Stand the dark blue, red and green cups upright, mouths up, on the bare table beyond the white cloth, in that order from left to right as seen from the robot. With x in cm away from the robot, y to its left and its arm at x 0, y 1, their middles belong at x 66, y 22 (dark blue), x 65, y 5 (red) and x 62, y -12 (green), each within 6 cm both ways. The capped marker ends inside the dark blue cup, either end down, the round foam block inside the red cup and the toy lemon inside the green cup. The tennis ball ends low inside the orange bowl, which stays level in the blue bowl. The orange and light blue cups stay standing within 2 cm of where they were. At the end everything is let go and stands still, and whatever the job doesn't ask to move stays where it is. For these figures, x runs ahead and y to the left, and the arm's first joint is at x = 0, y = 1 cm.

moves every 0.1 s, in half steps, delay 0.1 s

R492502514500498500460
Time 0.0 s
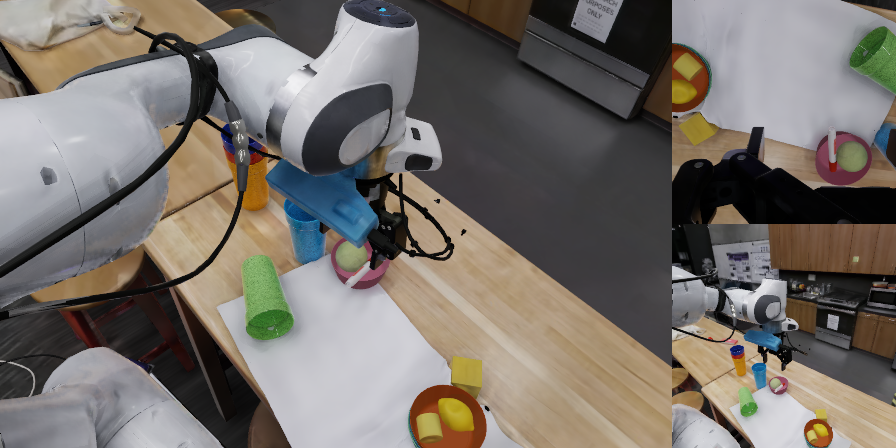C549 R506653366493600497425497566088e433569278

R484504527500498498460
R470510550500494498460
R460512570501494496460
R452514586502494498467
R451514592502496498477
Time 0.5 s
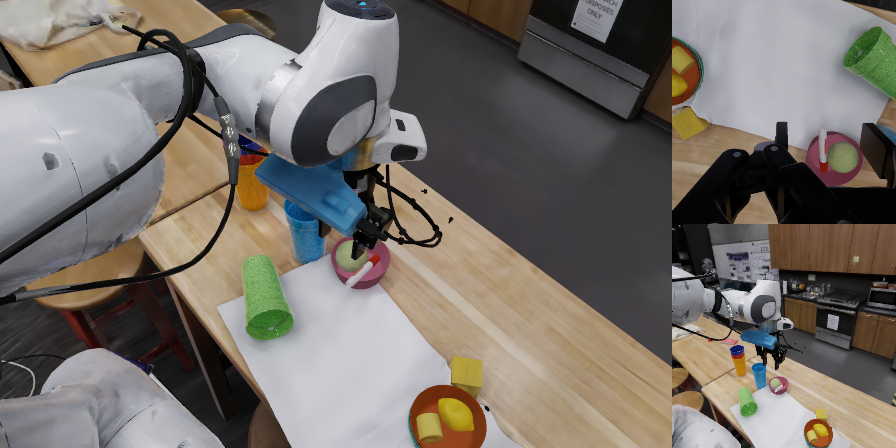C549 R501654372495600496423499563052e434568279

R454514594502496498486
R456512595502496498495
R456512595502496500500
R454512595502496500500
R454512595502496500500
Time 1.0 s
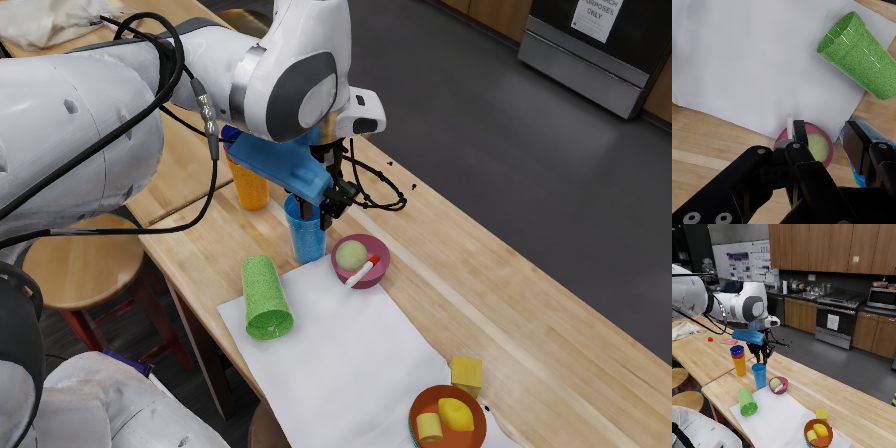C549 R492657386499600496419501559034e437567285

R452512596502494500500
R452512596502494500500
R452512596502496500500
R452512596500496500500
R452512598500496498500
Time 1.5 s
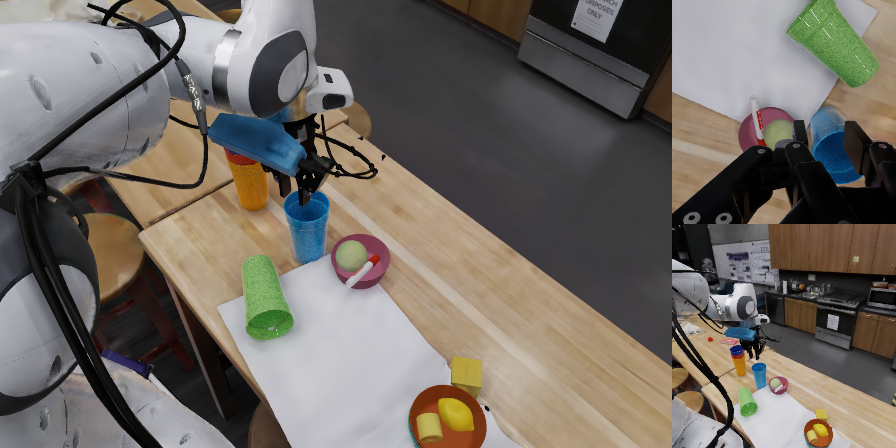C549 R484660400501600496416503554034e441565294

R454512597500494498500
R456512597499494496500
R460514596499494496500
R462514596499494494500
R462514596499494494500
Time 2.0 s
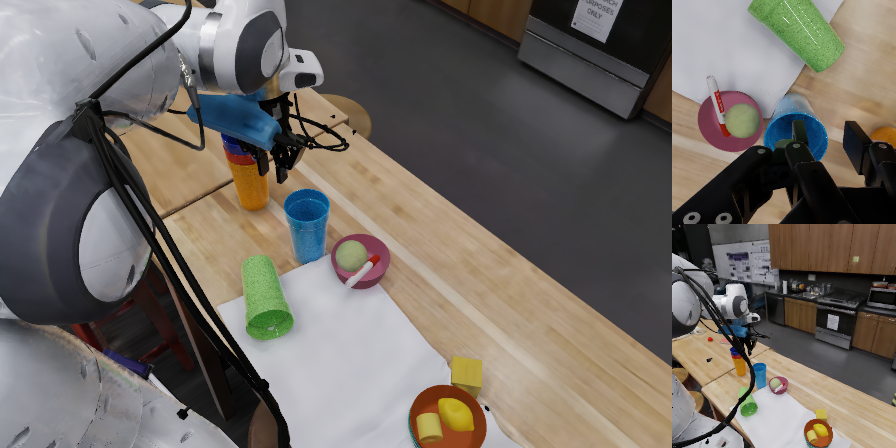C549 R474662415501600496414503550034e446565305

R462514596499494494500
R460512596501494494500
R461512598501494494500
R461512598501494494500
R461514598499494494500
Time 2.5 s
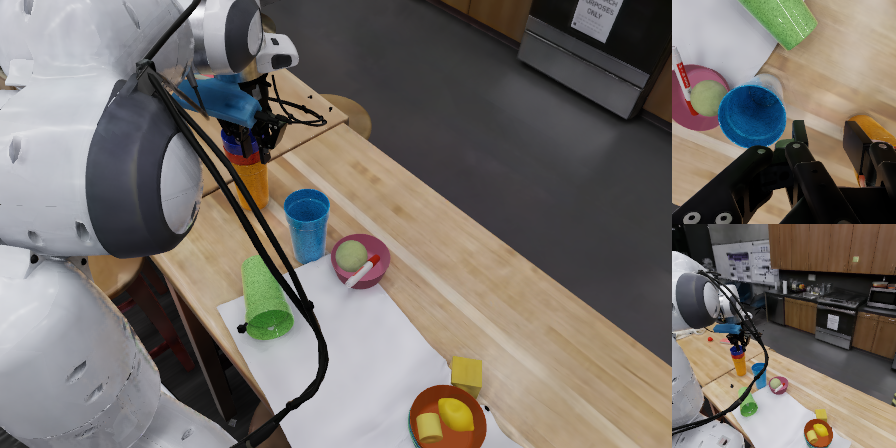C549 R465665430504600496411505545034e451567317

R459514599499494494500
R458514597499494494500
R458514595497494494500
R458512593497494494500
R459510591495494495500
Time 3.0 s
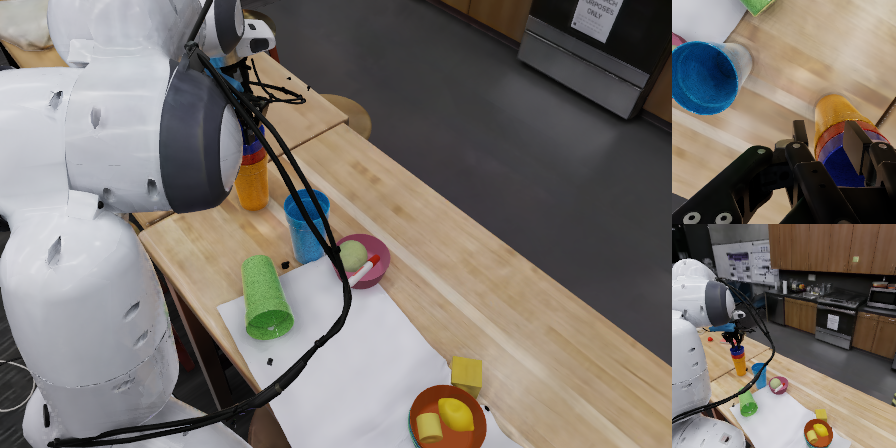C549 R456668445507600497409507540034e455571331

R459510591495496495500
R473506568495498495500
R477506563497498494500
R482504556497498494500
R483500552497498494500
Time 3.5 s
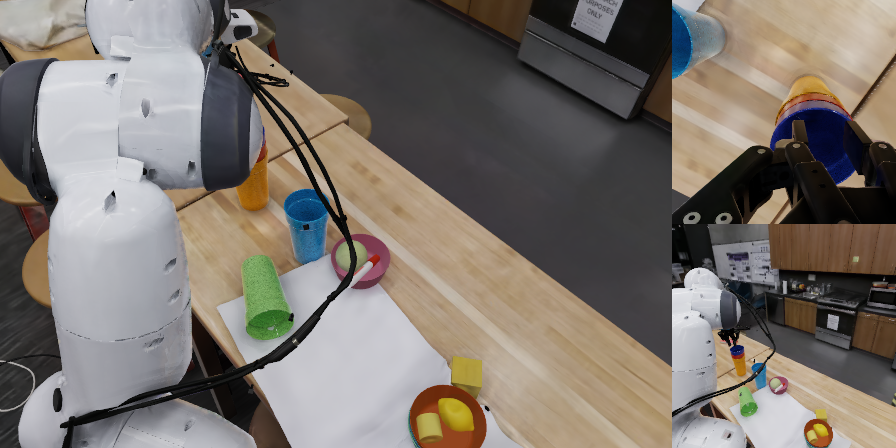C549 R449671458508600497407509536034e457578343

R485498543497500494500
R489498539
R491498532
R493498530497500494500
R494498525
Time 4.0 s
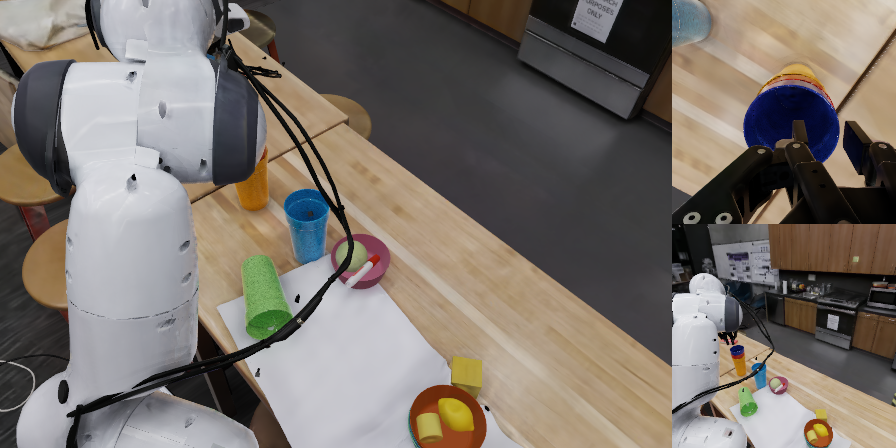C549 R445672464509600497406510534034e457583350

R496498523
R496498523
R498496523
R501496518
R504494511499502494500
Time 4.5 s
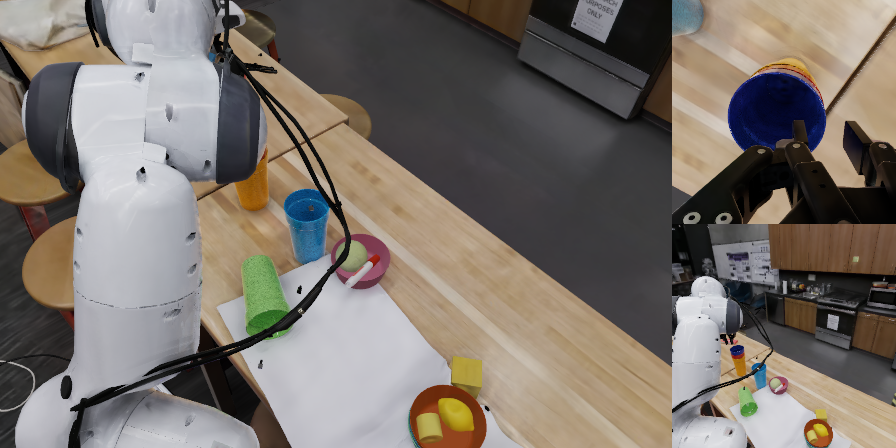C549 R443672468509600496406510533034e456586353

R507494507499502494500
R509494505499502494500
R509494503499502494500
R509494503499502494500
R506494501
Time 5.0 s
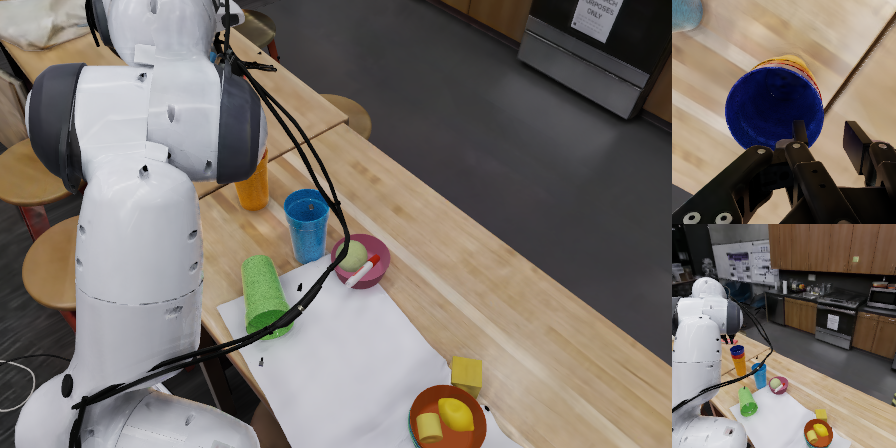C549 R443672469510599496406511533034e456587354

R504496501
hold
hold
hold
hold
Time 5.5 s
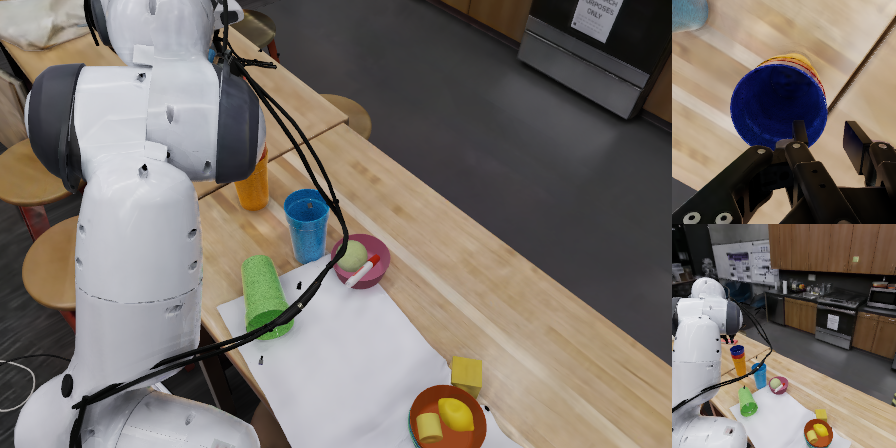C549 R444672469512599496407513534034e456587355

R500514500
R498524500
R498538500
R498546500
R498546502
R498538502
R498532502
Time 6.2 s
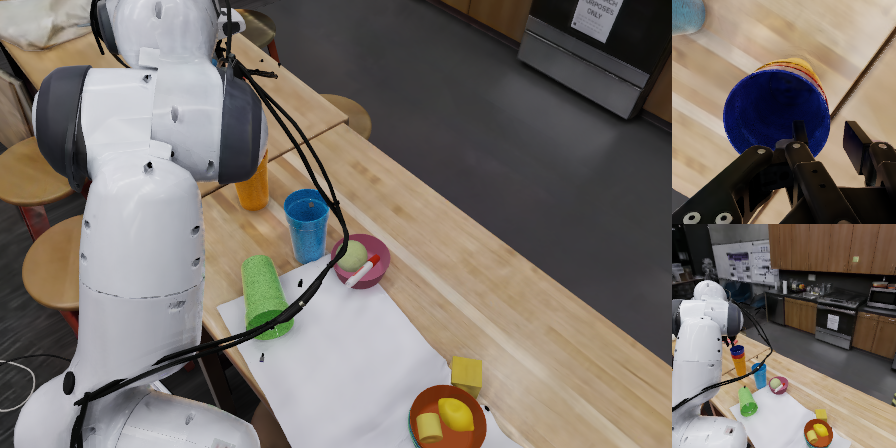C549 R444678469512599494407513534034e456589356

R498526500
R498524500
R498524500
R498524500
R498524500
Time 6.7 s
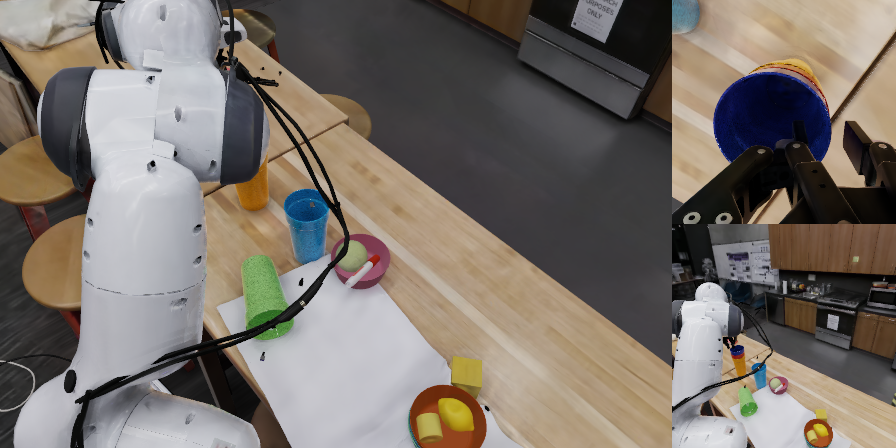C549 R444682469512599494407513533034e456590357

R498518500
R500512498
R500506498
R500504498
hold
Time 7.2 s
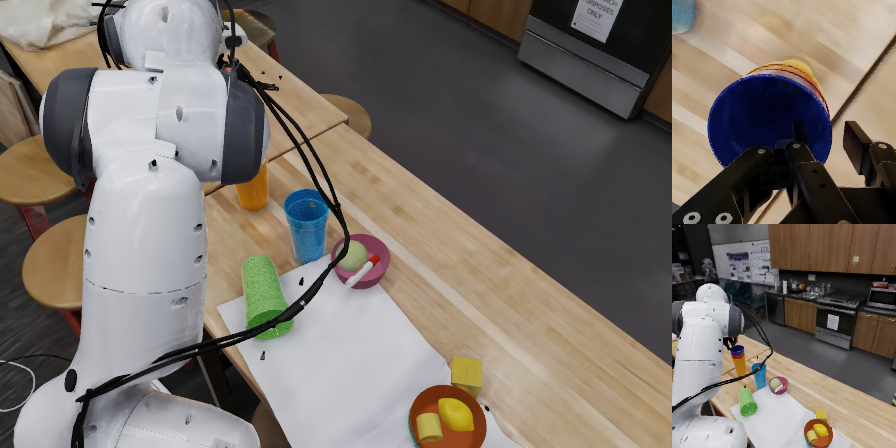C549 R444684469512599493407514533034e456591358

hold
R499502496
R501498494
R503494493
R505492493
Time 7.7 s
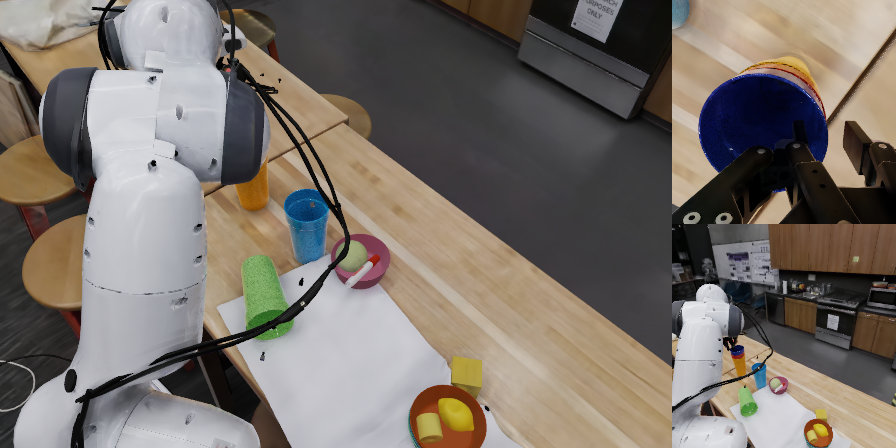C549 R443685470512599496407512533034e456590358

R503494495
R502496498
hold
hold
R500504502
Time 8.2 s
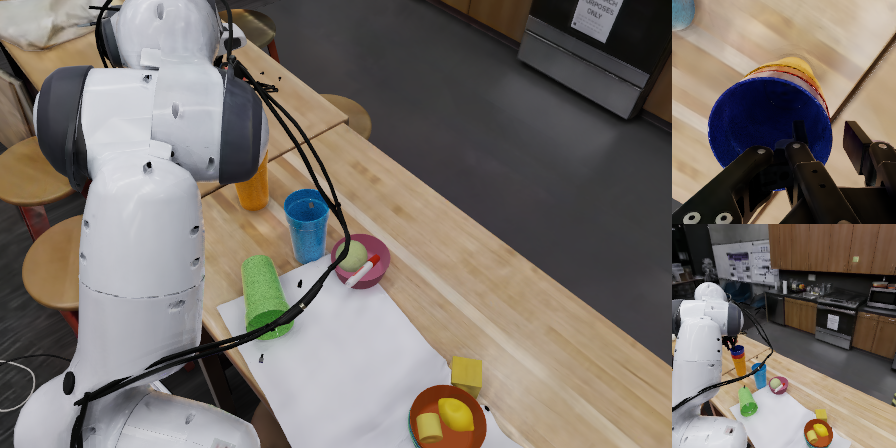C549 R444684469512599496407513533034e456589356

R498504502
R498502502
R496502503
R496502503
R496502503
R496502503
R496502503
R496502503
R496502503
R496502503
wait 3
R500498502498500502466
R500496502498500502466
R500496502500500500469
R498496502498500500479
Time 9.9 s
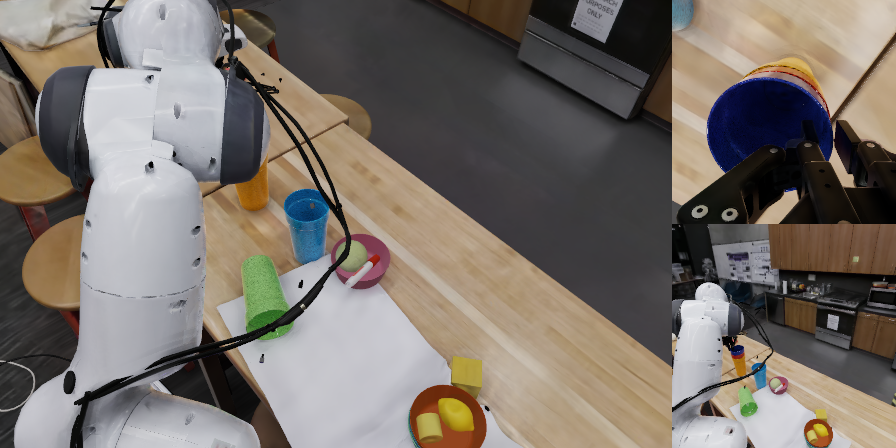C549 R444684469512599496407513534016e457589357

R498498500498500500488
hold
hold
R499498496
R499484494
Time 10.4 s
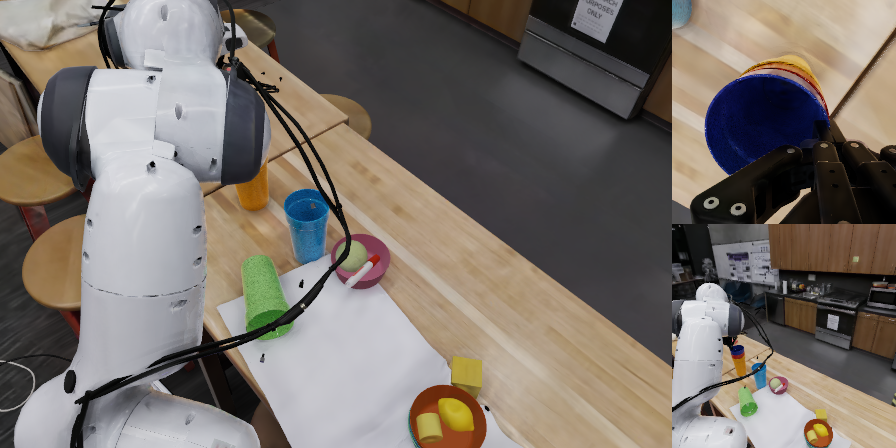C549 R444684470512599496407512534004e457590357

R499472496
R497438496
R497408496
R499374494
R499350492
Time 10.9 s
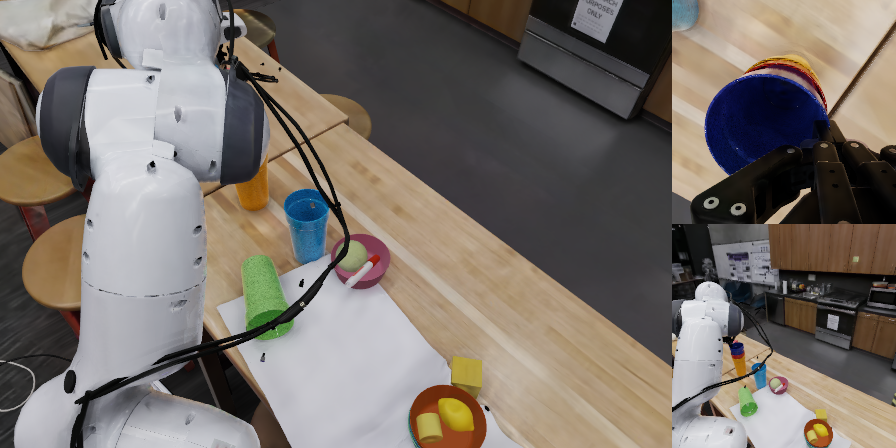C549 R444677470511599495407513534004e456589357

R499338492
R498336490
R508360490
R521384492
R545430492
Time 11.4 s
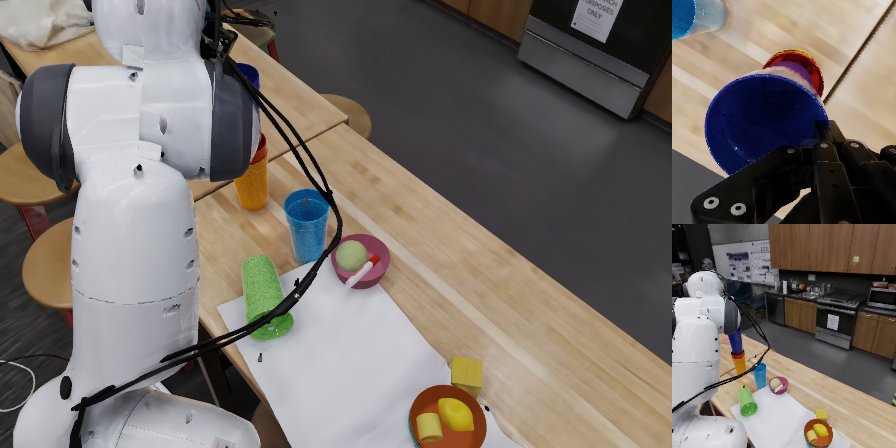C549 R445649469512599495407513535004e455587354

R565466490
R583496487
R595510483
R598514479
R597516477
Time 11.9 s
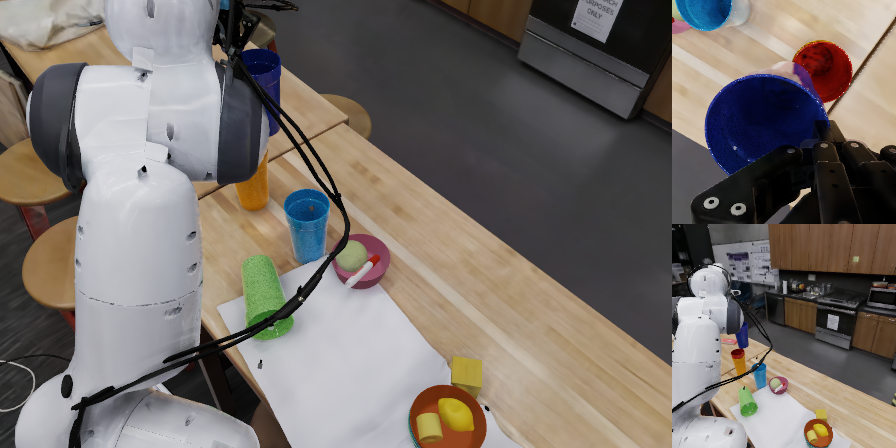C549 R457644469511599494407513534004e457586353

R595514477
R595514477
R591516476
R589520476
R579536476
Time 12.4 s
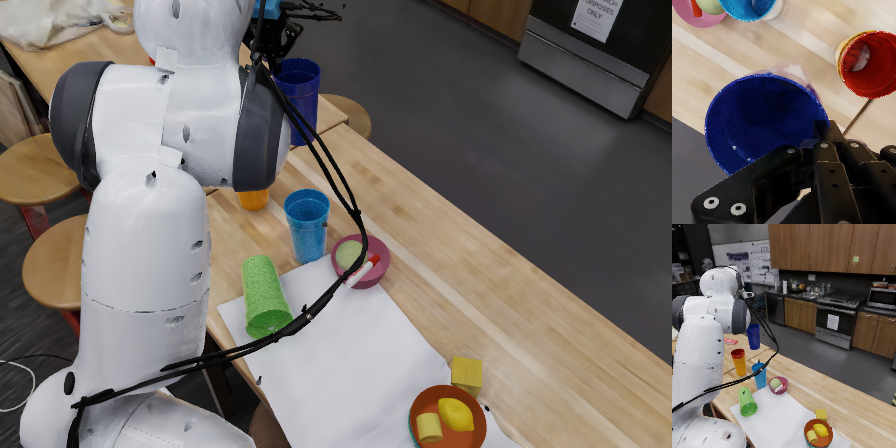C549 R475648467511599493407512534004e463586352

R571548477
R561564479
R555572478
R553576478
R553578478
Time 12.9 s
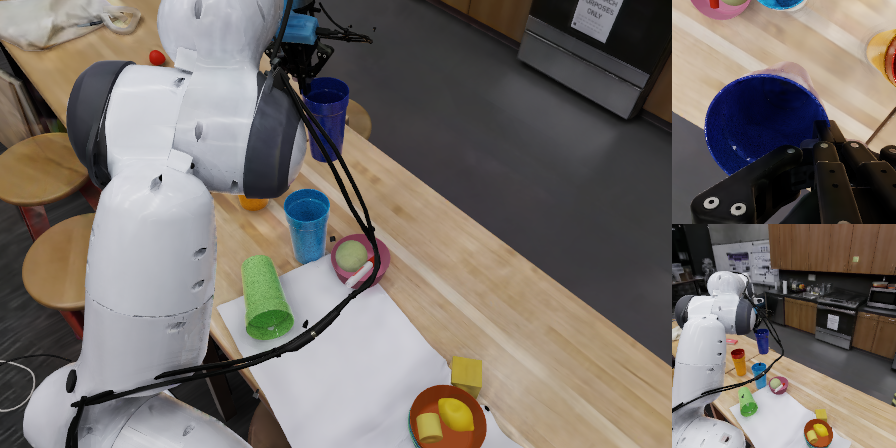C549 R487658465511599493407513534004e467585350

R553578480
R554580482
R554580484
R554582486
R555584488506498499496
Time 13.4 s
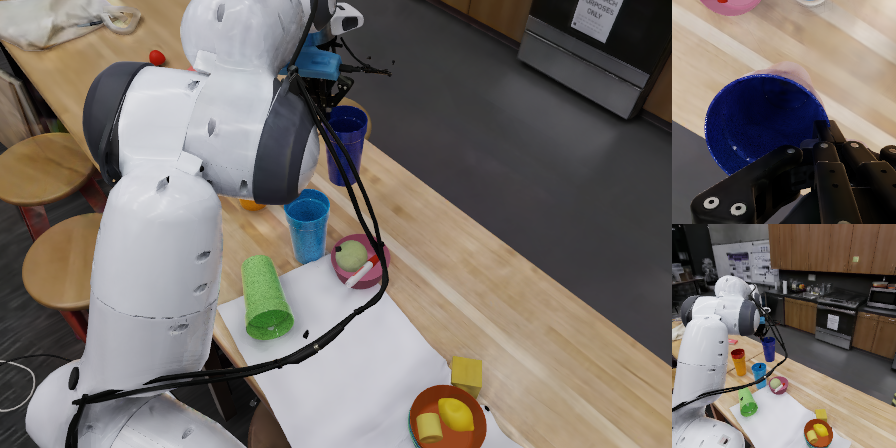C549 R496673463511599493407512535004e470586350

R553582491506496497496
R541558493506496497496
R531552492504496497496
R525546493503496495496
R524544496503496495496
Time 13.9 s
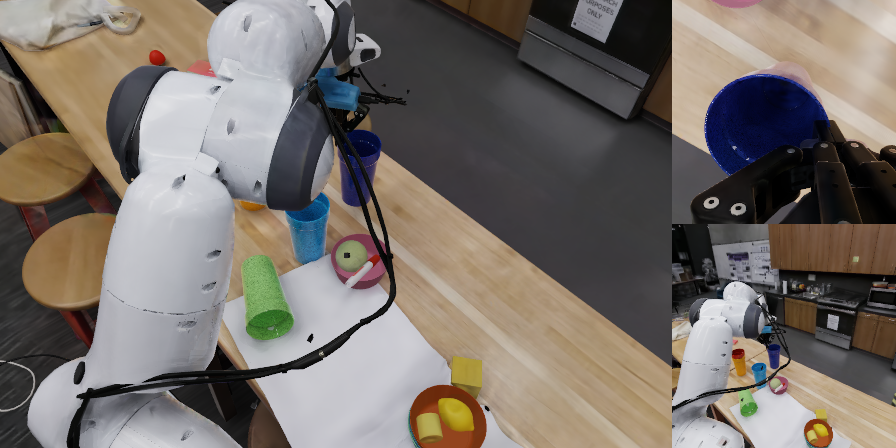C549 R503686462509599493407511535004e473589352

R522538496505496495496
R520534497505496495496
R517530495505496493496
R515526495503496493496
R515524495503496493496
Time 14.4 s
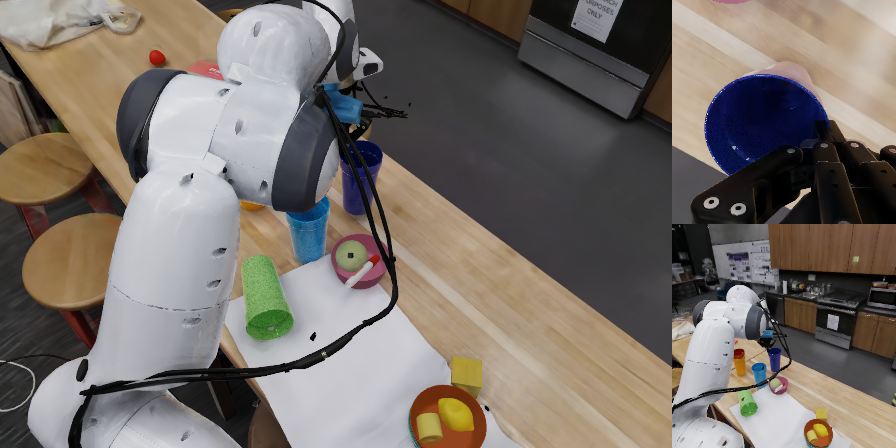C549 R504693462508599494407510535004e475591353

R515522495505496493496
R518522497505496493496
R517522495505496493496
R517516495503496491496
R517510495503496491496
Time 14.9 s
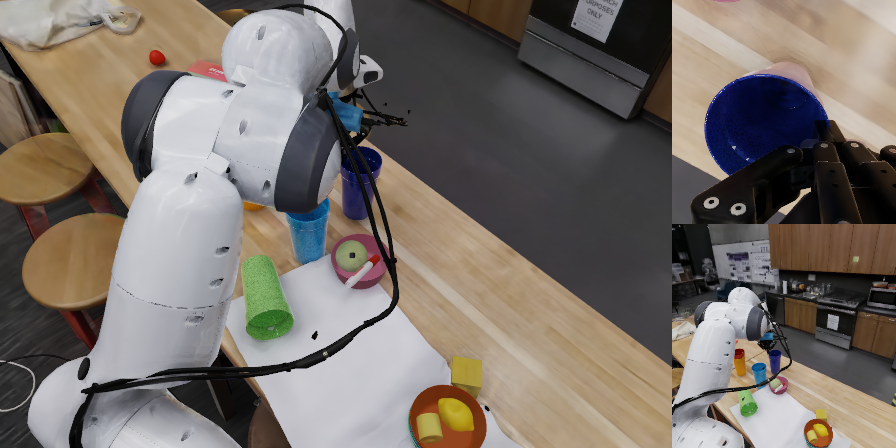C549 R504697462508599494407510535004e475592354

R515504495503496491496
R516500497505496491496
R516500497505496493496
R511500496503498493496
R507498493
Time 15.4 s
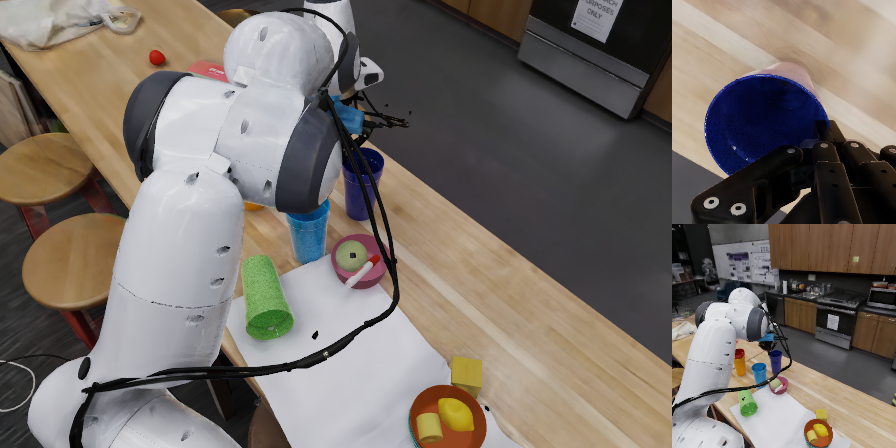C549 R505698462510599495407511534004e475592354

R503496491
R501496492
R499496494
R497496496
R498496500
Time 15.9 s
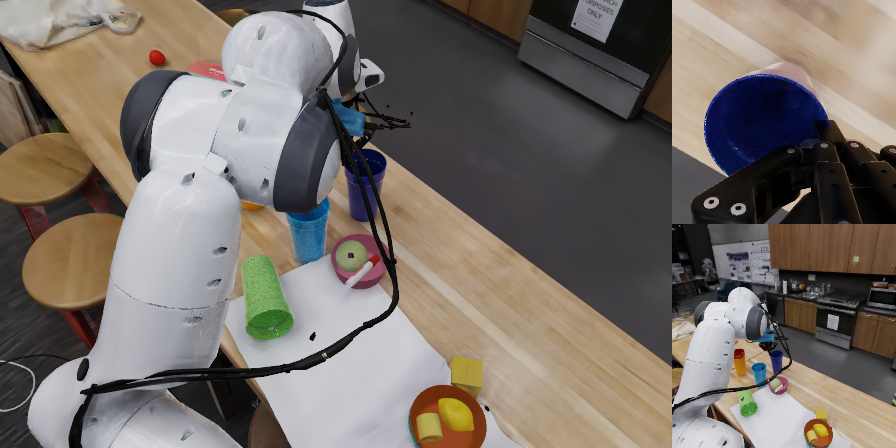C549 R506698461511599495407512533004e475591354

R498496502
hold
hold
hold
hold
R498500502500500500530
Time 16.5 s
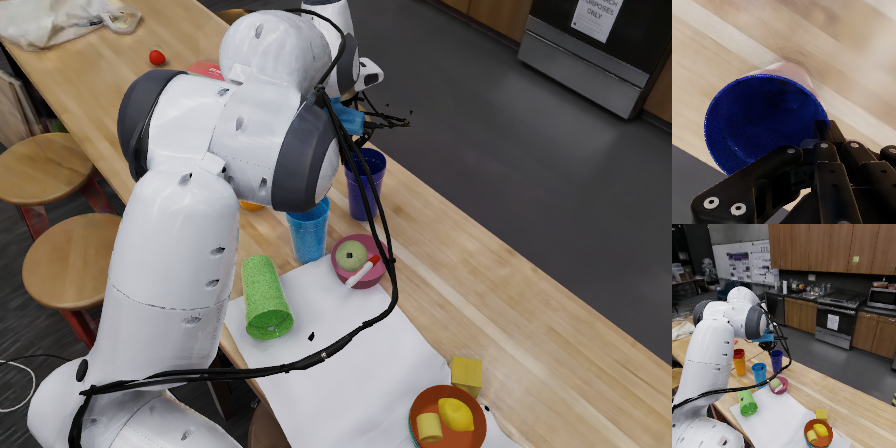C549 R506697461512599495407513533003e475591353

R498500500500500500530
R498500500500500500529
R500500500500500500520
R500480498500502500511
R501462494
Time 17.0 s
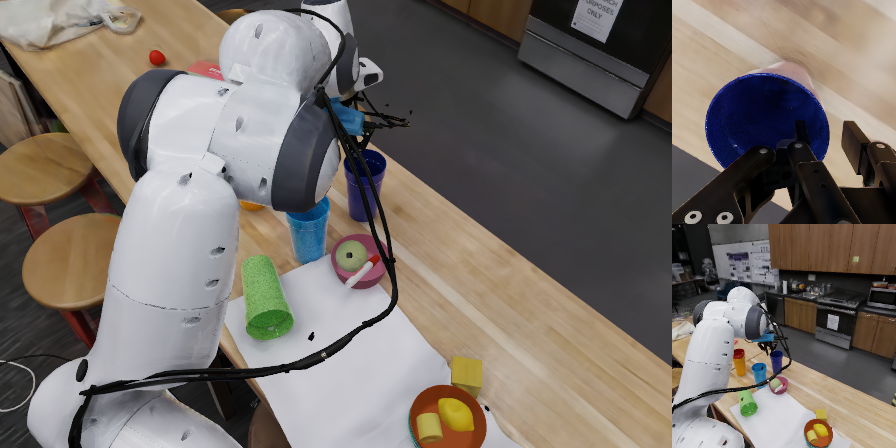C549 R506697461512599495407513533033e474591353

R502442479502502502500
R504432463
R505444436503504504500
R503464414503506506500
R502484396505506507500
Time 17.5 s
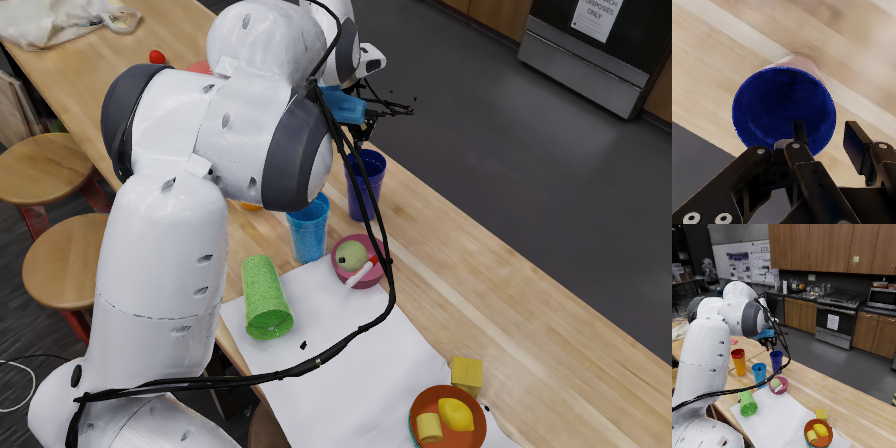C549 R508688459514599498407514535034e473586348

R501498392510506508500
R501506388510506508500
R501506388512504508500
R501506390512502508500
R501504390511502506500
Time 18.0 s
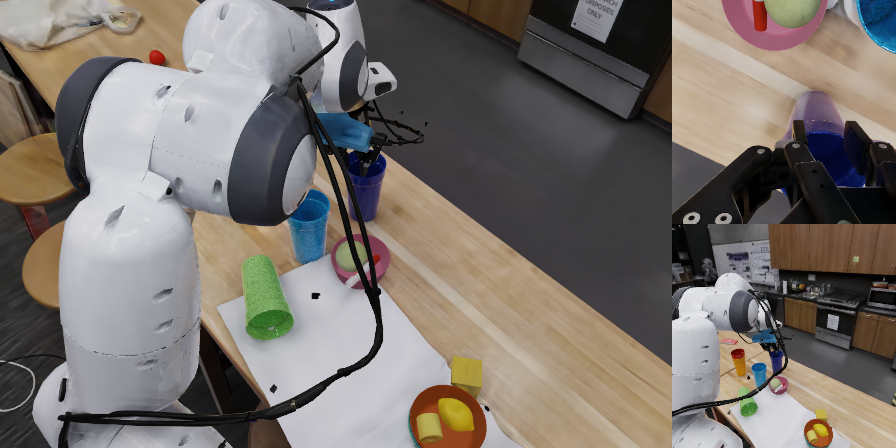C549 R510688442512599502410511541034e469576336

R501506392511502506500
R500508394511502506500
R500514398513502506500
R503518404513502506500
R500512429509500505500
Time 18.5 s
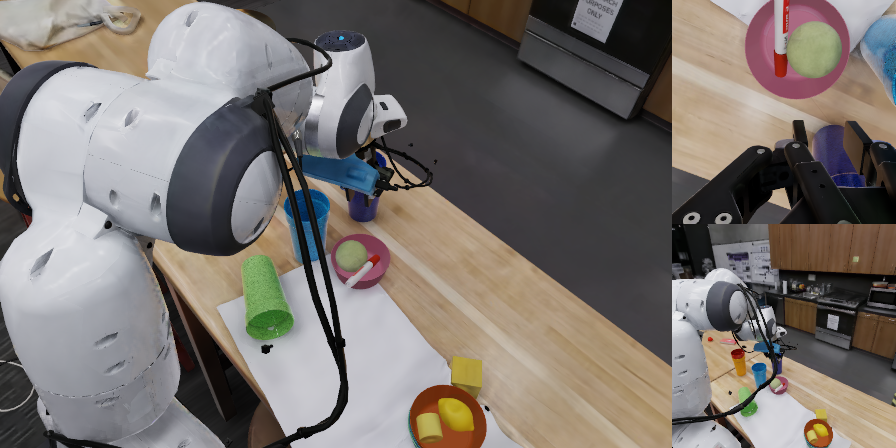C549 R512690425511599507411506546034e464570324

R501514439509500503500
R499514449509498503500
R500516453509498505500
R503512461507498505500
R504510467507498503500
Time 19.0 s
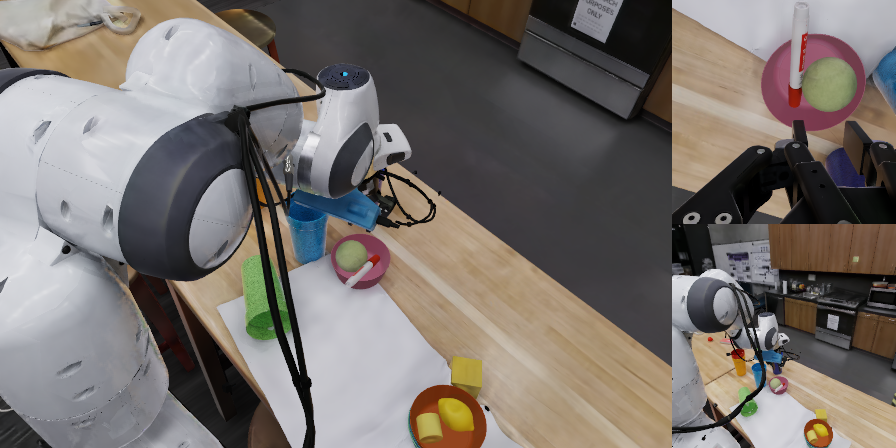C549 R512694414510599511412503548034e461567318

R506506475507498503500
R502506479507498503500
R503504481505498503500
R505504481
R505504483504496501500
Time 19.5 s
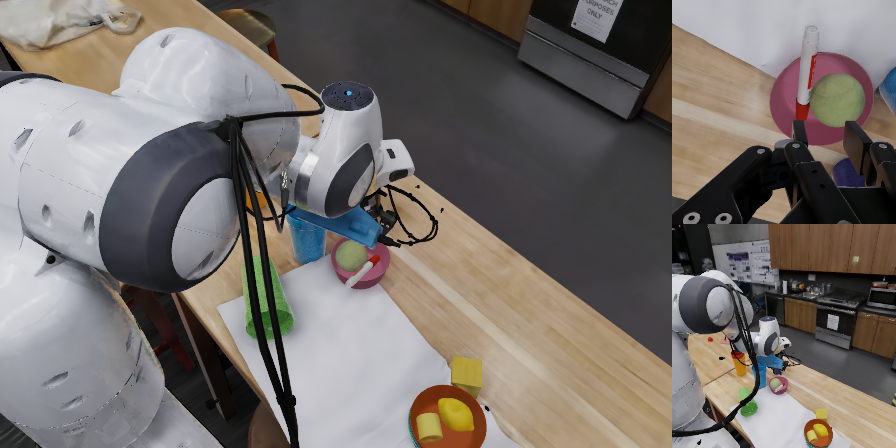C549 R513696409509599512413502549034e460567316

R505504485506496501500
R504502489504496501500
R503500493
R504496497
R504496501
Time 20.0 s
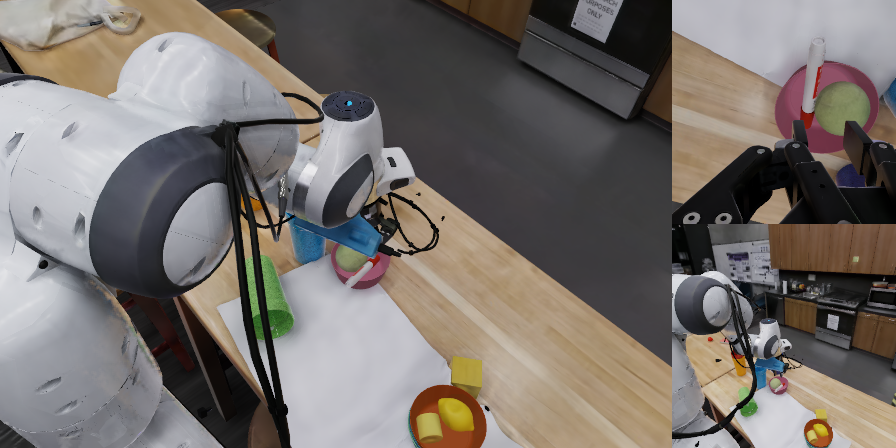C549 R513697406509599513413501550034e459566315

R504496501
R504498501
hold
hold
R496500503
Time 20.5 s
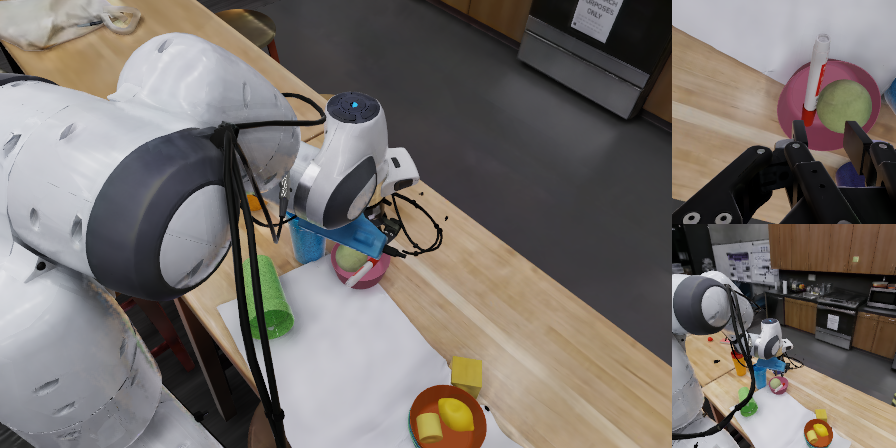C549 R514696406508599515412500548034e459566314

R496500503
hold
hold
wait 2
R497516496500502500508
R494530491500500500508
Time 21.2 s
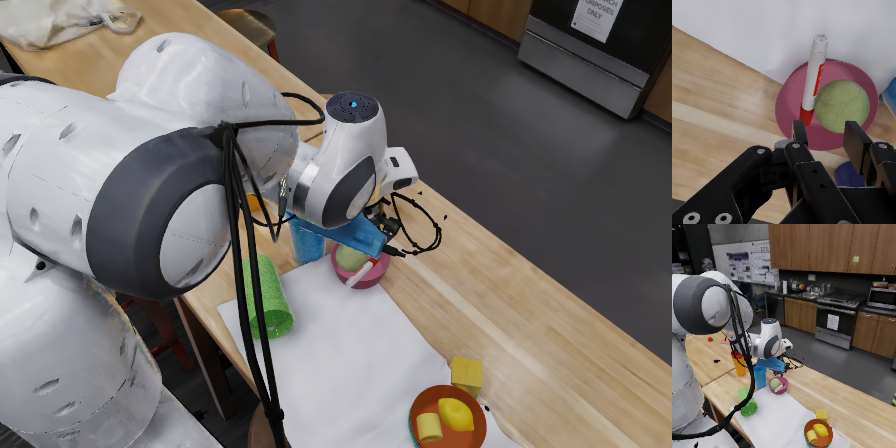C549 R514696406508599515412500548035e459566314

R489556482500500500505
R486574478
R489566484
R489566486
R492560489
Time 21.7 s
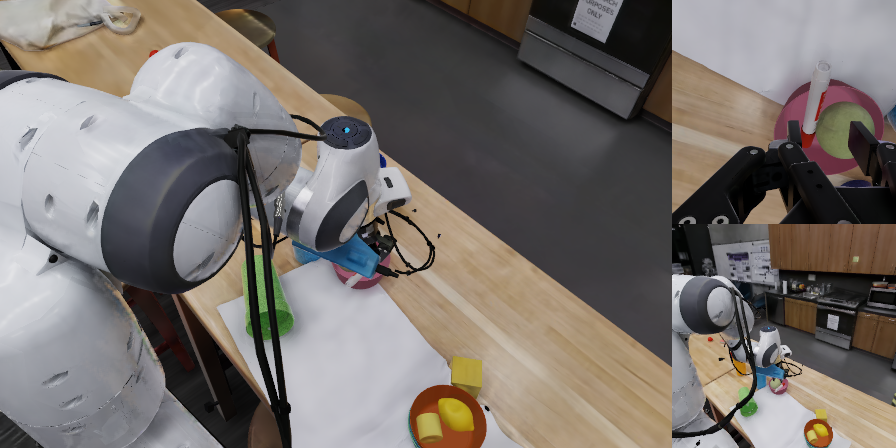C549 R511704402508598515412500548041e460567316

R494556491
R497548492
R497544494
R499538496
R501534496
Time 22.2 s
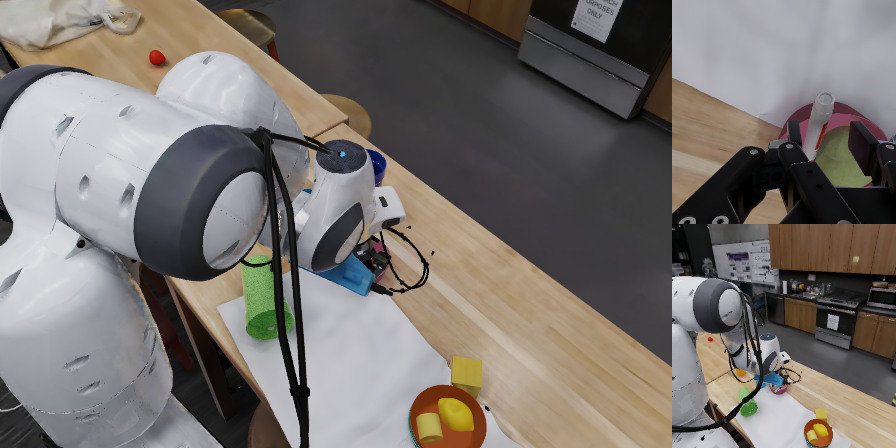C549 R509712400508598516412499548041e464568320

R501532496
R501532496
R501532496
R501532496
R504526497
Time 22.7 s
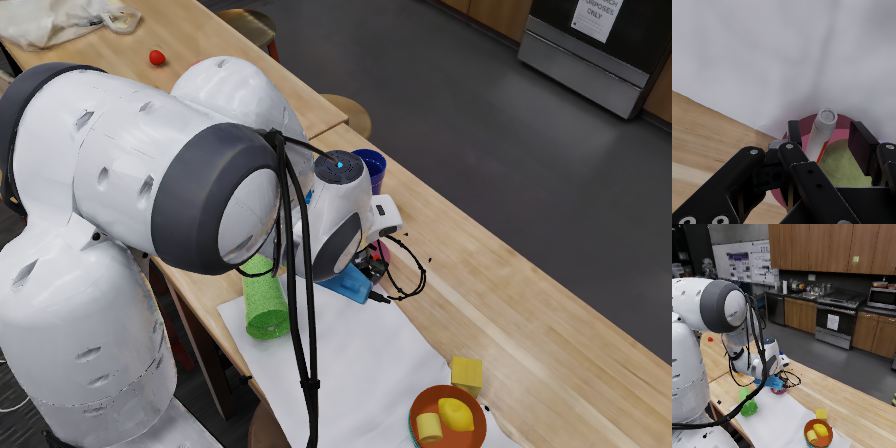C549 R509715399508598516412499547041e465569321

R504520499
R504516501
R504512501
R504512501
R504512501
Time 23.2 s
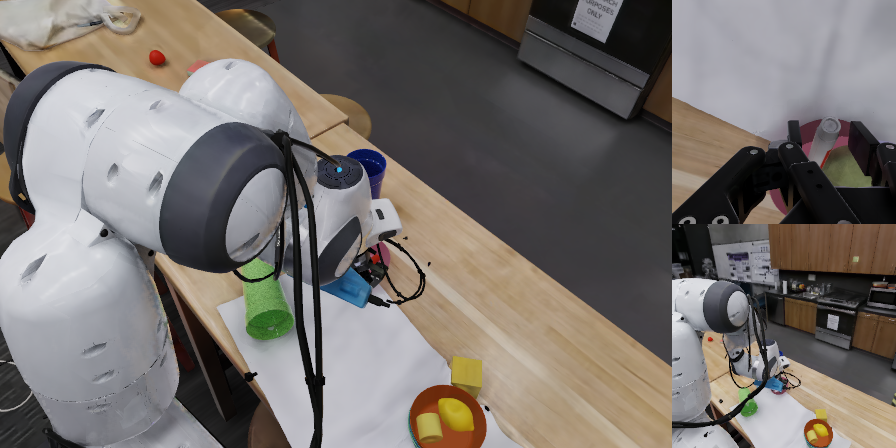C549 R509717398508598515412500547041e466570322

R501510504
R499506506
R499500508
R499498508
R501496506
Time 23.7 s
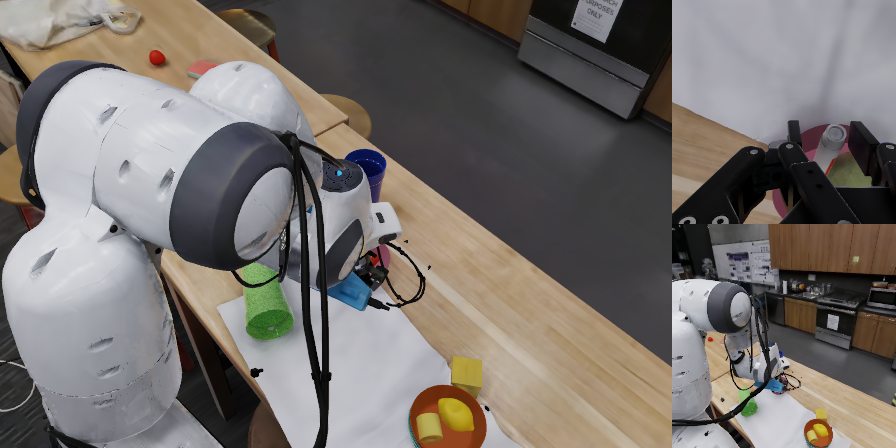C549 R509719398508599515412500548041e468570324

hold
hold
hold
hold
hold
R498500498500500500460
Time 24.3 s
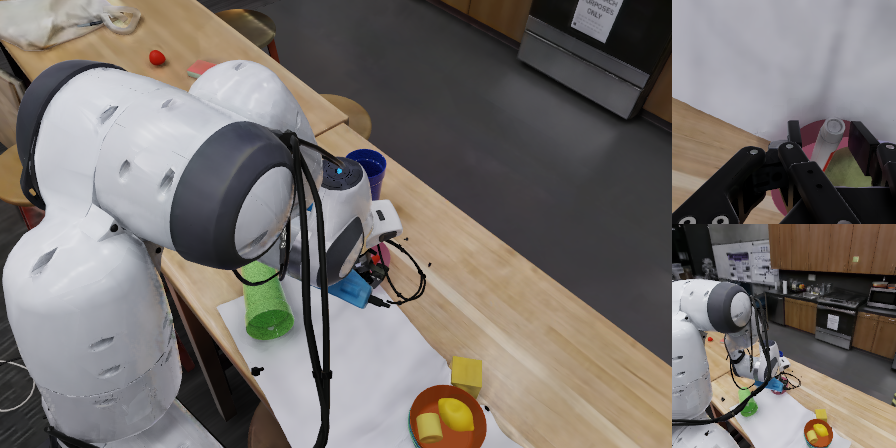C549 R509718399509598515412500548041e468570324

R497498496500500500460
R499498496500500500461
R499498496500500500471
R499498496500500500480
R499498496500500500484
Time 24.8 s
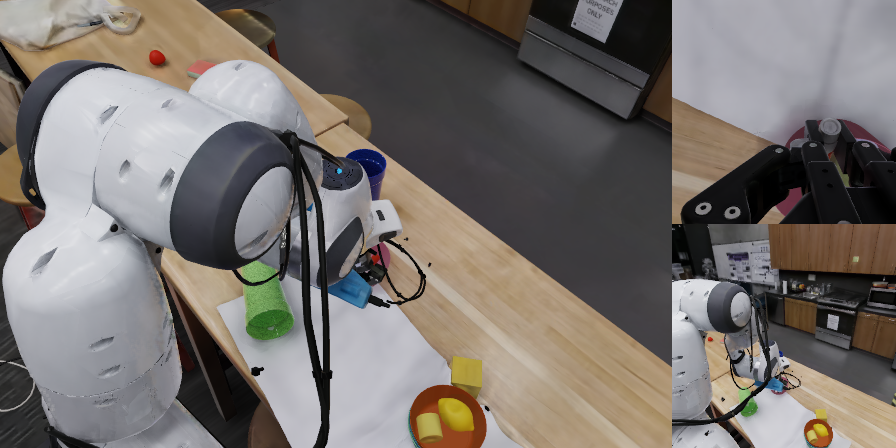C549 R509718399509598515412500548016e467570323

R499498496500500500484
R499498496500500500484
R499482494
R500468490
R502434487501504504490
R503404485501508506490
R502372489502514512490
R501352494503518516490
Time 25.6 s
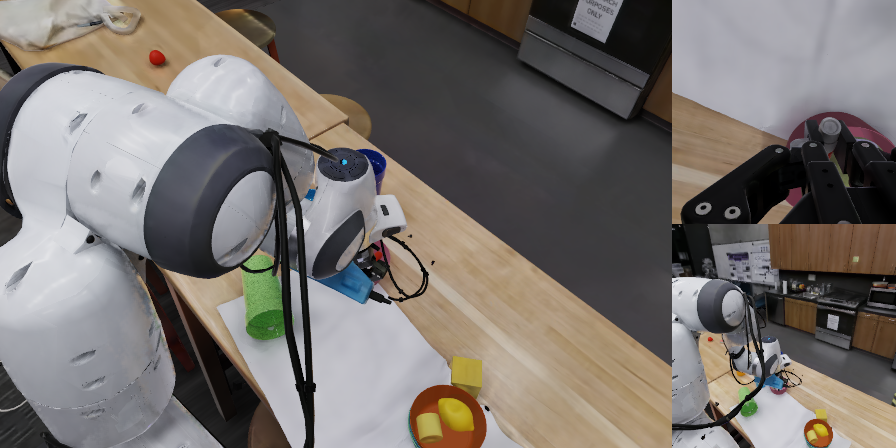C549 R510712398507599515414498552015e463568319

R496340503504526522490
R494336509503530526490
R491338518503536528490
R492340524501540530490
R492354536499542531490
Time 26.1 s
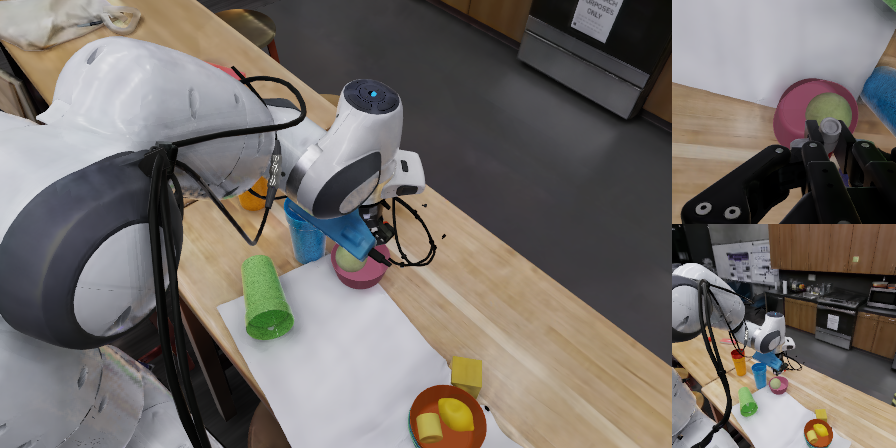C549 R509684399496599515426487566015e451565305

R492368548498542533490
R495396564496542533490
R495420576494542536490
R498452590492542536490
R500478602491542538490
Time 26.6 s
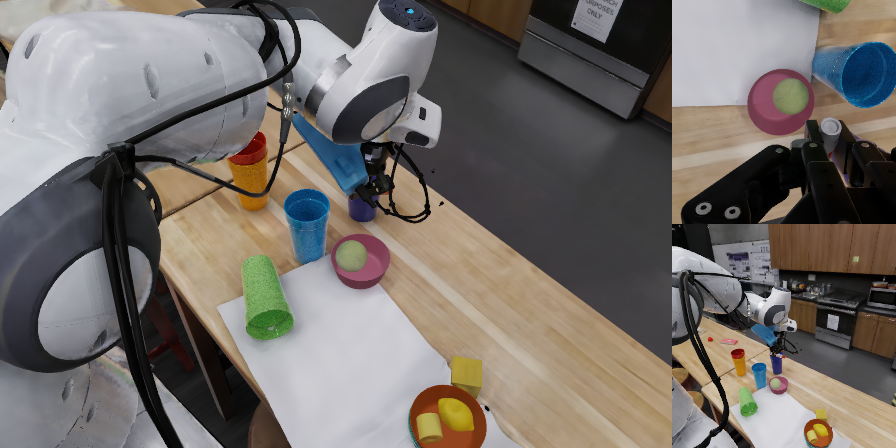C549 R507662407483597516448477583015e450565304

R501494611491542538490
R499500618489540539490
R495500621487540539490
R493496623486540537490
R493494623484540537490
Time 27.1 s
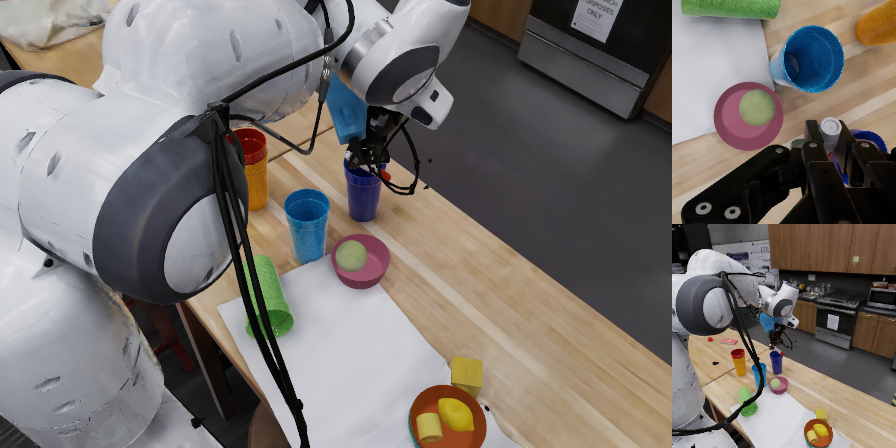C549 R507660423468593516476476594015e462567316

R491494621484538537490
R491494621483538540490
R493494619482536538490
R494494594487526531490
R495494586488522526490
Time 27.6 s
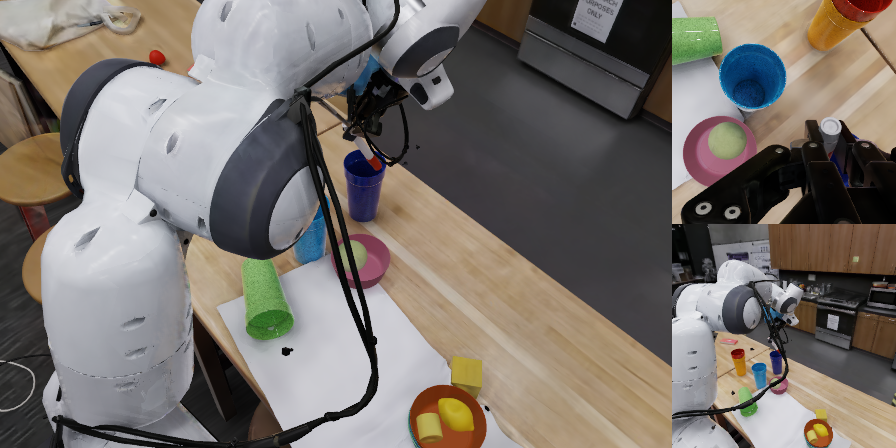C549 R505660440455588516503484599015e473575330

R494492578488522526490
R493490574488520524490
R493490564492516522490
R492490558493514519490
R493490550493512517490
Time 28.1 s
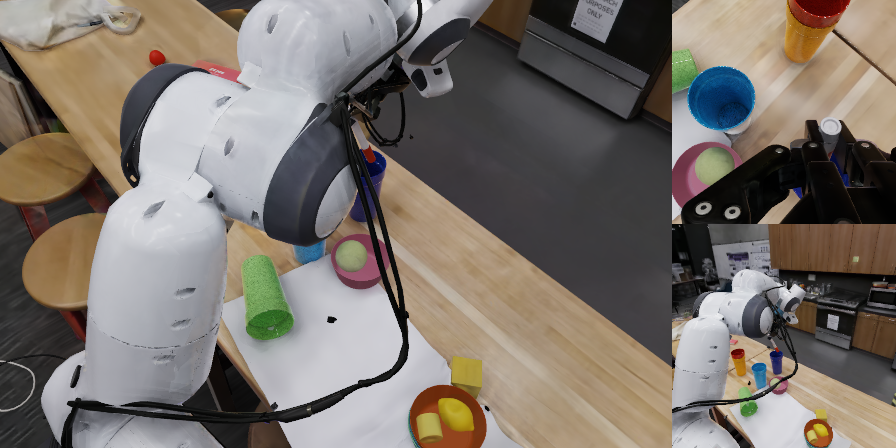C549 R505660451447584515516492598015e480582339

R492490546495512517490
R491490542495510515490
R493490540497510515490
R492490538497510515490
R492490536497510515490
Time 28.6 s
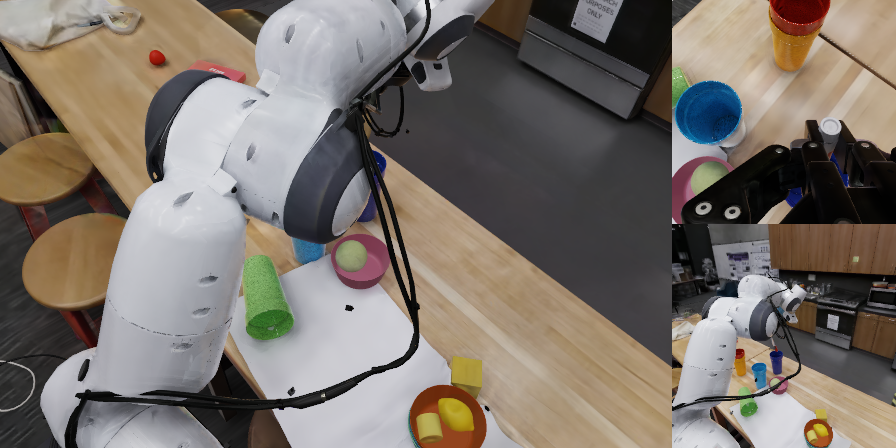C549 R505660456444581515522497597015e483586343

R491490530498506513490
R492492524500504510490
R491492520500502510490
R491490516501502508490
R492490514501502508490
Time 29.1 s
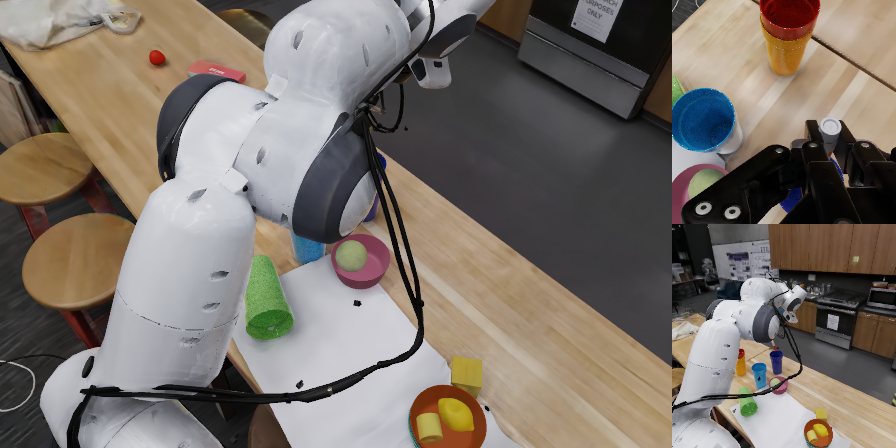C549 R505660458442580515524500597015e485589346

R492490514501502508490
R494492511501502508490
R497496509
R499498504
hold
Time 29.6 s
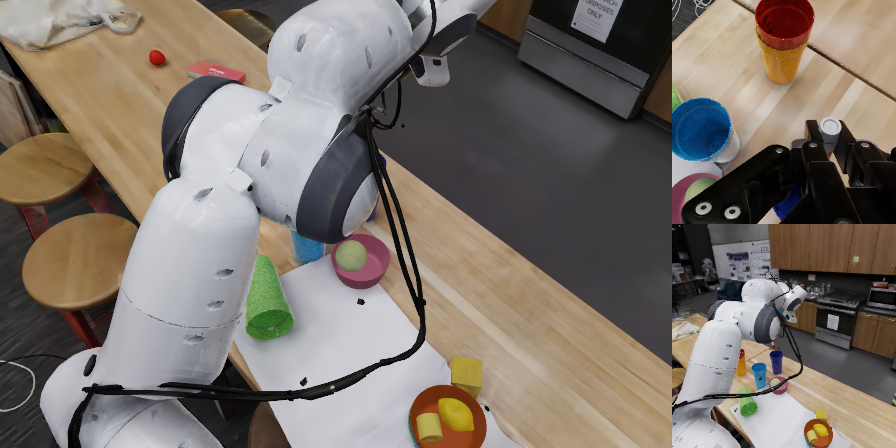C549 R504659460440578516525500597015e485590346

hold
R501498496
R501498496
hold
hold
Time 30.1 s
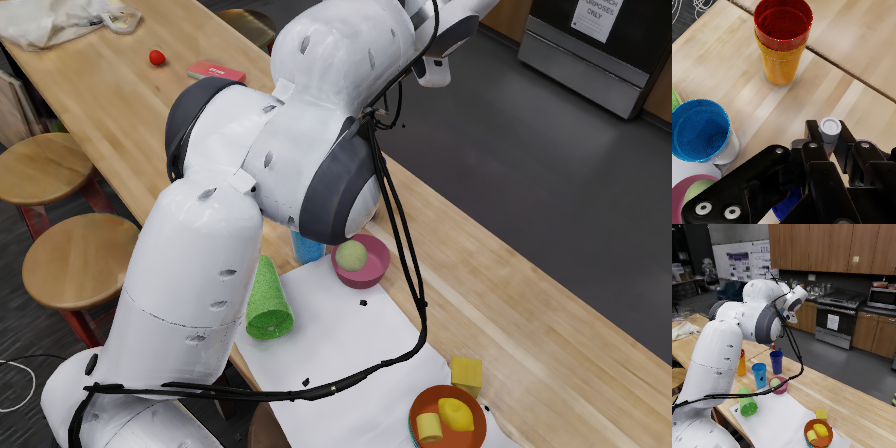C549 R504659460439578516526500597015e486591347

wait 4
R500518498
R502534498
R506564497
R510588498
R516606499
R518614501
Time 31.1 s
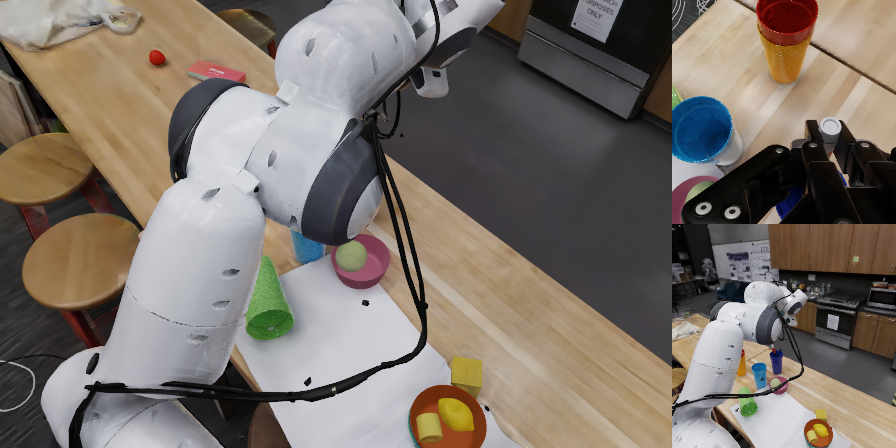C549 R504665460438577515526502597015e487592347

R520614500503500495490
R520608500505498495490
R518578501505498495490
R518570501505498495490
R518562501505498495490
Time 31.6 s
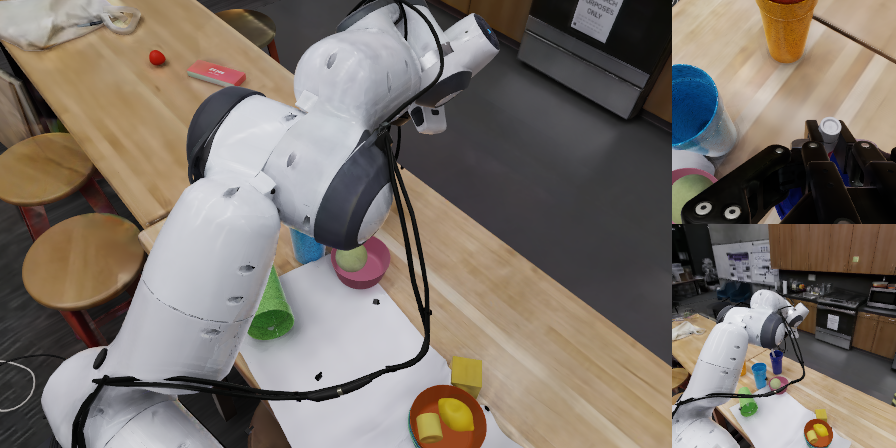C549 R506683459438577514526503596015e489596350

R518560501505498493490
R514554501505498493490
R514550501505498493490
R513544502505498493490
R513540502505498493490
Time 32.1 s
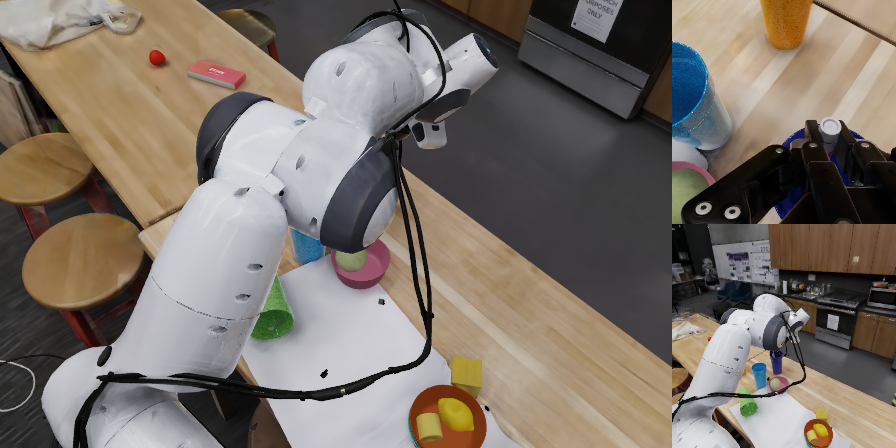C549 R507691459438577515526503596015e491599351

R513538502505498495490
R513536502505498495490
R513536502505498495490
R513534502505498493490
R513528502505498493490
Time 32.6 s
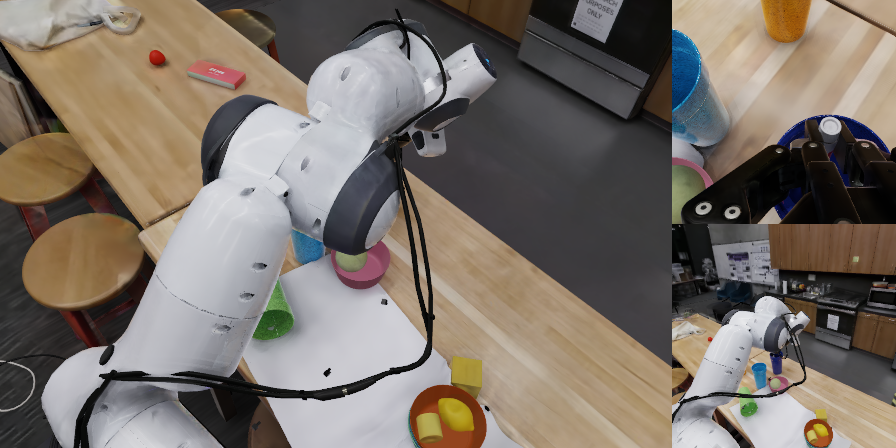C549 R507695459438577515526503596015e492601352

R513524502505498493490
R511518502505498495490
R510516500505498495490
R511516502505498495490
R509516503505498495490
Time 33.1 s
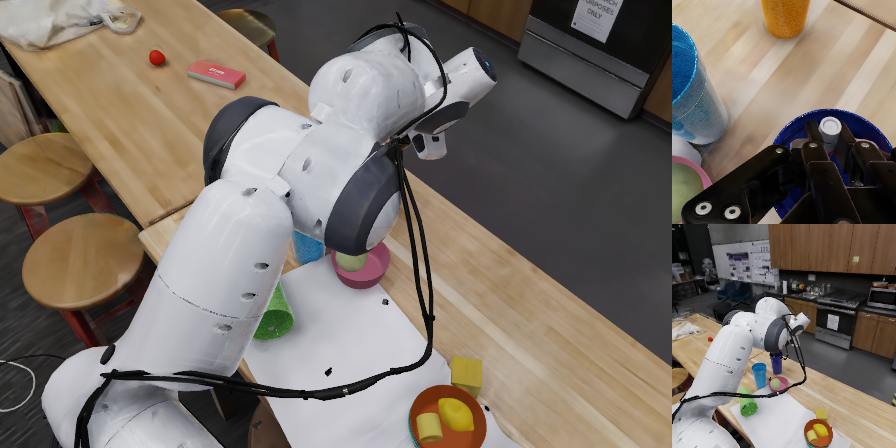C549 R508696459438577515526503596015e492601352

R506514501505498495490
R502510502
R500506500
hold
hold
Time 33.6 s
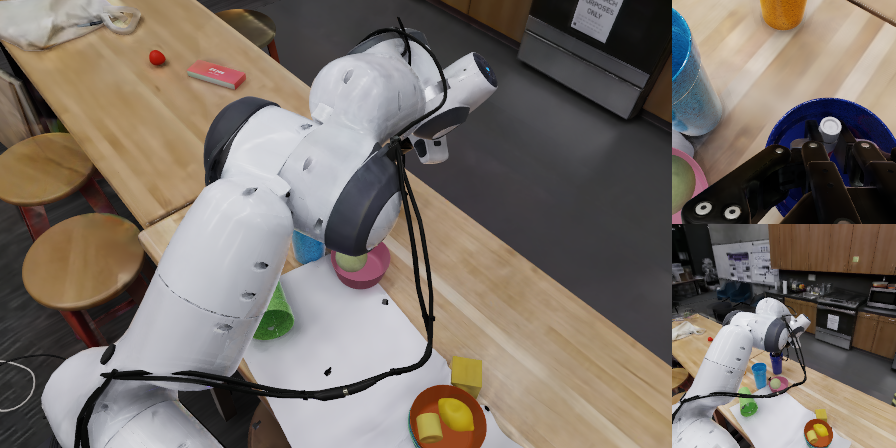C549 R509699459439578516526500597015e492601352

R498496500
R498496500
R500494498
R502494498
R502494498
R500496498
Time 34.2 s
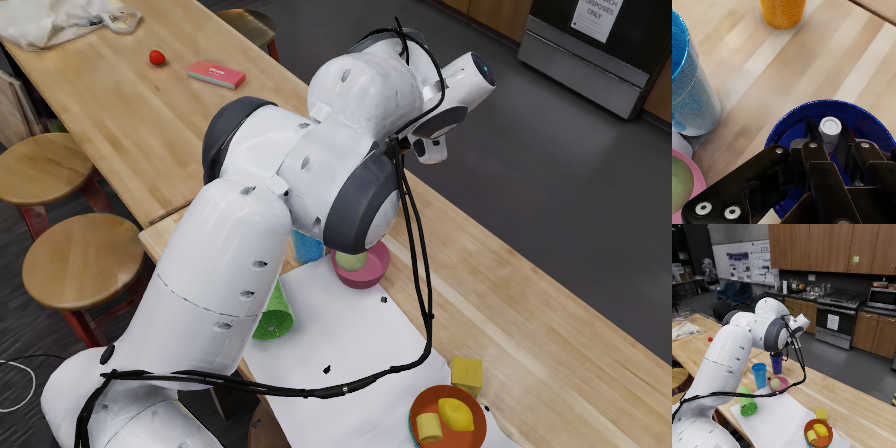C549 R509699459440578516525499597015e491601353

R500496498
hold
hold
hold
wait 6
R500498498498500500524
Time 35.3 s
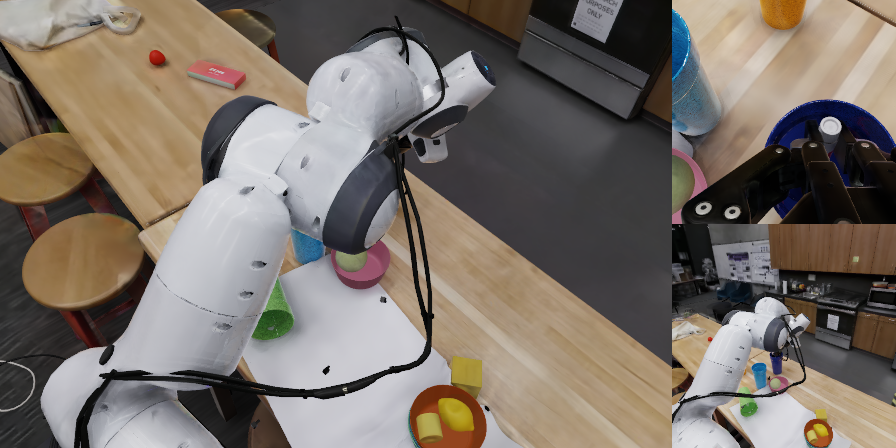C549 R509698459440578516525499597015e491601353

R500498498498500500524
R500498498498500500524
R500498498498500500516
R502478498498500500508
R506458497500498500500
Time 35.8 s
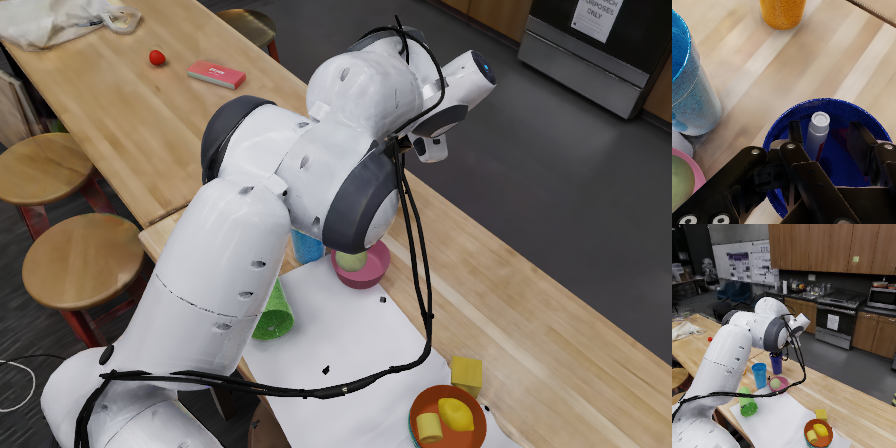C549 R509698459440578516525499597039e491600352

R502436498503494495500
R498420500505490491500
R478432502509480482500
R462450505512472476500
R442476504513462469500
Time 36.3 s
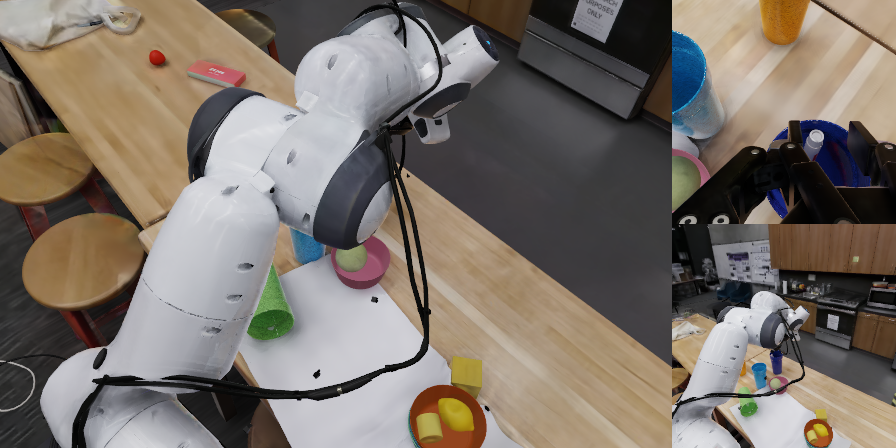C549 R508686459442579517522495598040e488596350

R432494504516458467500
R430504508518456464500
R432506508518454462500
R434504508518454462500
R436500507516452463500
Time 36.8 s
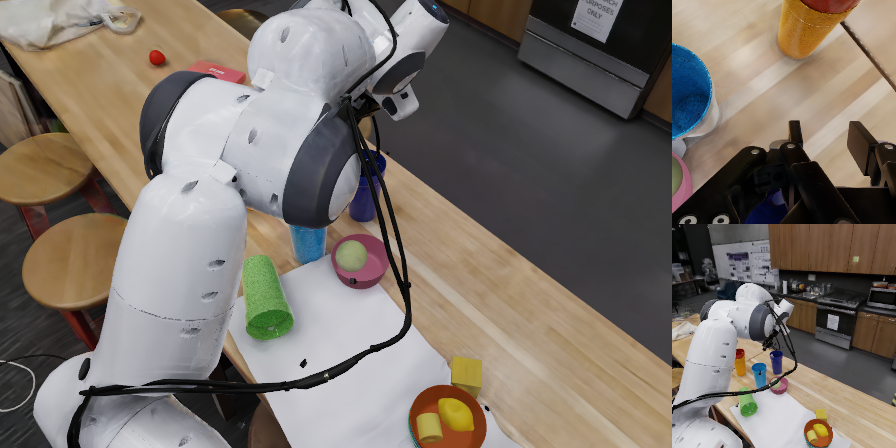C549 R494683461452587511496486599040e479589349

R437498509516452463500
R437498509516450463500
R437498513514450465500
R437498513512448465500
R438498515512448467500
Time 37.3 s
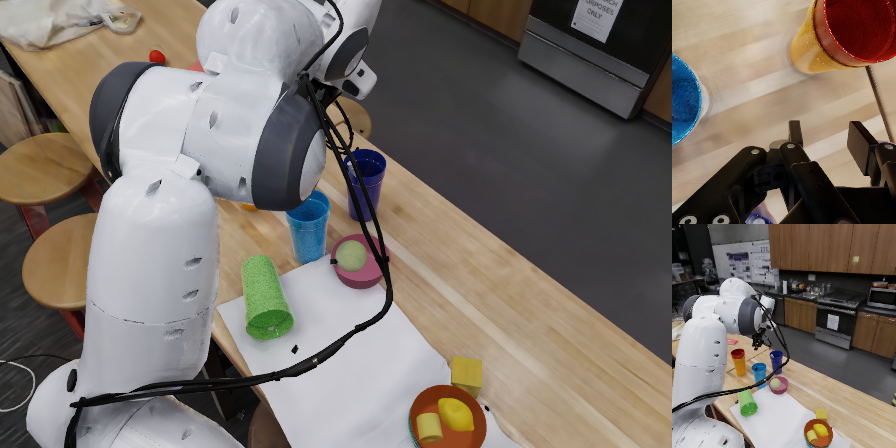C549 R480682462467594505467483593040e471584348

R438496519511448468500
R438496519509448468500
R439494521509446468500
R437494523507446468500
R437494525505446471500
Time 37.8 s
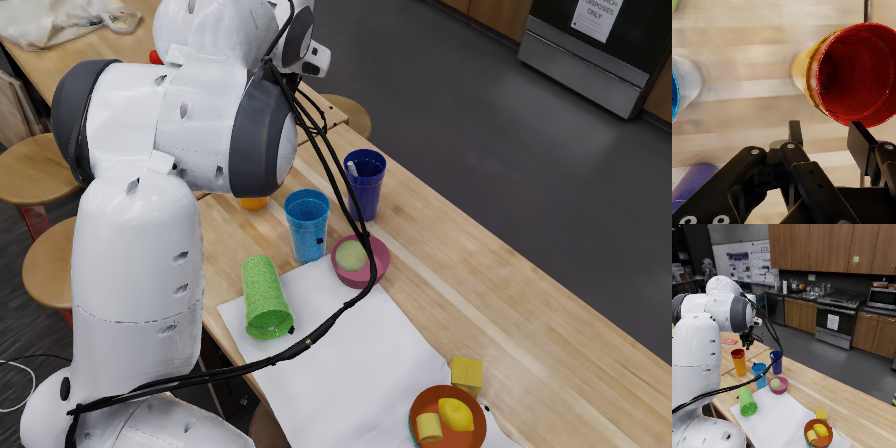C549 R466681463483598500439489578040e464583348

R436492528503446471500
R438490529501446473500
R458490528500458480500
R464492529499462482500
R473494531497464484500
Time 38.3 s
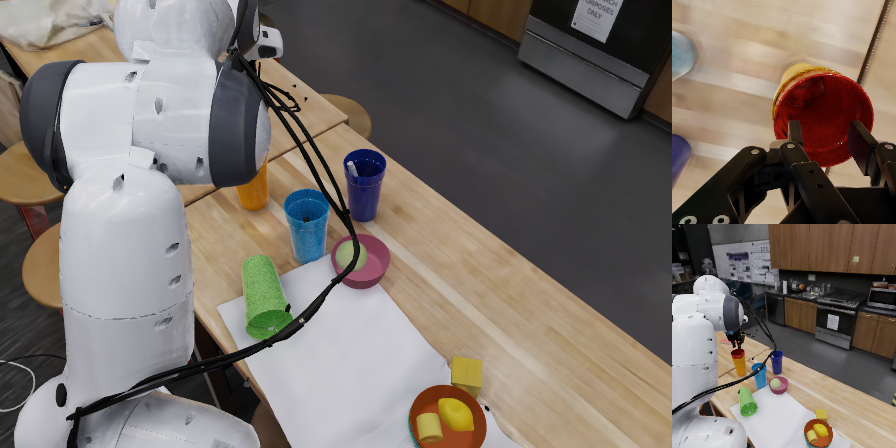C549 R453679464497600498419499558040e458583349

R473498531497466484500
R476500535498470486500
R478502534498474488500
R482504534498476490500
R484504533498478490500
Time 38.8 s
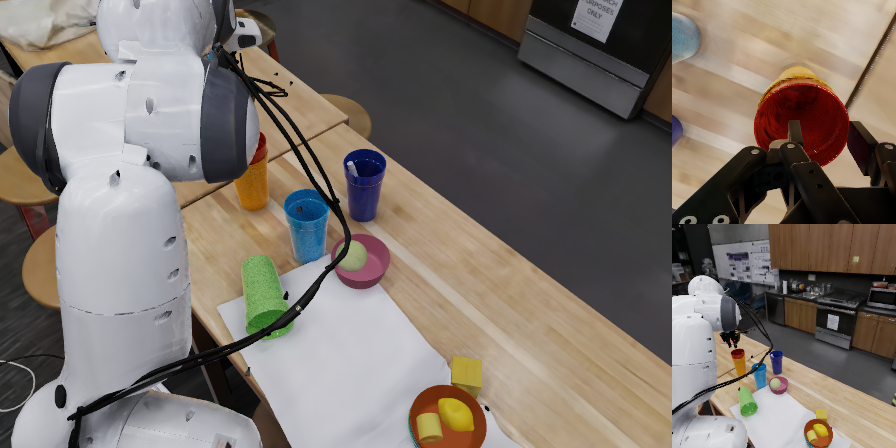C549 R448678465505600496411506546040e455584351

R484504533498480490500
R484502533498480490500
R482502534499480492500
R488502533499482494500
R493504532499486494500
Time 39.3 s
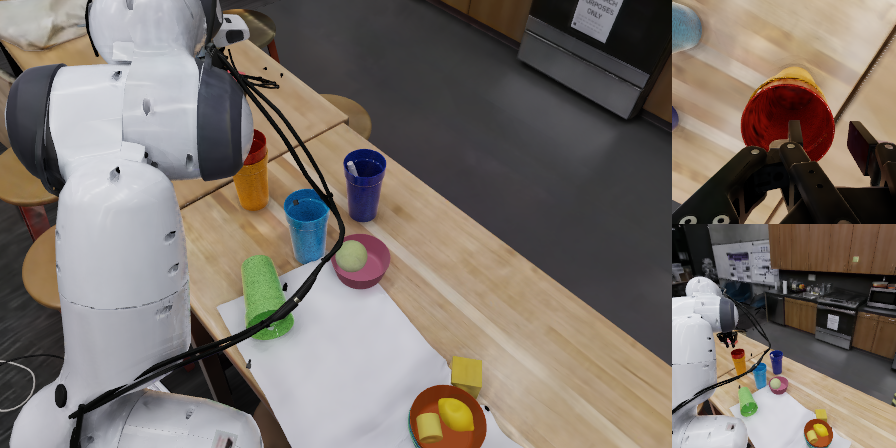C549 R444677465509599495408510539040e453585352

R499504531501490496500
R503506528501490496500
R503506528501492496500
R503504528501492496500
R500504524502494498500
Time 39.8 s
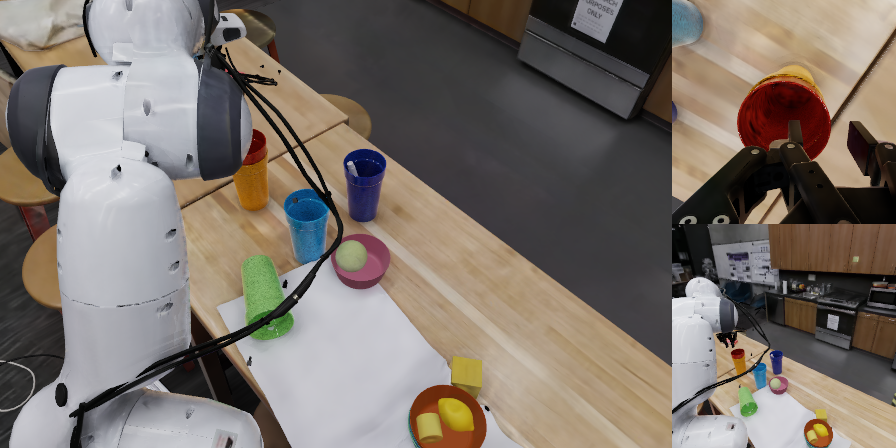C549 R444677466511599495407512536040e453586353

R498502521
R498498513
R501496506
R502494500
R502496498
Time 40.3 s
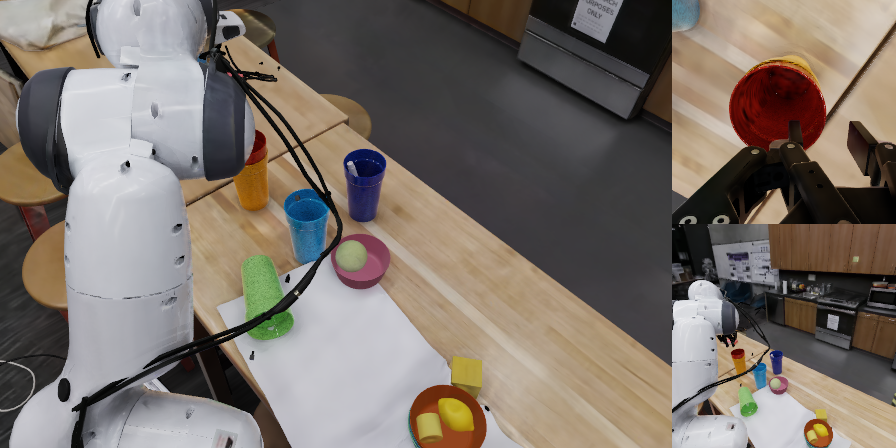C549 R444678470512599495407513534040e453588356

R501498496
R501500496
R501500496
R501500496
R501500496
R501500496
R499500494
R499500494
R499500494
R499500496
R501498496
R501498496
R502498498
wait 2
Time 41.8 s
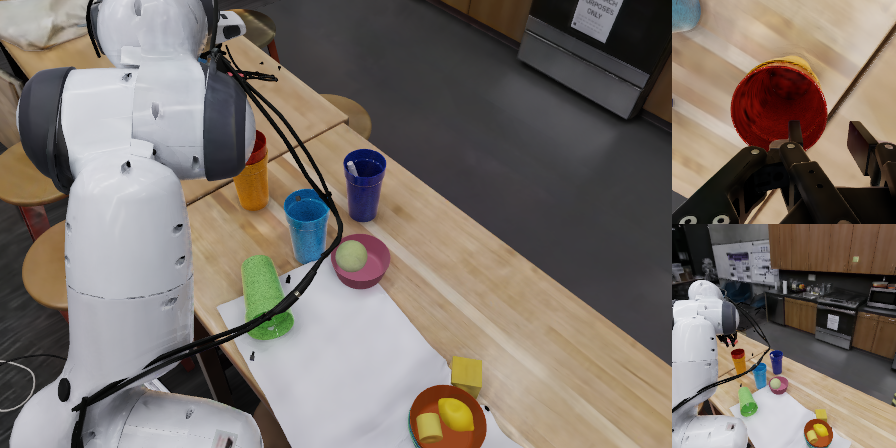C549 R444678469512599495407513534040e453588356

hold
hold
R498514502500500500494
R498526502500500500494
R499542504500500500495
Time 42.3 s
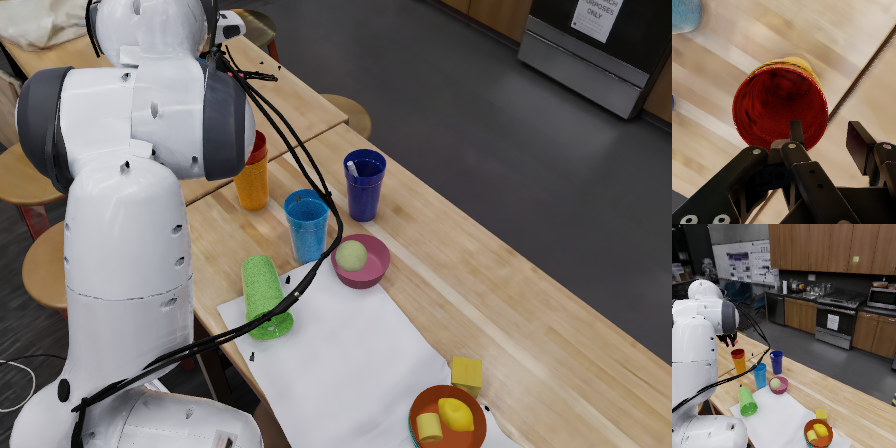C549 R444678469512599495407513534036e453588355

R499550508
R500552514
R501546516
R502542520
R502536520
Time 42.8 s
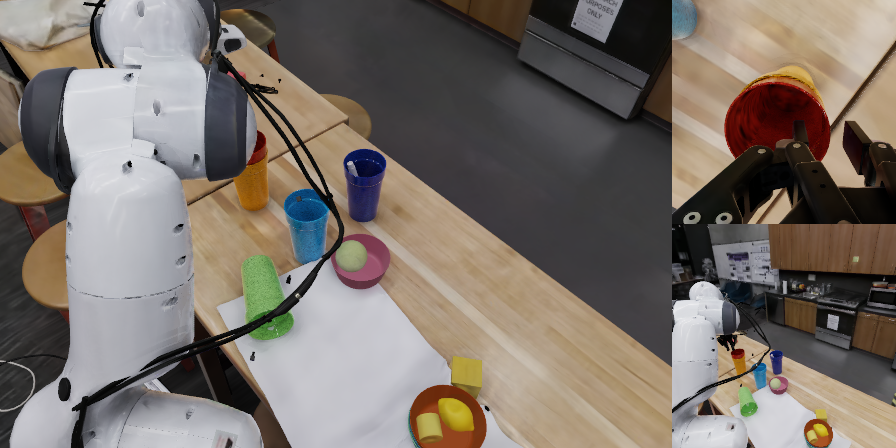C549 R443684467511599493406513533033e453588356

R503532520
R503532520
R503532520
R503532520
R503528520
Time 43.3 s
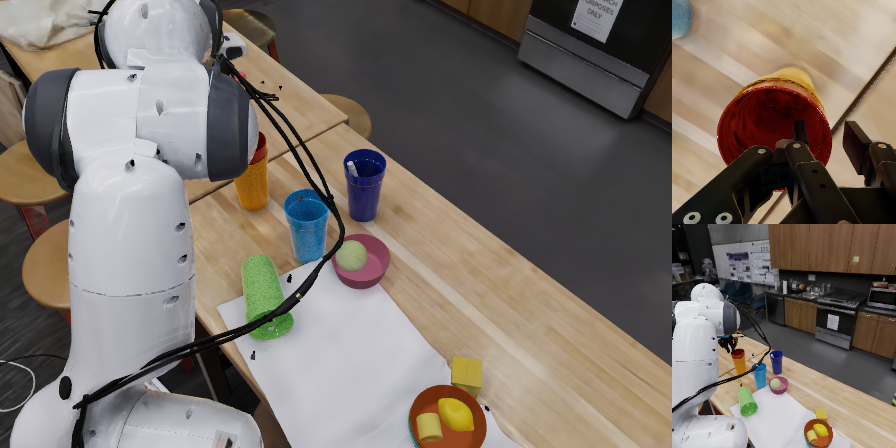C549 R443688467511599493406513532033e454589357

R503522520
R502516520
R502514520
R502512520
R501512518
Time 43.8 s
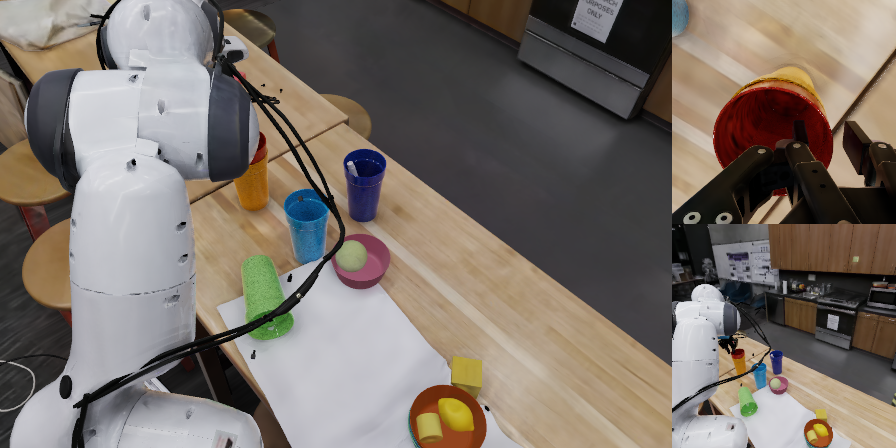C549 R444690467511599494406513532033e454590357

R500510514
R498504511
R497500509
R497496507
R497496505
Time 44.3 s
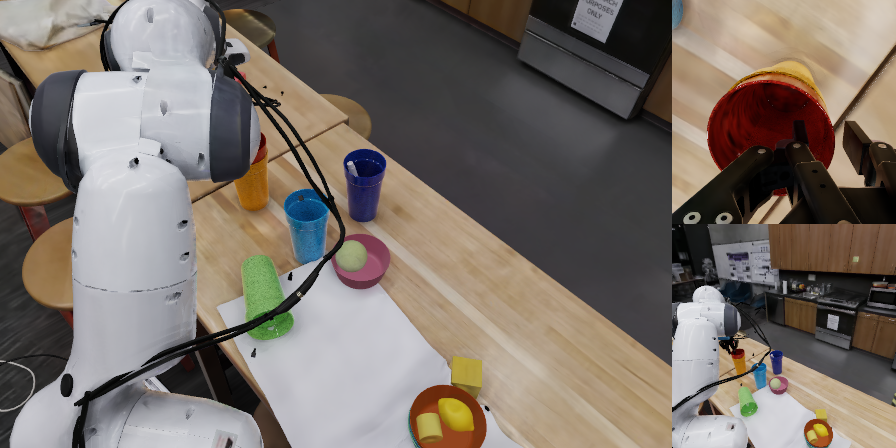C549 R444692469512599495407512534033e454591358

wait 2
R501500496
R503500495
R503500495
R501498496
R501498496
R499498496
hold
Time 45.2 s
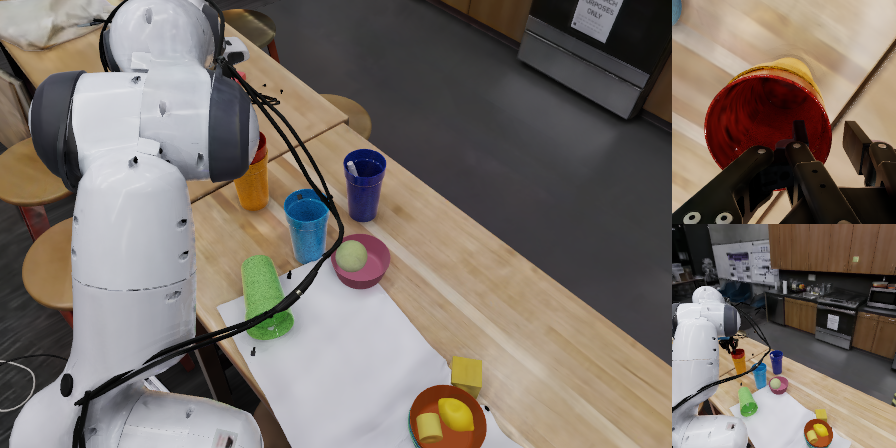C549 R444691470512599496407513534033e453591359

hold
hold
hold
R498498498500500500466
R498498498500500502466
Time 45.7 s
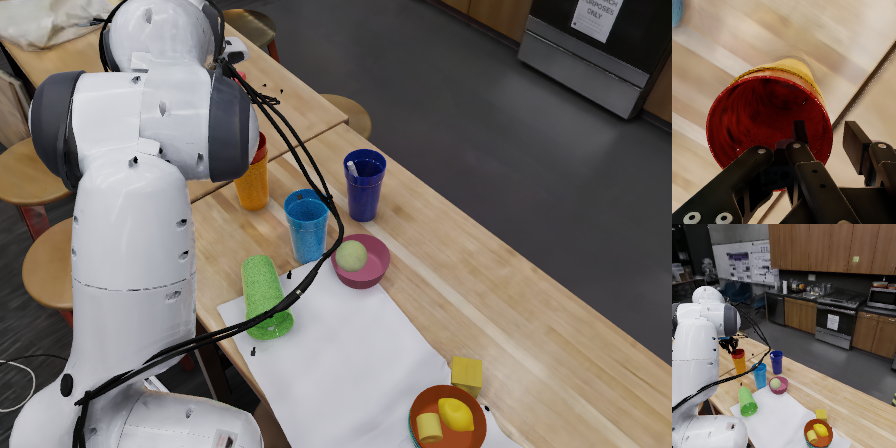C549 R444691470512599495407513534032e453591359

R500498498500500502470
R500498498500500502479
R500498498500500502488
hold
hold
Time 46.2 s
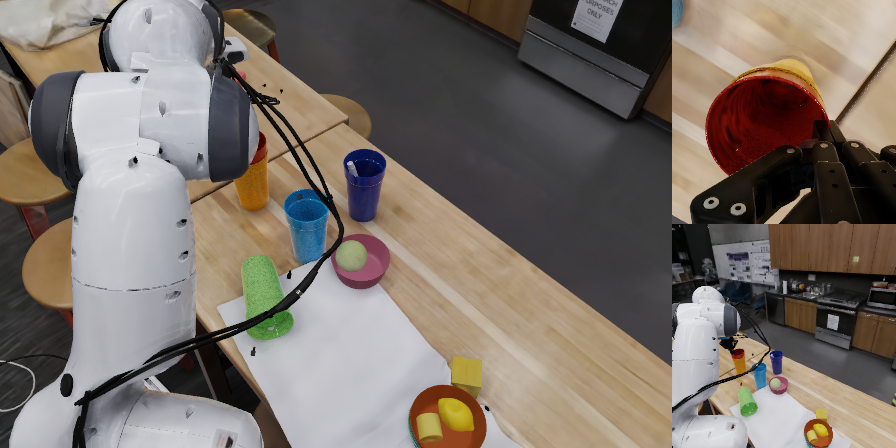C549 R444691470512599495407513534004e453591358

hold
R500484498
R500470498
R500436498
R499404496
R497372494
R495352495
R495344495
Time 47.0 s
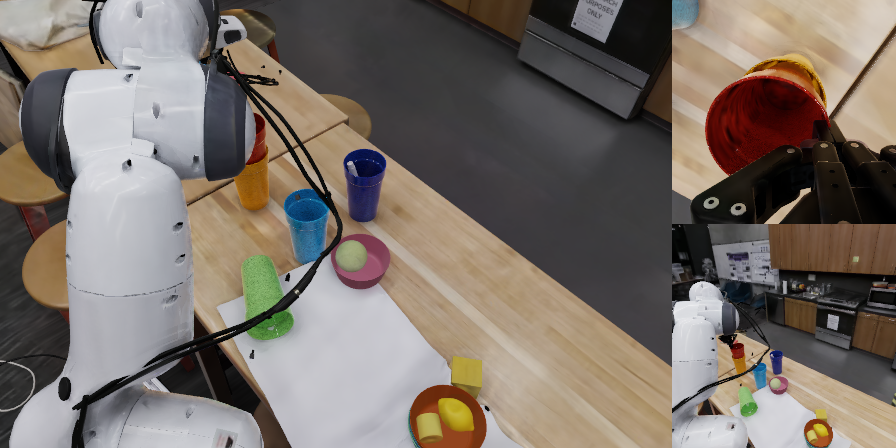C549 R444678470513599496407514535004e453589356

R495344495
R507368493
R516392489
R538436483499496504496
R559468475497496505496
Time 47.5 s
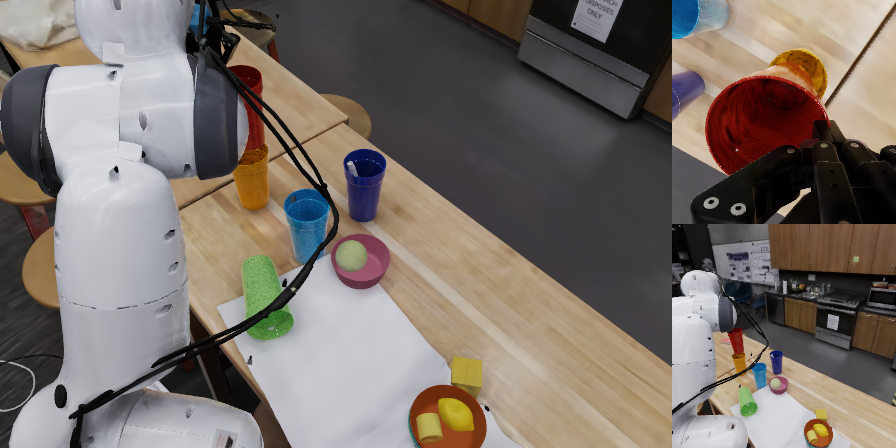C549 R446651469513599496407514535004e452584352

R576494468497496505496
R586506460
R589512454
R587510452
R585510452
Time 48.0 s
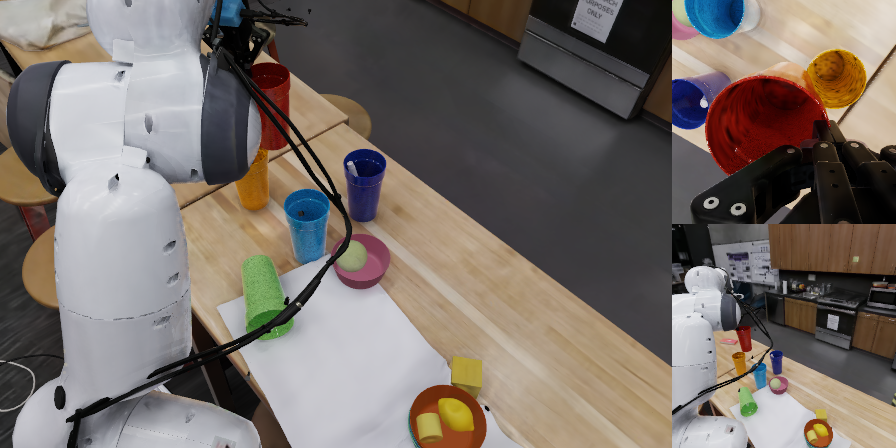C549 R461649464513599494407514535004e456582348

R583510453
R583510453
R583510453
R583510455505496503496
R583510455505496503496
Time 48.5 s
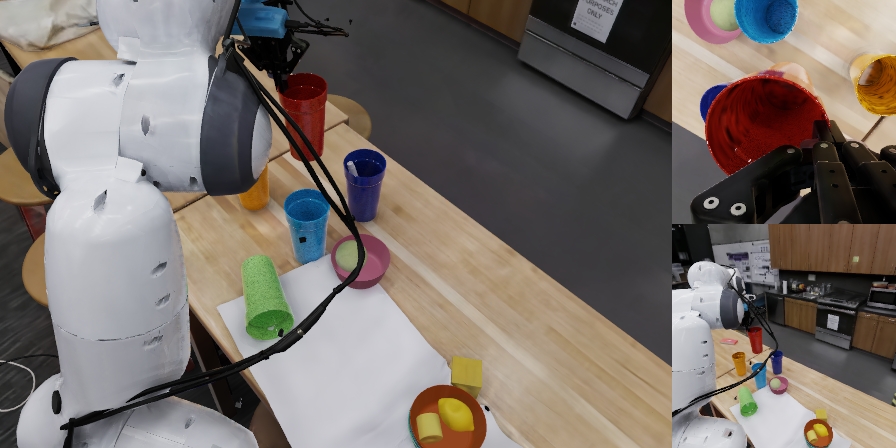C549 R478650457513599493407514535004e460578342

R584510457505496503496
R582510457505498503496
R582510459505498503496
R582510459507496503496
R582510461507496503496
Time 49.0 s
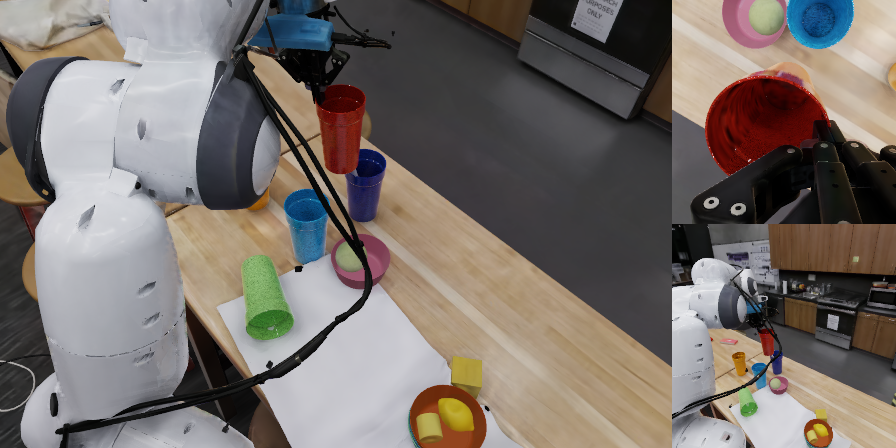C549 R495651450513599493407514535004e462575337

R582508461507496503496
R582508461505496503496
R582508461505496503496
R583508463507496503496
R583510465507496503496
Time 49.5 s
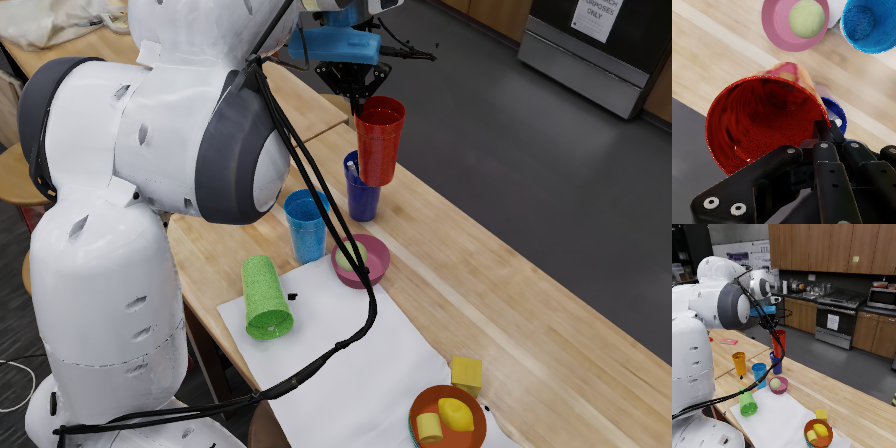C549 R512652442512599493407514535004e465574334

R581510465507496503496
R581510465507496503496
R572520469506496501496
R565532474506496501496
R546554482506496501496
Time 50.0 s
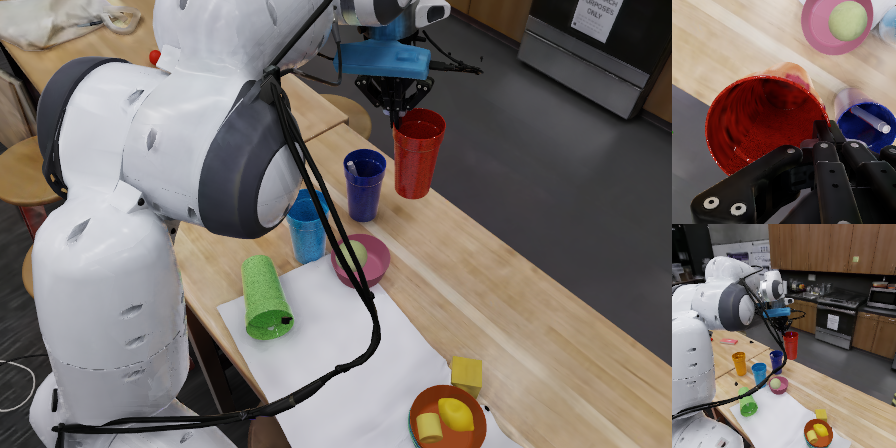C549 R528653435512599493407514535004e468574332

R533574490505496503496
R522592496505496503496
R518602501505496503496
R518606501506498501496
R520606500506498501496
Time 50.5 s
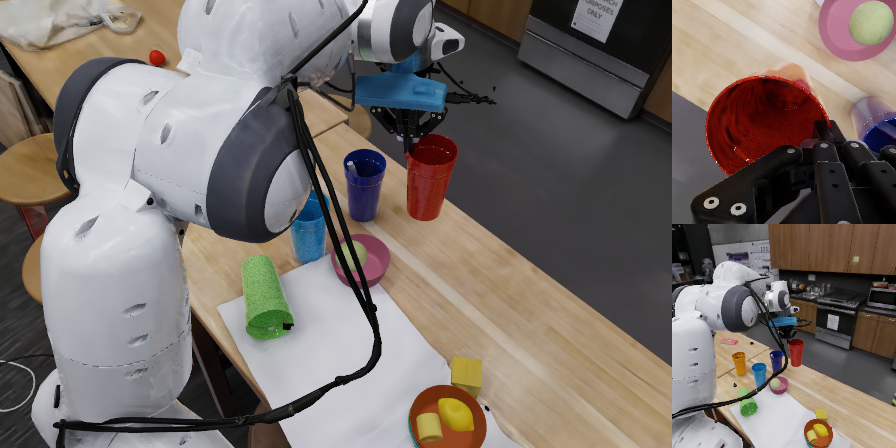C549 R533666432512599493407513534004e471575333

R520604498
R518600499
R514572501
R513566504
R511558506
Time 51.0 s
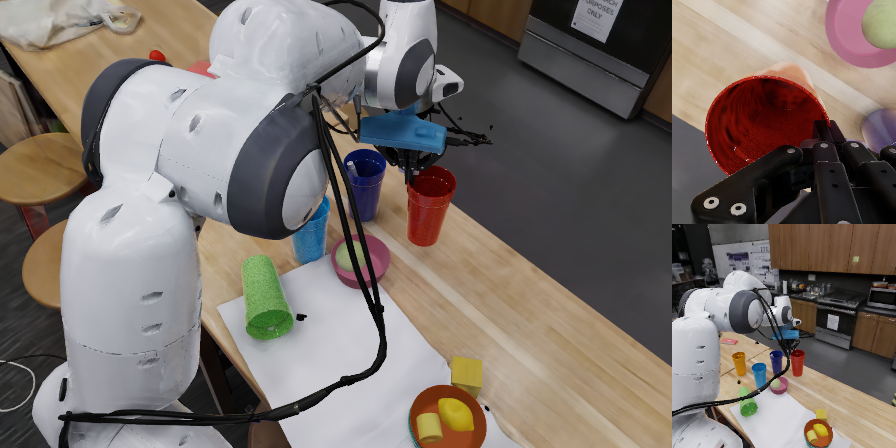C549 R535683431511599494407512535004e474578336

R511556506
R511548504
R511544504
R511538504
R511532504
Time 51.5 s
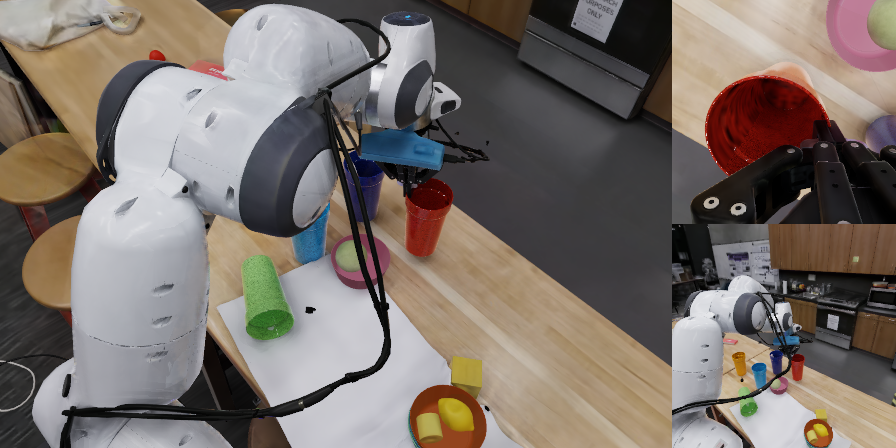C549 R535691432510599494407511534004e475580338

R511530502
R513528502
R513528502
R513530504
R511524504
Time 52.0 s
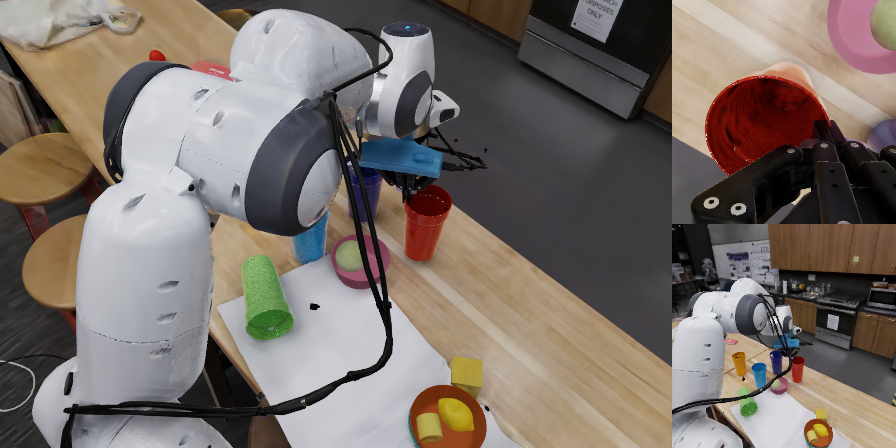C549 R535695431510599494407511534004e476581340

R511518504
R511512502
R513510502
R513508502
R510508500
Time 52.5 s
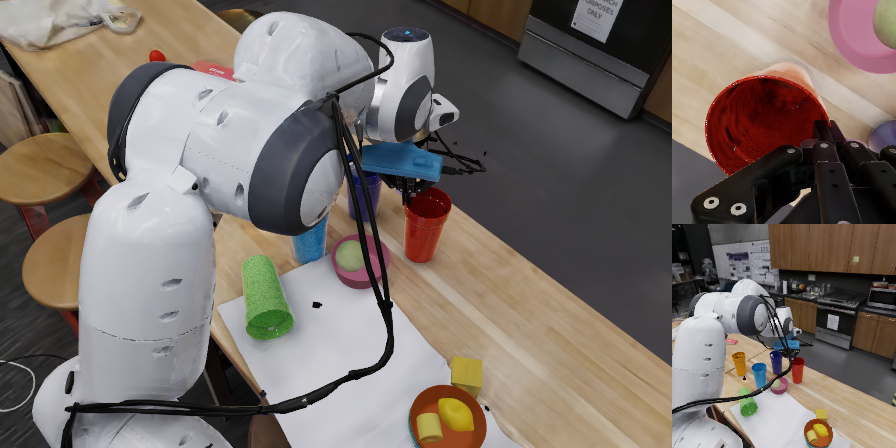C549 R536697432510599495407511534004e477581340

R506506501
R502504502
hold
hold
hold
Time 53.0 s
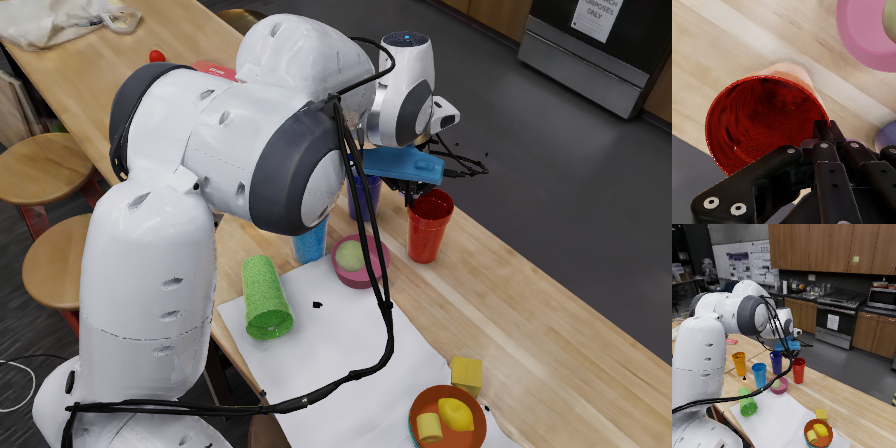C549 R537698432511599496407512533004e477581340

hold
R498498500500500500530
R498496500500500500530
R498496500500500500529
R498496500500500500519
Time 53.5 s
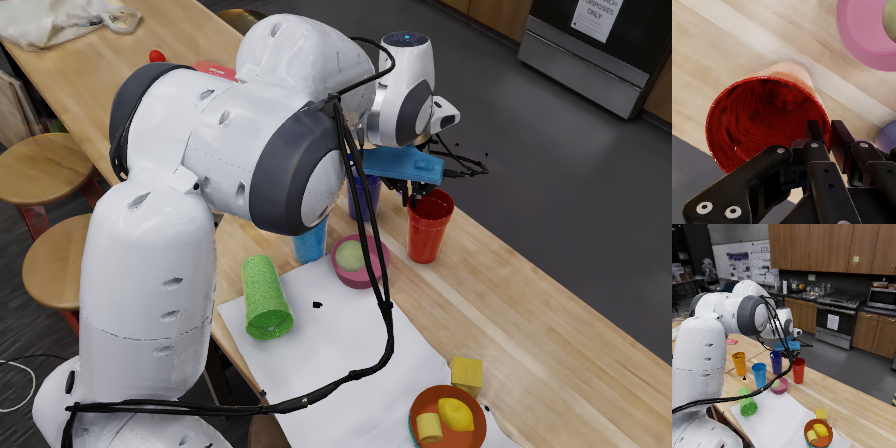C549 R537698432511599496407512534018e477581340

R499476496500500500511
R499458494
R498438478500506500500
R497424462500512502500
R496438432499520504500
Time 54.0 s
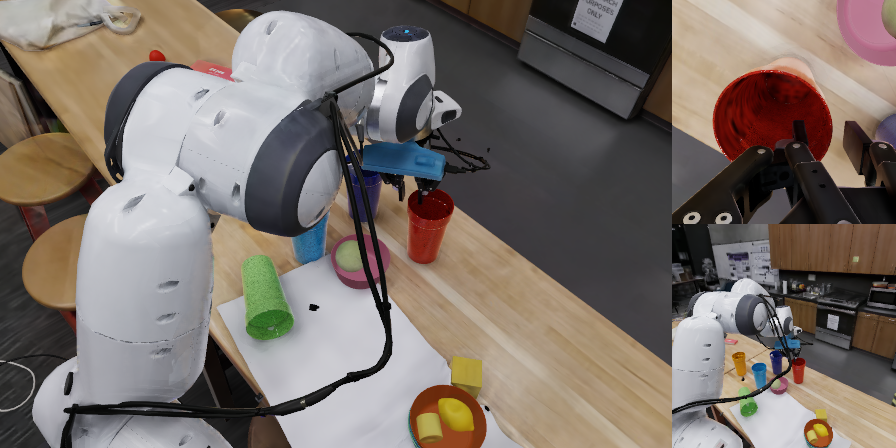C549 R538694432513599497407513535034e476580339

R492456410501524506500
R487480393501528508500
R482494385504532509500
R480500386506532509500
R480502390508532509500
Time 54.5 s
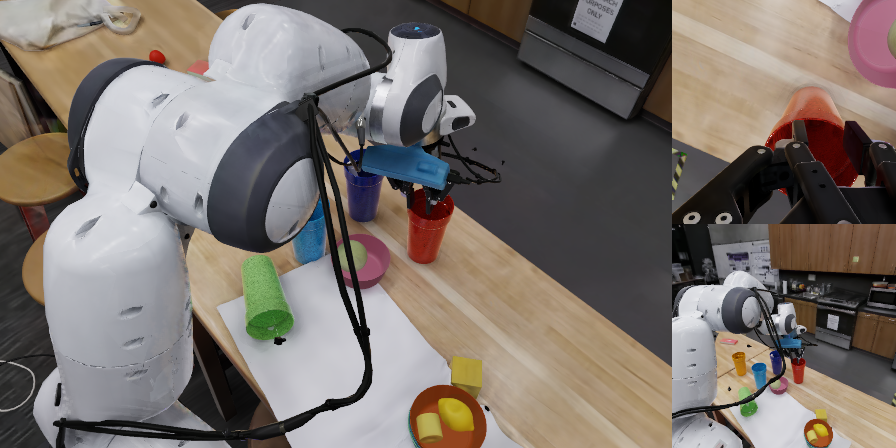C549 R540688418512599495413513548034e472574330

R481502392507532507500
R481504394509534506500
R482506396509534506500
R482508398509534506500
R482508398509534506500
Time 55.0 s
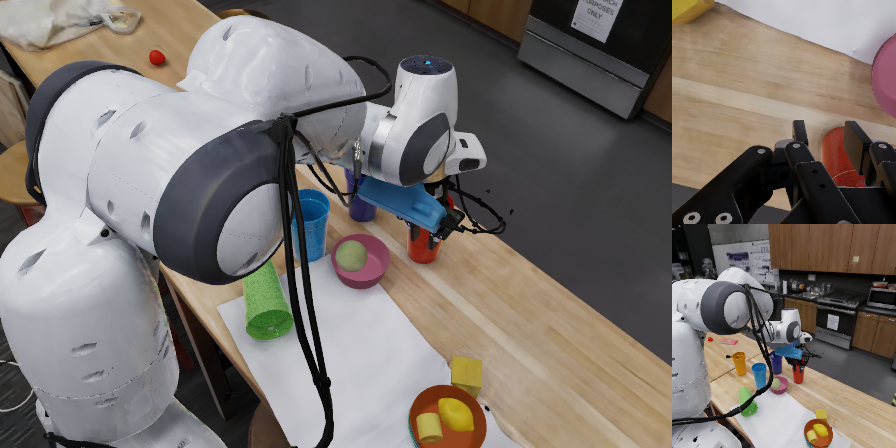C549 R540691400510599494424511565034e468570321

R482508400509534506500
R482508400509534506500
R485508401509534506500
R485508401509534506500
R485510403509534506500
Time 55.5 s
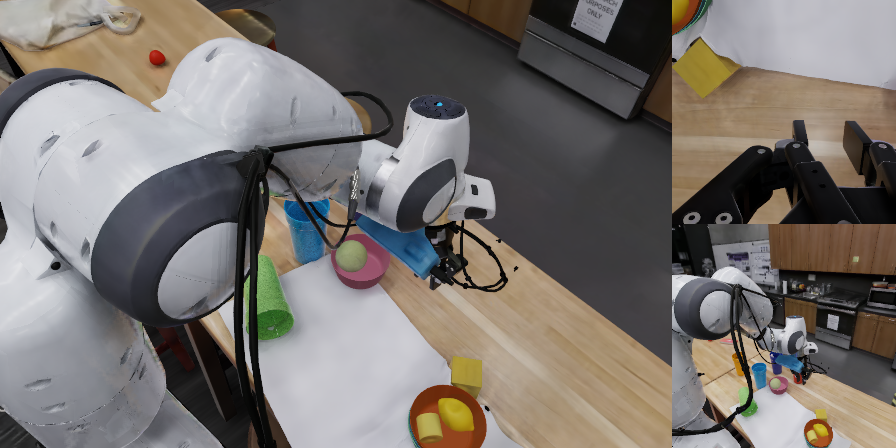C549 R539694382507600495439509579034e464567312

R487510403509534506500
R487510403509534505500
R487508405509534505500
R487508405509534505500
R488508407509534505500
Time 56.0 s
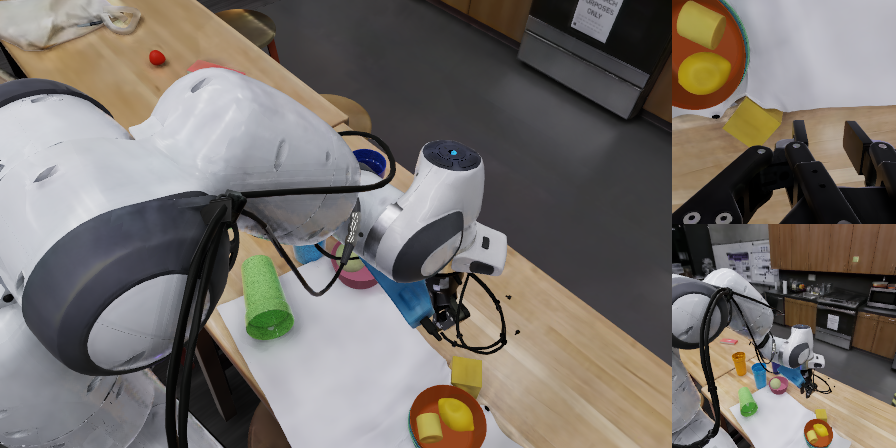C549 R539697364505600496456506589034e461565305

R490508406509534505500
R490510406509534505500
R490510408509532505500
R490504435507524503500
R490502443507522503500
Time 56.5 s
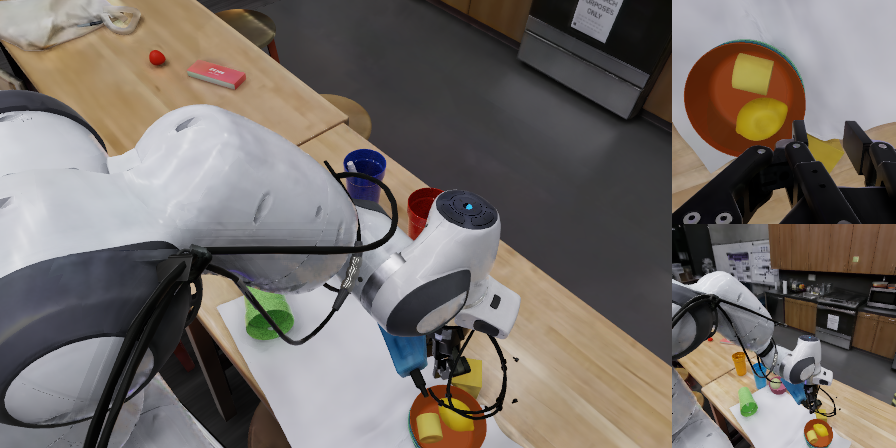C549 R539701346502600497473504596034e458565299

R491502451507522503500
R494502452506520501500
R495502458506518501500
R495500462504514501500
R496498468504512501500
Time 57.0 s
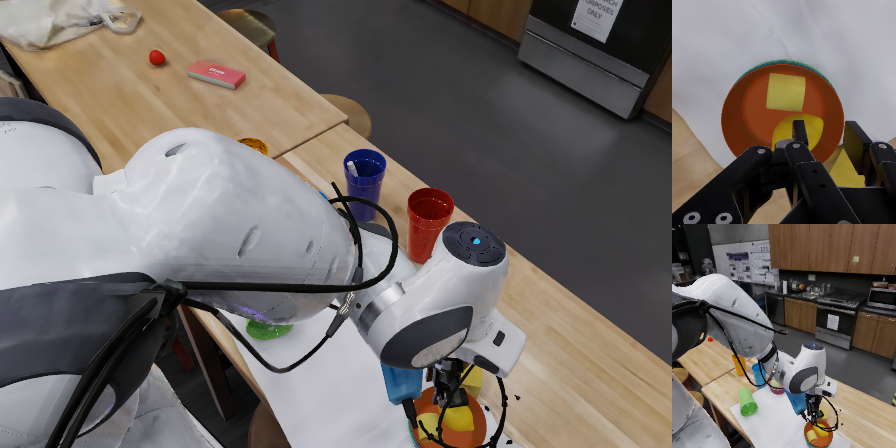C549 R539702338501600498484502599034e456565297

R497498472504512501500
R497498474504510501500
R497498474504510501500
R498498476504510501500
R498498476504510501500
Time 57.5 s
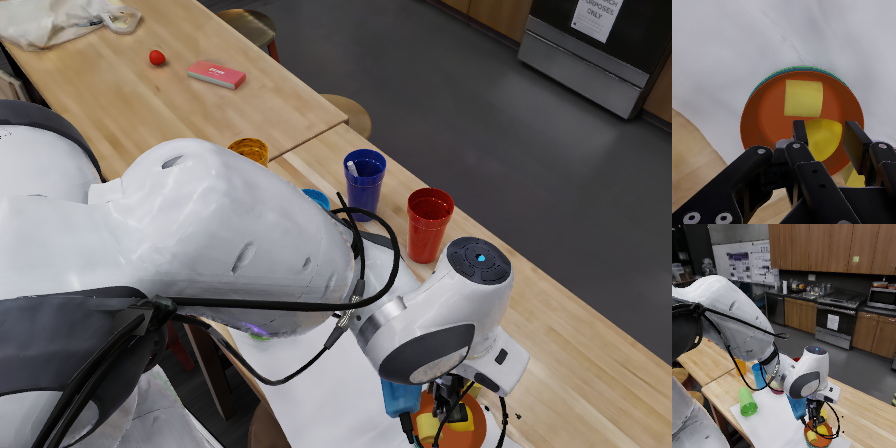C549 R539703333500600498489502599034e455564295

R497496482504508499500
R498496488504506499500
R497494492
R497494494
R497494494
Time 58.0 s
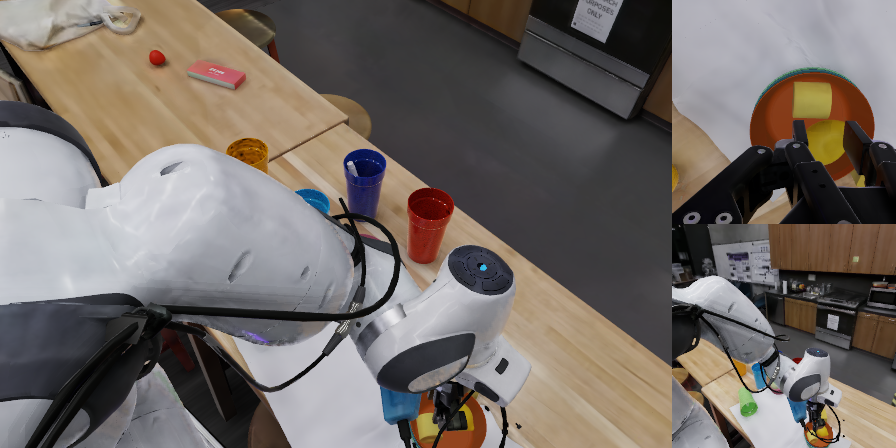C549 R539703331500600499492501600034e455564295

R499494494
R497494494
R498496498
hold
hold
hold
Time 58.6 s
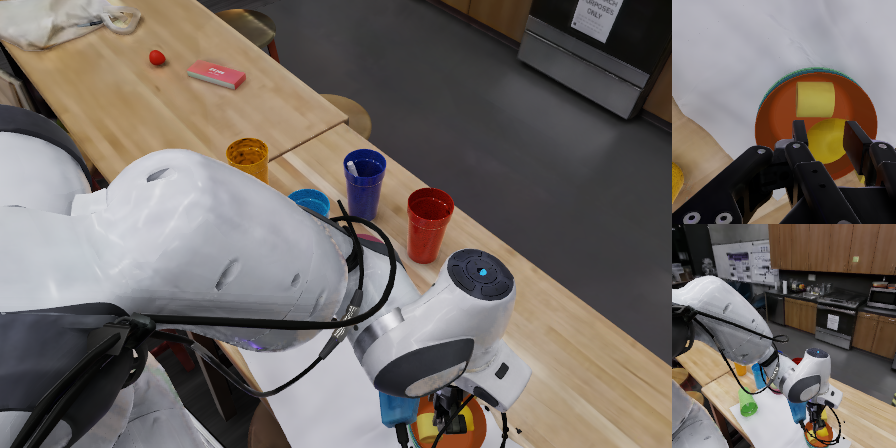C549 R538703330500600500494500600034e453564294

hold
hold
hold
hold
R502516498498498500516
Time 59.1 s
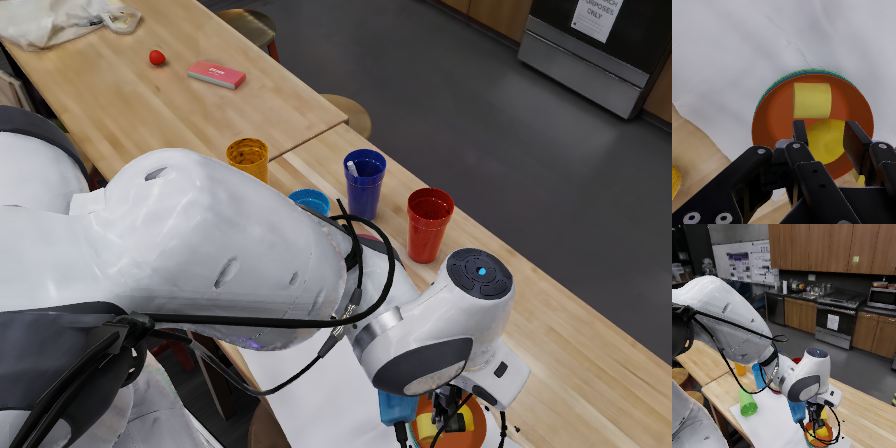C549 R538702331500600500493500600034e453564294

R502530500498498500516
R504554501498498500513
R505568503
R507562503
R507560503
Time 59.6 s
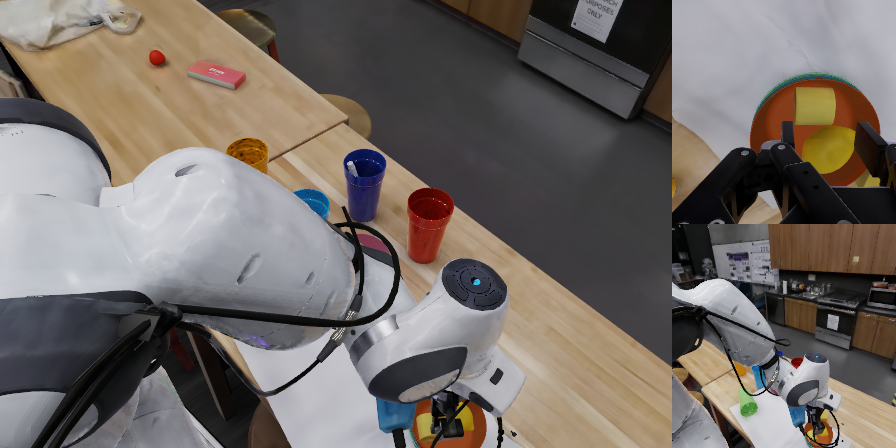C549 R538708331501600501493499600050e457565296

R507552505
R507546507
R506538509
R506534509
R506530511
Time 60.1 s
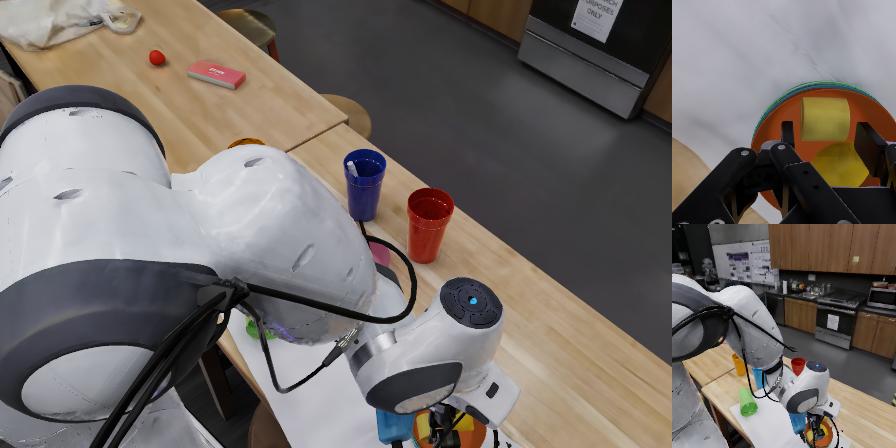C549 R538715330500600500493500600050e464566302

R506528511
R506528509
R506528509
R506524509
R506518509
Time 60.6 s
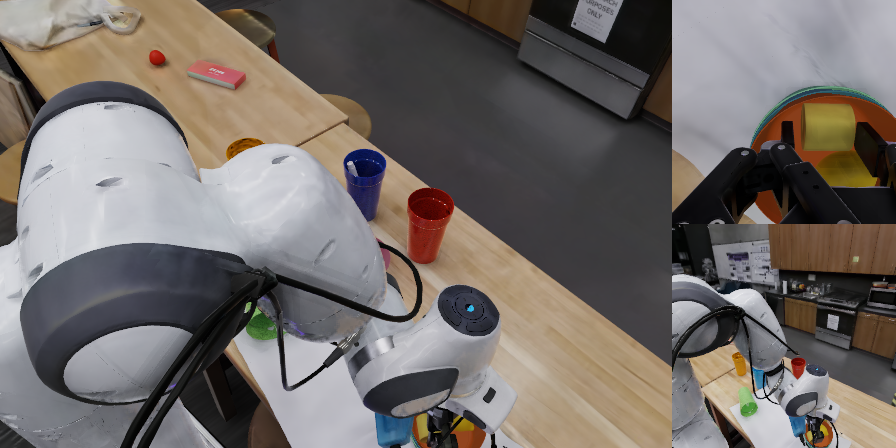C549 R538719330500600500493500600050e467566304

R506514511
R508510511
R508508511
R508506509
R507506505
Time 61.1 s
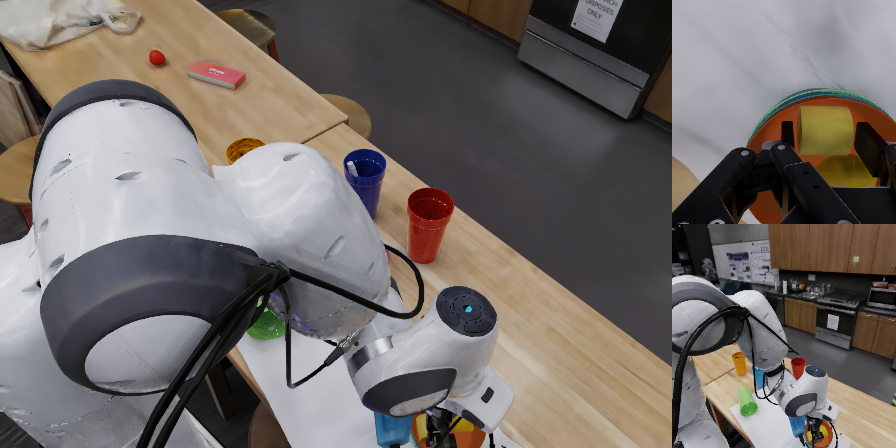C549 R538720331500600500492500600050e469567306

R506504501
R504502497
R501500496
hold
hold
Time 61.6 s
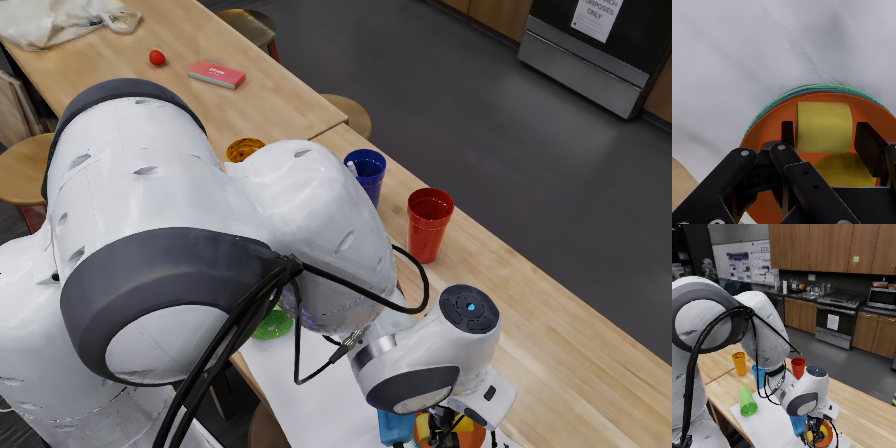C549 R539721331500600499492501600050e471567307

hold
hold
hold
hold
hold
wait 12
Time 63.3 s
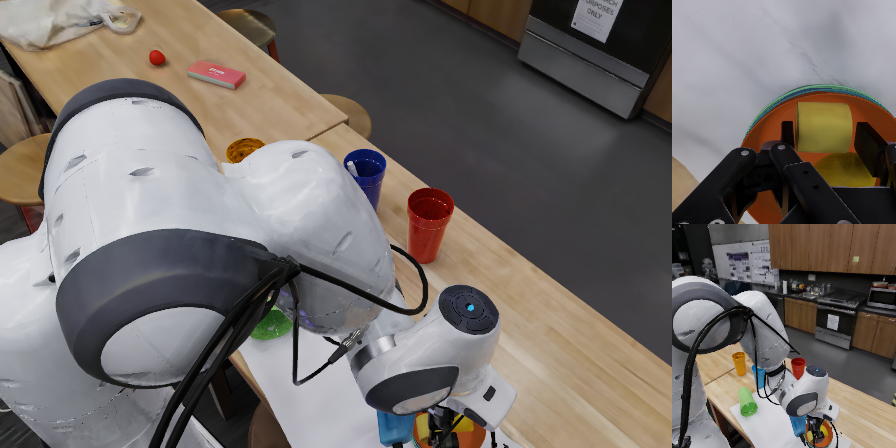C549 R538721331500600500492500600050e470567307

R500498500500500500460
R502498500500498500460
R502498500500498500460
R502498500500500500463
R500498500500498502466
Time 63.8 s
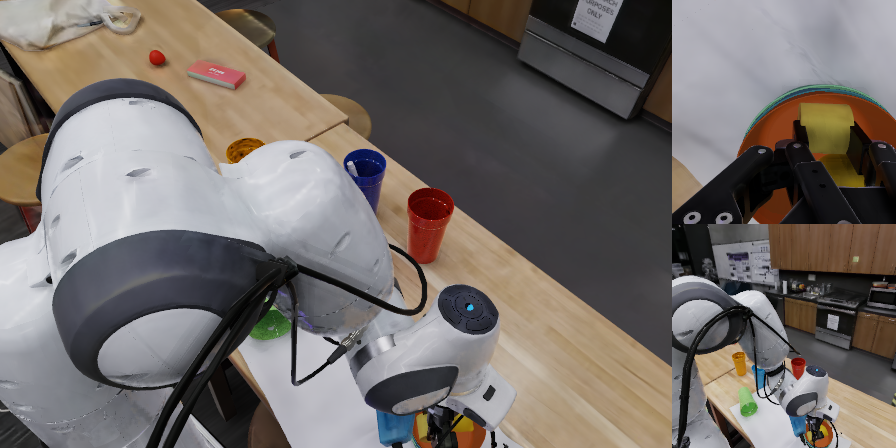C549 R538721331500600500492500600033e470567306

R500498498500498502466
R500474500500498502466
R500450500
R501418508500494502490
R503394516500492500490
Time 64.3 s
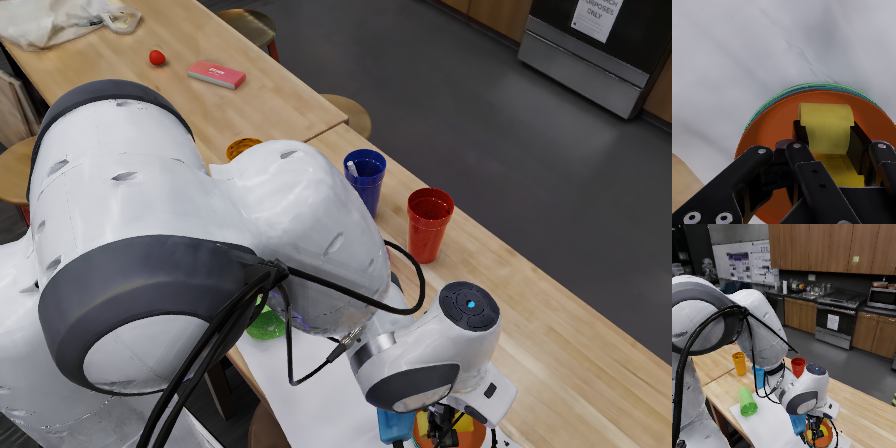C549 R538718332500600500491500600033e467567304

R506394533498486500490
R504406548498480500490
R504432566496474501490
R504454581496470501490
R507468588494466501490
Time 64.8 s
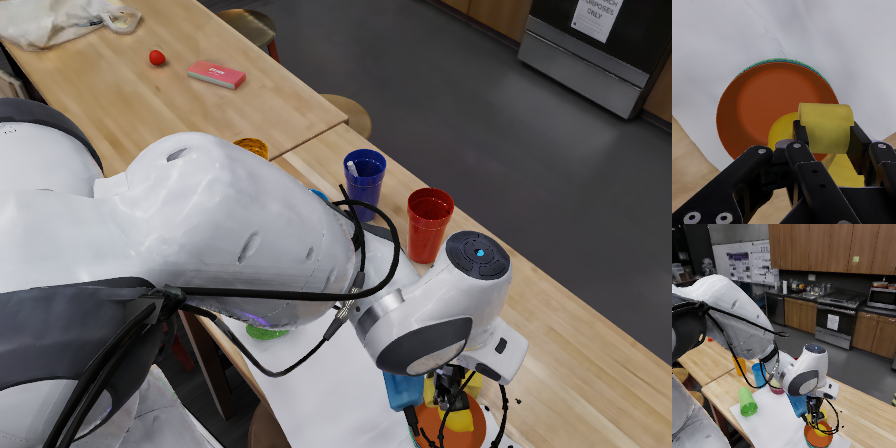C549 R539702340501600502481498598033e456565297

R512474589494462503490
R514478591494462503490
R516482593495462505490
R517484596495462505490
R518486600495464505490
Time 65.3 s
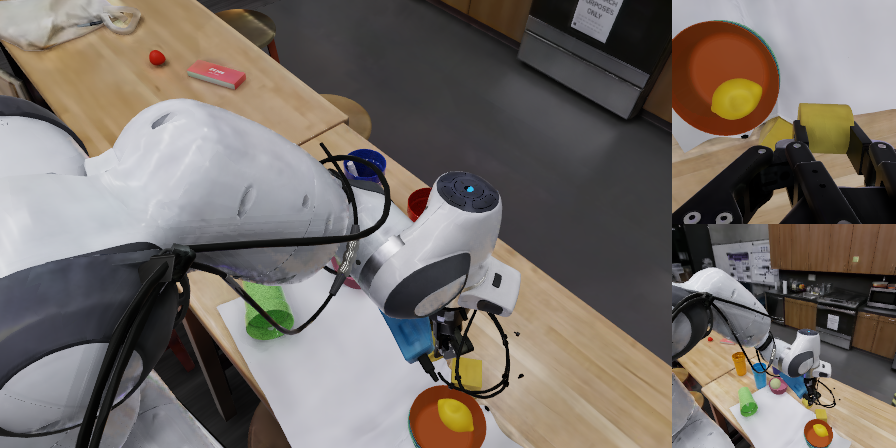C549 R539695356502600501461500592033e456565299

R516486603497464507490
R515486605497464507490
R515486605497464507490
R515488605497464507490
R513488607497462507490
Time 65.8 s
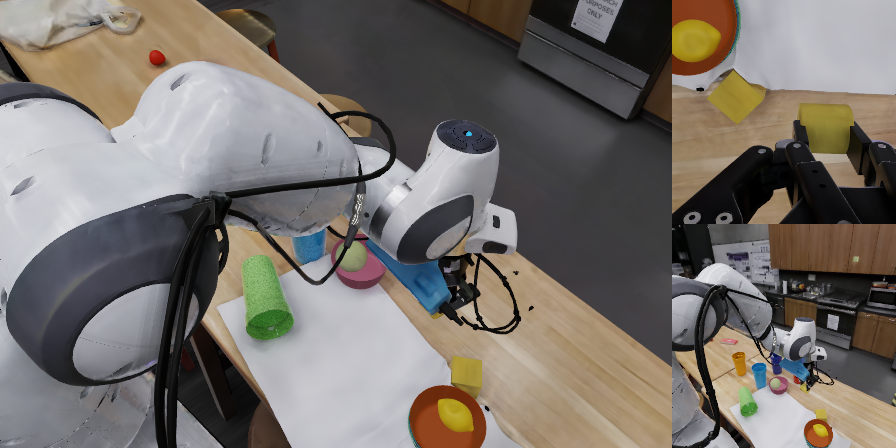C549 R541690372503600501442501581033e460565305

R513488607497462507490
R513488607497462507490
R511488610497464507490
R511488610497464509490
R512490612497464509490
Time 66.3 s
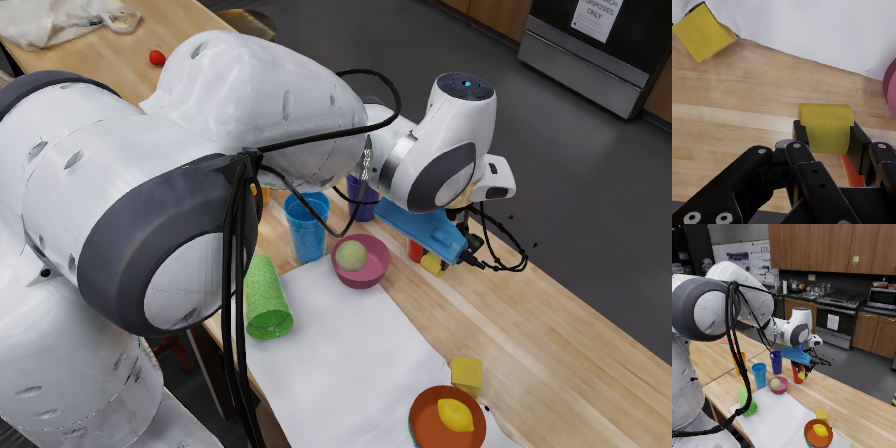C549 R543685389503600501426502567033e464567312

R512494612497464509490
R512498614497462507490
R510504614497462507490
R510510614497464507490
R507514588497472507490
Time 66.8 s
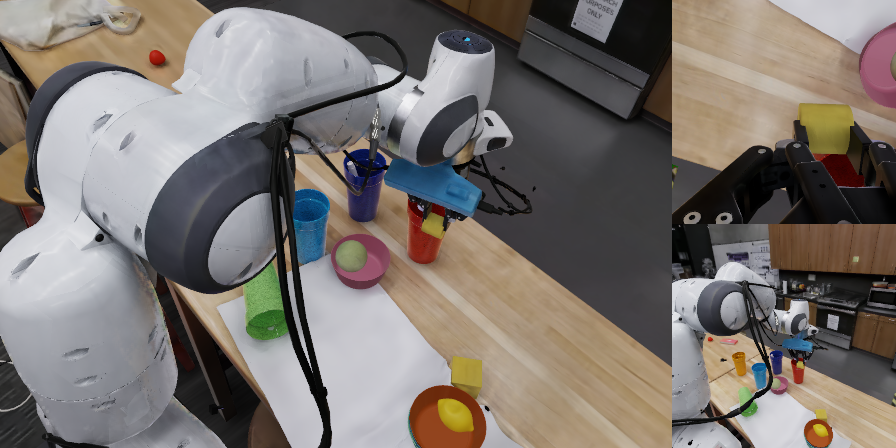C549 R544680406503600501413502549033e469570321

R508516580497476507490
R507516572497478507490
R506516570497478507490
R505514562497480507490
R504516556497482507490
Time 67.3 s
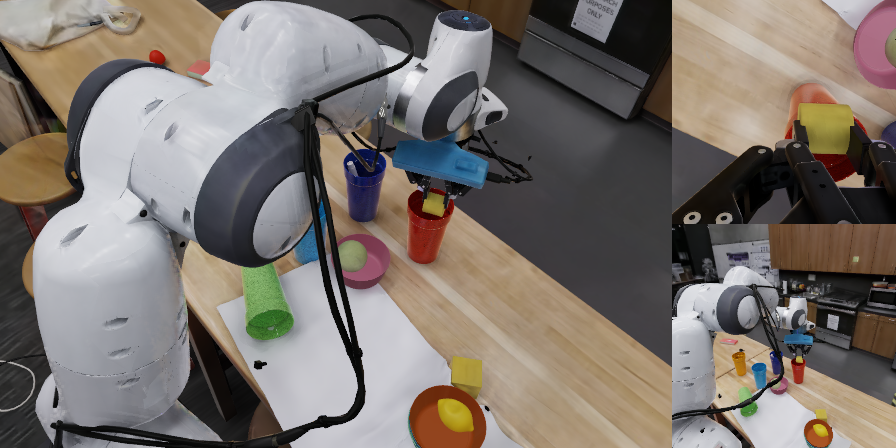C549 R545680418503600501407502537033e473574328

R502516548497484507490
R501516542497486507490
R499516541497488507490
R499516539497488507490
R499516539497488507490
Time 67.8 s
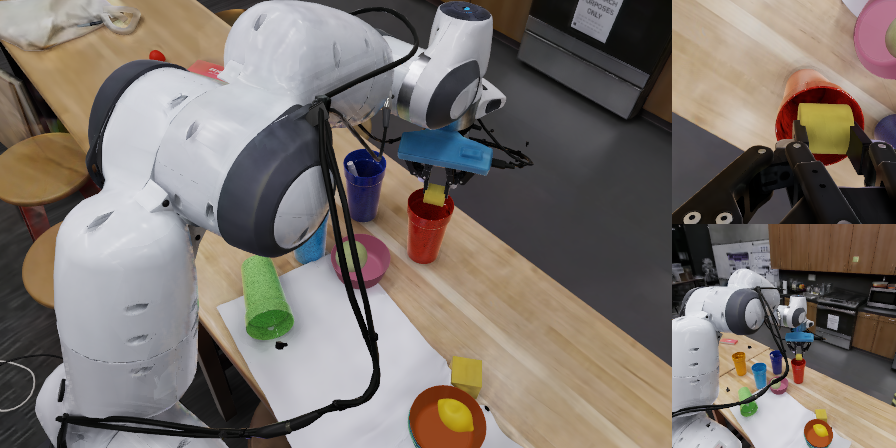C549 R546681423502600501405502531033e475576332

R498516537497488507490
R499516531499492506490
R498516525499494504490
R497514519499494504490
R495514517499496504490
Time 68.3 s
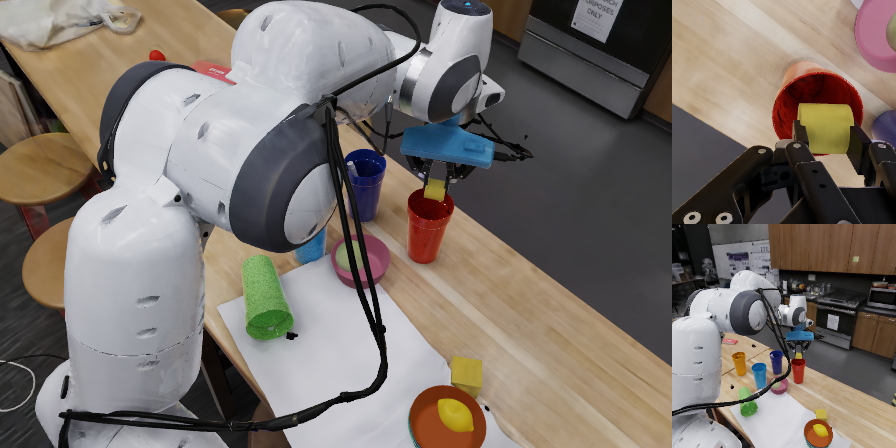C549 R546681426502600500404502528033e477578334

R495514517499496504490
R497514515499496504490
R497514515499496504490
R498510511
R499506506
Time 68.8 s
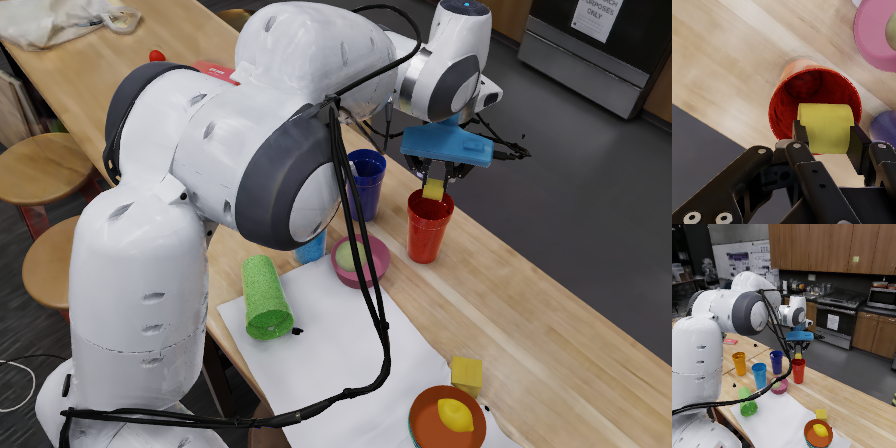C549 R546682428501600500403501526033e477579335

hold
hold
R500496498
R499496496
R499498496
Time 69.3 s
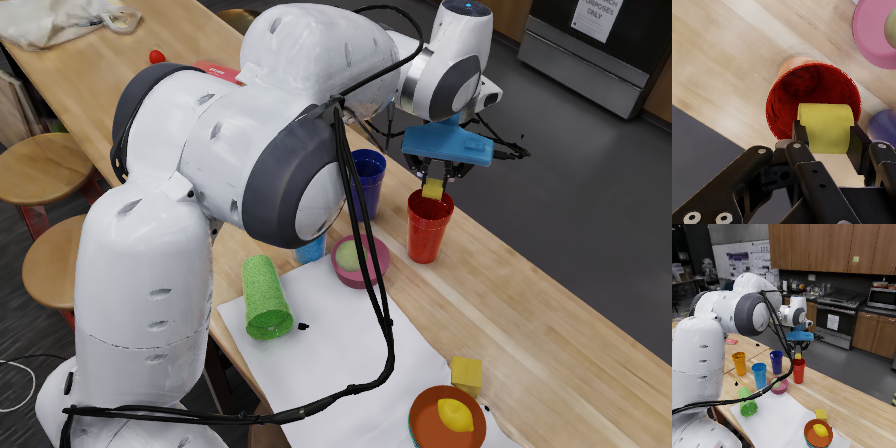C549 R546683429500600500403500525033e478580336

R499498496
R499498496
R499498496
R499498496
R499498496
R497498496
R497498496
R497498496
R497498496
R497500496
R497500496
R497500496
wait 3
R500516502
R503530504
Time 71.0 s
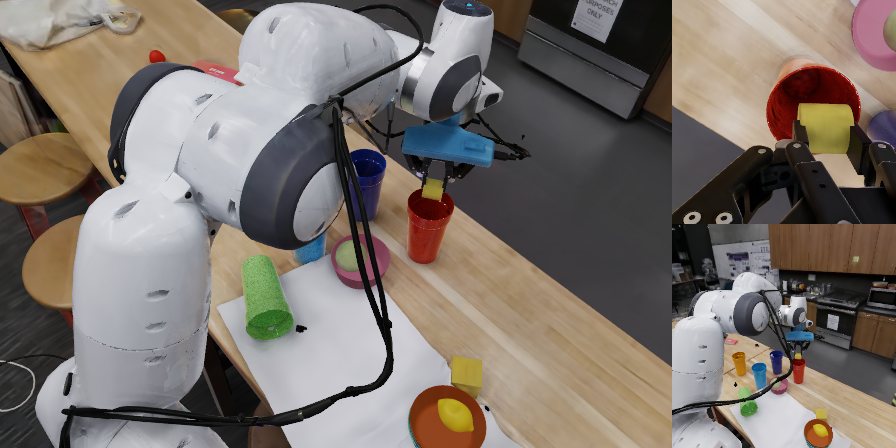C549 R546682428500600500403500526033e478579336

R503552504
R508570509
R510584512
R513590516
R513586514
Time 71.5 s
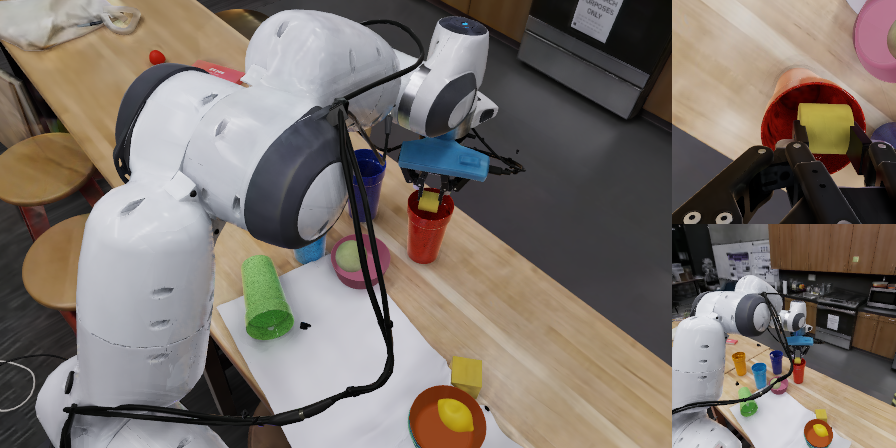C549 R545690426499600499403500526033e479580337

R510580510508500497490
R507558495517500495490
R500540478527500491490
R498520464531500490490
R492504455531500490490
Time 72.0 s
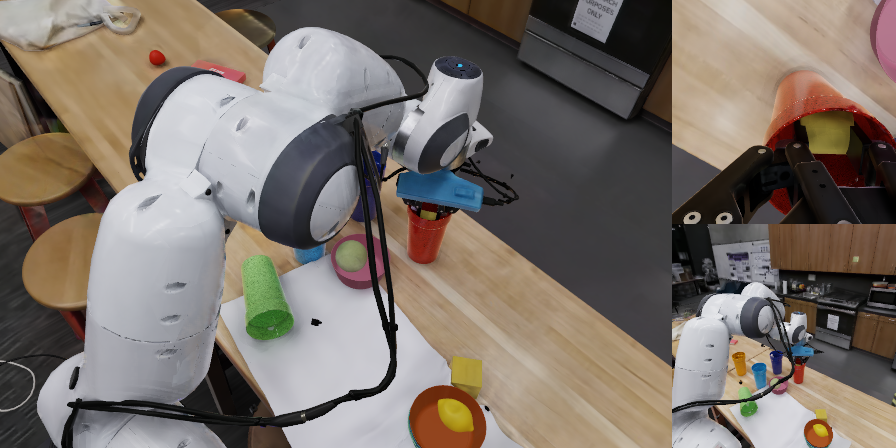C549 R545703425500600506403499526033e481582338

R486494456527500491490
R488490466521500490490
R489492473517500491490
R491494481517500493490
R493496485515498493490
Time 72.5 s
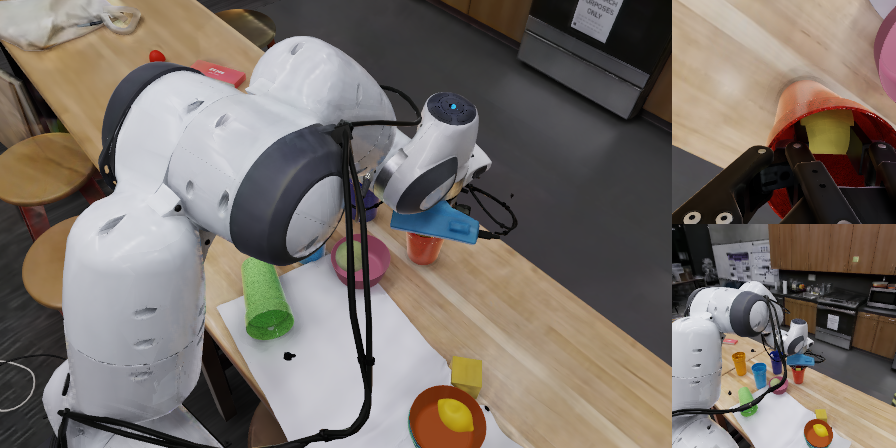C549 R544703418504598519403499526033e478576331

R497498484515498493490
R499498484515500493490
R500498488513500494490
R503496493509500494490
R504496499505500495490
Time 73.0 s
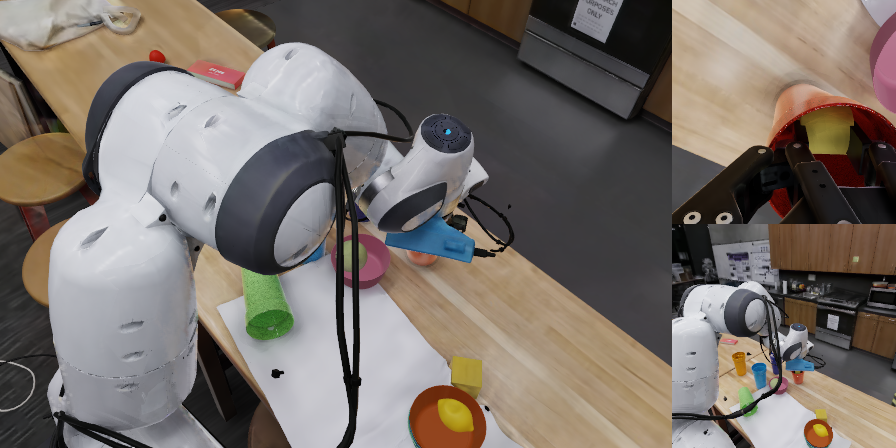C549 R542704415505596527403498526033e476574327

R505494505503500495490
R505494507503500495490
R508496509
R505498507
R505498505
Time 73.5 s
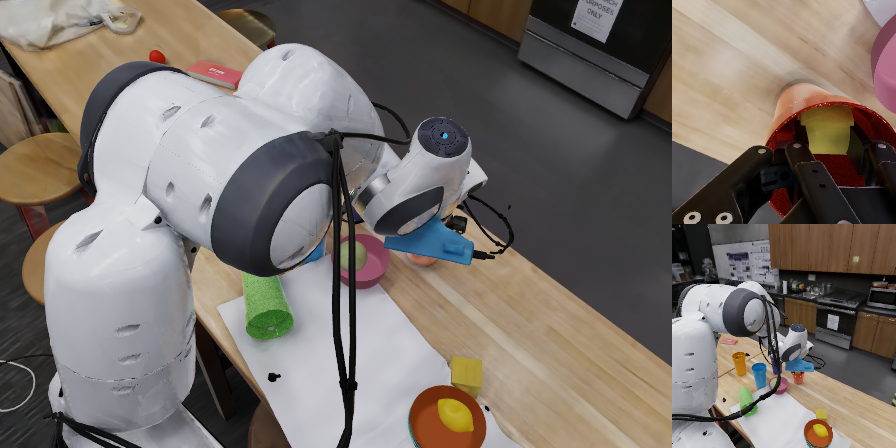C549 R542703414507596528403499526033e476574327

R502500502
hold
hold
hold
R500502502500500500514
R501502504500500500513
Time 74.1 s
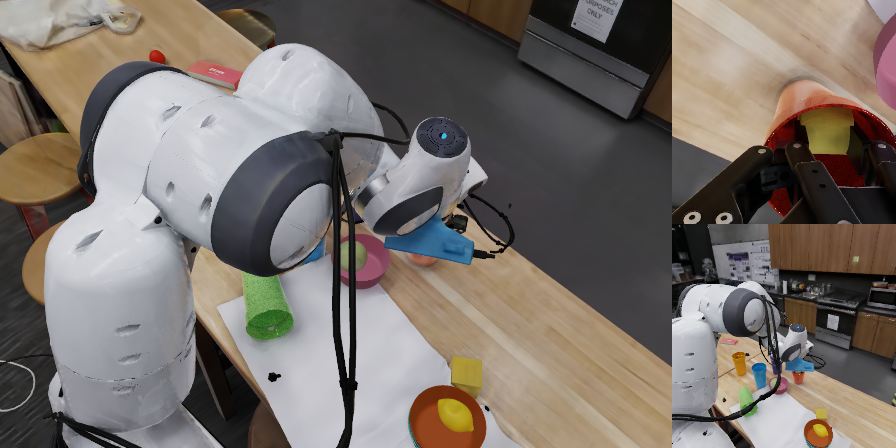C549 R543703415508595529403500526033e476574327

R501502504500500500513
R501502504500500500508
R504500513492500501500
R507498525485500505500
R512498547471500507500
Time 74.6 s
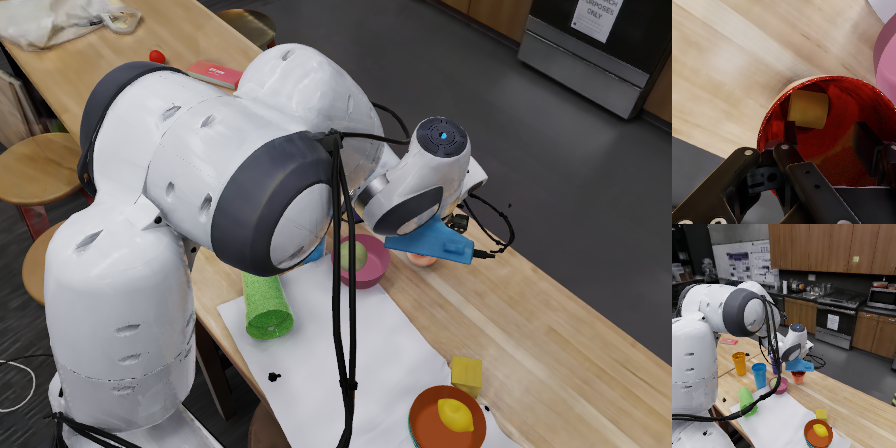C549 R542703415507596528403500525046e476574327

R522500565461502511500
R529502570457502510500
R537506569457504508500
R538498554464504504500
R538486540470506503500
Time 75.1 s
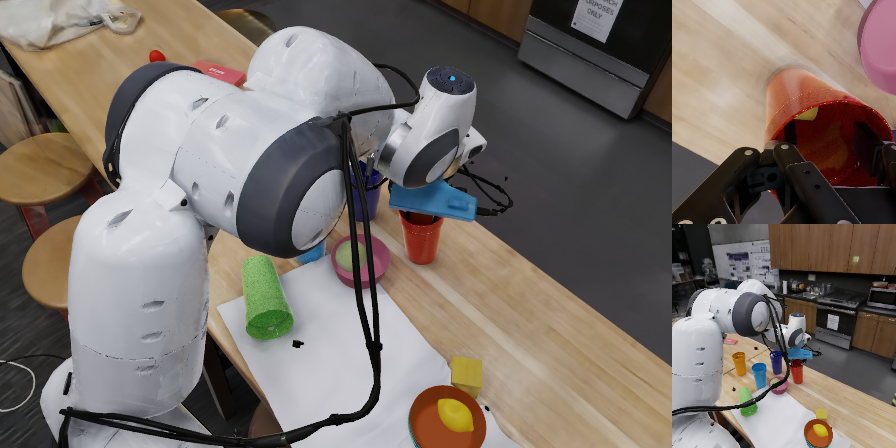C549 R542700425500599511403498523046e478578334

R535464516478510500500
R530444497484512499500
R525438471489522498500
R520438450491530497500
R513456425494542501500
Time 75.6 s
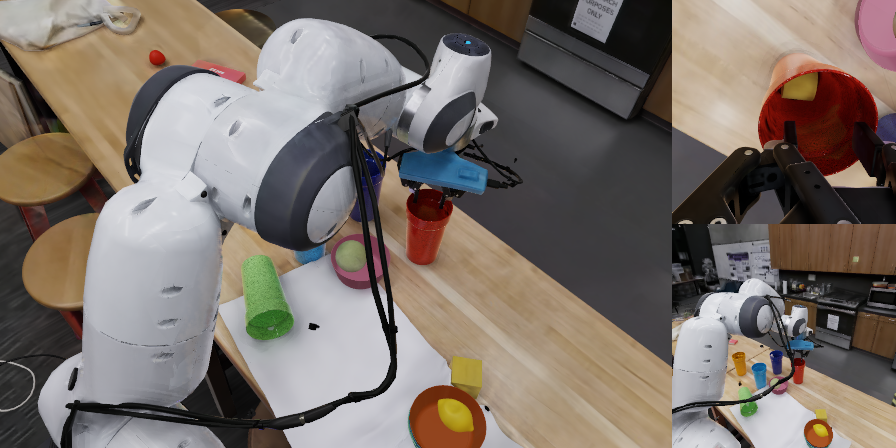C549 R545693428498600505404497527046e480581337

R506472406496550503500
R497488391499556506500
R494498387501560508500
R495502389503562508500
R495504391503562508500
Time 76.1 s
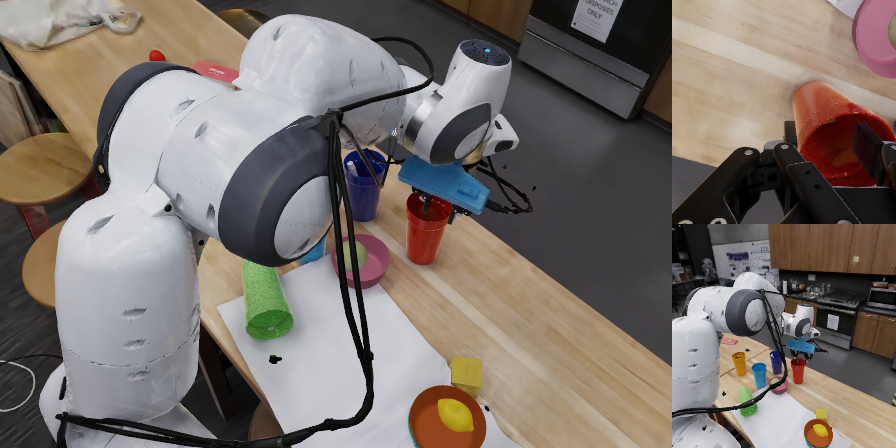C549 R548689414496600506415494553046e477575329

R493506394503562508500
R494508396505562507500
R494512397506562509500
R494514399504562509500
R494516399504562511500
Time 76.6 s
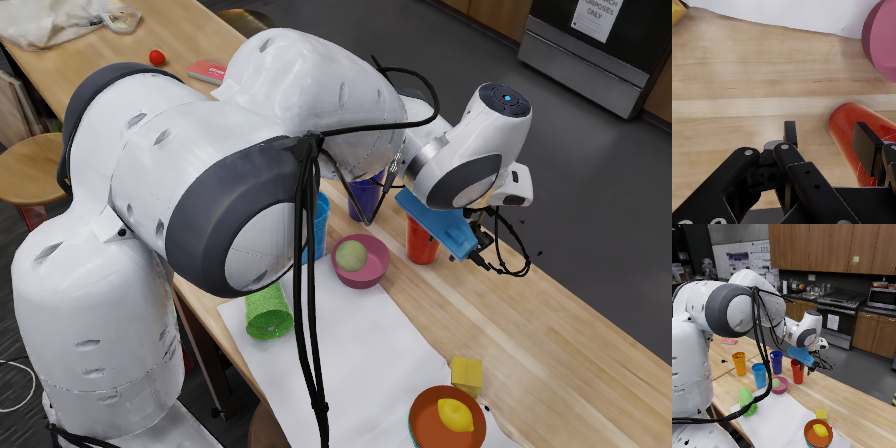C549 R548692397493599512439487578046e473571321

R495516403504562511500
R495516403502560512500
R495516405502560512500
R495514405502560514500
R494514408502560514500
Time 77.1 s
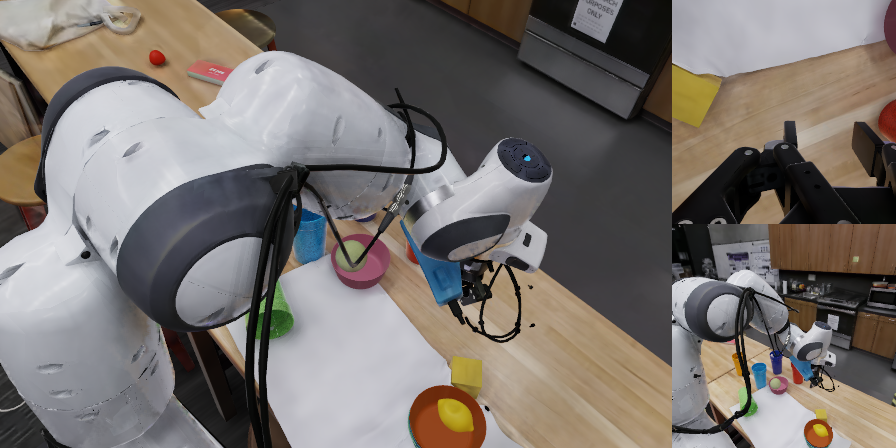C549 R548696380491598517471481594046e470568314

R496514407503560516500
R496514407503560516500
R496516409501560516500
R496516409501560516500
R496516411501560518500
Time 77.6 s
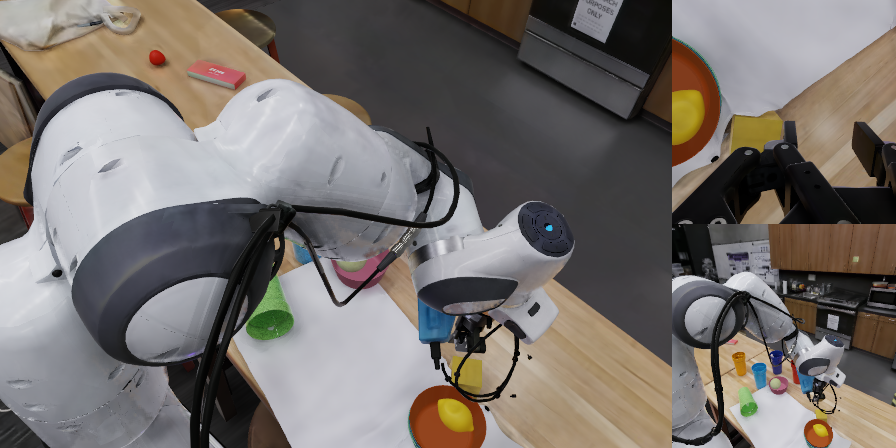C549 R548700363488597523506478597046e469567309

R498514411501560518500
R498514411500560520500
R499514413500558520500
R497508440501542516500
R495506448501538516500
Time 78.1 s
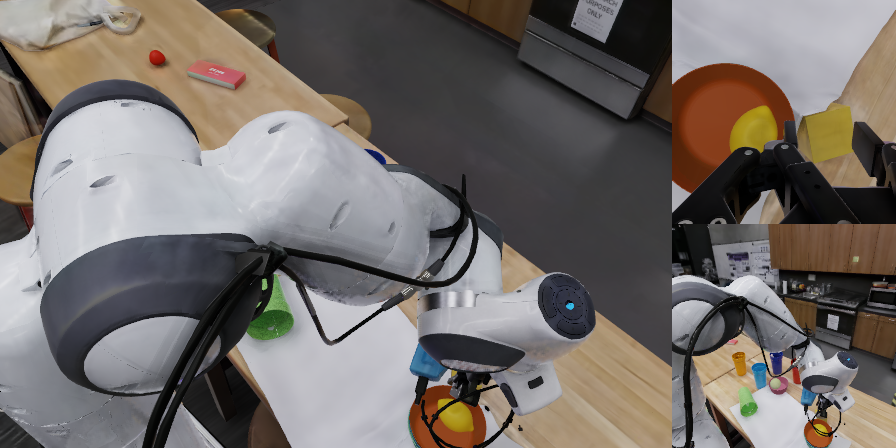C549 R549704347487595528540479589046e469567305

R494504456501536516500
R492504457499534516500
R493502463501528516500
R494502467501526516500
R493500473500522514500
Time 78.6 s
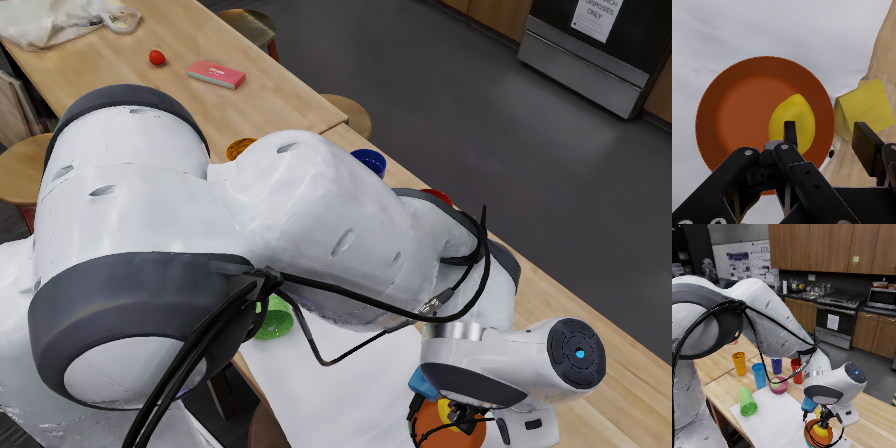C549 R549706338487594531556482581046e470567304

R494500477500520514500
R494502479500518514500
R495502481500518514500
R496502478500518512500
R496504478498516513500
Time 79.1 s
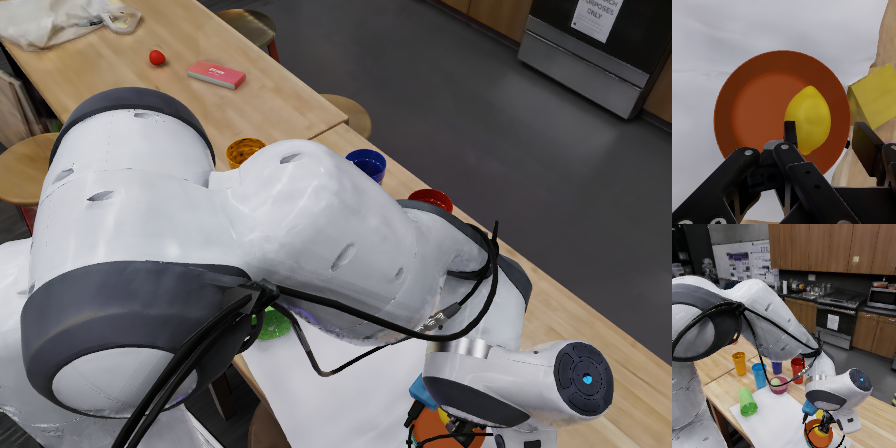C549 R549707334487594532564483575046e470567303

R495504485498514513500
R494502491500510510500
R495502495500508510500
R495500497500506510500
R497500496499506508500
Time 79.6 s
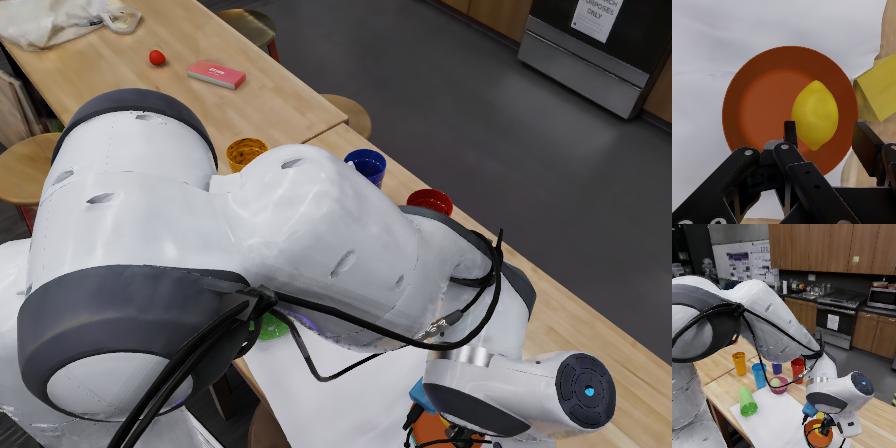C549 R549707333487593533567484572046e470567302

R497500496499506508500
R501500496499504506500
hold
R506500499
R506500499
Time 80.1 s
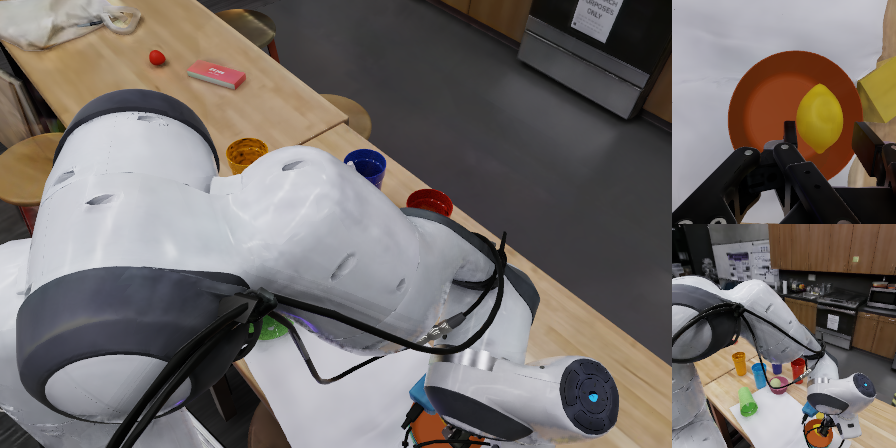C549 R548707332485593534570486570046e470567302

hold
hold
hold
hold
hold
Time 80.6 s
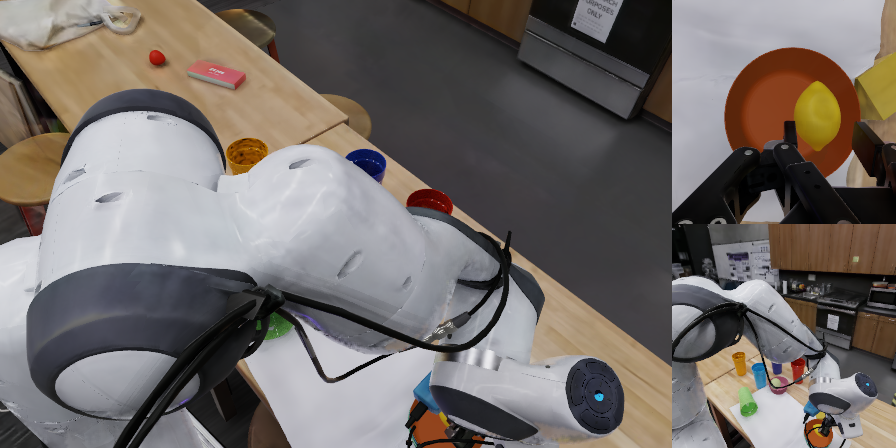C549 R549707332484593534570486570046e471567303

hold
R496510503498500500513
R495520507500502500513
R494538511500502500510
R495552515500504500500
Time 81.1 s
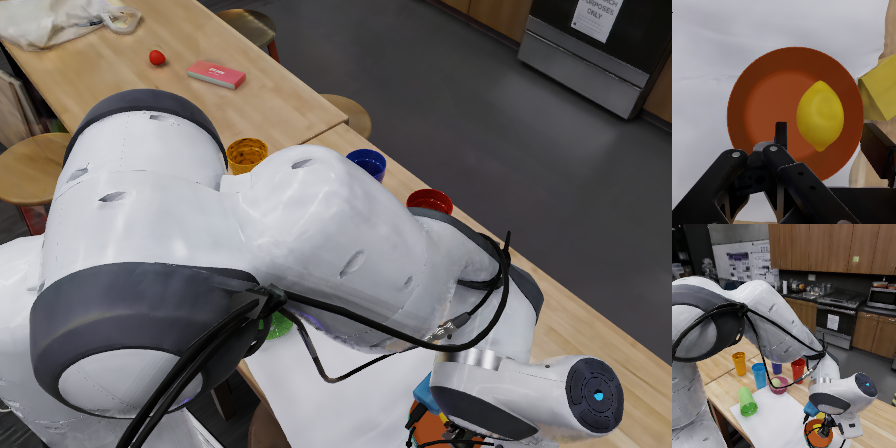C549 R548708332483593533570487571059e472567303

R499546516
R503544516
R507540515501502494500
R509536517503500491500
R511534516503500491500
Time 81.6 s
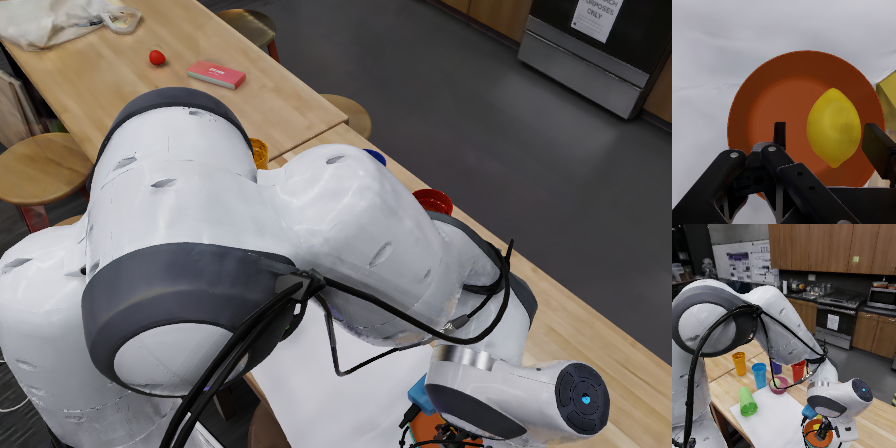C549 R546715333481593532571490569059e476569307

R508532511503500493500
R505530507503500493500
R507522505503500493500
R505522503503500491500
R500522502503500491500
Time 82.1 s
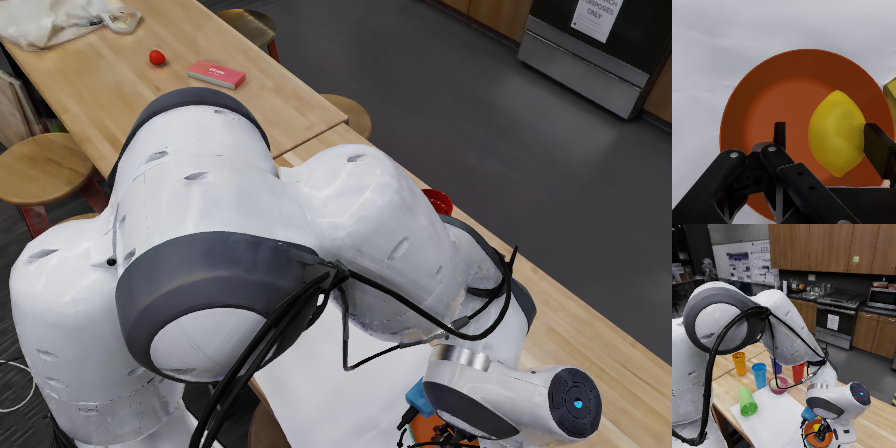C549 R546719334482593533571490569059e479570309

R498524500501500494500
R496526499501500494500
R494528499501500494500
R496522501501500492500
R498516500501500492500
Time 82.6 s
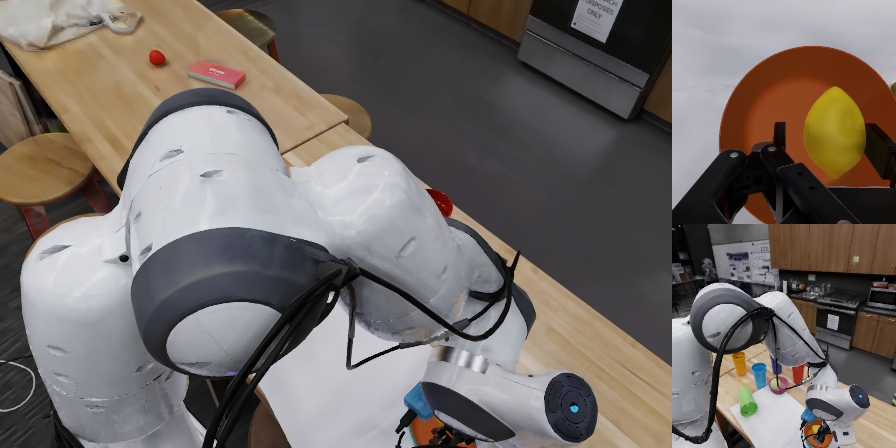C549 R546721334481593533572490569059e481571310

R500512500503500491500
R500508502503500491500
R500506502503500493500
R500506500501500494500
R498506500
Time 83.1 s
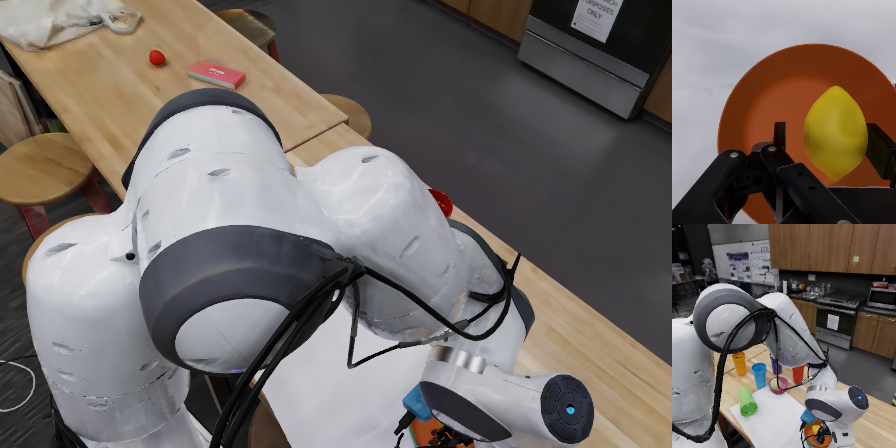C549 R546722334483593533571489569059e481572311

R498504498
hold
hold
hold
hold
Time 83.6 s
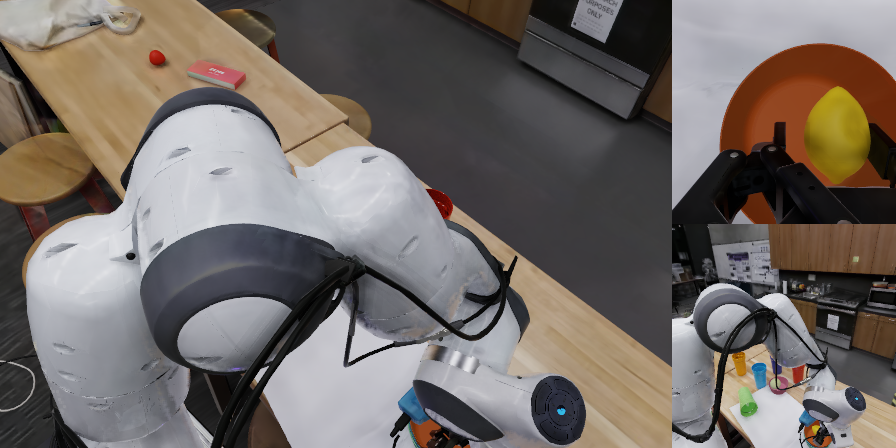C549 R545723334484593533571488569059e481572311

hold
R500496500502500500460
R500496500502500500460
R500496500502500500460
R500496502502500500460
R498496502500500500460
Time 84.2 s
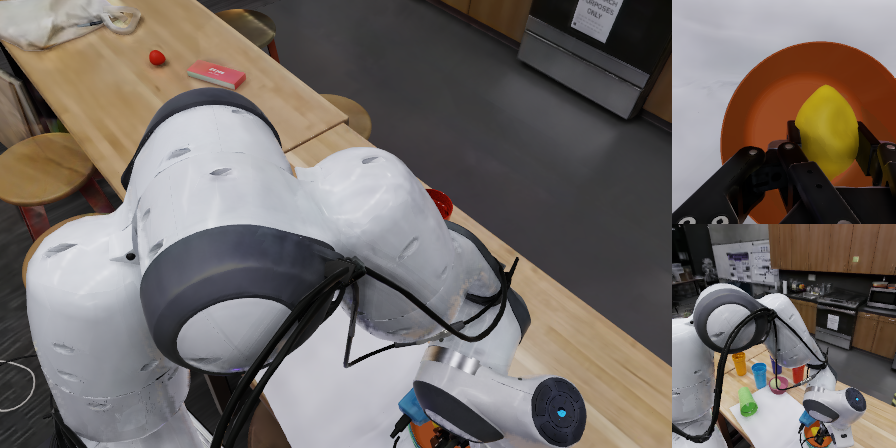C549 R546723334484593533571487569041e481572311

R498496502500500500460
R498470502502502502460
R498446502503504504490
R487416506505508507490
R475394507506514513490
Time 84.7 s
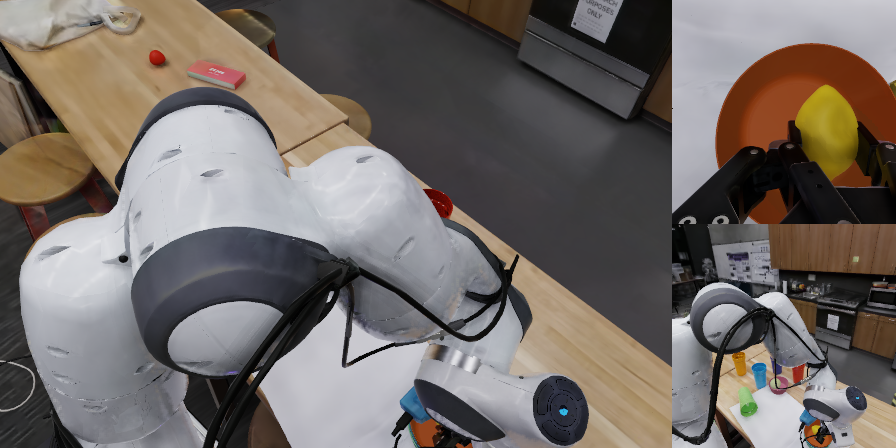C549 R546720335485593534571486569041e479571309

R451400511509518519490
R431416514512522524490
R410448520513524526490
R399474524511524528490
R393488529510526531490
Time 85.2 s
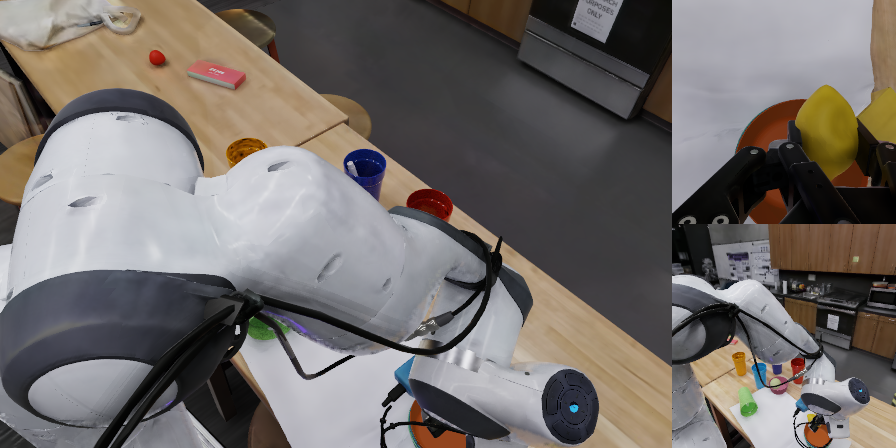C549 R539706339481588543579488560041e467566301

R394492535511526530490
R396494543512526532490
R399496546512526532490
R399500548512526532490
R401504548512524532490
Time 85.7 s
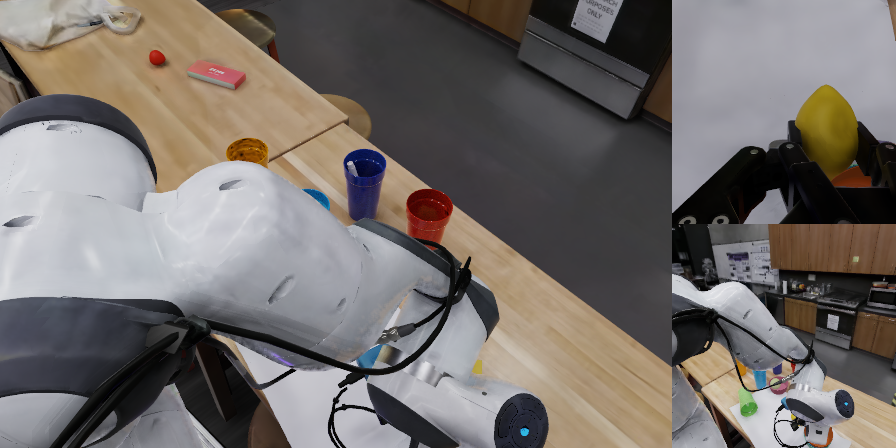C549 R522706344474581553588498547041e461565297

R401510548512524532490
R401514546510524535490
R402516546510522535490
R402518546508522535490
R404518545509520537490
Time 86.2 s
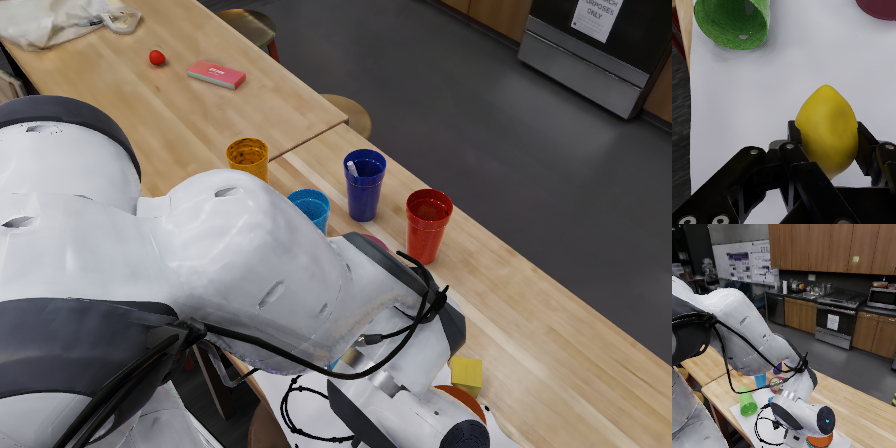C549 R505709351469571563593510535041e460565297

R406522545509518537490
R406526543509516539490
R410530540507516537490
R434526530505510528490
R439526525505508526490
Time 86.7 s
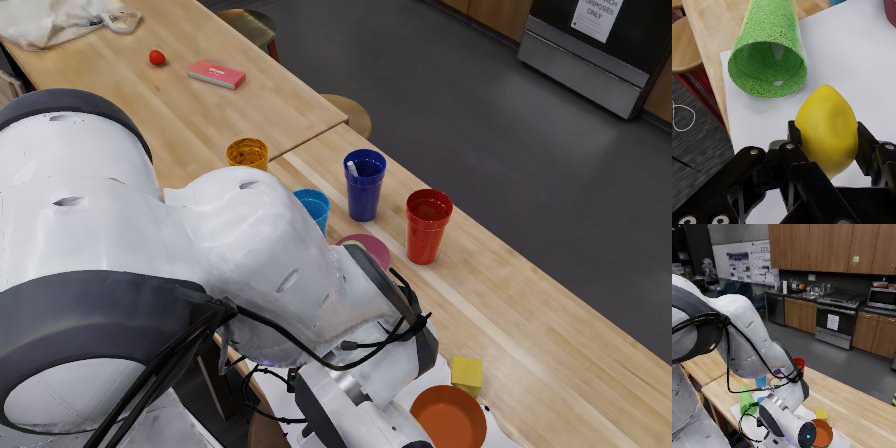C549 R489712359465560572593526524041e463565300

R445522524504506524490
R447522524504506524490
R455520520503504520490
R460518517503502518490
R464516515503502516490
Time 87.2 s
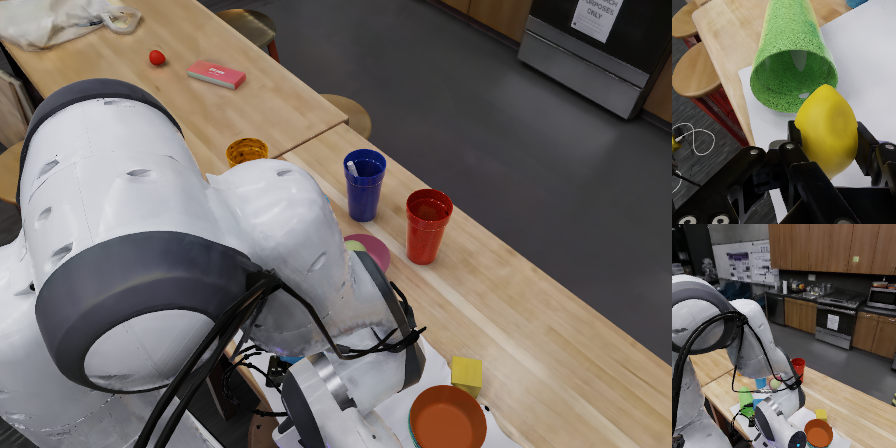C549 R480715362462554575591536520041e468567306

R468514514503502516490
R470514513502502514490
R472514513502500514490
R472512511502500514490
R472512511502500514490
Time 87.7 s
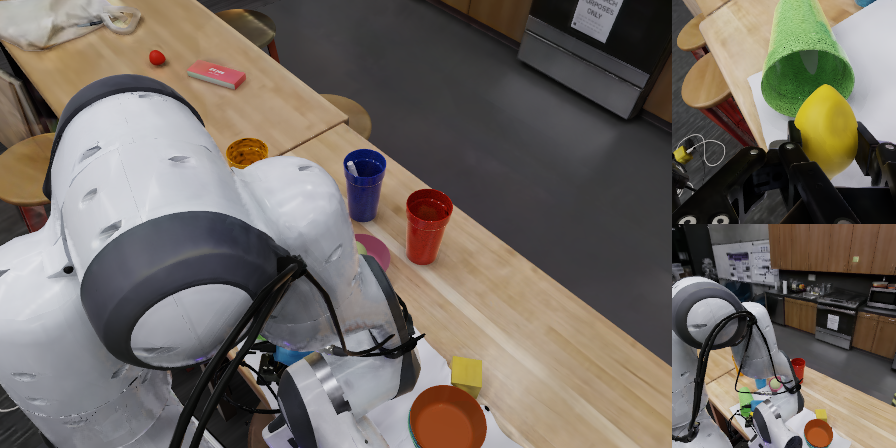C549 R476716364461551577589541519041e471568310

R477512510502500510490
R483510509501500508490
R487508508501498506490
R491506508501498506490
R491504508501498506490
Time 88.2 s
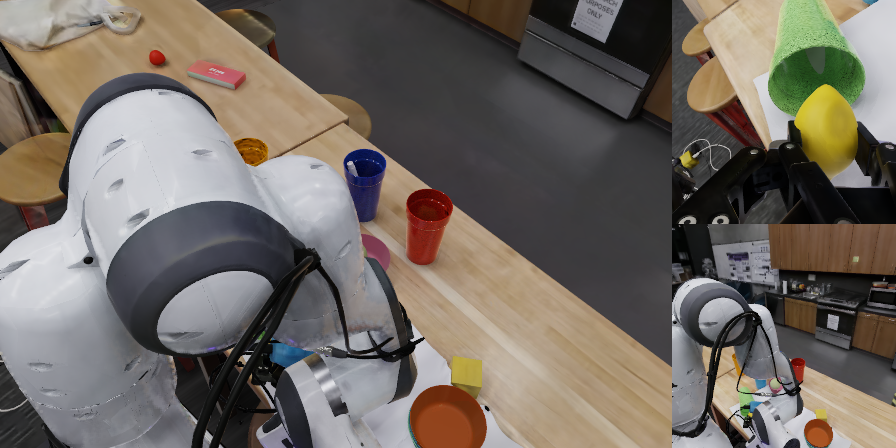C549 R474717364460549577588543519041e474569312

R493504507501498506490
R495504505
R498506502
R504504501
R506502499
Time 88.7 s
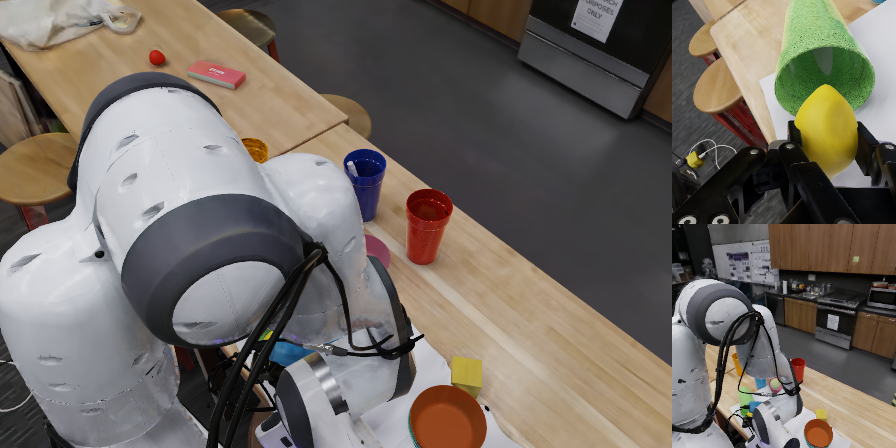C549 R473718365458548577587545520041e475570313

R504500499
hold
hold
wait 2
R495498515
R491502532
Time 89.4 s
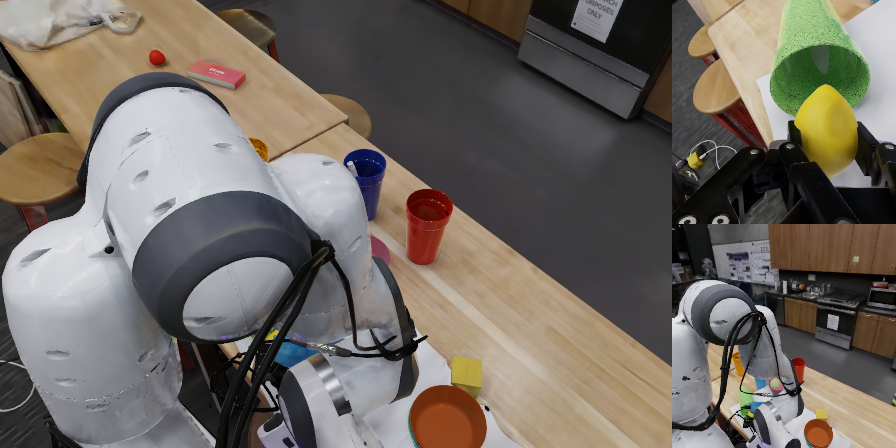C549 R473718365458548577587545519041e476570315

R487508551500498500490
R481512562
R482514550
R484518546
R487520539
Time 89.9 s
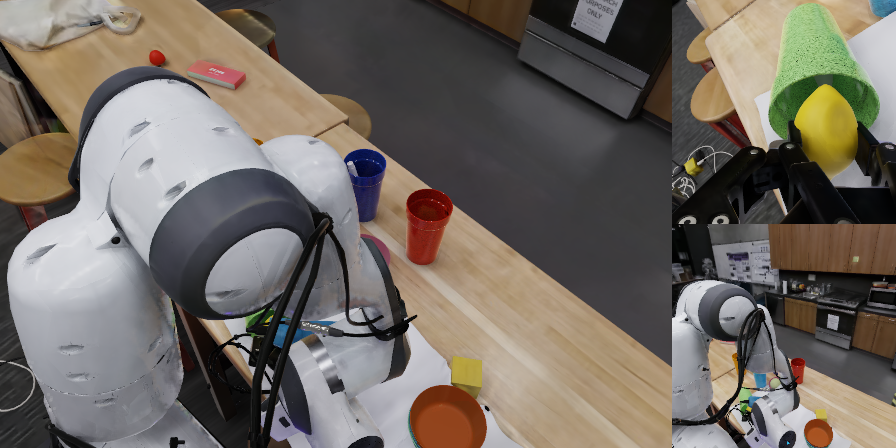C549 R471718374458547578587544520041e475571318

R488520537
R489518530
R490516526
R492514522
R494514521
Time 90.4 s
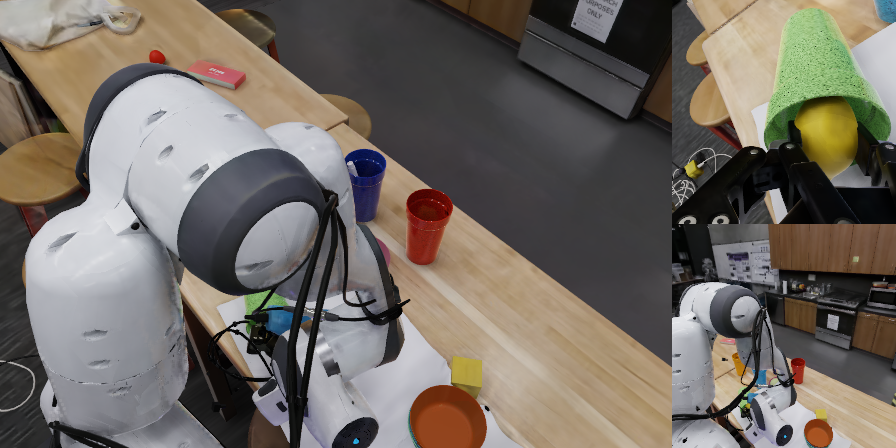C549 R470720380458547578587545520041e475572323

R491514520
R491514520
R491514518
R492512514
R495510507
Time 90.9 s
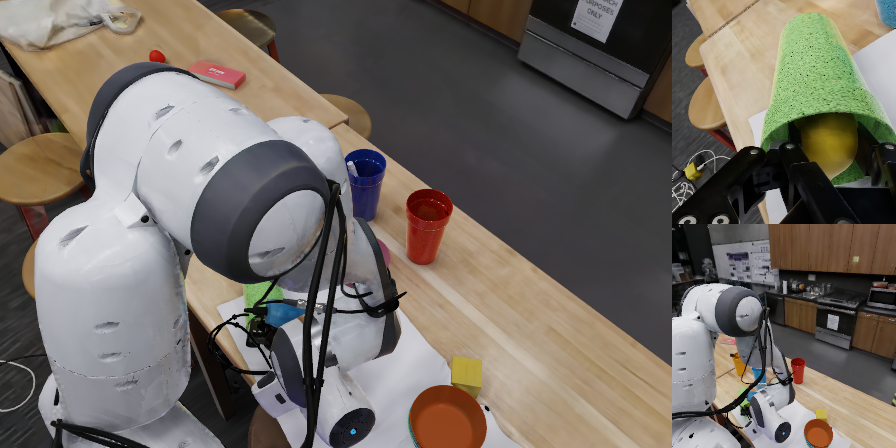C549 R469721383458547578587545520041e476573326

R496508503
R498508500
R498508500
R498506500
R498506500
R500506500
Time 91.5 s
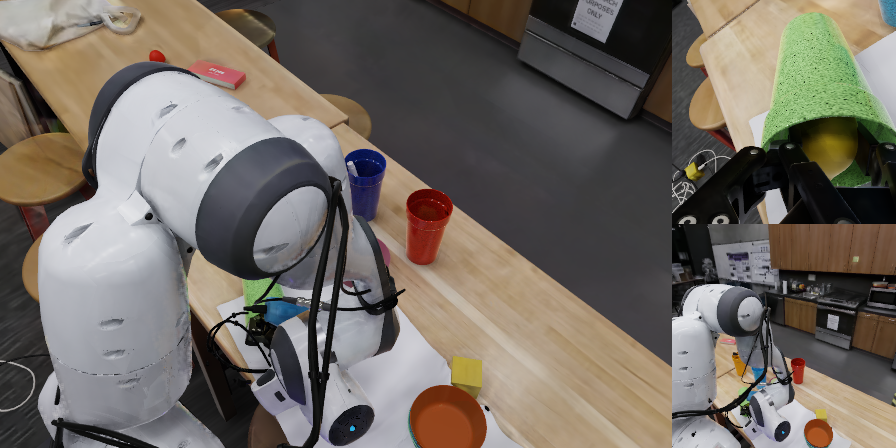C549 R468722384457547577587545520041e476574326

R502504498
R504504497
R504502497
R504500499
hold
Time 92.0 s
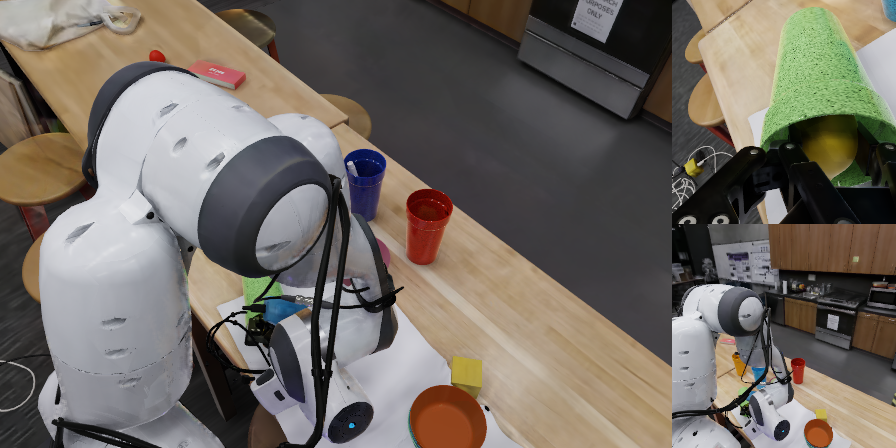C549 R468722384457548577587545520041e476574327

hold
hold
hold
hold
hold
R500498498500498500514
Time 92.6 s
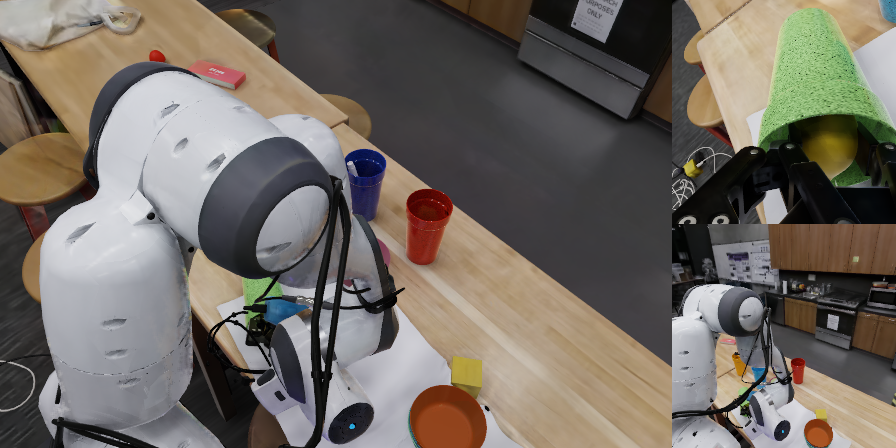C549 R468722384458548577587545520041e476574327

R500498498500498500509
R500498498500498500509
hold
R506492487
R510486478
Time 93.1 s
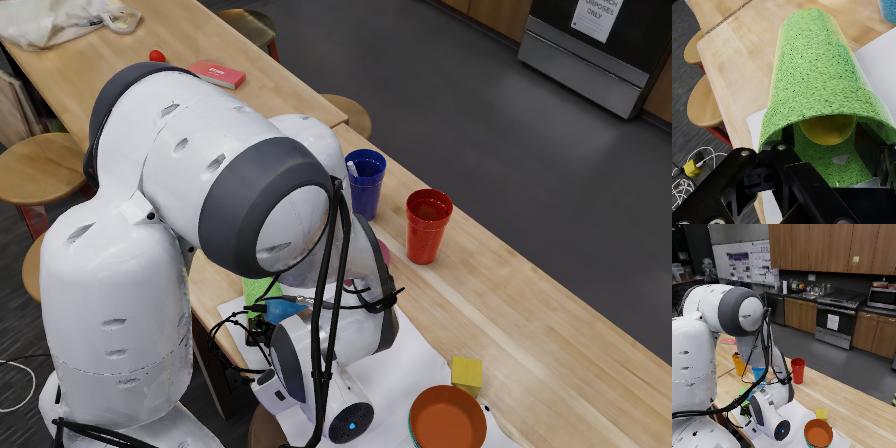C549 R469722384458548577587545520049e476574326

R520472466498498498500
R529458456495498497500
R533440458488496492500
R532426462484496489500
R528412477477494484500
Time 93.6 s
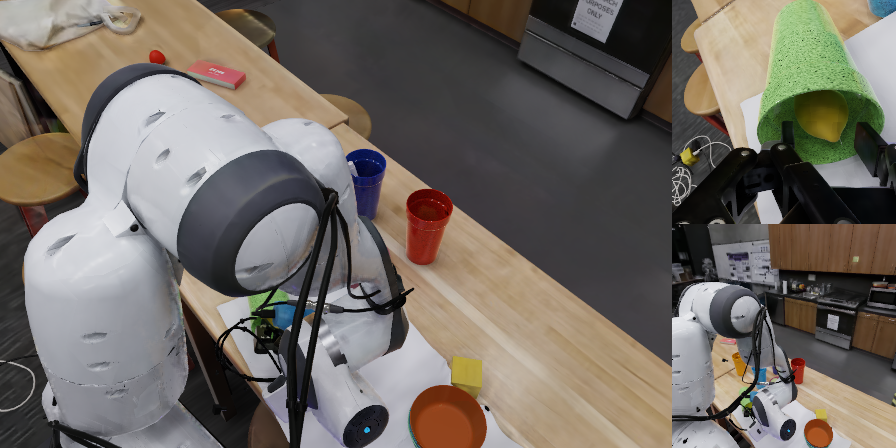C549 R474721379457552574588543521049e473571321

R525402490472492479500
R511406502469490475500
R496414511467488473500
R477434518465486472500
R467454520463486472500
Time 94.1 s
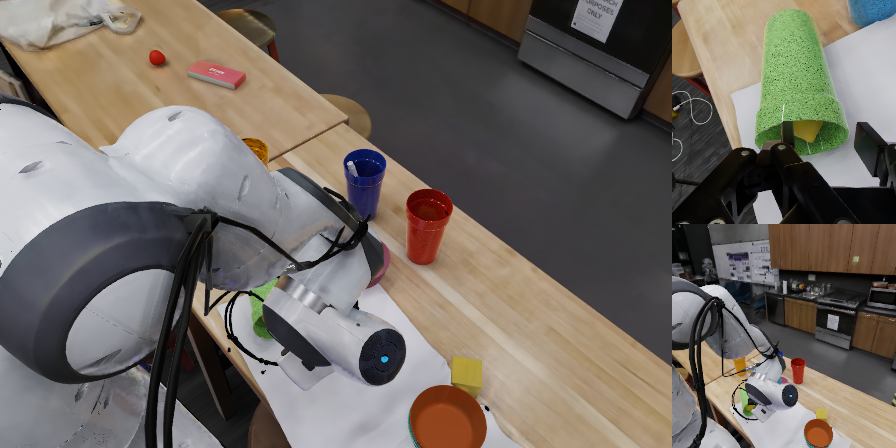C549 R480708379462571560592533520049e455565302

R461472521465486476500
R463484519468488479500
R468492516473492484500
R476494514480494489500
R480494516484496491500
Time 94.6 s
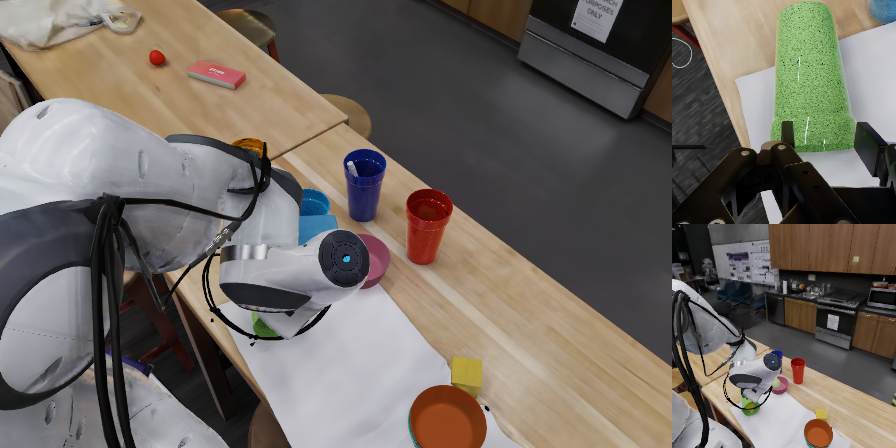C549 R475704383469586541594523524049e444565295

R482494515484496493500
R482494515484496491500
R481494518484496491500
R483494517486498492500
R488496512489500496500
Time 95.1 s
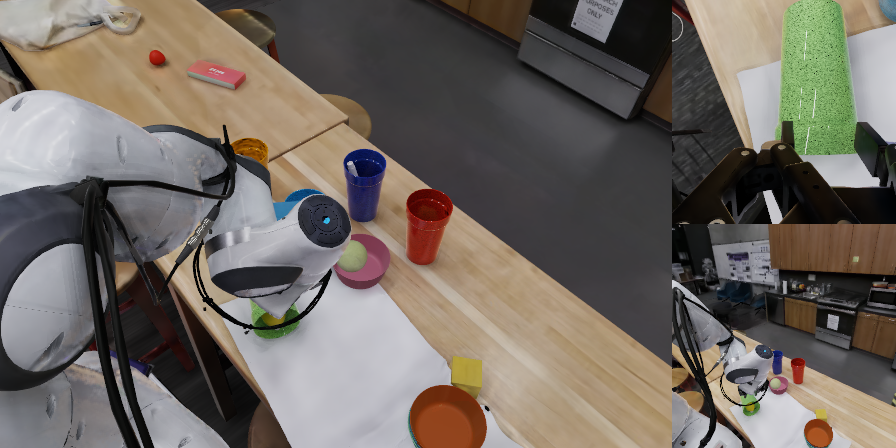C549 R473704385473591532595519526049e442565296

R493498507493500497500
R497498505
hold
R496500503
R496500503
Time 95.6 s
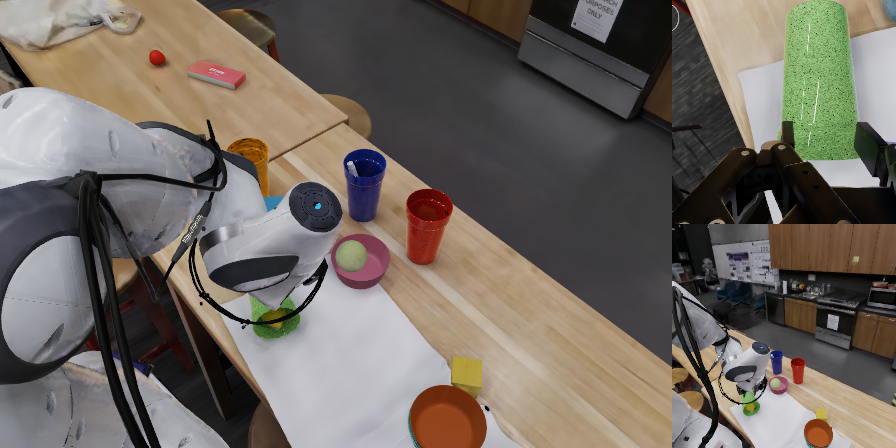C549 R472703386474592529595518526049e442565296

R496500503
R494500503
R494500503
hold
hold
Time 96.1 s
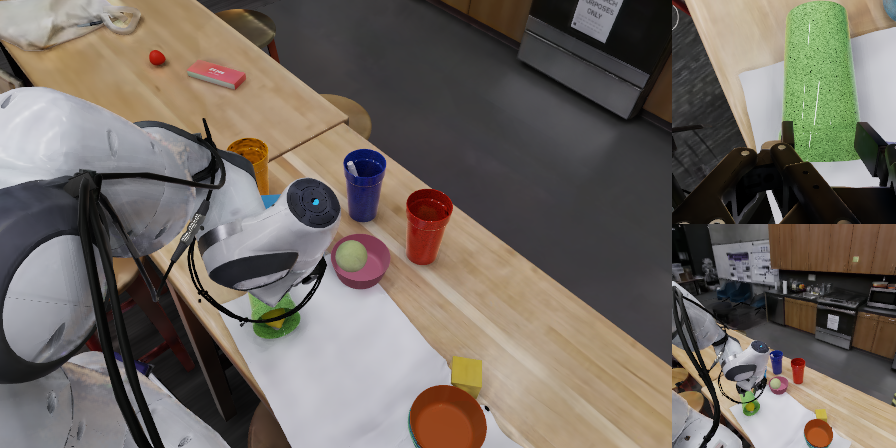C549 R472703386474592528595519525049e442565296

hold
hold
hold
R505508503500498502539
R505516507500496502539
R506532513500494502536
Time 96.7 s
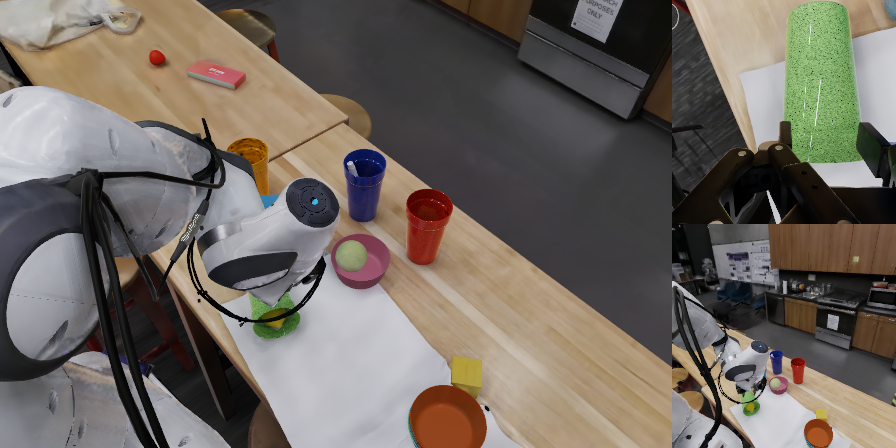C549 R472704386474592528595519525057e442565297

R507544517500490500527
R502556520502490502518
R496562525502492502509
R490568526503496504500
R486566525
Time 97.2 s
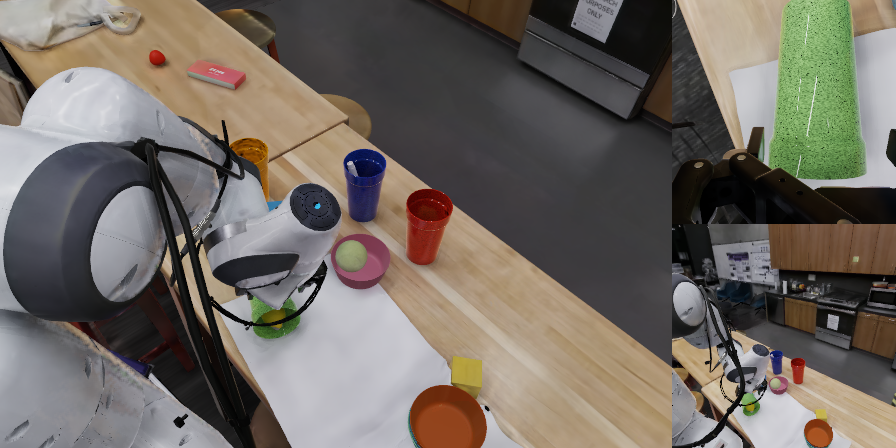C549 R472711389474593526594518529088e449565307

R489552520
R489544518
R491534518
R491528516
R492522514
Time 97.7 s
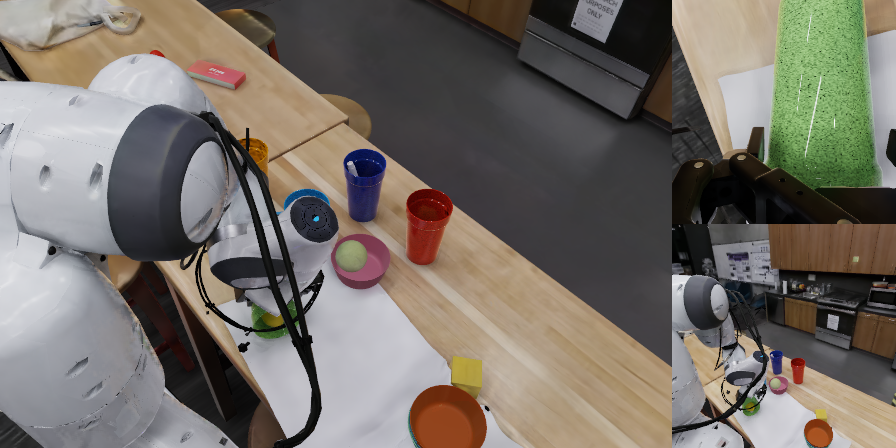C549 R470720391473593525594520528088e455567318

R492520512
R492518512
R492518512
R492518512
R492514510
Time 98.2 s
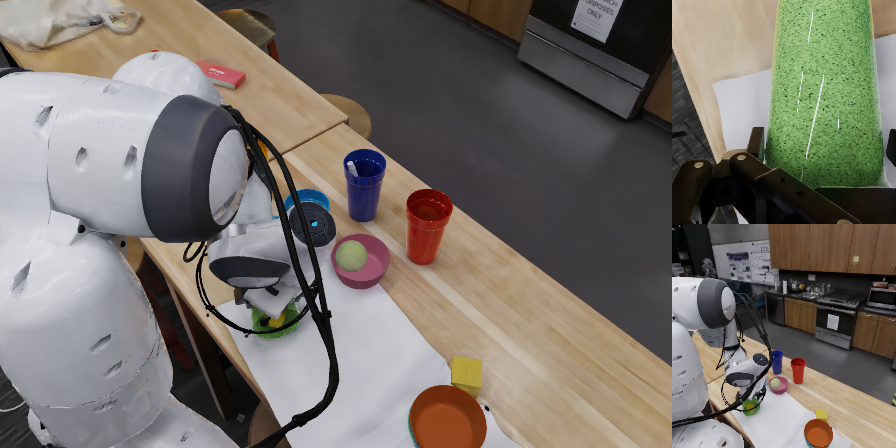C549 R469724392473593525594520529088e458569323

R493510507
R495504505
R497500505
R497498505
R497496505
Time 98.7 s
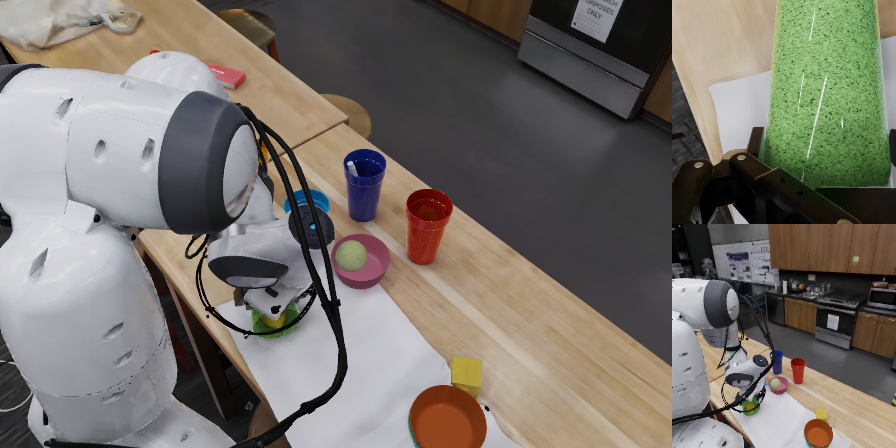C549 R468726393473593525594520529088e459570326

R498496502
hold
hold
hold
hold
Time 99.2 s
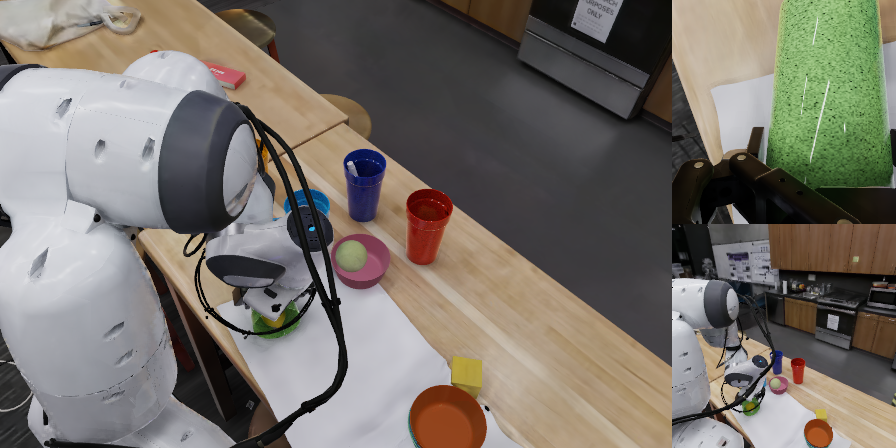C549 R468726393473592527594519530088e459570326

R502496500502500500460
R502496500502500500460
R502496500500500500460
R502496500500500500460
R502496500500500500460
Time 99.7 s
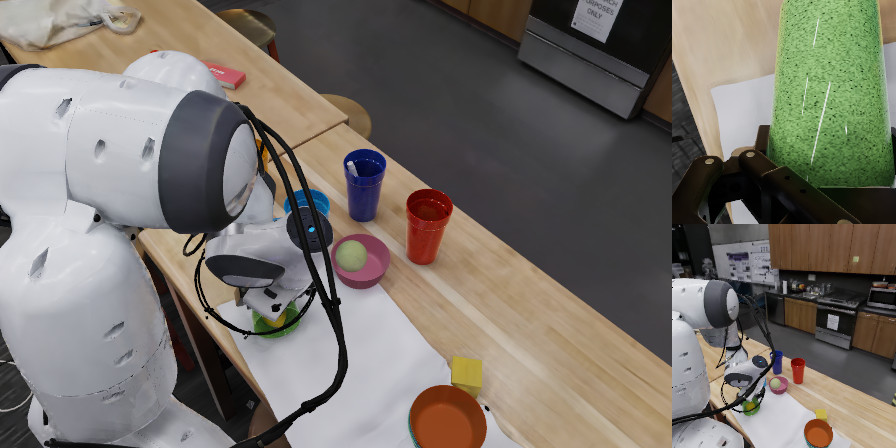C549 R468726394473592527594519530080e459570326

R502496500500500500460
R502478500500498498490
R500460498499496496490
R504428497496490491490
R503402491494486487490
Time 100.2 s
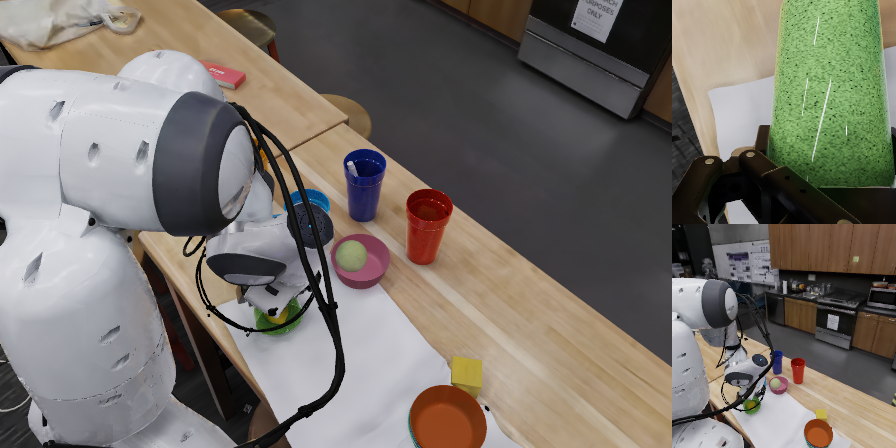C549 R469723395474593527593517532080e458569323

R511388484491482483490
R522384476488480480490
R541400470486478476490
R556416470485478474490
R566432472483476475490
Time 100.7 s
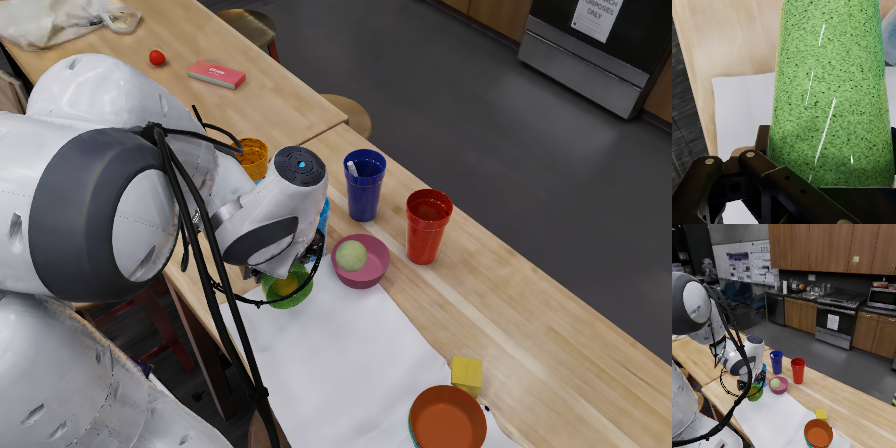C549 R475705397483596521589506544080e448565307

R571442477481476475490
R574450485480476477490
R578452492480476477490
R582462496478474480490
R587470497478474480490
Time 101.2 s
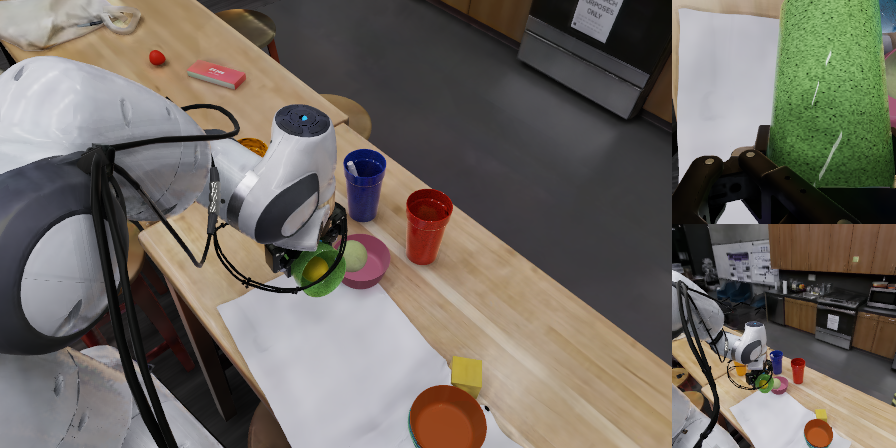C549 R489695394498599511580496559080e443565301

R589482498476474480490
R592494502476472482490
R594504504474472482490
R597510507475470484490
R599514507473470484490
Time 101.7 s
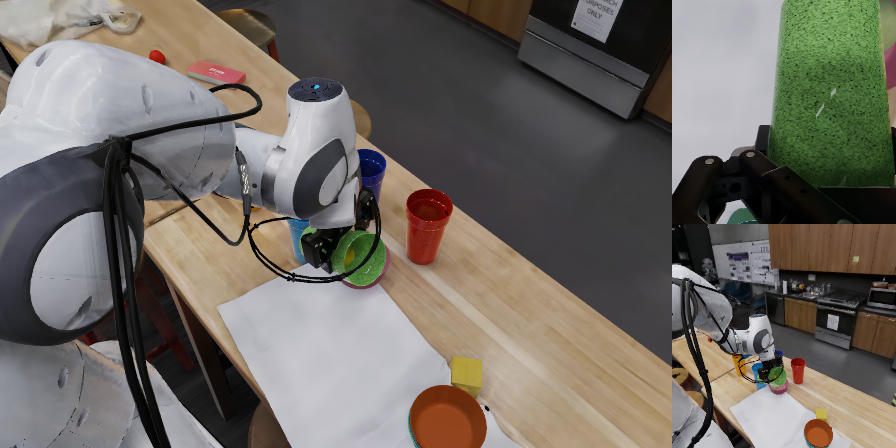C549 R506690392512599500569491572080e446565305

R599514509471470487490
R599516509473468484490
R599518511474468482490
R597520511478466478490
R597520509481466475490
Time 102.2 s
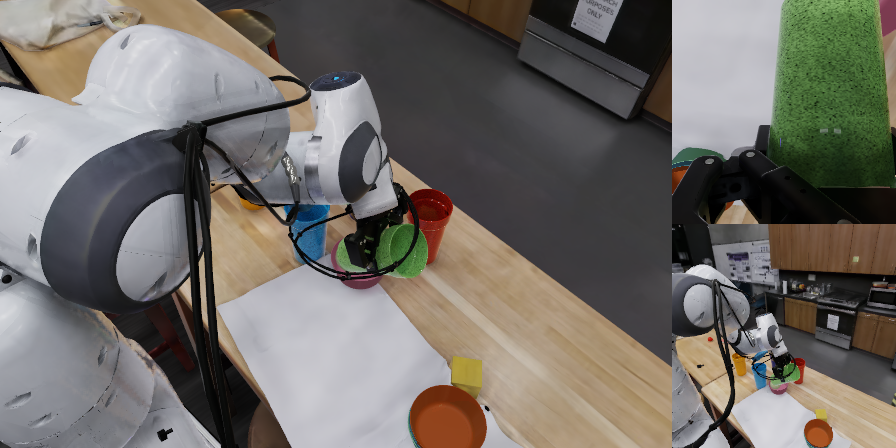C549 R524690392526596490553494584080e456566312

R595520510489466470490
R596522513494464467490
R594526514498464464490
R592530512499464462490
R588534513499466462490
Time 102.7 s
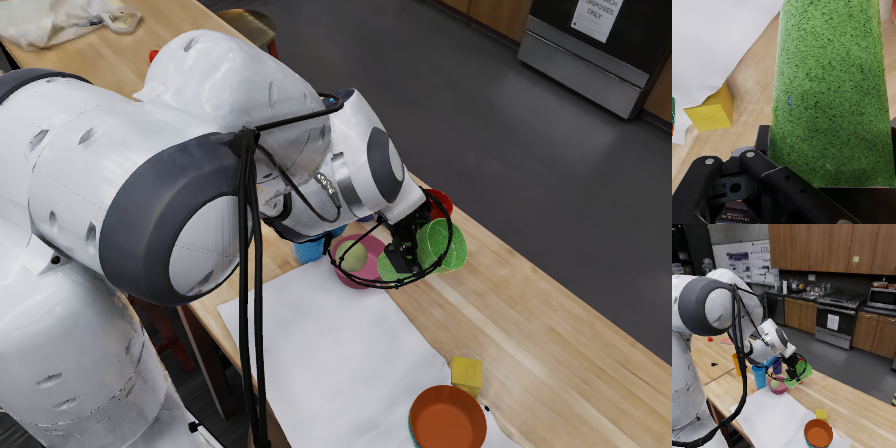C549 R542691393549587492531492595080e463567315

R586536513497466462490
R584538516497468462490
R587538519497468462490
R589538521495468460490
R591538518493470459490
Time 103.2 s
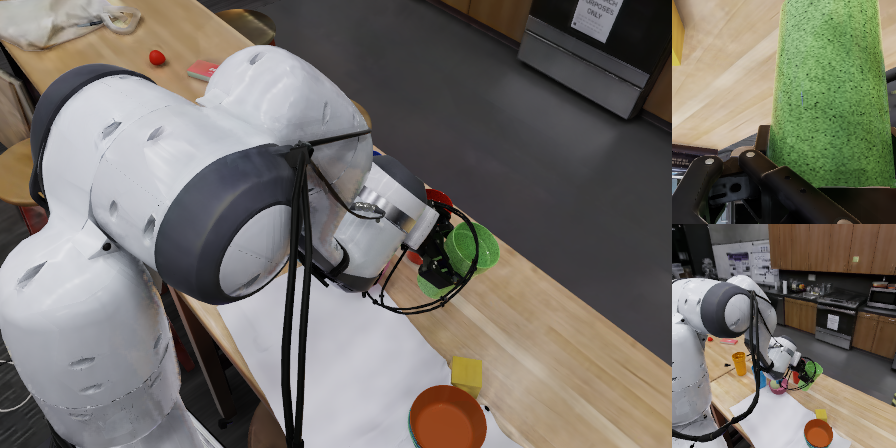C549 R558695392571570502507490599080e471570319

R591540518490472457490
R585540520491474459490
R561534522495480470490
R548540520496484476490
R538542520497488480490
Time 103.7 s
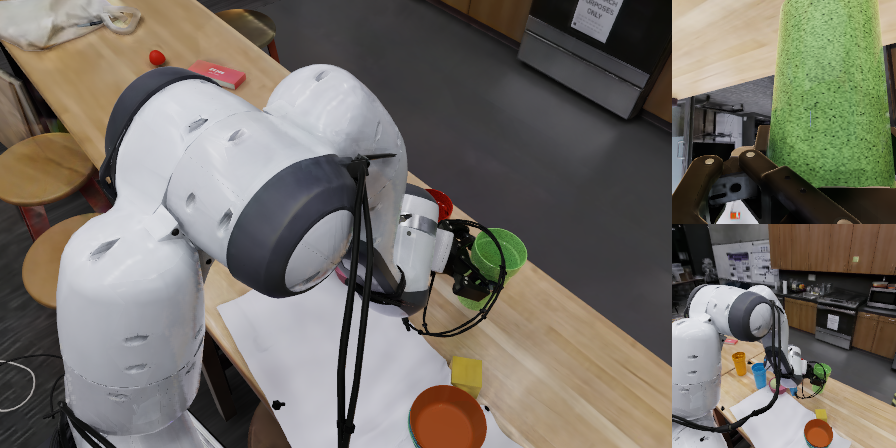C549 R573699393585552511489497599080e481575324

R534542518499488482490
R523538516500492486490
R515536516500494490490
R509534515501494492490e533526514
R507532515501494494490e533524512
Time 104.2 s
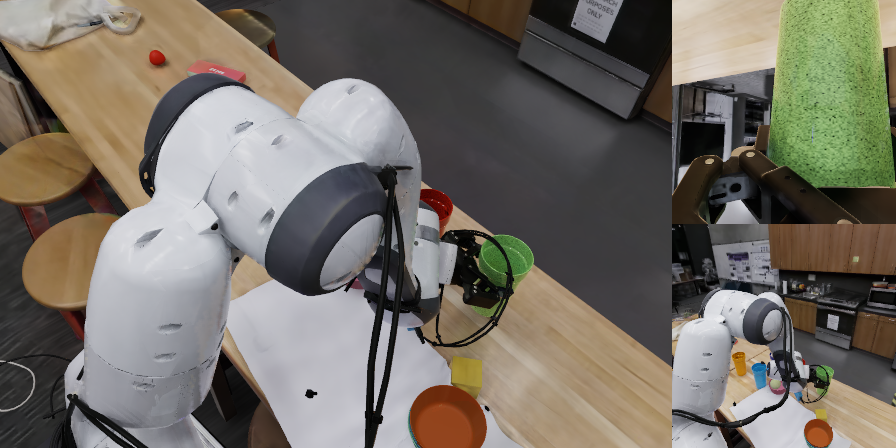C549 R577704393588545513485500599080e486579327

R505534515501494496490
R506534511
R506534511
R506532511
R504526511
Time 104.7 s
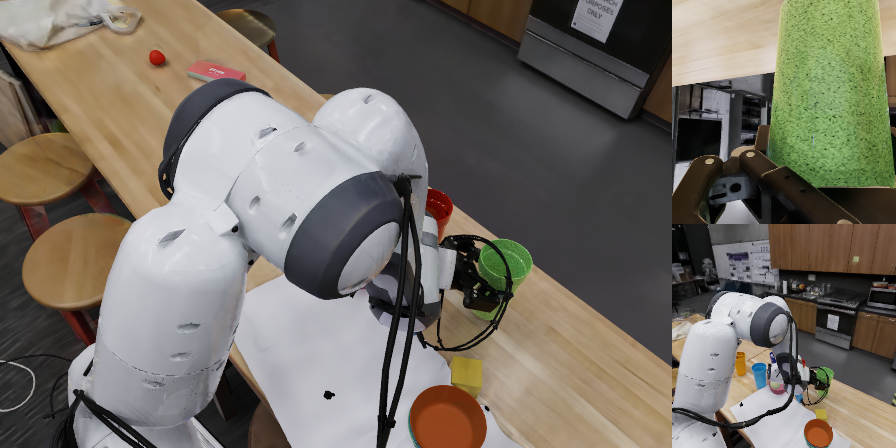C549 R578707394589544514484501599080e490581328

R502520512e525518504
R502516512e521514502
R502514510
R503514506
R501510506
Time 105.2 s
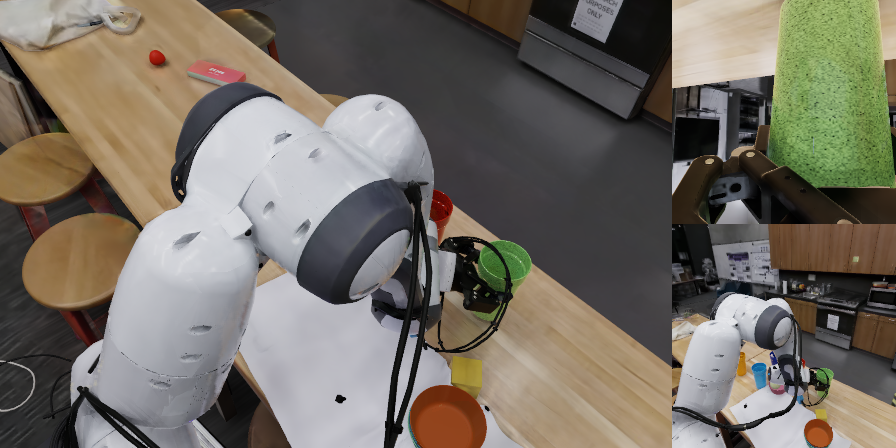C549 R578709394589544515483500599080e492583328

R501506504
hold
hold
R500496498
R500496498
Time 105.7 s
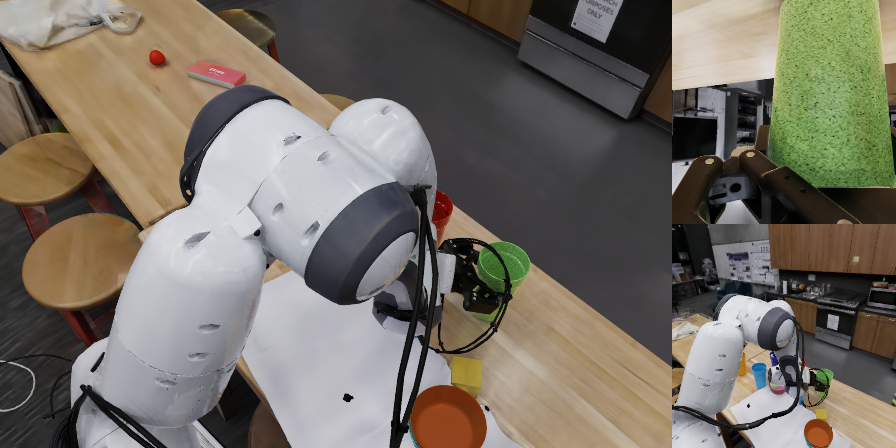C549 R579711395589543516482500598080e493584329

R498496498
R498498498
hold
R498498498
R498498498
R498498498
R498498498
R498498498
R498498498
R500498498
R500498498
R500498498
R500498498
R500498498
R497496496500500498514
R497496496500500498508
R497496496500500498508
R496498499
R489496498
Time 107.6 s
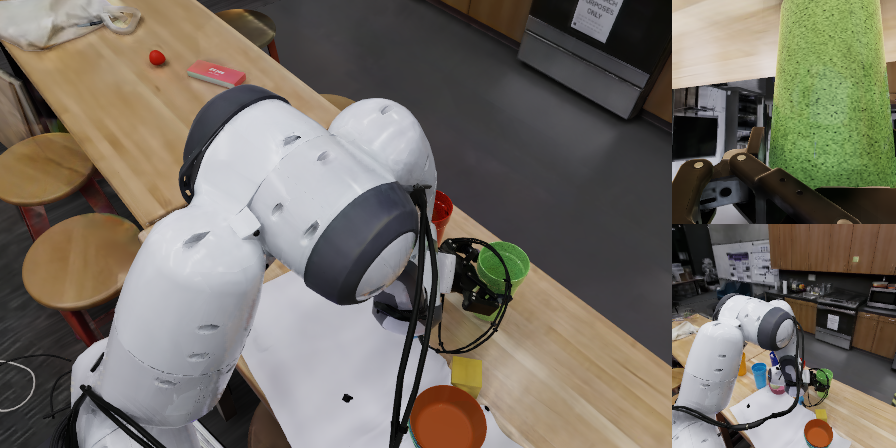C549 R579710395589543516483500598088e493583329

R483494497
R471488495
R460480493e480478481
R448466491501502506500e465466472
R441454486504504509500
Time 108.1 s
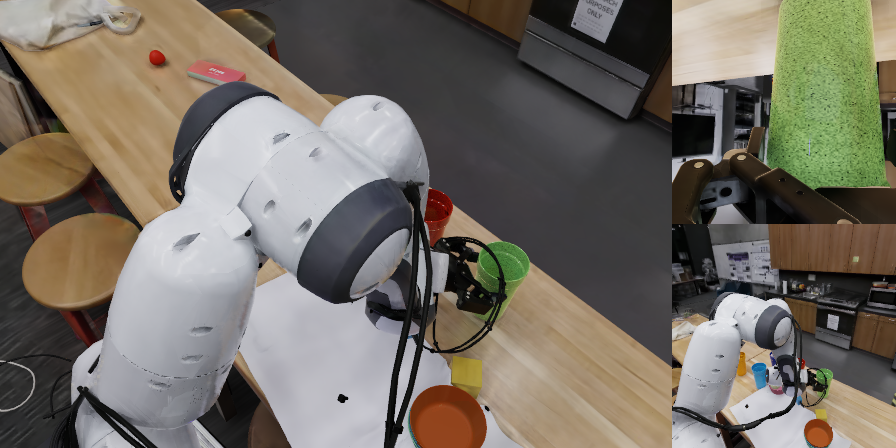C549 R575709395589542517481500598088e490581328

R441432478506508521500
R437416479508508531500
R436406485511510541500
R437402491514510544500
R431420502515512548500
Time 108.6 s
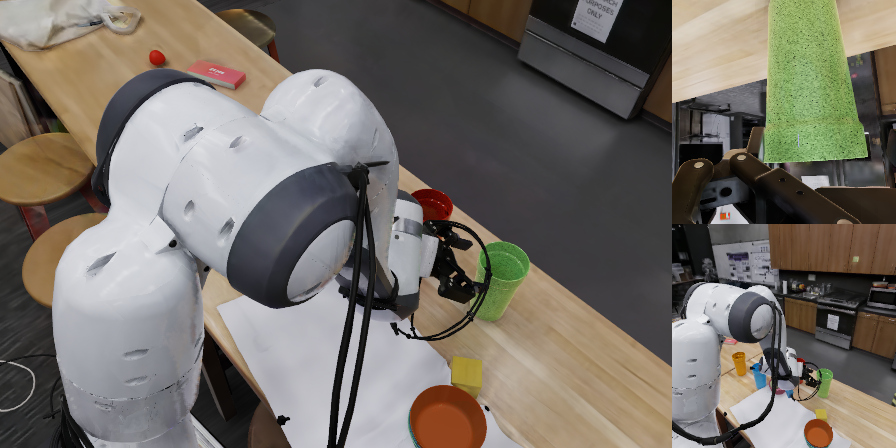C549 R565698394583554516486492599088e479573320

R427442513515512548500
R423470526513512551500
R423492536513512552500
R424506542513512552500
R425510546515514552500
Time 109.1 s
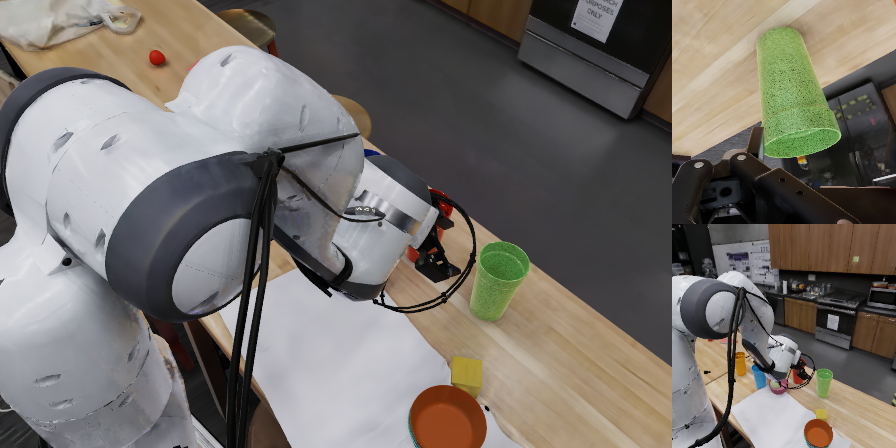C549 R551689396565575514501482598088e466567314

R426512550515514550500
R424512552515514550500
R424510554513516549500
R425508556513516549500
R427508556508518547500
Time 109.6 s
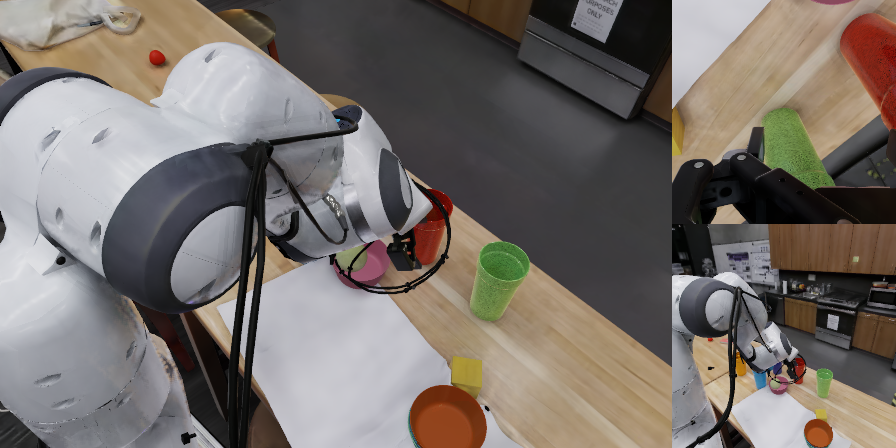C549 R537693402539591512520479596088e464567315

R429508555506518548500
R431508559504518548500
R436508564504518548500
R458506560505512538500
R464508561506512535500
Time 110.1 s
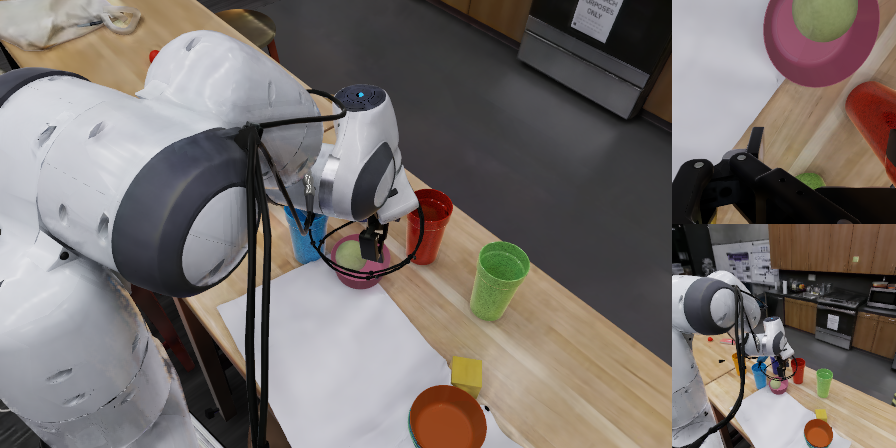C549 R523696406515599509538486591088e463567317

R470510558506512533500
R469510556504512534500
R475508555505508528500
R479506554505508526500
R483504552506506523500
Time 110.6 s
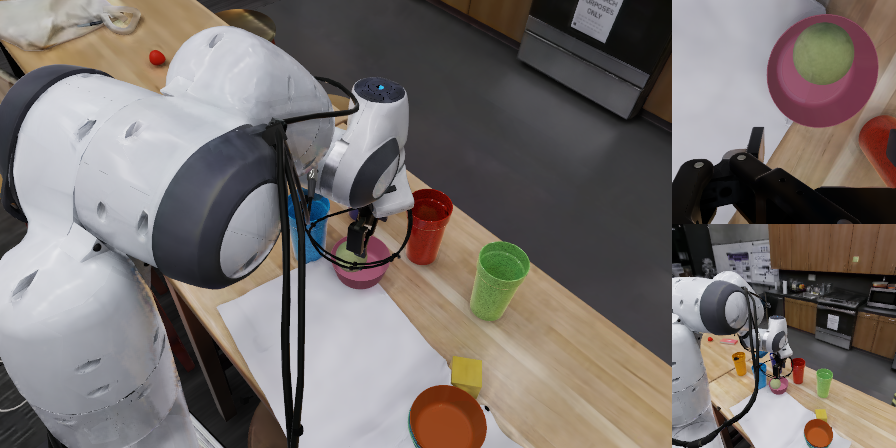C549 R516698409500600507547494588088e467569319

R484504549506506521500
R486502547506506521500
R488502547506506521500
R488502545505506519500
R494500544507506515500
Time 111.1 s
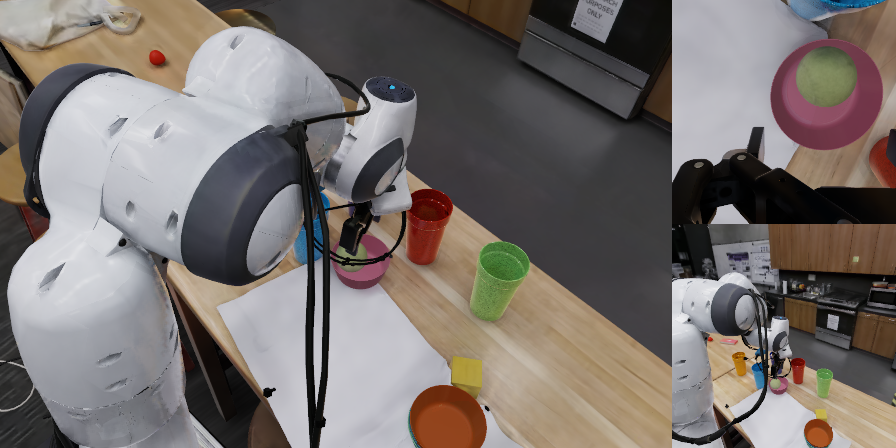C549 R512700411491599506550499586088e470570321

R499496541506504513500
R501494538508504511500
R503492538508502509500
R504492536508502509500
R504494536507502507500
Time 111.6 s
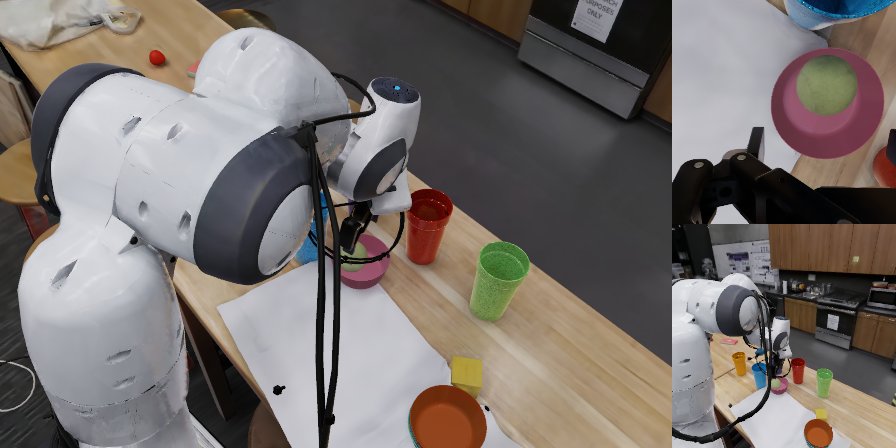C549 R511700412488599506552501586088e472571321

R503496530505500507500
R504498522505500505500
R500500512
R501502504
hold
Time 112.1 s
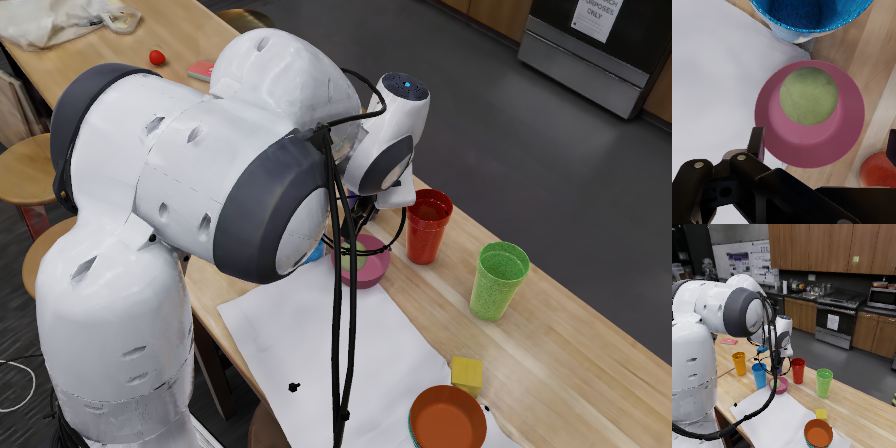C549 R512700417484598510552500585088e474572323

R501500496
R501498496
R501498496
R501498496
R501498496
R501498496
R501498496
R501498496
R501498496
R501498496
R499498496
R499500496
R497500496
hold
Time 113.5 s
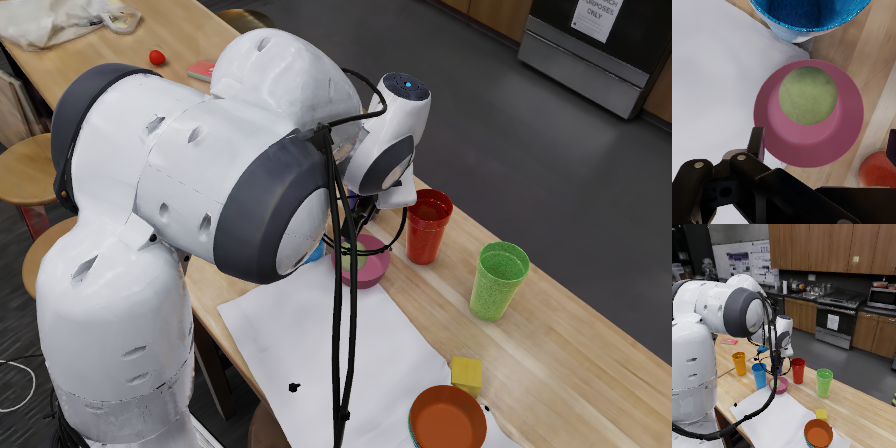C549 R512700417485598510552500585088e474572323

hold
hold
hold
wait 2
R500518502503498504484
R498536502503498508484
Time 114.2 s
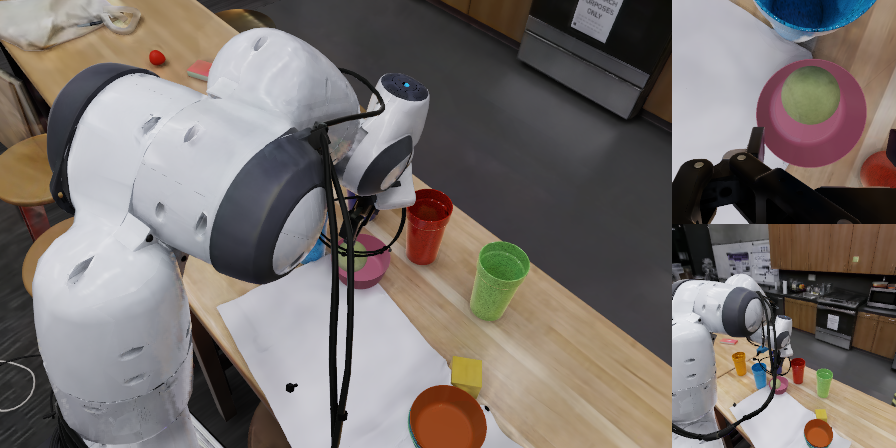C549 R512700416485598509552500585086e474572323

R497564505508496513487
R497586509511494516500
R500576510509496515500
R502578512506498513500
R503570516506498509500
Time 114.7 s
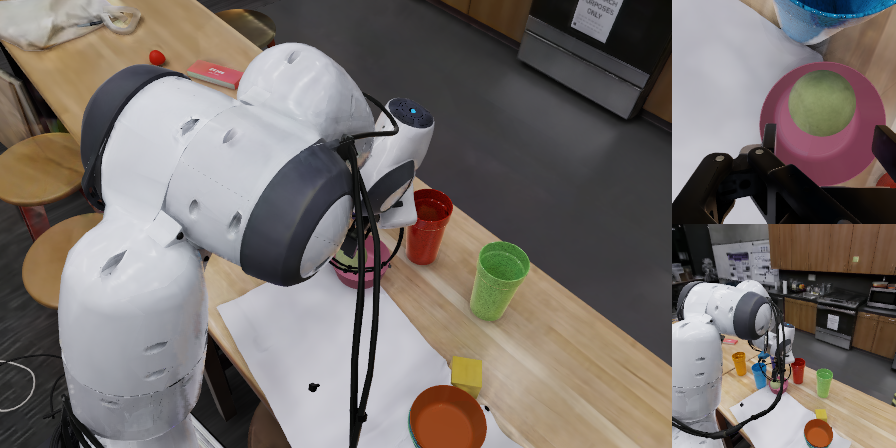C549 R510709415480597511550500587072e479574324

R503564518505498507500
R503546516505498505500
R503542516
R503536518
R503536518
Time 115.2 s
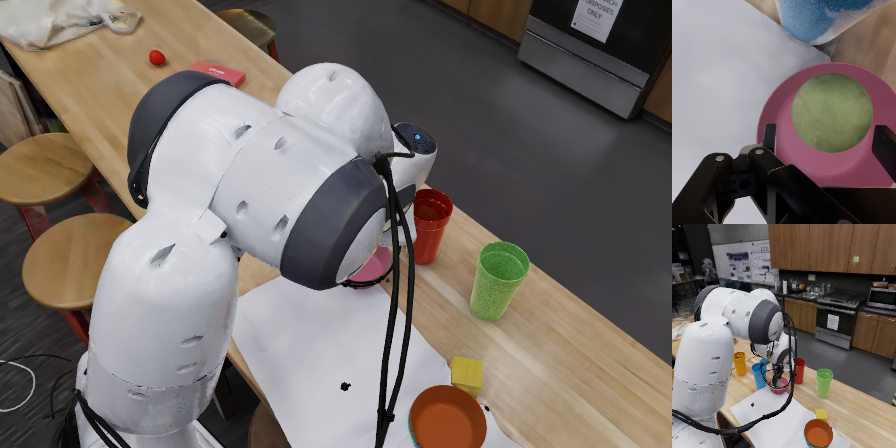C549 R510718415476596513550501587072e485578327

R503534516
R505528515
R503528516
R503528518
R501530516e518520521
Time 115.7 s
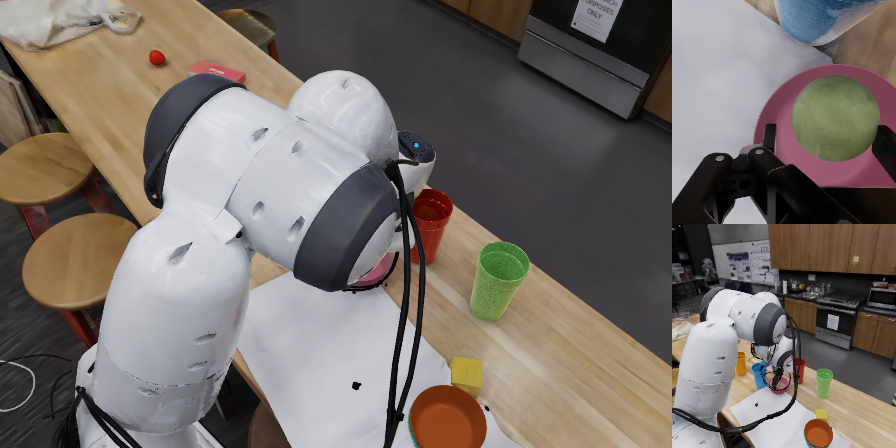C549 R509721416476596514550500587072e488580328

R499532516e518522523
R497530515
R496526513
R498522513
R502518514
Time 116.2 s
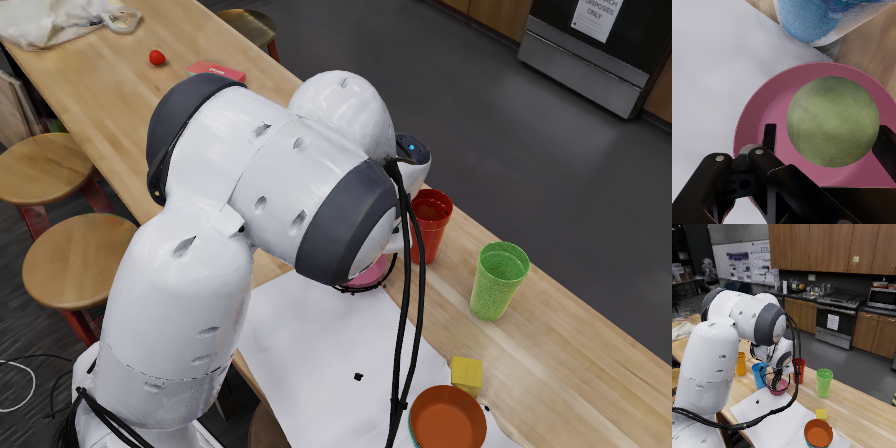C549 R508723416477596513549500587072e488581330

R504514513
R502514514
R502512514
R502510510
R503506506
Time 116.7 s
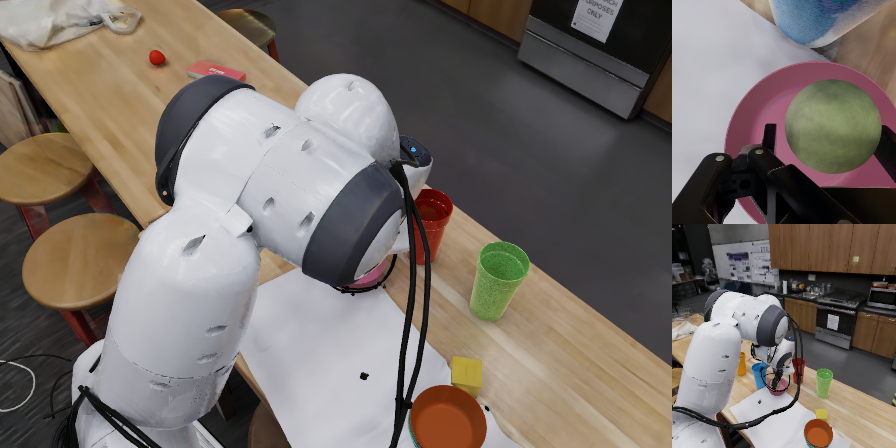C549 R509724417476596514550500587072e489582331

R500504502
hold
hold
hold
hold
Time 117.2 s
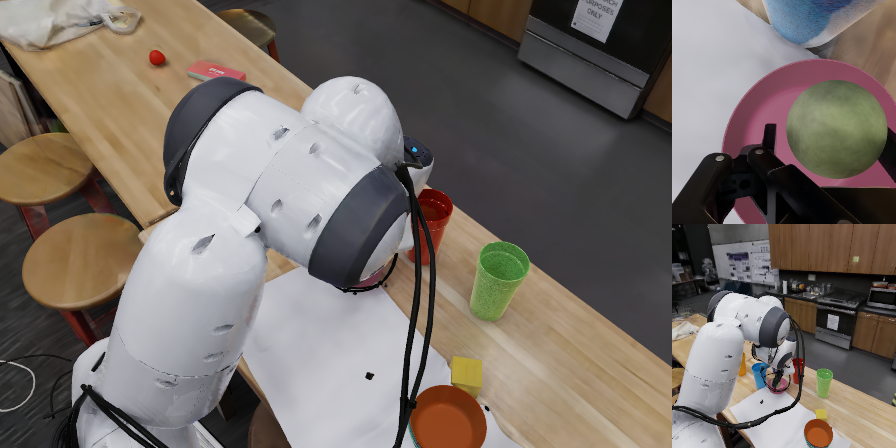C549 R509725418476596514549500587072e490583331

hold
hold
hold
hold
hold
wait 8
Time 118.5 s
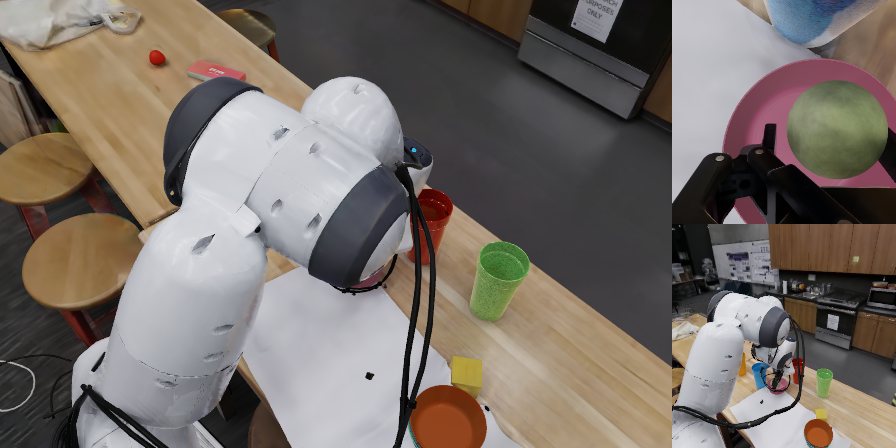C549 R509725418476596514549500587072e490583331

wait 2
R502496500500500500460
R502494500500500500460
R502494500500500500460
R500496500500500500460
R502496500500500500460
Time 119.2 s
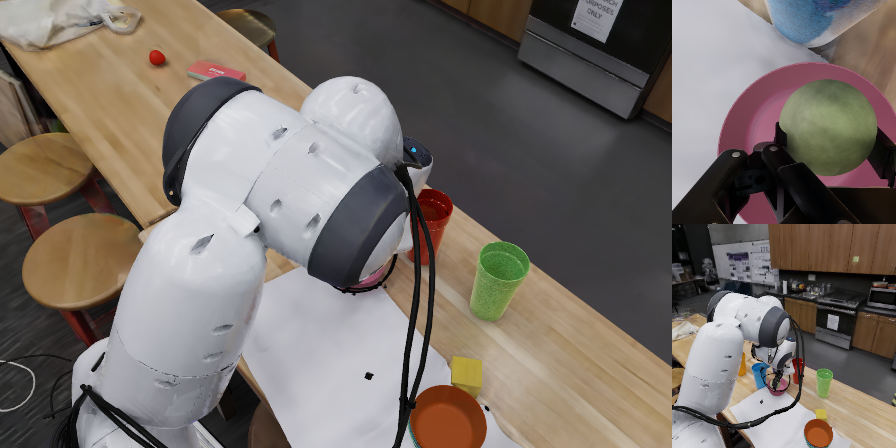C549 R509725418476596514549500587058e490583331

R502496500500500500460
R502496500500500500460
R502496500
R506470499
R509446496
R513404492
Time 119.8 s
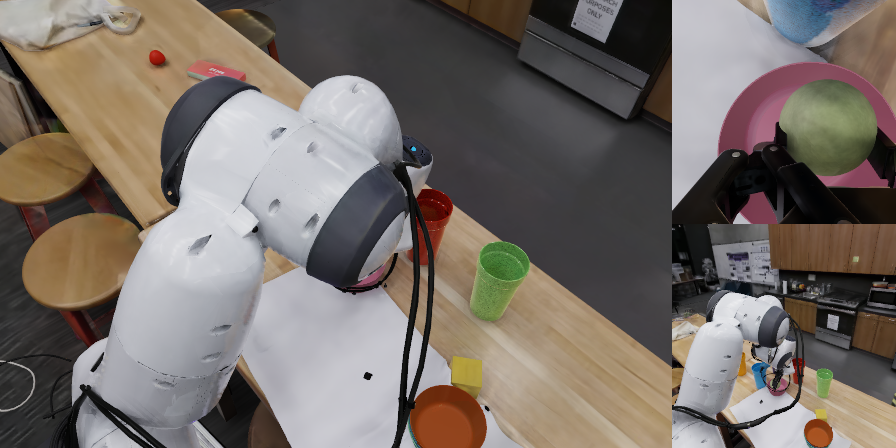C549 R509724418476596514549500587058e489582330

R516372487
R518368474498502500490
R518378466500500498490
R519412448500500498490
R518446432500498498490
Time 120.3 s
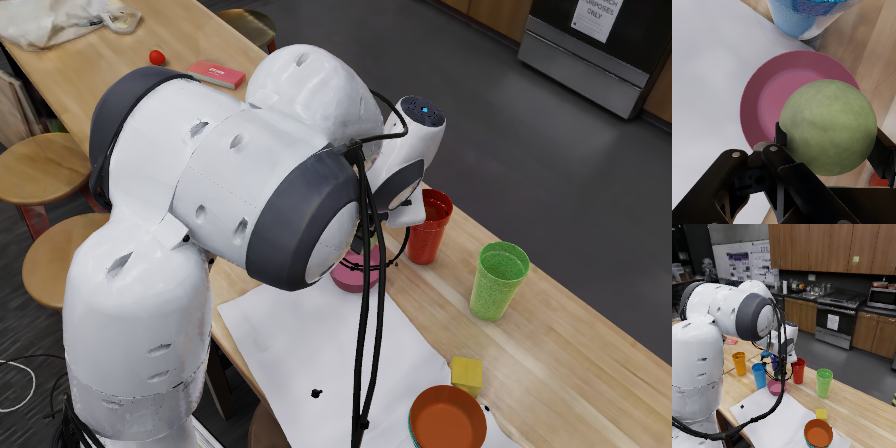C549 R514705415479597512551500586058e479574323

R522478417500498498490
R524494408500496498490
R526500406500496498490
R530500407500496498490
R533500411501498496490
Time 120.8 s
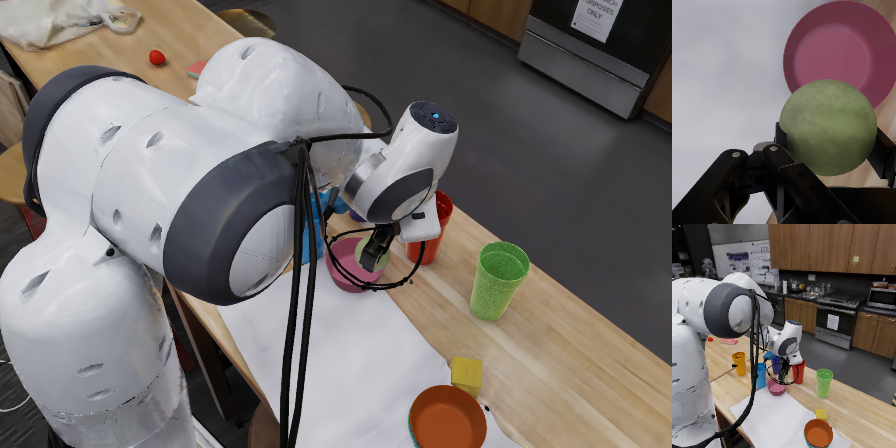C549 R519701399483598508551502586058e470569317

R533498413
R532498415503496495490
R534498415503496493490
R536498416503496493490
R538500416505496493490
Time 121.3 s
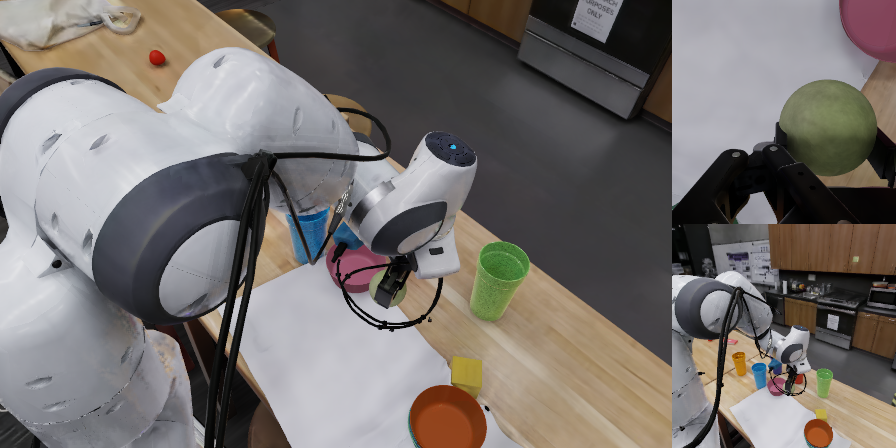C549 R525702381486599505551503586058e464567313

R540500418505496491490
R540502416505496491490
R540502418503496491490
R540502416503496491490
R544502415502494489490
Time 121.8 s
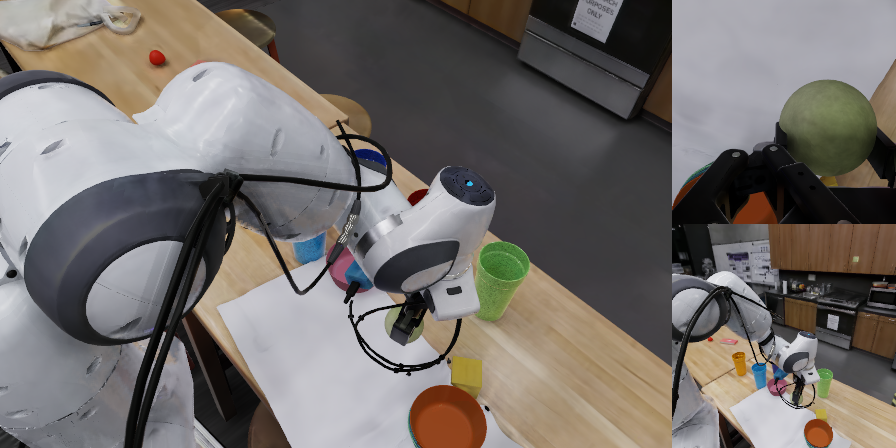C549 R531703364489599503552503586058e460566310

R545502413500494490490
R547502410500494488490
R547504410498494490490
R547504410498492490490
R547504410498492490490
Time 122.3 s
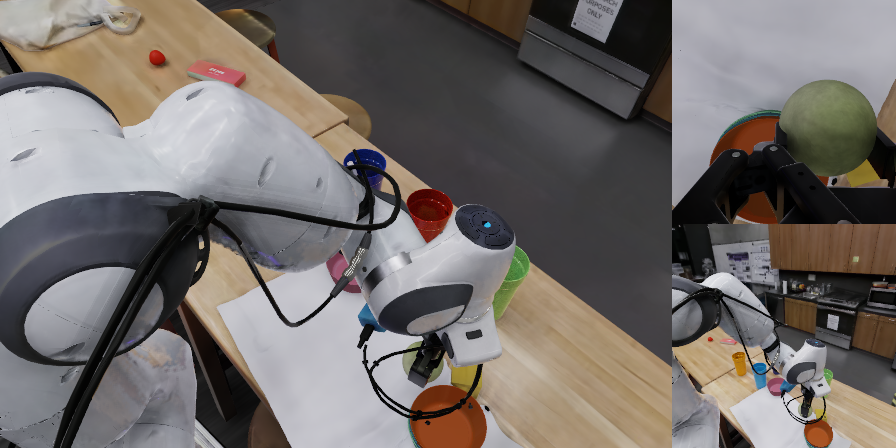C549 R537704347493600502552502585058e458565308

R545512419500492490490
R540522428500494490490
R533538447501494492490
R526548465501492494490
R523552482501492496490
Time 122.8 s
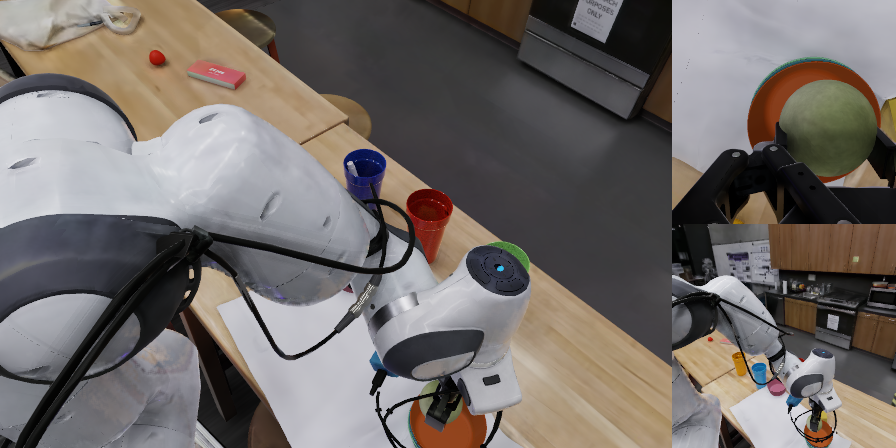C549 R542707333498600499552501585058e459565306

R521542492502492498490
R520540498502494500490
R520536500
R521534502
R521534502
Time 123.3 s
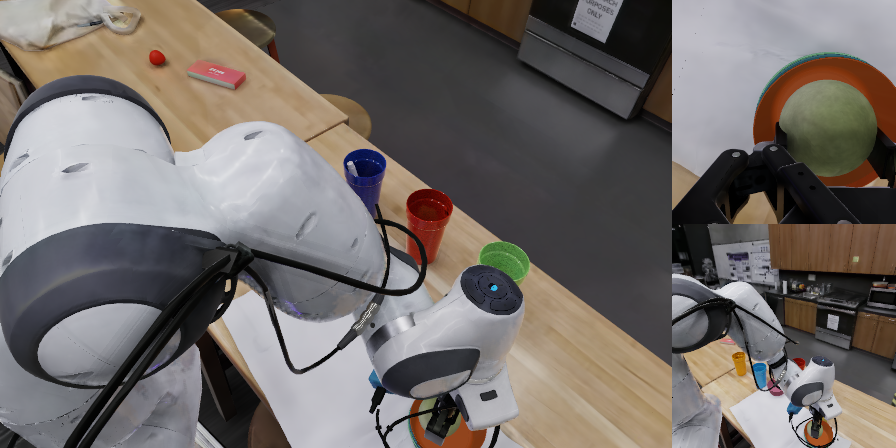C549 R542713331499600499550502586058e464566306

R521532502
R521532502
R521532502
R521526502
R521522502
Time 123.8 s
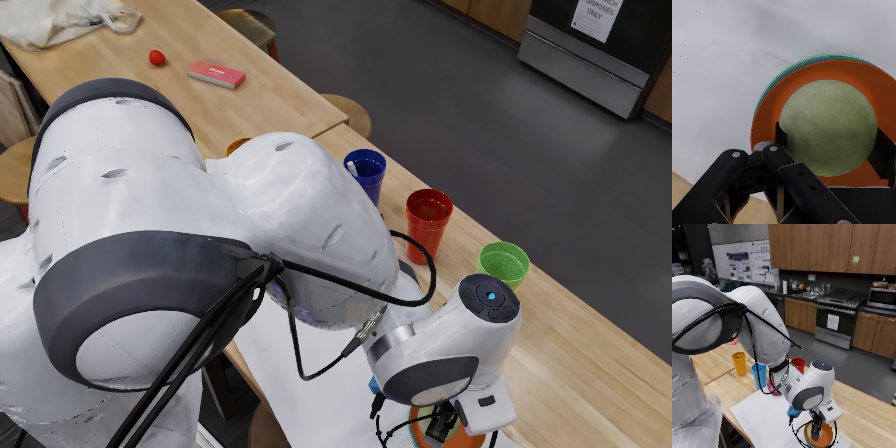C549 R542717331499600499550502587058e468567306

R521516502
R521512502
R521510502
R523510502
R519510503
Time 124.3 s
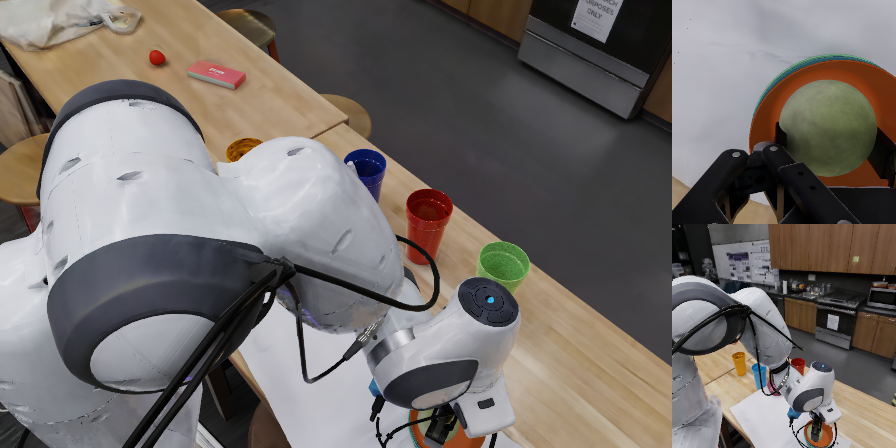C549 R543718331499600499550501587058e470567306

R515508503
R511506504
R505502503
hold
hold
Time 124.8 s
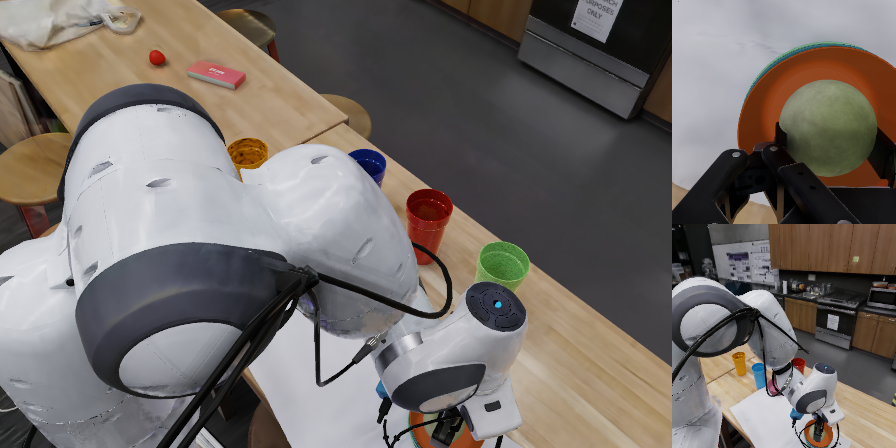C549 R545719331499600500550501587058e473568306

R498496498
R498496498
R498496498
R498496498
R498496498
R498496498
R498496498
R498496498
R498496498
R498496498
R496498499
R496500499
R494500499
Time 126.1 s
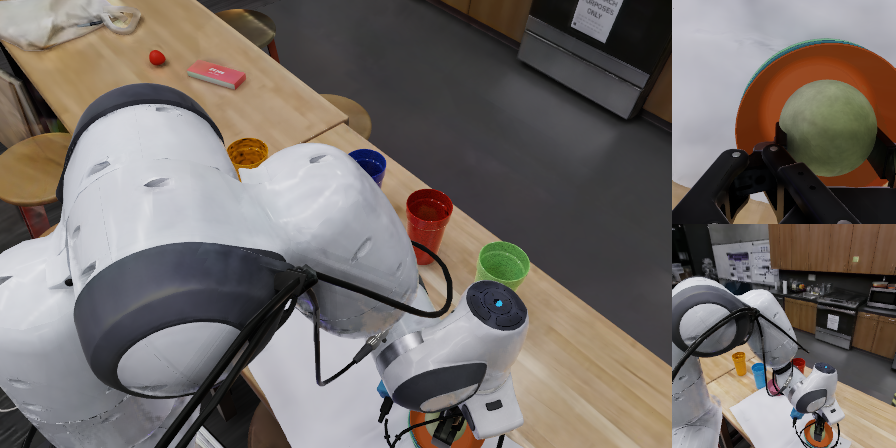C549 R545719331500600500550500587058e473568306

R494500499
R496500499
hold
R498498500500500500517
R500498500500500500517
R500498502500500500517
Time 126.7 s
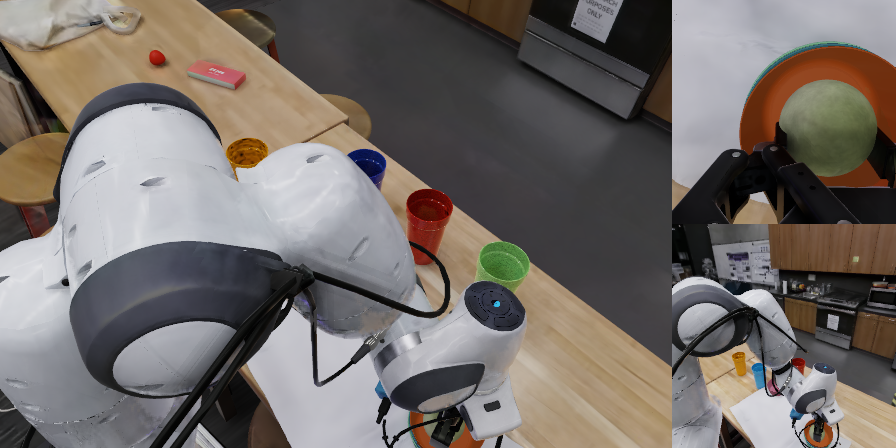C549 R545719331499600500550500587060e473568306

R500498502500500500511
R498480502
R498460502
R498424502
R498394502
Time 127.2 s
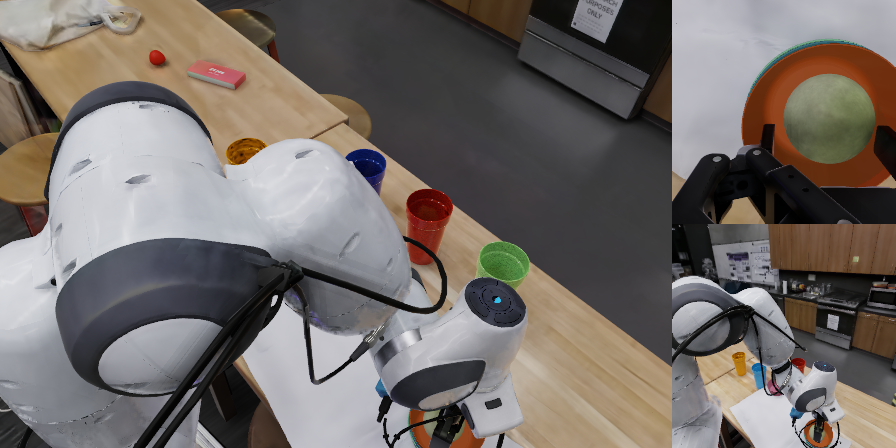C549 R545716331500600499549501587074e469567306

R499380506
R498376511
R497412515
R495448515
R497480515507500503500
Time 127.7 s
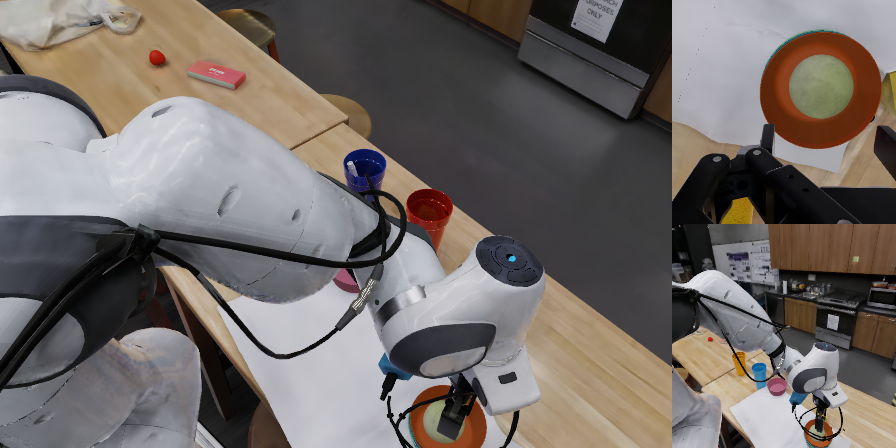C549 R545698329501600497549502587074e452565305

R497498515507500503500
R497506515507500505500
R499506514507502505500
R498506513505502503500
R502504510
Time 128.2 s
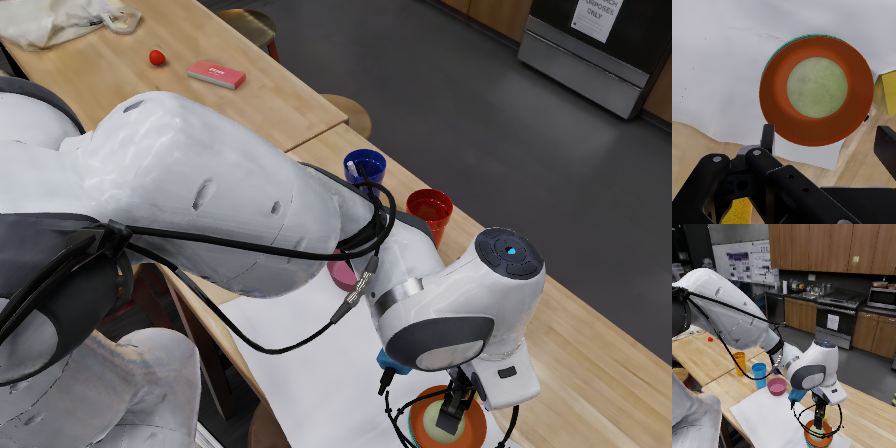C549 R545696330501600499549501587074e449565305

R503504506
R505502503
R507500503
R507500503
R507498503
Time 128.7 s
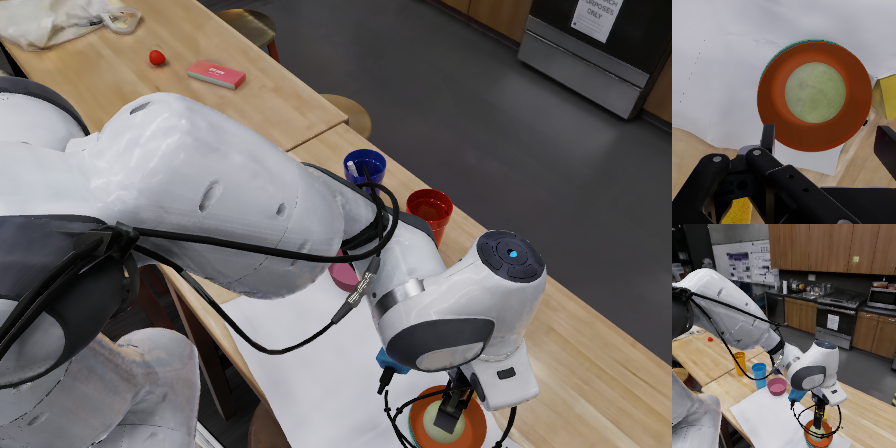C549 R544697331500600500550501587074e450565305

R504498501
hold
hold
hold
hold
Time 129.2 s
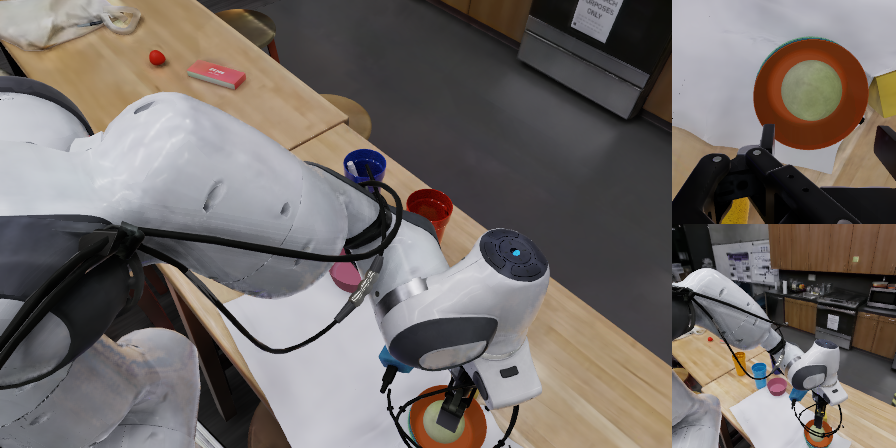C549 R545696331500600500550500587074e451565305

hold
hold
hold
hold
hold
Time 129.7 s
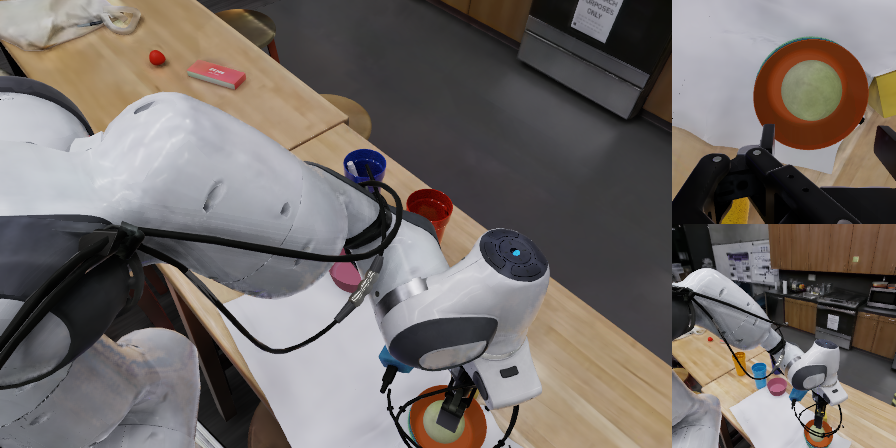C549 R545696331500600500550500587074e451565305

hold
hold
hold
hold
hold
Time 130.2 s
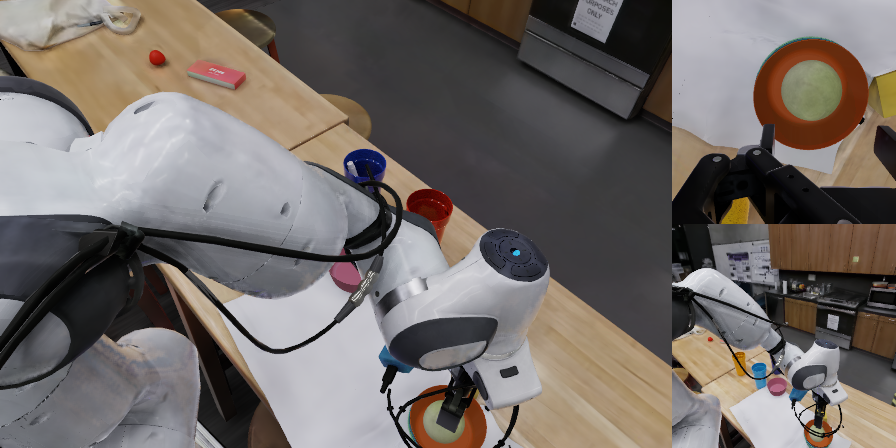C549 R545696331500600500550500587074e451565305

done
